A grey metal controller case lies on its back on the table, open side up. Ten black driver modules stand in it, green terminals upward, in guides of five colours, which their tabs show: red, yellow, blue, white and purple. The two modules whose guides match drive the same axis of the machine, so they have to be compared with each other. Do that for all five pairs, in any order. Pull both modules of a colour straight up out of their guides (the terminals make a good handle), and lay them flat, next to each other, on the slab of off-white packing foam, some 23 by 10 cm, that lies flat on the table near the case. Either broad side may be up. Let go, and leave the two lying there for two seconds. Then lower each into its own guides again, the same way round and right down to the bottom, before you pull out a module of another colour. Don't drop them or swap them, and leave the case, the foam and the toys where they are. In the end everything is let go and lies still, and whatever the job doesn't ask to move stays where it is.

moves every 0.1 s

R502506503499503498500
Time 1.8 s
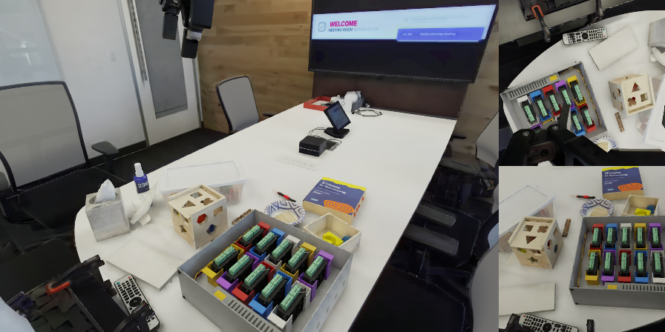C526 R469509364472596510452477585088e386450297

R503512505499506496500
R507524510497511492500
R508533514496515488500
R509541515494519485500
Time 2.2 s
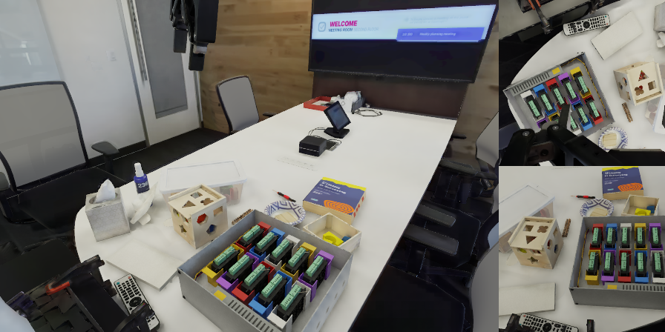C526 R472516368479597510459482589088e385450297

R509545515494521484500
R509547514494522483500
R510549514494523483500
R511550514494523482500
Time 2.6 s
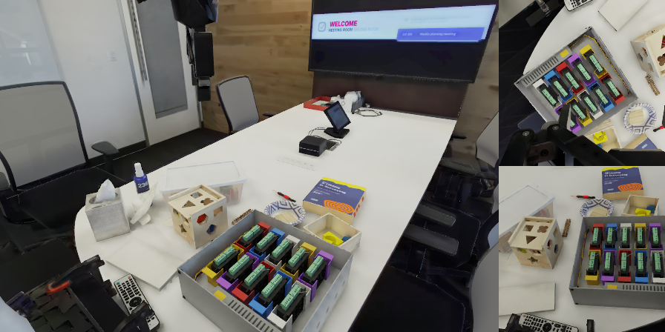C526 R476530375496600507477492597088e383450299

R512552515495523482500
R513554517495522483500
R515556518494522483500
R517559520494523483500
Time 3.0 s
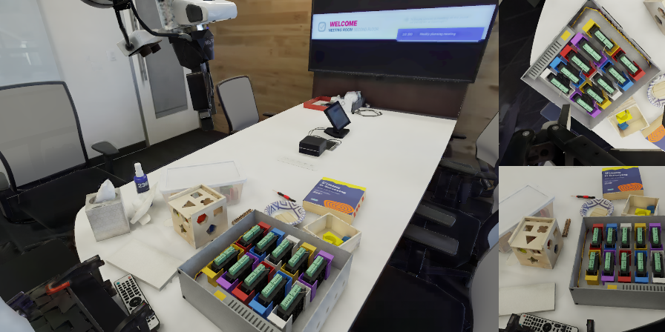C526 R479546381514599500497500600088e384449304

R519562522494523484500
R520565525495522484500
R522567527495522484500
R523569530496522485500
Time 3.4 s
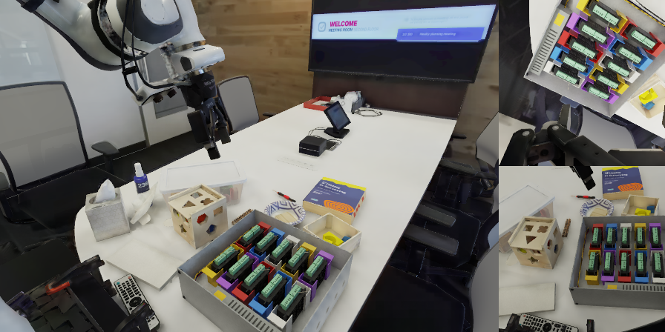C526 R483565387530595489520505598088e393449315

R523570532496521485500
R525569536497521486500
R527569539498520487500
R528570539498520487500
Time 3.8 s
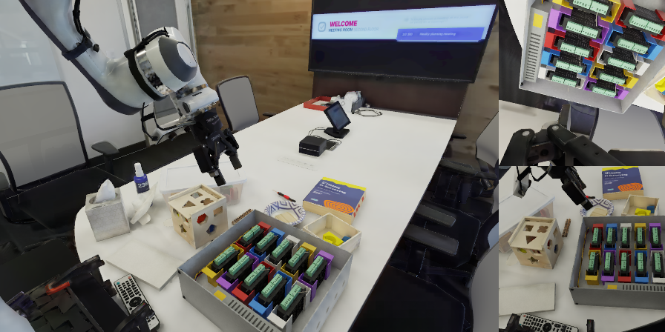C526 R487584394540589479539505592088e411454330

R528571539496519487500
R528571539495518487500
R528571539495518487500
R529569536496516488500
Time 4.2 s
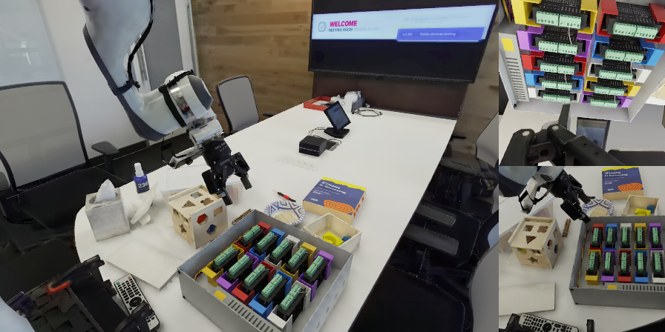C526 R491602402544585469553503585088e426465344

R529566534497513489500
R524557525497509491500
R520549517498506493500
R514536510498503495500
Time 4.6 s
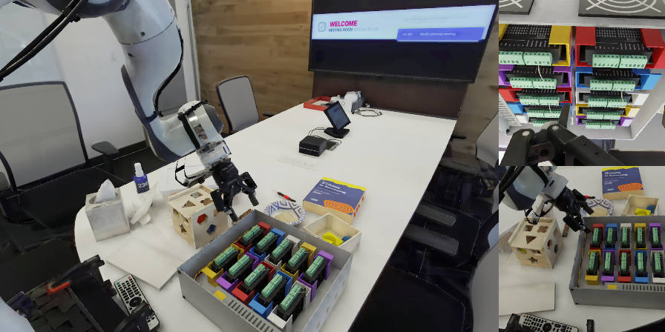C526 R495622409545581462562502578088e434481359

R511527506499502496500
R509514504499501496500
R509505504499500496500
R508500505500500497500
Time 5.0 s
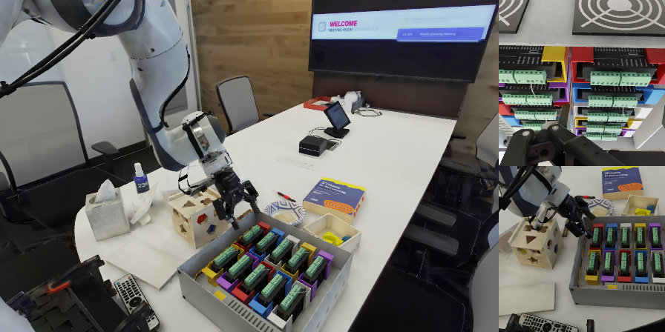C526 R496628409546580461563502578088e436486362

R507497504500500497500
R507497504500500497500
R506498503
R505498502
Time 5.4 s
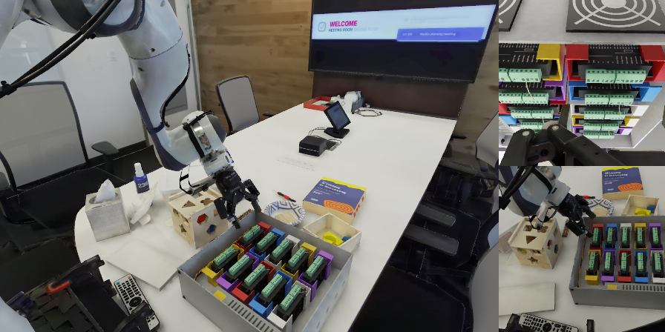C526 R497628410547580462563501578088e436486362

R503499501
hold
hold
hold
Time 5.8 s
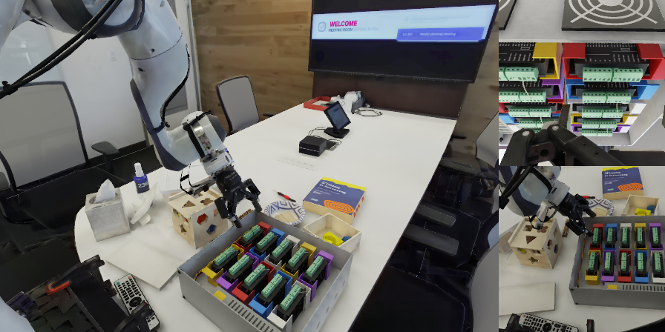C526 R498627410548579461563500578088e436487363

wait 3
R500507500
R501515500
R501523500
R501528501
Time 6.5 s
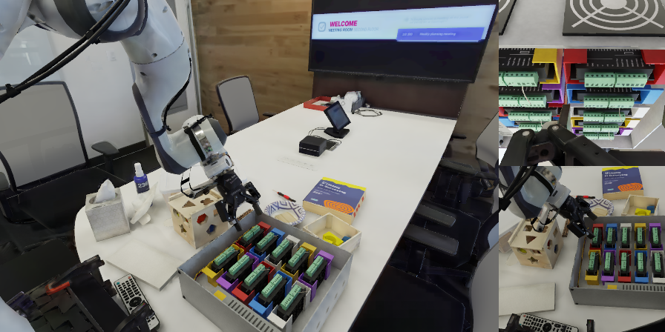C526 R498630409548578461563500578088e436488363

R501528502
R501525504
R501517505
R501510506
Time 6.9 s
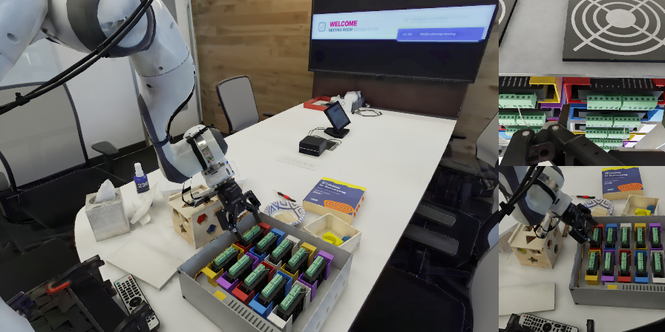C526 R498637409548578459563501577088e438494366

R500505506
R500503505
R499502505
R499502504
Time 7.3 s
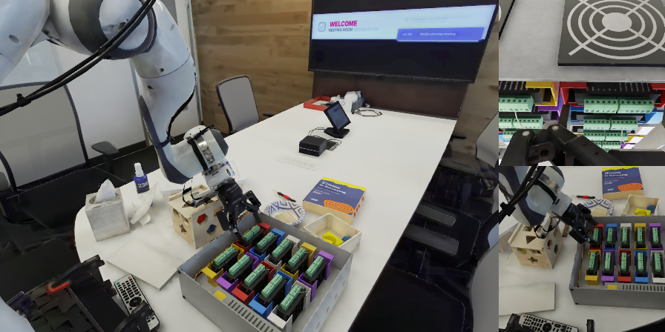C526 R498637410548578460563501577088e438494366

R499502503
R499502501
hold
hold
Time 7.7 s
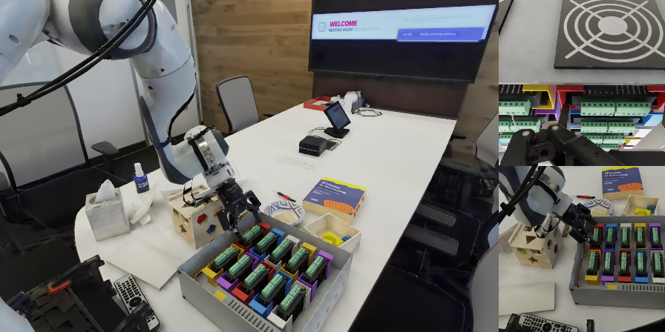C526 R498638410548579461563500578088e438494366

hold
hold
hold
R499499499499500500460
R499498499499500500460
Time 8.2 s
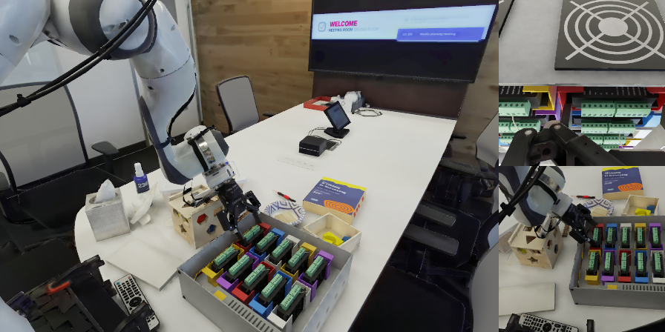C526 R498638410548579461563500578081e438494366

R499498499499500500460
R499498498499500500460
R500498498499500500460
R500498498500500500460
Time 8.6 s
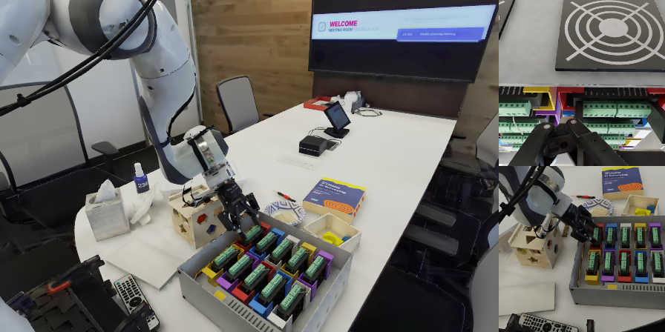C526 R498638410548579461563500578064e438494366

R498488496500500500460
R495477493499500501460
R495462493
R495447493
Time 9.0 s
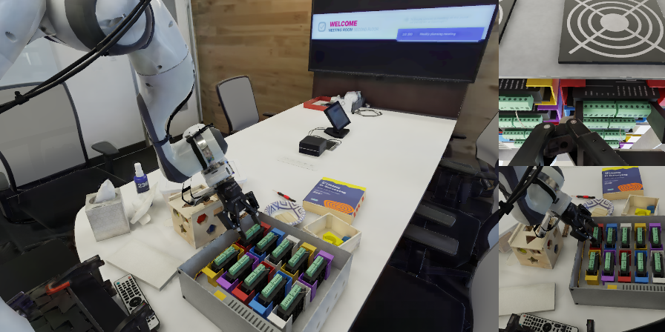C526 R498635410548579462563500578064e437492365

R498434497
R500426499499500501490
R489423502501500507490
R477423504504500512490
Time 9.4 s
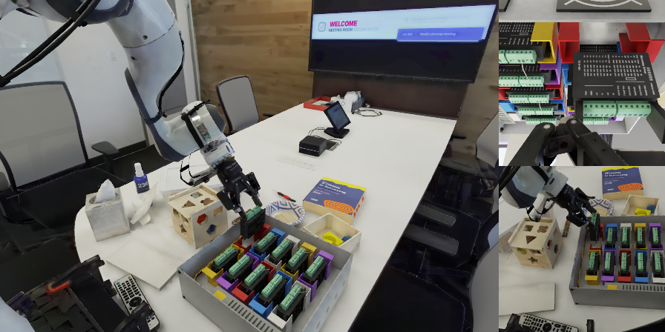C526 R498618412547580462563499577064e433481360

R462438503506500520490
R453452501507500524490
R448467500507500526490
R447477502509499527490
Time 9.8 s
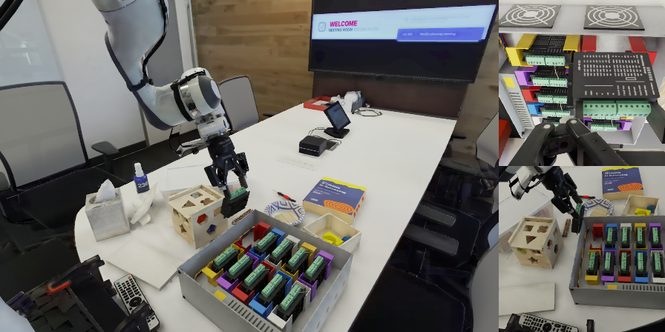C526 R485605415527591468564508576064e429471351

R447483504510499527490
R448485506512499527490
R448486507513499527490
R449486507513499526490
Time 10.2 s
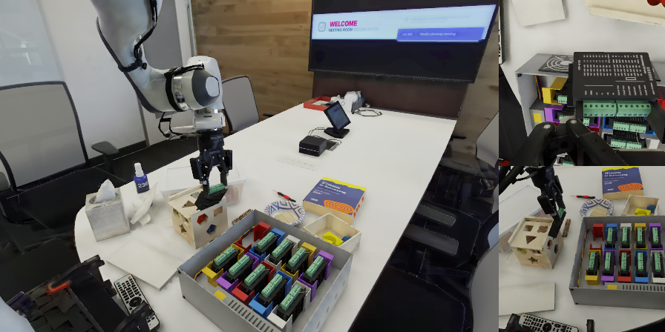C526 R470603418501597477562517577064e429468346

R448488507514499526490
R447489507515499525490
R446491506516500525490
R446493504516501524490
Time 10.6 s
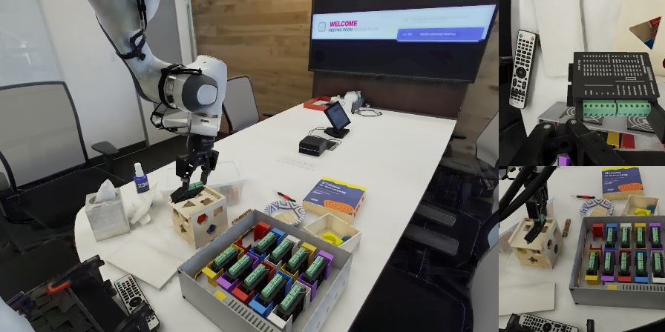C526 R454603420475596490557523579064e430466341

R446497502517501523490
R446499501518502522490
R445505500519503521490
R444509499520504520490
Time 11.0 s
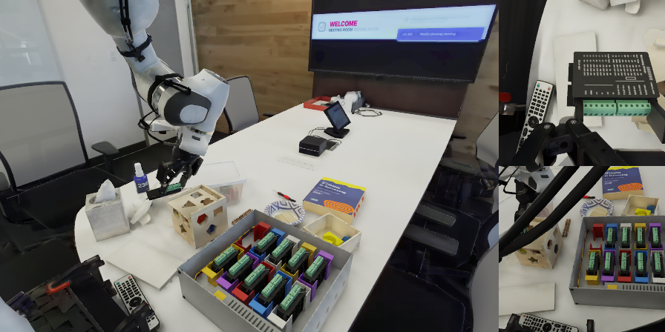C526 R437604420453588506554524581064e433466337

R442518496521505519490
R441525495522506518490
R450527496521506514490
R460526500519507511490
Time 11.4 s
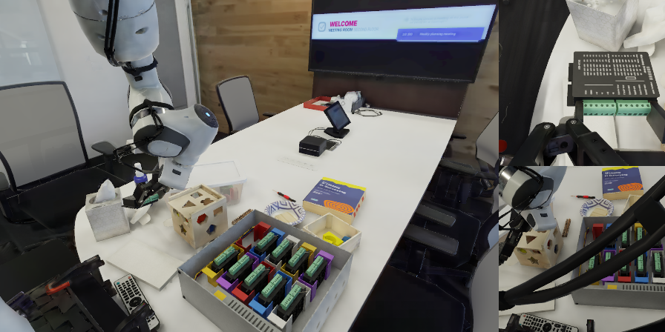C526 R420613417440577524555518582064e441470333

R468523504517507509490
R472520508517507509490
R475521504515507506490
R478522499514507504490
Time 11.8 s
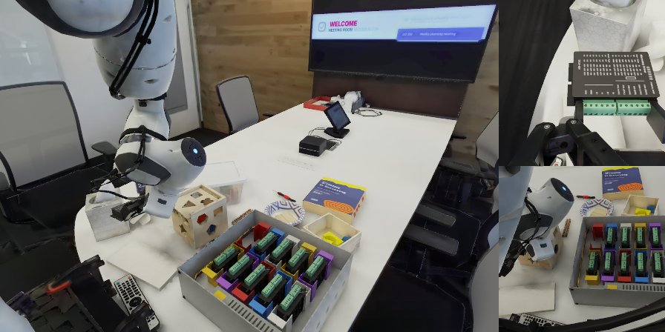C526 R411621415437569536558511580064e453481329

R480523494512507502490
R480523491512507502490
R482534498512507502490
R483544505513508503490
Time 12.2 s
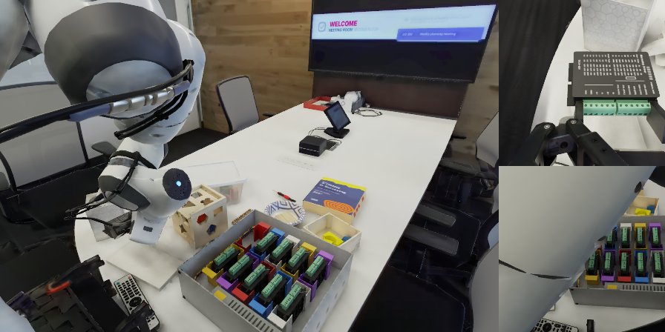C526 R405632410439567544562505578064e464497322

R489549510511506503490
R494551512508505503490
R500543513506504502490
R505533513504502500490
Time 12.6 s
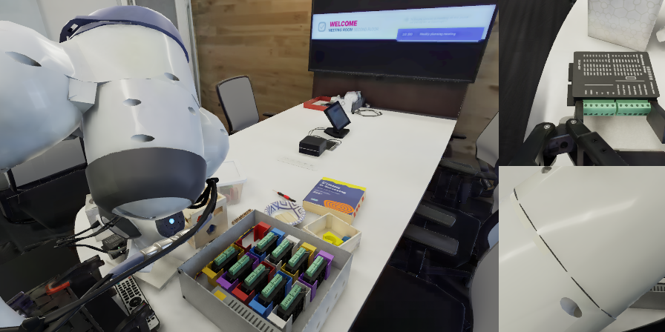C526 R401646408439563549564503576064e471519318

R507518512504501500490
R507507512503501499490
R507500511503500499490
R506497510
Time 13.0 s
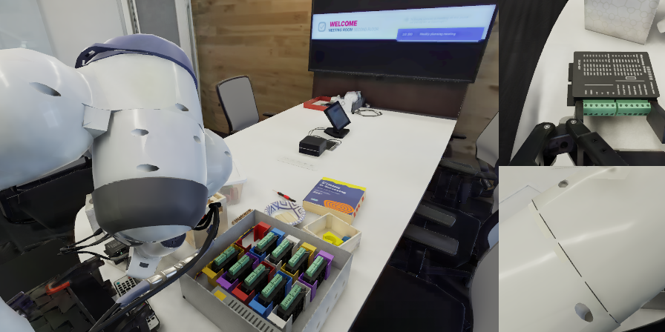C526 R402650409440562550565503576064e472524318

R506497510
R505497509
R504496509
R502496507
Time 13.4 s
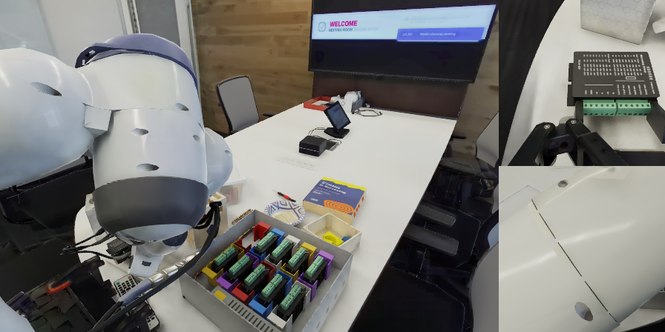C526 R403650410440562551565501576064e471524318

R500497505
R499498502
hold
hold
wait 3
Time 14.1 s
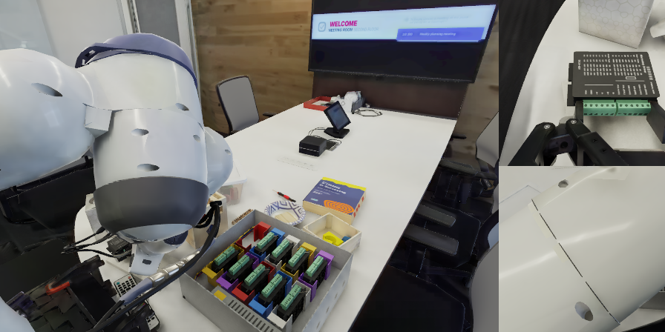C526 R403649411440562551565500576064e471525318

hold
R502507501500501499490
R502513503
R502518502
R502522499499501498490
R501518498
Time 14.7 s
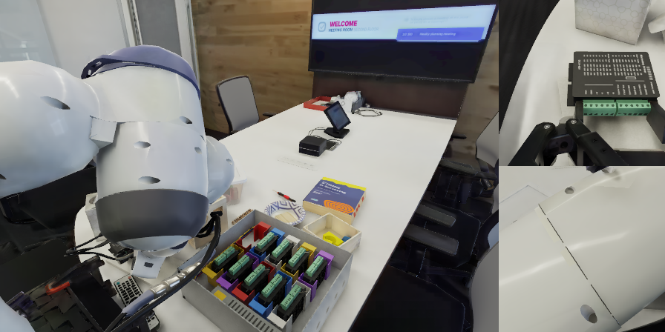C526 R403652412440561552566500576064e472527318

R500513498
R500509499498500498525
R501507498498500498525
R501506498498500498525
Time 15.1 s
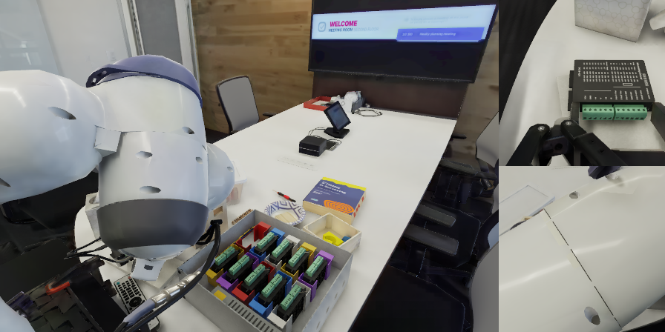C526 R403654412440561552566500575071e472529318

R501506497498500498517
R503495496498500498509
R505484494
R508464492
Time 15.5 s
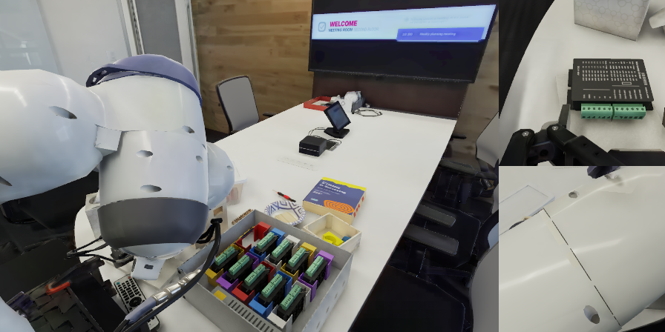C526 R404653413441561552566499575089e472528318

R511446488
R518432484494499498500
R524425479490498498500
R533433477482496495500
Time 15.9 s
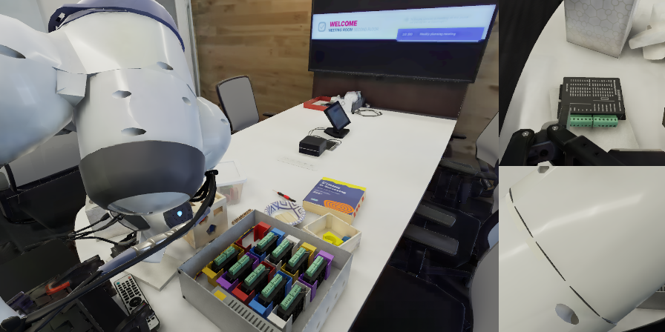C526 R408641414442562553566498575089e470515317

R541443475476495491500
R546455473472494486500
R550462474471494482500
R552468473472495480500
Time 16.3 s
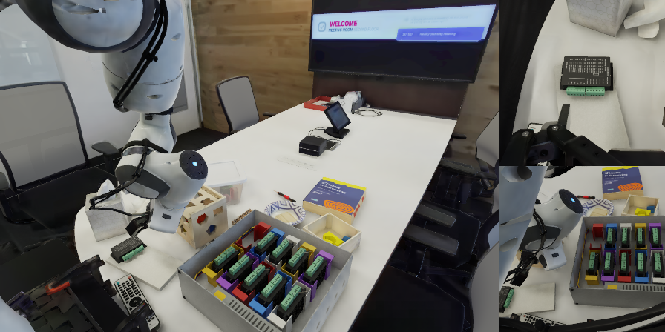C526 R422628409447578533561508579089e451481331

R554471474474497479500
R555476473476499480500
R554481472478500480500
R552486471480501480500
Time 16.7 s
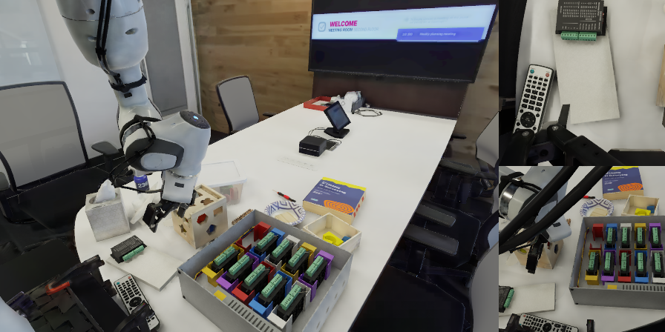C526 R438623404466593512560512579089e432467340

R550489471481501480500
R548492470481501480500
R548494471481501480500
R548495471482502479500
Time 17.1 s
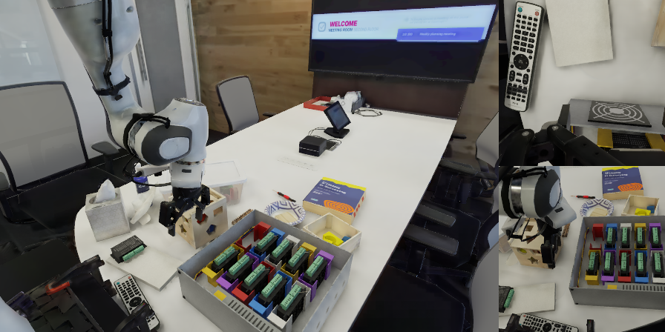C526 R453622397488599495560512579089e424464345

R548497471483502479500
R548498470483502478500
R548500470484502478500
R549504470484502478500
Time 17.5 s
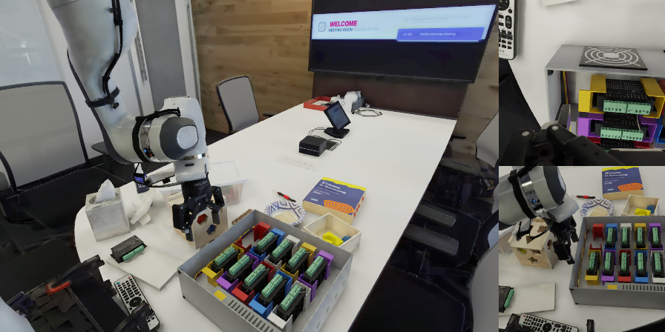C526 R467621389511597480561509578089e419465350

R550507470484502477500
R552510470484502477500
R552511470484502476500
R553512470484501475500
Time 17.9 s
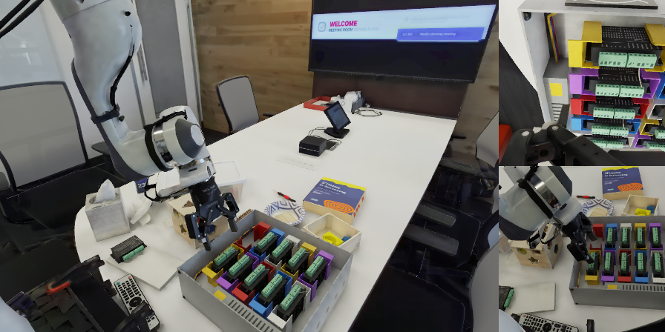C526 R481623382533589467562506578089e415469358

R554512470484501474500
R553515472485500475500
R552518474486500476500
R542526479489500481500
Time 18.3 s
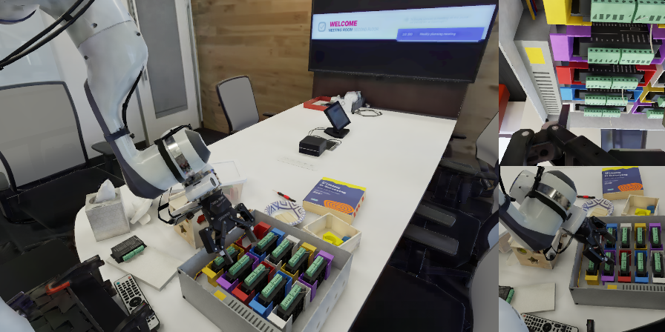C526 R494626375551575458562502578089e411479371

R532534483491501485500
R520534488494501491500
R512532490497501494500e494543527
R508522493498501497500e495529518
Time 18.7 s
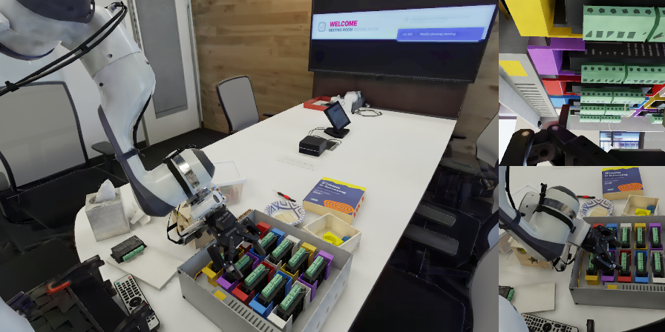C526 R499635372558567454562501579089e409491380

R505513494
R504507494
R503503494501503500500
R503503493501503500500
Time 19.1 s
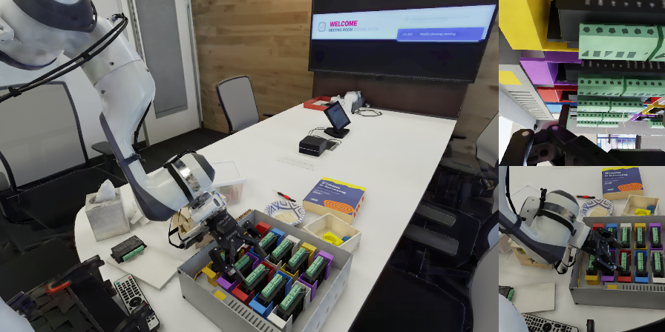C526 R500636373560566454561501579089e408495382

R502503492501503500500
R501503493
R500503494
R499503496
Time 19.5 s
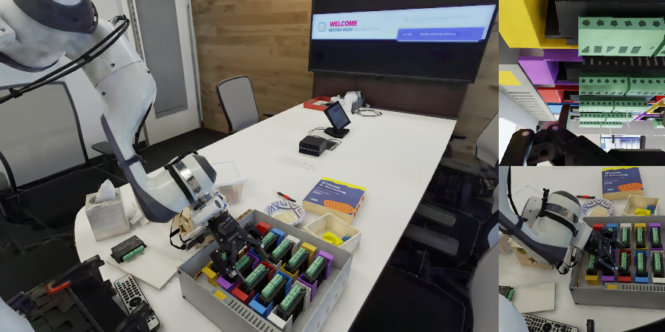C526 R500637371559566453563500578089e408495382

R499502498
hold
hold
hold
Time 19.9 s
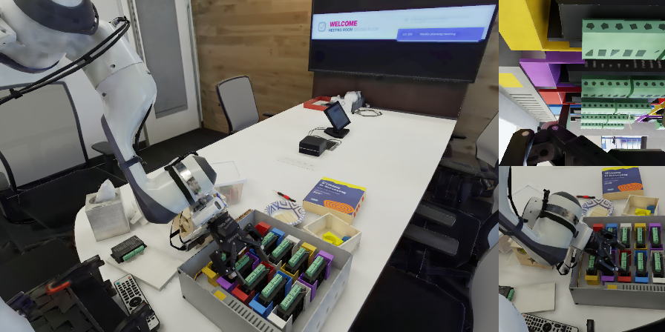C526 R500637371559566453563500578089e408496382

R499499500501501501460
R498499499501501501460
R498499499500500501460
R498499499500500500460e497499500
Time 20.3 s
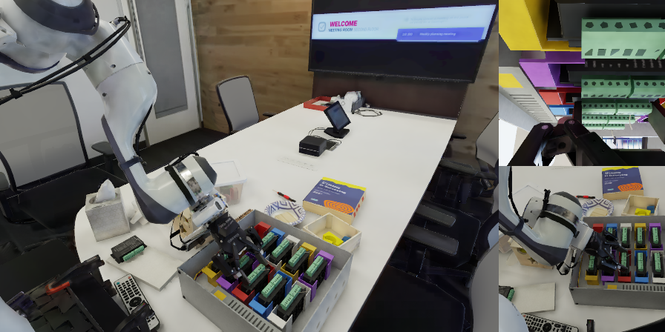C526 R500638371558566453563500578066e408496382

R498499500500500500460e497499501
R498499500500500500460
R494488499500500501460
R491478497501501502460
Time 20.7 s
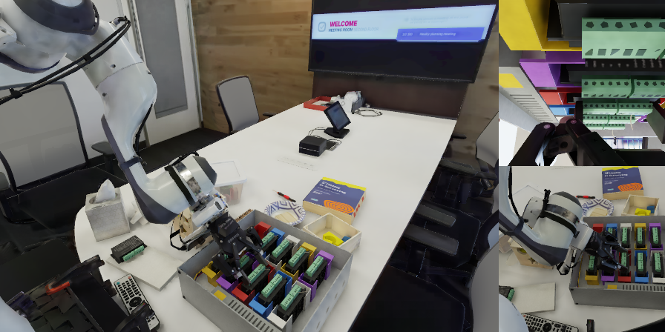C526 R500637371558566453563500578065e408496382

R490462497
R489447497
R495435499e483444467
R499427501498499500490
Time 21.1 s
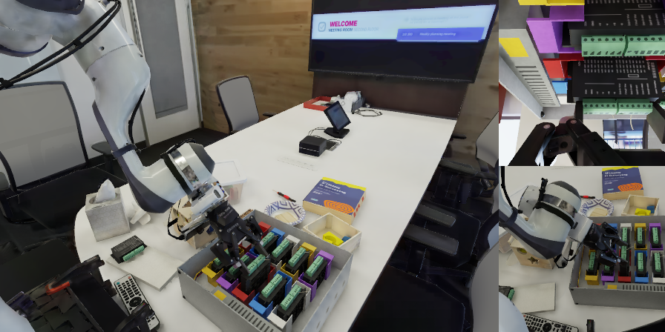C526 R500627371558567453564499577065e406486377

R495426506500497504490
R490427510503496508490
R479449513507495515490
R471468513511495521490
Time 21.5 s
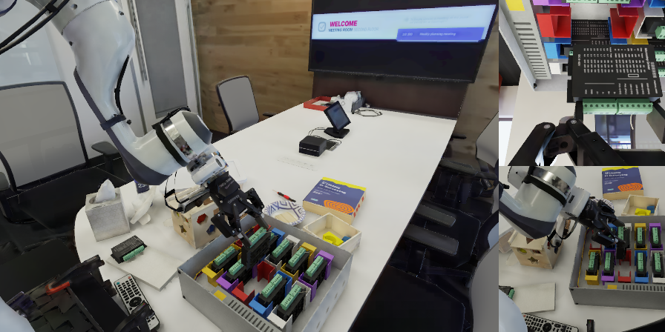C526 R500611376555572459561499579064e404473367

R463486513514496523490
R459498516516497525490
R455503517518498524490
R453505518519499523490
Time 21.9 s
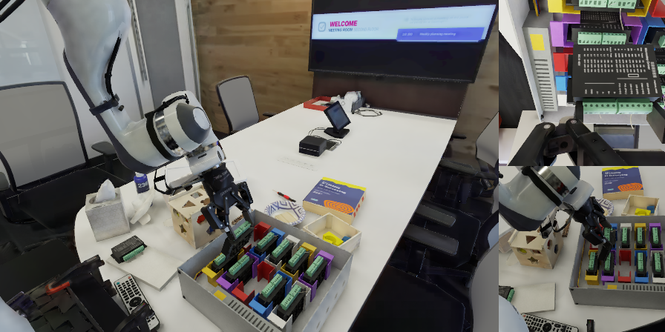C526 R490611381537589472560499580064e410464355

R451505517519500522490
R449506516519500522490
R448506515520501521490
R447506514520502521490
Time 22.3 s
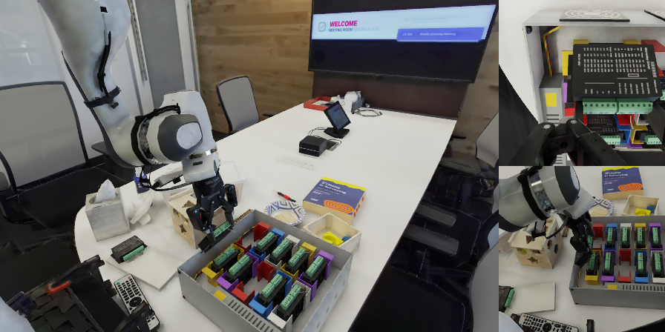C526 R476616386516598490563497577064e415462347

R448506514520503520490
R448507514520503519490
R448507513520504518490
R447508512519504518490
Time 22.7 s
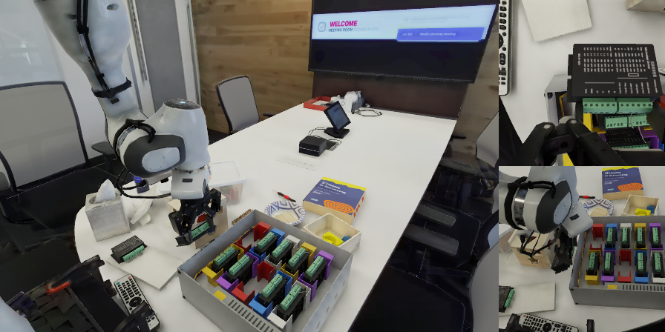C526 R463620391498600508569496573064e422461341

R446511511519505518490
R445514513519505518490
R453515513517505516490
R460514514515504514490
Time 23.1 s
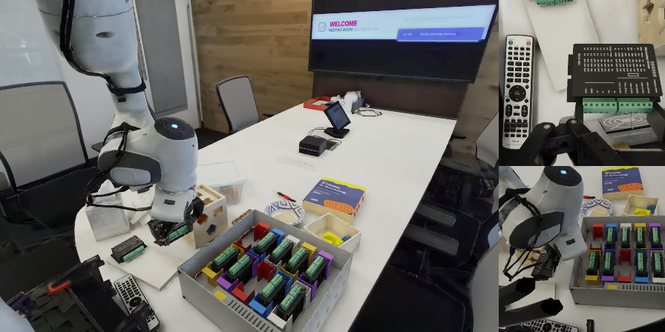C526 R447623392481594528575496566064e436466329

R466512515514504512490
R467511517513504512490
R466511518513504511490e551547462
R466511518513504511490
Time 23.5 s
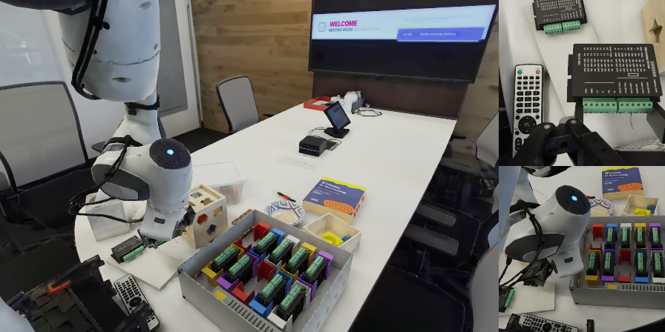C526 R439627394474589538578496562064e449474319

R466511520513504511490
R467510521513504512490
R465524519514505513490
R463537518514505513490
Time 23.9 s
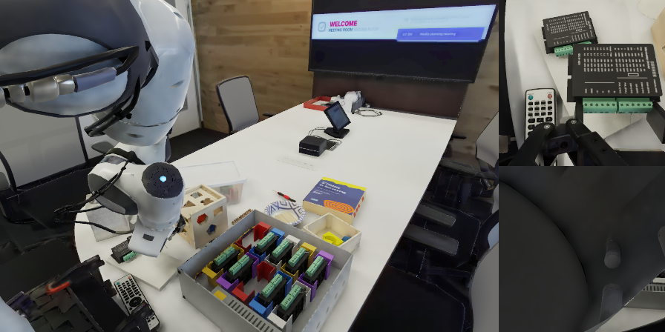C526 R430632395467582547582499558064e462493308

R471546516512504510490
R479551516510502507490
R488545515507501504490
R494536513505500502490
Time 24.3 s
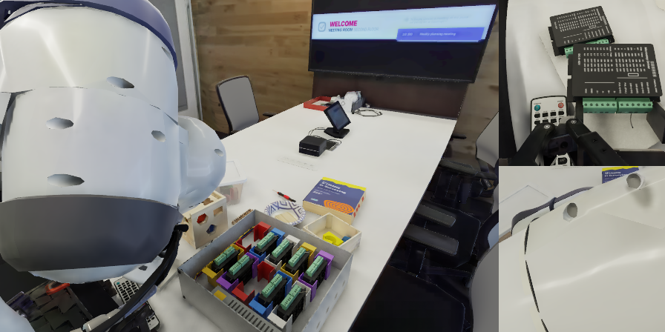C526 R424646395463577553583502555064e470516299

R498521513504499501490
R500510511503499500490
R500503510503498500490
R499499509502498499490
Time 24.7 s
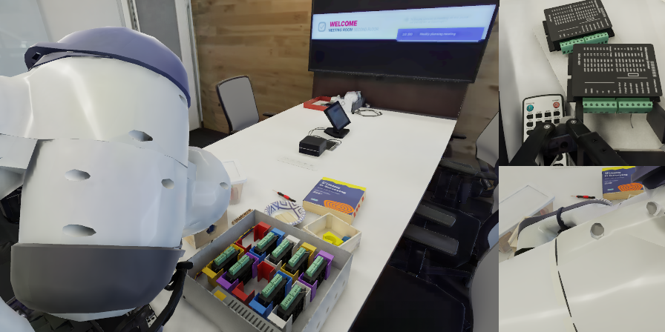C526 R424650396463576554584502554064e471523299

R498499508502498499490
R497499508502497500490
R497499507
R497499506
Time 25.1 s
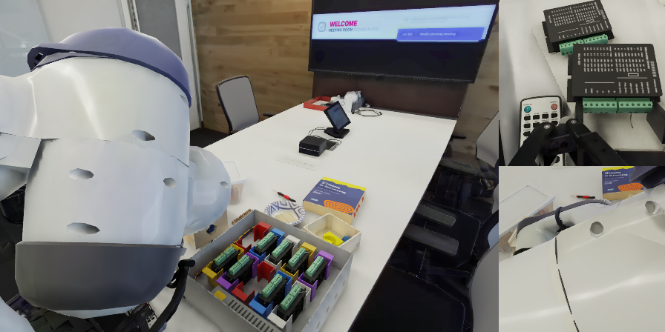C526 R424650397463576554583500556064e471523300

R498499504
R499499503
hold
hold
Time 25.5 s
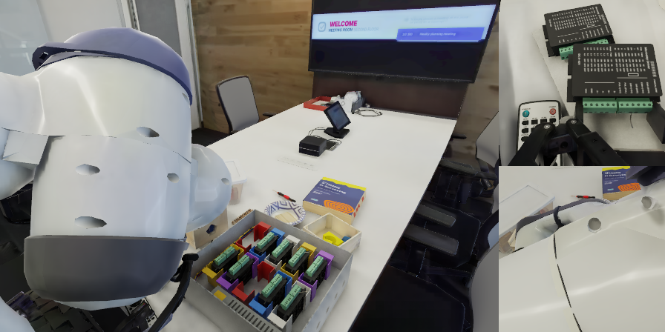C526 R423650398462575554582500557064e471523301

hold
R500500498
R500500497
R501499498
R501499498
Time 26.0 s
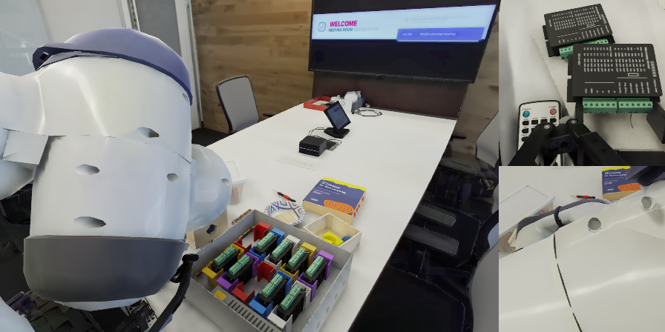C526 R423650398462575554583501557064e471523301

R501499499
R501499499
R501506499500501499490
R501513500
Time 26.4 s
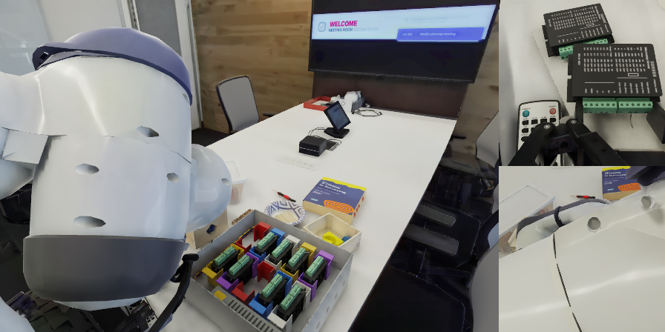C526 R423650398462575554583501556064e471523301

R501518500
R500522501
R498518503
R497514504
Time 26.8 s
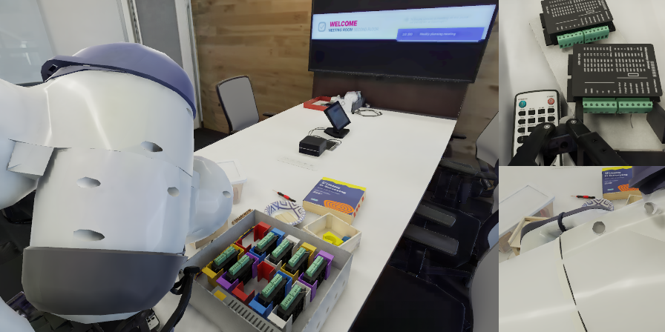C526 R424654397463575554583501556064e471526300

R496509505501501500516
R497507505501500499516
R497506505501500499516
R498505504501500499509
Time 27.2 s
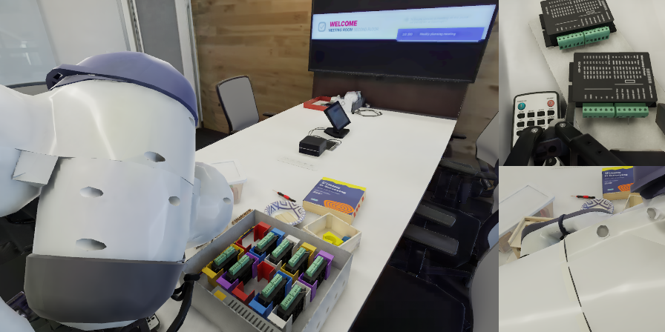C526 R423655397462575555583501556080e471527300

R500500501
R503494497
R506486493
R508480490
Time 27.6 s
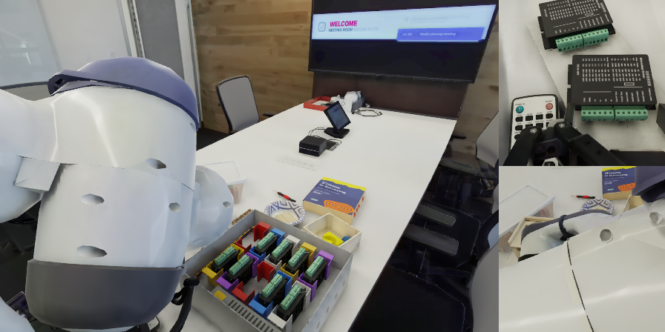C526 R424655398463574556583501555080e471528299

R508477487
R505476485
R502480486
R499484488e497472499
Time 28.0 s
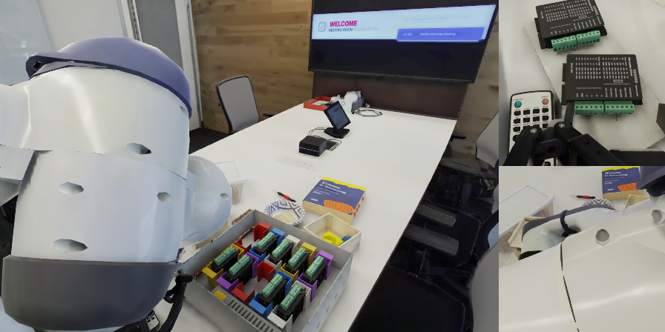C526 R426651397464575556584499555080e471524297

R497488490
R496490491
R495493489498498502500
R496494490498498502500
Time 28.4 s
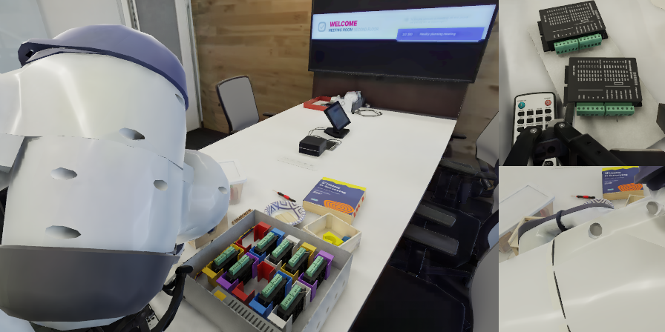C526 R426649396463574556583499555080e470522297

R499495491
R500496494
R500498497
hold
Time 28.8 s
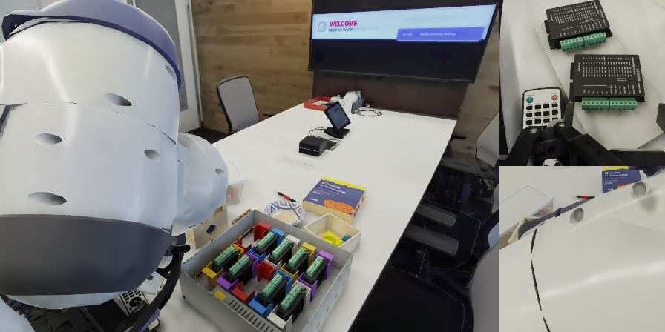C526 R426648394462574555583500556080e470518297

R499501501
R499502502
R499502502
R500502502
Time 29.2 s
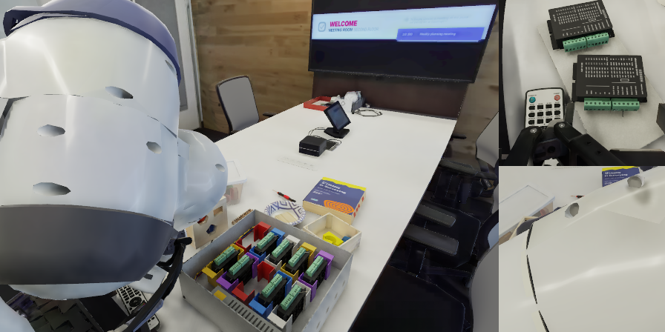C526 R425648394462575554582501557080e470517298

R501502502
R502502502
R502502502
R502502502
R501501502
R501501502
R500501502
R500501502
R500501502
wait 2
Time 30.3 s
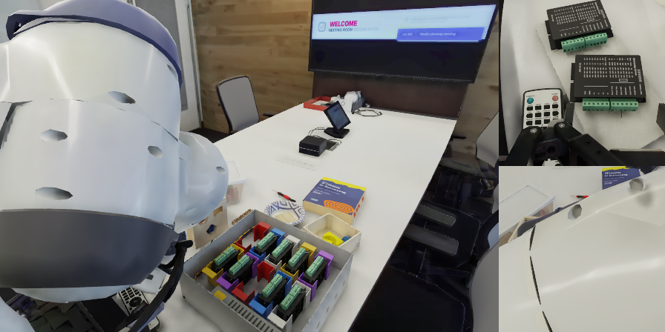C526 R426648394462575555583501556080e470517298

hold
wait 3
R500506499499500499500
R499513499499500498500
R497521500498500498500
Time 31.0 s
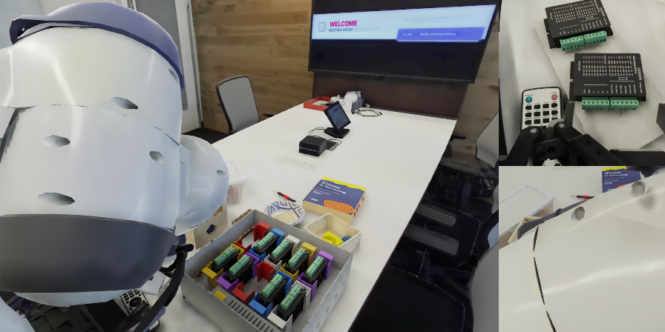C526 R426649394462575555583501556080e470518298

R495527503498499498500
R494525506
R494522508
R496515507
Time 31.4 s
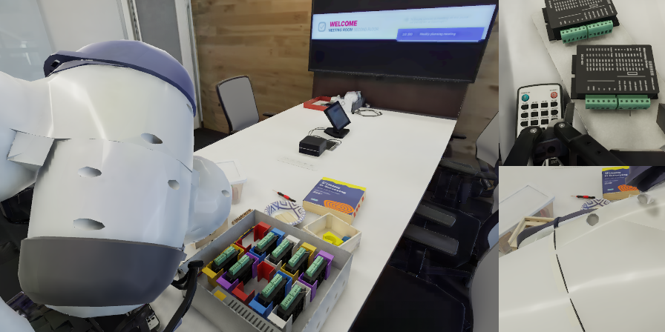C526 R424656395463576553583501556080e471525301

R499509504
R500505501
R501503500
R501502499
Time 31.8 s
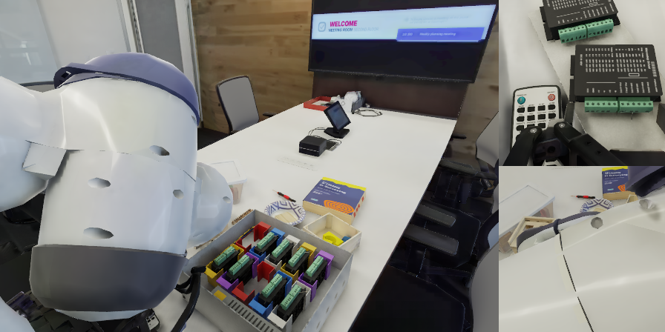C526 R424657396463576553583501556080e472527302

R501502499
hold
hold
hold
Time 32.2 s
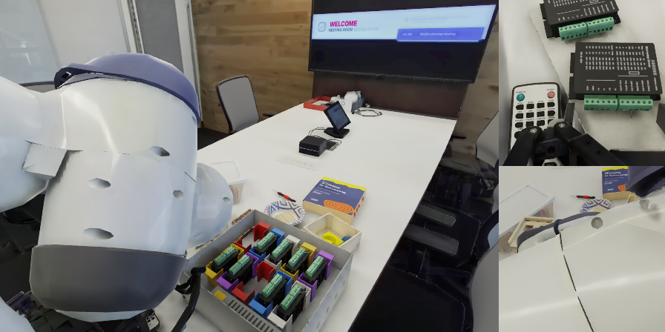C526 R424657396463576553582500557080e472527302

hold
R500500501500500500460
R500499501500501500460
R500499501500501500460
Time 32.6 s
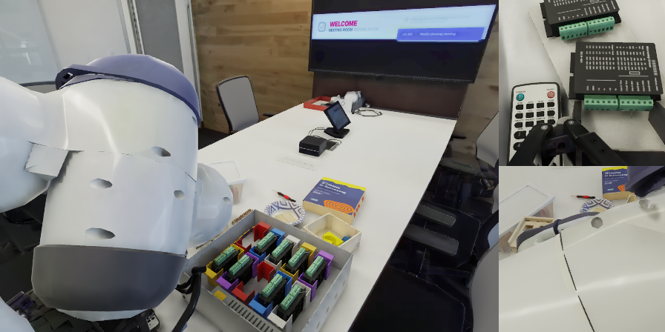C526 R424657396463576553582500557068e472528302

R500499501500501500460
R500498501500501500460
R500498501500501500460
R499492500500501500460
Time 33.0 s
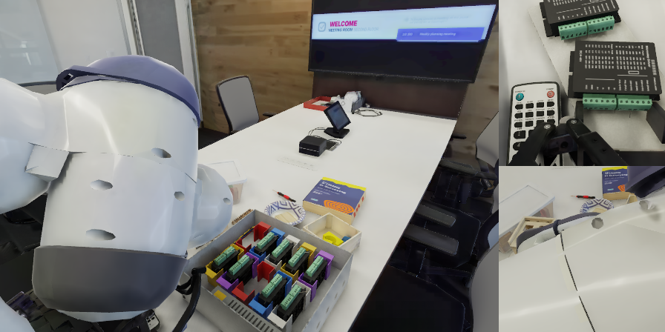C526 R424658396464577553582500557064e472528302

R499486499
R499472500
R499459501
R504441498498500500490
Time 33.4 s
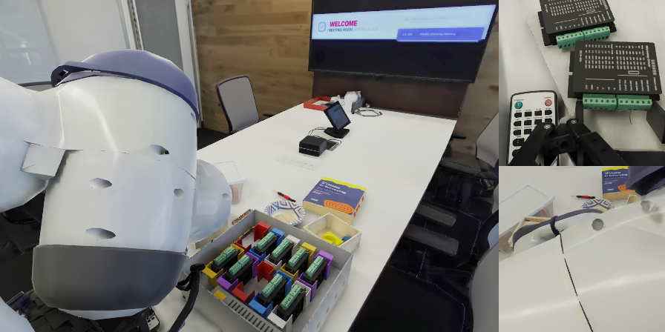C526 R424653398465576554583498556064e471524302

R508427493496498499490
R521427486490494495490
R530432481485490491490
R538445476479487488490
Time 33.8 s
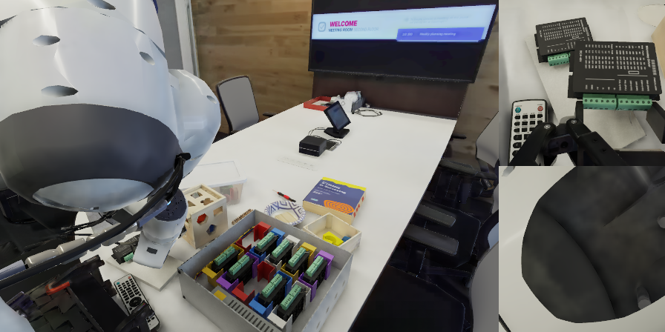C526 R429638400466578552581497558064e468505305

R545453476476485484490
R555456477474486480490
R566452482475487477490
R566448488478489477490
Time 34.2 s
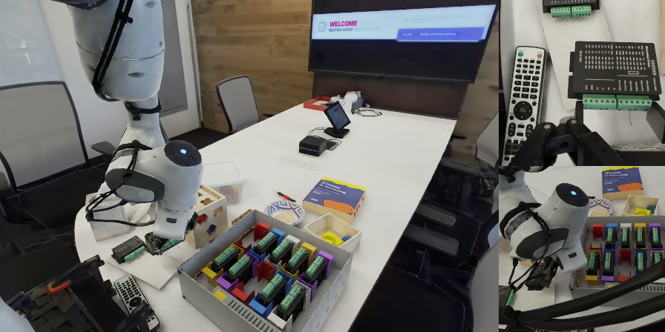C526 R441632394472592528571500571064e446474330

R557449489479490480490
R549455486480492482490
R546462482480494483490
R546466480480496483490
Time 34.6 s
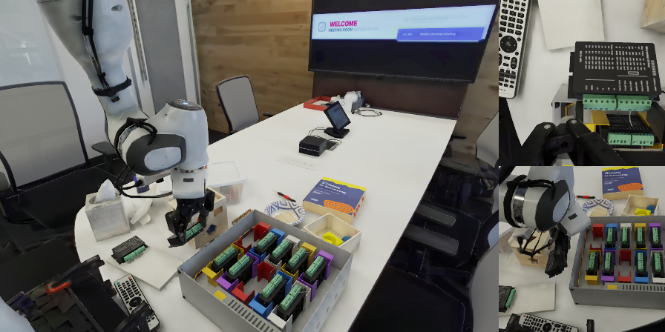C526 R458621392491599507561500579064e424462340

R546469480480497482490
R546470480480498481490
R546470480481499481490
R545470479481500480490
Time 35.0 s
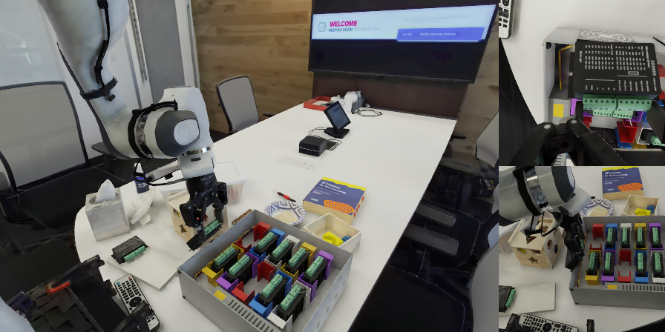C526 R471615387511599488556504583064e417460342

R545471478482501479490
R545471477482502477490
R544473476483503476490
R543475475484505475490
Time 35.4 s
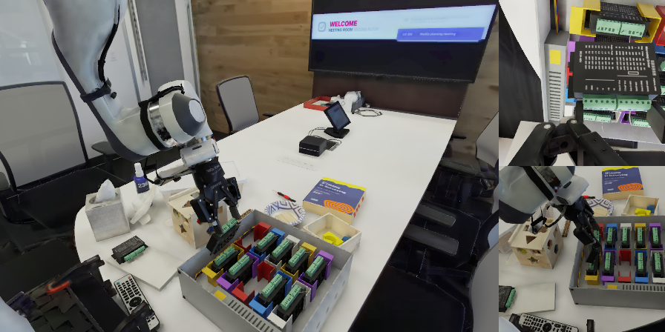C526 R485607381534590471555506583064e414460344

R543478475485506474490
R542484474486507474490
R540490474486507473490e493516533
R535512480489506478490e498528546
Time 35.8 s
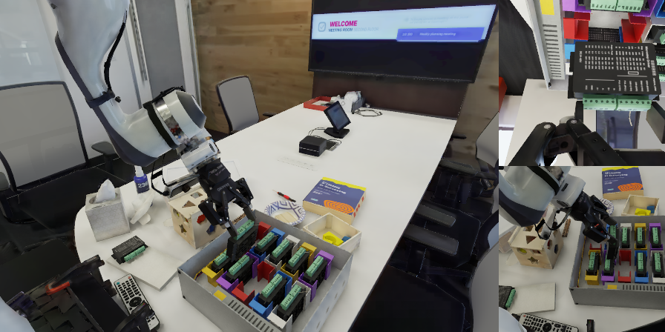C526 R494604374551575459560503580064e413463350

R530531487492505482490
R522541493494503488490
R516543496496502492490
R512535497498501496490
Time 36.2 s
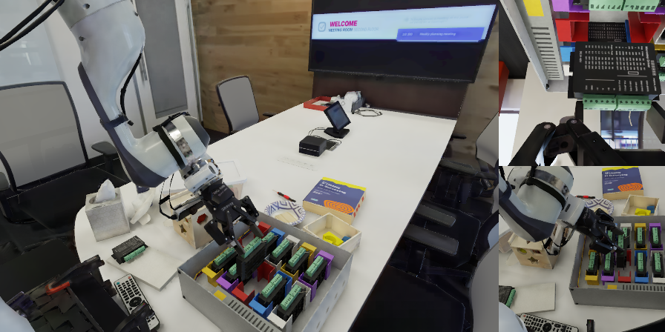C526 R498616371557567453562501578064e413472363

R509526498500501497490
R508513499
R507503500
R507497500
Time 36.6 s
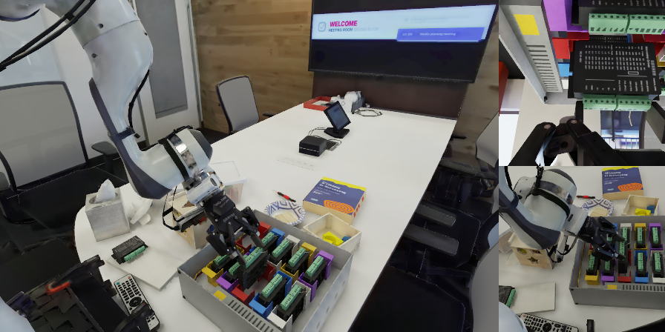C526 R498622371558567453562501578064e414477368

R506495500e499500500
R506495499e498499500
R505495498
R505496497
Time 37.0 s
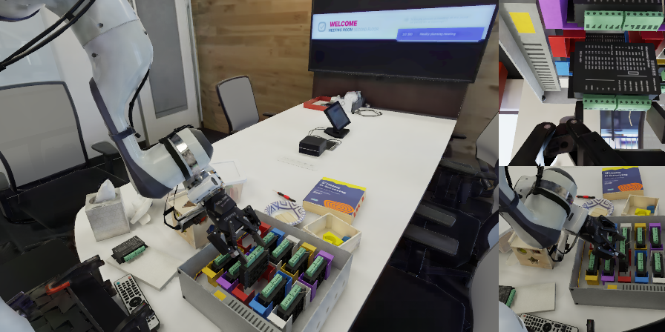C526 R499621371558567453562500578064e414477368

R503497498
R502498499
hold
hold
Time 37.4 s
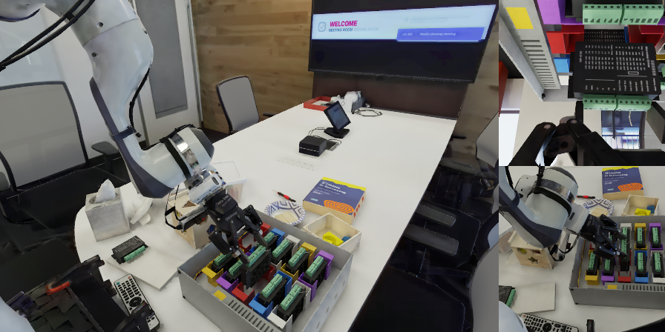C526 R500621371558566453563500578064e414477368

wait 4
R500503499498500501490
R500505499497500501490
R501507500497500501490
R501509501
R501509502
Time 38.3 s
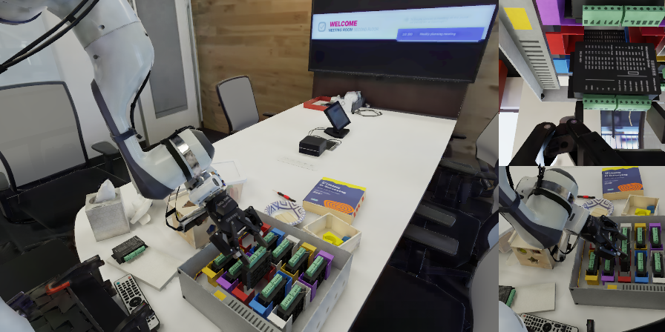C526 R500622371559565453563500578064e414478369

R500509503
R499508501e497509509
R497508500e496508508
R497507499
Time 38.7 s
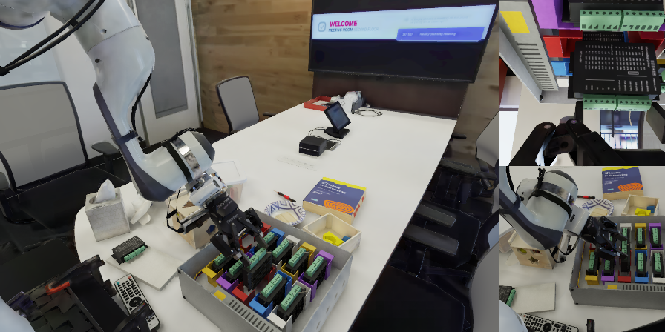C526 R501623371559565452562501578064e413480370

R497507499
R497507499
R498507499
R498507499
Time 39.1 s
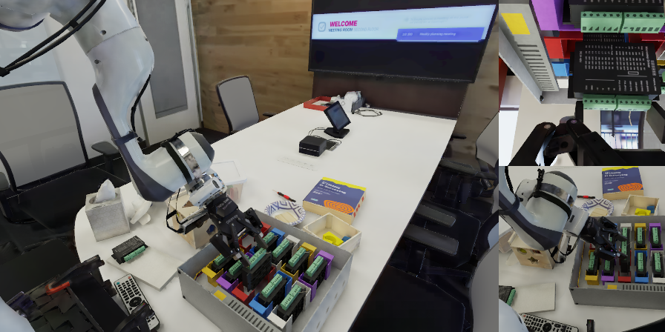C526 R500623371559565452563501578064e413480371

R498505499
hold
hold
R501497501
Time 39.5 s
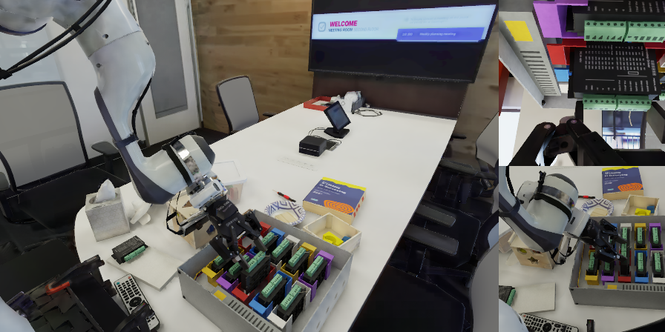C526 R500625371558566451563502578064e413482372

R501497501
R500497500
R500497500
R500497500
R500497500
R500497500
R500497500
R501506500
R502515500
R501525500
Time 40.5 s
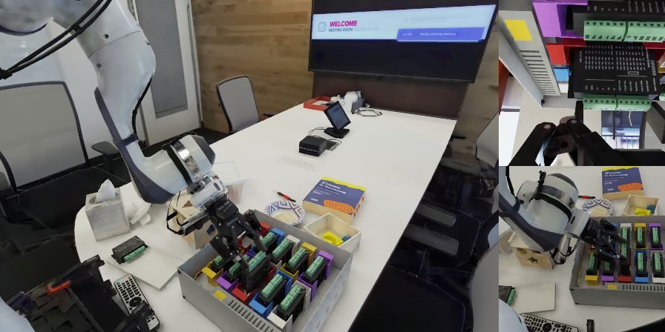C526 R500625371558565451563503578064e413482373

R501536500
R500540500e500537525
R499541499e499538525
R499533499
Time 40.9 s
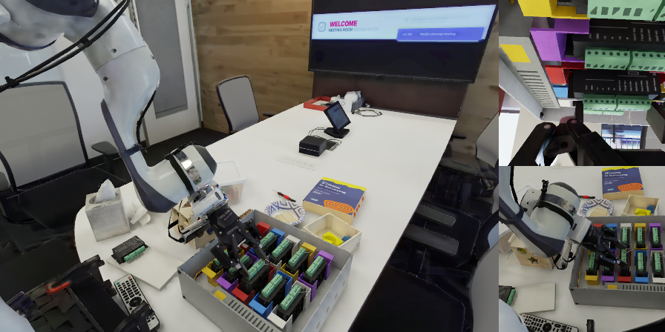C526 R500633371557566451562504578064e413488376

R500522499
R500515499501501498525
R500510499502501499525
R500509499502501499525
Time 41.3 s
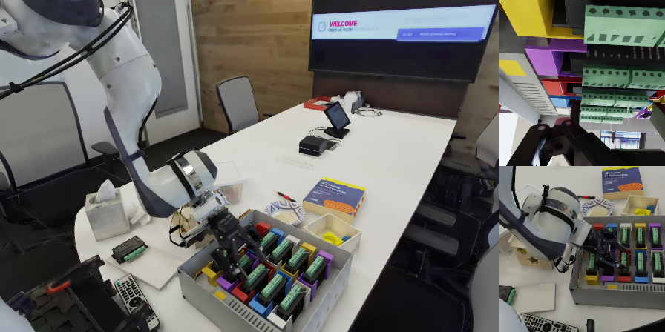C526 R500635371558565451562504578075e413491379

R499509498502501499518e495509507
R498498498502501499509e492501503
R498486498
R489475501503501505500
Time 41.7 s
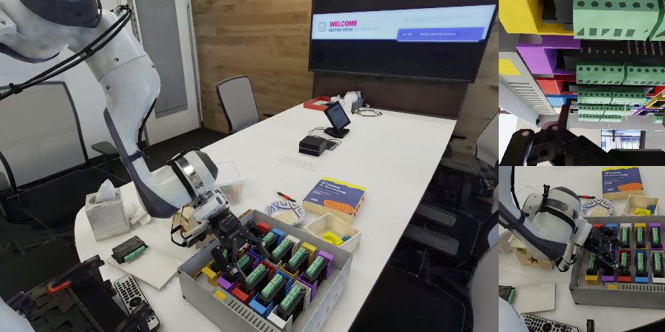C526 R501634372559565451563502578089e412491379

R479467503506502511500
R467471506510503519500
R459476507513503524500
R454483507515503528500
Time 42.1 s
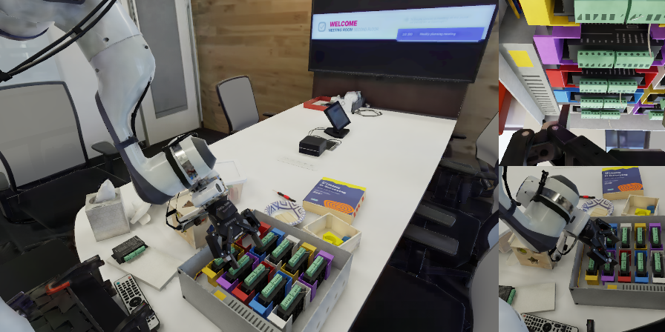C526 R495629375549575455565503576089e413482372

R452488508515503529500
R451489509516502528500
R451490511516502527500
R451490512517501526500
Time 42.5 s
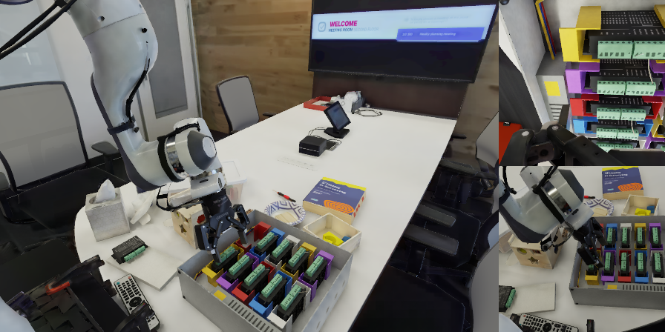C526 R483629379525591466567509573089e421473360

R450490513517501526500
R451490513517500525500
R451490513517500524500
R451490513518500523500
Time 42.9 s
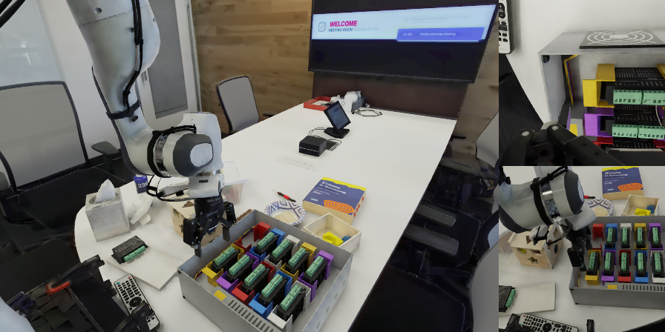C526 R470629384500598481567514573089e427469350

R450491513518500522500
R450492514518500521500
R449493514519500520500
R448494515519499520500
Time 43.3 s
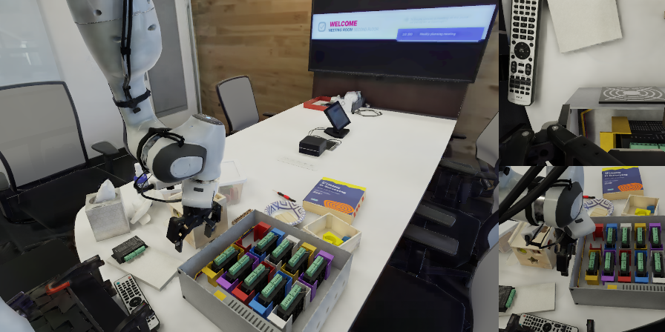C526 R455629390477597499566516573089e434468341

R448497516520499519500
R447501517520500519500
R445504519521500518500e537519471
R442508522522500518500e544529469
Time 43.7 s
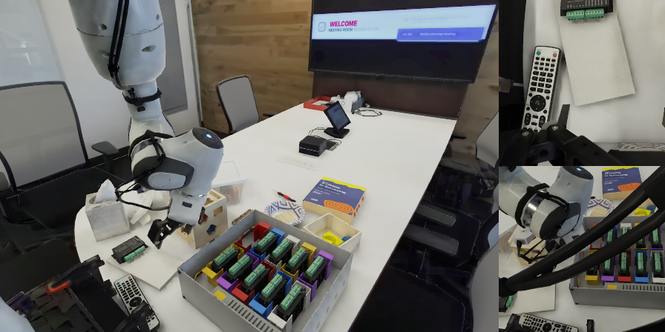C526 R440629395459589518565515575089e442472332

R440510524523500517500
R437512527524501516500
R435513529526502516500
R436519530526502514500
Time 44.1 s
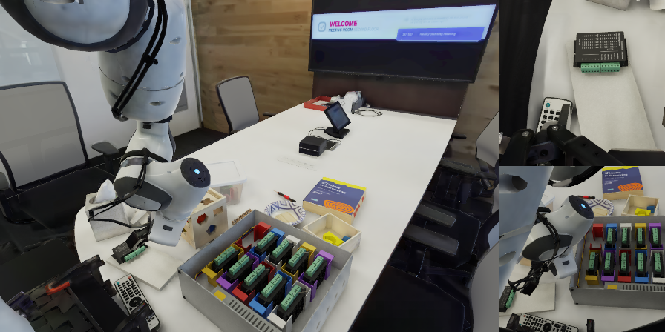C526 R424633400447578533564511576089e455482325

R439524532525503513500
R455531528520503509500
R470536525516503506500
R487533522511502503500
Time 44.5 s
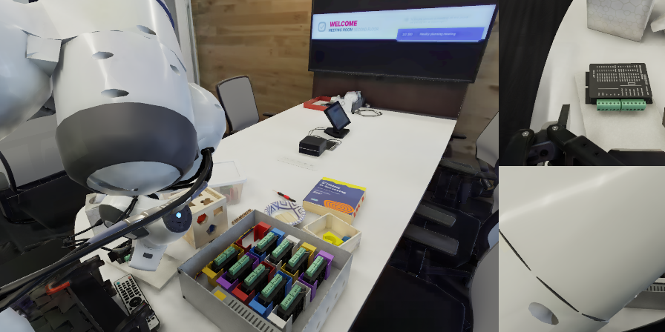C526 R407643404440565547565504576089e470511315

R498529517508501501500
R504517514506500500500
R507507511505500499500
R507500508504499498500
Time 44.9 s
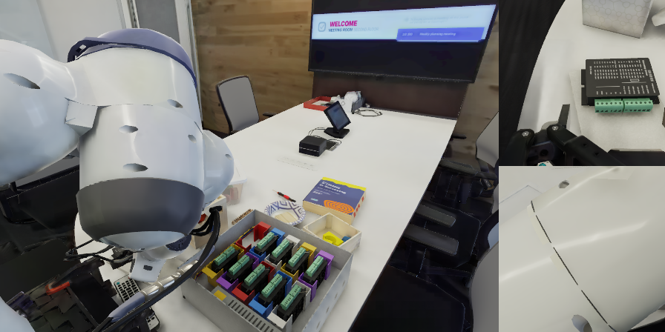C526 R405650406440562550566504575089e472523314

R507496506503498498500e500498500
R506495505503498497500
R506495504503498498500
R505495503502499498500
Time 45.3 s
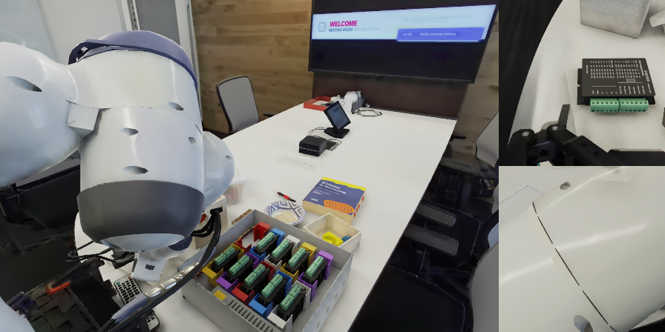C526 R406650408440562551566502576089e472523314

R503495502
R502496502
R501496500
R501498499
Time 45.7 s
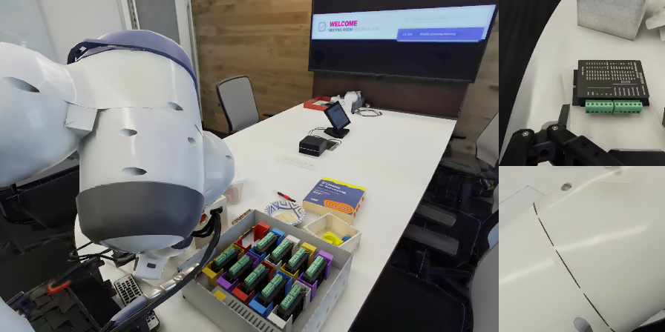C526 R407649409440561552565500576089e472523313

R500498498
R499499498
R499499498
R499499498
R499499498
R499499498
hold
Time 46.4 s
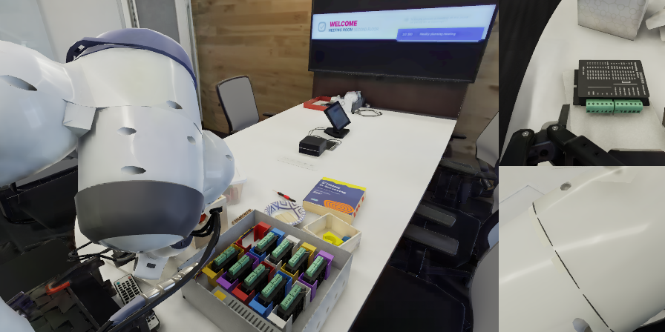C526 R407649408440562551565500576089e472523313

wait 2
R500506503
R499513505499500499500
R497520508
R495527511498500498500
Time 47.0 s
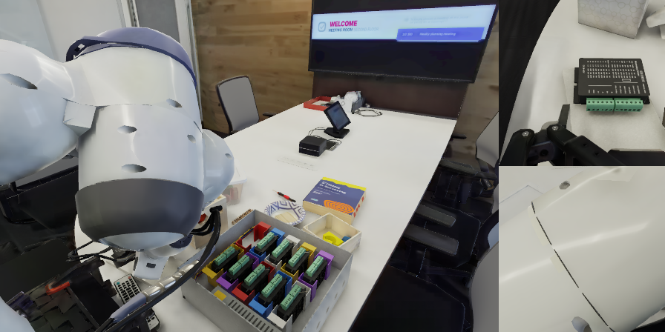C526 R407650408441563551565500576089e472523314

R492529513
R490529514
R492524512
R495520509
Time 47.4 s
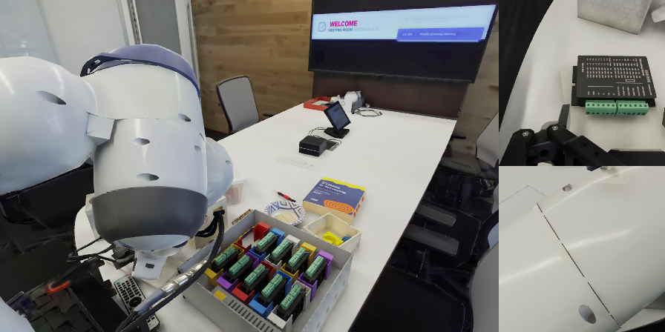C526 R405653410442564550565500576089e472526318

R497516506
R499514505
R499513504
R498512504
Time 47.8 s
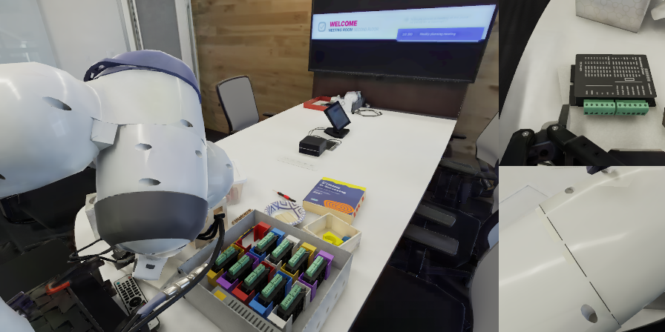C526 R405655411442564550565500576089e472528318

R498511504
R497508503
R498505502
hold
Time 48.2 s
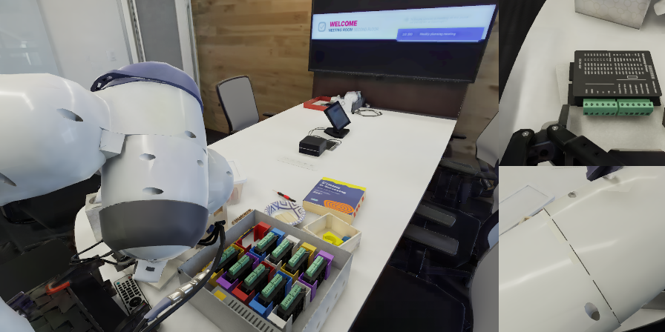C526 R404658412442564550565501576089e472531319

hold
R502498499
R502498499
R501498499
R501497499
R501497499
R501497499
R501497499
R501497499
R500498499500500500460
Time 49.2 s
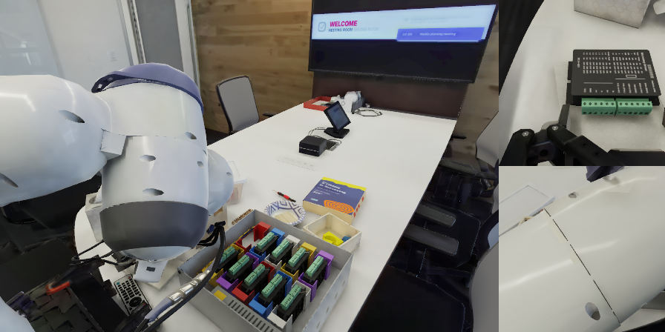C526 R405658412442564550565500576087e472531320

R499499499500500500460
R499499499500500501460
R498499499500500501460
R498499499500500501460
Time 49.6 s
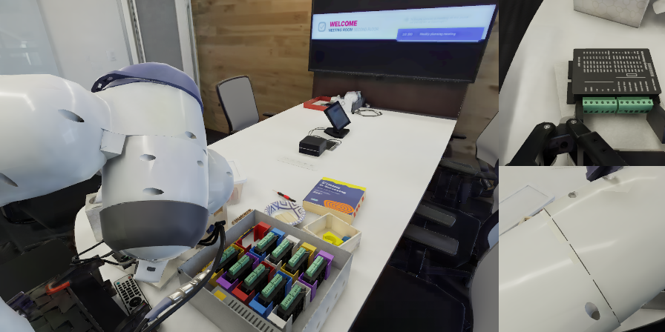C526 R405658412442564550565500576064e472531320

R498499499500500501460
R498493498500500501460
R498487497500499500460
R498473498
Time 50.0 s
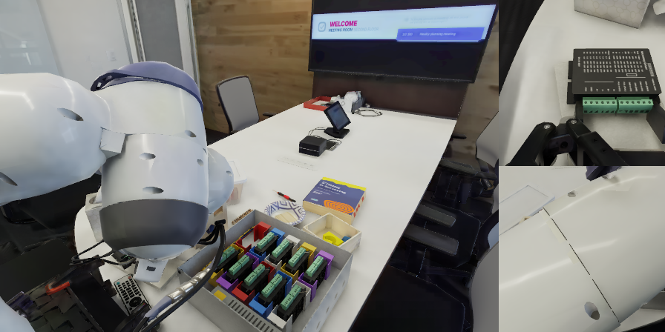C526 R405657412442564550565500576064e472530319

R499461500500500501490
R502443500498500500490
R504430498496500499490
R513426495490498495490
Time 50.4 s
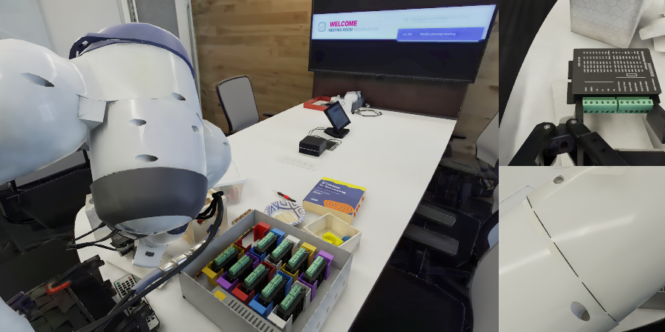C526 R406644414443565551565498576064e470518319

R520426491484495492490
R528434488479493488490
R535442488475492484490
R544447490474492479490
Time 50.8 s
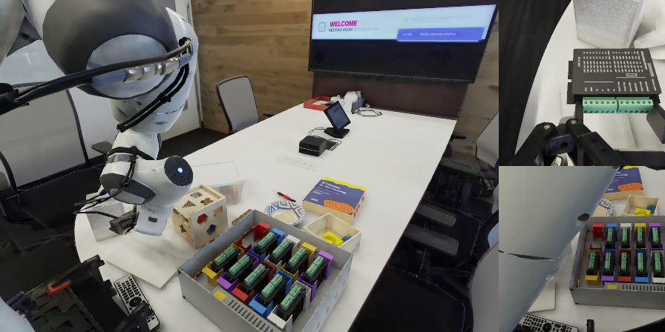C526 R411629412444574536560506580064e457488328

R554448493474492476490
R561447496476493474490
R560447499477495476490
R556452499479497478490
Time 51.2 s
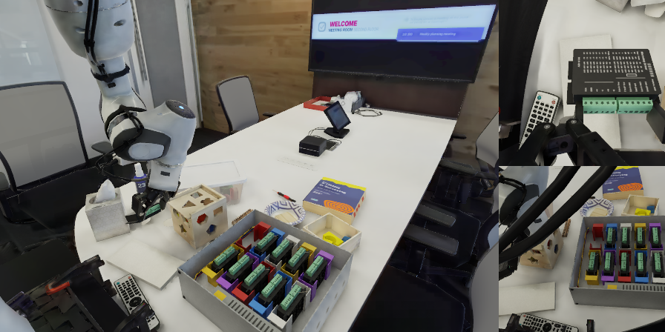C526 R427616411462592512554511583064e429464338

R554459499480498479490
R555467499481499479490
R557472500481499480490
R559477502482500479490
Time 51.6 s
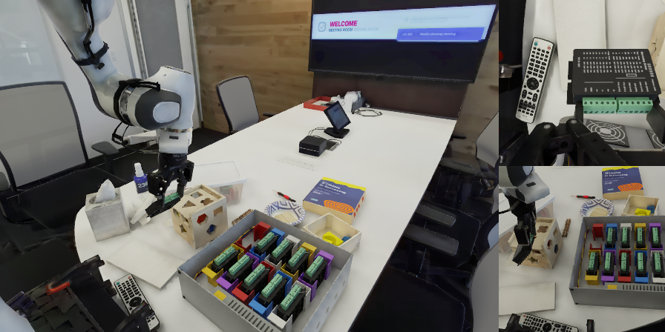C526 R441607409481598495554514583064e418459338

R561480503483501479490
R563484504484501478490
R565488505485501477490
R567494506486502476490
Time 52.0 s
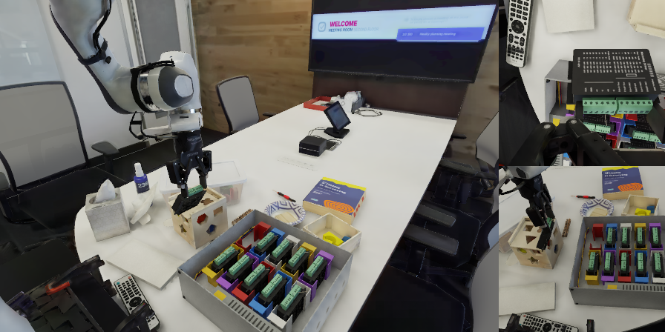C526 R461599408508597478556514581064e417459340

R569499508487502476490
R571506508488503476490
R574509509489503475490
R574519509491503475490e517534544
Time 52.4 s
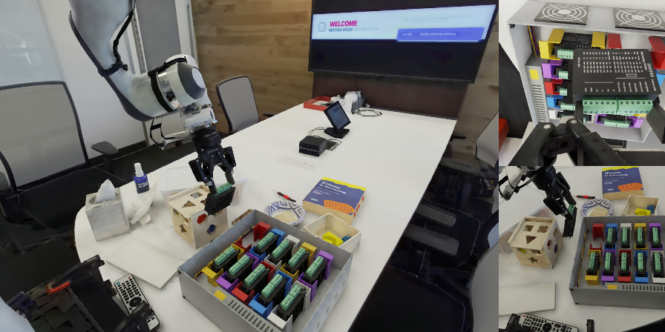C526 R479598407529591469560509580064e419462345

R572526509492503476490e517539548
R557542512493502481490
R542555515495502486490
R525558515497501492490
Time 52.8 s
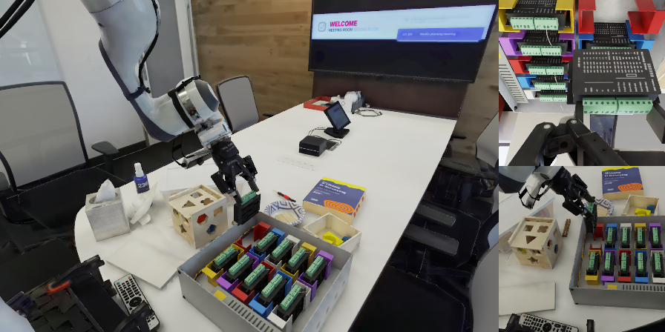C526 R496607407546580462563501578064e424472357

R514558513498500495490
R508547510
R505537507500499499490
R504524507
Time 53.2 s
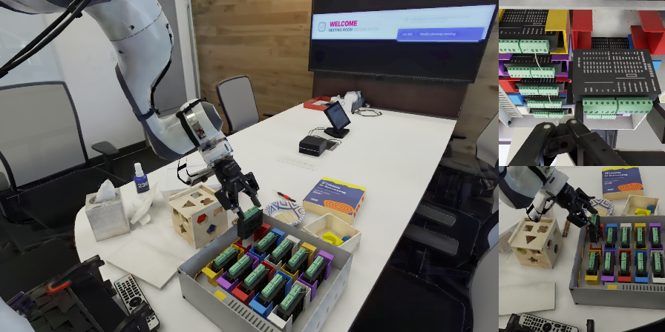C526 R497619408547579460563501577064e427480363

R505515507
R505510508
R505509508
R504509506
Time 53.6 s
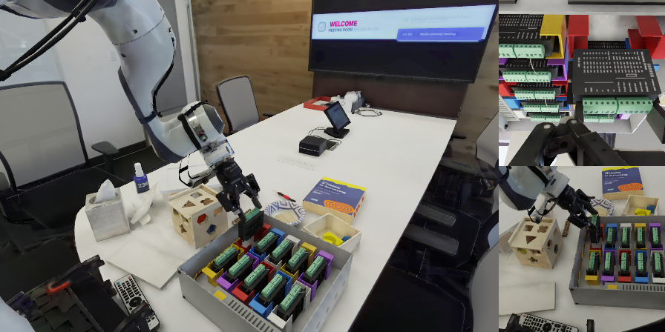C526 R498620409547579461563501578064e428481364

R502508504
R501505502
hold
hold
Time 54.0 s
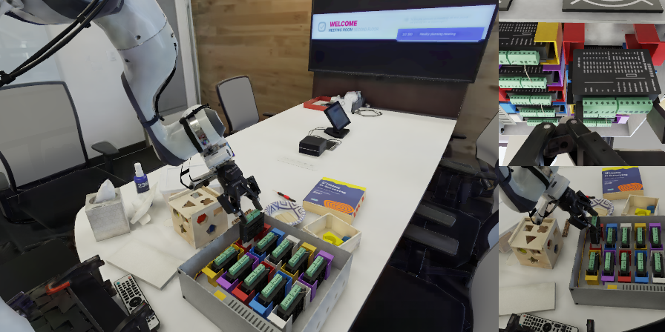C526 R499623410548579461563500578064e428483366

R500498499
R499498499
R499498499
R499498499
R499498499
R499498499
R499498499
R499498499
R499500499500500499490
R499502500
R499504500
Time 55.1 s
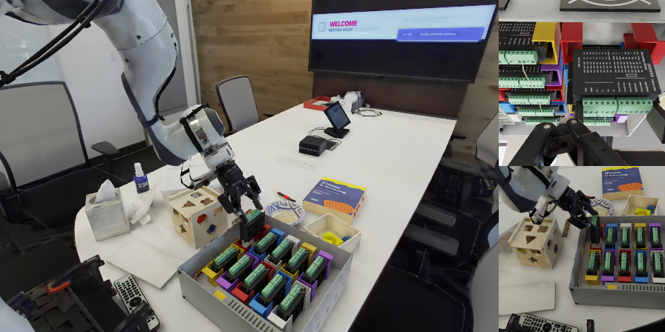C526 R499622410548579461563500578064e428483366

R500507500
R500508500
R501509501
R500510500
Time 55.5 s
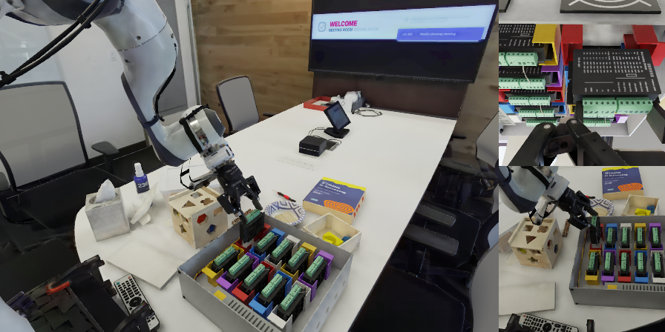C526 R499623410548578461563500578064e428484366

R500510499
R500509500
R501508500
R501507500
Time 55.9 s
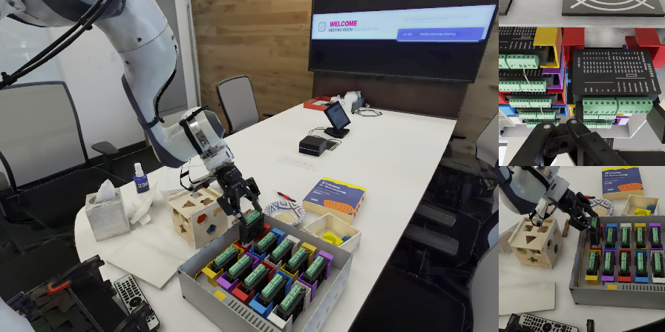C526 R498624410549578461563500578064e428484366

R501506501
R501505501
R501504501
R501502502
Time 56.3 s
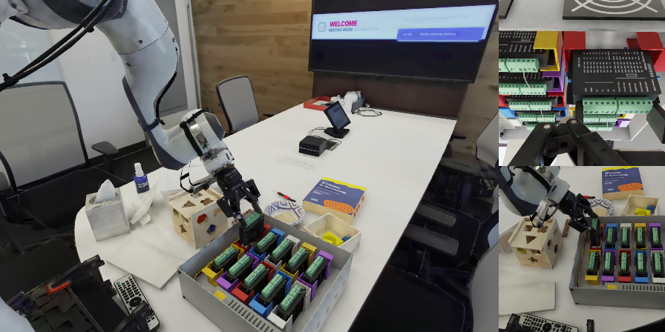C526 R498625410549578461563500578064e428485367

R501501502
hold
hold
hold
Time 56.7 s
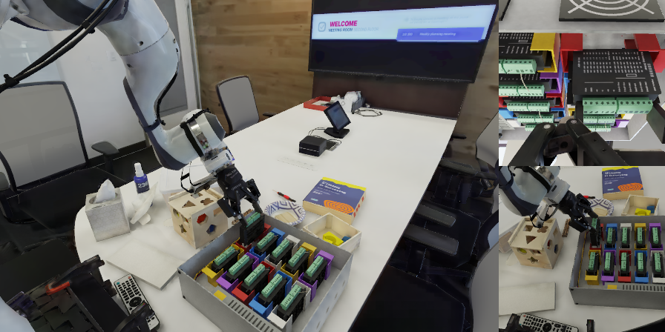C526 R499626410549578461563499578064e429486367

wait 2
R500508499500501499490
R500517499
R500527499
R500535500
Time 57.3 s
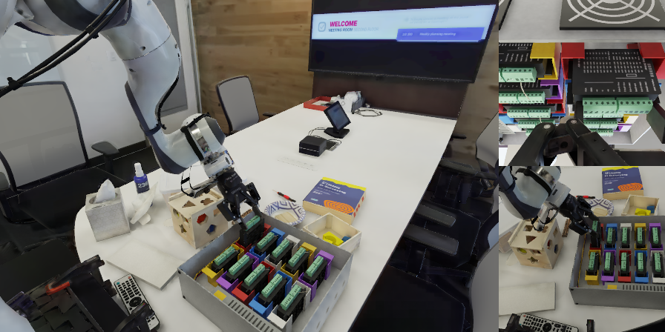C526 R498629410549578461563499577064e429488369

R500534501
R500531500
R500520500
R500511500
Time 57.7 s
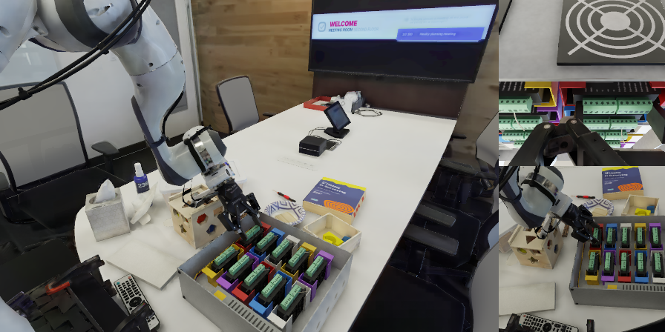C526 R498637409549578461563499577064e430493371

R500505500500500500525
R500503501501500500525
R500503500501500500525
R499503500500500501517
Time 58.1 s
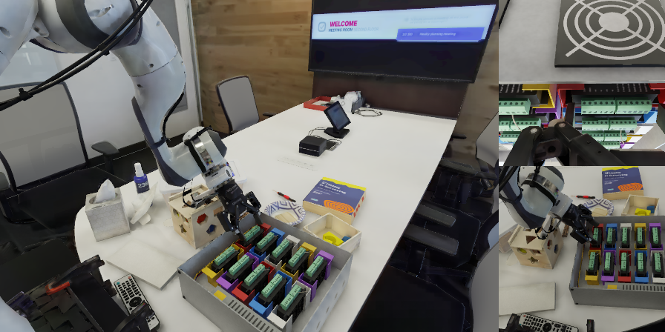C526 R499638410549578461563499577084e430494372

R499492500500500501509
R499480500
R490470490
R480460478
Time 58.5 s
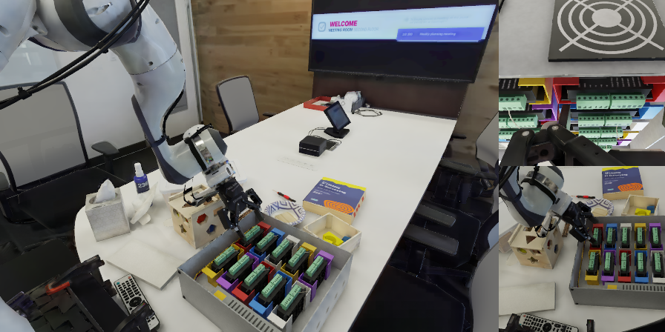C526 R499635410550578462563497577089e430492371

R463465458
R449472441498500503500
R444481435
R443488434
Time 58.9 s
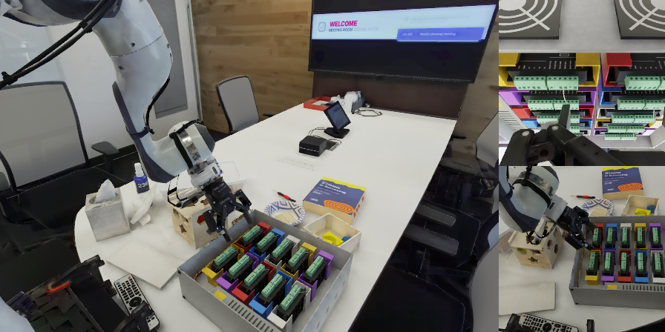C526 R489631398549578460563499577089e426483367

R457502451e480476490
R470514467e486493502
R482519480
R488521488
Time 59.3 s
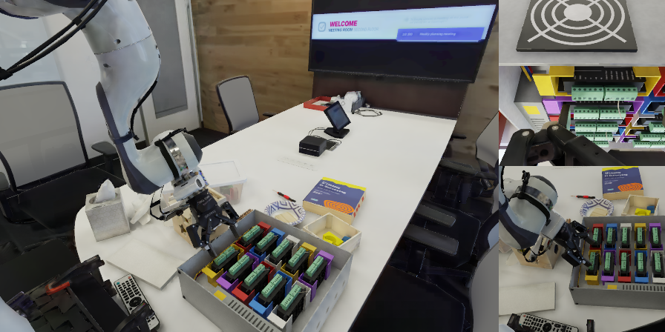C526 R481635389548578461563500577089e423480366

R492516492
R495509494
R497503497
hold
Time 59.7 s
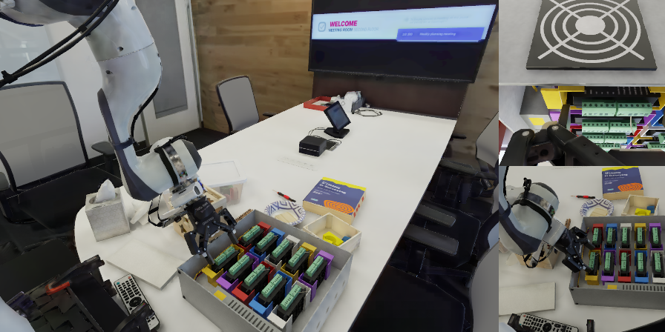C526 R480638388548578460563500577089e423482368

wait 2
R499499499
R499499499
R499499498
R498499498
R498499498
R498499498
R498499498
R498499498
R499498499
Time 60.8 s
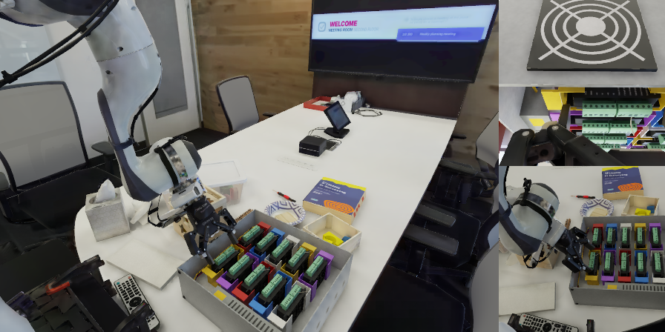C526 R480638387548578461563500577089e423482368

R499498499
R500498500
R500498500
R500498500500500500460
R501498500500500500460
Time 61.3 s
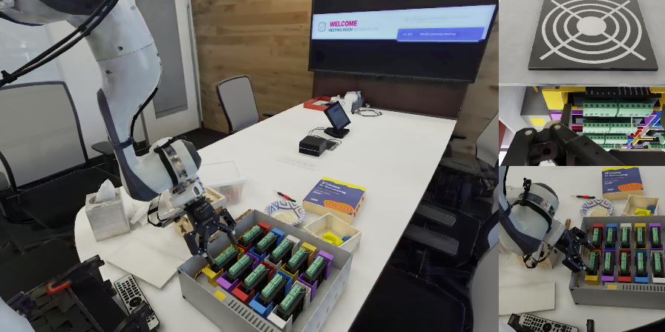C526 R479638387548578461563500577081e423482368

R501499500500500500460
R501499500500500501460
R500500500500499501460
R500500500500499501460
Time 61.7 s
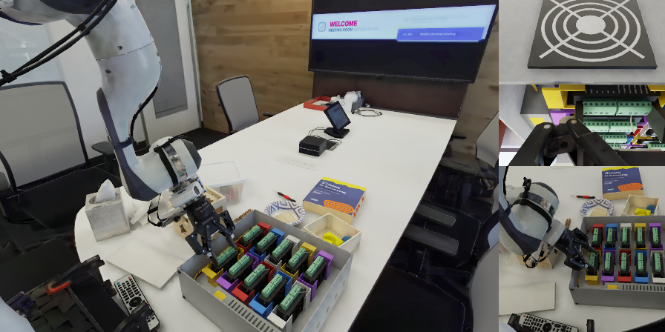C526 R480638388548578461563500577064e423482368

R498489498500500501460
R496479495500500502460
R495463495e485471481
R495451494e481463473
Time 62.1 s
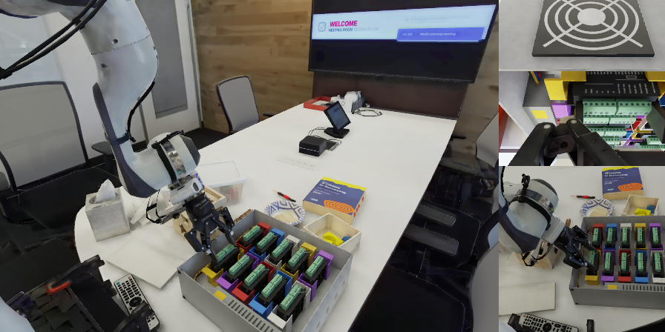C526 R479633387548579462563499577064e421478365

R498440498
R500433501499500500490
R494432502498500504490
R485434502497501509490
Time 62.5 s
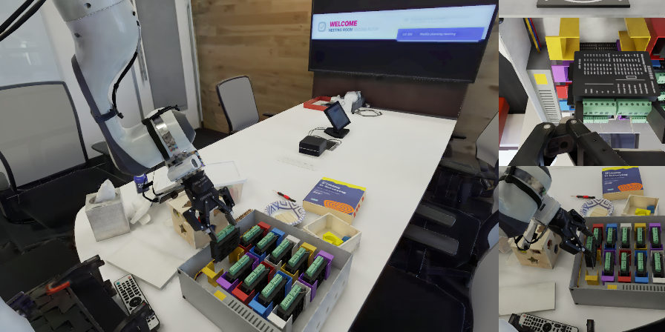C526 R480617389547580463563499578064e416468356

R469457503498502517490
R458479506500502523490
R451498507503501526490
R451509507506501527490
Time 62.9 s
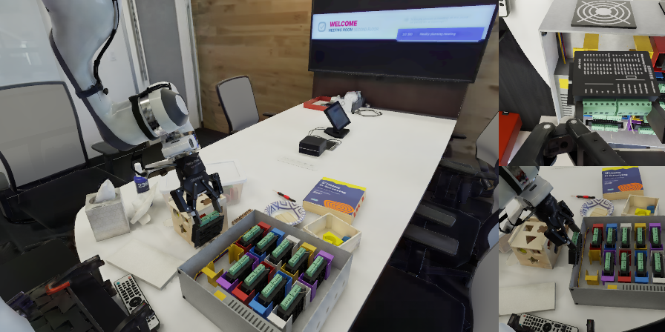C526 R468610392529589464564510576064e413462348

R451513510510501526490
R452514513514502525490
R453513514516502524490
R453512514517502523490
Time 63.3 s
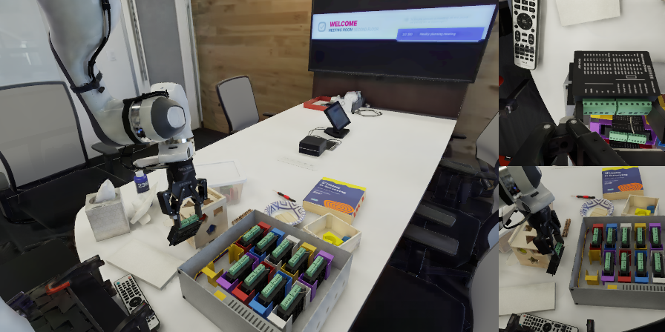C526 R454615395505597476562515577064e416461346

R454511515518502523490
R454511516519502522490
R455511516520502521490
R456512516520502520490
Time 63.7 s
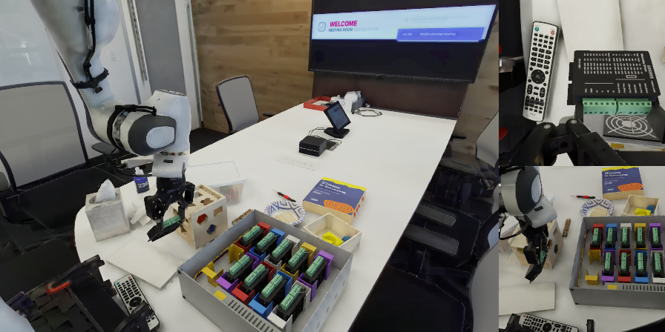C526 R440619399484599495561514578064e419461343

R456514517520502520490
R455516518521502521490
R455518520522503521490
R455518523523504521490e567536483
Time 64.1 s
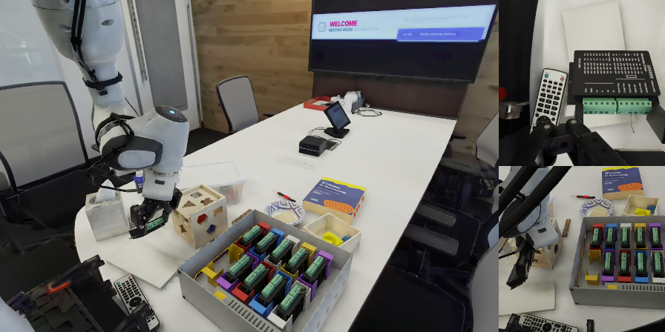C526 R429622401468594512560511579064e427463339

R455518526523504521490e578548476
R454517529524505522490
R460514530522505520490
R466512531520506518490
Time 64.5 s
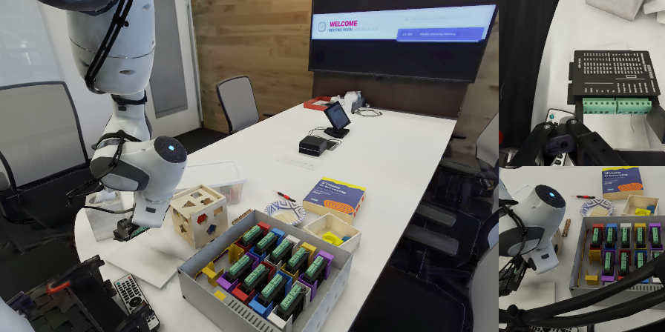C526 R415628403452582530561506579064e448477331

R472509532518506516490
R474507534518506515490
R474518535518506515490
R473531534519507515490
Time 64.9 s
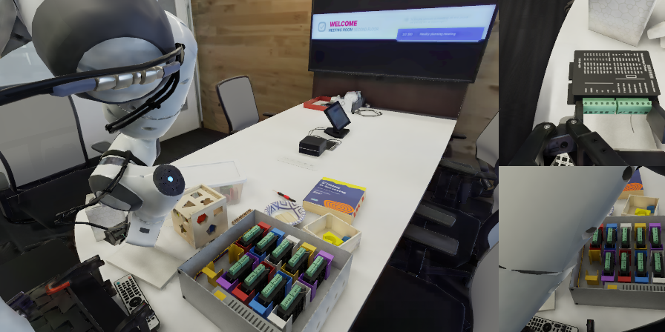C526 R407633405444572541561502579064e462494323

R480542531515506513490
R487549527511506510490e529598486
R494544523508505507490
R499536520505503505490
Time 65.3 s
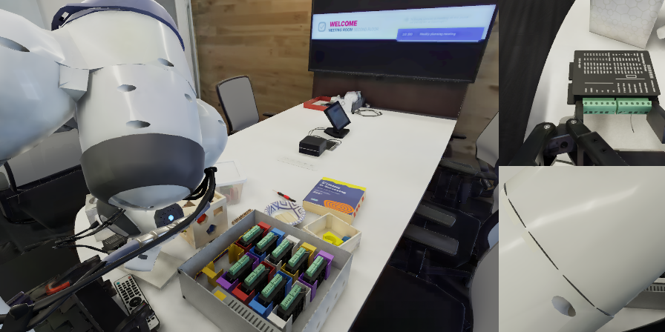C526 R403645407440565548563501577064e470516318

R501521519504502503490
R502510518503502502490
R502503518503501502490
R501500516502501502490
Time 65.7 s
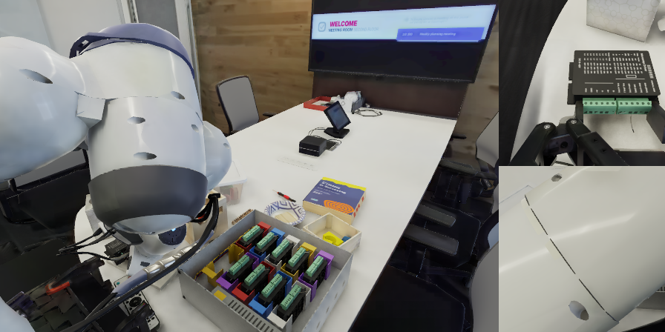C526 R403649408441564549564501577064e471522318

R500500515502501502490
R500499515502501502490
R499499514502501502490
R499498511502501503490
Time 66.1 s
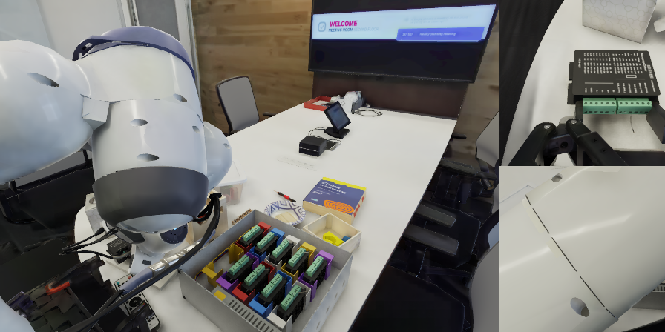C526 R403650410441563550564500577064e471523319

R499498507502501503490
R499498503
hold
R500498499
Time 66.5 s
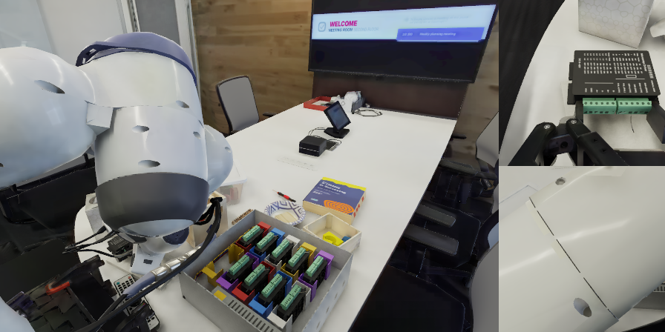C526 R403650412440562551564500577064e471524319

R501498498
R501498498
R501498498
R501499498
R500499498
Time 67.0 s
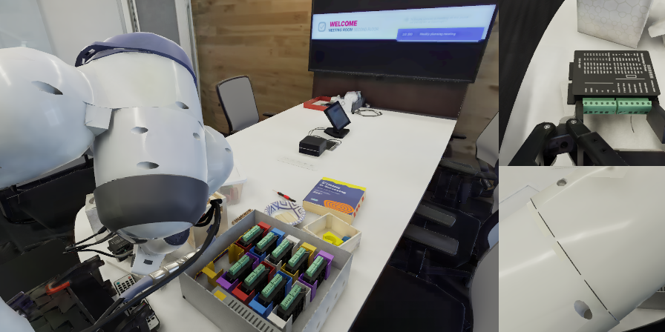C526 R404650412440561551565500576064e471524319

R499499498
R498499498
R498499498
R499506499
R500513500
R500519499
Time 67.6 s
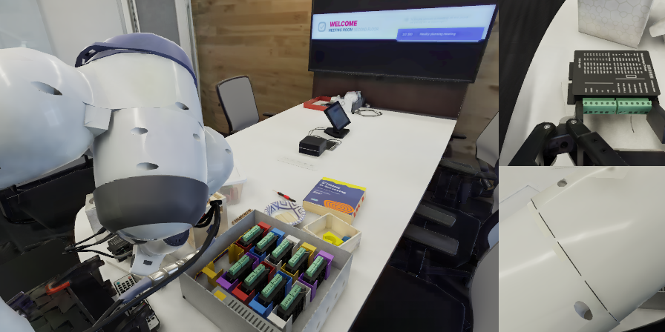C526 R403650411439561551565501576064e471524319

R501523499
R501520501
R501516502
R501512504500499499525
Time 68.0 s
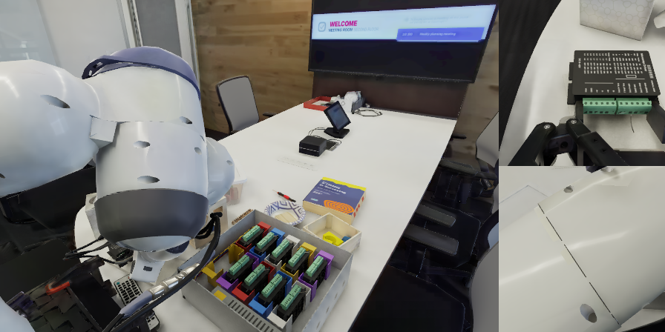C526 R403653410439561551565501576064e472527318

R501509503500499499525
R501508503500499499525
R502509503500499499517
R503497501500499499509
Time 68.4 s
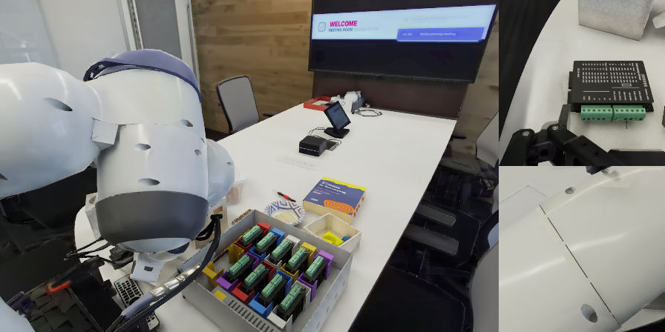C526 R403654411439560552565501576088e472528318

R505486498
R508466493
R512447489
R521433483494498498500
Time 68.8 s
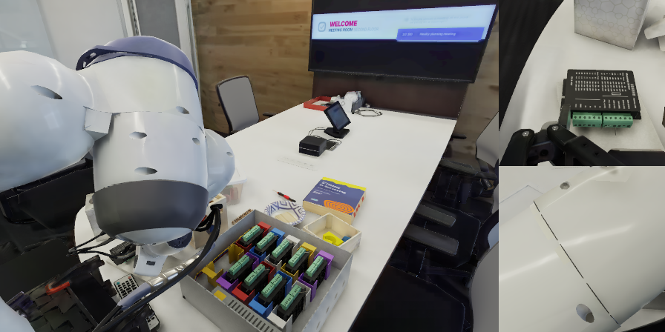C526 R405647413439559553565498576089e471521318

R529426477489497496500
R540433472481494492500
R548441469475492489500
R555452469471491484500
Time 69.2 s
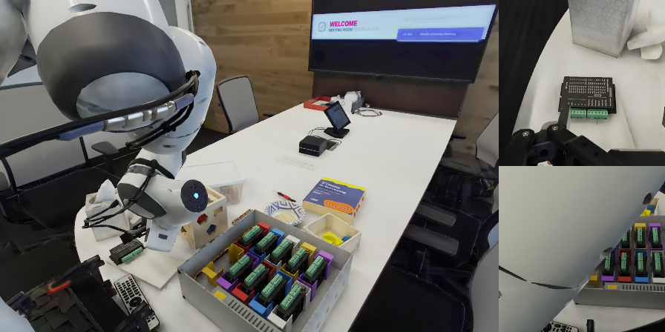C526 R416631410438565544561505579089e461494322

R562459471470491480500
R566464474471492478500
R568468477473495478500
R569474478475497478500
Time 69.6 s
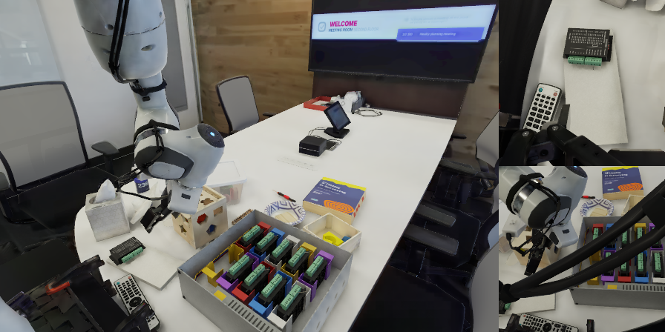C526 R434622404451585518554514583089e440470335

R568480479477499478500
R568486480479500478500
R567490482481500478500
R566494484482501478500
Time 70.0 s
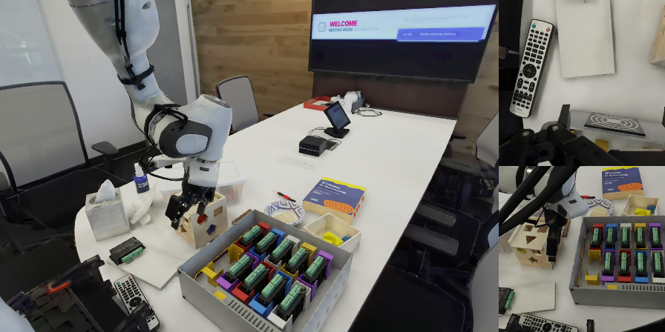C526 R455619399472596498555518582089e431465339

R566496485483501478500
R566498486483501477500
R566501487484501477500
R566505489485501476500
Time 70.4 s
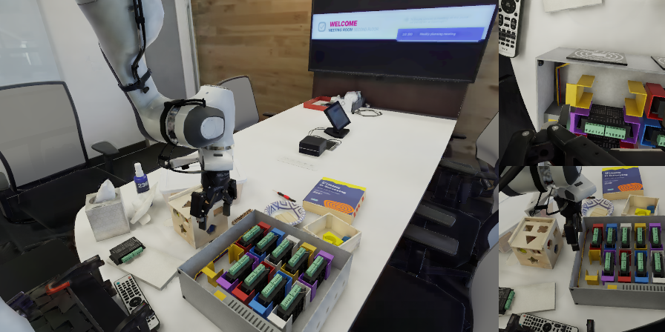C526 R475617394496598482557518580089e428466344

R566510490486501476500e499519534
R566514490486501476500e500524538
R567516491487501475500
R567517493487501474500
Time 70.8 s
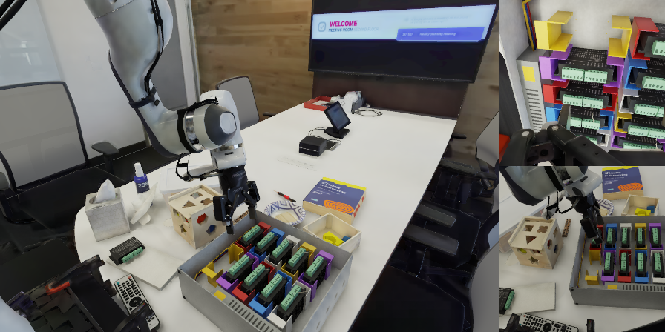C526 R494618390520593469561514578089e428471353

R568518493488501474500
R568520493488500474500
R569521492489500474500
R567525493489500474500
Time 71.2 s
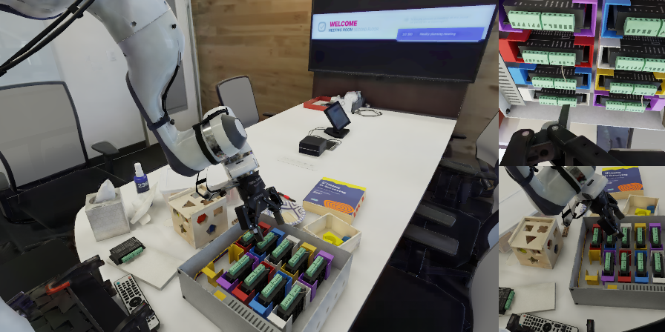C526 R513621387542581458563507578089e428481363

R564528494490500475500
R549536497492499480500
R536543500495499486500
R520543500497499492500
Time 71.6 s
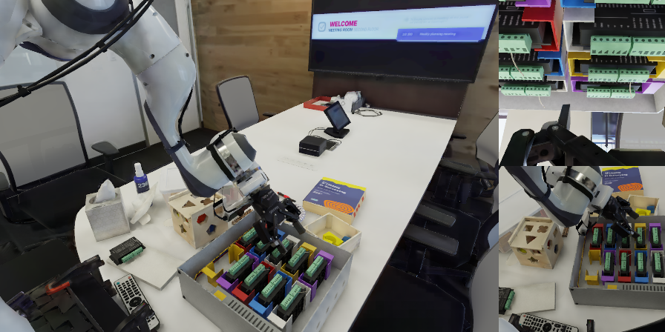C526 R526629385556568453563502578089e428494373

R510539500499500496500
R505527500
R503517500
R502510500
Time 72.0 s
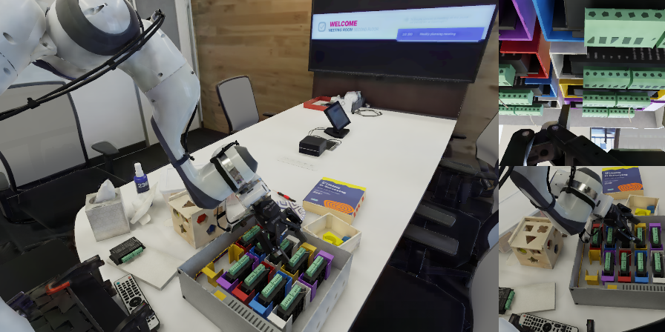C526 R528635385558566452563502578089e429501376

R501508499
R500507498
R500508498
R500507499
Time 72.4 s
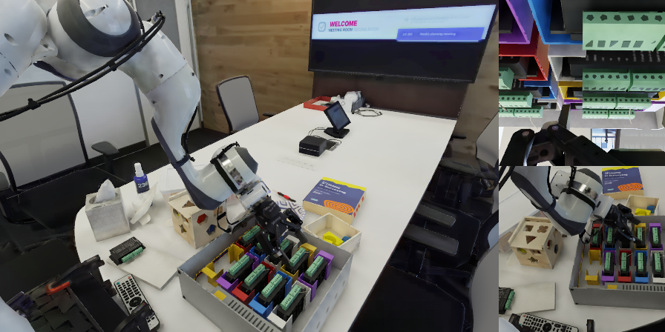C526 R528636385558565451563501577089e430502376

R500505500
R501503500
hold
hold
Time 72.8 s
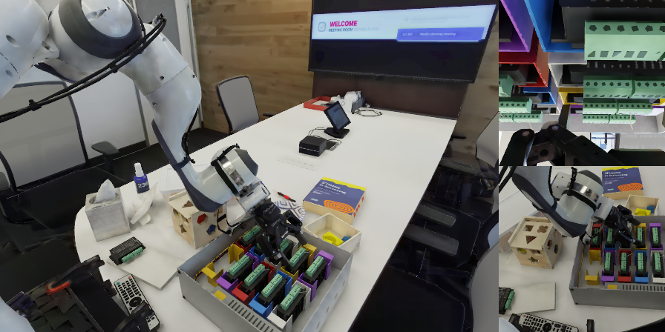C526 R528637385558566452563500578089e430503377

hold
hold
hold
hold
hold
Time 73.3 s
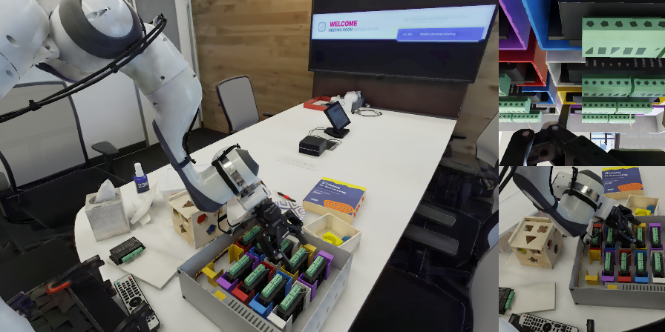C526 R529637385558566452563500578089e430503376

R498500500500500500460
R497499500500500500460
R497499500500500500460
R497499500500500500460
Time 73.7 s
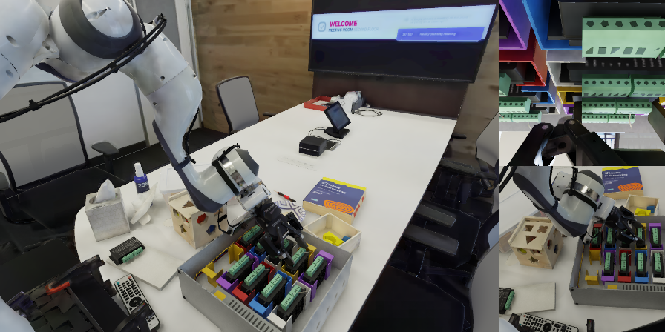C526 R529637385558566452563500578066e430503376

R497499500500500500460
R497499500500500500460
R493489498500500501460
R490478496501501502460
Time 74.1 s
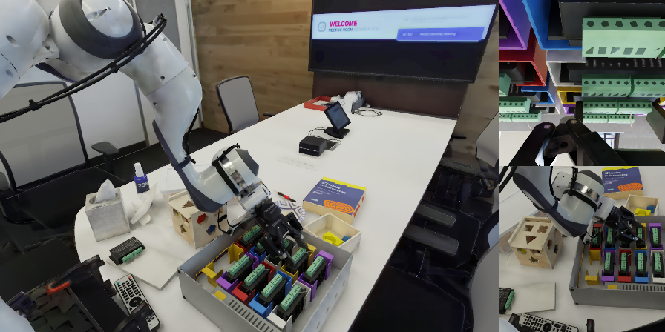C526 R529637385558566453563500578064e430503376

R489462495
R489448495
R494434497499500501490
R499426499
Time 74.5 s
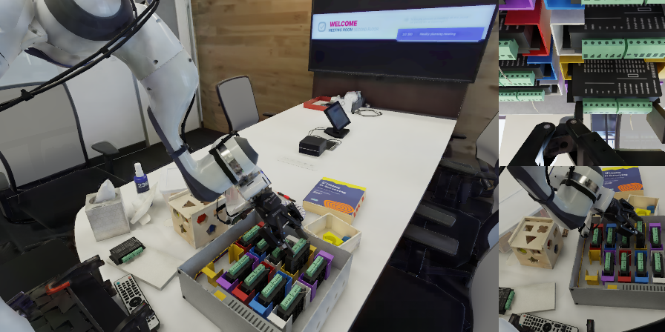C526 R528627385558567453564499577064e428494373

R490424498500498505490
R481425497502497509490
R463447491505496516490
R448469487508496522490
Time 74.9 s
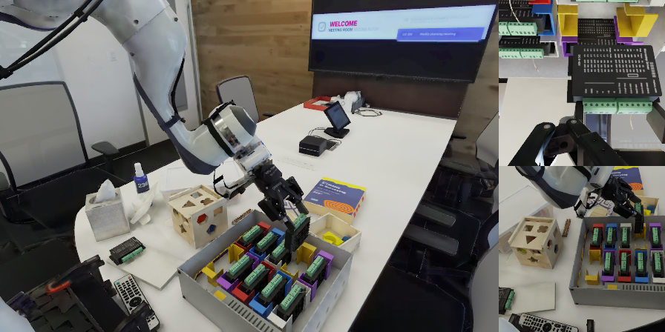C526 R526610388555572458561499579064e425480364

R437489488512497526490
R432500491515498527490
R430504494517499527490
R430504497518500526490
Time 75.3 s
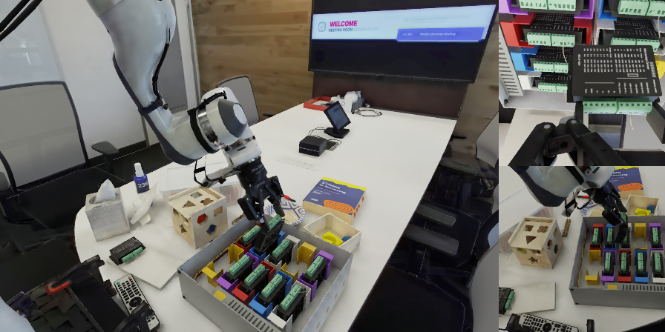C526 R509611387536588470560503580064e425470353

R429505499519501524490
R428505501519502523490
R428506502519503522490
R428506502520504522490
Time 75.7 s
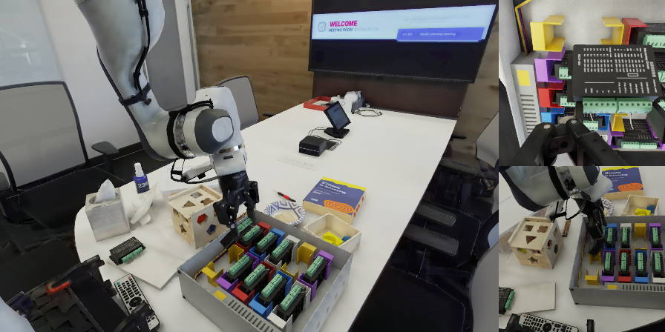C526 R490616389514598487562501579064e426465344

R429507504520505521490
R431508504520506519490
R432509504520506518490
R432510504520507518490
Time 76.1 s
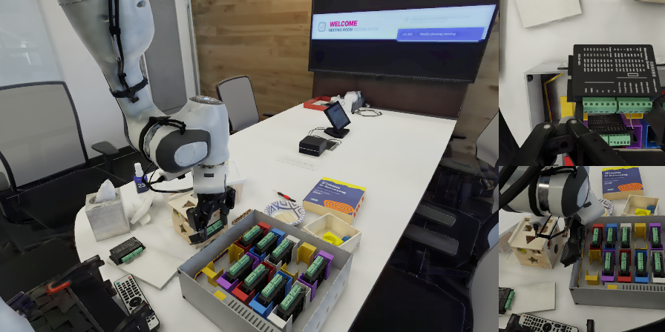C526 R469620393493599508567499574064e430464337

R432511504520507518490
R433514504520508518490
R444515504517507515490e540519467
R453515505514507513490e543525469
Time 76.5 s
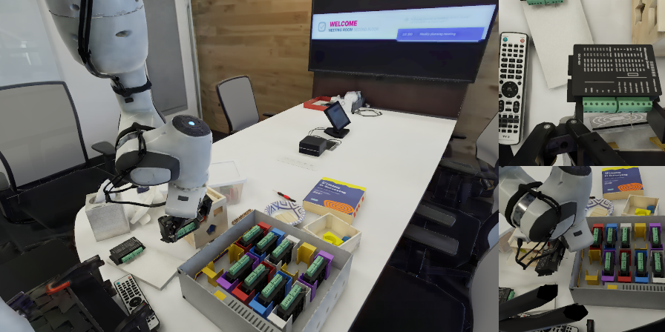C526 R450623394478594527573497568064e438466327

R460514507512506511490
R462513509512506511490
R462514509512506511490
R462515510512506511490
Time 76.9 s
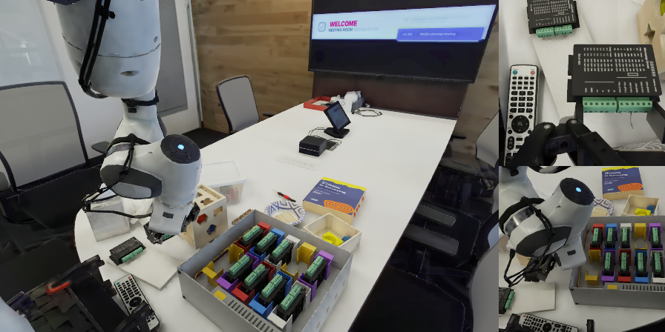C526 R441626396472588538577497564064e449475318

R461516511512506511490
R460516512512507512490
R457529511513507512490
R454541510513507512490
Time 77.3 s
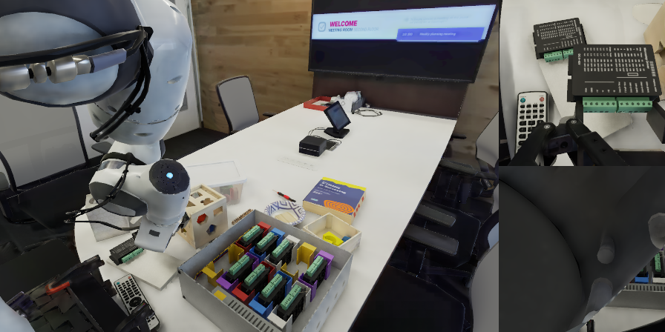C526 R432631398467581548581498559064e461491308

R462550508510505510490
R470556506507503508490
R482550505504501505490
R490542503502500503490
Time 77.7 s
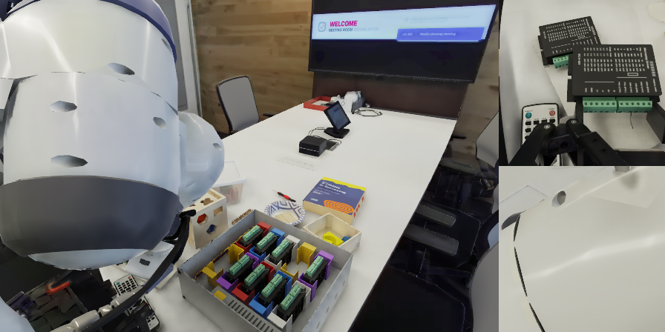C526 R425644398464576555583499556064e470515301

R493527502
R493516501
R493509500
R492506499
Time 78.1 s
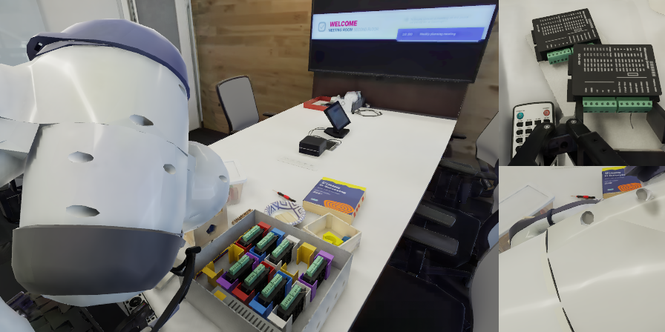C526 R425648399464575556584499555064e471521300

R492505498
R491505498
R492505498
R494504498
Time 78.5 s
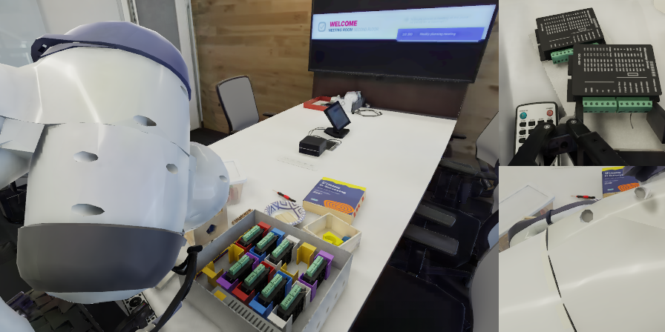C526 R423649399463575555583500556064e471522301

R497503499
hold
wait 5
R499506500502500501490
R500513501503501502490
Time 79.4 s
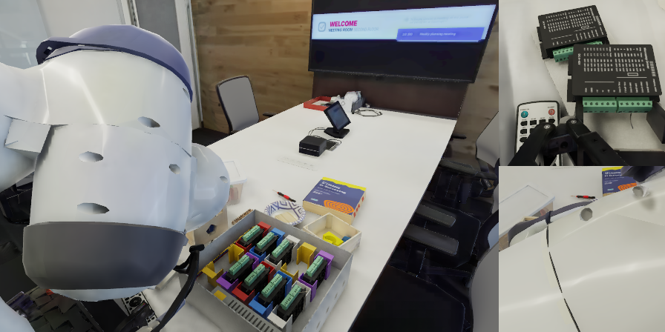C526 R423650398463575554582500557064e471523302

R500518501503501502490
R500520501503501502490
R500513502503500502490
R500506503503500501490
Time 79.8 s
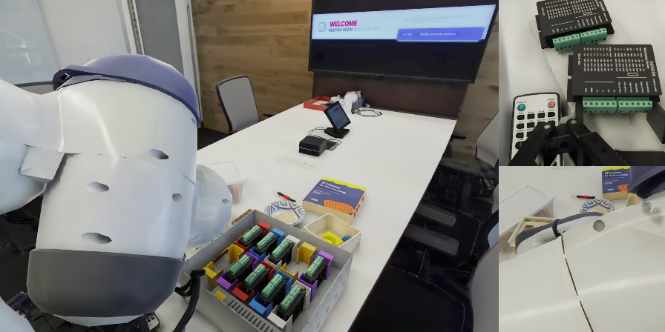C526 R423656398462574555583501556064e471528301

R501501504503500501516
R501498503503500501516
R500497503503500501516
R501498502502500500509
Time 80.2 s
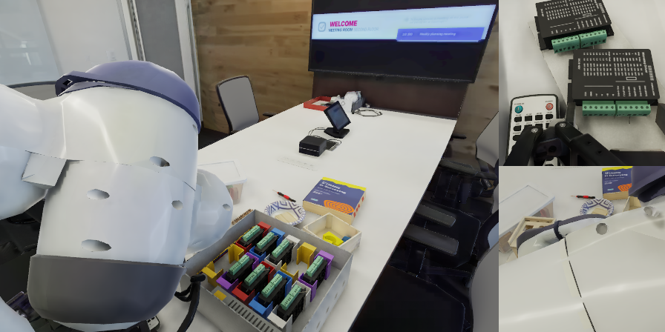C526 R423656398461574556582501557079e471529301

R503493498
R503488495
R504482492499500500500
R504476489498500499500
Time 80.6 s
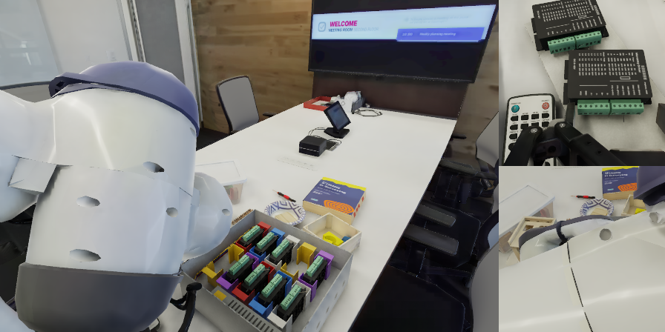C526 R424655399462573557583499556080e471528299

R504475488497499499500
R503475486496499499500
R501481487496499500500
R500486489496500500500
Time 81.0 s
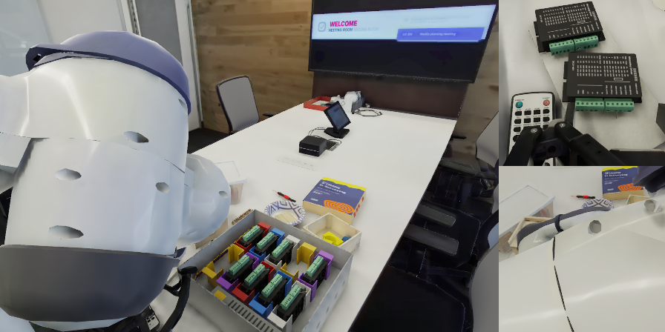C526 R426650397463573557582497557080e471523297

R498490491496501501500
R498492493496501501500
R498493494496501502500
R499493494496501501500
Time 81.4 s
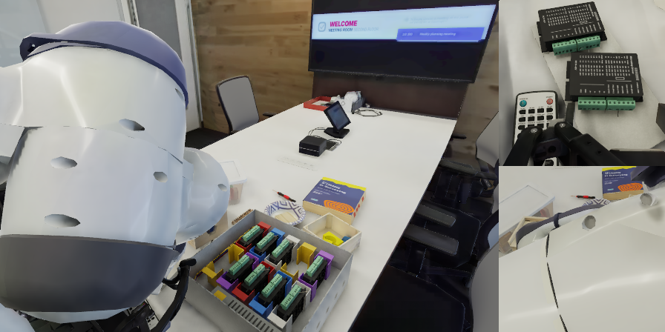C526 R426650396463574556582499557080e470521297

R499494495497501501500
R499495496
R499498497
hold
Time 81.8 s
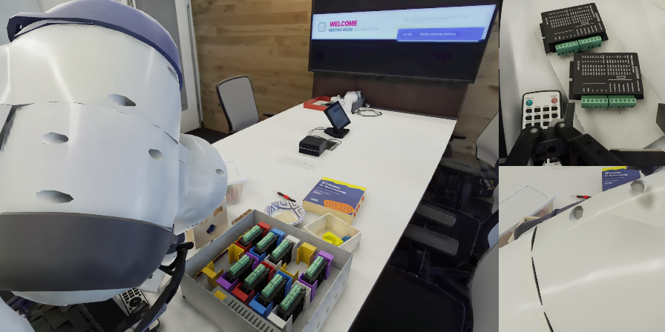C526 R426648395463575555583500556080e470518298

hold
R500502502
R500502502
R500502502
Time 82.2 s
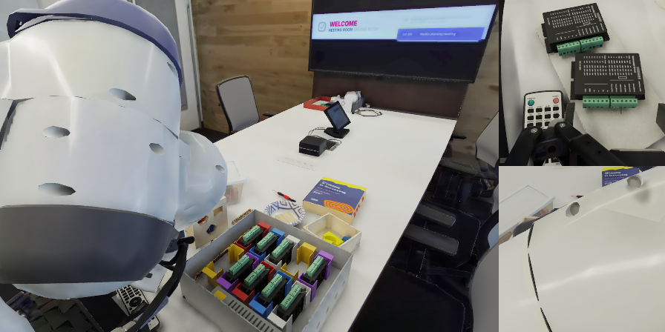C526 R425648395462575554582501557080e470517298

R501502501
R502502501
R502502501
R502502501
R500509502
R498516503499500499500
R495524506
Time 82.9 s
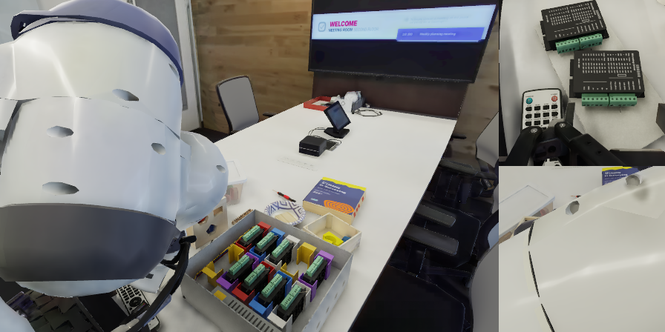C526 R425649395462575554582501557080e470518299

R493529509499499499500
R492529511
R493526512
R495519509
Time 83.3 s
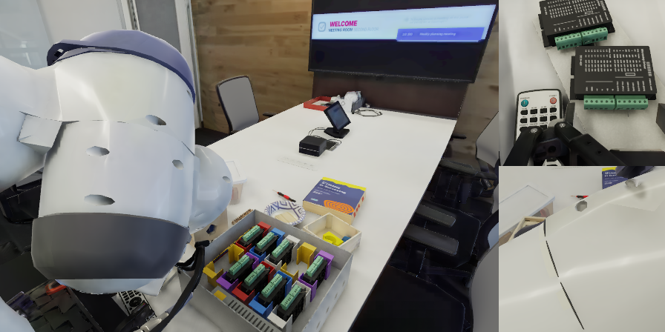C526 R423655397461576552582503557080e471523304

R497513506
R499509503501500497500
R500506502501500497500
R500505501501499497500
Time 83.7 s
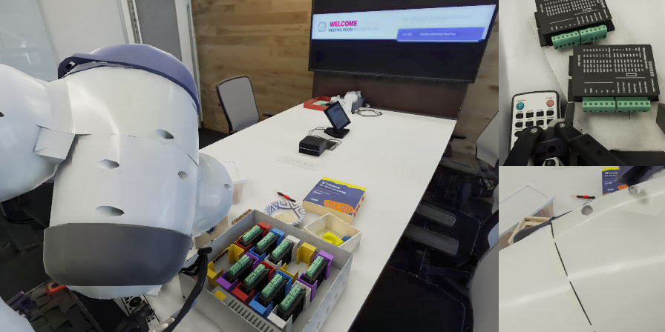C526 R423657398462576552582502557080e472526305

R499504502
R499504501
R500502501
hold
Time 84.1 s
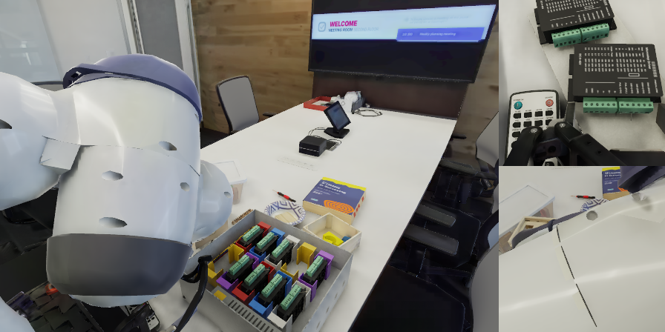C526 R423658398463576553582500557080e472528305

hold
hold
hold
hold
R500499499500500500460
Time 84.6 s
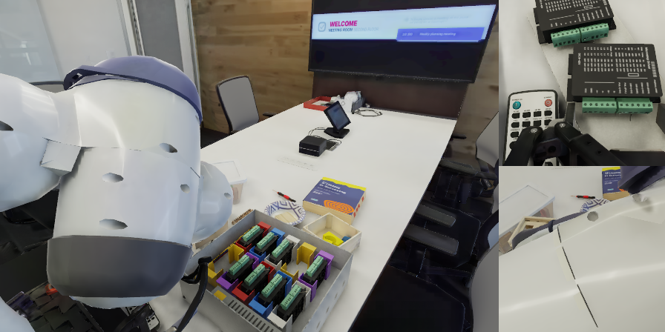C526 R423658398463576553582500557080e472528305

R499499499500500500460
R499499499500500500460
R499499499500500500460
R499499499500500500460
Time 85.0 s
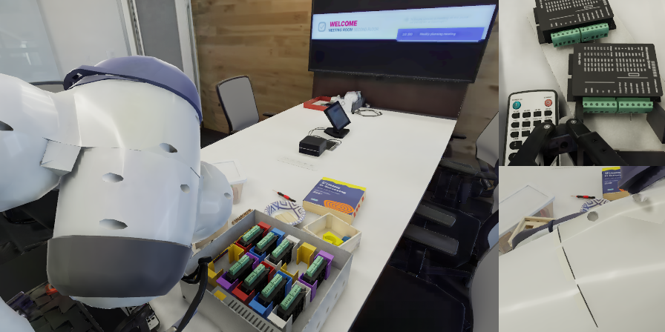C526 R423658398463576553582500557064e472528305

R499499499500500500460
R499493498500500500460
R499487497
R499474498
R499460499
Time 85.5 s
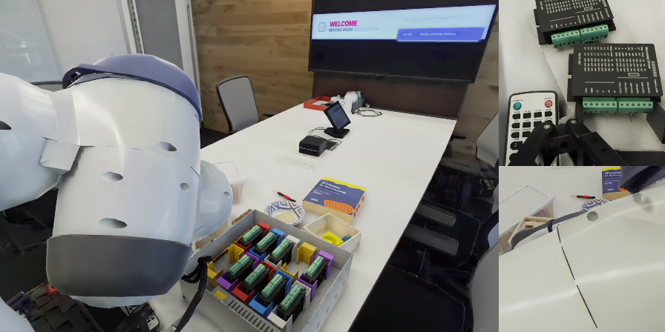C526 R423656399463576553582499558064e472526304

R504441498499500500490
R509428494497499500490
R525427487493496498490
R538432480490492497490
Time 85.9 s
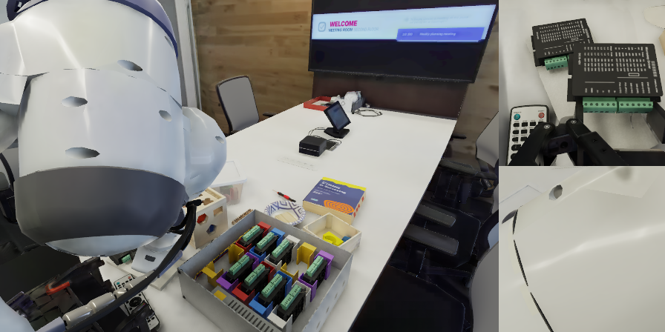C526 R428641401464576554581496559064e468510305

R553442474485490495490
R563450473482488493490
R569455475480488490490
R574456480479489488490
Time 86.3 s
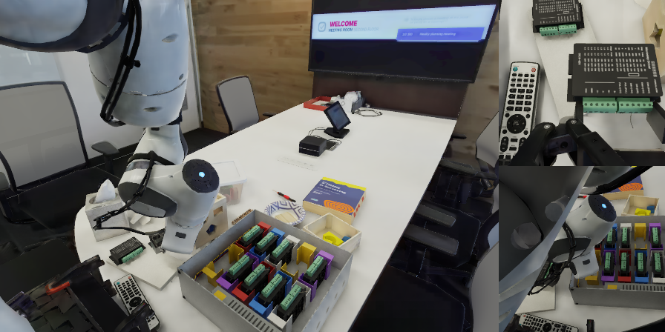C526 R446630394464585539573499568064e453479315

R575456485479490486490
R574457487479491485490
R572459489480493484490
R570463489480494484490
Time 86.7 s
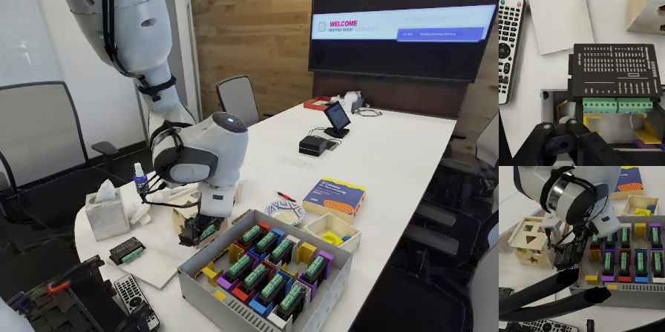C526 R469620390477596518564501576064e438466328

R566467490480496483490
R563470491480497483490
R559473494481498482490
R556475495481499481490
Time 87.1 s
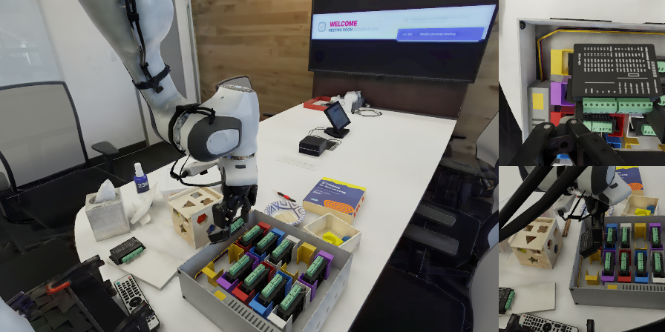C526 R489613387496600499560503580064e432464333

R553477496481500480490
R552478496482501480490
R550481498482502479490
R549484498483503479490e494510530
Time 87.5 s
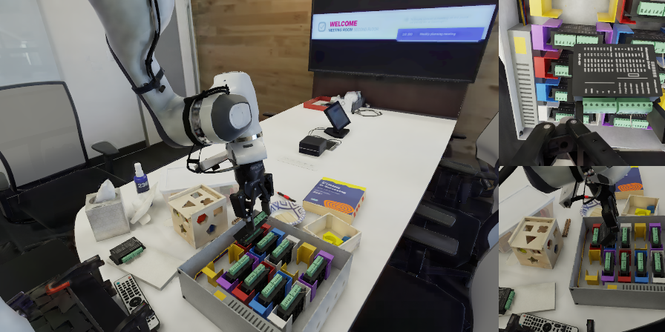C526 R503607385518597482558504581064e429464339

R548487499483503478490
R546489501483503477490
R545490502483504476490
R544491503484504476490
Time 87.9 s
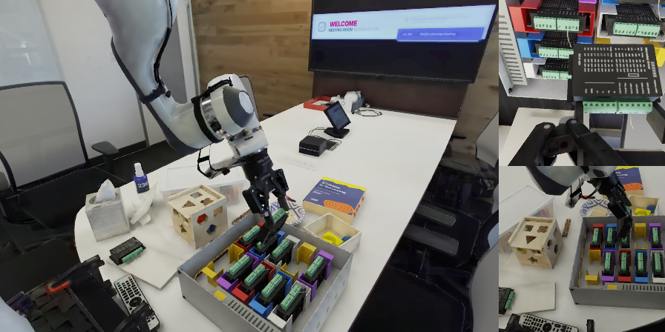C526 R515604384538586468560504580064e428468347

R545496504484504475490
R547500506485504475490
R540519506488504479490
R533537507491503483490
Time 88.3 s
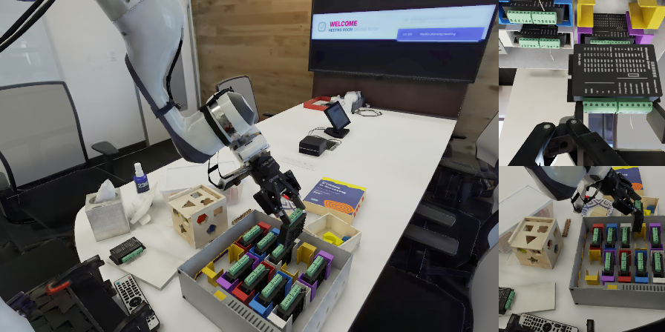C526 R525606385554572457562501579064e428475357

R522545505494502489490
R514546502496502493490
R508535501498502496490
R505525501
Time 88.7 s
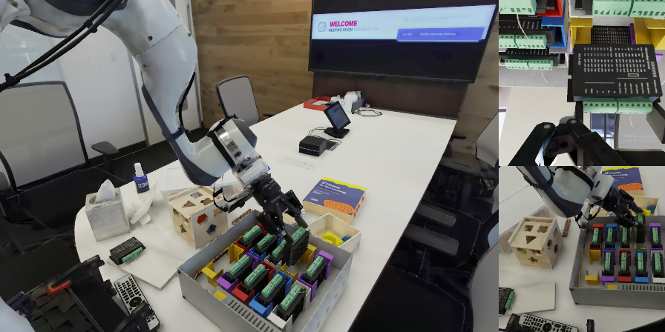C526 R527618384557567453563502578064e431485365

R505512503
R506504504
R506499505
R506497505
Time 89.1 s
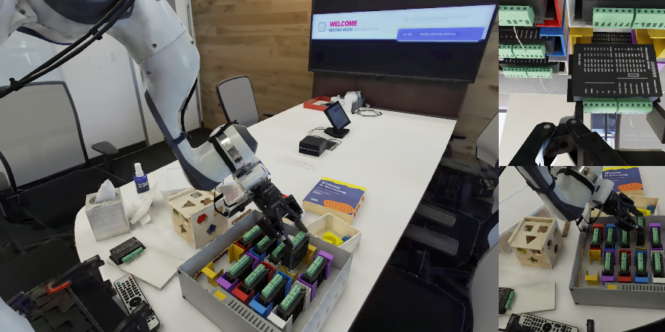C526 R527622384557567452563502578064e432488367

R505498504
R504498503
R503499503
R502500502
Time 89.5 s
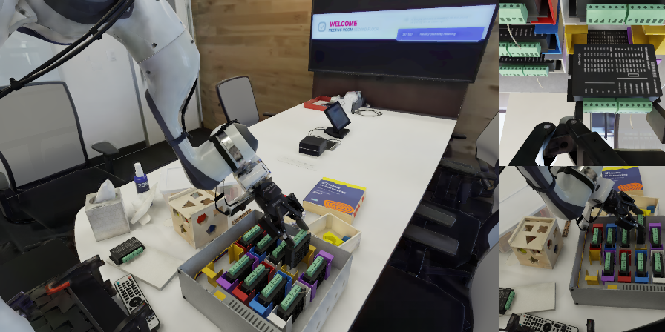C526 R528621385558566453563500578064e432488367

R501501501
hold
hold
hold
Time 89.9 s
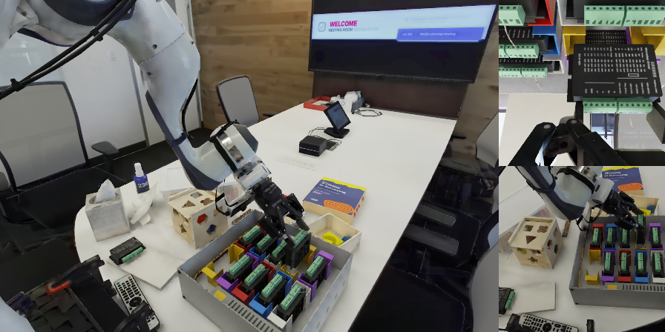C526 R528622385558566453563500577064e432489367

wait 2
R500502501
R500504501
R501507502
R501509502
R501509502
R502508503
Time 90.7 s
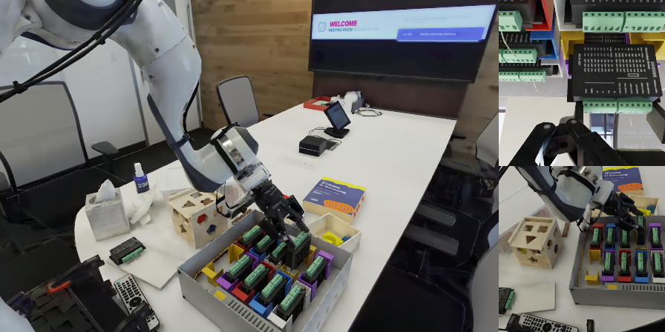C526 R529623385558566453563500578064e432490368

R501506501
R499506500
R499504499
R499503499
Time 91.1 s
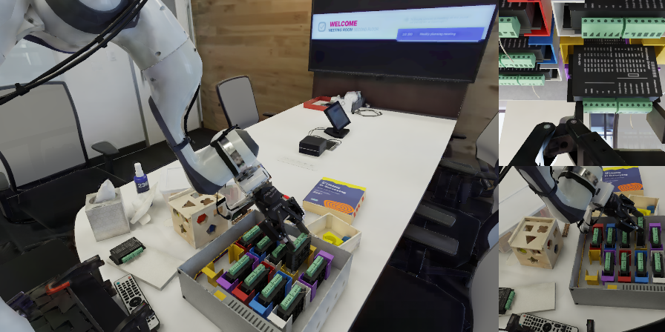C526 R529625385558566452563500578064e433491368

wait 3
R501510500
R502518500500500500490
R502528500
R502535500
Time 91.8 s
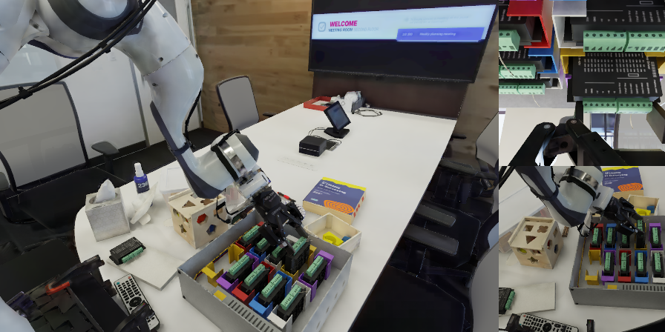C526 R528629385558566452563500578064e433494370

R501535499
R501532499
R501521499
R501512499
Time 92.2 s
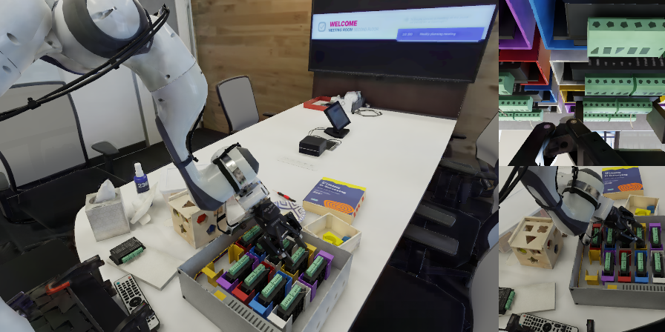C526 R528637385559565452563500578064e435500372

R501505499500500500525
R501504499500500501525
R501504499500500501525
R500504499500500501517
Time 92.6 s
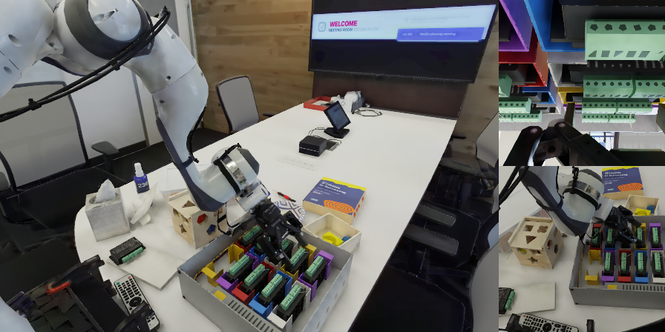C526 R529637385559565452563500578084e435501372

R500493499500500501509
R499481500
R487468503503501506500
R474457504505501511500
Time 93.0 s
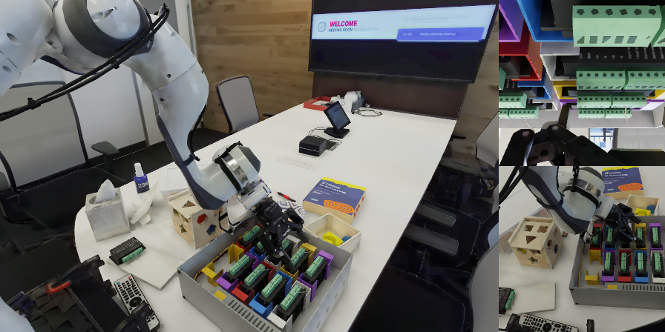C526 R529635386559566453563499578089e435499371

R456458504508501519500
R440464503511502525500
R430472502512502528500
R426476501513502529500
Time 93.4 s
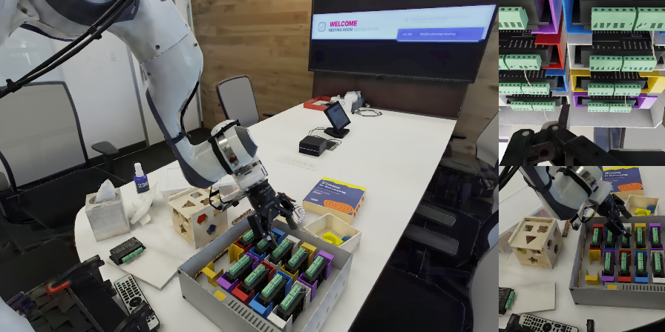C526 R518627390544580460565503576089e435486363

R424480501513501529500
R424482502514500529500
R424483502514500528500
R424484503515500527500
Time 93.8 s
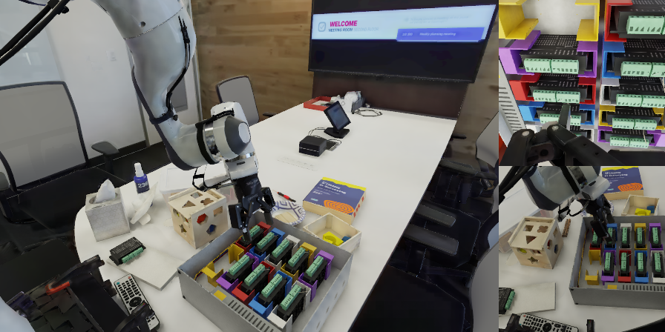C526 R500624393520594471565509576089e436477352

R423485503515500527500
R423486503515499526500
R423488503516499525500
R423490503516499524500
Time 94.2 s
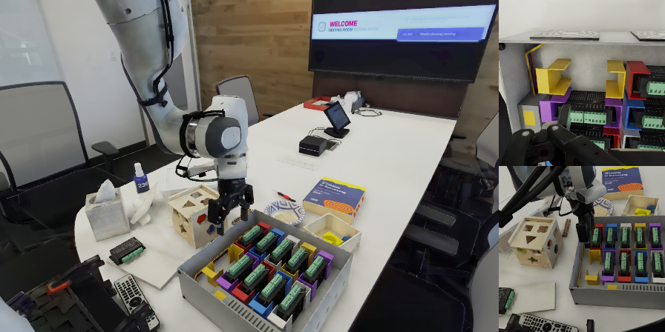C526 R481623397495599487563513576089e437471343

R422492503517500523500
R422494503517500523500
R421497503518500522500
R421499503518500521500e504494477
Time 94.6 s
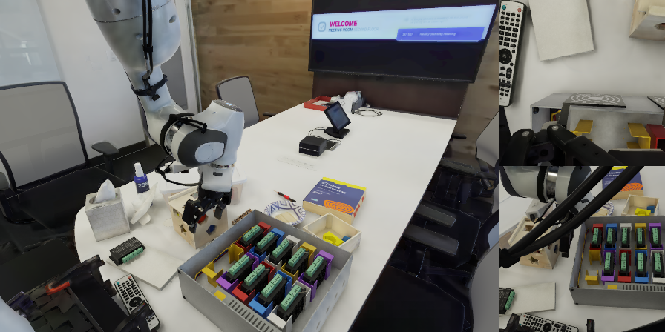C526 R464623400475597503562514577089e439470336

R421504503518501520500e511501478
R420508504519501520500
R418514506520501519500
R418518507521502519500
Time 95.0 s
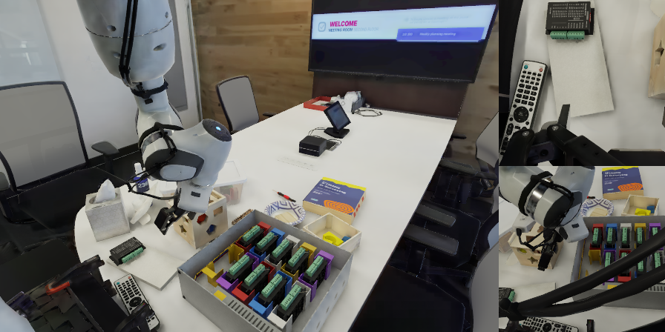C526 R441624403456587523561510578089e446473328

R417524508522503519500
R416527511523504519500
R420533512522504517500e565598459
R424538514521505516500e558614460
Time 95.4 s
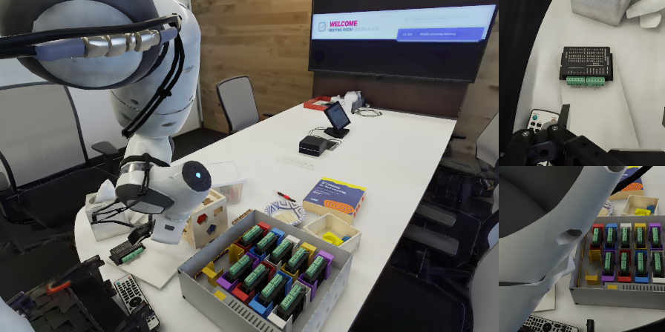C526 R421633405445573540563504578089e461492318

R440542513516504512500
R455543511512503509500
R472539508507501506500
R483533506505500504500
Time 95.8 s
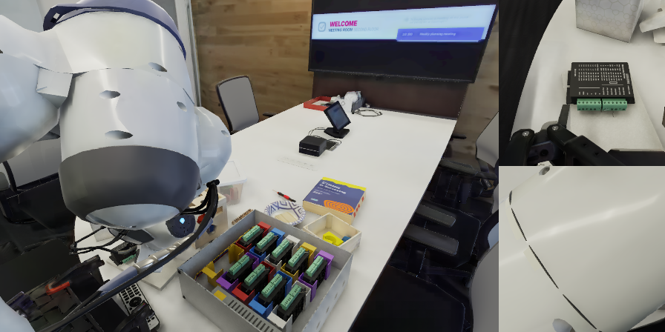C526 R409645407441563551566501575089e471516312

R490521504503499502500
R491510501
R491503499
R490500497500497500500
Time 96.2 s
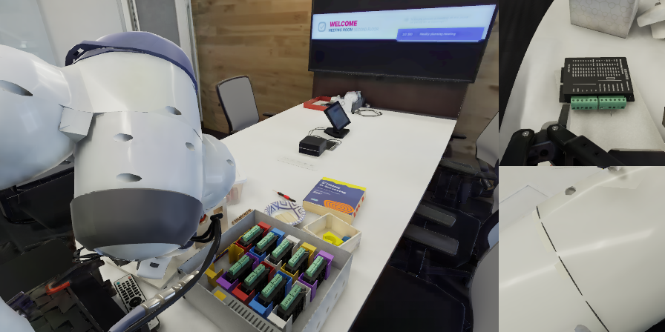C526 R410649409442562553567500574089e472523312

R490499495500497500500
R490499495500496500500
R490499495500497500500
R491499495500497501500
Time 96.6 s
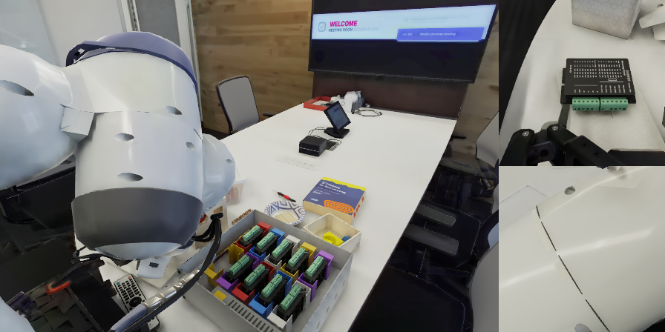C526 R409649409441562552566499575089e472523312

R493499495
R496500496
R499499497
hold
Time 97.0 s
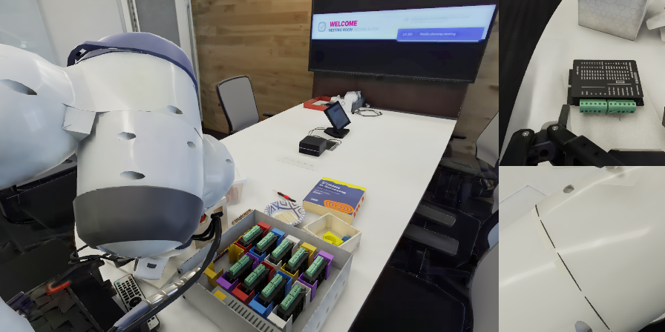C526 R407649408440561551565500576089e472523313

hold
R501498500
R502499500
R502499500
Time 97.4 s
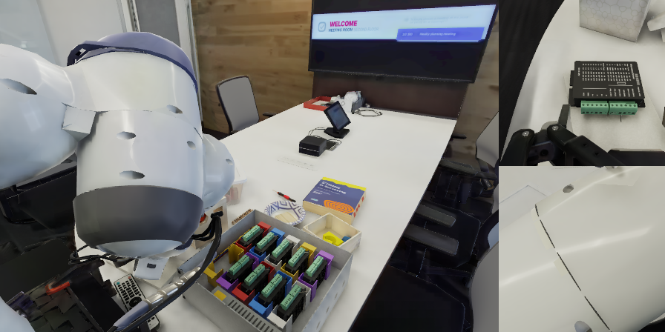C526 R407649408440561551565500576089e472523313

R502499500
R502499500
hold
hold
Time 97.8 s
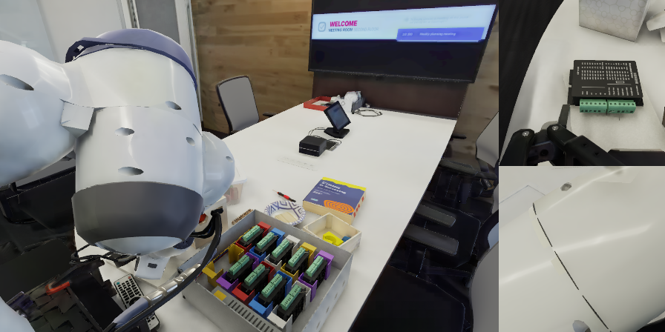C526 R407649408440561551564500576089e472523313

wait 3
R497507501499501499500
R495513501
R492521503498501498500
R490527506498502497500
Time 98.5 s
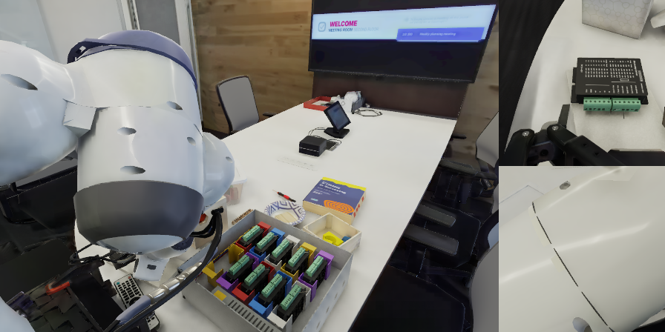C526 R406650407440562550564501577089e472523314

R490527510499502497500
R489525513
R493520512
R497515510
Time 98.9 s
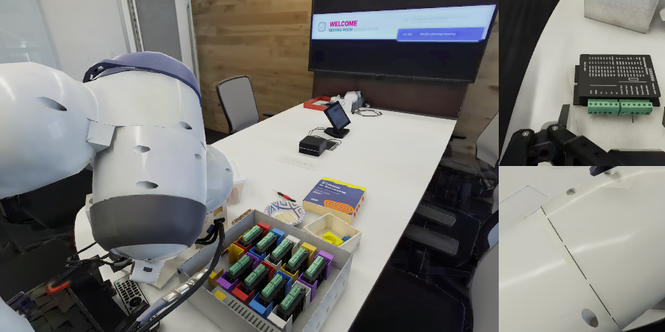C526 R403654408440563549564501577089e472528316

R499511507
R501509506
R501508505
R499507504
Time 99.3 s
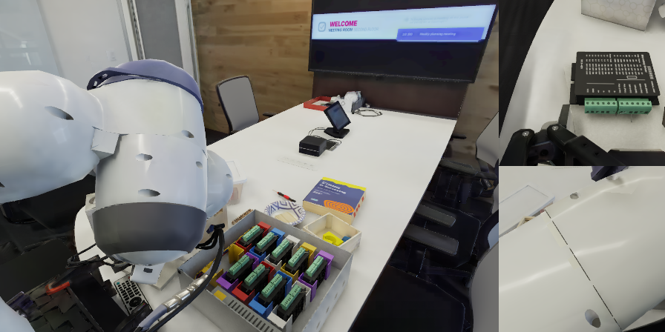C526 R404656409441564550565500576089e472530317

R499505503
R499503502
hold
hold
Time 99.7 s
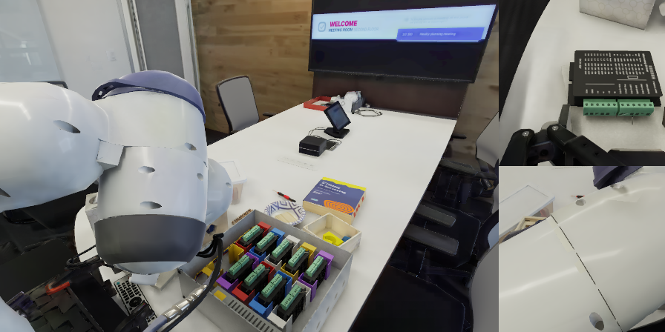C526 R403658410442564551566500576089e472533317

hold
R501498499
R501498499
R501498499
R500498499
R500498499
R500498499
R500498499
R500499499499500500460
R500499499499500500460
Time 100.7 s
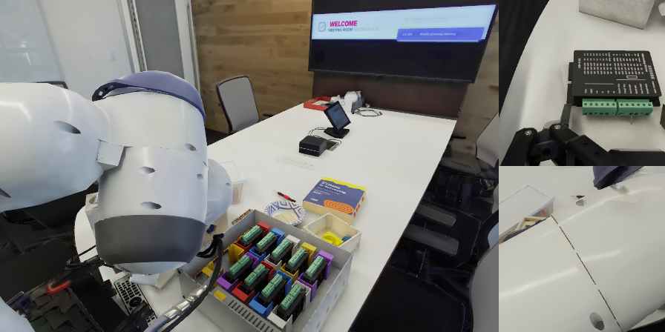C526 R403658410442564551565499576081e472533317

R500499499499500500460
R500499499499500500460
R500499499499500500460
R500499499499500500460
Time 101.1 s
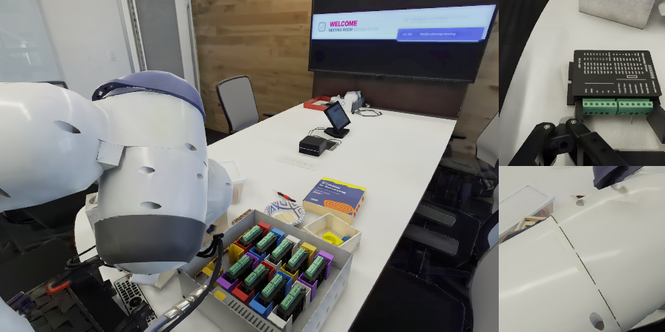C526 R403658410442564551565499576065e472533317

R500493498499500500460
R500487497499499500460
R499474498
R499461501
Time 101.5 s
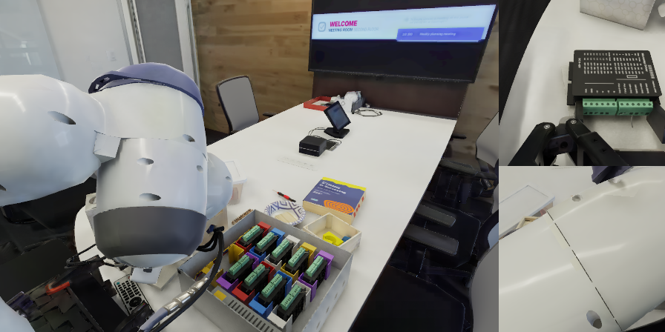C526 R404655410442564550565499576065e472529317

R503444500497500499490
R508432497495500498490
R521434489489498493490
R531441482483496489490
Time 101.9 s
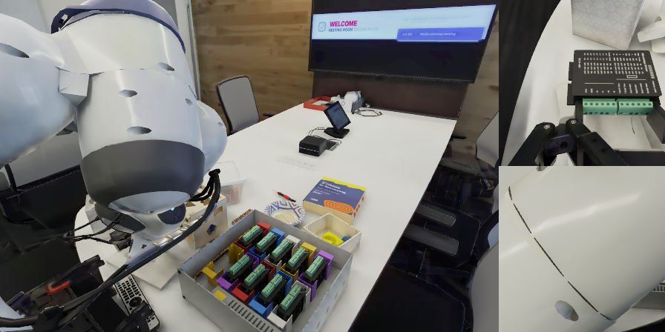C526 R407640411445568548565500576065e468512319

R538454478478495486490
R542464478475493484490
R545469480475493482490
R547470482475494481490
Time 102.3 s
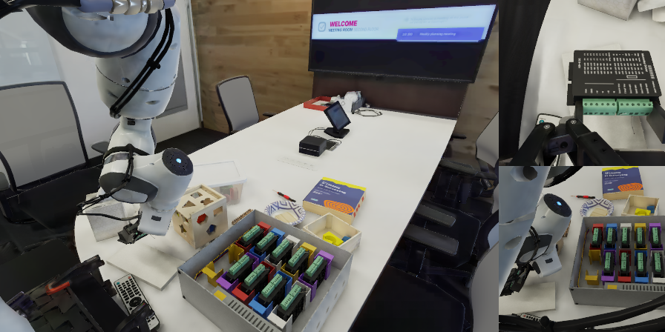C526 R419632405453584529562508578065e451481332

R549470485476495480490
R550469488478495481490
R549470489479496482490
R548473488479496483490
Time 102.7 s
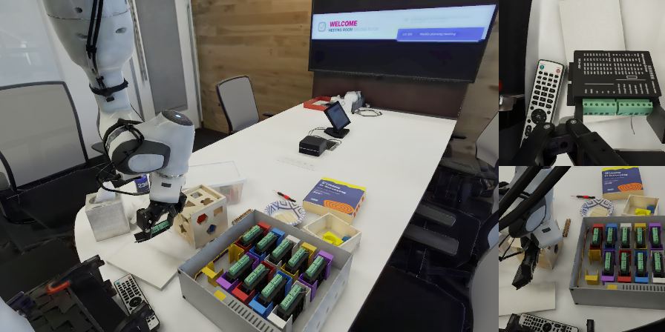C526 R433624401471596506559513580065e428465342

R547476486479497483490
R547479486479497483490
R548480486479497482490
R549481486480497482490
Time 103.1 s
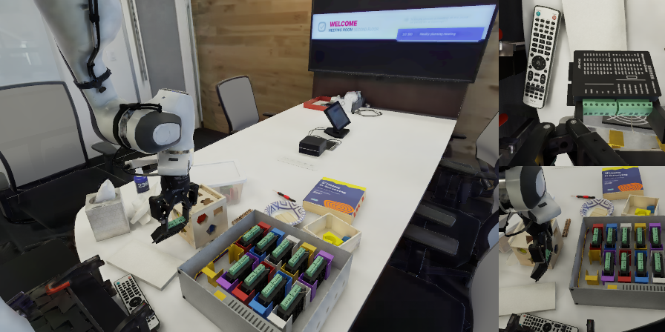C526 R447617396491599486559517579065e418461344

R550481486480498481490
R550481486481498480490
R551480486482498479490
R551480487483497478490
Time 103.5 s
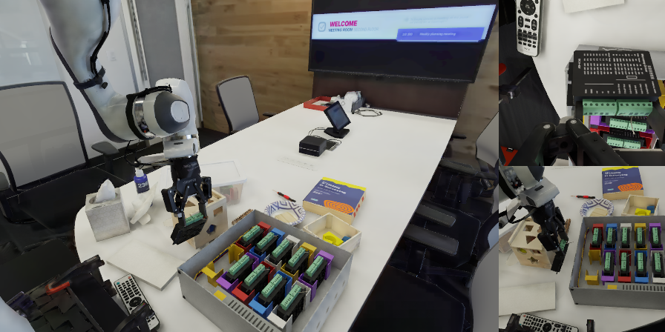C526 R461611392512594469561518577065e414460345

R550479487485498476490e490504514
R549479488487498475490e490504513
R545484489492498474490
R541489491496497474490
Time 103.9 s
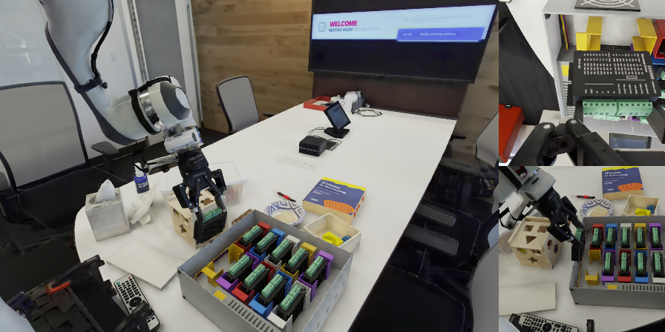C526 R474605389536585461564508577065e411460347

R531513494498498481490
R521537496498499487490
R511551497498499494490
R507558499498498498490
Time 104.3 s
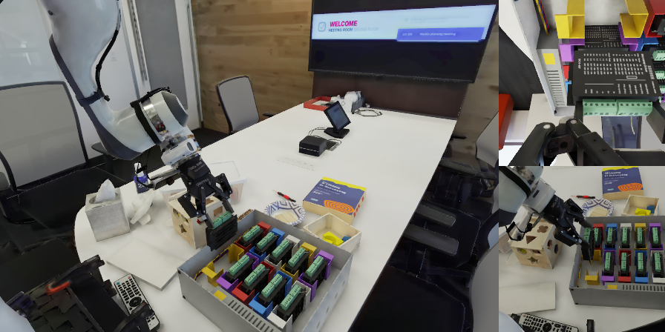C526 R479610387547579462564499577065e412463352

R507550500498498500490
R508541502
R509527503
R509518503
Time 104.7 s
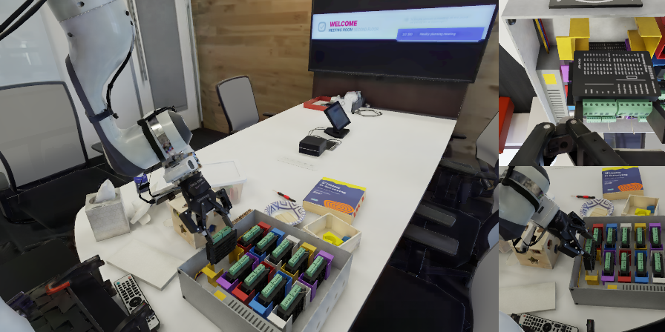C526 R478619386547579461565499576065e414469358

R509512503498498500490
R508509503
R508509502498498500490
R507509501498498500490
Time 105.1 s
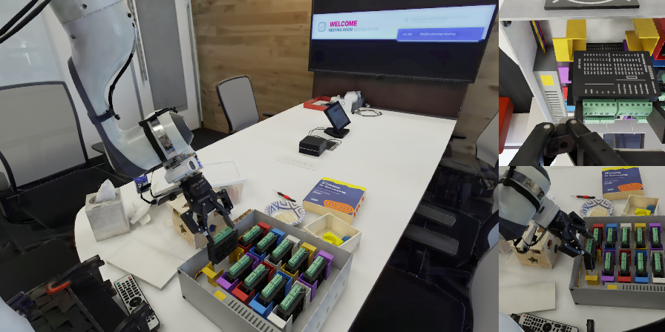C526 R479620387547579461565499576065e414469359

R506509501498498500490
R504507501
R502504501
R501501501
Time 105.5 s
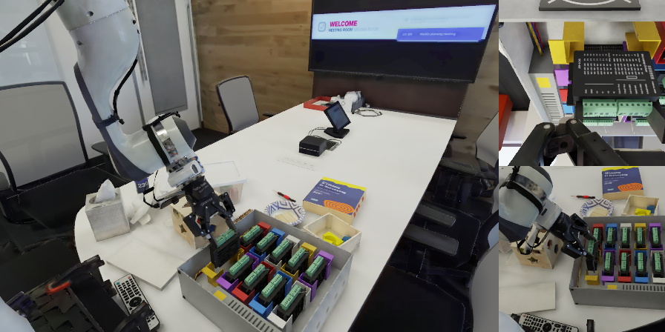C526 R480623387548579461564500577065e415471362

hold
R500498500
R500498499
R499498499
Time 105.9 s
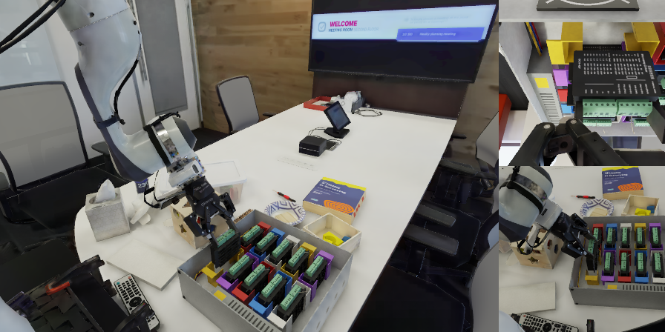C526 R481623387548578461563500577065e415472362

R499498499
R499498499
R499498499
R499498499
R499498499
R497500500
R496502500500499500490
R497504500
R497507500
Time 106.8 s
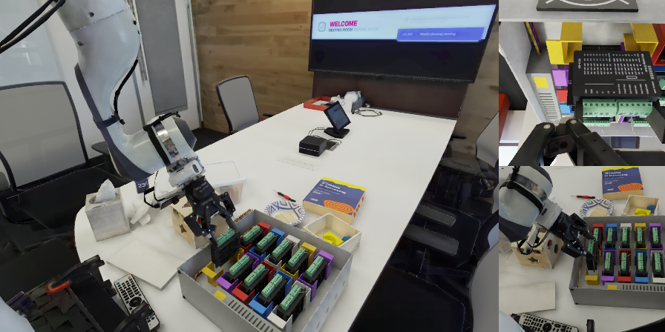C526 R481623388548579461562500578065e415472362

R498508500
R498509501
R498510499
R497511498
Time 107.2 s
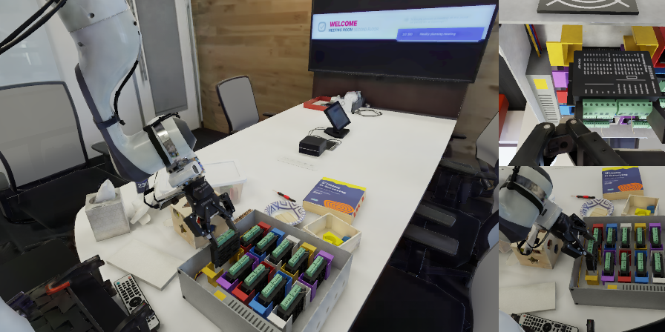C526 R480623388548579462562500578065e415472362

R497510498e496507510
R498509498e495506509
R498507499
R497507498
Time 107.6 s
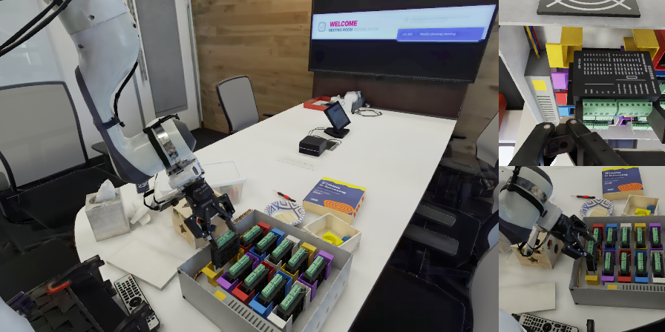C526 R480624388549579462561500579065e414473363

R497506498
R497506498
R498506498
R498505498
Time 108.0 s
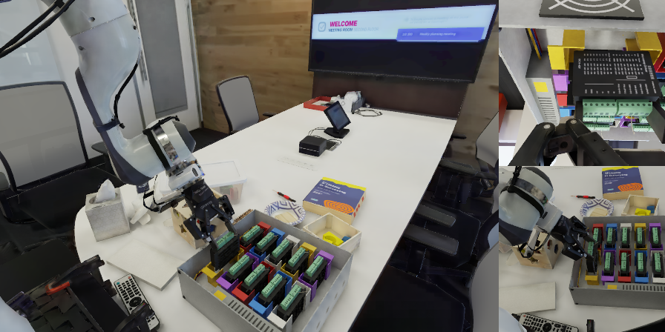C526 R480625387549578462561501579065e414473364

R499503500
hold
hold
R501499502
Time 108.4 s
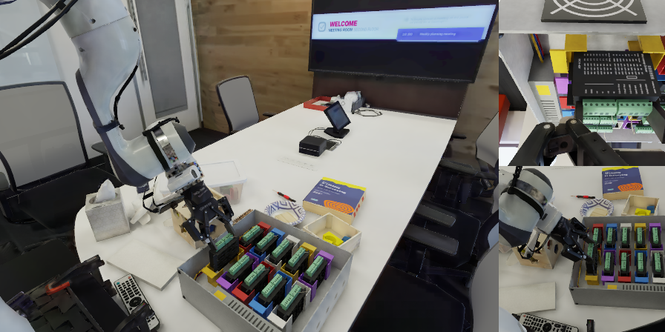C526 R479626387548579461562500578065e414474365

R501499501
R501499501
hold
R501508501
R501517501
R501527500
R501535500
R501536499e499529526
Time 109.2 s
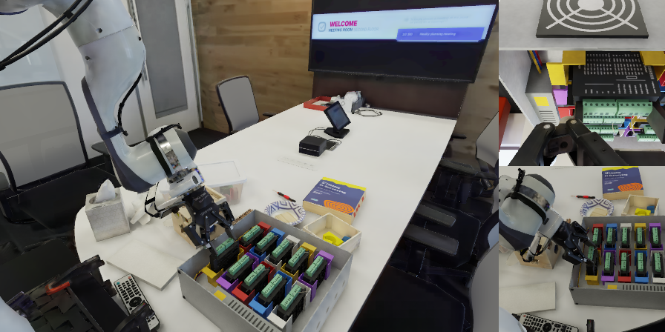C526 R479631387548579461563500578065e415478368

R500534499e497528525
R500524499
R499514499
R500507499500500500524
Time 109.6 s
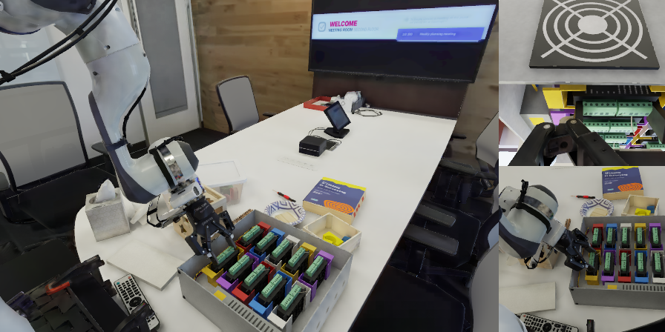C526 R479638387549578461562500578065e414483373

R500503499500500500524
R500503499500500500524
R499503499500500500517
R498494499500500500509
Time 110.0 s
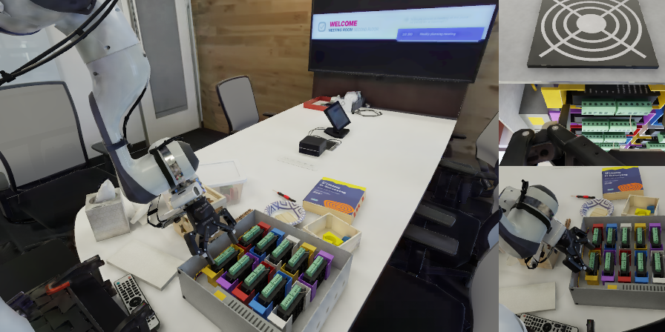C526 R480638387549578461562500578089e414483373

R498485499
R505472492
R512461486e493470477
R522468476e499477481
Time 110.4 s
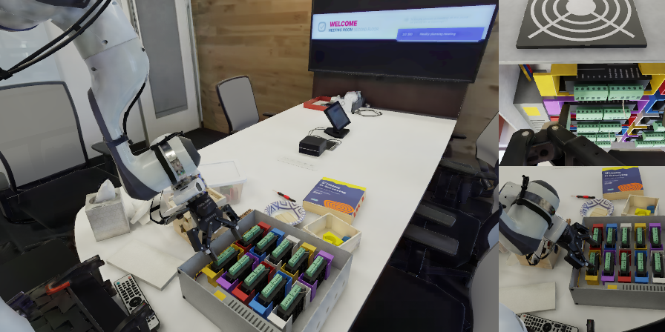C526 R482635388550578462563498578089e413482372

R528480470
R518502474499499504500
R509518481499499504500
R500525488499498504500
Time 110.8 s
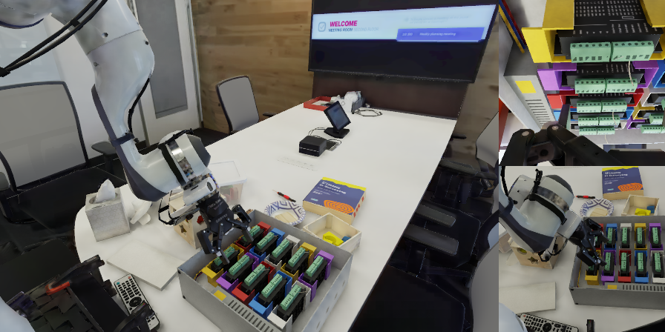C526 R490632381549578461564498576089e415481371

R497527492498497503500
R498520496498498502500e500516512
R501512499e499511509
R501506501
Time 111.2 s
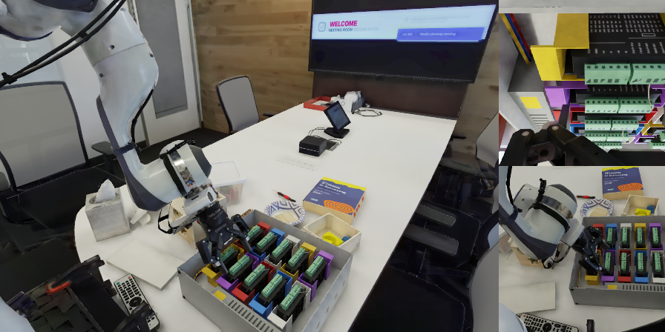C526 R489637379548579461564500577089e415484373

R501502501
hold
hold
hold
hold
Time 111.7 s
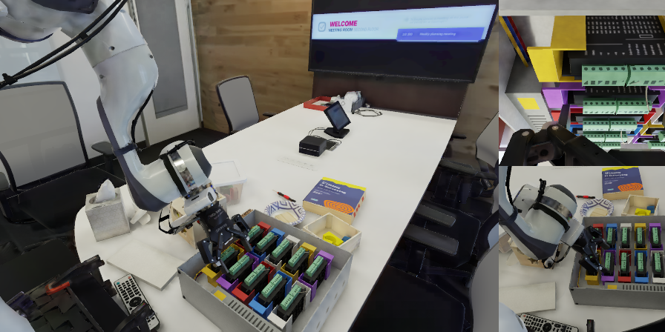C526 R489637379548578461564500577089e415485374

hold
hold
hold
hold
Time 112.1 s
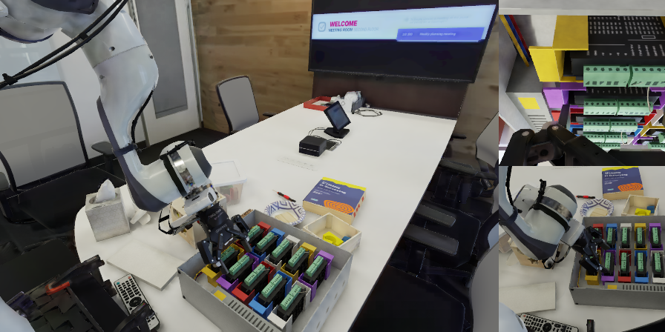C526 R489638379548579461563501578089e415485374

hold
R500500500501500500460
R500499500501500500460
R500499500500500500460
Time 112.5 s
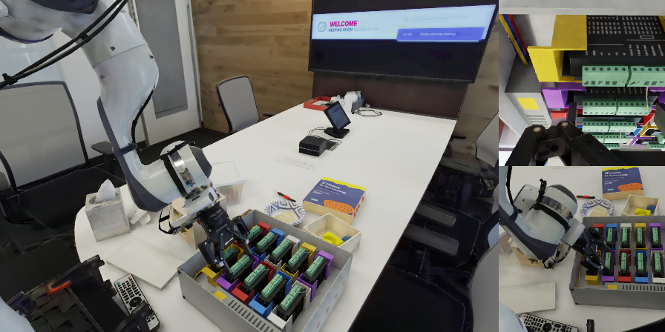C526 R489638379548579461563500578072e415485374

R500499499500500500460
R499500500500500500460
R499500499500500500460
R496490498500500500460
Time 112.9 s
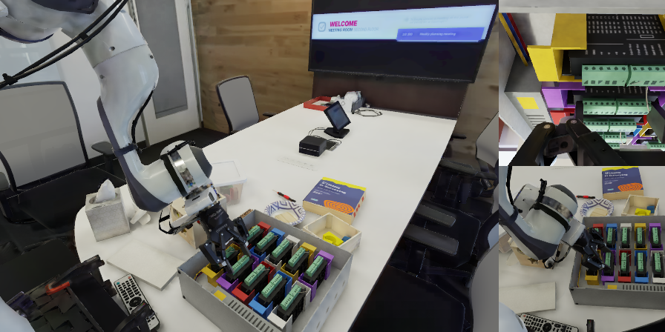C526 R489637379548579461563500578064e415485374

R493479496500500501460
R492464496
R492448495
R496434497
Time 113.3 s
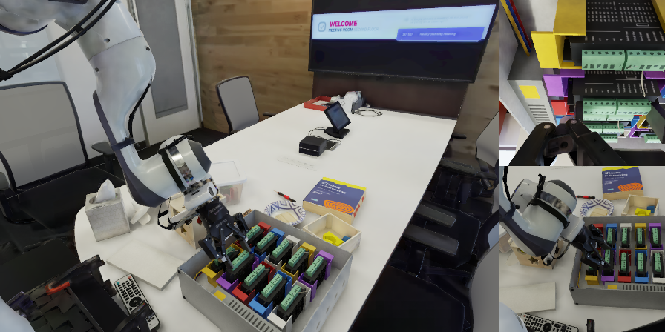C526 R490632380548579462562500578064e414480371

R499426499500500500490
R487425503502501505490
R475427507505501511490
R458447509507501518490
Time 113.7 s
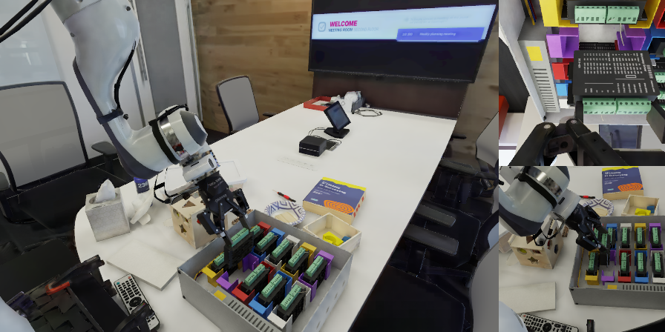C526 R490617382546581463563501578064e412469360

R446467509509500523490
R440485508510500526490
R441495507510499526490
R442499510511499526490
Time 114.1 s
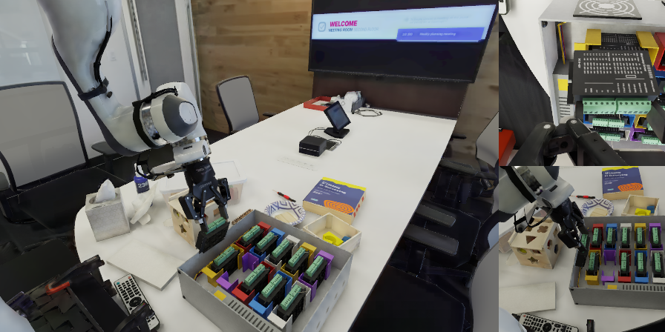C526 R475611387525592471562508578064e411461348

R444501513513499525490
R445501514514500525490
R445501515515500524490
R446501515515500524490
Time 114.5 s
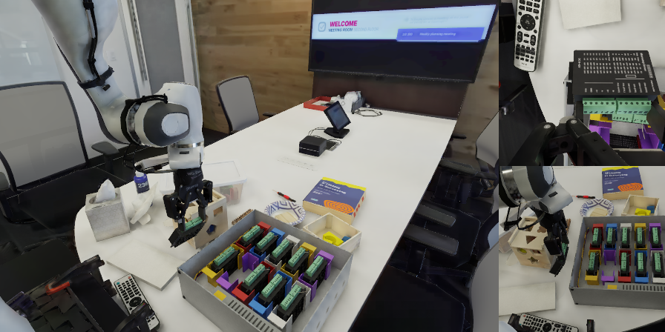C526 R458614392499598483560514579064e413460345

R446502515516500523490
R446503516516500522490
R447504518517501522490
R448507518518502521490
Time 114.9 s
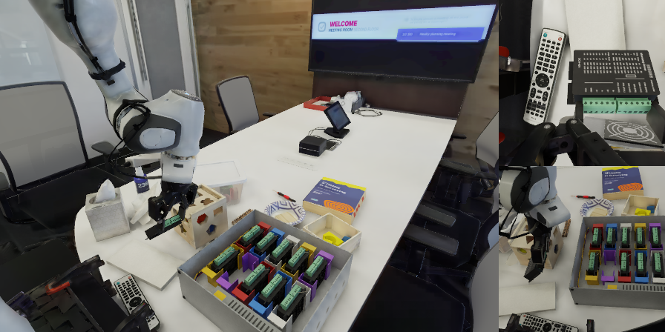C526 R440617398473596501557515581064e416460344

R448510519518502521490
R448514518518503521490
R448516519519503521490
R448517520520504520490
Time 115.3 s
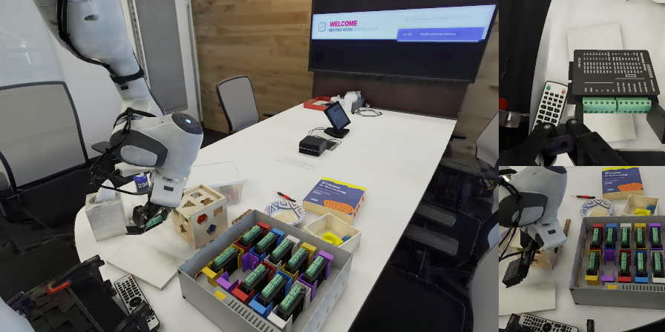C526 R426622403455587520557511582064e422464346

R448518522521505520490e535525511
R449519525522507519490e540531512
R451520530523508519490
R459532528521507516490
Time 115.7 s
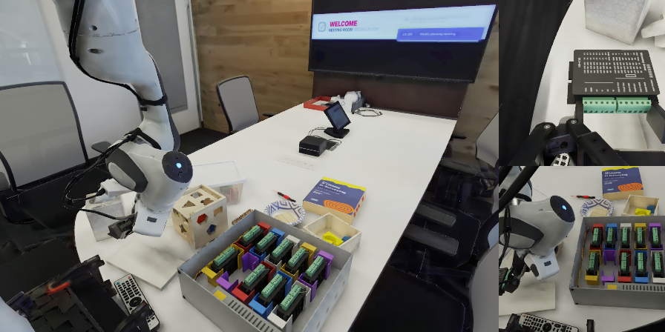C526 R410629407444573538560505580064e432472349

R467544525519507513490
R480550520513505509490
R488552516508504507490
R495543514505503505490
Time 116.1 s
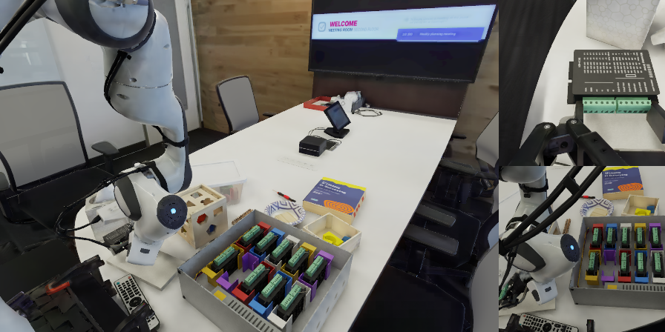C526 R404641408440565547563501578064e444486354

R499533512504502503490
R501519512503502502490
R501507511502502502490
R501499511502502502490
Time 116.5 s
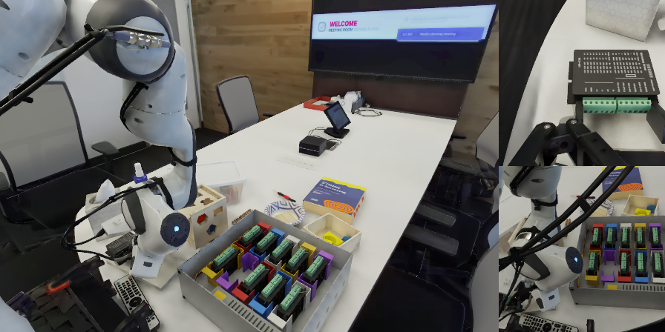C526 R403651409440563549563501578064e449497357

R501495510
R500494509
R500494508
R499494507
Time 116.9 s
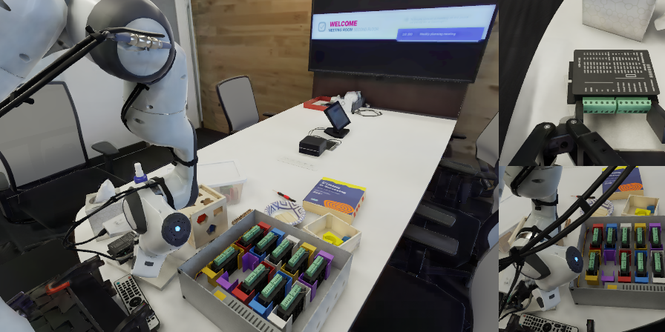C526 R404651410440563549563500577064e449497357

R498494506
R498495504
R499496503
R500497501
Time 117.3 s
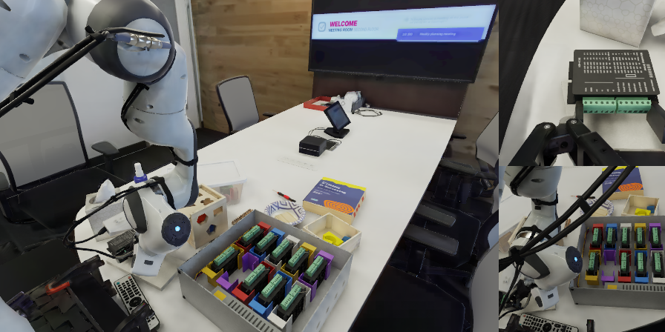C526 R403650411439562550564500577064e449497357

R501498500
hold
hold
hold
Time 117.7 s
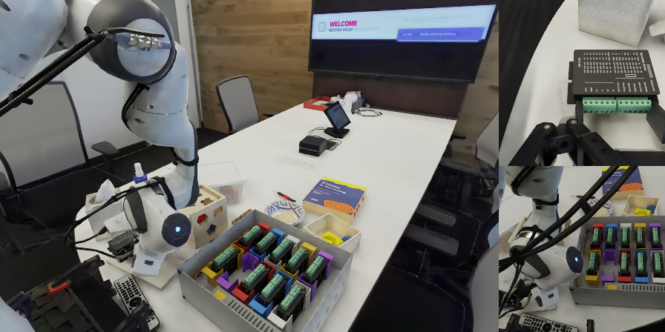C526 R404650411440561551564500577064e449497356

hold
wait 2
R500506499
R501513499
R501518498
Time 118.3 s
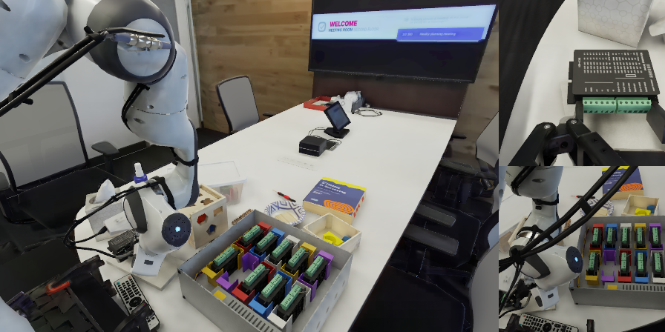C526 R404650411439561551565500576064e449497356

R501523498
R501522498
R500520498
R500516498500499498525
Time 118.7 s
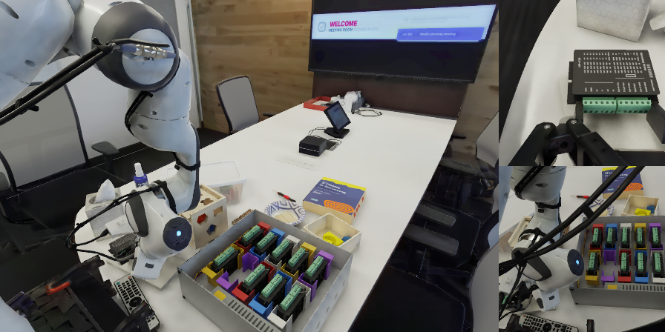C526 R404652411439561551565502576064e450500357

R500514498500499498525
R501512498500499498525
R501512498500499498517
R503501496500499498509
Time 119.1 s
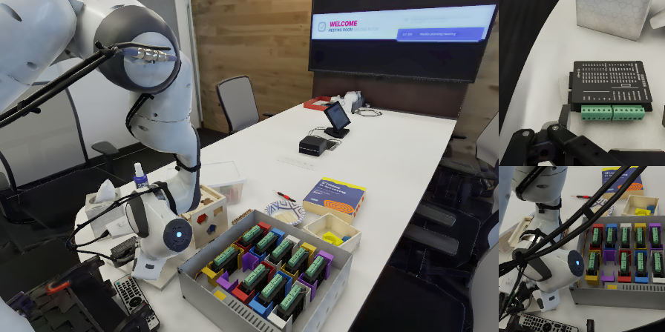C526 R404653411439561551565501576088e451500357

R504489494
R508468492
R512448489
R523433484497499496500
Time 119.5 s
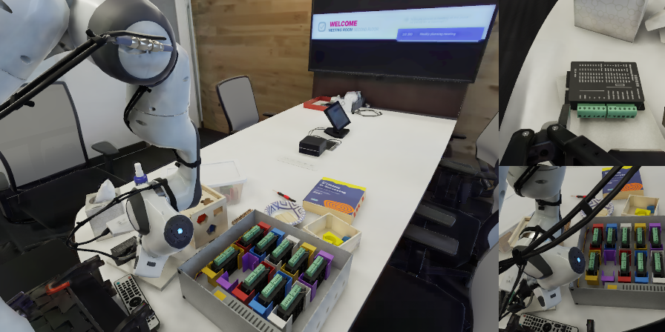C526 R407649411441562552565499576089e449495355

R531424480495499495500
R544428476490499492500
R554434473486499489500
R562445470483499485500
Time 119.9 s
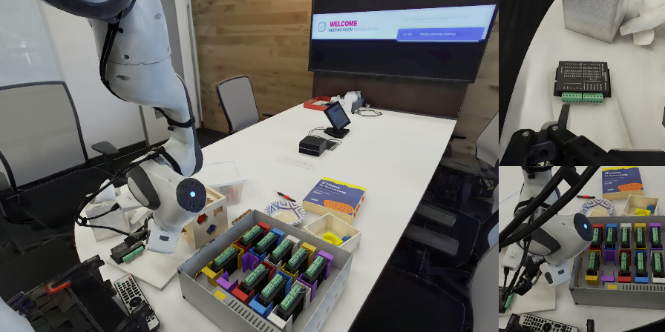C526 R421632408445570547564499577089e440477348

R567453469481500482500
R568461469480500481500
R568466471479500480500
R569472472479500479500
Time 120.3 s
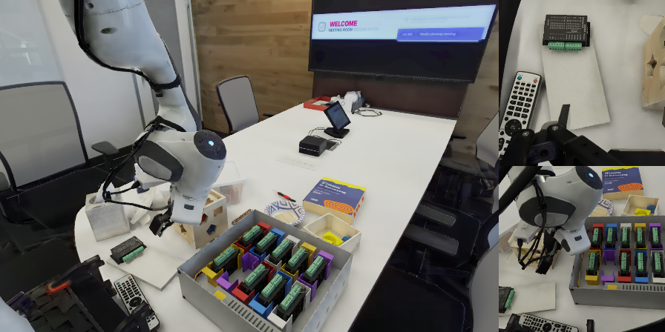C526 R444622402460586532563501578089e429466342

R570477473479501478500
R570482476480501478500
R570485479481501478500
R570490482482501478500
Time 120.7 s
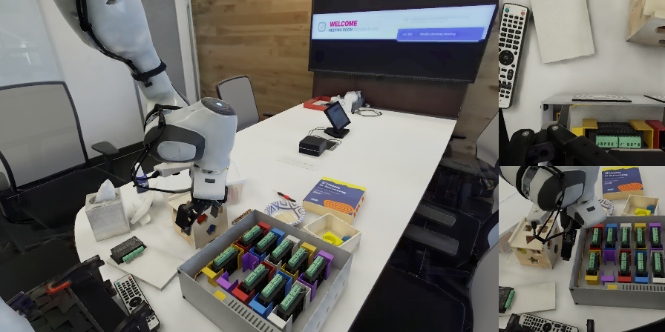C526 R462618395477596516563502578089e424462342

R570493483482501477500
R569497484482501477500
R569502485482501477500
R569508486482501477500
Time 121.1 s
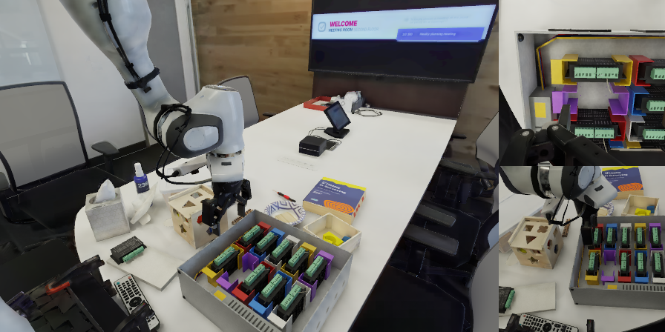C526 R485615389502600496563502578089e421464347

R570512487482501477500
R571515487481500477500
R572516488481500476500
R573518488481499475500
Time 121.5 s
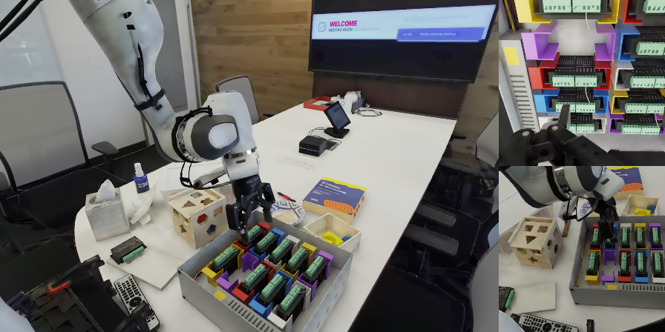C526 R501617384520596481564502577089e419470358

R574519489481499475500
R574521489480499474500
R575522489480498474500
R572526490481498475500
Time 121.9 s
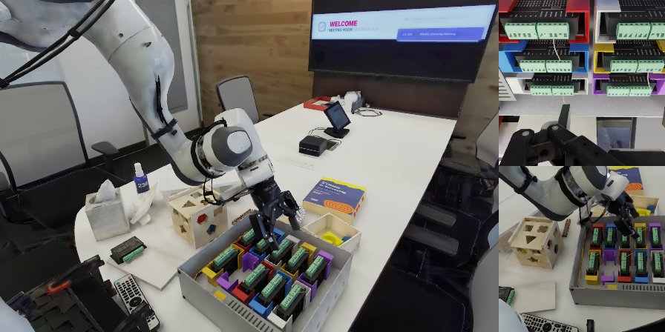C526 R522621380542583463564501576089e416489376

R569529490482497475500
R555535493486497480500
R542540495489497485500
R525539497493498491500
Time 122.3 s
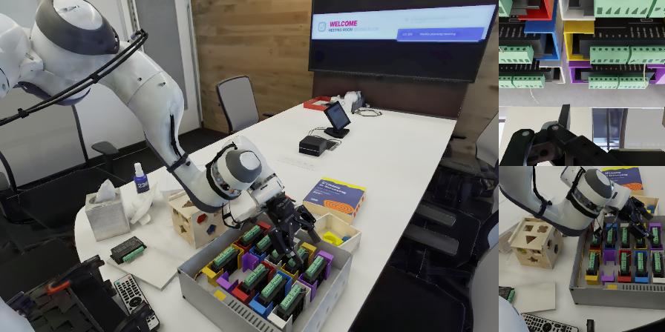C526 R535630378556569454563501577089e414510386

R514534497496499495500
R509521498
R507512499
R505506499
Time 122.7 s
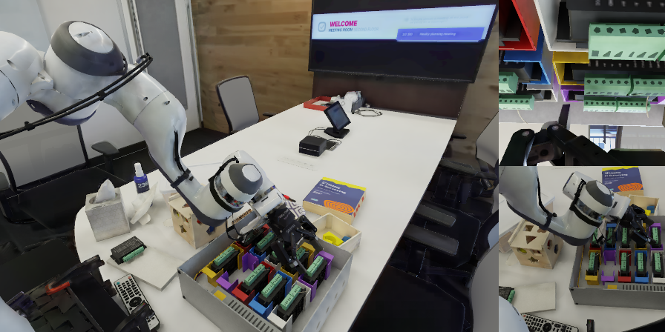C526 R537636378559566452562501578089e414519388

R504503498
R504503496
R503504496
R503504496
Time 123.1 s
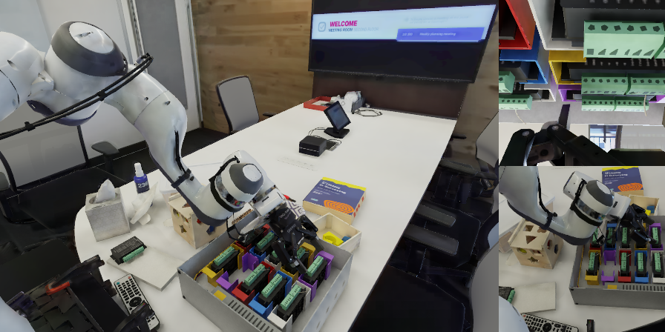C526 R538636378559565452563501578089e415520388

R502504497
R501504499
R499503501
R498503502
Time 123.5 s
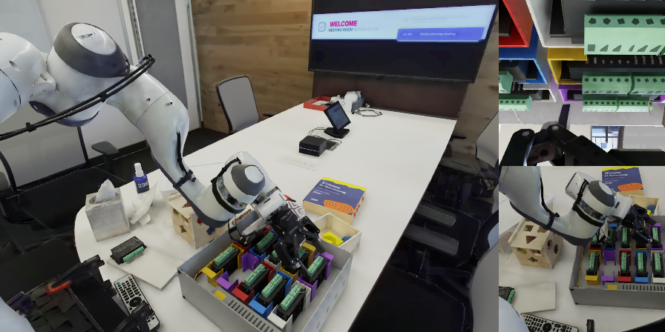C526 R538637377558566452563501577089e415520388

R498502502
hold
hold
hold
hold
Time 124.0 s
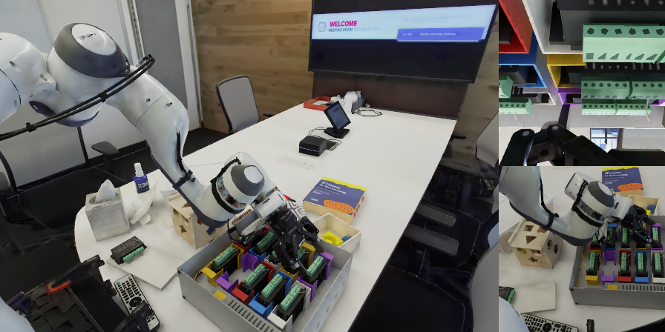C526 R538637377558566452563500578089e415520388

R501499499500500500460
R501499498500500500460
R501499498500500500460
R501499499500500500460
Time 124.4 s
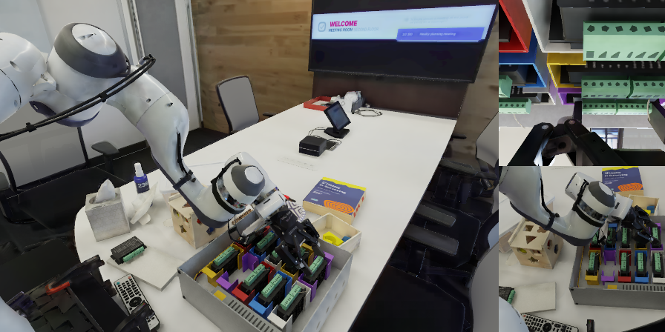C526 R538638377558566452563500578066e416520388

R501499499500500500460
R500499499500500500460
R497488498500500501460
R493478497501500502460
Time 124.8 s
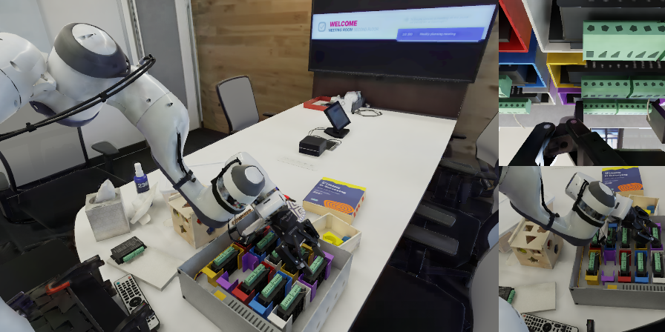C526 R538638377558566452563500578064e416520388

R492462496
R491447496501500503490
R495434498500500502490
R499426500499499501490
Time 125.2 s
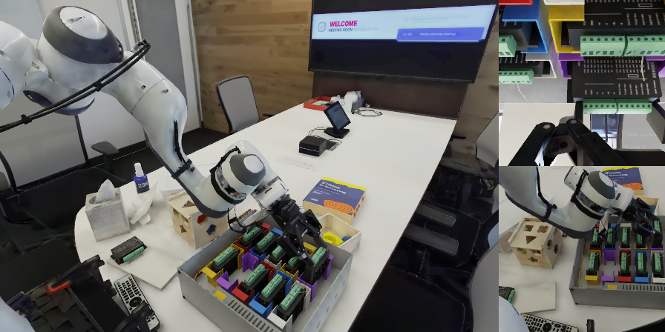C526 R539627377558566453563499577065e414512386

R486426503503500505490
R472429505507501511490
R451450503511503518490
R437468502514504524490
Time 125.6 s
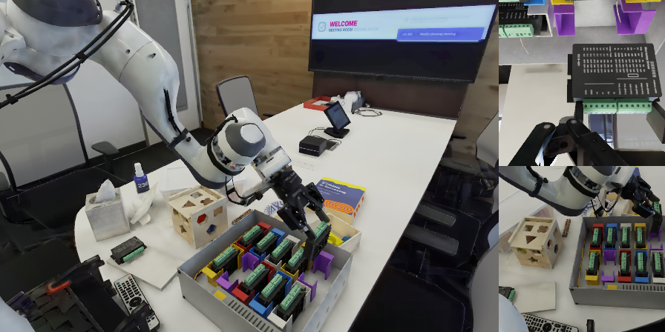C526 R537610379555572458564496577064e412496381

R429484503516504526490
R425494505518504528490
R426498507519503528490e514433437
R427498507520503527490
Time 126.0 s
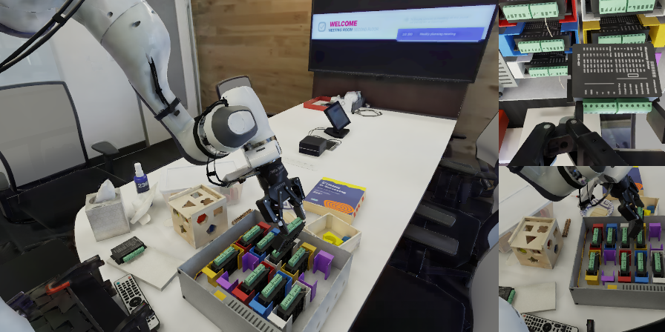C526 R521609382535588469569498572064e414479369

R427496508520502527490
R427495508520502526490
R425495509520502525490
R423496509520502525490
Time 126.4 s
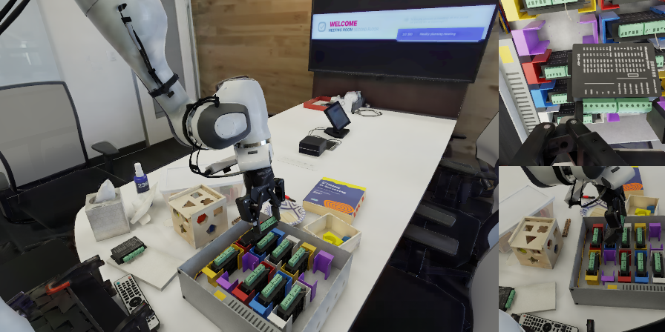C526 R504611385513598487573500569064e419469356

R421498509520502524490
R420500508520501523490
R419502508520501523490
R417503508520501522490
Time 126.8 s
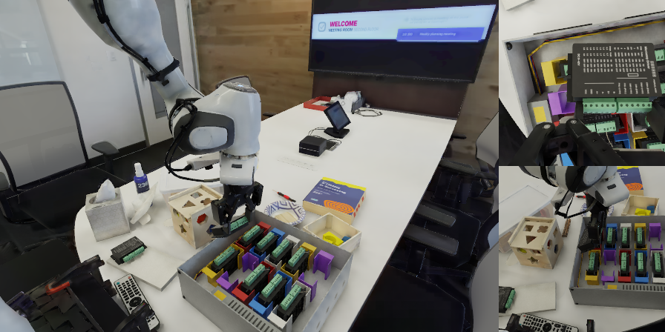C526 R488613388494600504575502566064e421464347

R415506509520501521490
R413507509521502521490
R412511511521502519490
R414513513521502518490
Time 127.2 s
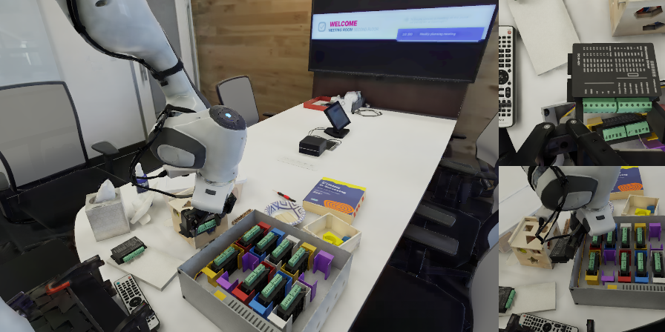C526 R463618393474592528578503562064e423463343

R415516513520502515490
R416520513519502513490
R428521508514502510490
R439521504511501508490
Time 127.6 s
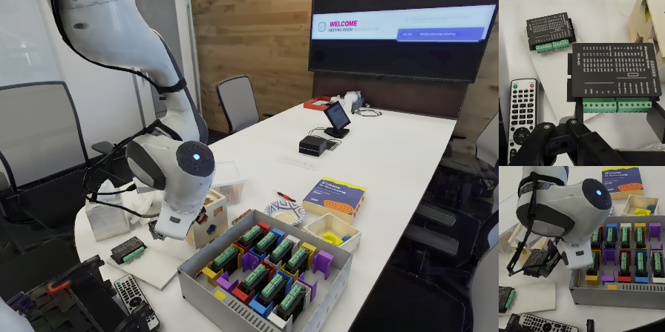C526 R442624397465583545581502559064e425465345

R449519502509501506490
R453518502508501505490
R457531504508501504490
R460544506507500503490
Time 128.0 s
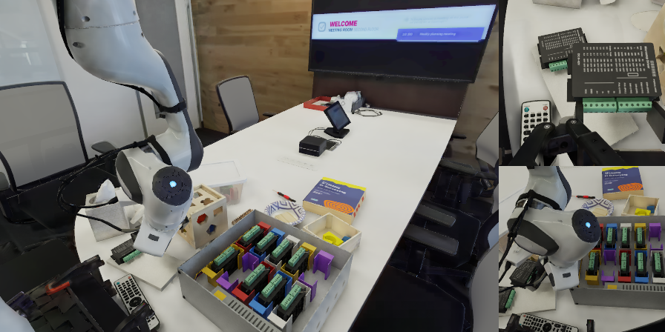C526 R430630398464578552582500557064e428470349

R470553503505500503490
R480558502503499502490
R488551501
R493543500
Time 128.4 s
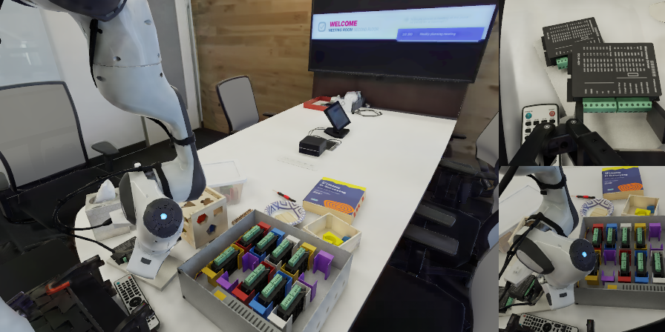C526 R424644399463576554582500557064e435480357

R495528500
R496515500
R496506501
R496501501
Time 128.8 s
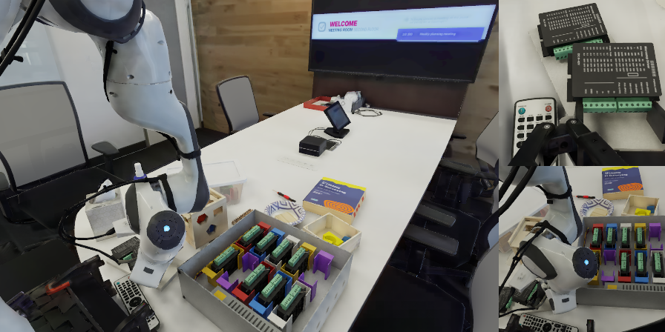C526 R425650399463576554582500557064e438486360

R495500500
R495500499
R494500498
R495500497
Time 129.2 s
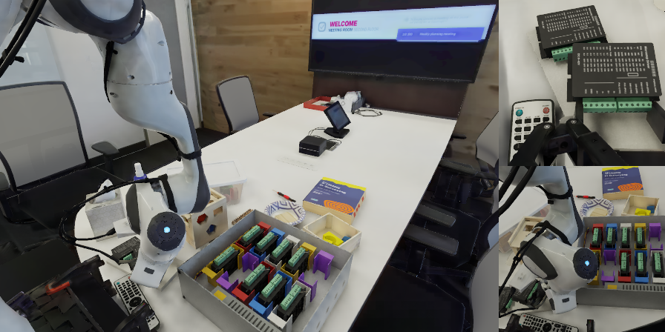C526 R425650399463575555582500557064e438486360

R495500497
R496499497
R497499498
R499499499
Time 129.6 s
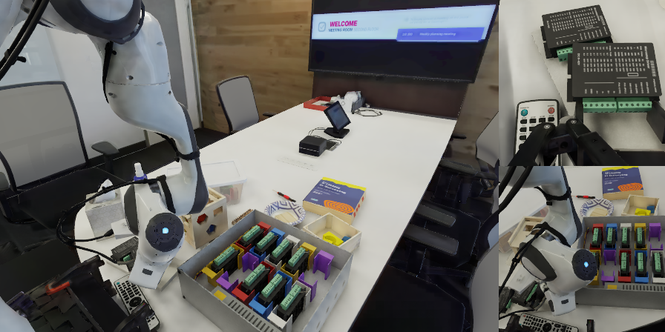C526 R423650399462575554582500557064e438486361

hold
R501498500
R501498500
R501498500
R501498501
R501498501
R500498501
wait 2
R501505500498501499490
R502512500497502498490
R501517499496501498490
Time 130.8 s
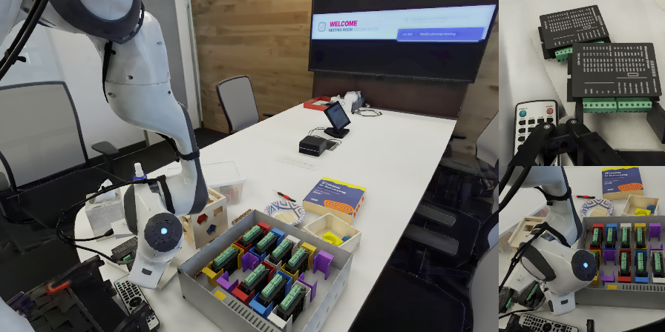C526 R424650399464575555583500556064e437487361

R500522498496500498490
R500522497496500498490
R501520498496499499490
R502518498497499499516
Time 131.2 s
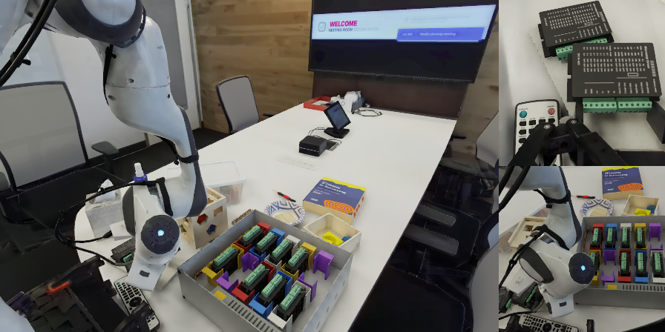C526 R423652399464576554583500555064e437488362

R503516499497499499516
R503514499497499499516
R503514498497499499509
R503508495
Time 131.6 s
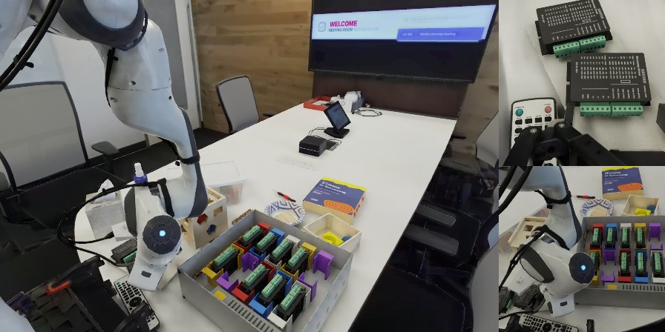C526 R424653399465577553583500556080e438489363

R503500493499499500500
R505491491501499501500
R506483490502498502500
R505479490503498502500
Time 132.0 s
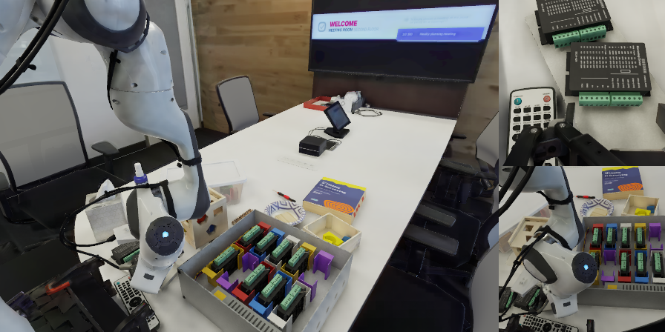C526 R425654397465578552582499557080e438489363

R503475492503499503500
R500477494503500504500
R497480495503500504500
R496483497502501504500
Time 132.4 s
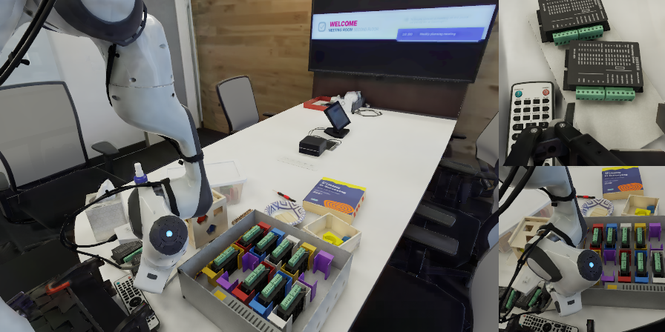C526 R427652396464577553581498558080e438487361

R495485497502501504500
R495486497501501504500
R495486498501501504500
R497488498501501503500
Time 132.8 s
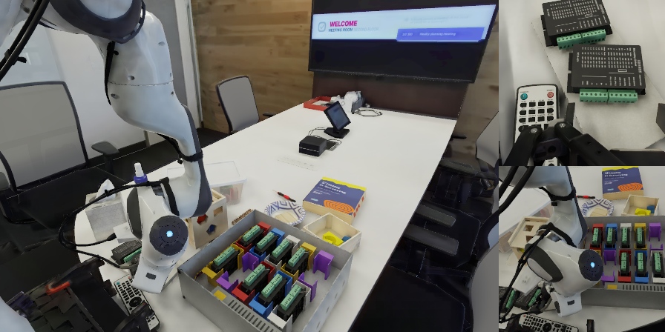C526 R426651395463576553581500558080e438487360

R498490499
R499494499
R499498500
hold
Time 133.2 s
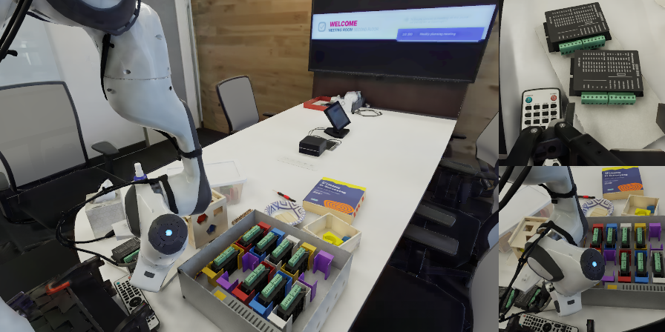C526 R426648395462575554582500557080e438484359

R499502501
R499503501
R499503501
R499503501
R500503501
R500503501
R500503500
R500503500
R499510502
R497516504499500499500
R495524507
R494530510499501498500
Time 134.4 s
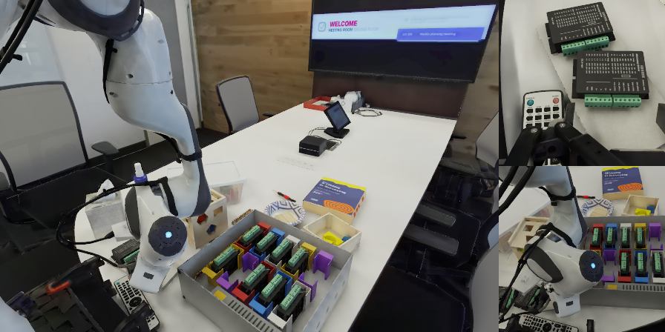C526 R424650396461575554582502557080e438486360

R495530511499501497500
R495528511499500497500
R498521508499500497500
R502514505499500496500
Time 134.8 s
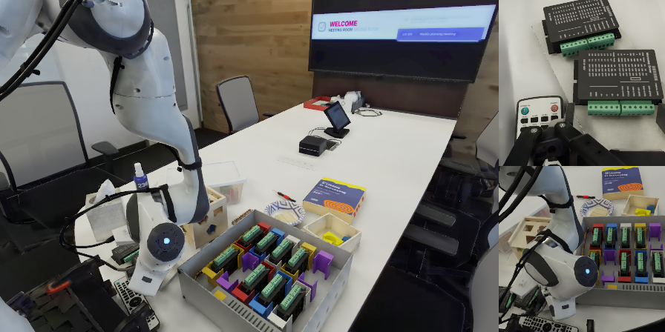C526 R422655398461575554582503556080e439492363

R504509503499500496500
R505506501500500496500
R505506501500499496500
R505506500499499496500
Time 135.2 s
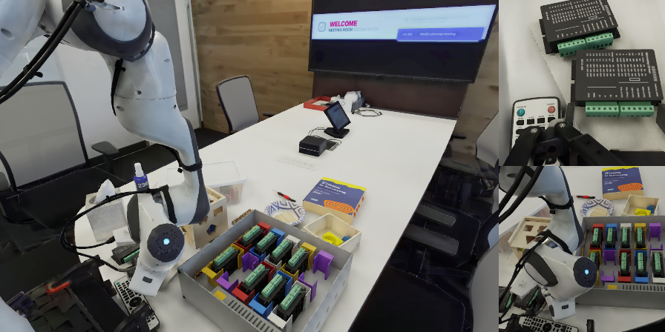C526 R422656399462575554583502556080e439493364

R504505500499499497500
R502504500
R501503500
hold
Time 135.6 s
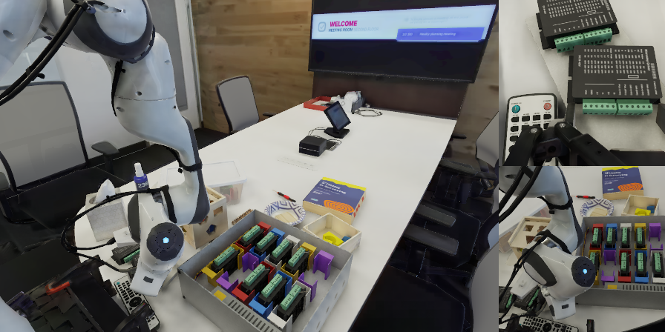C526 R423658399463576553582500557080e439493365

hold
hold
hold
hold
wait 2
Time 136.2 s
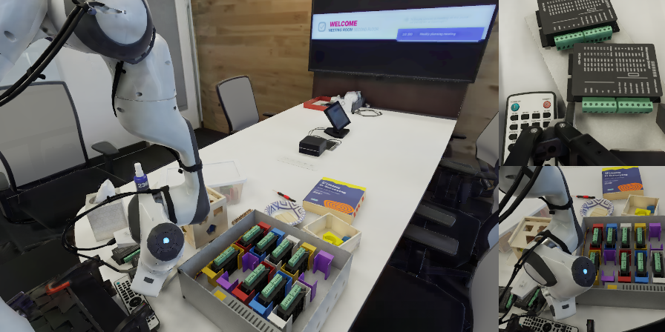C526 R423658399463576553582500557080e439494365

hold
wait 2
R499498500500500500460
R499498500500500500460
R499498500500500500460
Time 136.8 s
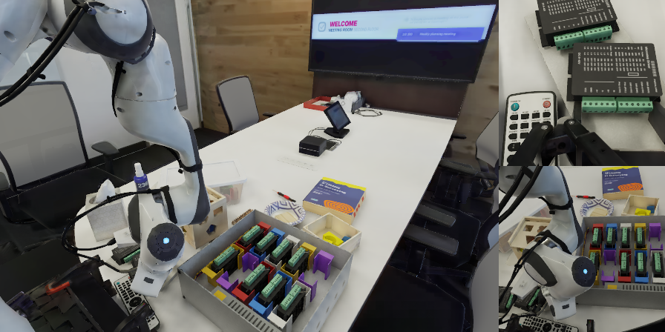C526 R423658399463576553582500557067e439494365

R499498500500500500460
R499498500500500500460
R499498500500500500460
R499492500500500500460
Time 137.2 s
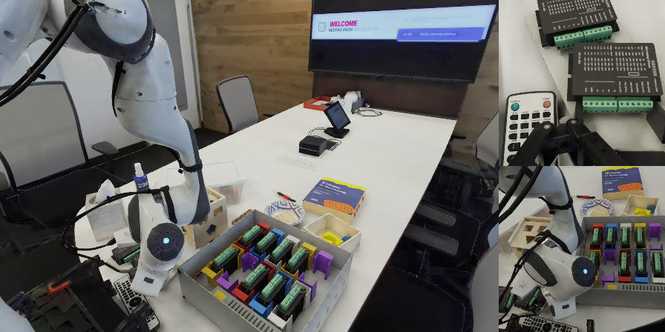C526 R423658399463576553582500557064e439493365

R499487499
R499473500
R500459500
R504440499
R506424497498500500490
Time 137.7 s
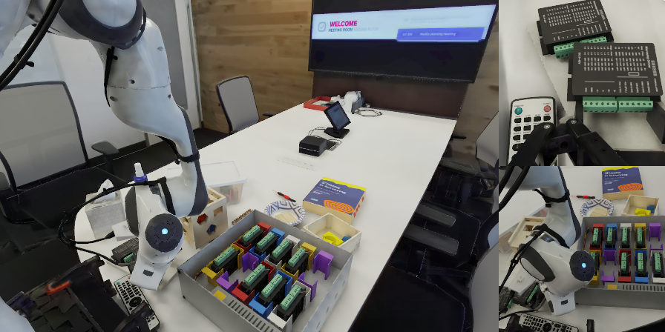C526 R424651399464577553582499557064e436486362

R520419494496498500490
R533419490493496499490
R547427487490495497490
R557435484488495495490
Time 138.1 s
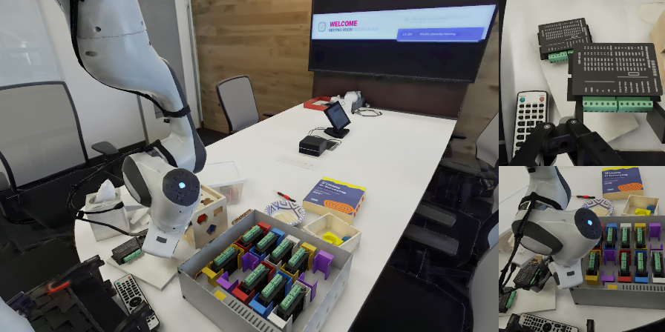C526 R435631398463581546578501562064e427470351

R562444482486495493490
R564451481485495491490
R565457482483495489490
R568462484482495487490
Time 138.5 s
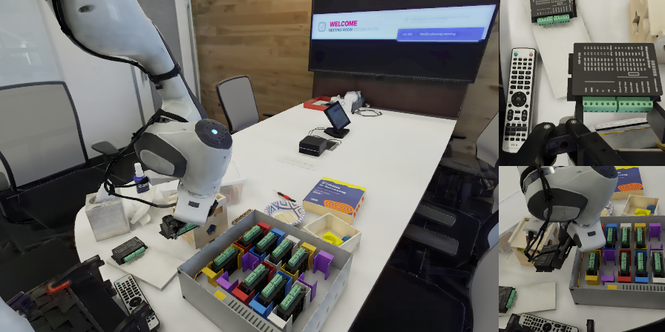C526 R453619393468589532574503567064e421462343

R570467486481496485490
R572471487481496483490
R571476487480497482490
R570479487480497481490
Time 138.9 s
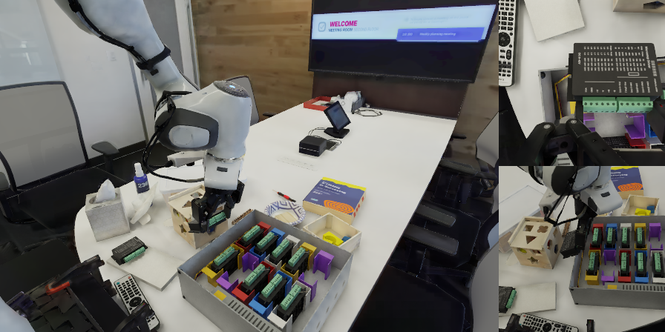C526 R476609388485598511570503571064e418460341

R568483487480497481490
R568487487480497480490
R567492487480498479490
R568495486480498478490
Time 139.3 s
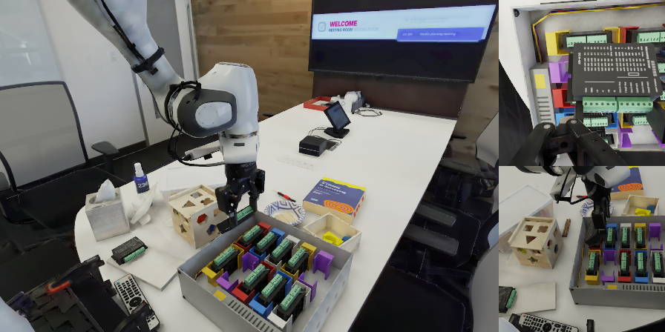C526 R494604385504600493568502573064e416461345

R567497487480498478490
R568498487479498478490
R568498487479498477490
R568499487479498476490
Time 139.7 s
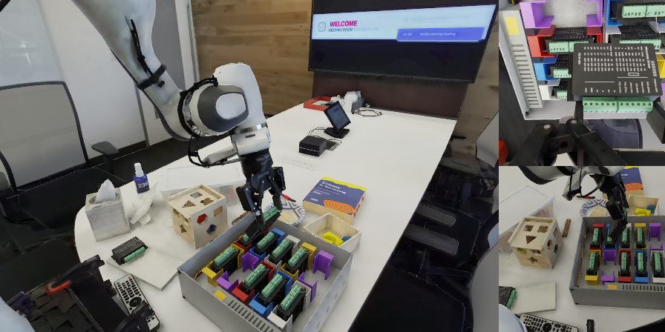C526 R508602382522595478567502575064e415465353

R568500487479497475490
R567500486479497475490
R566505486479497475490e496558556
R566509487479497475490
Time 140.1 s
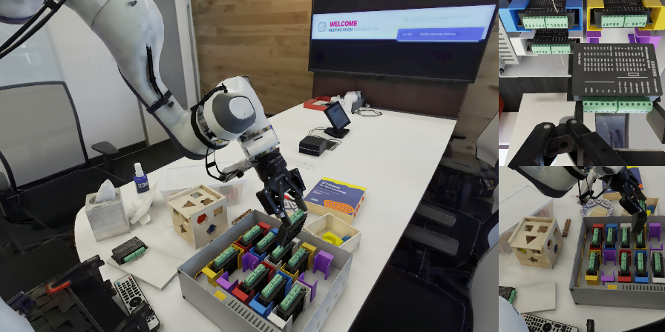C526 R526602379545581462565500576064e412478369

R560526490482497479490
R554540493485498482490
R539547494489498487490
R528549494492498492490
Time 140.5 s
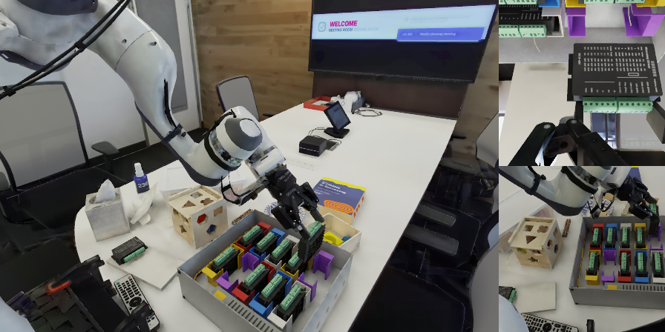C526 R535610379556570455563499577064e412493380

R517541493495499496490
R510532492
R508520493
R508511494
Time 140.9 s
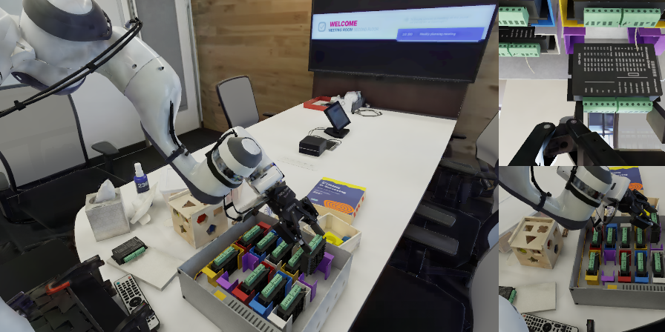C526 R537620378559566453562500579064e413504384

R509506494
R508505494
R508505493
R507505492
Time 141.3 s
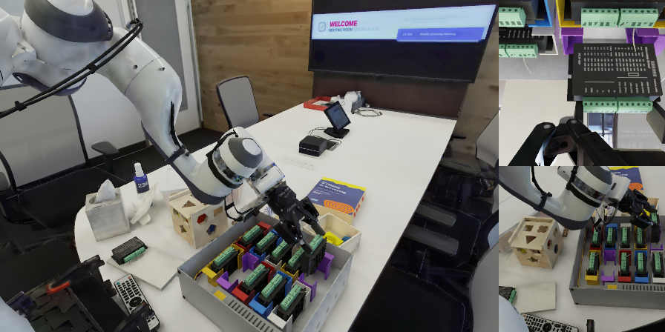C526 R537620378559566454562499578064e414504384

R507505493
R505504495
R503502498
hold
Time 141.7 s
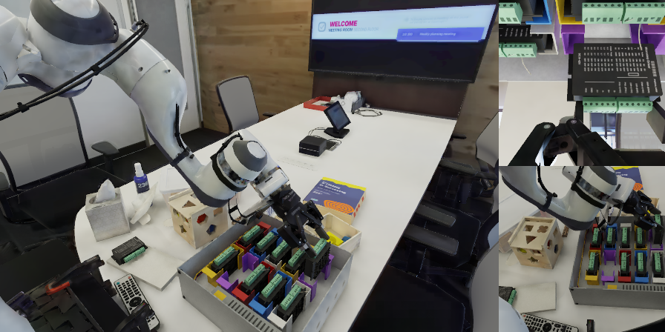C526 R539622376558566453563500578064e416505384

hold
R498499501
R498498499
R498498499
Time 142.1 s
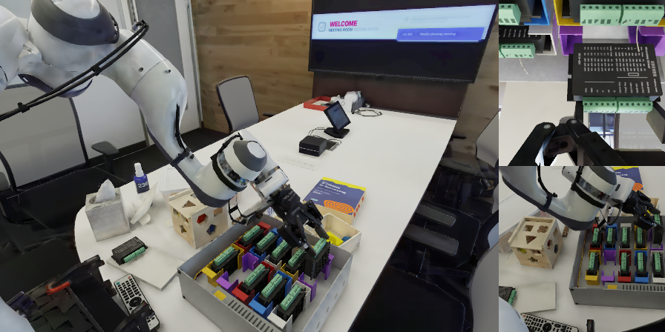C526 R539622377559566453562500578064e416505384

R498498498
R498498498
R498498499
R498498499
R499498500
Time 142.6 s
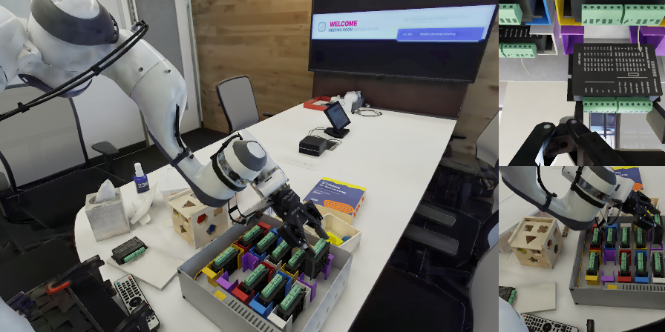C526 R539622377559566453563500578064e416505384

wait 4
R500501499
R499504500501500501490
R499507501
R499509501
R500510502
R500511503
R500512502
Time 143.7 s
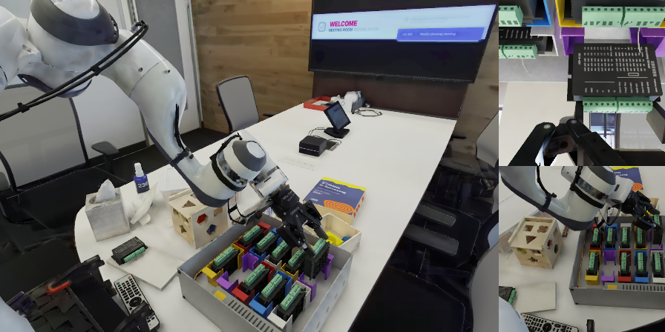C526 R539622377559566453563500578064e416505384

R500512500
R501511500
R502510500
R502509501
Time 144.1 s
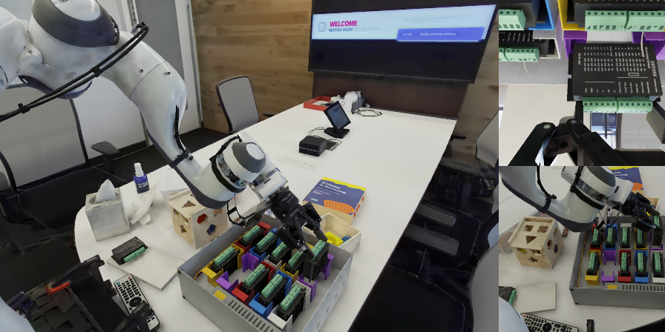C526 R538623376558566452563501578064e416506384

R502508502
R502508502
R502508502
R502507502
R503506502
R503504503
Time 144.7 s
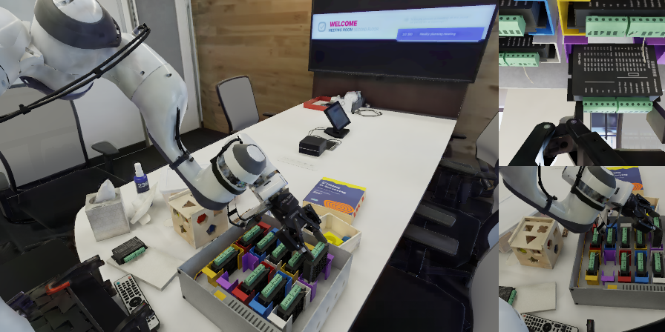C526 R538625376558566452563501578064e417506384

R503502502
R501501502
hold
hold
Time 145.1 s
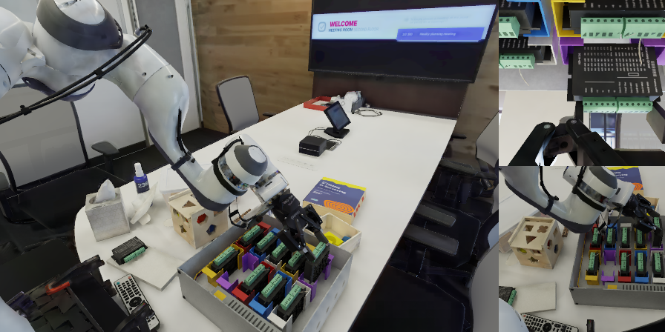C526 R539625377558567453563500578064e417507384

hold
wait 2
R500508500
R501517499
R501527499
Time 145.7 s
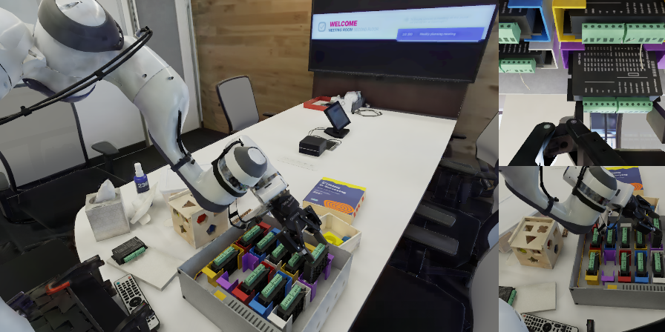C526 R539627377558567453563500578064e418508384

R502534500
R502534500
R501531499
R501520499
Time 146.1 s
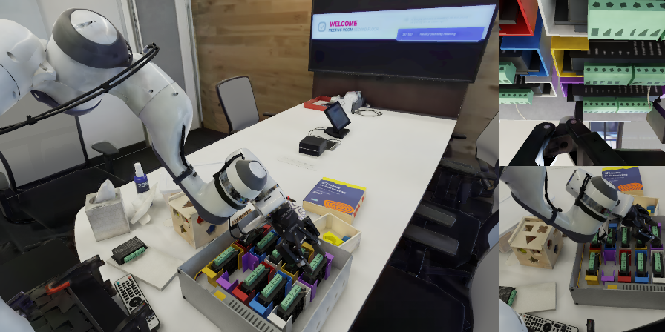C526 R538636377558567453562500578064e419515385

R501511499
R501505499500501500525
R501504499500501500525
R501504499500501500525
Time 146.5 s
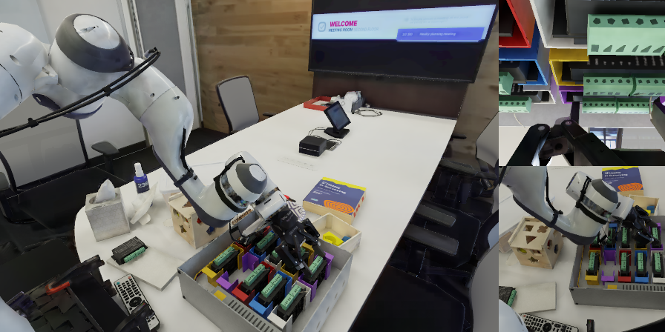C526 R539637377558567453562500578076e419516386

R501504499500501500517
R500492499500501500509
R499480499
R486467502503501504500
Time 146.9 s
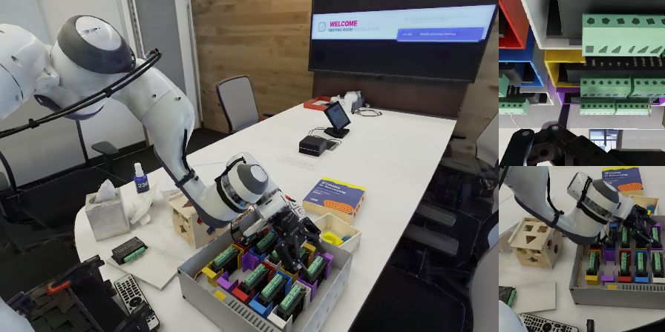C526 R539638377558567453563500578089e420517386

R472457505506501508500
R449460508510501515500
R429468509513500520500
R414478511516499524500
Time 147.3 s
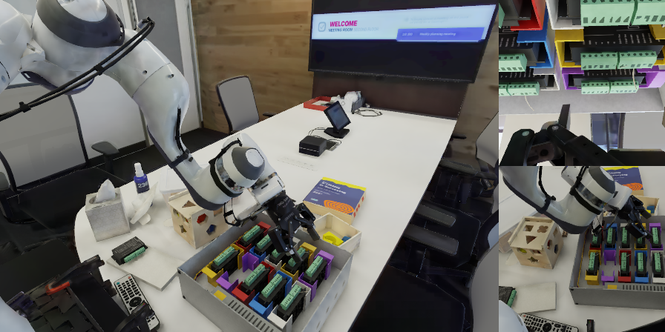C526 R534629380554573458564497577089e419504383

R408485511518498526500
R408488511519498527500
R410488510519498527500
R412487511520497526500
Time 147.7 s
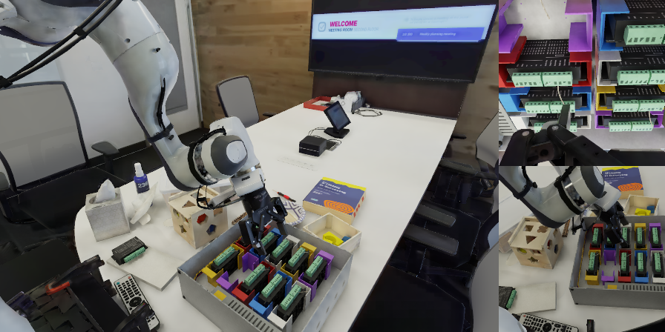C526 R510629386532591472566500575089e421484370

R413487511520497525500
R414488510520497523500
R414490509519496522500
R415492508519496522500
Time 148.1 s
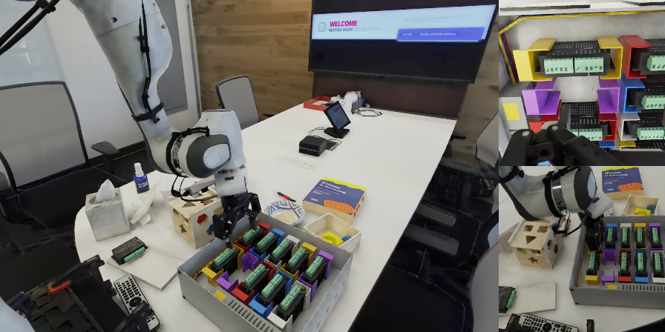C526 R488628392510599492566500575089e427473355

R416493507518496521500
R418495506518496521500
R420497505517496520500
R421500504517496519500e519494463
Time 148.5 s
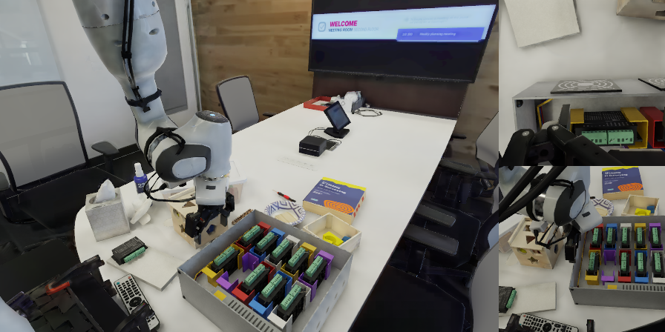C526 R466628398487598511566501575089e434470343

R421502503517497518500
R421506504516497518500
R421511504516496518500
R422516505516496519500
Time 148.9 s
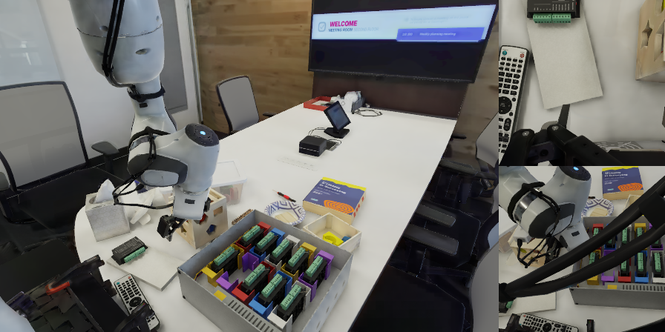C526 R448627402470592526566500575089e441471334

R421519506517497520500
R421521508517498520500
R419522510518498521500
R421528511517498520500
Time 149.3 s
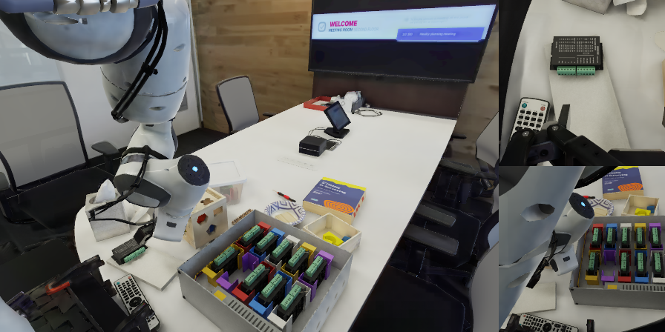C526 R426631405451577541565501576089e458487321

R423533512517498519500
R438540510513498514500
R453545509510498510500
R469543505506498505500
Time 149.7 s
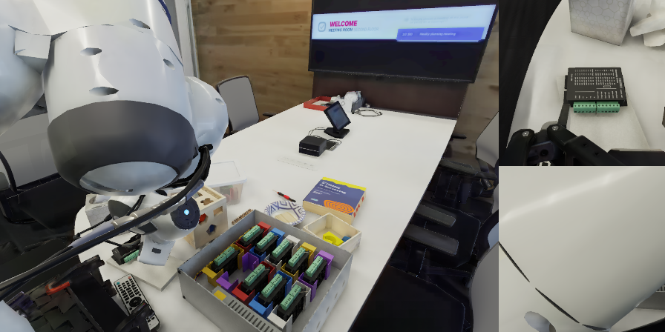C526 R412641408442563551566501575089e469510313

R478539500503497502500
R483526497501497501500
R484516495500496500500
R485510493500495499500
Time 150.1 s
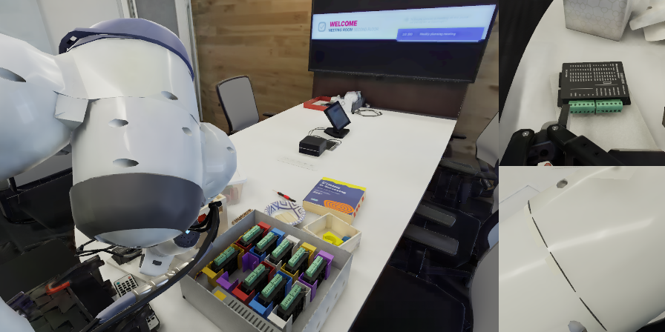C526 R412647410441560554568501573089e471521313

R484507491499494498500
R483506490499494498500e499498511
R482506489499494499500
R483505490499495499500
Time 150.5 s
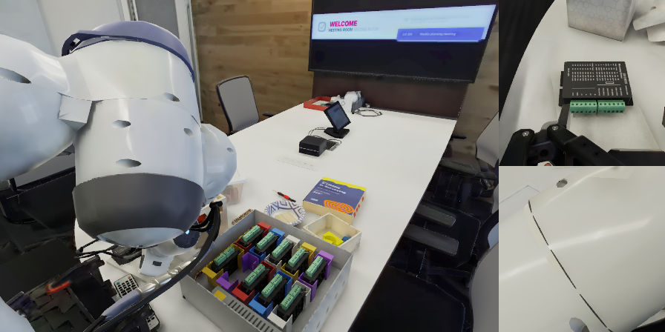C526 R410648410440561553566500575089e472521313

R487504491499496499500
R493501494
R498500497
R501499498
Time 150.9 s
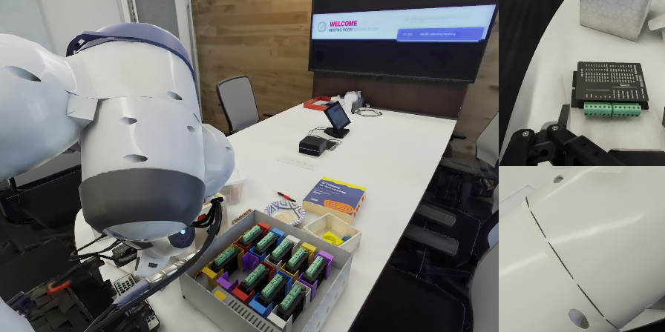C526 R407649408439561550564500577089e471521315

R502499499
R502498499
R502498499
R502498499
R502498499
R502498499
R501498500
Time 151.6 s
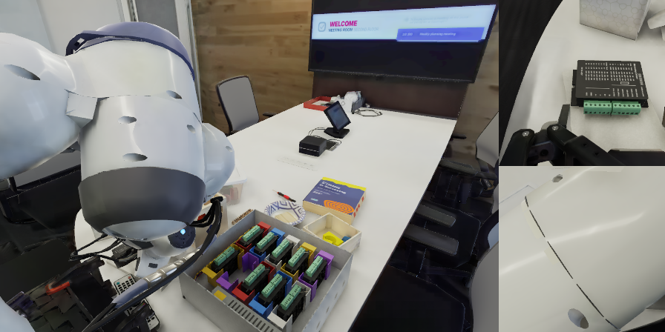C526 R407649408440562550564500577089e471521315

R500498500
R500498500
R499498500
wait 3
R499505503500501500500
R499512504499501499500
R496519506
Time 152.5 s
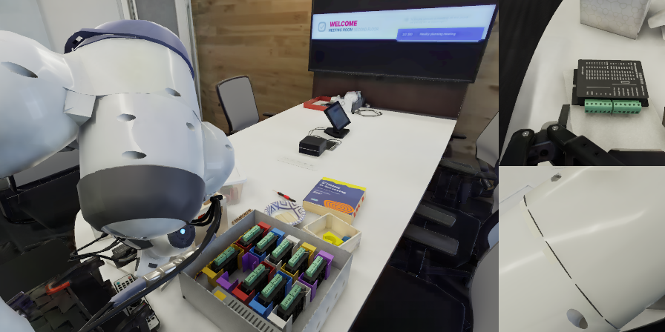C526 R407649408440562550564500577089e471521315

R494527508498502498500
R492529510
R490529512
R492524511
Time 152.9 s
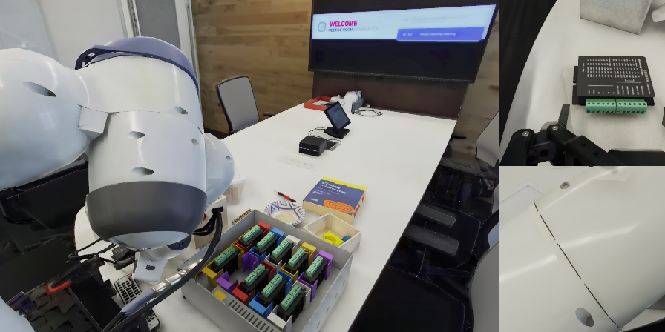C526 R406653409441563550565500576089e472525316

R495520509
R498516507
R500514506
R500513505
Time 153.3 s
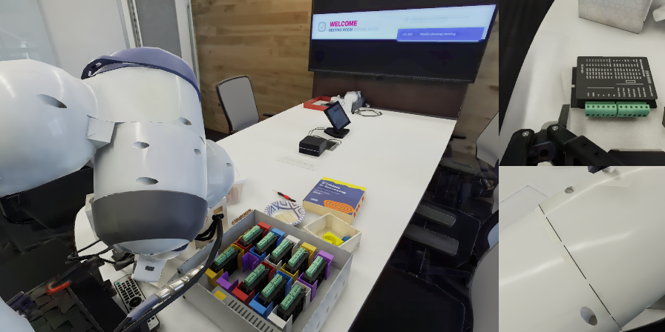C526 R405654410441563550565500576089e472527317

R499513504
R498512504
R498509503
R499505502
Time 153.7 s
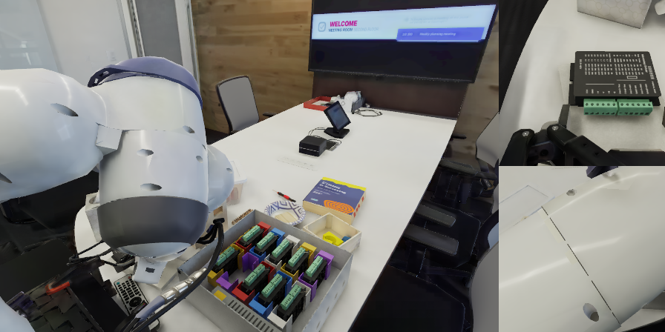C526 R405657410442564550565500576089e472530319

R500502501
hold
R502498499
R501497499
R501497499
R501497499
R501497499
R501497499
R501497499
R501497499
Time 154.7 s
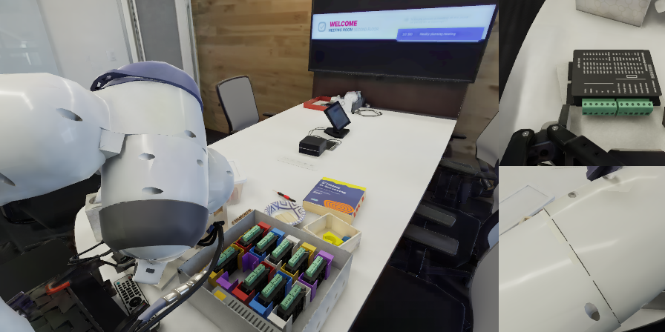C526 R405658411442564550566500576089e472531319

R500498499501499500460
R500499500501499500460
R499499499500500501460
R498499499500500501460
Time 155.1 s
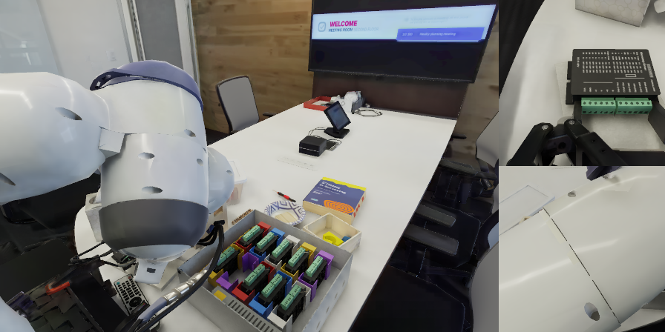C526 R405658411442564550565500576066e472531319

R498499499500500501460
R498499499500500501460
R498493498500500501460
R498487497500499501460
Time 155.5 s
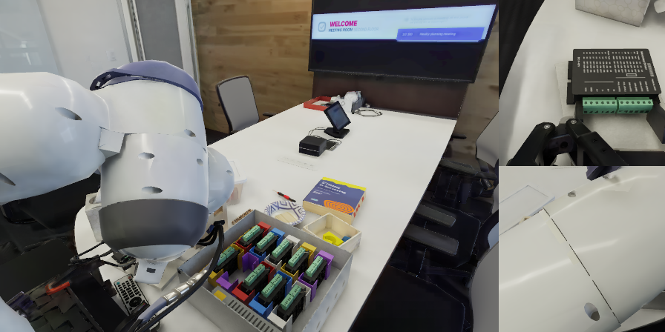C526 R405658411442564550565500576064e472530319

R498473498
R498460500
R504443499498500499490
R509430496494500498490
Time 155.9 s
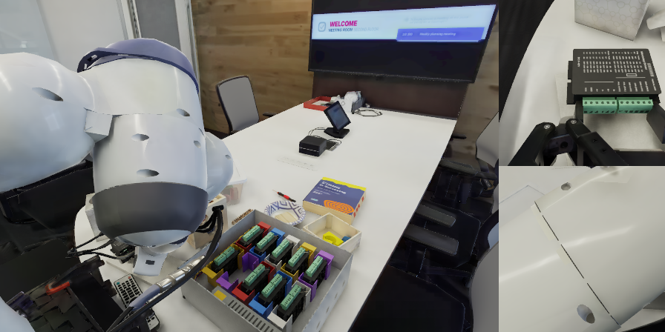C526 R406649412442564551565498576064e471522318

R523432489487499494490
R534438481481497490490
R543451477477495486490
R548460476474494483490
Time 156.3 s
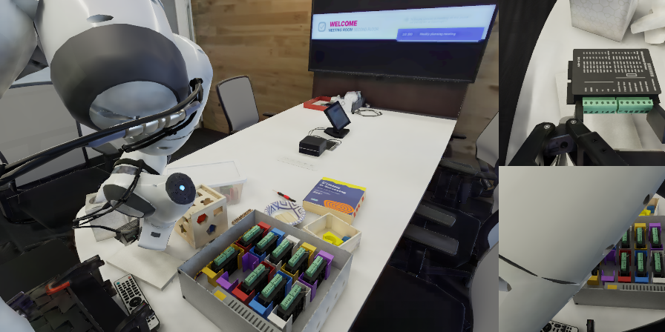C526 R415635408446574541563503577064e461495324

R552465478473494480490
R554466481474494479490
R554465484475495479490
R554465486477496480490
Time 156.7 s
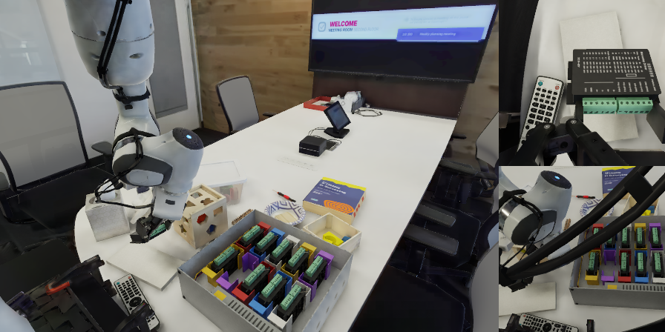C526 R429629402459589519559510580064e440471338

R554467487478497481490
R553469487479498482490
R553472487479499482490
R552474488480499482490
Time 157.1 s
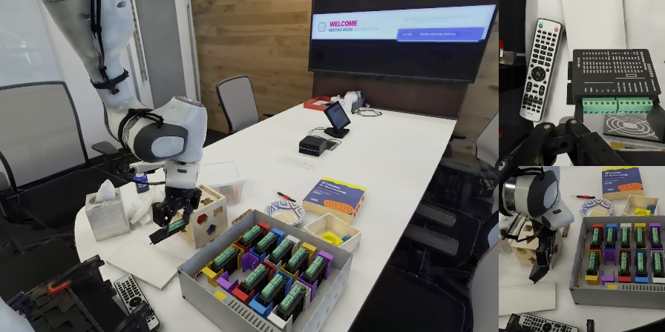C526 R445620396477597497558516580064e424462341

R552475488480499481490
R552476489481498480490
R553476489482498479490
R553477489482498478490
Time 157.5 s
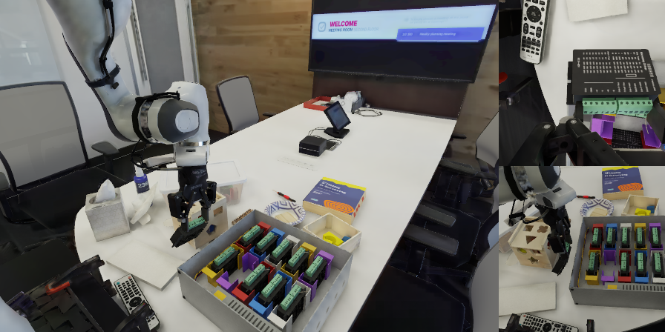C526 R463613389500597475559520578064e418461342

R553477488484499477490
R553477488485499477490
R551478488487499475490
R550479487489498474490e490502511
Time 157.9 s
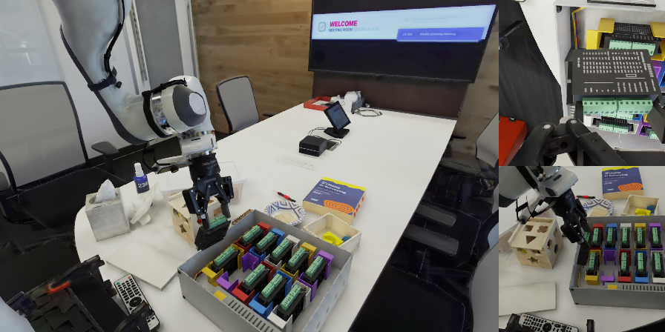C526 R478607383523589462562517577064e417460344

R544486487495498473490
R537492488499498473490
R525517494501498480490
R514540500503498488490
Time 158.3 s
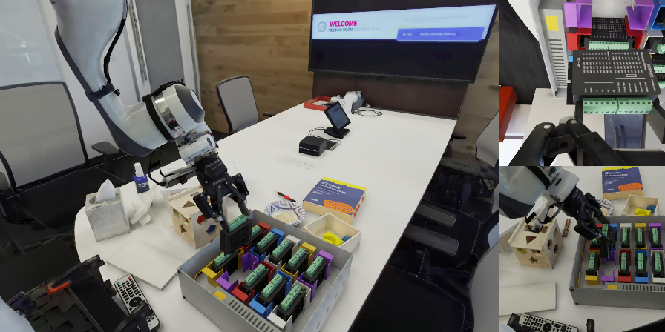C526 R490604378545579459563503577064e415461346

R506552505503499495490
R502556507
R502547508
R503537511
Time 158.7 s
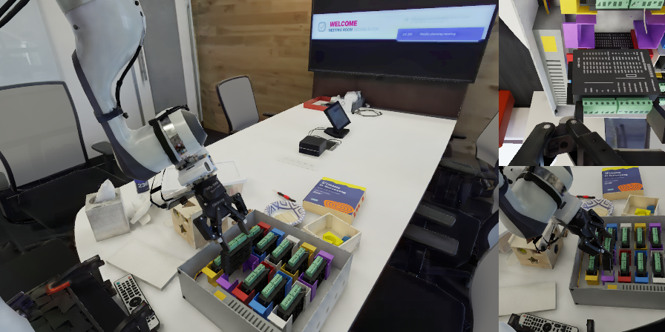C526 R489617376546579460564501577064e419467353

R504524512
R505515513
R505509513
R505507512
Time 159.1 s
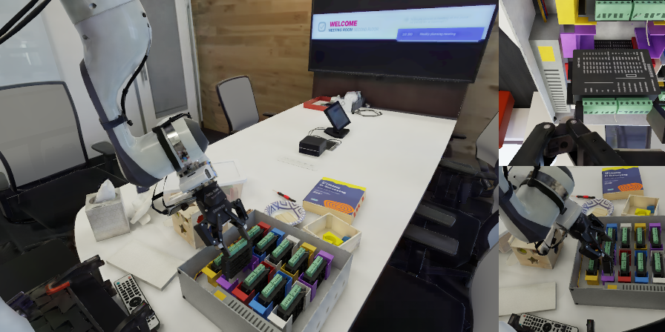C526 R489620376547579460564501577064e420469356

R504506511
R503507510
R503506509
R502505506
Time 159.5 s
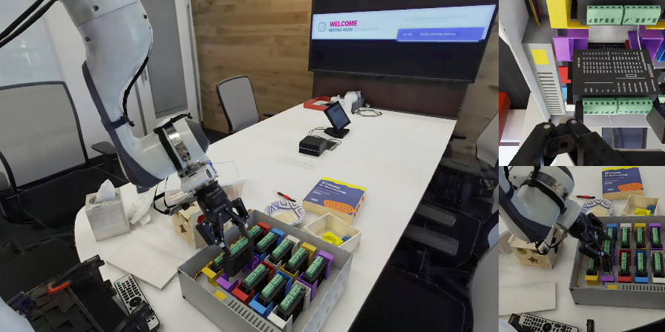C526 R490621378548579461563500578064e420470357

R501504503
R501502501
hold
hold
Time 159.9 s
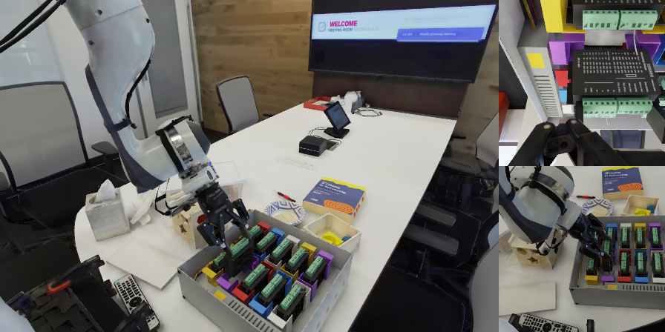C526 R490622379548579461563500578064e420471359

R500498499
R499498499
R499498500
R499498500
R499498500
R499498500
R499498500
R499500500
R500502501501499498490
R500505501
R500507501
R500509500
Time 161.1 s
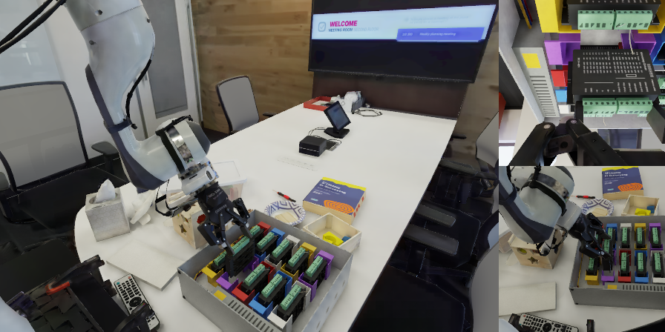C526 R490622380550578463562498578064e420472359

R500510500
R500510499
R499510498
R500508499
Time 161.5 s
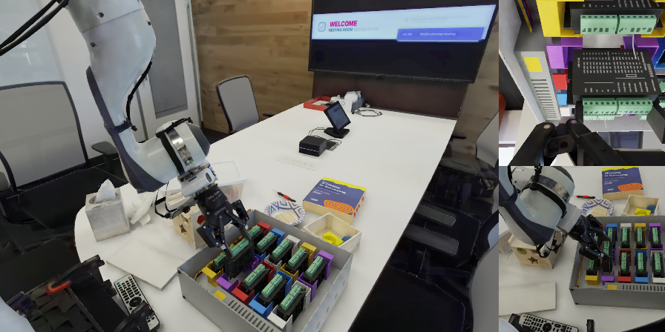C526 R490624379549579463562498578064e420472360

R500507499e496506510
R501506499e496506509
R501505499
R500506499
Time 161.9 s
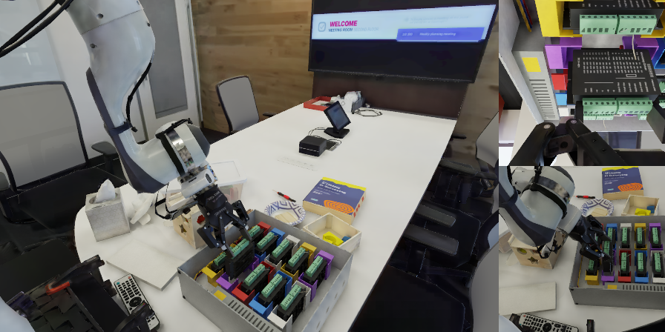C526 R490624379550578463562498579064e419473361

R499506499
R499505499
R500504500
R500502501
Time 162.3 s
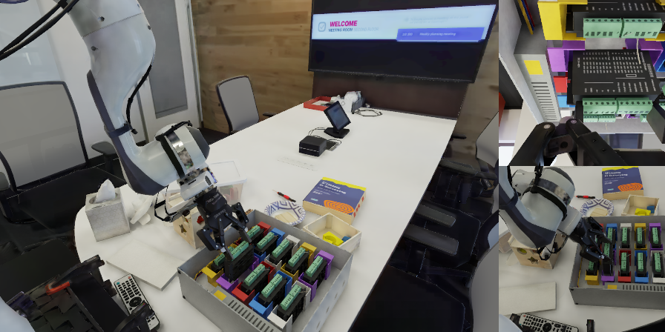C526 R490625379550578463562498579064e419473362

hold
hold
hold
hold
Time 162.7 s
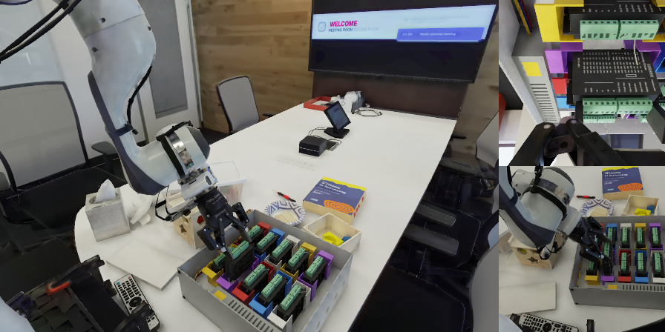C526 R490626379550578462562498578064e419474362

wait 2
R501508499
R502517499
R502527499
R502535500
R501535500
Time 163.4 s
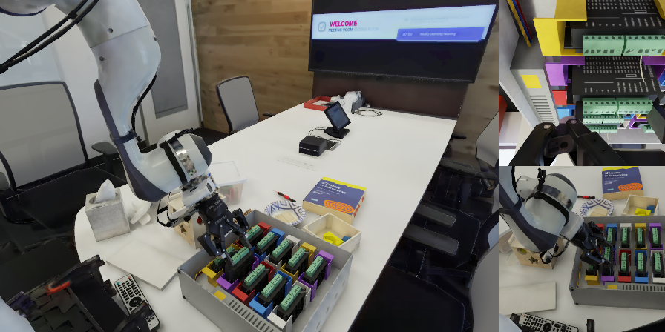C526 R490632379549579462563499578064e420478366

R500532499e499528525
R500522499e497520518
R500513500
R500507500500500499525
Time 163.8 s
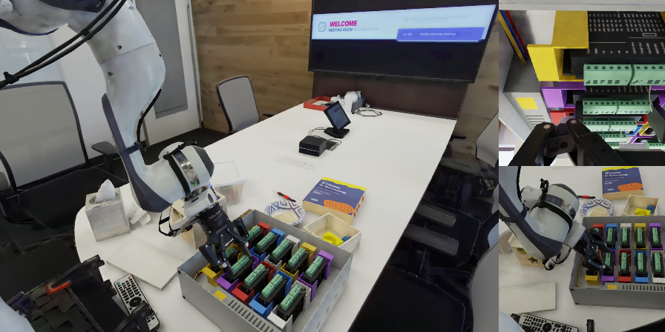C526 R490638379550578462562499578064e420484371

R500504500500500500525
R500504500500501500525
R500504499500501500517e498504504
R499493499500501500509
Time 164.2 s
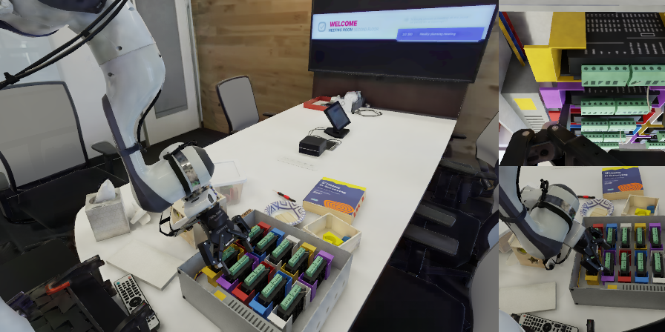C526 R490638379550578462563498578089e420484371

R499481499
R507466492
R515453484
R530453468499499503500
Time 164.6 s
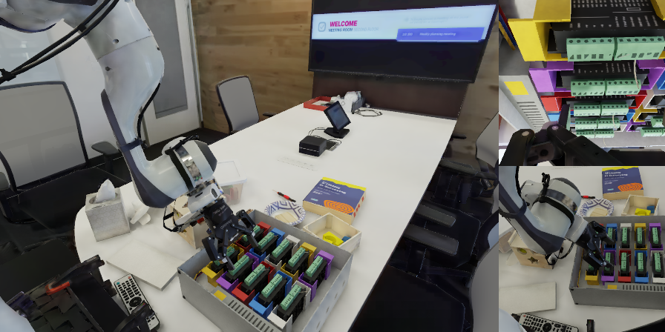C526 R495632378551577462563496578089e420481369

R540458455498499504500
R542481452498499504500e519489479
R541503455499499504500e525507491
R524523470499498504500
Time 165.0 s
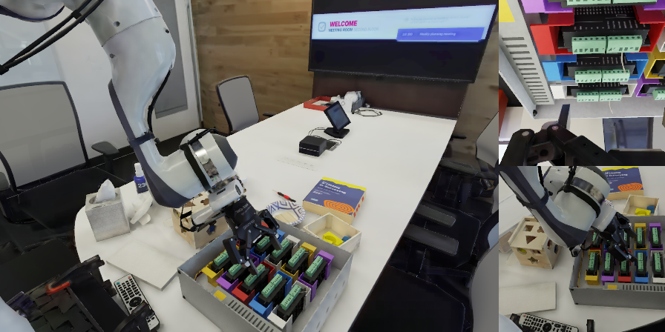C526 R509626366549578461565498576089e424478364

R511537484499497503500
R502539495498496502500
R499536499499497501500
R499524501
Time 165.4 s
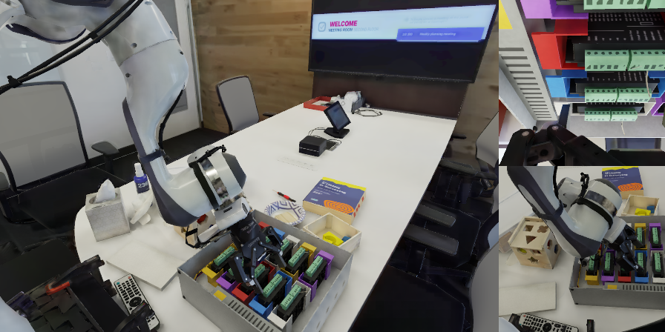C526 R510635362547579460564500577089e428485368

R500514502
R500506503
R500501503
R499500503
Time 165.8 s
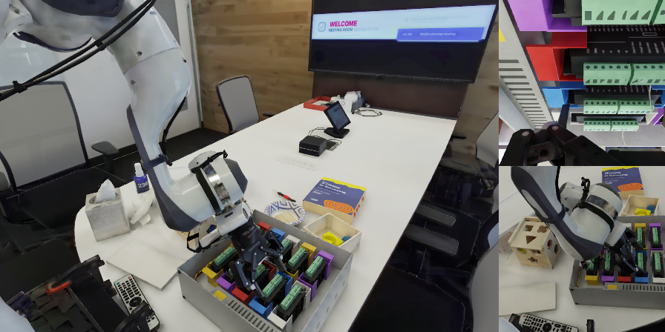C526 R510638362548579460564500577089e428488369

R499500502
R498501502
hold
hold
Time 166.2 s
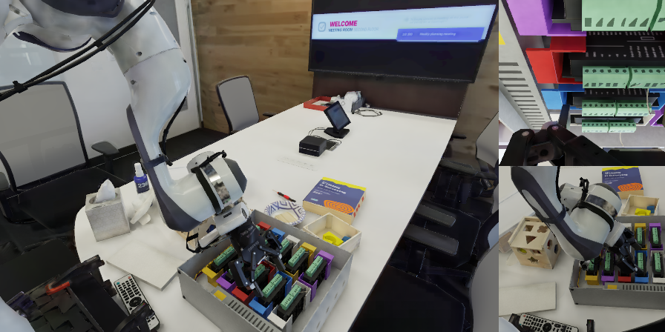C526 R510638363548578461563500578089e428488369

hold
hold
R501499498
R501498499
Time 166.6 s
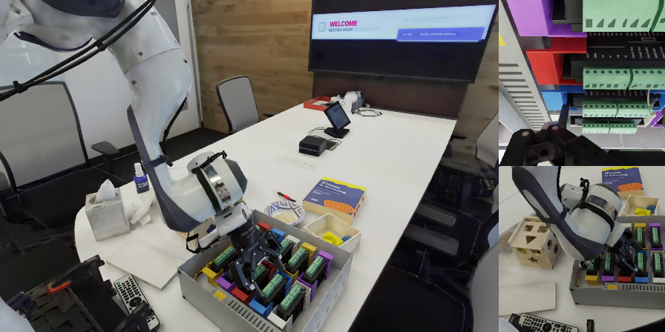C526 R510638363548579461563500578089e429488369

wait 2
R499498500
R499498500
R499498500
hold
R499499499
R498499498
R498500498
R498500498
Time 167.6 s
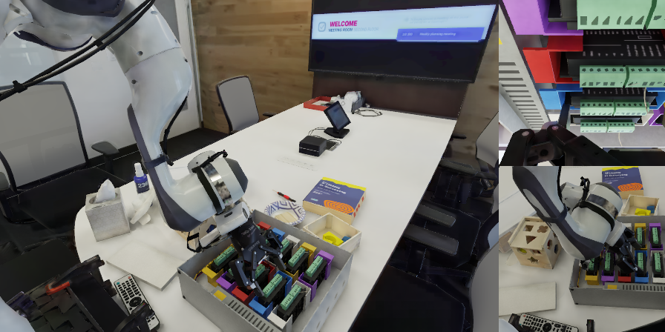C526 R510638363548579462563499578089e429488369

R498499498499499501460
R498499498499499501460
R498499499499499501460
R499499499499500500460
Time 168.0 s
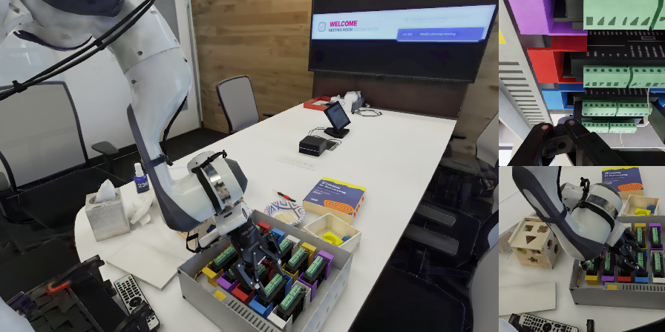C526 R509638363548579461563500578066e429488369

R500499500499500500460
R500499500500500500460
R497488498500500501460
R493478496500501502460
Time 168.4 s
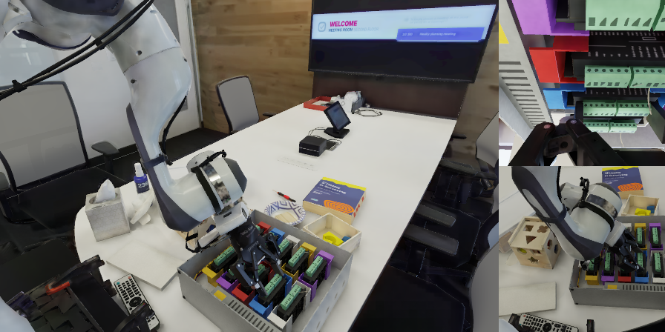C526 R509637363548579461562500578064e429486368

R492462496
R491450496
R496440498500501501490
R501435500500501500490
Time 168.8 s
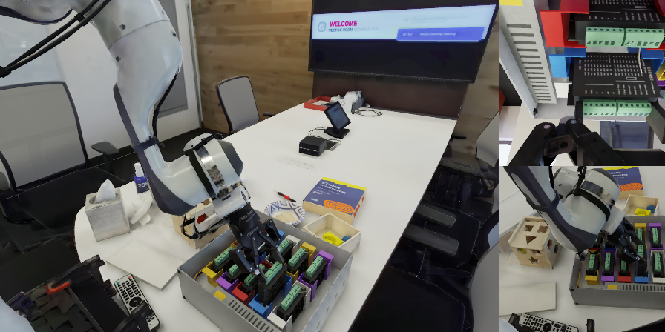C526 R509627363548579461562501579064e426479362

R488435505503501505490
R474437511505501510490
R454456517508501518490
R440473522510501523490
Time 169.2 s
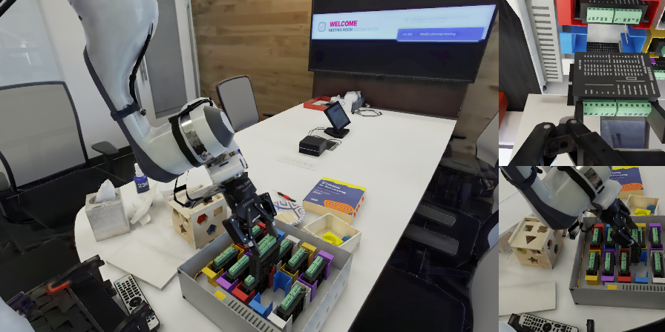C526 R505610366542583463562503579064e421465349

R434489524511501525490
R433498525511500526490
R434503525512500525490
R436505526512501525490
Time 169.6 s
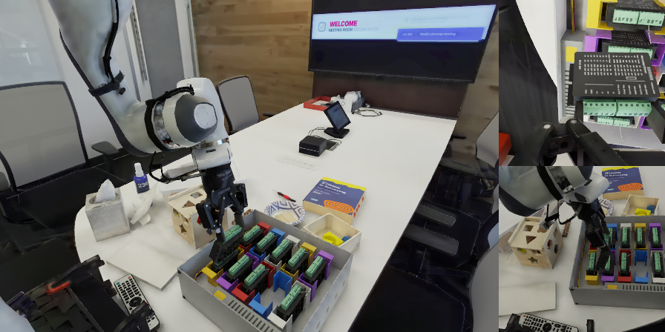C526 R483608375516595475559512580064e417459339

R437506527513502525490
R438506528514502524490
R438508529515502524490
R439509528515503523490
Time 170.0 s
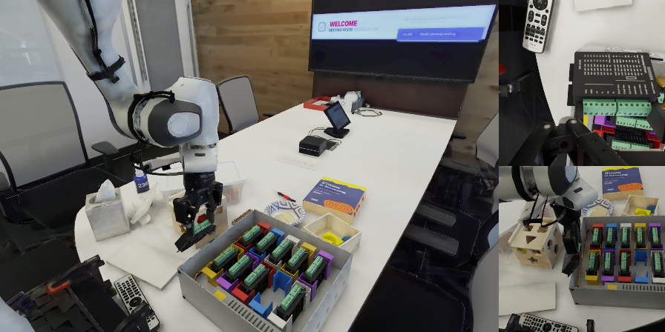C526 R463611384490599488555515582064e416457337

R439512528516504522490
R439513529516505522490
R440516531517505522490
R442520533517506522490
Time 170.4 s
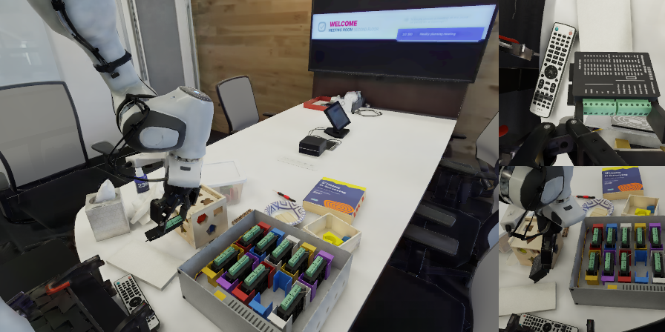C526 R443613392468595505553513584064e417458337

R444525534518507521490
R444529534518508521490
R444532534519509520490
R444534534519510520490
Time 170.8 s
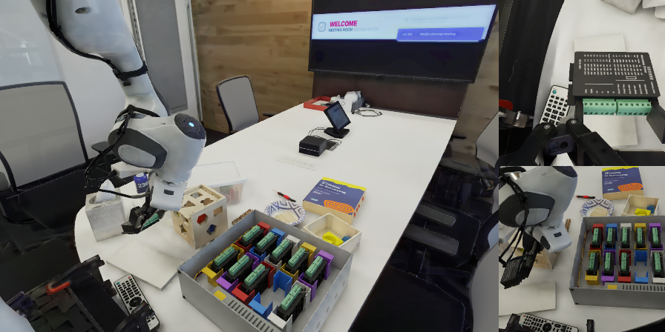C526 R424618401451583525554507584064e423462341

R446537535520511519490e549543528
R447540537520512519490e555552529
R457552534517511516490
R467563529513511513490
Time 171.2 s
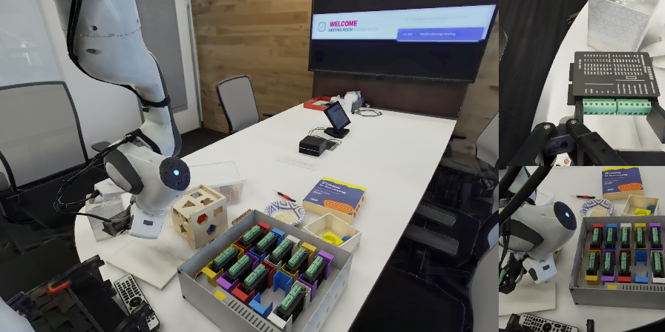C526 R408625407441569542558500582064e432470346

R482569520508509510490
R492572513503508507490
R499563508500506505490
R503555504498506503490
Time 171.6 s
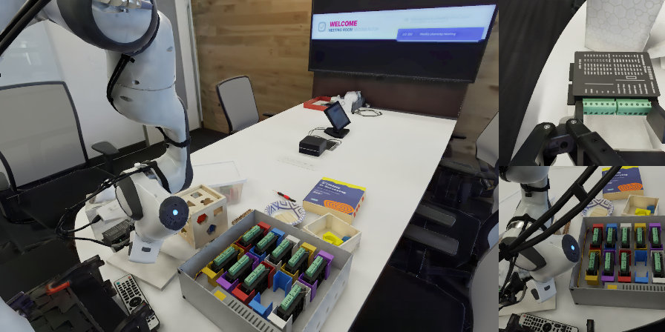C526 R403641411438561550561497580064e446488353

R504541502497505502490
R504529501496505501490
R503521500496505501490
R503517499495504501490
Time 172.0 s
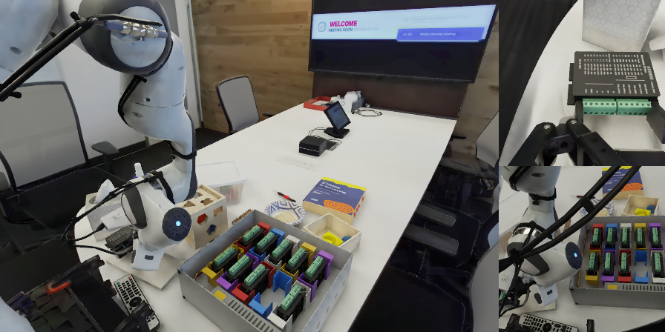C526 R403645412438560551561496579064e449494354

R503516497495504501490
R502516497495504501490
R501516497495504501490
R500513497496503501490
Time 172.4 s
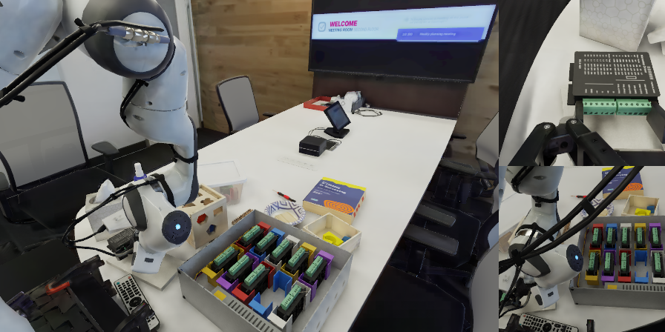C526 R404648411439560551564498577064e450496355

R499509499497501500490
R499504500
hold
R500498501
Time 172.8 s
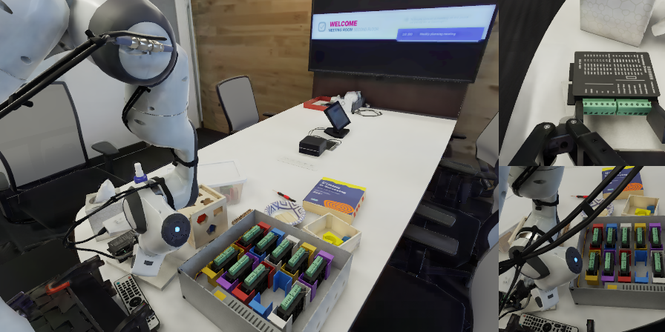C526 R403650411439561550564500577064e450498356

R501497500
R501497499
R501497499
R501496499
R501496499
R501496499
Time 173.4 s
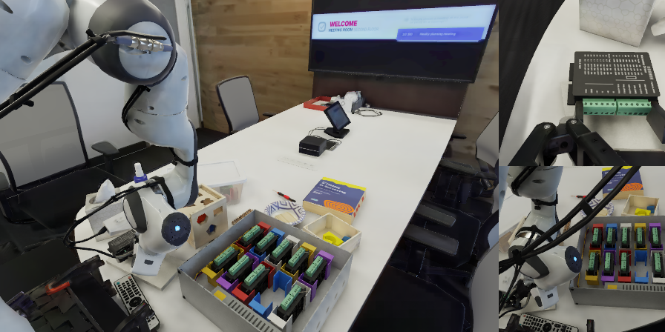C526 R403650412439562550564500577064e449497356

R501497498
R500497498
R499498497
R498498497
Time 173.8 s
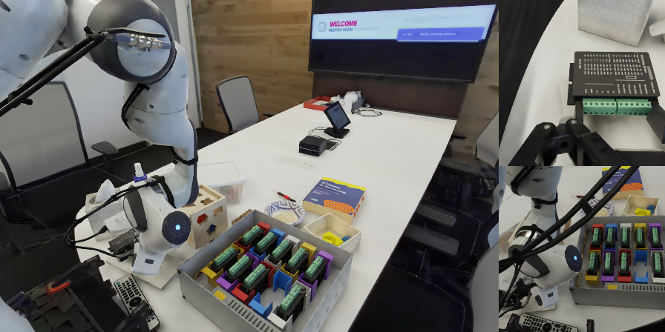C526 R404650411440562550564500577064e449497356

R498499498
hold
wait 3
R501506501501500501490
R501513501
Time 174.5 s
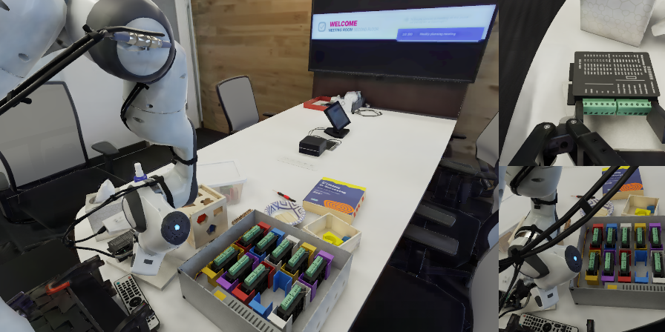C526 R404650411440562550564500577064e449497356

R501518501
R500522501502499502490
R499520503502499502490
R498517504503499502490
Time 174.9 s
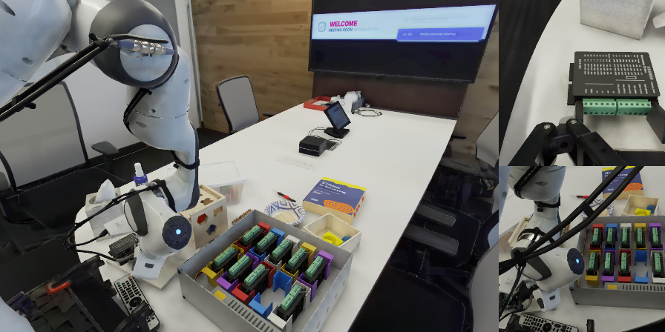C526 R404652410440562550565502576064e450499356

R497514505503498501525
R498511505503498501525
R498510505503498501525
R498510504503498500517
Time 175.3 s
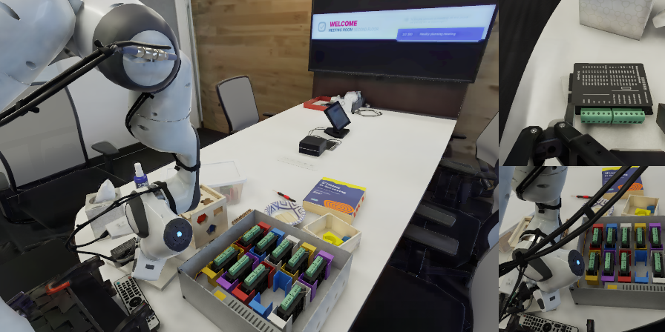C526 R404653410439561550565502576080e451500357

R501499500502498500509
R503487497
R508466494
R512447491
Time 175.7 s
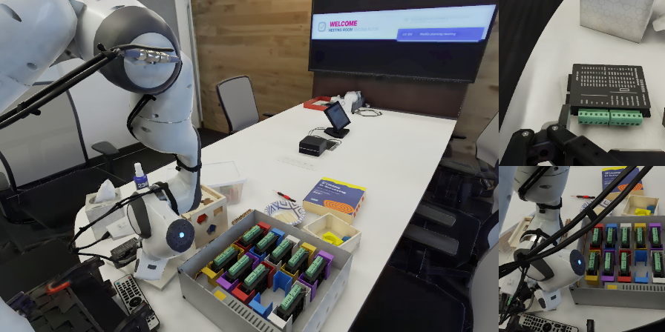C526 R405651411438560551563499578089e450499356

R518429488497501499500
R522418485494501498500
R533417485488500493500
R542420485483500489500
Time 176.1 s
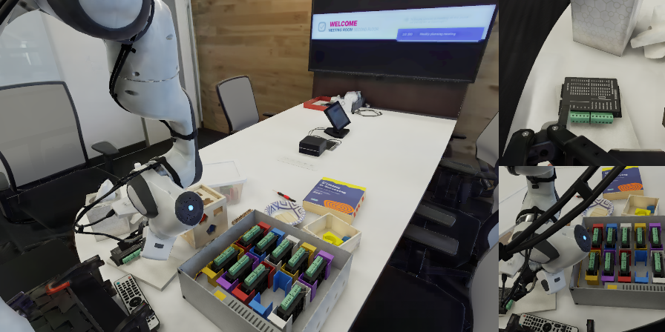C526 R413634410439563548563501578089e443482349

R549432485480500485500
R553444485478501481500
R554460485477501478500
R553471486477502477500
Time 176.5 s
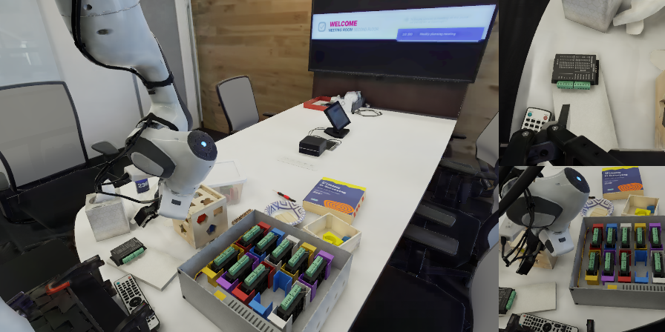C526 R430619408450580533561505579089e428466343

R552481488478502477500
R552487489480502477500
R553491492481502476500
R554494496483502476500
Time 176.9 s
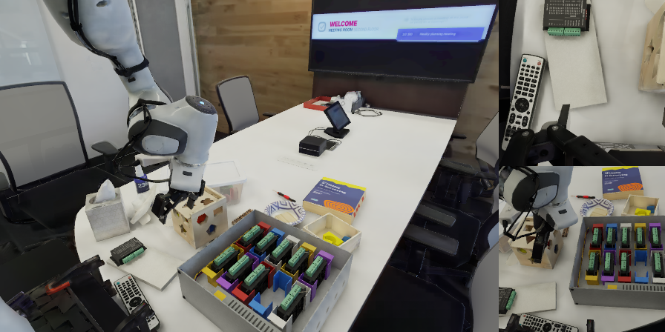C526 R444617405467593516561508579089e421462343

R554496499484503476500
R553498501484502476500
R553501503485502476500
R553505504485502476500
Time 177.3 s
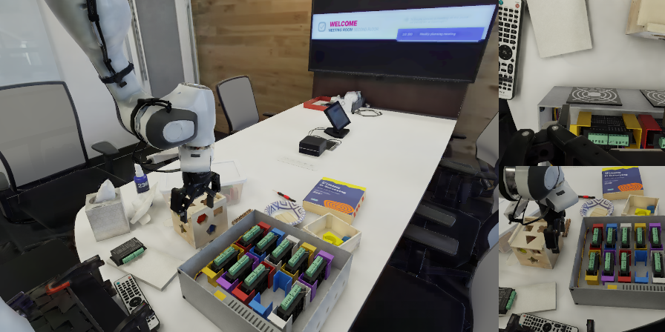C526 R461615402493600496562508578089e416463348

R554510506485501476500
R554513506485501476500
R555515506485501476500
R555515506484500476500
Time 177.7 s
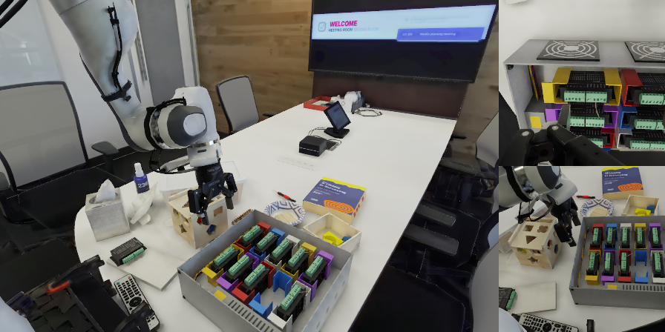C526 R477618401516597480563505577089e413468358

R555515506484500476500
R555516506483500476500
R555516507483499475500
R555517507483499475500
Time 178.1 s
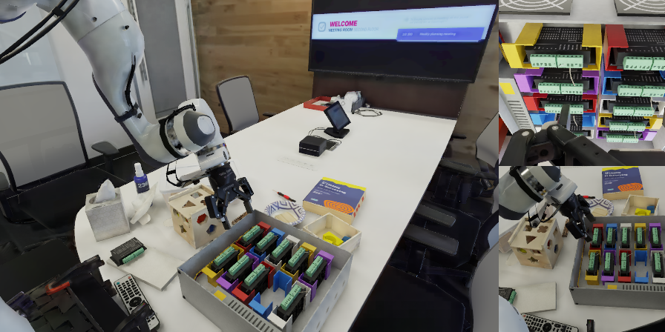C526 R492621400537586465564504577089e407480372

R554520507484499475500
R552523507485498476500
R542531507488498480500
R531537508491499485500
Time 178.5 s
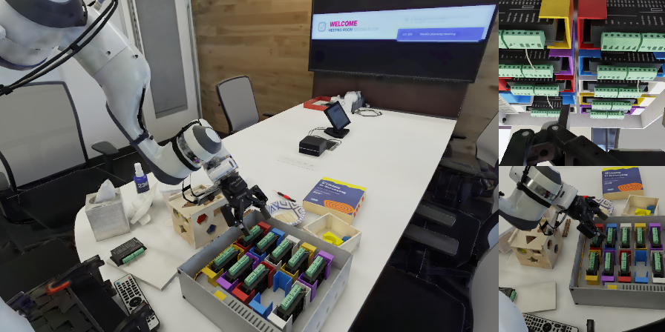C526 R504628400554571455563502578089e403496383

R518537507495499491500
R509533506498500495500
R504521505
R501512506
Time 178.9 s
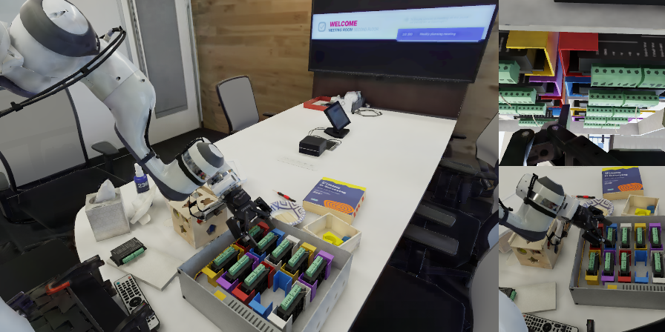C526 R508636400559565452562502578089e402507388

R499506506
R498504506
R498504504
R497504503
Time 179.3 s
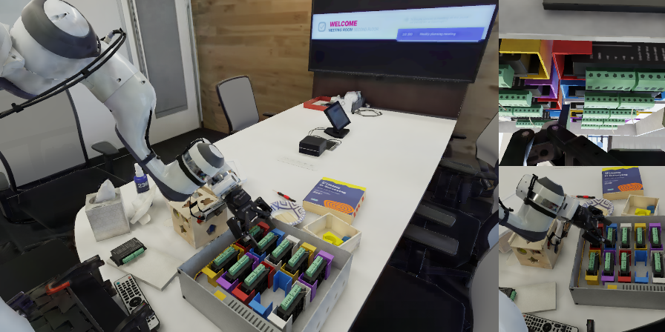C526 R508636401559565452562501579089e402508388

R497504503
R497504502
R498504501
R498504501
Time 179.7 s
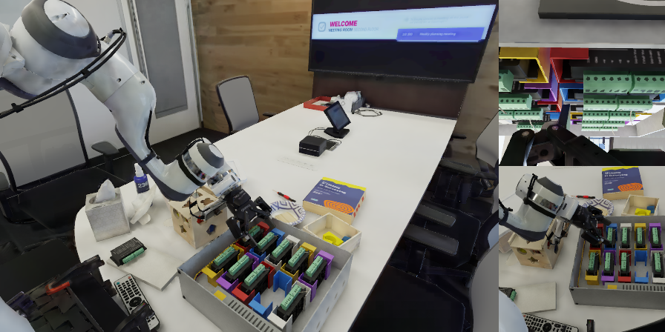C526 R508637401558566453563500578089e402508388

R499503500
hold
hold
hold
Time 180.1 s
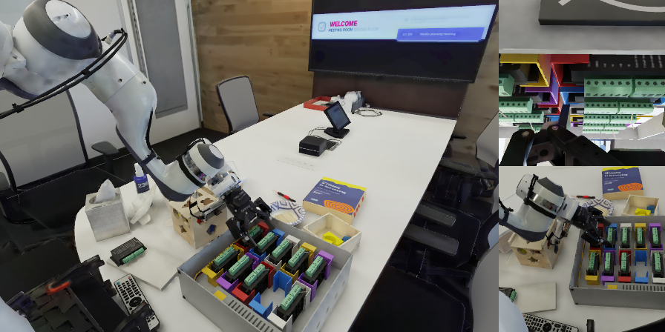C526 R508637401558566453563500578089e403508388

hold
hold
R500500500500499500460
R501499501500499500460
R501499501500499500460
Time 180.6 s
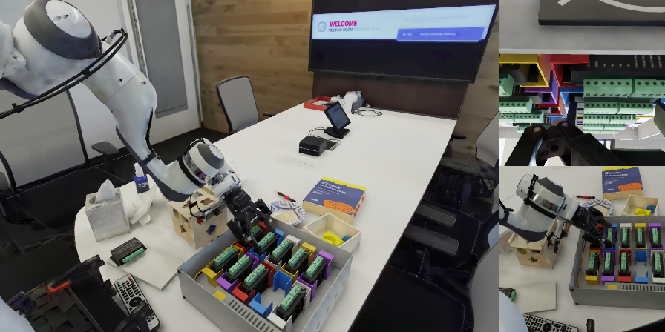C526 R508637401558566453563500578072e403508388

R501499501500499500460
R501499500500499500460
R501500500500499500460
R498489498500500501460
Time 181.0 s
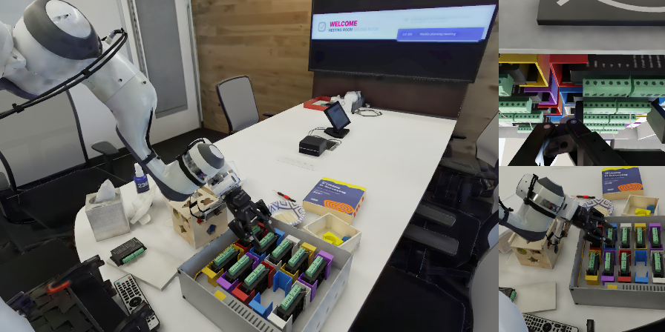C526 R508637402558566453563500578064e403508388

R495478496500500502460
R494462496
R493447495
R495433496
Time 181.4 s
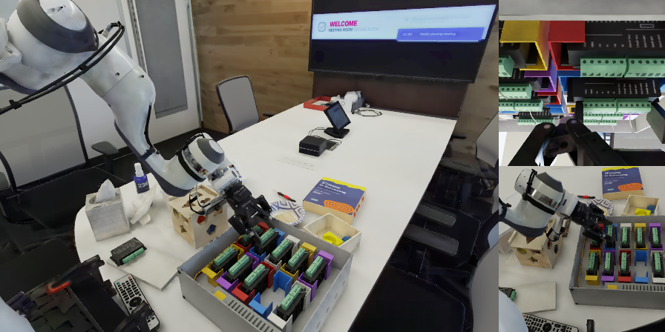C526 R508632402558567453563500577064e402504387

R499424499499499500490
R487425497503499506490
R475429494507499511490
R458451485510500519490
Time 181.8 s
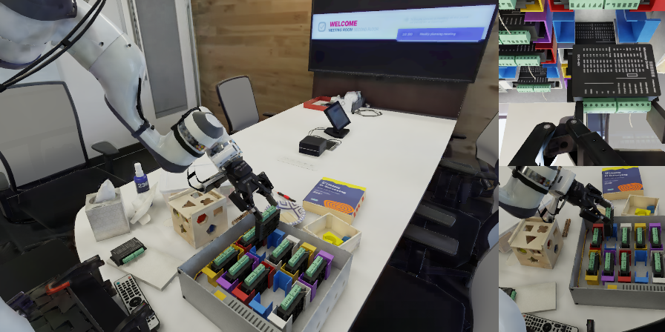C526 R508613404557570456563498578064e400491381

R446471479513501524490
R439488477515501527490
R436498480517500528490
R437502484519500528490
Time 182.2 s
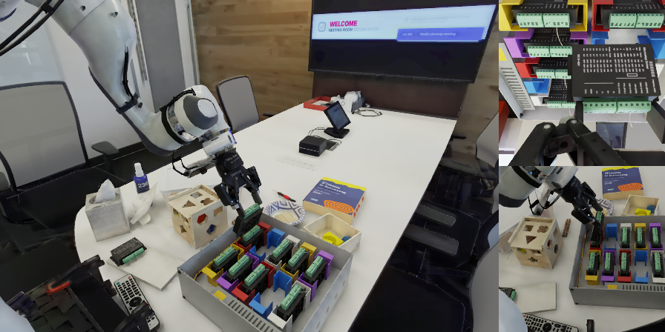C526 R495610399538585464565503576064e403475369

R438501486520500527490
R439500488520500526490
R439499488521500525490
R439500489521500524490
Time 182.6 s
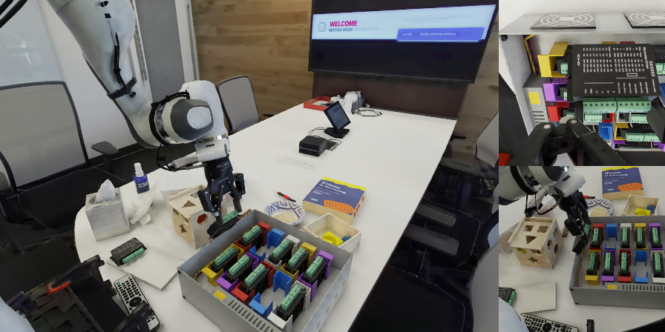C526 R481614397515597480566506575064e410467357

R439500490521501523490
R440501490521501522490
R440501491521502521490
R442503492521502520490
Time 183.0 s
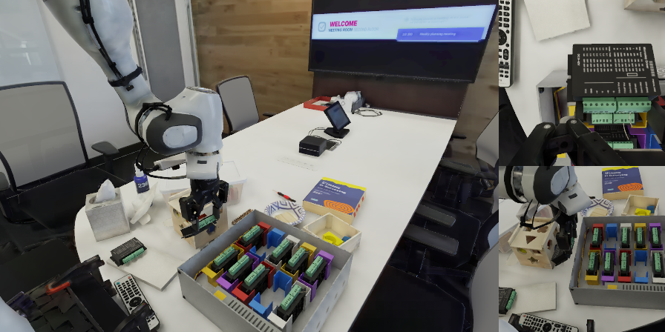C526 R464617396490600500567506574064e416463348

R444504493521503519490
R445507495521504517490
R446509495521505516490
R445512497520506515490
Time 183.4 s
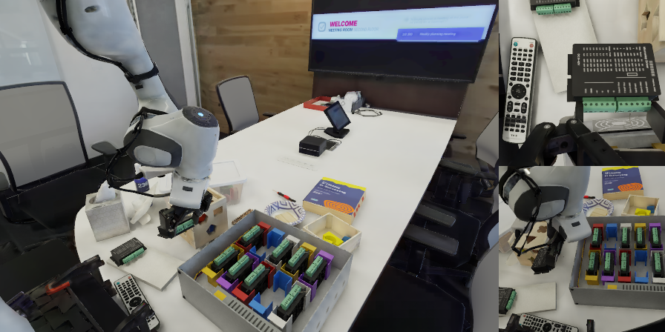C526 R449621396472593523571504570064e421462344

R443516499520507515490
R442523503520509515490
R443528507520511514490
R452542506516510511490
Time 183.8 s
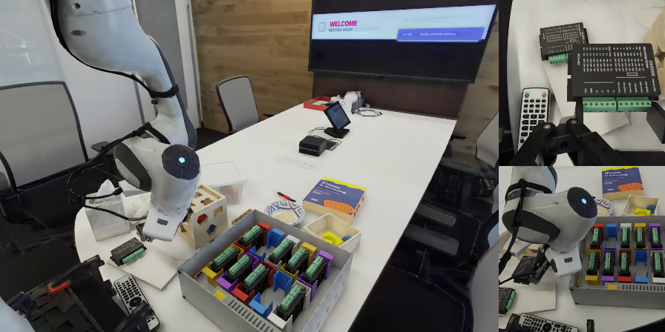C526 R435625398464583543577501564064e426465344

R460554503512509508490
R474559500507506505490
R485560500504503503490
R493551499
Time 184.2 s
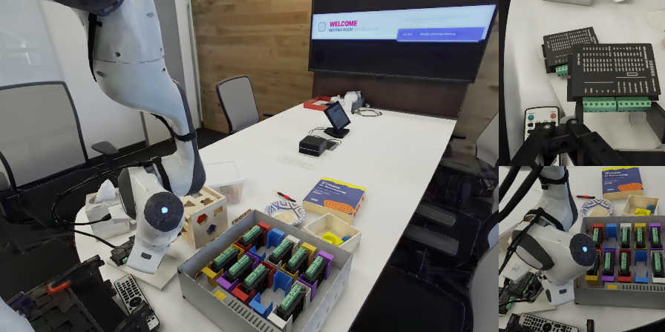C526 R425639399462576554582500558064e438477350

R497542498
R499527497
R499515496
R499507496
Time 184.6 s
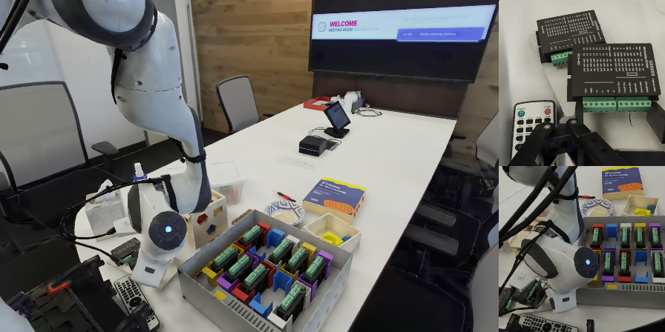C526 R424649399462575554582500557064e445487354

R498502496
R498500495
R497500494
R497500494
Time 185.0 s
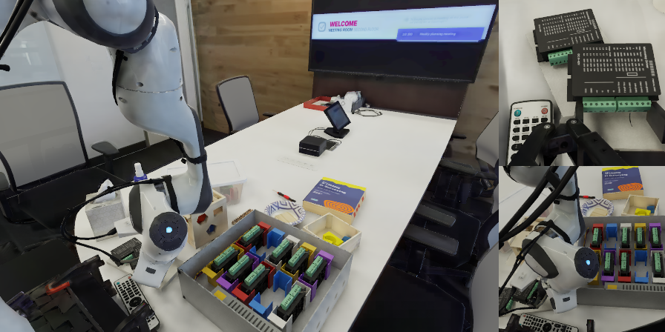C526 R425650400462575555582500557064e445488354

R496500494
R495499495
R496499497
R497499499
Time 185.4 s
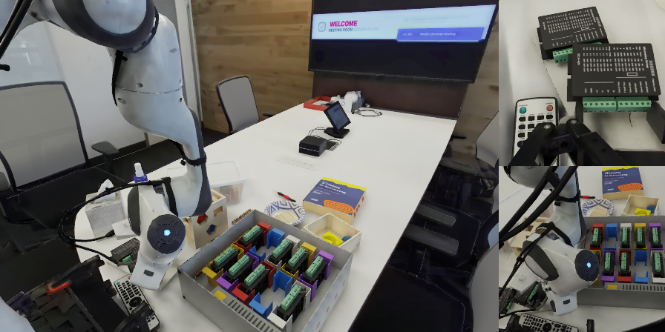C526 R424650398462575555582500557064e445488354

hold
hold
hold
R501498500
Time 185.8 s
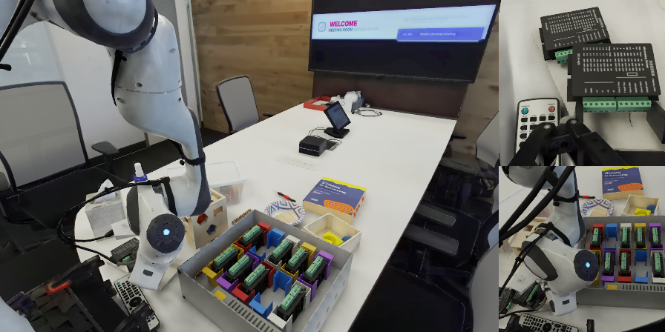C526 R424650398462575554582500558064e444488355

R502498500
R502498500
R501498500
R501498501
R501498501
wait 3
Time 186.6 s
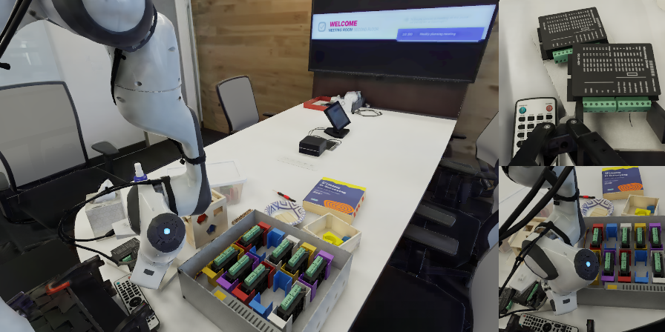C526 R424650398462575554582499558064e444487354

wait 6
R500506500499501500490
R501513500498502500490
R501518499
R500523498
R500522499
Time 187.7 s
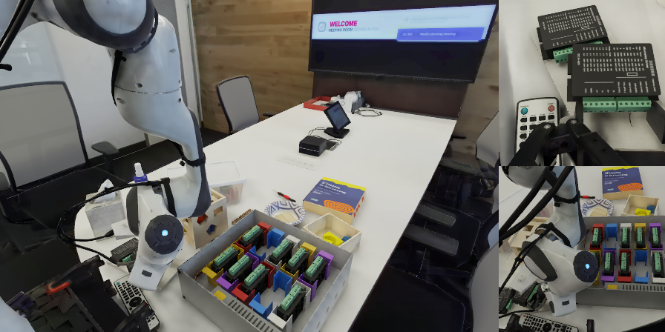C526 R424651398463575554583501556064e445488355

R501520500
R502517501500499499516
R503515501500499498516
R503514501500499498516
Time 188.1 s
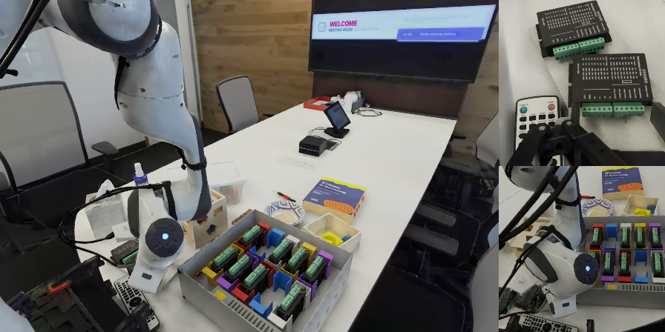C526 R424653398463575554583501555075e445490355

R502512501500499498509
R503502496
R505491492500498500500
R507482489
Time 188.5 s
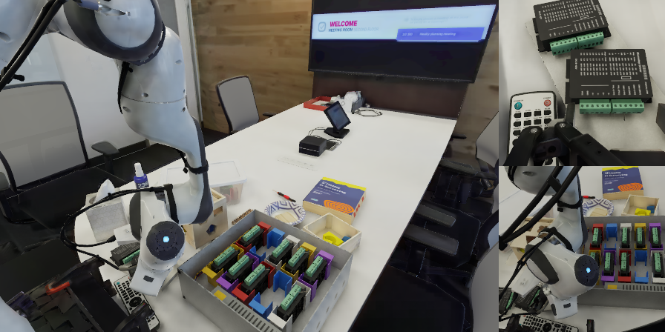C526 R425655397463576554583500556080e446491356

R508475488501497501500
R505475489
R502477491
R499480493
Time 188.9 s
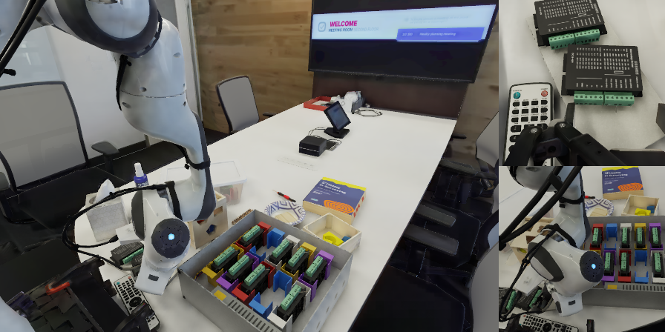C526 R427652396463576554581498558080e446489354

R497484494
R496485494
R496486494
R497487495
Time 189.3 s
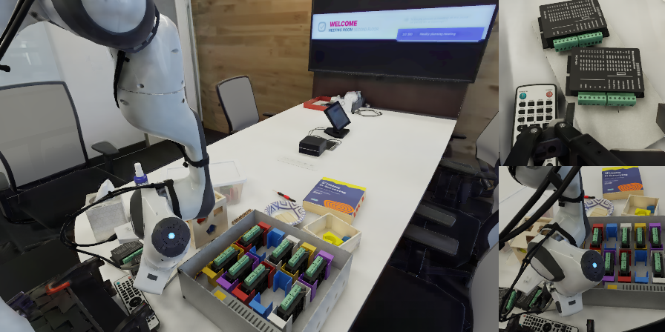C526 R427650395462575554581500558080e445488353

R499490497
R499494499
R499497501
R499500502
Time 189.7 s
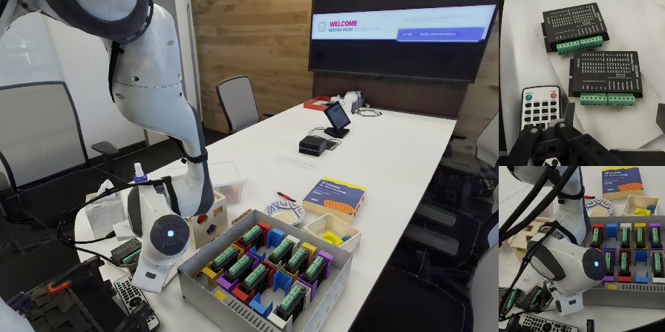C526 R427648394462575554582500558080e445485352

R499502502
R500503501
R501503500
R501503500
R501503500
R501503500
R501503500
R501503500
R499510502
R497517503499501499500
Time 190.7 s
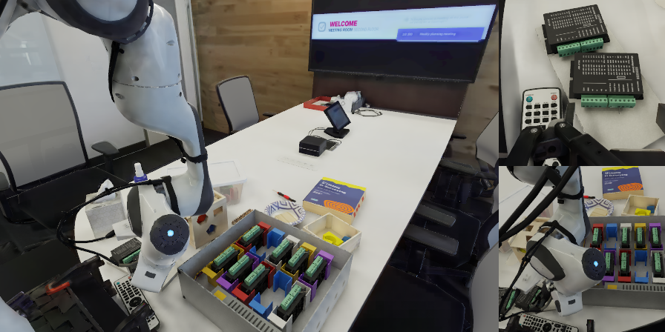C526 R426648395461575554582501558080e445486352

R494525506
R493531508498501498500
R493530509498500497500
R494528509498499497500
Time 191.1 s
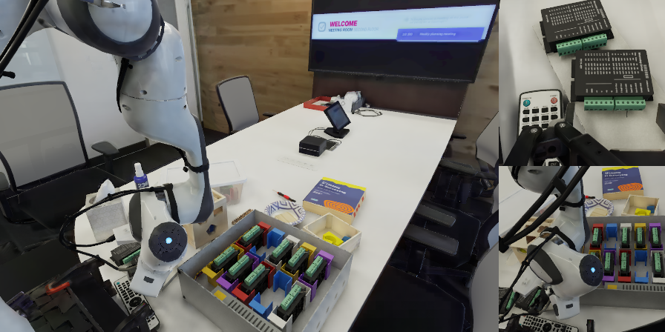C526 R424653396461574554583502556080e447491354

R496521507498499496500
R499515505499499496500
R501510503499499496500
R503507502499499496500
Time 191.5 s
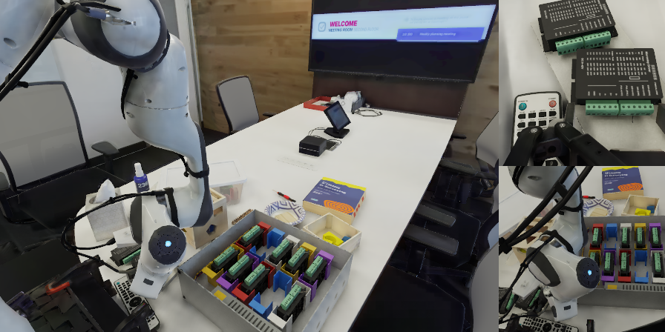C526 R423656398461574554582502557080e447494356

R503506501499499496500
R502506500499499497500
R501505500
R500504500
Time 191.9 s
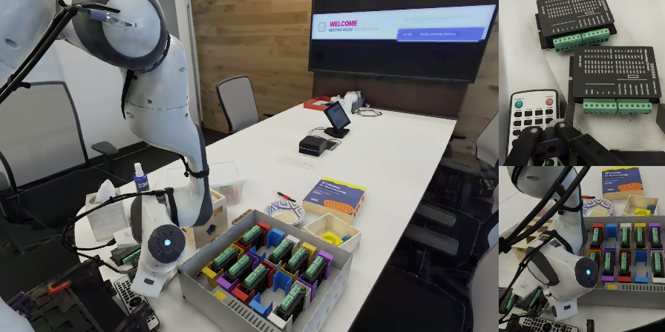C526 R423657398462576553582501557080e447494357

R500503500
hold
hold
R502500499
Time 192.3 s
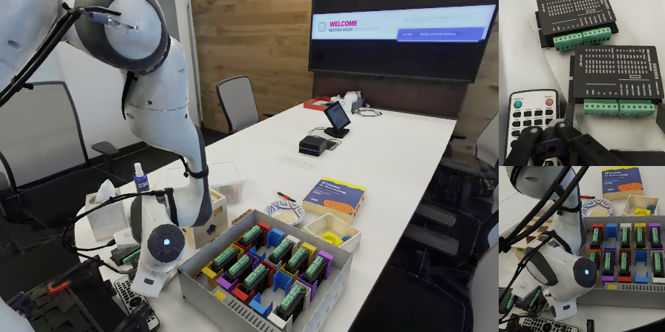C526 R423658398462576553582500558080e447495358

R502499499
hold
hold
hold
hold
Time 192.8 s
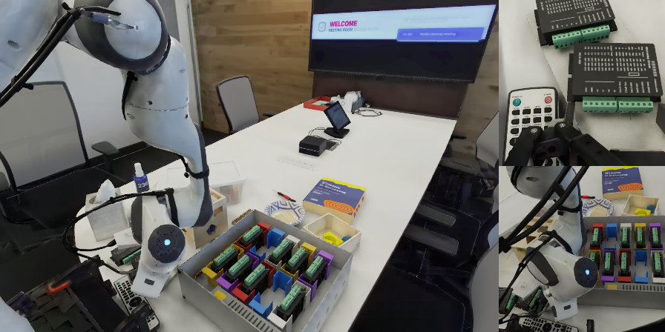C526 R423658398463576553582500557080e447495358

R500498500500500500460
R500498500500500500460
R499498500500500500460
R500498500500500500460
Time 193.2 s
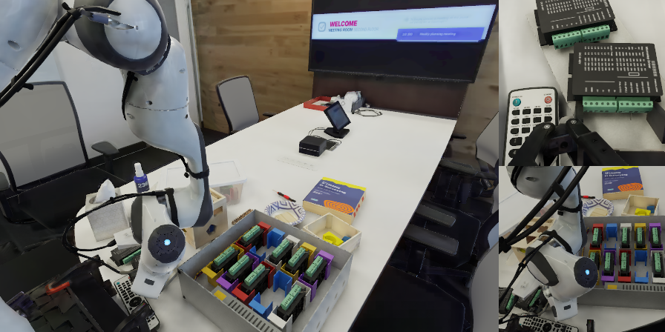C526 R423658398463576553582500557064e447495358

R500498500500500500460
R500498500500500500460
R499493500500501500460
R499487499
R499474500
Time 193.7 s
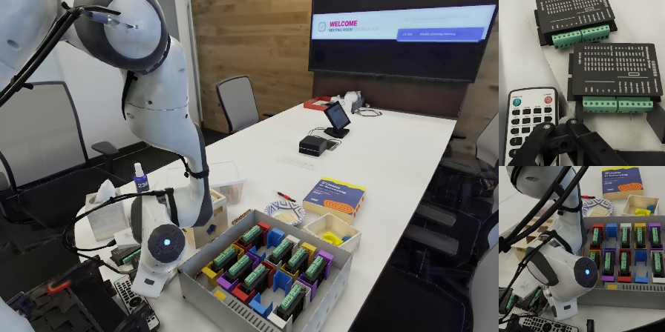C526 R424658398463576553582500557064e447494357

R499462500
R500443500499500500490
R500428499
R504417494496496499490
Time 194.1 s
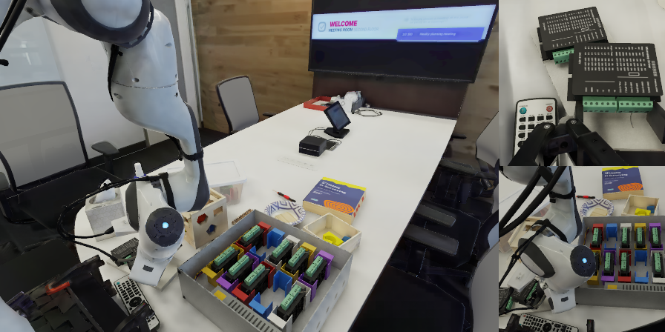C526 R424647399463577552581500558064e441484353

R509412488493494498490
R520413483489491495490
R528415481486490493490
R535424482483491489490
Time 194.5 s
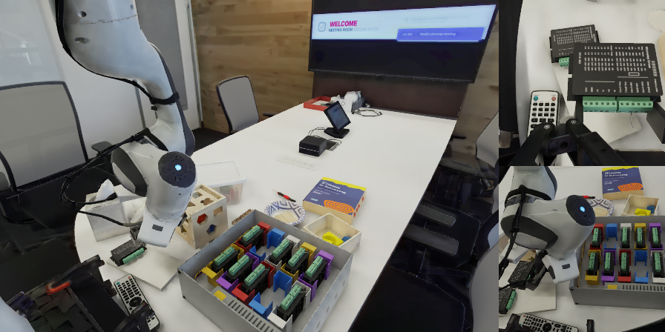C526 R432625397462583540574502567064e427465343

R538433483481492487490
R540446486480493484490
R541456489480494483490
R543467492481496482490
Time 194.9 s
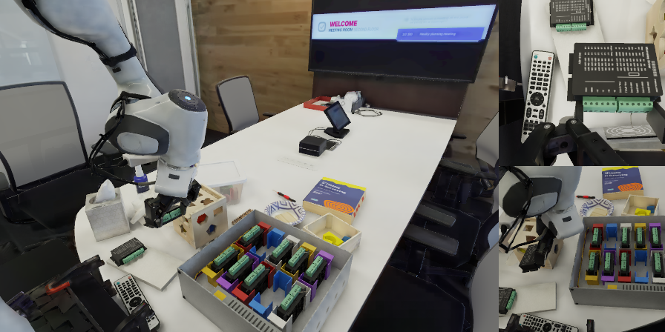C526 R445609394473594519568504573064e414456334

R544474495481497482490
R547480499482498481490
R550483502482498481490
R551486504482499481490
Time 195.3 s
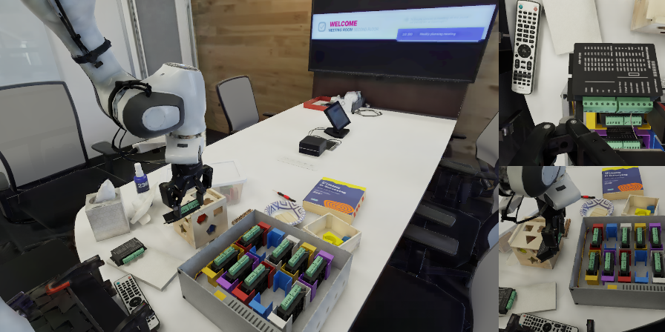C526 R457604394491600503565504575064e411454332

R552489504482499481490
R554494505481499481490
R555498505481499480490
R557501506480500479490
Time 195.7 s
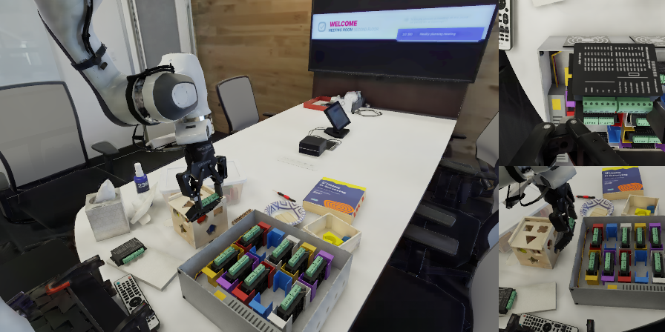C526 R472599395514598486564502577064e412456336

R558502507480500479490
R559503508481500478490
R561504509481500477490
R562505510481500476490
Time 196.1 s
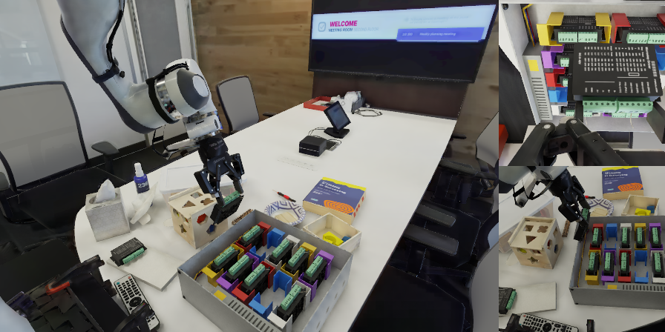C526 R486599397534590471563502578064e415461345

R562506510481500476490
R563513513482500476490
R564519514482500476490
R553534512485500480490e510556560
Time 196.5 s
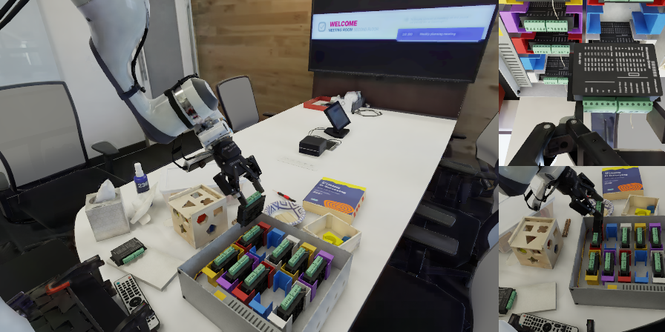C526 R501602400551576459563500578064e418470358

R542546510488500484490e510559556
R528550505492500490490
R520547501494500493490
R514536499496500496490
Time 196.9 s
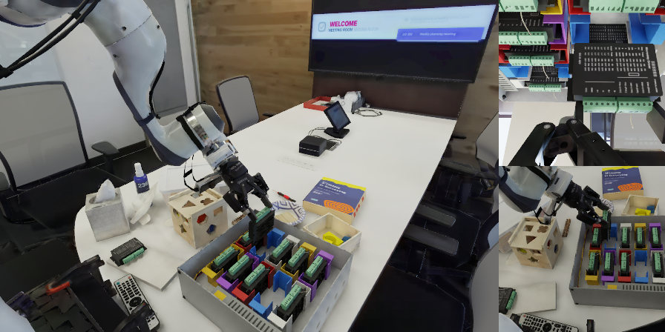C526 R505615402556569454563501577064e420482369

R511526498498499497490
R511514499499499497490
R511507499
R511502499
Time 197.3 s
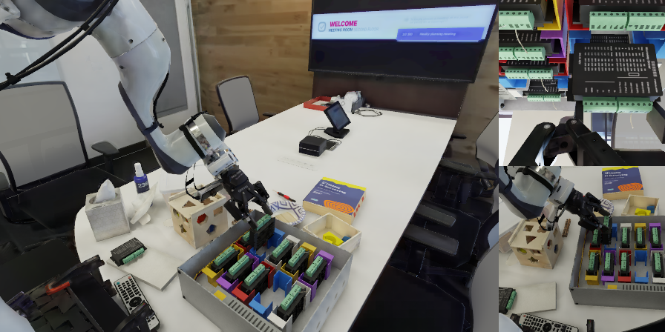C526 R506621401557568453564501577064e421486372

R510501499
R509501499
R509502498
R508502498
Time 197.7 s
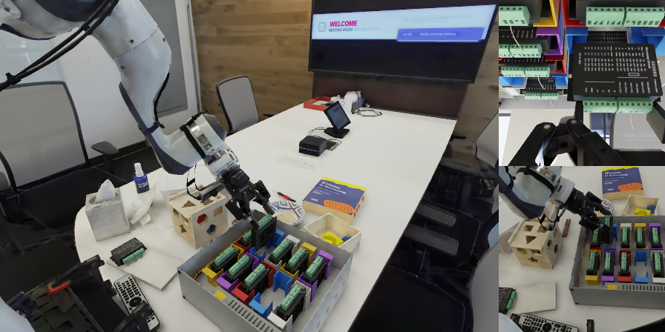C526 R507621402558567453563500578064e421486372

R506503499
R503502500
hold
hold
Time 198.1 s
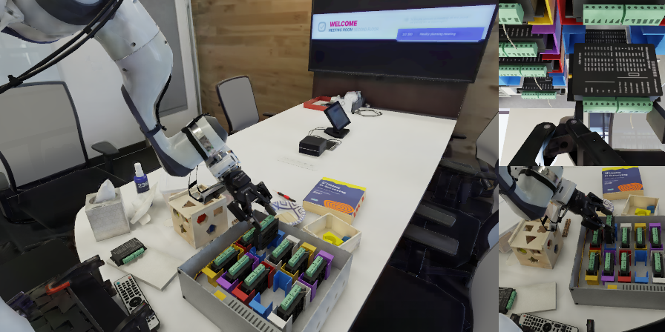C526 R508621401559566453563500578064e421488373

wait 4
R499502499
R500504500499500501490
R500507500
R500509501
R501509502
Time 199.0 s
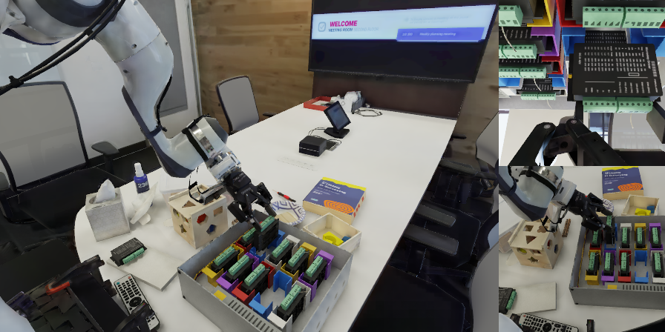C526 R509622401559566453563500578064e422488373

R501509503
R500508502
R499508500
R498506499
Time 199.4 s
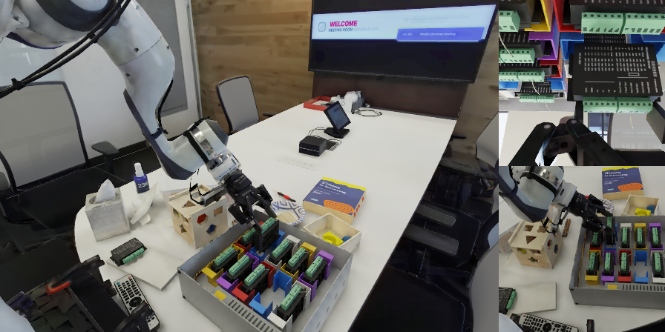C526 R509624401559565452562501578064e422490374

R498505499
R499503500
R499503501
R499503501
R499503501
R499502500
hold
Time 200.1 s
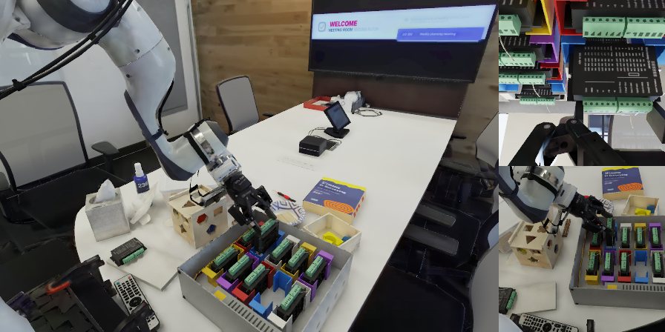C526 R509625401558566452562501578064e422490374

hold
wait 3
R500509500
R501518500
R501528500
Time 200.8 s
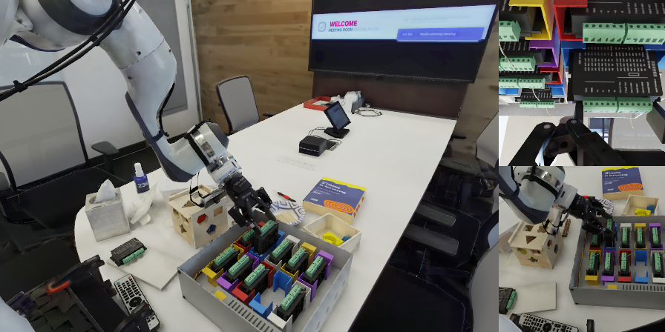C526 R508627401558566453563501578064e423492375

R501535500
R500533500
R500530500
R500519500
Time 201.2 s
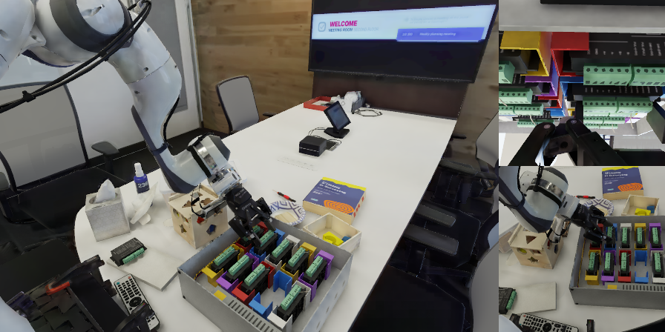C526 R508635401558566453563501578064e424498377

R500511499
R500504499500500500525
R500503500500500500525
R500503500500500500525
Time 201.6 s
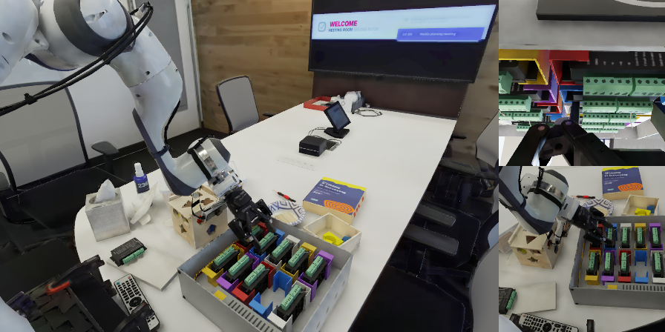C526 R508637401558566452563501578076e424499378

R500503499500500500517
R500492499500500500509
R500481499
R489468500503501506500
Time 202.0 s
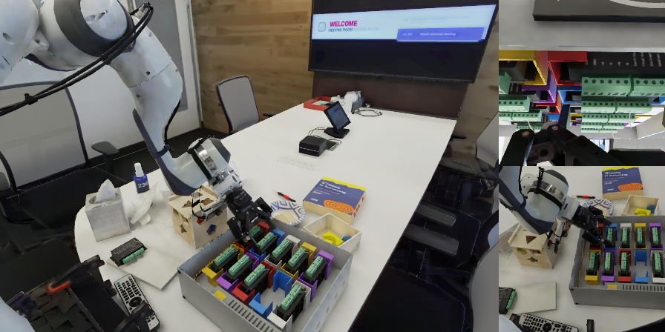C526 R509637402558566453563500578089e424498377

R478457500506501511500
R463459497509501518500
R451464495511501524500
R443471492512501527500
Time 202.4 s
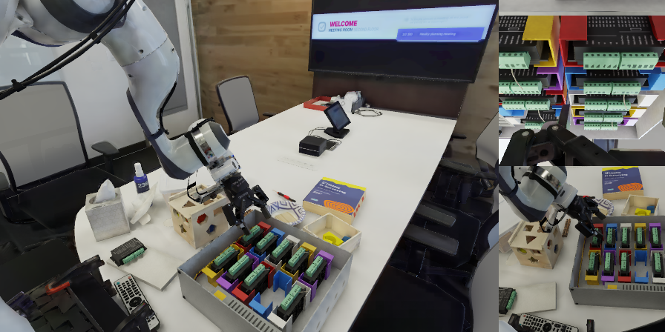C526 R504629405550575457564501576089e425490372

R440476491513501528500
R438480491513500527500
R438481491514500527500
R438483491514499526500
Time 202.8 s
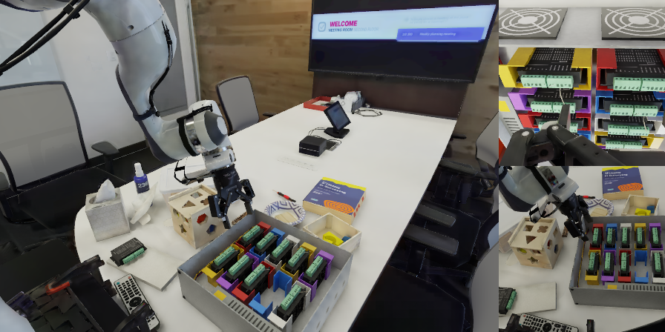C526 R487625406524592469566508575089e428478360

R438483491514499526500
R438484491514499525500
R438485491514499524500
R438486491515499524500
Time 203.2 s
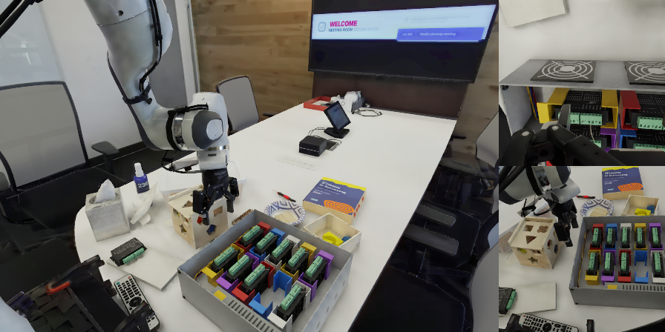C526 R471623407499599484565513575089e431472350

R439488491515499523500
R439490491516499523500
R439492491516499522500
R438495491517500521500
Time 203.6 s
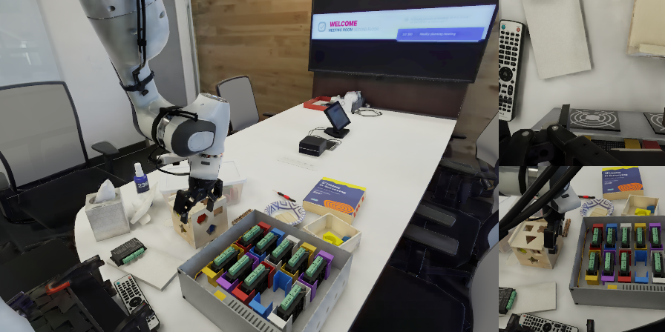C526 R457621408477597499563516576089e434469342

R438497491517500520500
R438501491517500519500e513500476
R437506492518500519500e521507476
R435513494519500519500
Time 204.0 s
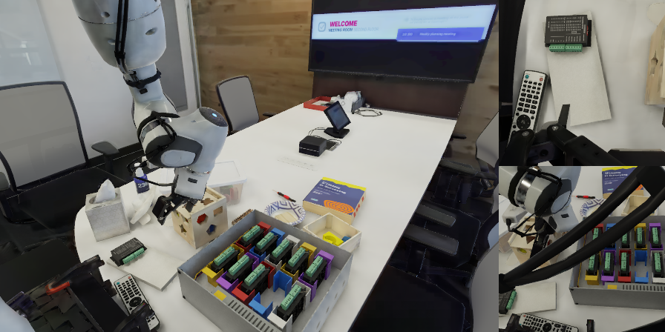C526 R439621408456588519562514577089e440470333

R433519495520500518500
R432527496521502517500
R430533498522503516500
R433542499522503514500
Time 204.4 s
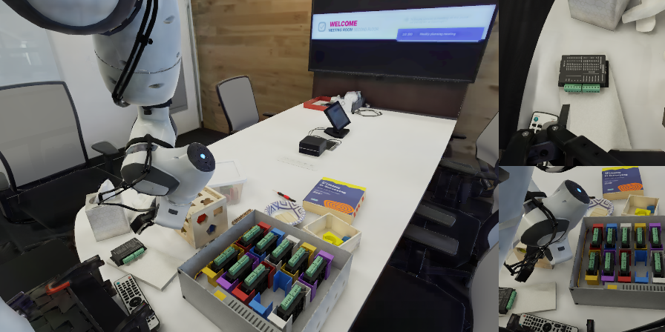C526 R424626407445576534562509578089e452479326

R435550502522504512500
R449553503517503509500
R461553505512503507500
R475545505507501505500
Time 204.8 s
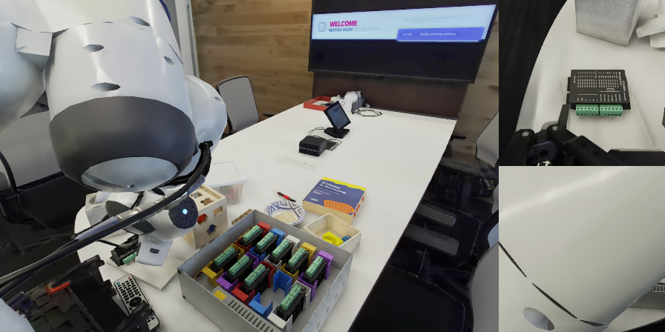C526 R411641407441563550565501576089e469509314

R485538504504499502500
R490525501502497501500
R491515498501497500500
R490508495500496499500
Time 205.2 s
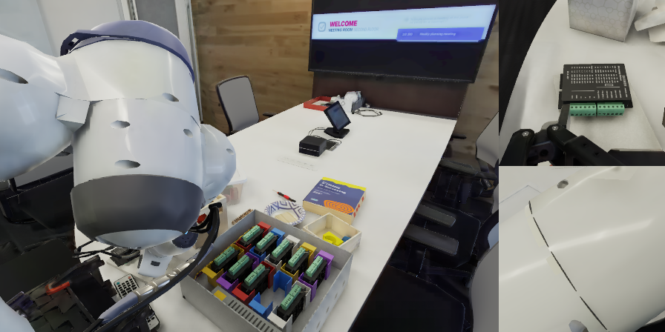C526 R410647410441561553567500574089e472521313

R489505493499495499500e499498510
R489504492499495499500
R489504492499495499500
R489504492499496499500
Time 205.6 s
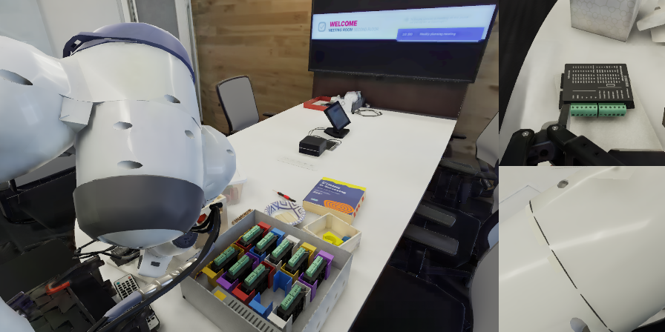C526 R409648409440561552566500575089e472521313

R491503493499497499500
R495501495
R498500496
R500499497
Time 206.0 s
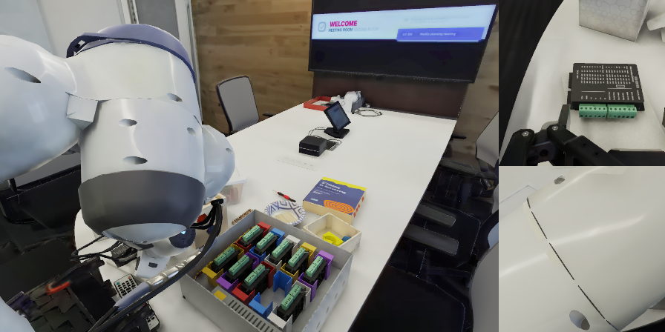C526 R407649408439561551564500577089e472522315

R501499498
R501498498
R501498499
R501498499
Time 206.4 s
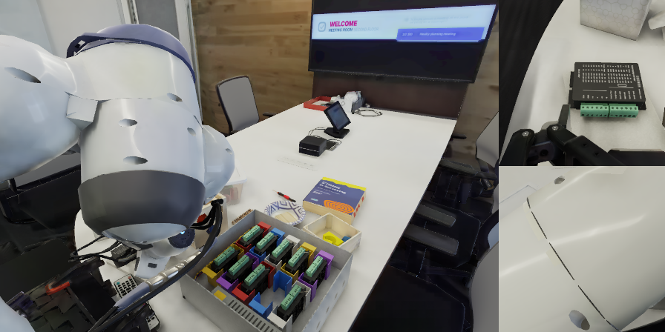C526 R407649408439562550564500577089e472522315

R502498499
R502498500
R501498500
R500498500
hold
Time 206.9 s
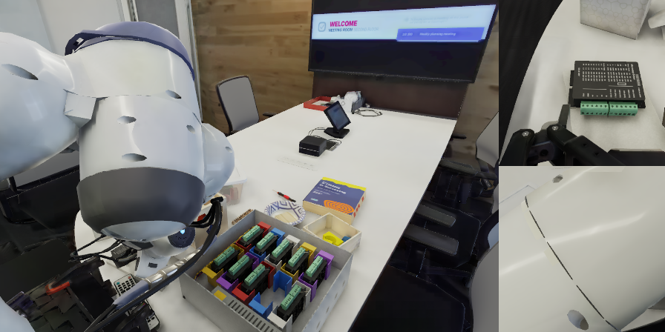C526 R407649408440562550564500577089e471521315

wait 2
R500499502
R500499502
R499505502
R498512502499501499500
R496520503
R493527504499502498500
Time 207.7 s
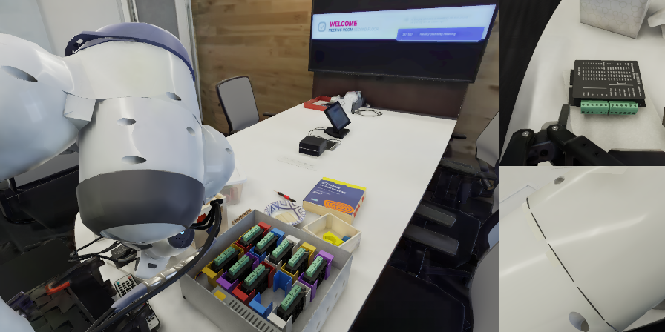C526 R407650407440563550565500576089e472522314

R490529506
R489528509
R492524509
R495519508
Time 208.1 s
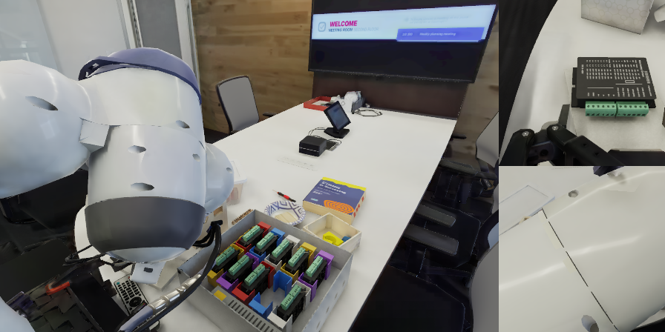C526 R405653408441563551565500576089e472527315

R498516506
R499514504
R499513504
R499513503
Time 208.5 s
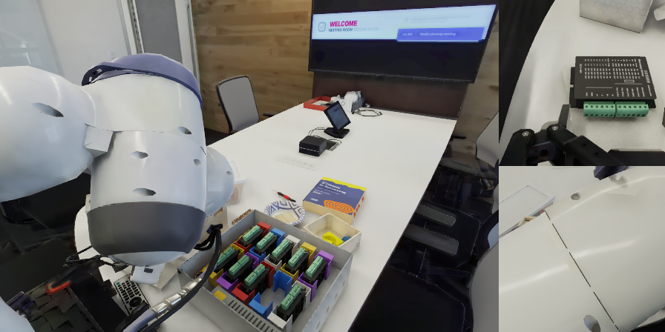C526 R405655409442563551566500575089e472529315

R498512503
R498509503
R499505502
hold
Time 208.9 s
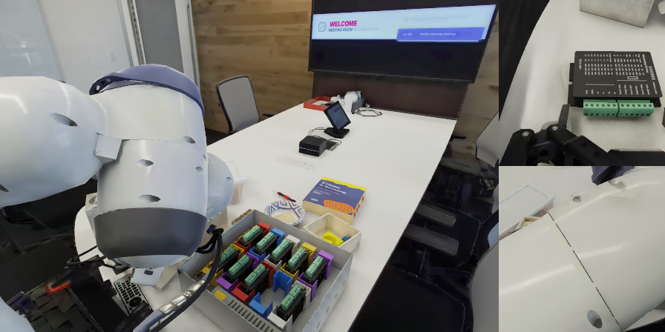C526 R404658410442563551565500576089e472531317

hold
R502498499
R501497499
R501497499
R501497498
R501497498
R501497498
R501497498
R501497498
R500498499500500500460
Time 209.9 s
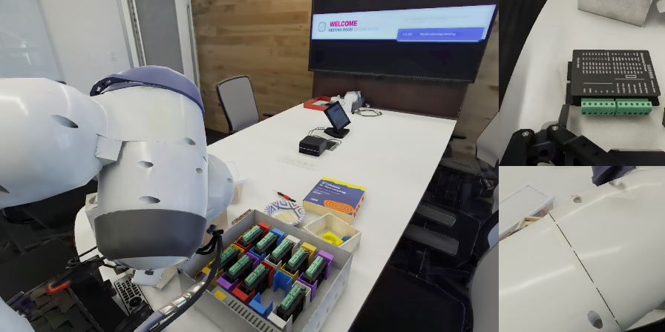C526 R405658410442564551566499575087e472532317

R499499500500499500460
R498499500500499500460
R498499500500499500460
R498499500500499500460
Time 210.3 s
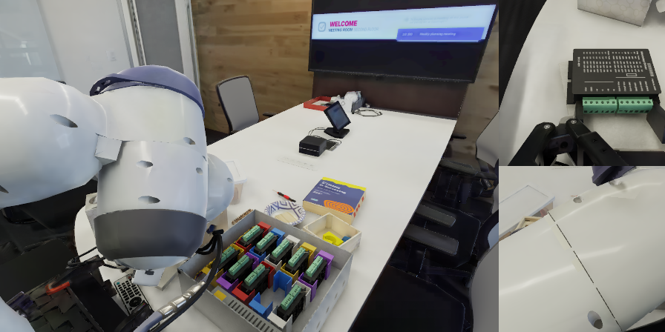C526 R405658410442564551566499575064e472532317

R498499500500499500460
R498493498499499500460
R498487497499499500460
R498473499
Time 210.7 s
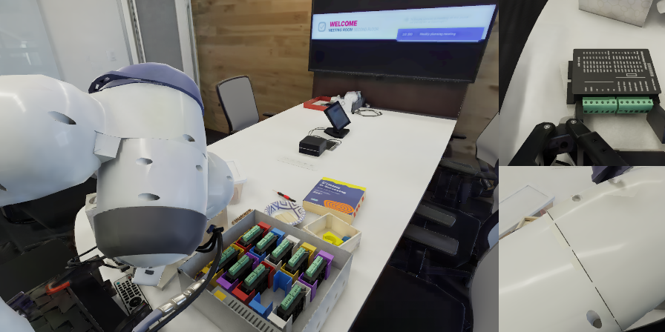C526 R405657409442564551565499576064e472530317

R498461501
R505445499497501500490
R512433495495501499490
R529434486489500495490
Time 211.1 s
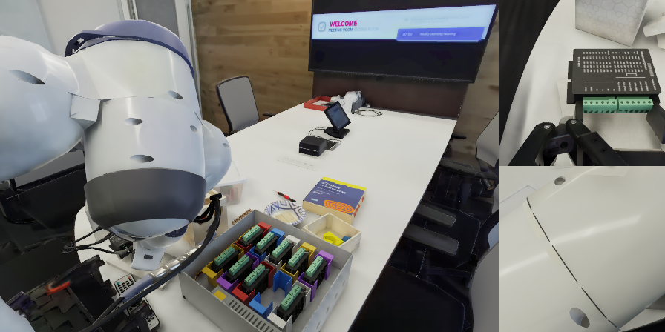C526 R406647411443564551564497576064e471521316

R543438479484499492490
R557448472479497488490
R566456469476496485490
R571460469474496482490
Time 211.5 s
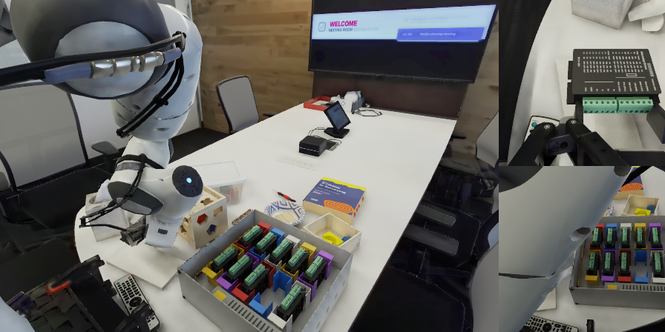C526 R422632404449577538562503578064e458487323

R575462471474497481490
R575461475475497480490
R575462477477498481490
R574464478478498481490
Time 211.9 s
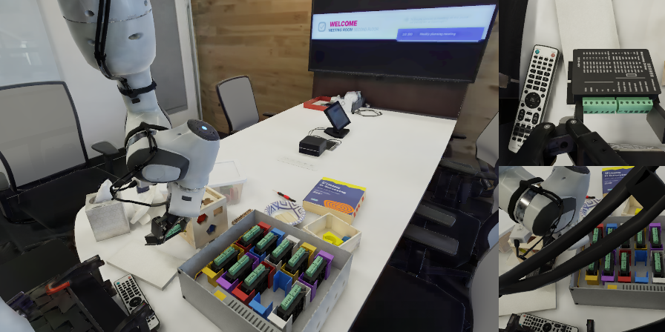C526 R445623395465593515559509580064e436466333

R572467478479499482490
R571470478479500482490
R570473478480500482490
R569475478481500481490
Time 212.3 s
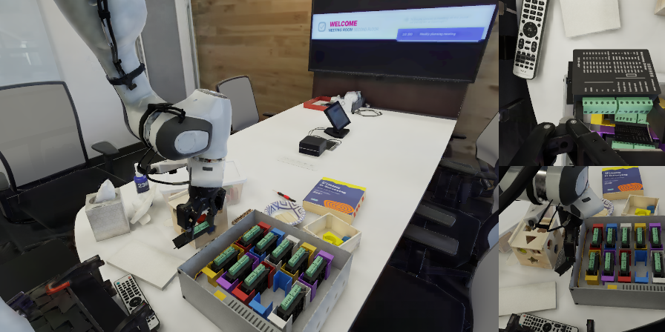C526 R466615386485599494559514579064e426461334

R568476478481500481490
R566477477482500480490
R565478477482500479490
R563480477483500478490e496503513
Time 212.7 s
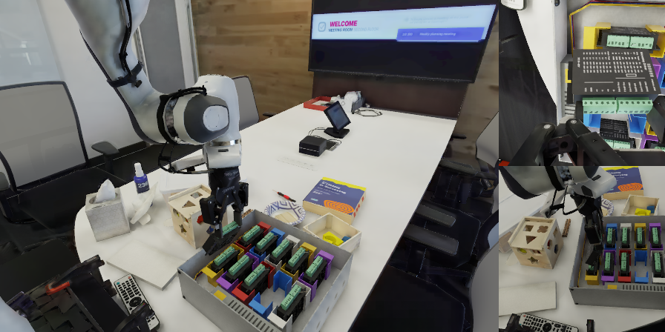C526 R485608377506597477561515578064e424460335

R561481476484500477490e497504514
R557483476486500476490
R553486476488499475490
R546496475491499475490
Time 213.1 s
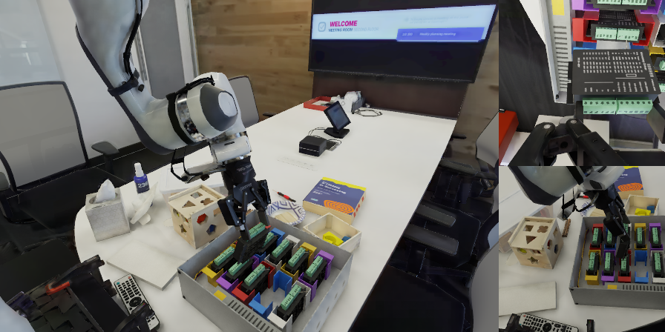C526 R502602368530589464563510577064e422460337

R540504475494499474490
R528527485497499481490
R518548495499499488490
R509557503500499495490
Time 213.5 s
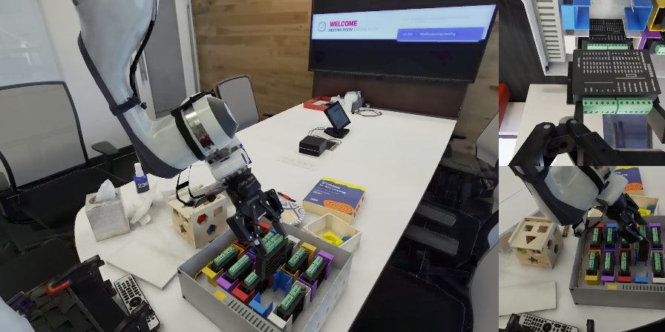C526 R509606361546579461563501578064e425463341

R506558506
R507548508
R507538508
R508526508
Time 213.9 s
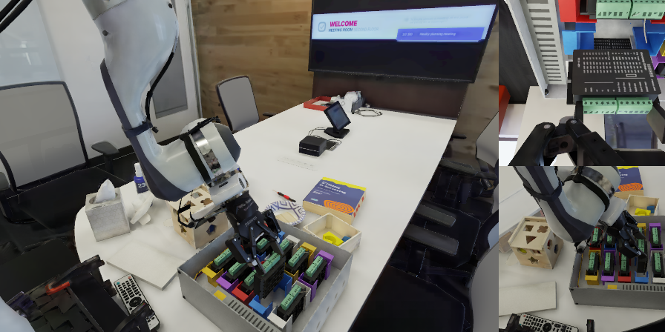C526 R508619360547579460563502577064e430469348

R508516508
R508510508
R508508508
R507507508
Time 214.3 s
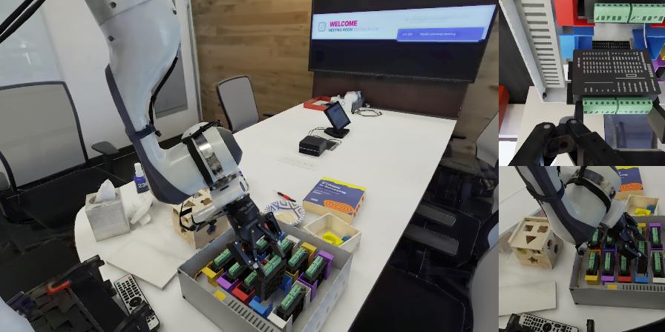C526 R509620361547579460563501577064e431471349

R506508508
R505508506
R503507504
R502504502
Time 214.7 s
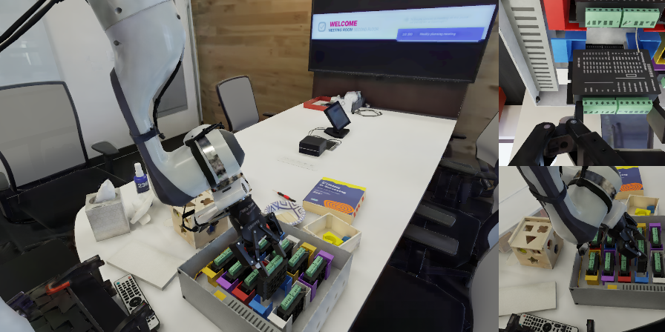C526 R510622362548579461563500578064e431472351

R501502501
hold
R500498500
R499498499
R499498499
R499498499
R499498499
R499498499
R499498499
R499498499
R499500500
R499501500501500499490
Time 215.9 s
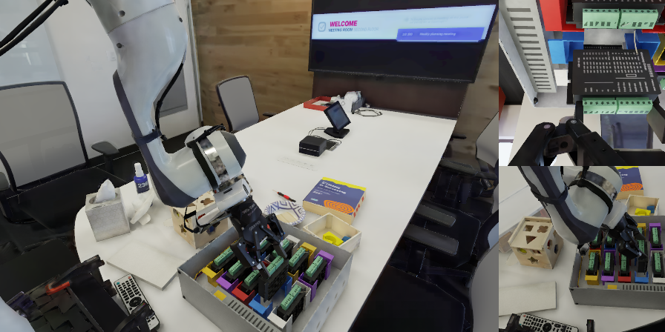C526 R511622363548579461563500578064e432473352

R500504501
R500506501
R500508501
R501509501
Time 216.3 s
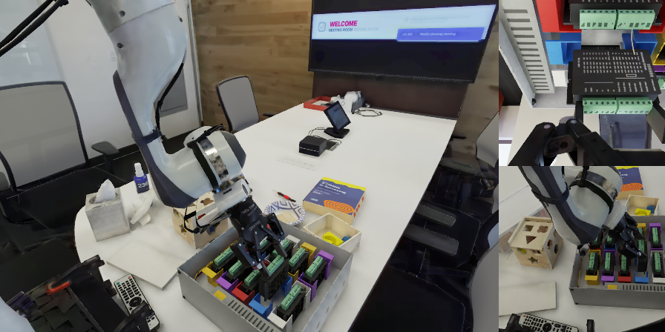C526 R511622363549579462562499578064e432473352

R500510500
R499510499
R500509499
R500508500
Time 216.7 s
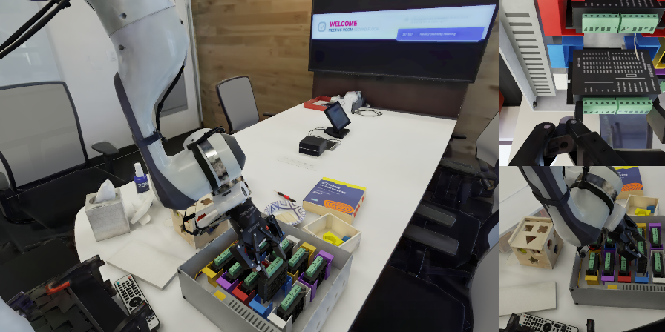C526 R510624363549579462562499578064e432474352

R501507500
R501506500
R502505501
R502503501
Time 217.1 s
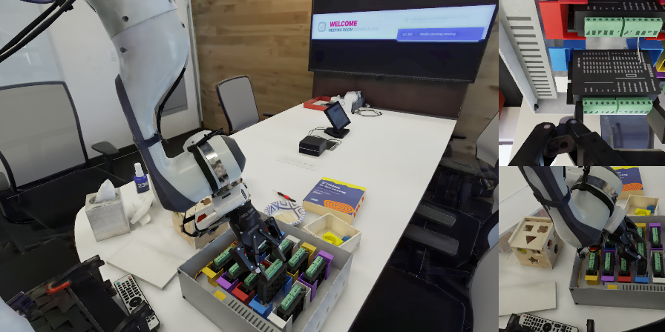C526 R510625362549579462563499578064e433475353

R502502502
hold
hold
hold
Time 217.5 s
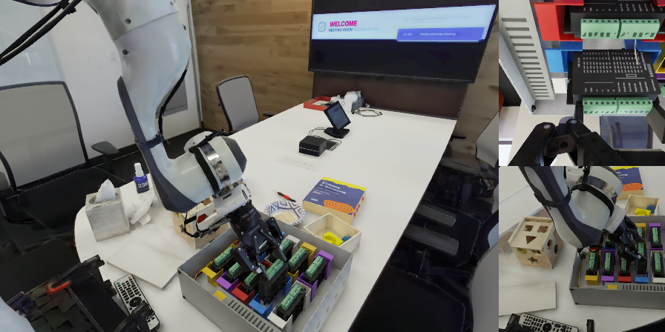C526 R510626363549578462562499578064e433476354

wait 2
R500508499
R501517499
R501527499
R501535500
R501535500
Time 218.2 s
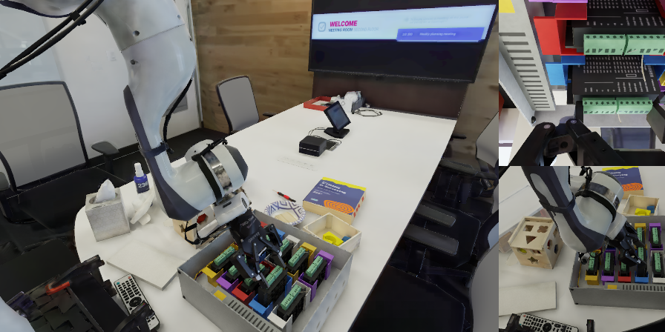C526 R510632362549579462563499578064e435479356

R500532500
R500522500
R500513500
R500506500501500500525
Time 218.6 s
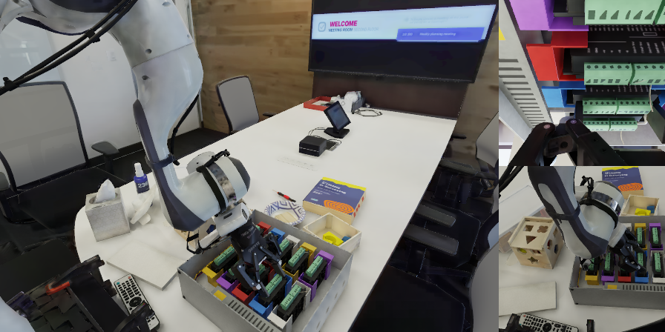C526 R510638362549578462563499578064e437484359

R500504500501500500525
R500504500501500500525e498504505
R499503500500500501517e498503505
R499493500500500501509
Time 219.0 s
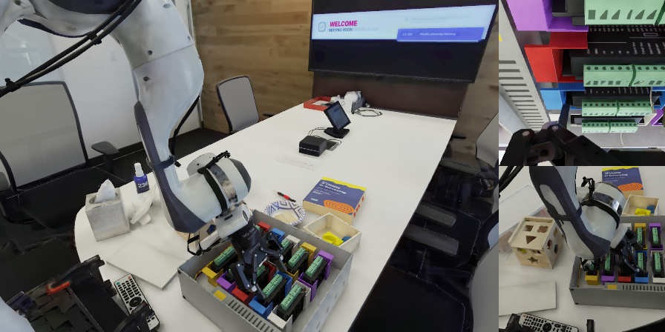C526 R511638362549579463562498578089e437485360

R498483501
R505470494
R510459487
R520468478499501502500
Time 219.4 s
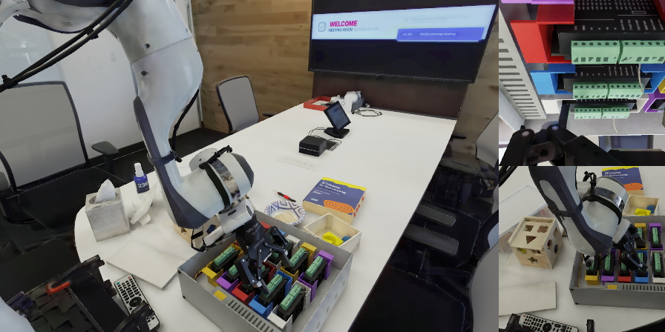C526 R515633362551578463562497578089e436483359

R525481471498501503500
R516502475499502504500
R509518482499501504500
R502524491499500504500
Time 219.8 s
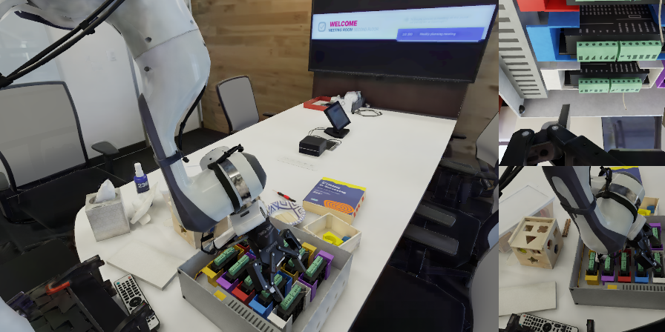C526 R520631355550578462564498577089e438482356

R498526497499499503500
R498519500e504515510
R499511500e502510507
R500504501
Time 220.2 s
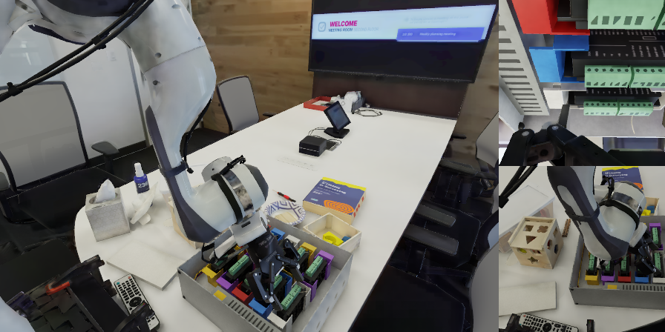C526 R519638354548579461563500578089e441487358

hold
hold
hold
hold
hold
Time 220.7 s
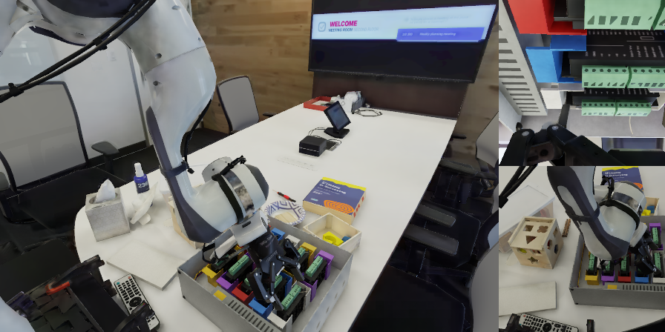C526 R520638355548579462562500578089e440487359

R499499499500501501460
R499499499500501501460
R499498499500501501460
R499498499499500501460
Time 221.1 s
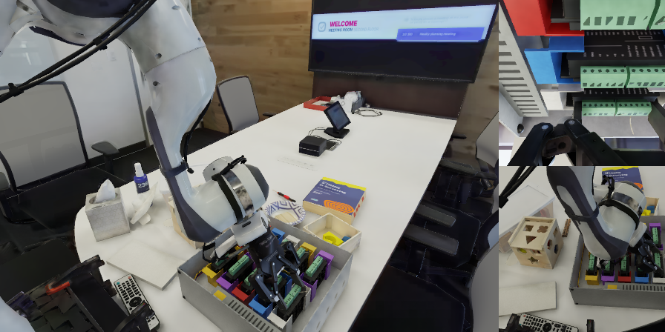C526 R520638355548579461564499577066e440487359

R499498499499499501460
R499498500499499501460
R495488498499499502460
R491477496499499502460
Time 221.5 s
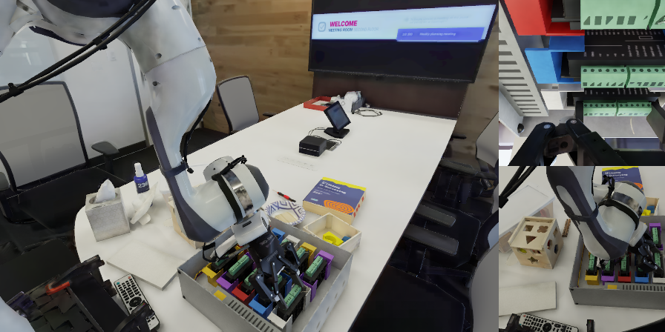C526 R520638355547579461564500577064e440486358

R490461496
R490447495
R495434498
R500427499499500499490
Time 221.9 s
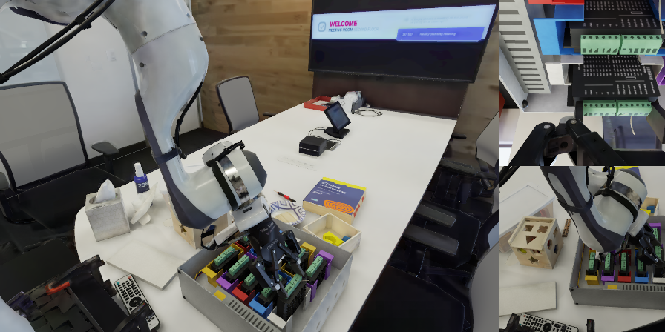C526 R520627355547580462563500577064e437479354

R494424508500500502490
R488424516501500505490
R466445529505500512490
R449466539508500517490
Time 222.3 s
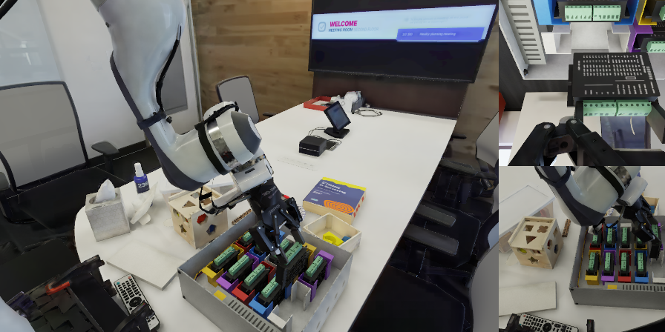C526 R518610363542584465564500577064e429468345

R434487539511500521490
R429499536512499523490
R427505530514499523490
R427506528515499522490
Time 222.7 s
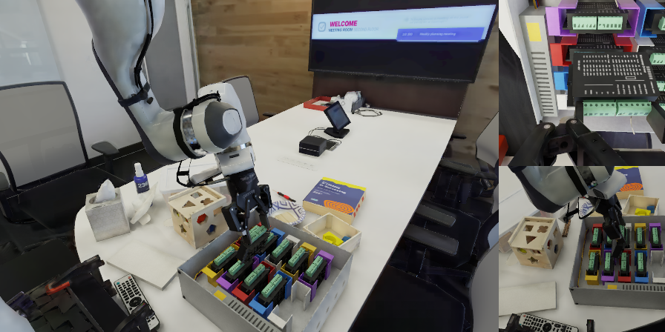C526 R498611377521595478564504577064e426463341

R427506526517500521490
R426506525517500521490
R425507524518499521490
R425507524518499520490
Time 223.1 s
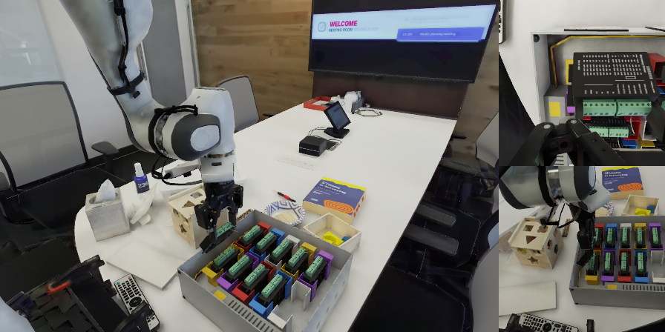C526 R479615386501600493564505577064e426462338

R426508524518499520490
R427509524518500520490
R427511524518500520490e514505490
R427514525518500520490e524511491
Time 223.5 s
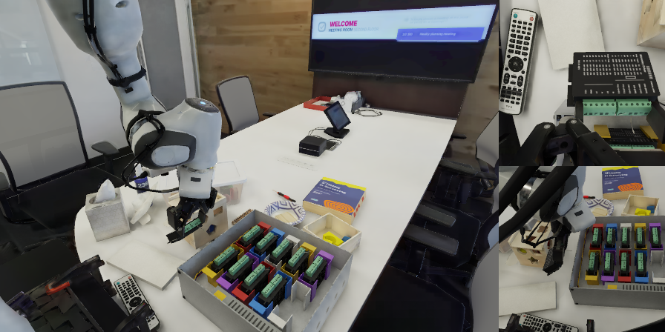C526 R454619395477596514563504577064e429463334

R426517526519500520490
R425518527519500520490
R425519528520500521490
R425519530520501522490
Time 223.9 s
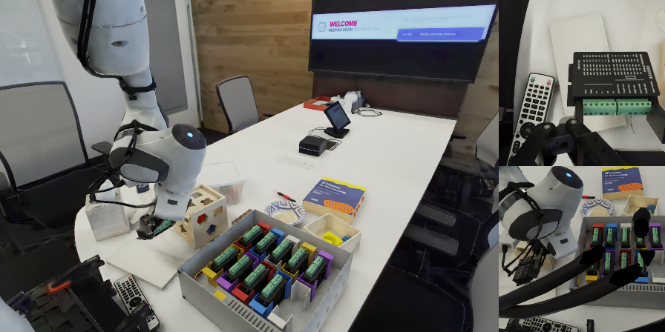C526 R434623401461588528563503578064e438468332

R425521533521502523490
R426522537522503523490
R434531535520503521490
R444539534518503518490
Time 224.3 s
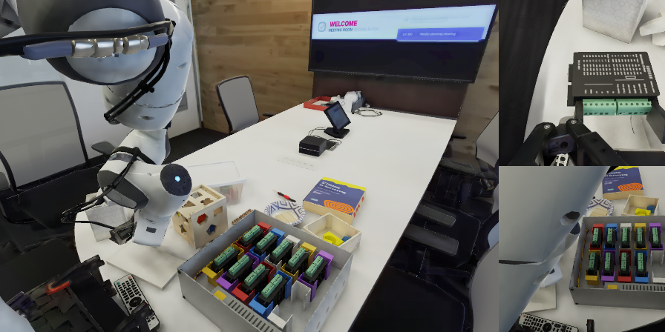C526 R410632406444571542562502579064e460491324

R464544530514504513490
R480548525510503509490
R492541518506502505490e516565500
R500532514504501503490
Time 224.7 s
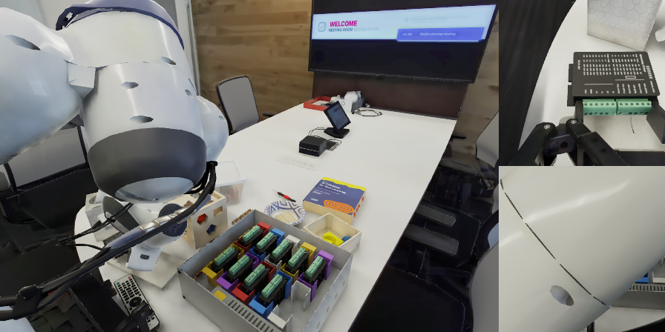C526 R403645408439563548563502578064e470515321

R502518512503500501490
R502507512
R501499511
R500496510
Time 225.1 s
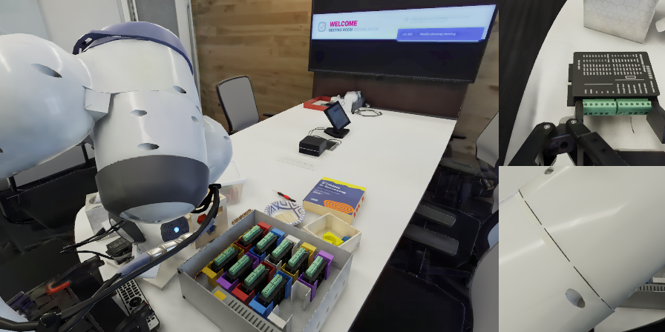C526 R403650409439562549564502577064e471521321

R500496509
R499496508
R499495506
R499496504
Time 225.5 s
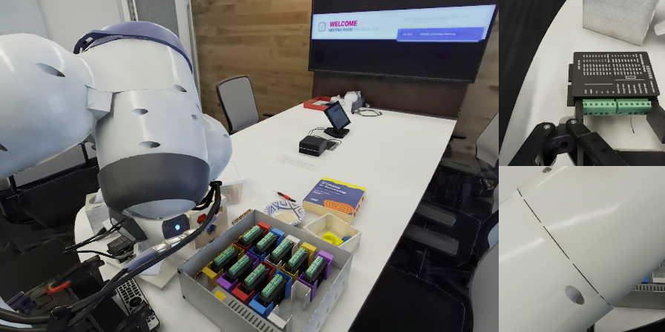C526 R403650411439562549562499578064e471521322

R499496503
R499497501
hold
hold
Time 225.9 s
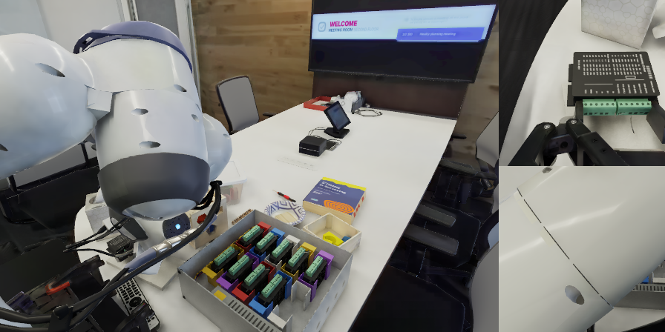C526 R403649411439562549563500578064e471521322

hold
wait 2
R501506500501501501490
R502513501501502502490
R502518500501502502490
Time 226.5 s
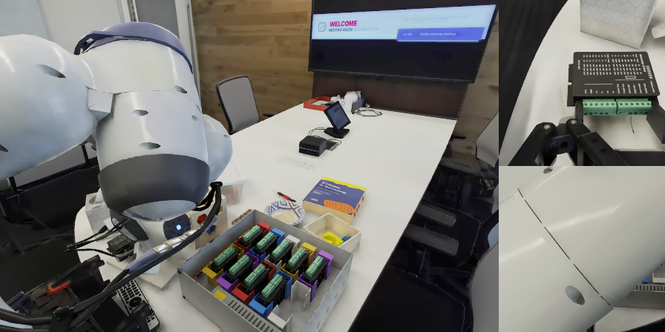C526 R403650412439561550563501577064e471522322

R501522498
R499518498
R498513499
R498508500501500500525
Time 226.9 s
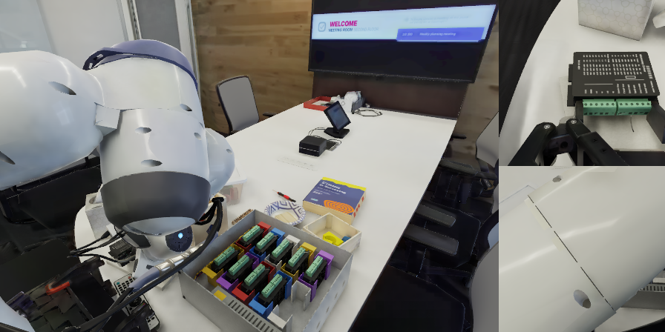C526 R403654411438560550565502576064e471525322

R499506499501500500525
R499505499501500499525
R500505498501500499517
R502494496501500499509
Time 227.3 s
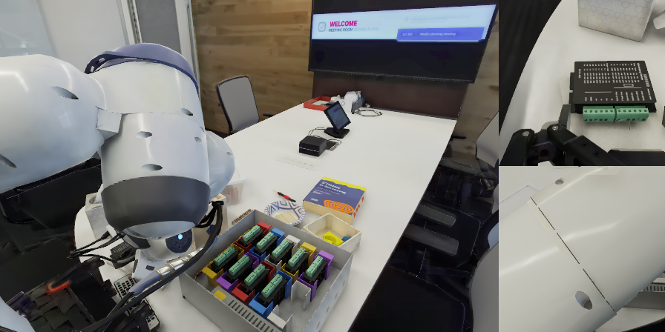C526 R403654412438560551565502576088e471526322

R505483495
R509464492
R511445488
R519432483494497497500
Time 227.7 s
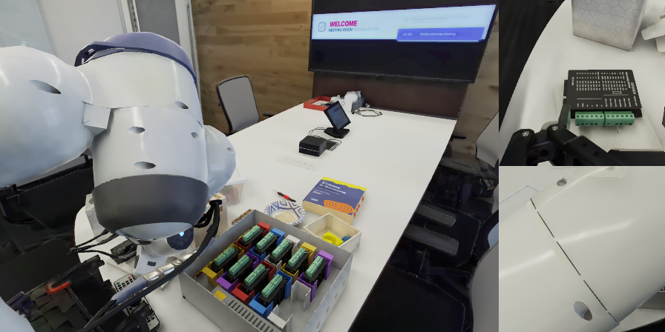C526 R405649413439558553565499576089e471524318

R525426478488496496500
R535433475480494492500
R542441474474493488500
R548452475470492484500
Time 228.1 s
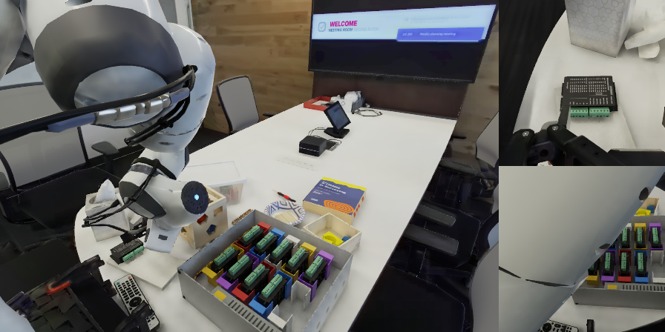C526 R416631410439565545563506577089e461493322

R552459477469492481500
R556464480470493479500
R559467484473495478500
R561472487475497478500
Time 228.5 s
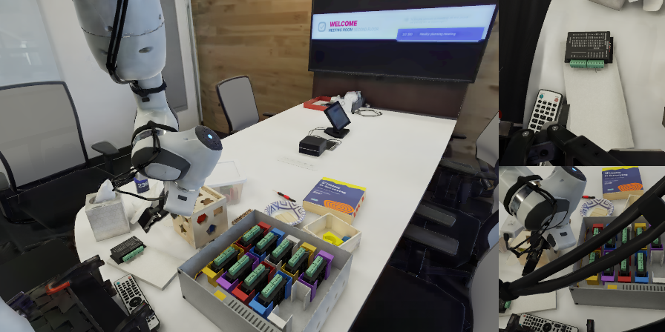C526 R433623405450585519558516580089e440470335

R561477489477498478500
R560483491479499478500
R559486493481500478500
R558490495482500477500
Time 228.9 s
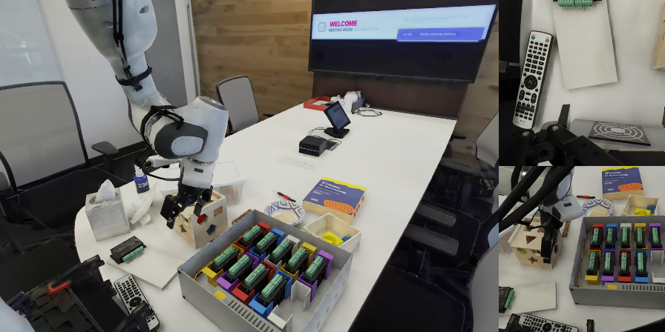C526 R451620401471596499559519579089e430466340

R558492496483500477500
R558494498484500477500
R558496499485500476500
R558500501485500476500
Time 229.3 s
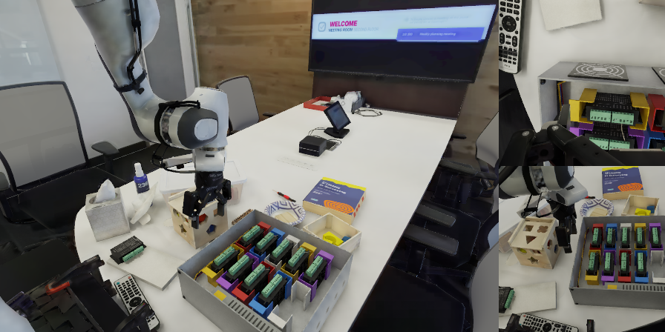C526 R470618397494598482562518577089e427467346

R557504502485499476500
R558508504486499476500
R559510505487499475500e493526543
R560512505488499474500e492530545
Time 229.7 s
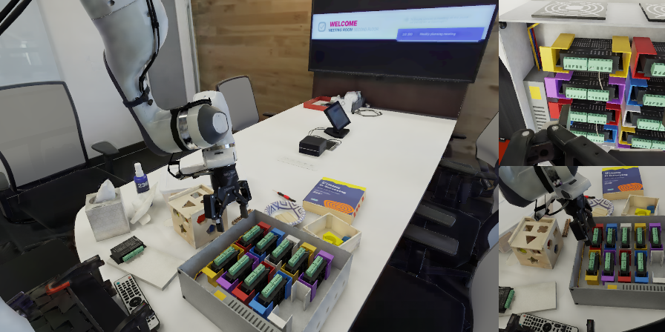C526 R487620394518593468564514576089e426471354

R559513506488498474500
R559514507488498474500
R559515507488497473500
R558518508489497474500
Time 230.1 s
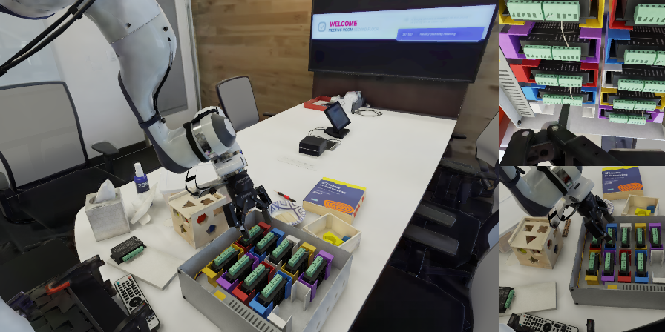C526 R505623391541581457564508576089e425481365

R556522510490497474500
R543530512493498480500
R530537513496498485500
R515536513499498491500
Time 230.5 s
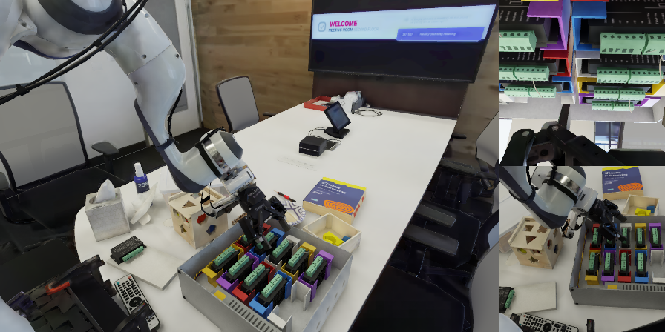C526 R517631390555568451564503577089e424494375

R506532512500498495500
R502521513501498497500
R500511514502499498500
R500505515503499499500
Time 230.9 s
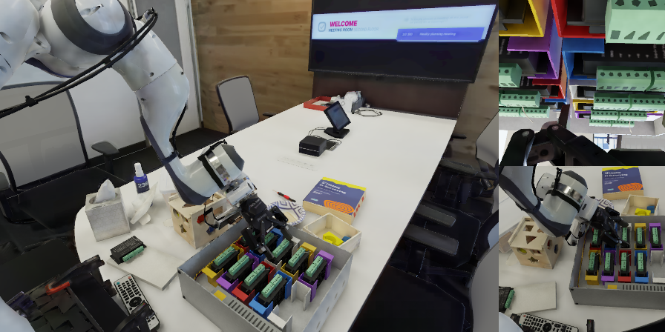C526 R519637390557565450564503577089e425501378

R499502514503499499500
R497501512503499499500
R496502511503499500500
R496502510
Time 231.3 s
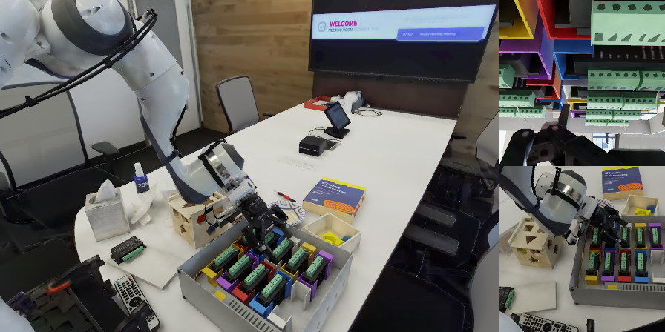C526 R519637391558565451564502577089e425501379

R497503508
R498503504
R499502501
hold
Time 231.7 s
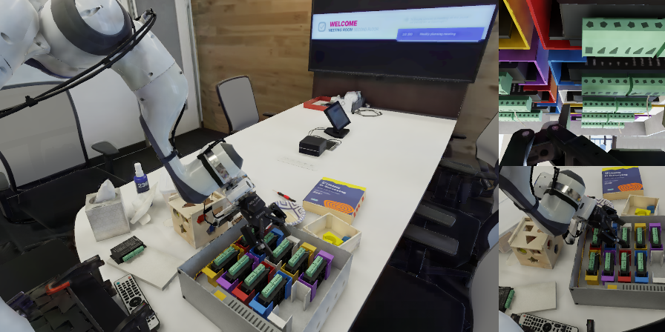C526 R518637394558566453563500578089e424501379

hold
hold
hold
R500500499500500500460
R501500499500500500460
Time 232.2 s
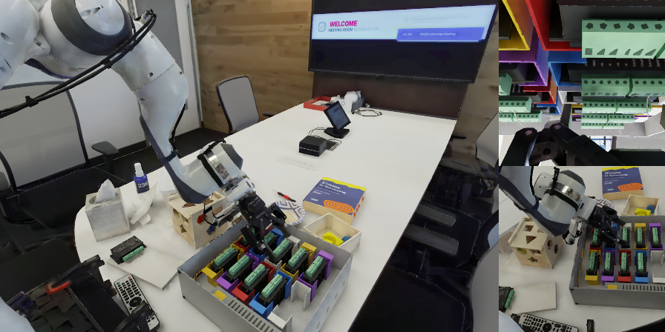C526 R518637394558566453563500578081e424501379

R501500499500500500460
R500500499500500500460
R500500499500500500460
R500500499500500500460
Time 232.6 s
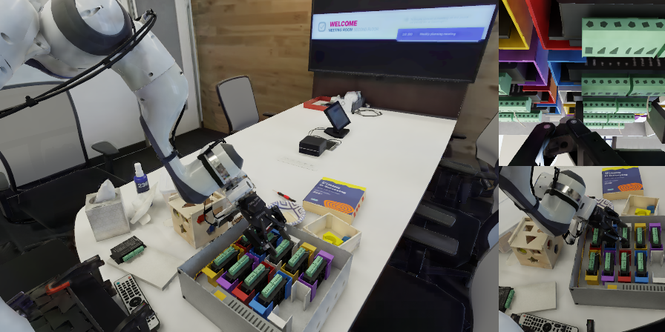C526 R518637393558566453563500578064e424501379

R497489497500501501460
R493479495500501502460
R493463495
R492448494
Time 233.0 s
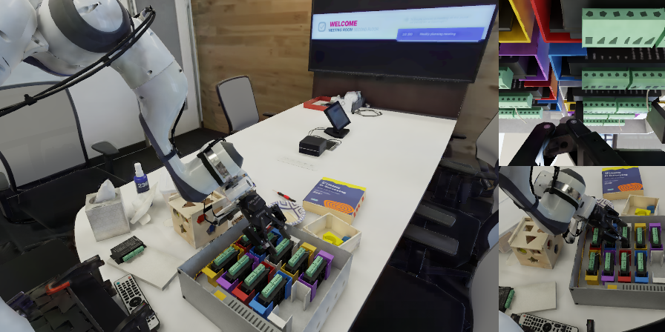C526 R518636393558567453563500577064e424500378

R496433497500500501490
R499424499
R491421497500498504490
R483421495502496509490
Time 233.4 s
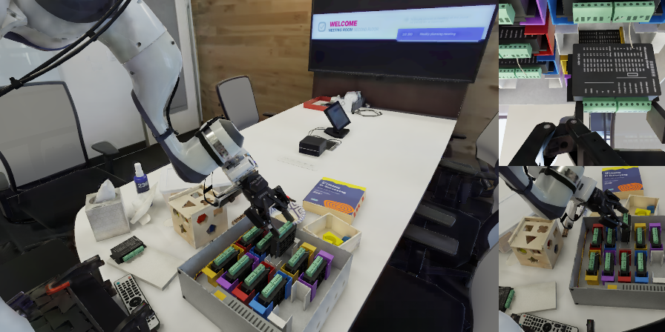C526 R520621394558568454564498577064e423489373

R466442488505495516490
R452464480507495522490
R441485480511496526490
R437497483514497527490
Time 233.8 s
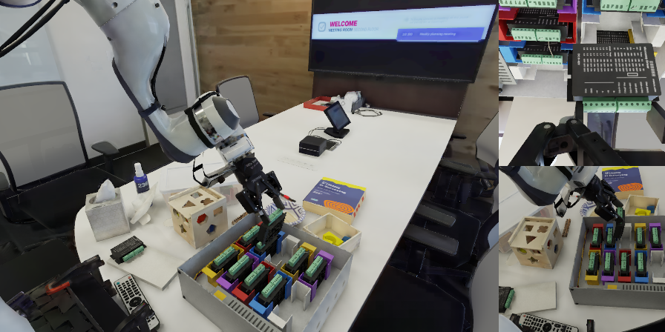C526 R511610392546581463561502580064e421473360

R435501488516498526490
R434502492518499525490
R433502496518500524490
R432502497519500523490
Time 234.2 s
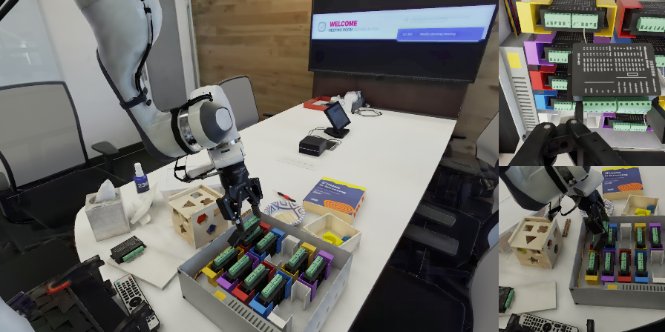C526 R494614390524594478561503579064e423467350

R432503499519501522490
R432503500520502521490
R434504502520503520490
R435504503520503519490
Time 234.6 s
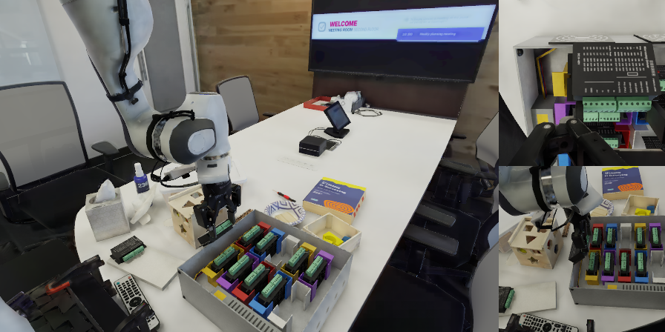C526 R476619392502600497565501576064e426464342

R436505504520504519490
R436506504520505518490
R437508504520505518490
R437511505519506517490
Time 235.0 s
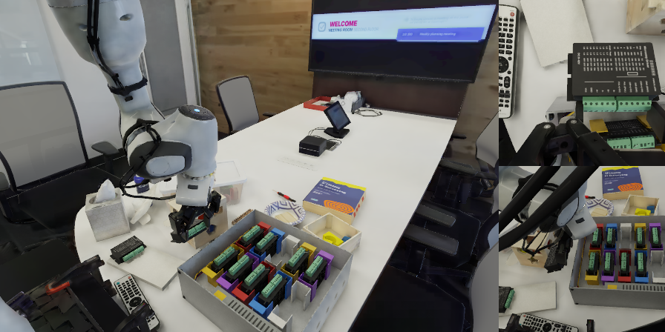C526 R457622394484597518571498571064e432464334

R446512506517505515490e539517468
R455512508514504513490
R461511510513503511490
R464509512512503510490
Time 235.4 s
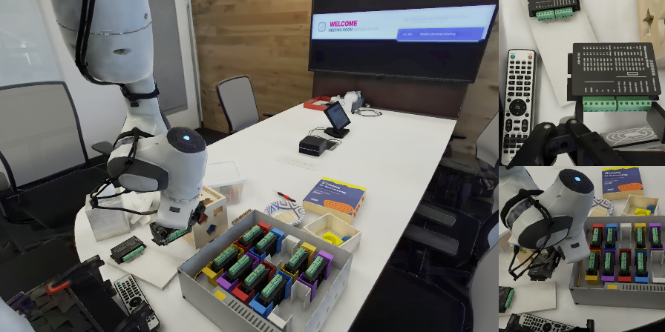C526 R445625395474591532575498566064e443470325

R464509512512503510490
R463510513513504510490
R463511514513504511490
R462511515514504511490
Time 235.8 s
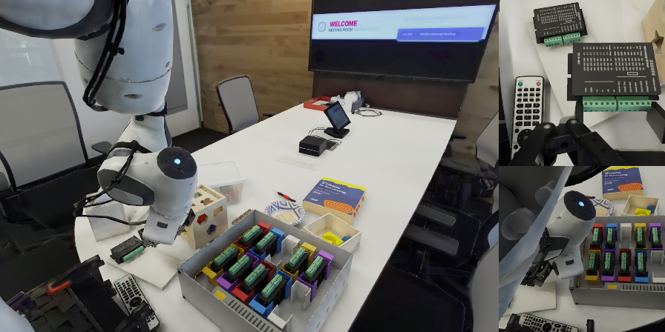C526 R436629396468585542579499562064e455481315

R460525514514505512490
R457537513514505512490
R465546512511503509490
R474551511509502507490
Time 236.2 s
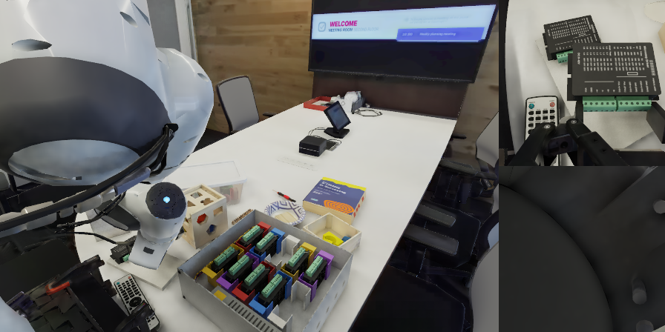C526 R427639396463578551582501557064e467503304

R485545510506500504490
R492536509504499502490
R496521508503498501490
R497509508502497500490
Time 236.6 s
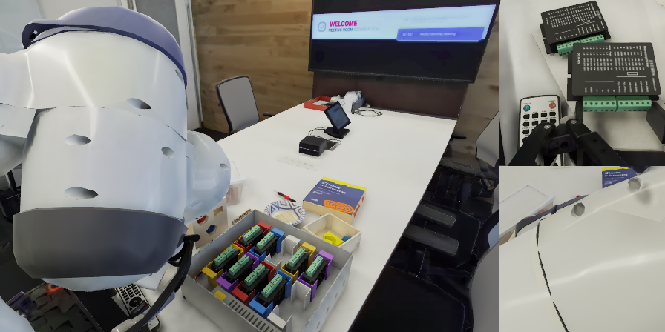C526 R425649397462575554583502556064e471519301

R497502507502497499490
R496499505502497499490
R495499505502496499490
R494498505502496500490
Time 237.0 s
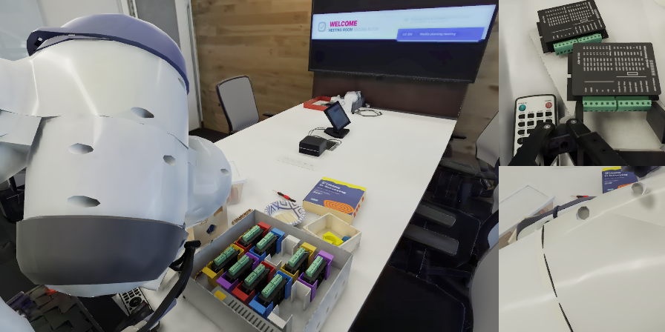C526 R425650398463575554583501556064e471520301

R495499504501497500490
R496499503
R498499502
hold
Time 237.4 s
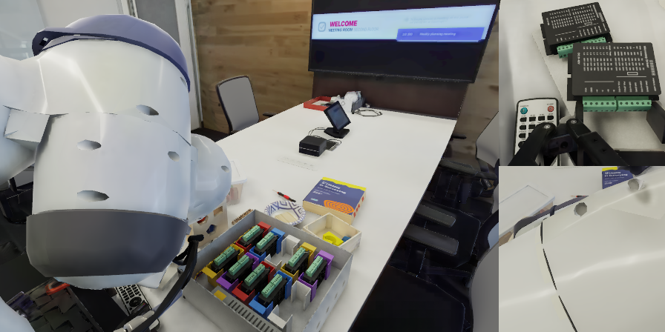C526 R424650398462575554581500558064e471520303

hold
hold
hold
hold
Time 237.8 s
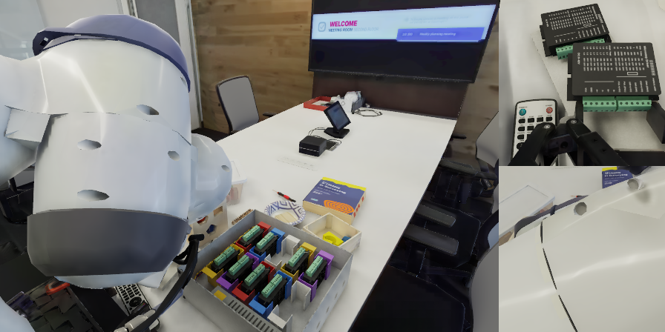C526 R424650399461575554581500558064e471520303

R500499498
R500499498
R500499498
R500499498
R501506498499501499490
R502512498
R502517498
R502521498499502498490
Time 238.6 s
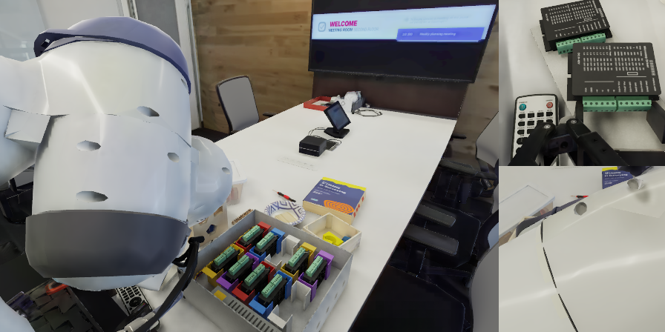C526 R425652398462575553582501558064e471521303

R500518501
R498514503
R498510504500501499516
R499508504500501499516
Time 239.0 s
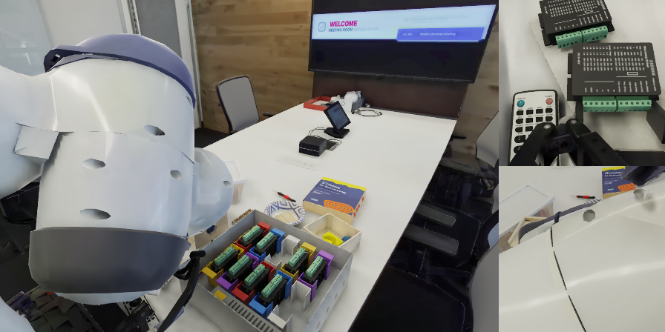C526 R424654397462575554582501557067e471524302

R500507503499501499516
R500506503499501499509
R502497499500500499500
R504488495
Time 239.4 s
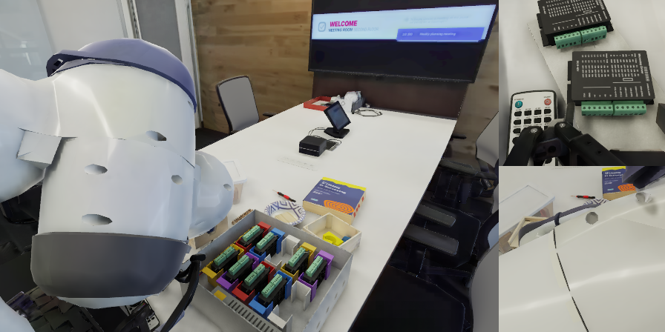C526 R425654398462575554582501557080e471524302

R506481492501499500500
R508475489
R505477488
R502481488
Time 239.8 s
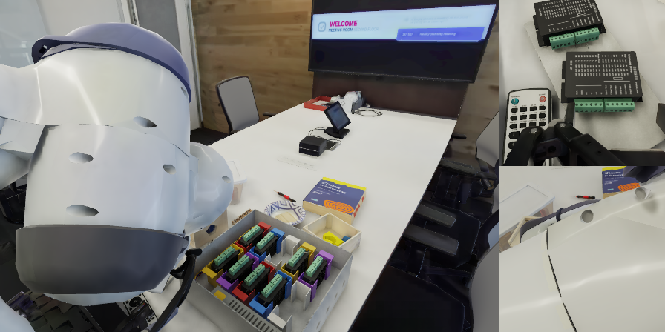C526 R427651397463575555582499557080e471522301

R498485490
R496488492
R496490494
R496490494
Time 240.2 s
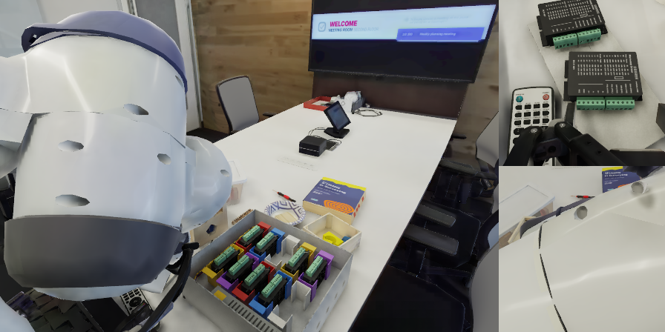C526 R427650396463575555582499558080e471519300

R498491494
R499493495
R500496497
hold
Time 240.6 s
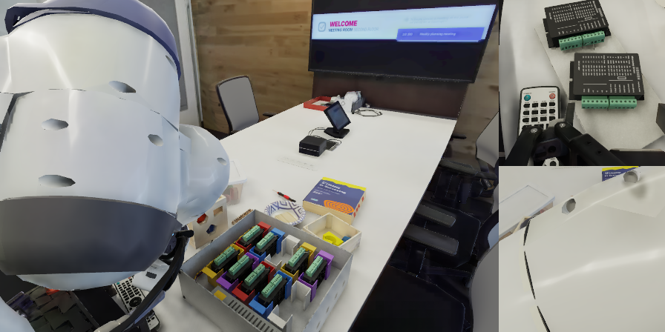C526 R427648395462575554581500558080e470516299

hold
R500501502
R500502502
R500502502
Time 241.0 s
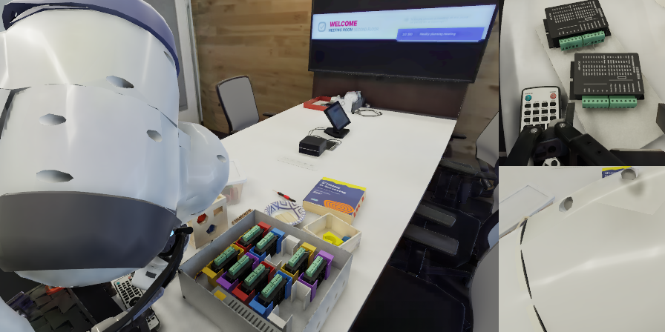C526 R427648394462575554582500558080e470516299

R500502502
R500502502
R500502502
R500502502
R500502502
R500502502
R500502502
R500502502
R500502502
R501502501
R501502501
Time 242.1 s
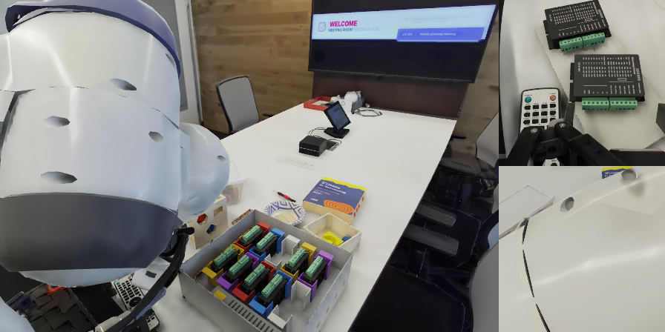C526 R426648395461575554582500558080e470516299

hold
hold
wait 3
R499507499
R498514501499499499500
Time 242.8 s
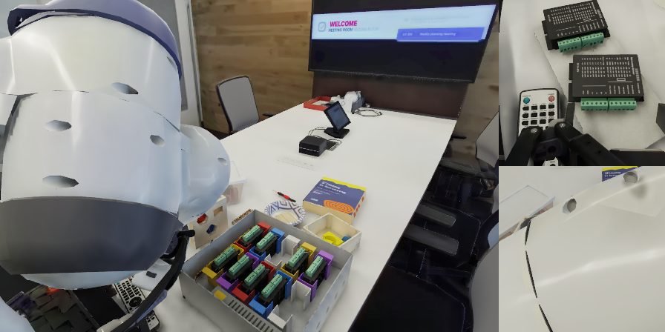C526 R426648395461575554582500558080e470517299

R496522503
R495528506498498498500
R494526508499498498500
R494523509500498498500
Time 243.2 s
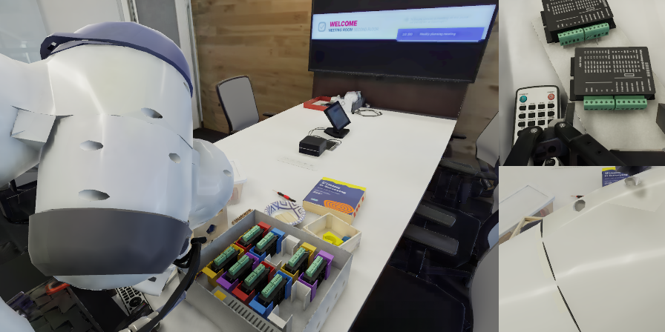C526 R425655396461576552582502558080e471522304

R497516507
R500510504
R502505501501499498500
R503502500502499497500
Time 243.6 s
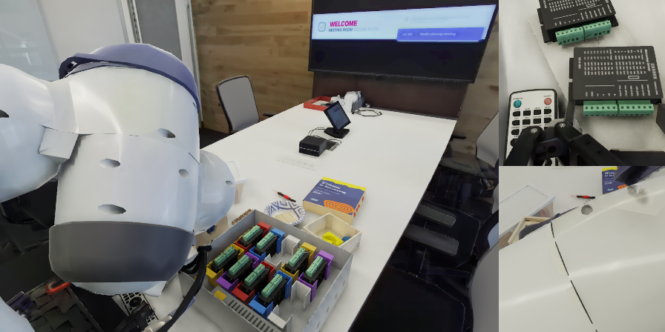C526 R424657398461576552582503558080e472526306

R502501499502498497500
hold
hold
hold
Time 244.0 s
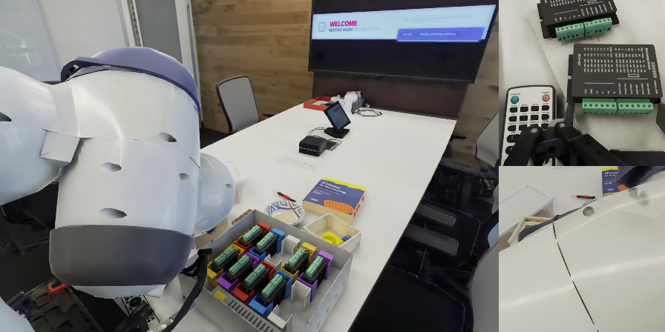C526 R424658398462577552581500559080e472526305

hold
hold
hold
hold
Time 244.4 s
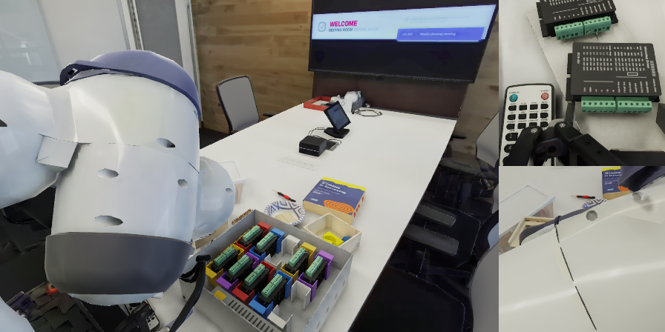C526 R425658398462576553581500559080e472527304

R499498500
R499498500
R499498500
R500499500499500500460
R501499500499500500460
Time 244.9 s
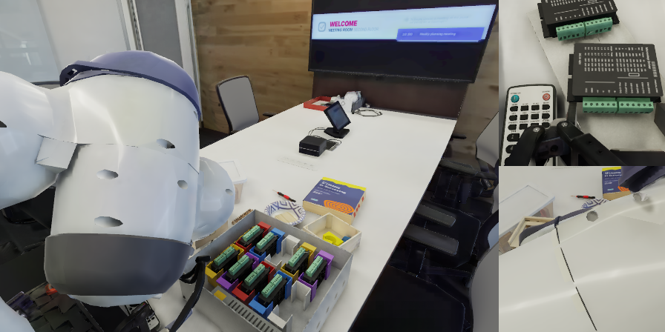C526 R424658398462576553581500559072e472527304

R501499500499500500460
R501499500499500500460
R501499500499500500460
R501499500499500500460
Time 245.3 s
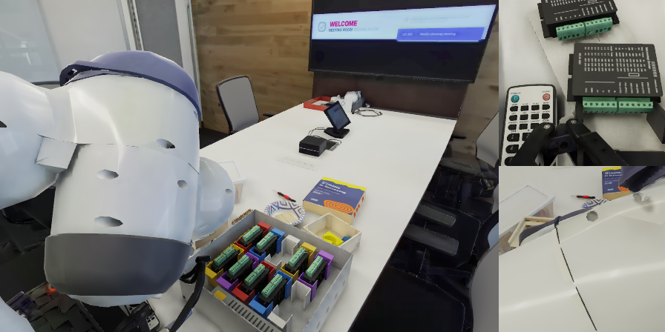C526 R424658398462576553581500559064e472527304

R501493499499500500460
R501487498
R501474499
R500462499
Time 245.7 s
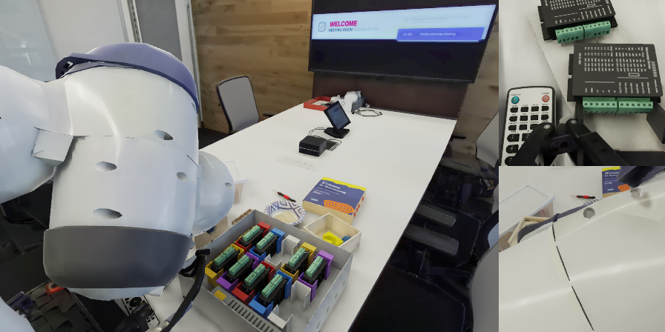C526 R424655398462576553580499560064e471524304

R503445498
R506433494497501501490
R521430487494500500490
R534432480492499500490
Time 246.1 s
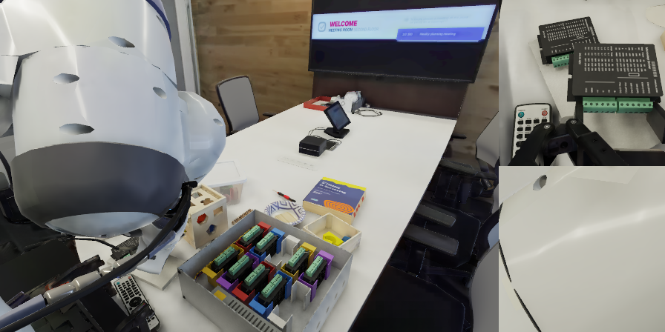C526 R428640400463577552581499559064e467506305

R550440475487498497490
R561446473484498495490
R567451475480497491490
R571453479478496488490
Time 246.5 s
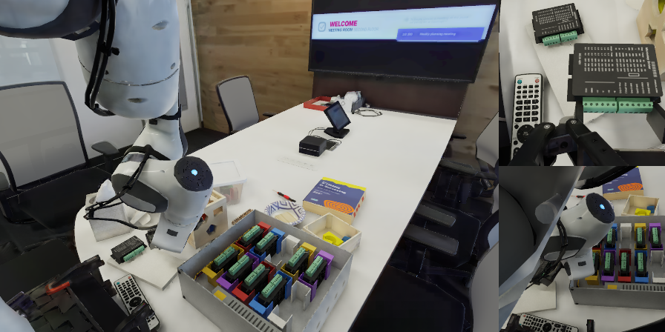C526 R444627393466584542580503560064e451477314

R573454487477496485490
R572455492477496484490
R567460495478497483490
R562466495479497484490
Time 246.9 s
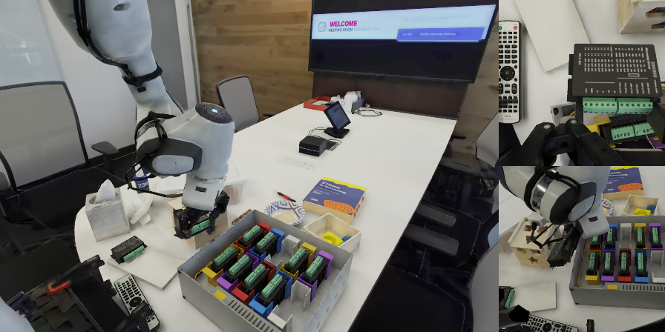C526 R465616391481596520577502564064e432462328

R558474495480497484490
R556479495480497484490
R554483497480498483490
R553485498479498483490
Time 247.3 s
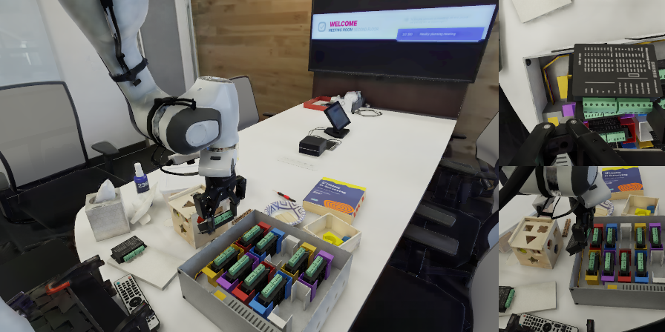C526 R480609390499600501574500568064e425460333

R552487499479498482490
R552489500479497482490
R553492500480497481490
R553495501480497481490
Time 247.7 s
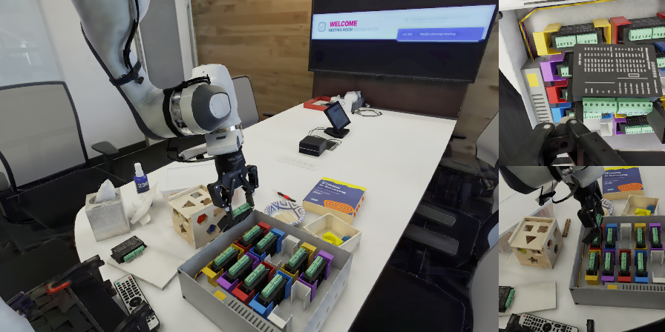C526 R490604391516598485571499570064e424461337

R553497501479497480490
R552498502479497480490
R552499503479497479490
R552499504479496479490
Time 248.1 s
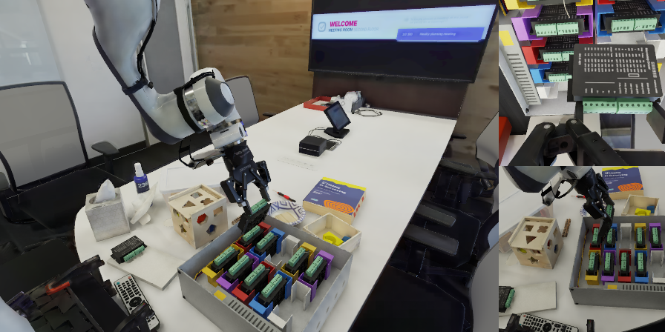C526 R502602391535588469567499574064e424464345

R553504505479496479490
R554509507480497478490e507541552
R547528507484498482490e511548553
R540544506487498486490
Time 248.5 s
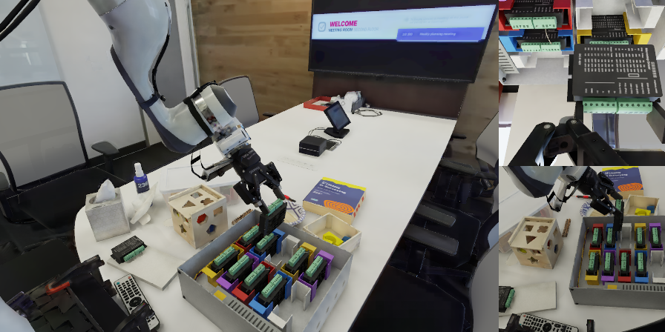C526 R513604394554573457564498577064e425473357

R529550502490499491490
R522550498493500494490
R517539496495500496490
R513529496496499498490
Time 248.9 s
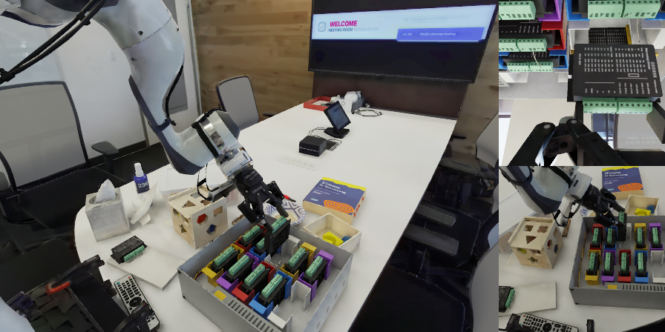C526 R516617394556568454564499577064e428483365

R512517497497499498490
R512509498498499498490
R513505499
R513503499
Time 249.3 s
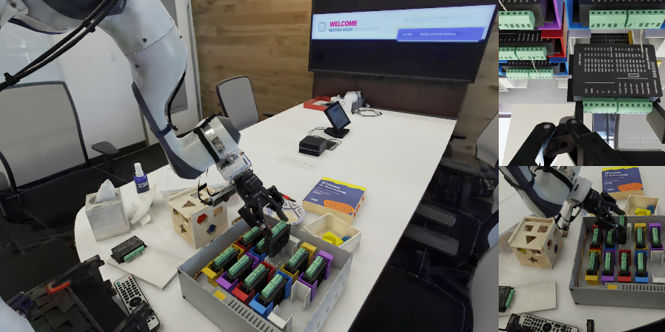C526 R516620393556568453564500577064e429485366

R512503498
R512504498
R510504498
R507504499
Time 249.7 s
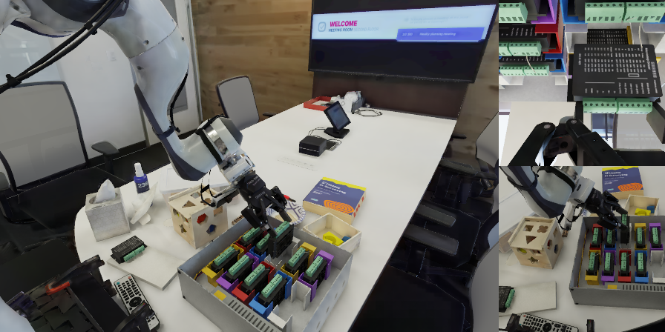C526 R518620393557567453564500577064e430486367

R503503500
hold
hold
hold
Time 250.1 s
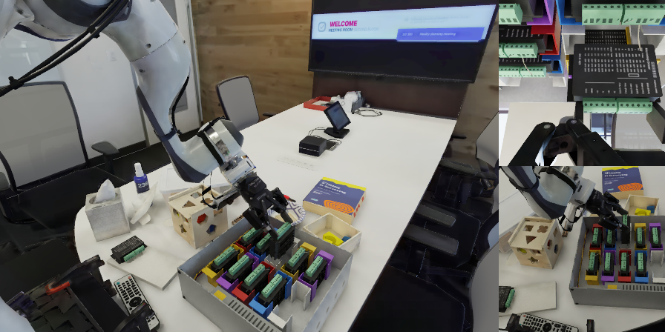C526 R519622393558566452563500577064e430487368

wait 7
R499501500
R499504501500499501490
R499507502
R499509502
R500510502
R501510502
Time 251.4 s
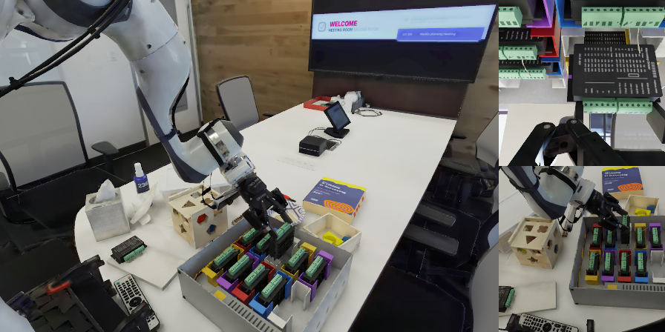C526 R519622393558566453563500578064e430488368

R500510502
R500510501
R501509501
R501508501
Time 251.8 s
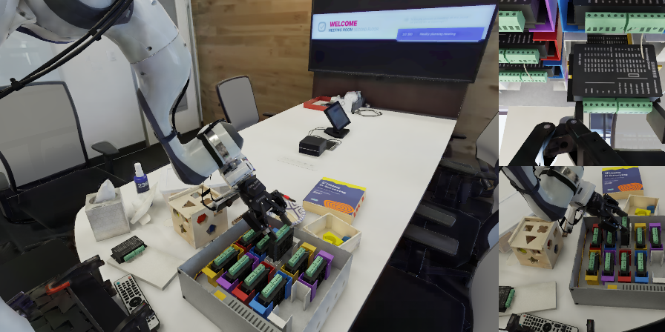C526 R518624393558567453563501578064e430488368

R501506502
R502505502
R502505502
R502505502
R502505502
R502504502
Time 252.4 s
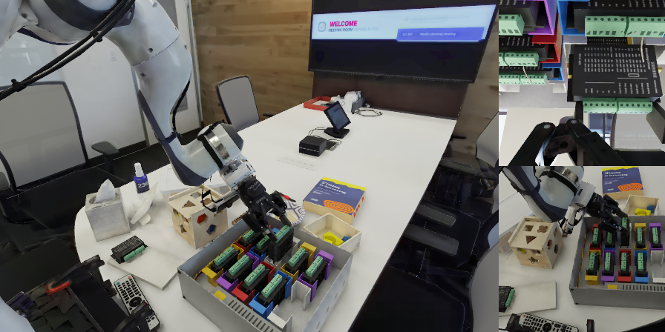C526 R518625393558567453563501578064e430489369

R501503501
hold
hold
hold
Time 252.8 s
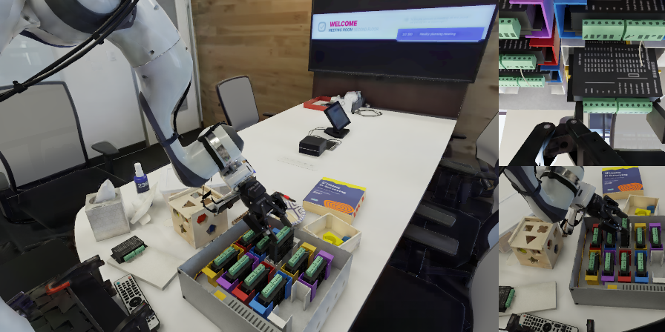C526 R519625393558566453563500578064e431490369

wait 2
R500508500
R501517500
R501527500
R501535500
R500535500
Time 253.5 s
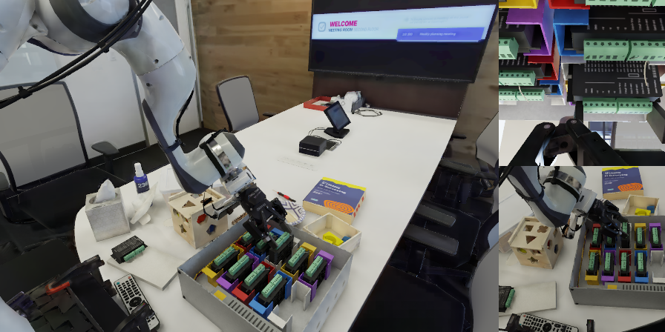C526 R518630393558567453563501578064e432493370

R499531500500501501490
R500521500
R500512500
R500506500500501501525
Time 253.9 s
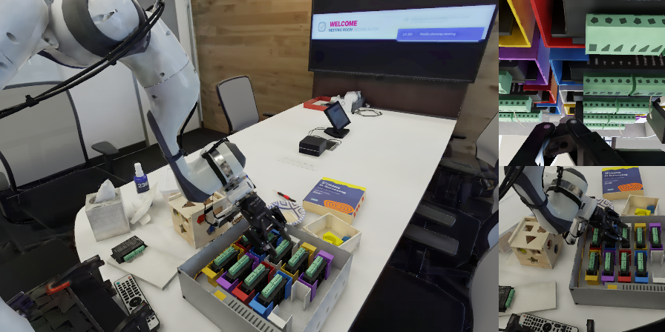C526 R518637393558567453562501578064e433499372

R499504500500501501525
R499504500500501501525
R499504500500501501517
R498493499500501501509
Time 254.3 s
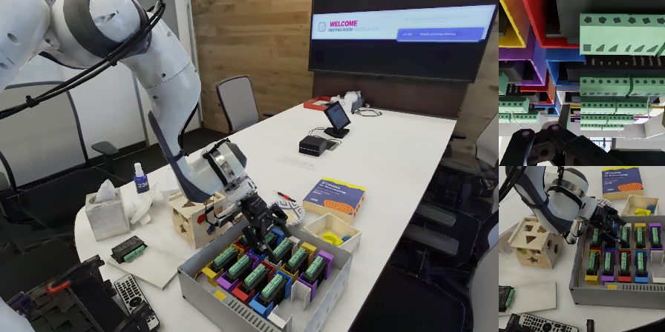C526 R519638393558567453563500578089e434499372

R497481499
R486468500502500506500
R475457501505501511500
R459459500508501518500
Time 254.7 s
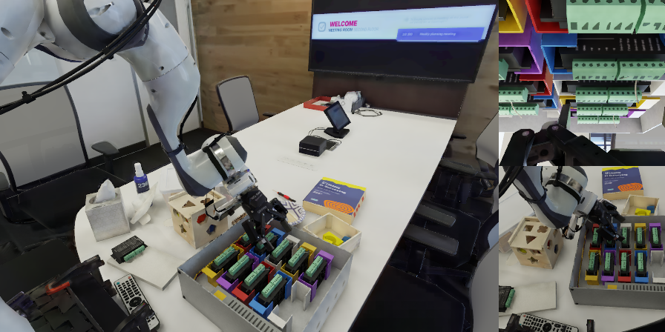C526 R519634395556569454563500577089e434496371

R447464498510500522500
R439472496512499525500
R435478495513499526500
R434482494514499526500
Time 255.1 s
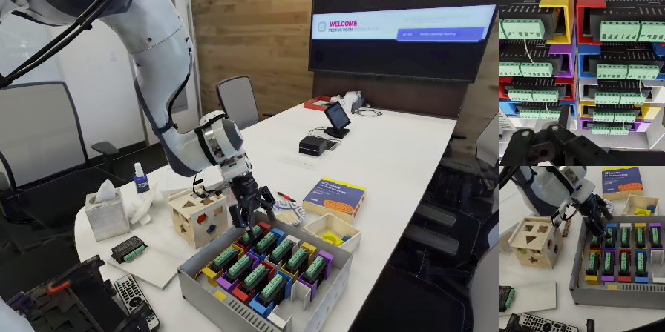C526 R504627398537586464564505577089e434482360

R433484495514499526500
R433485495514499525500
R433486496514499525500
R432487496515498524500
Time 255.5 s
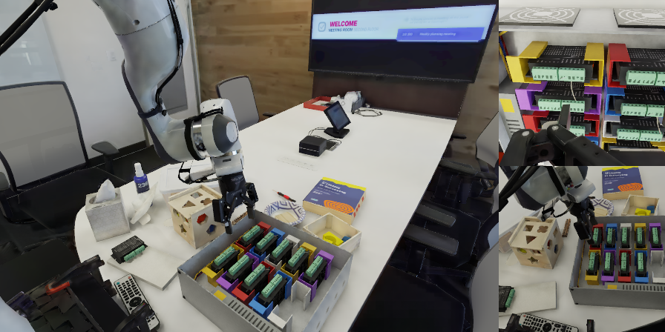C526 R488625400513597478563509577089e436475350

R433488496515498523500
R432490495515498522500
R432492495515499522500
R431494495516499522500
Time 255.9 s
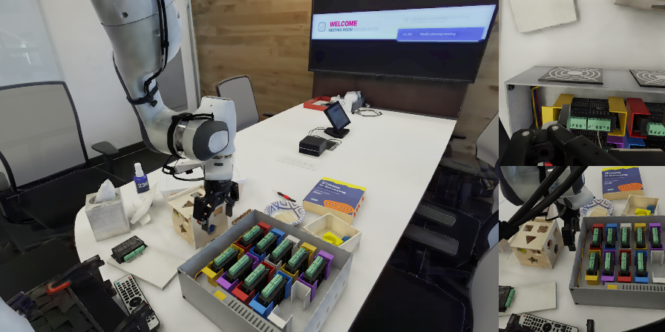C526 R473624403493599492562511578089e437471342

R432496495516499521500
R432499495516499520500e506493473
R431502495516500520500e511499474
R429507496517500519500
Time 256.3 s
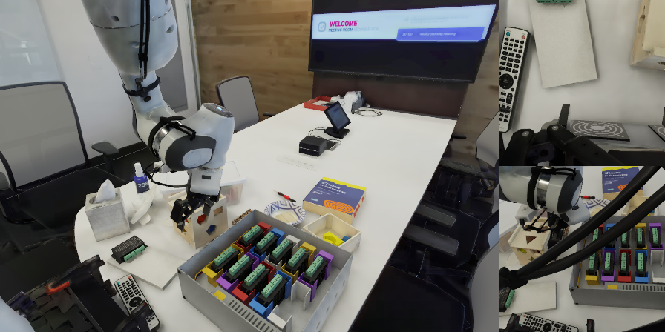C526 R453623405468594512560510579089e442471332

R427512498517500519500
R426517498518501519500
R425521500519502519500
R423525502520503519500
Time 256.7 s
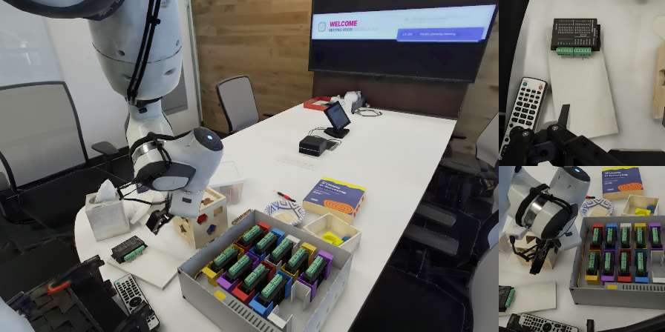C526 R434626406453584528560507580089e452479323

R420527504521503520500
R422534506520504519500
R425539507519504517500
R441544507515503513500
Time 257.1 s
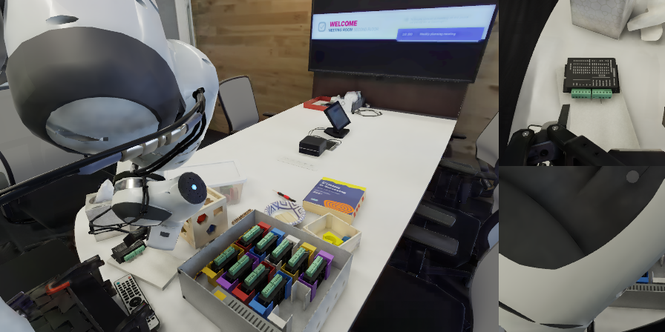C526 R416635407443569545563502578089e466502312

R456548504510502509500
R471543502506500505500
R482537500503499503500
R486524498
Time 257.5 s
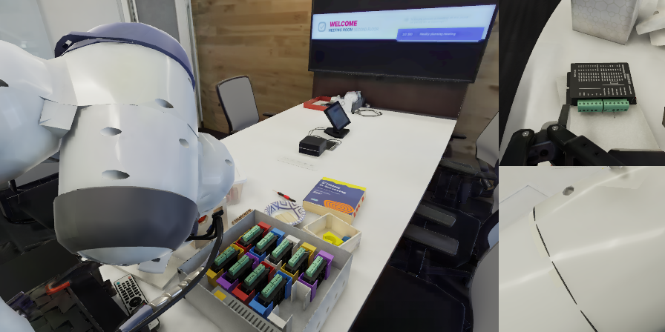C526 R410646409440561552566500575089e472522308

R488515495500497500500
R488508493499496500500
R487505491499496499500
R487505490499496499500
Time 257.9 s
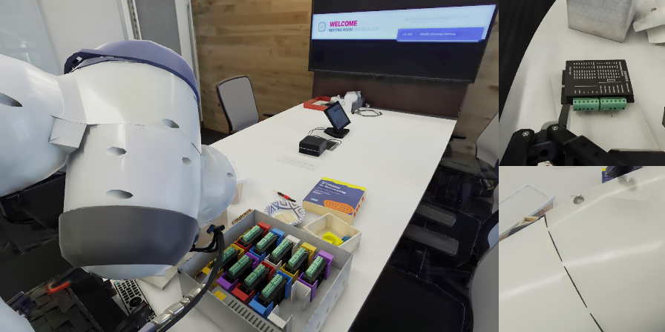C526 R410648411441560553566500575089e472525309

R486505490498495499500
R487504491498496500500e500496509
R489503492498497500500
R493501495
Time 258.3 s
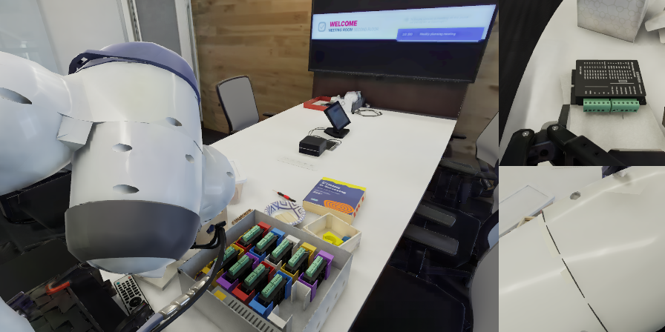C526 R408649409439561551564500577089e472525310

R498499496
R501499497
R503498497
R503498498
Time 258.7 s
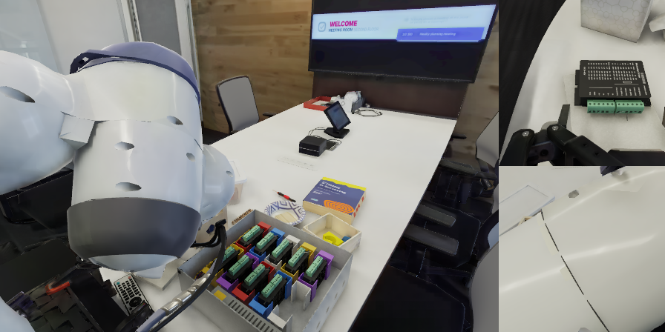C526 R407649409439561550563500577089e472525311

R502498498
R501498499
hold
hold
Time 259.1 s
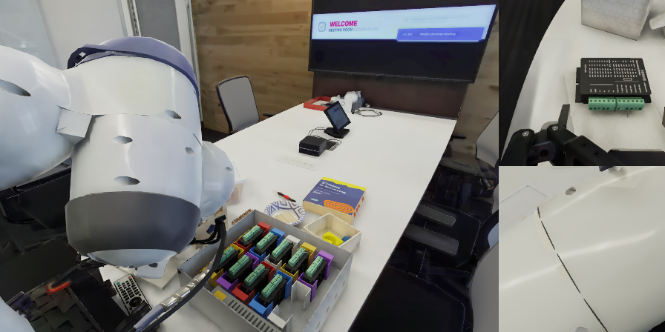C526 R407649408439562549563501577089e472524311

hold
R500499502
R500499502
R500499502
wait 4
R499507503
R498513505500500499500
R496521509499500498500
R494528512
R492530514
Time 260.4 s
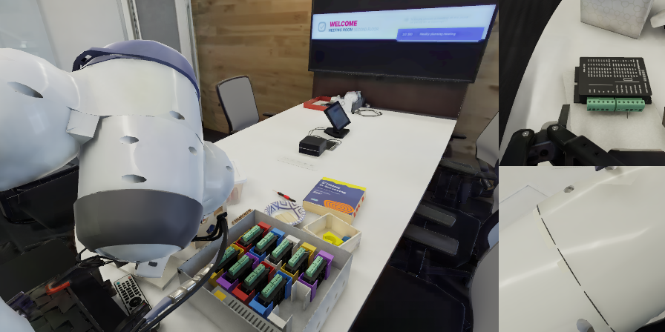C526 R406651409440563549563500578089e472525313

R490528514
R493522511
R496517508
R499513505
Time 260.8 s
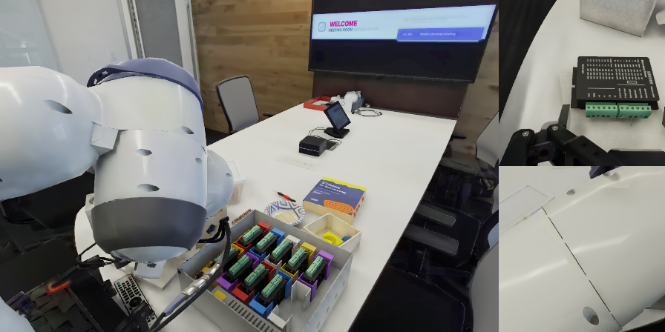C526 R404655412440563548563500578089e472530317

R501511503
R501510502
R500510502
R499509502
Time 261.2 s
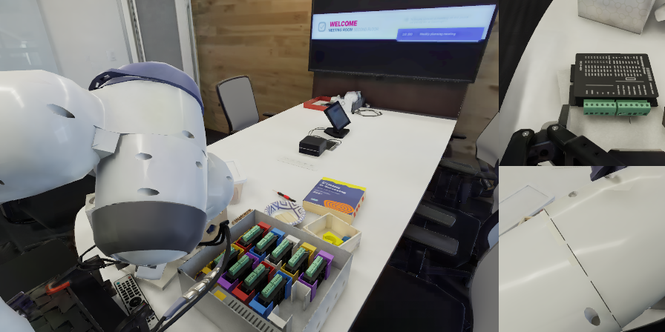C526 R404656412440563549563500577089e472531317

R498507502
R499504502
R499501501
R501499501
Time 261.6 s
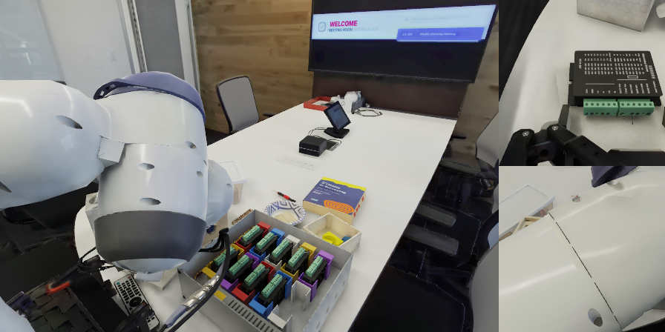C526 R404658412440563549564501577089e472533317

R501499500
R501498499
R501498499
R500498499
R500498499
R500498499
R500498499
R500498499
R500499499499499499460
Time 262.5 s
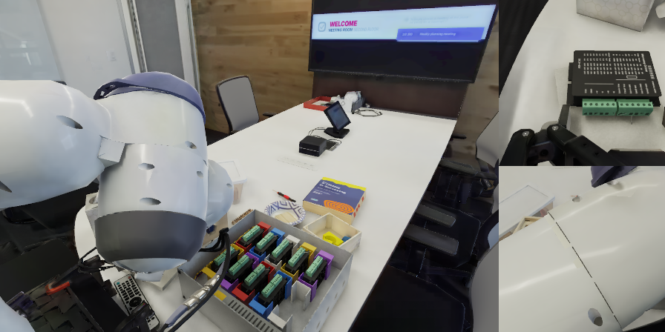C526 R404658413440563549564500577089e472533317

R500499499499500499460
R500499499499500500460
R499499499499500500460
R499499499499500500460
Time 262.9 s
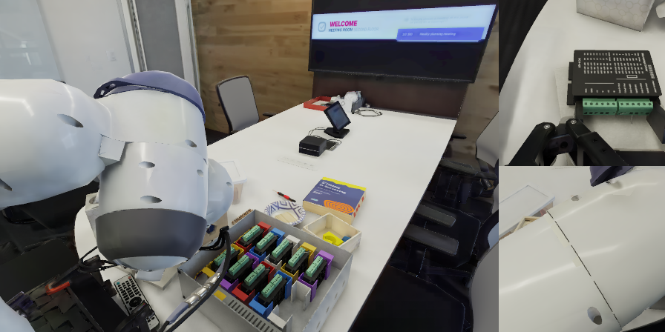C526 R404658413440563549563500577065e472533318

R499499499499500500460
R499493498499500500460
R499487497499500500460
R499473498
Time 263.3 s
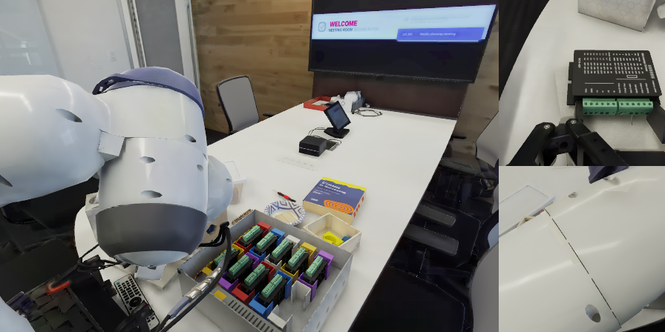C526 R404657412440564548563500578065e472531318

R500460501
R507444499498500500490
R515432495497500499490
R533433486492499497490
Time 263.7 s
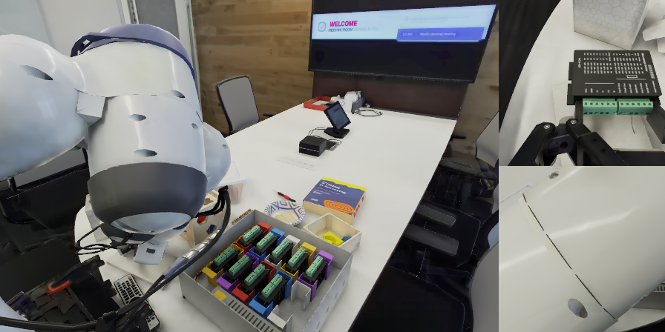C526 R406644414442566548563499578065e470518318

R547438477488498495490
R561450469484496492490
R569458466482495490490
R573463465480495489490
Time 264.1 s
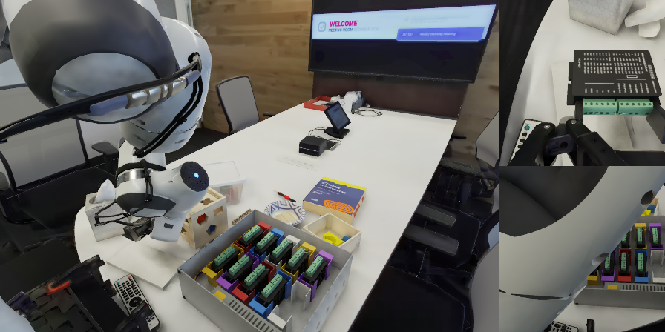C526 R423631408446575538560504580065e461491318

R574467467480496488490
R576469469480496487490
R577470471480495486490e444447527
R577470471481495486490e451460524
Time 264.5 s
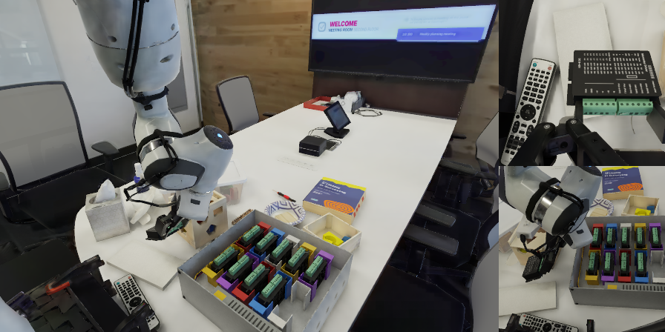C526 R445623398456588520558511581065e446472324

R577471472481496486490
R576471471482497485490
R575473469482497485490
R573476466482497485490
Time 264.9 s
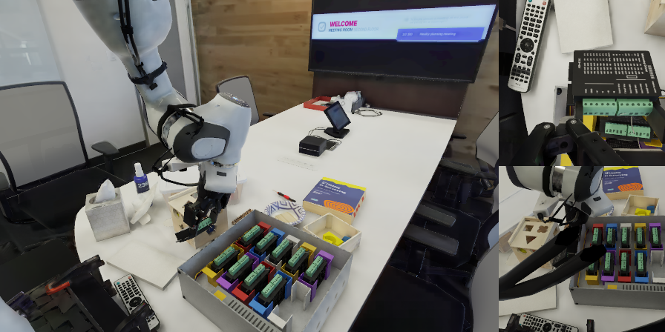C526 R467615390473596502557514581065e435464328

R573478465482498485490
R572480463482498483490
R571482462482499482490
R567484461483499481490
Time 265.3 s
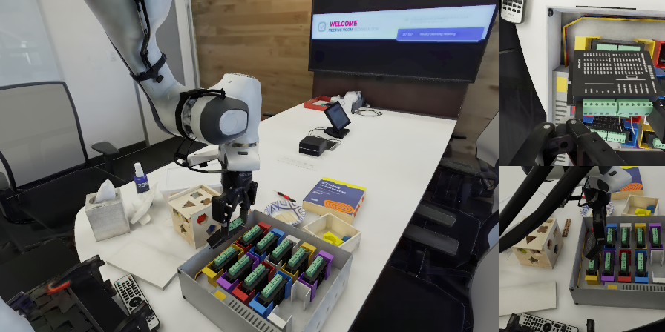C526 R488608380494599485559515579065e431462330

R564485460483499480490
R559488459484499479490
R555489458485500479490
R549492458487500478490
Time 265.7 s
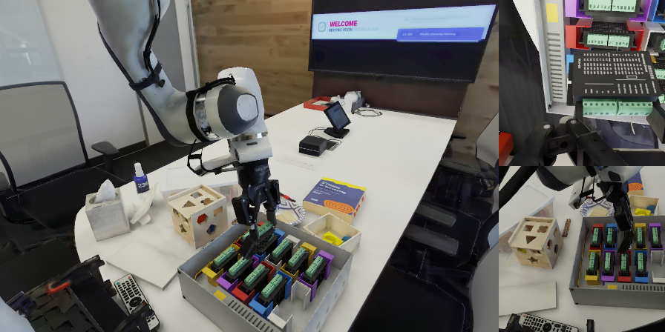C526 R504604371515595473561513578065e430462330

R545494458489500477490e499502509
R539501459491500476490e501504510
R532508460492499476490
R523530469494499482490
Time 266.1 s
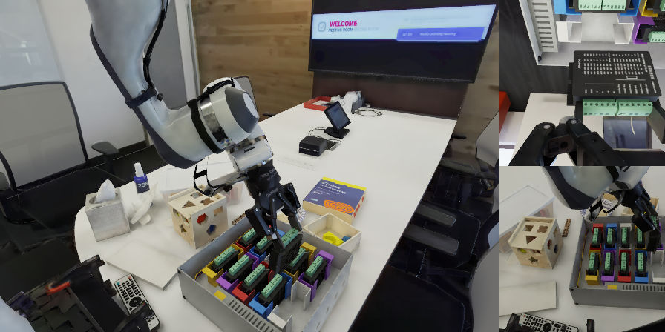C526 R518601359542583463563502577065e429462333

R517549478496500489490
R510560486498500496490
R508563490
R508554493
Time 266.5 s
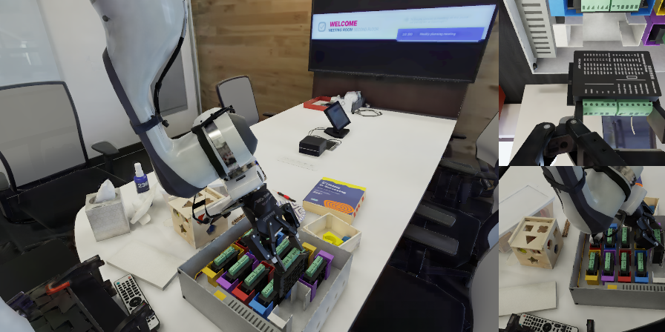C526 R518612356548579463564498577065e434467337

R509544493497499501490
R510531494497499501490
R510521494
R510515494
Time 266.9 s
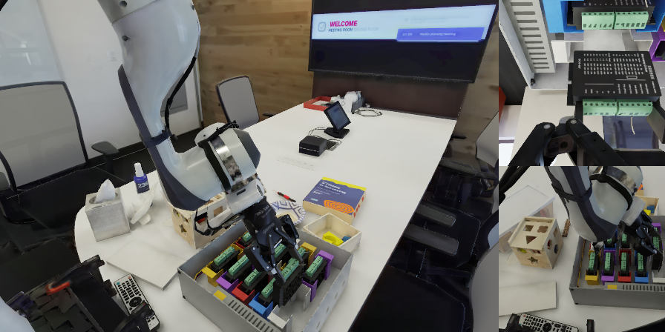C526 R518619356548579462564498577065e438471341

R509513493
R508512493
R507513492
R506512493
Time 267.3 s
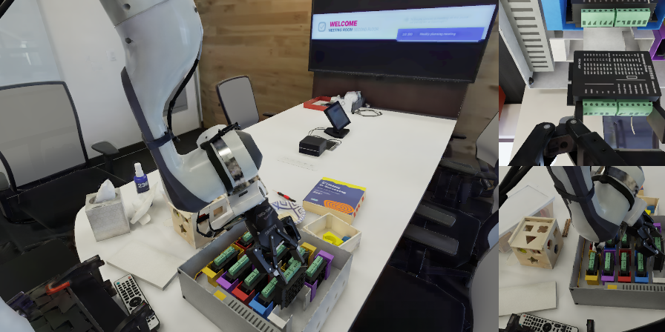C526 R519619355548579461564499577065e438472341

R505510496
R503506499
R502502500
hold
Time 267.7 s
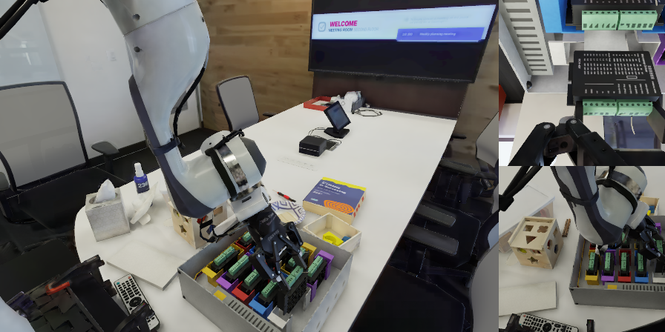C526 R520622354548578461564500577065e441474342

R500497500
R499497499
R498497499
R498497499
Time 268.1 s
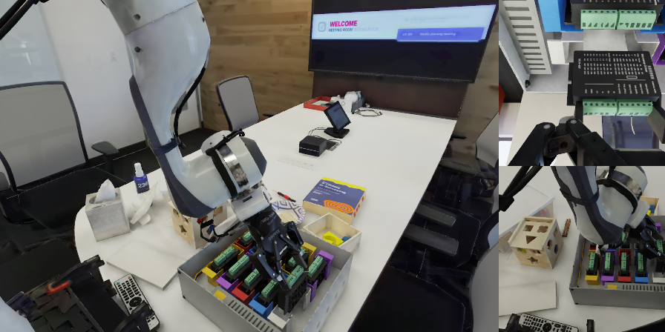C526 R521622355548578461563500578065e441474342

R498497499
R498497499
R498497499
R498498500
R497498500
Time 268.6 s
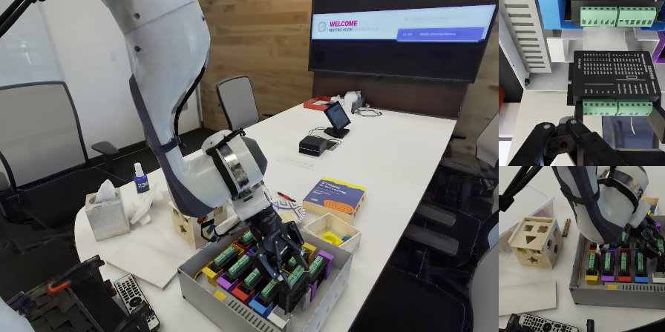C526 R521622354548578461563500578065e441474342

R497499500
R496500499
R496500499
R497500499
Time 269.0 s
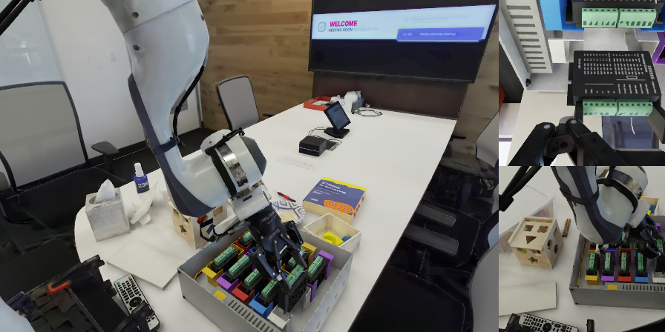C526 R520622354548579461563500578065e440474342

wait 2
R501502500
R502505500501500500490
R502508500
R502510500
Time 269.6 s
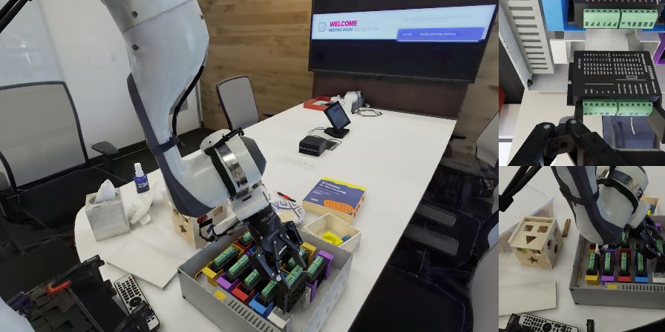C526 R520622354548579461563500578065e440474342

R503511501
R504512502
R503513502
R502513502
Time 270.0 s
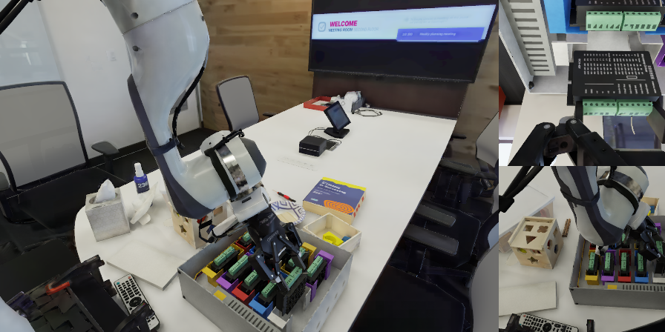C526 R520623354547579461563501578065e441474342

R503512502
R503511502
R504509502
R504509503
R505509503
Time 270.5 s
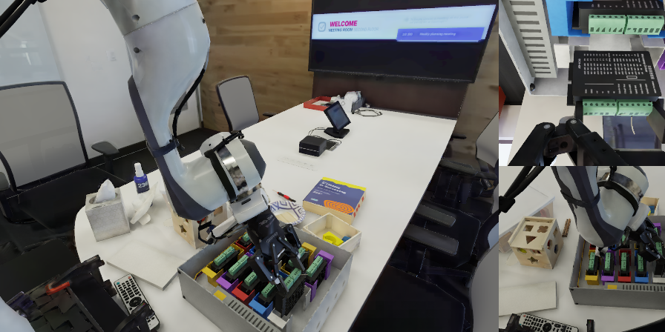C526 R519623354547579461563501578065e441474342

R505509503
R505508502
R505506502
R505505502
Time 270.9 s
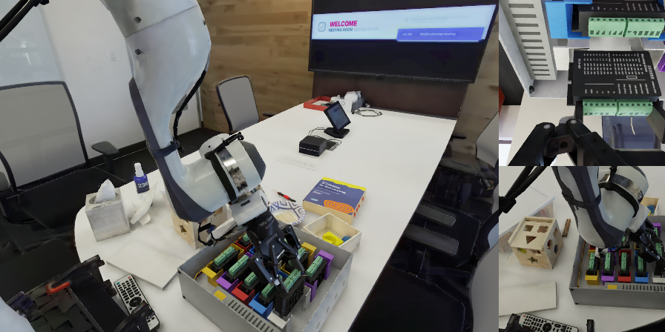C526 R519624354547579462562500578065e441475342

R505505502
R505505502
R505505502
R505505502
R505505502
R505505502
R505505502
R505505502
R504501502
R504497502
R504497502
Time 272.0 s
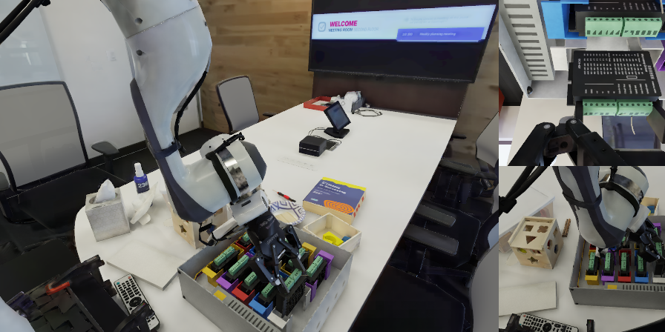C526 R520624354548579462563500578065e441475342

R503496501
R501497500
R500499500
R499501499
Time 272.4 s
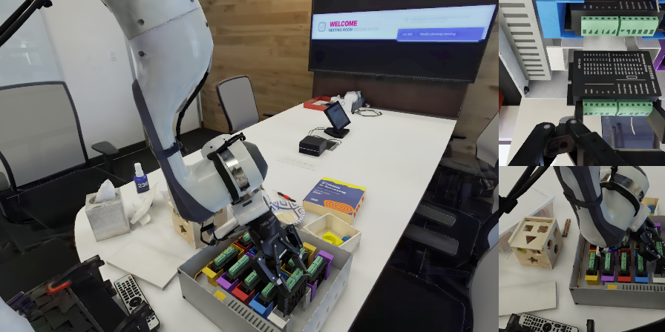C526 R520625354548579462563499578065e442476343

R499502499
R499502499
R499501499
hold
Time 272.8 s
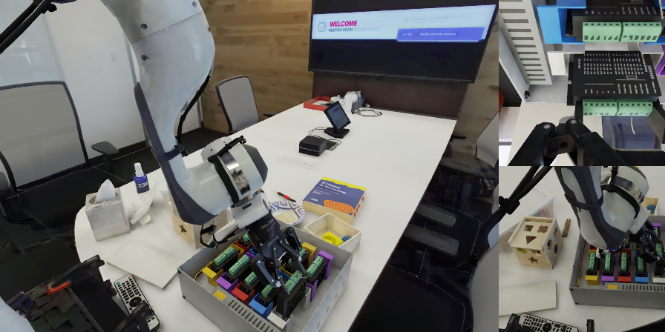C526 R520626354548579462563500578065e442476343

R500497499
R500496499
R500496499
R500496499
R499496499
R499496499
R499496500
R499496500
R499496500
R498497500
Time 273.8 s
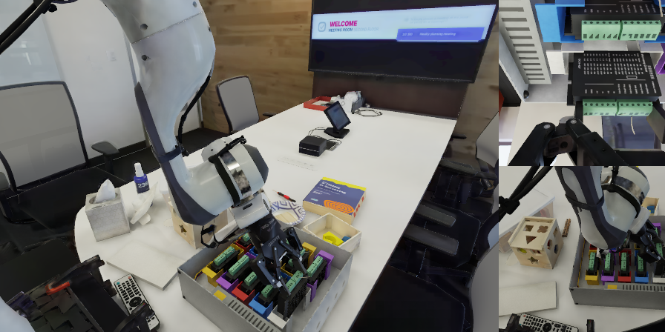C526 R521626354548579462563499578065e443476343

R498498499
R497499499
R497499498
R497500498
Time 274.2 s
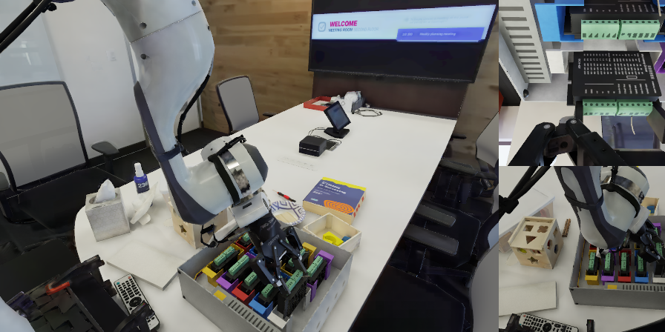C526 R520626354548579462563499578065e442476343

R498500498
hold
hold
R502508501
R503517502
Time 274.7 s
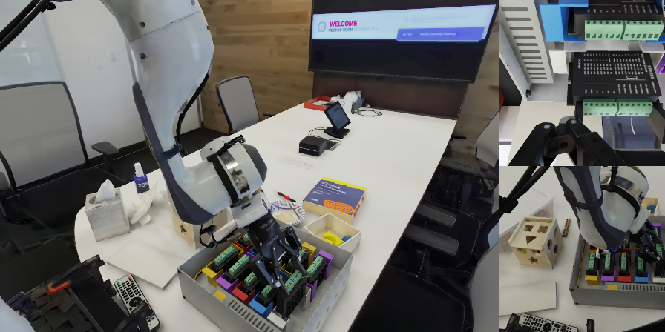C526 R520626354548579462563500578065e442476343

R503528502
R503538502
R502543500
R500545499
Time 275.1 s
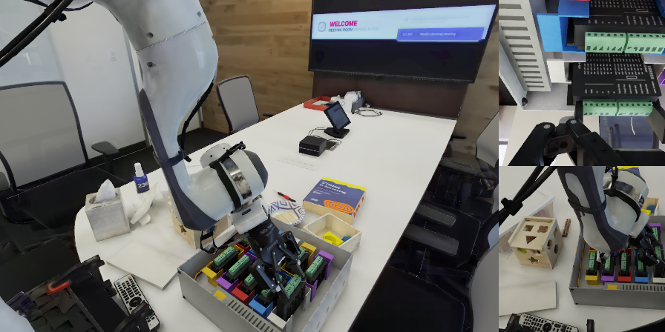C526 R520629354548579462561500579065e444479344

R500536499
R501528499
R501521499501503500524
R501517499501503500524
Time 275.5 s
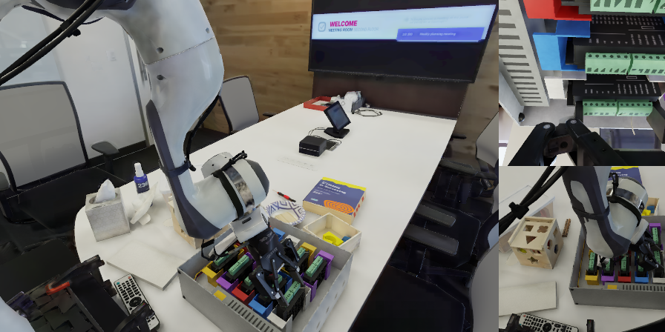C526 R520635354548579462561501579065e446483346

R501515499501503500524
R501514500501503499517
R502502502501502499509
R502488503
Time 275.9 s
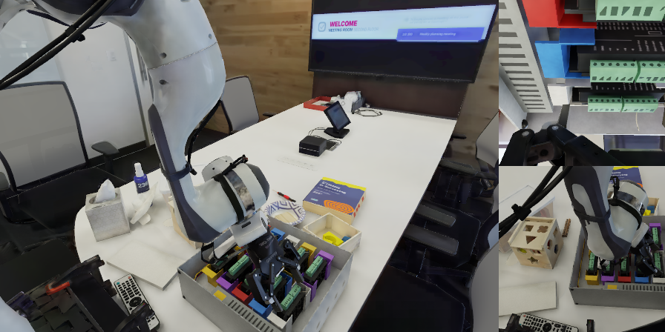C526 R519637353548579461563500578089e447484347

R500466505
R497447507
R489431508
R481421507
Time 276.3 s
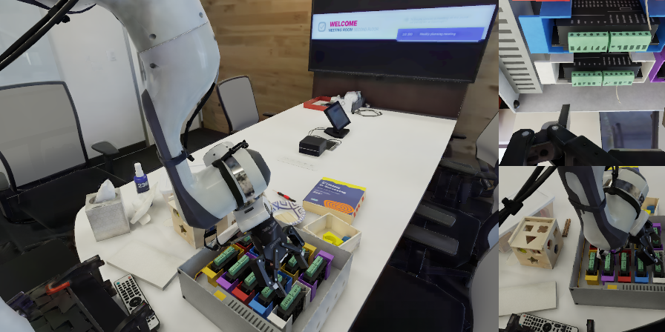C526 R522629356549579463563497577089e444479345

R476424505
R473430503497500502500
R474445499497500503500
R477457496497500503500
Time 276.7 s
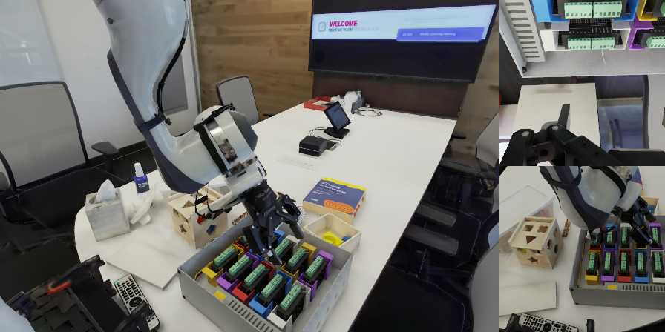C526 R519609361549579464563496577089e433467339

R481472493497500503500
R485483492496500502500
R487489492496500502500
R488492493496500502500
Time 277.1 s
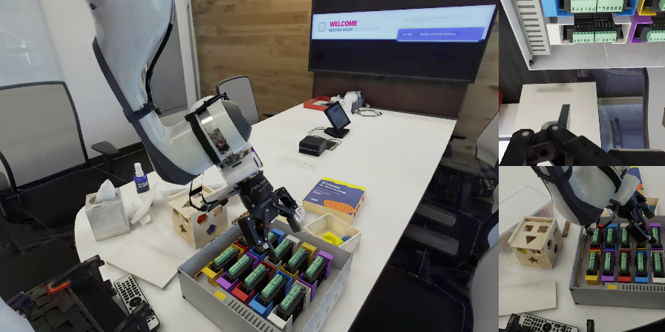C526 R517605360549579464563496577089e430464336

R490493494497500502500
R490492495497500502500
R492492496
R494493497
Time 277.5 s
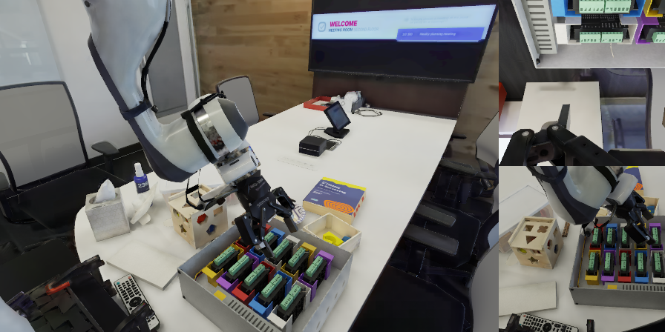C526 R515604359548579462563499577089e429463336

R497496497
R499499498
hold
R502502499
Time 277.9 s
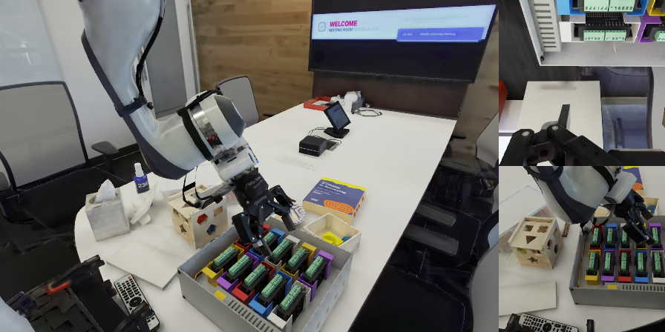C526 R514603359548579461563500578089e427462335

R502502500
R502502500
R502502501
R502502502
R502502502
R502502502
R502502502
R502502502
R502502502
R502502501
R502502501
R502502501
R501501501
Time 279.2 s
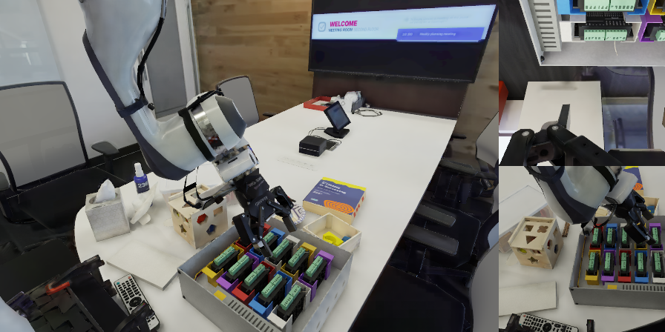C526 R514603359548579461563500577089e428462335

hold
hold
hold
hold
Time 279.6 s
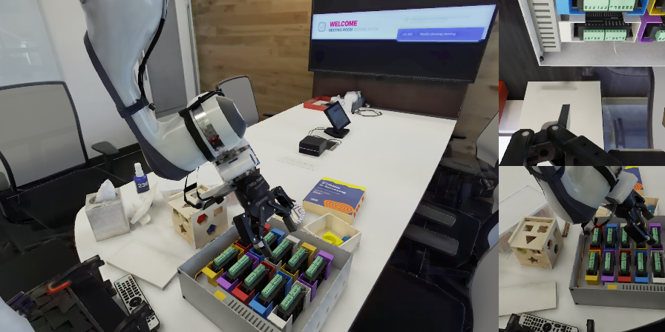C526 R514603359548579461563500577089e428462335

done
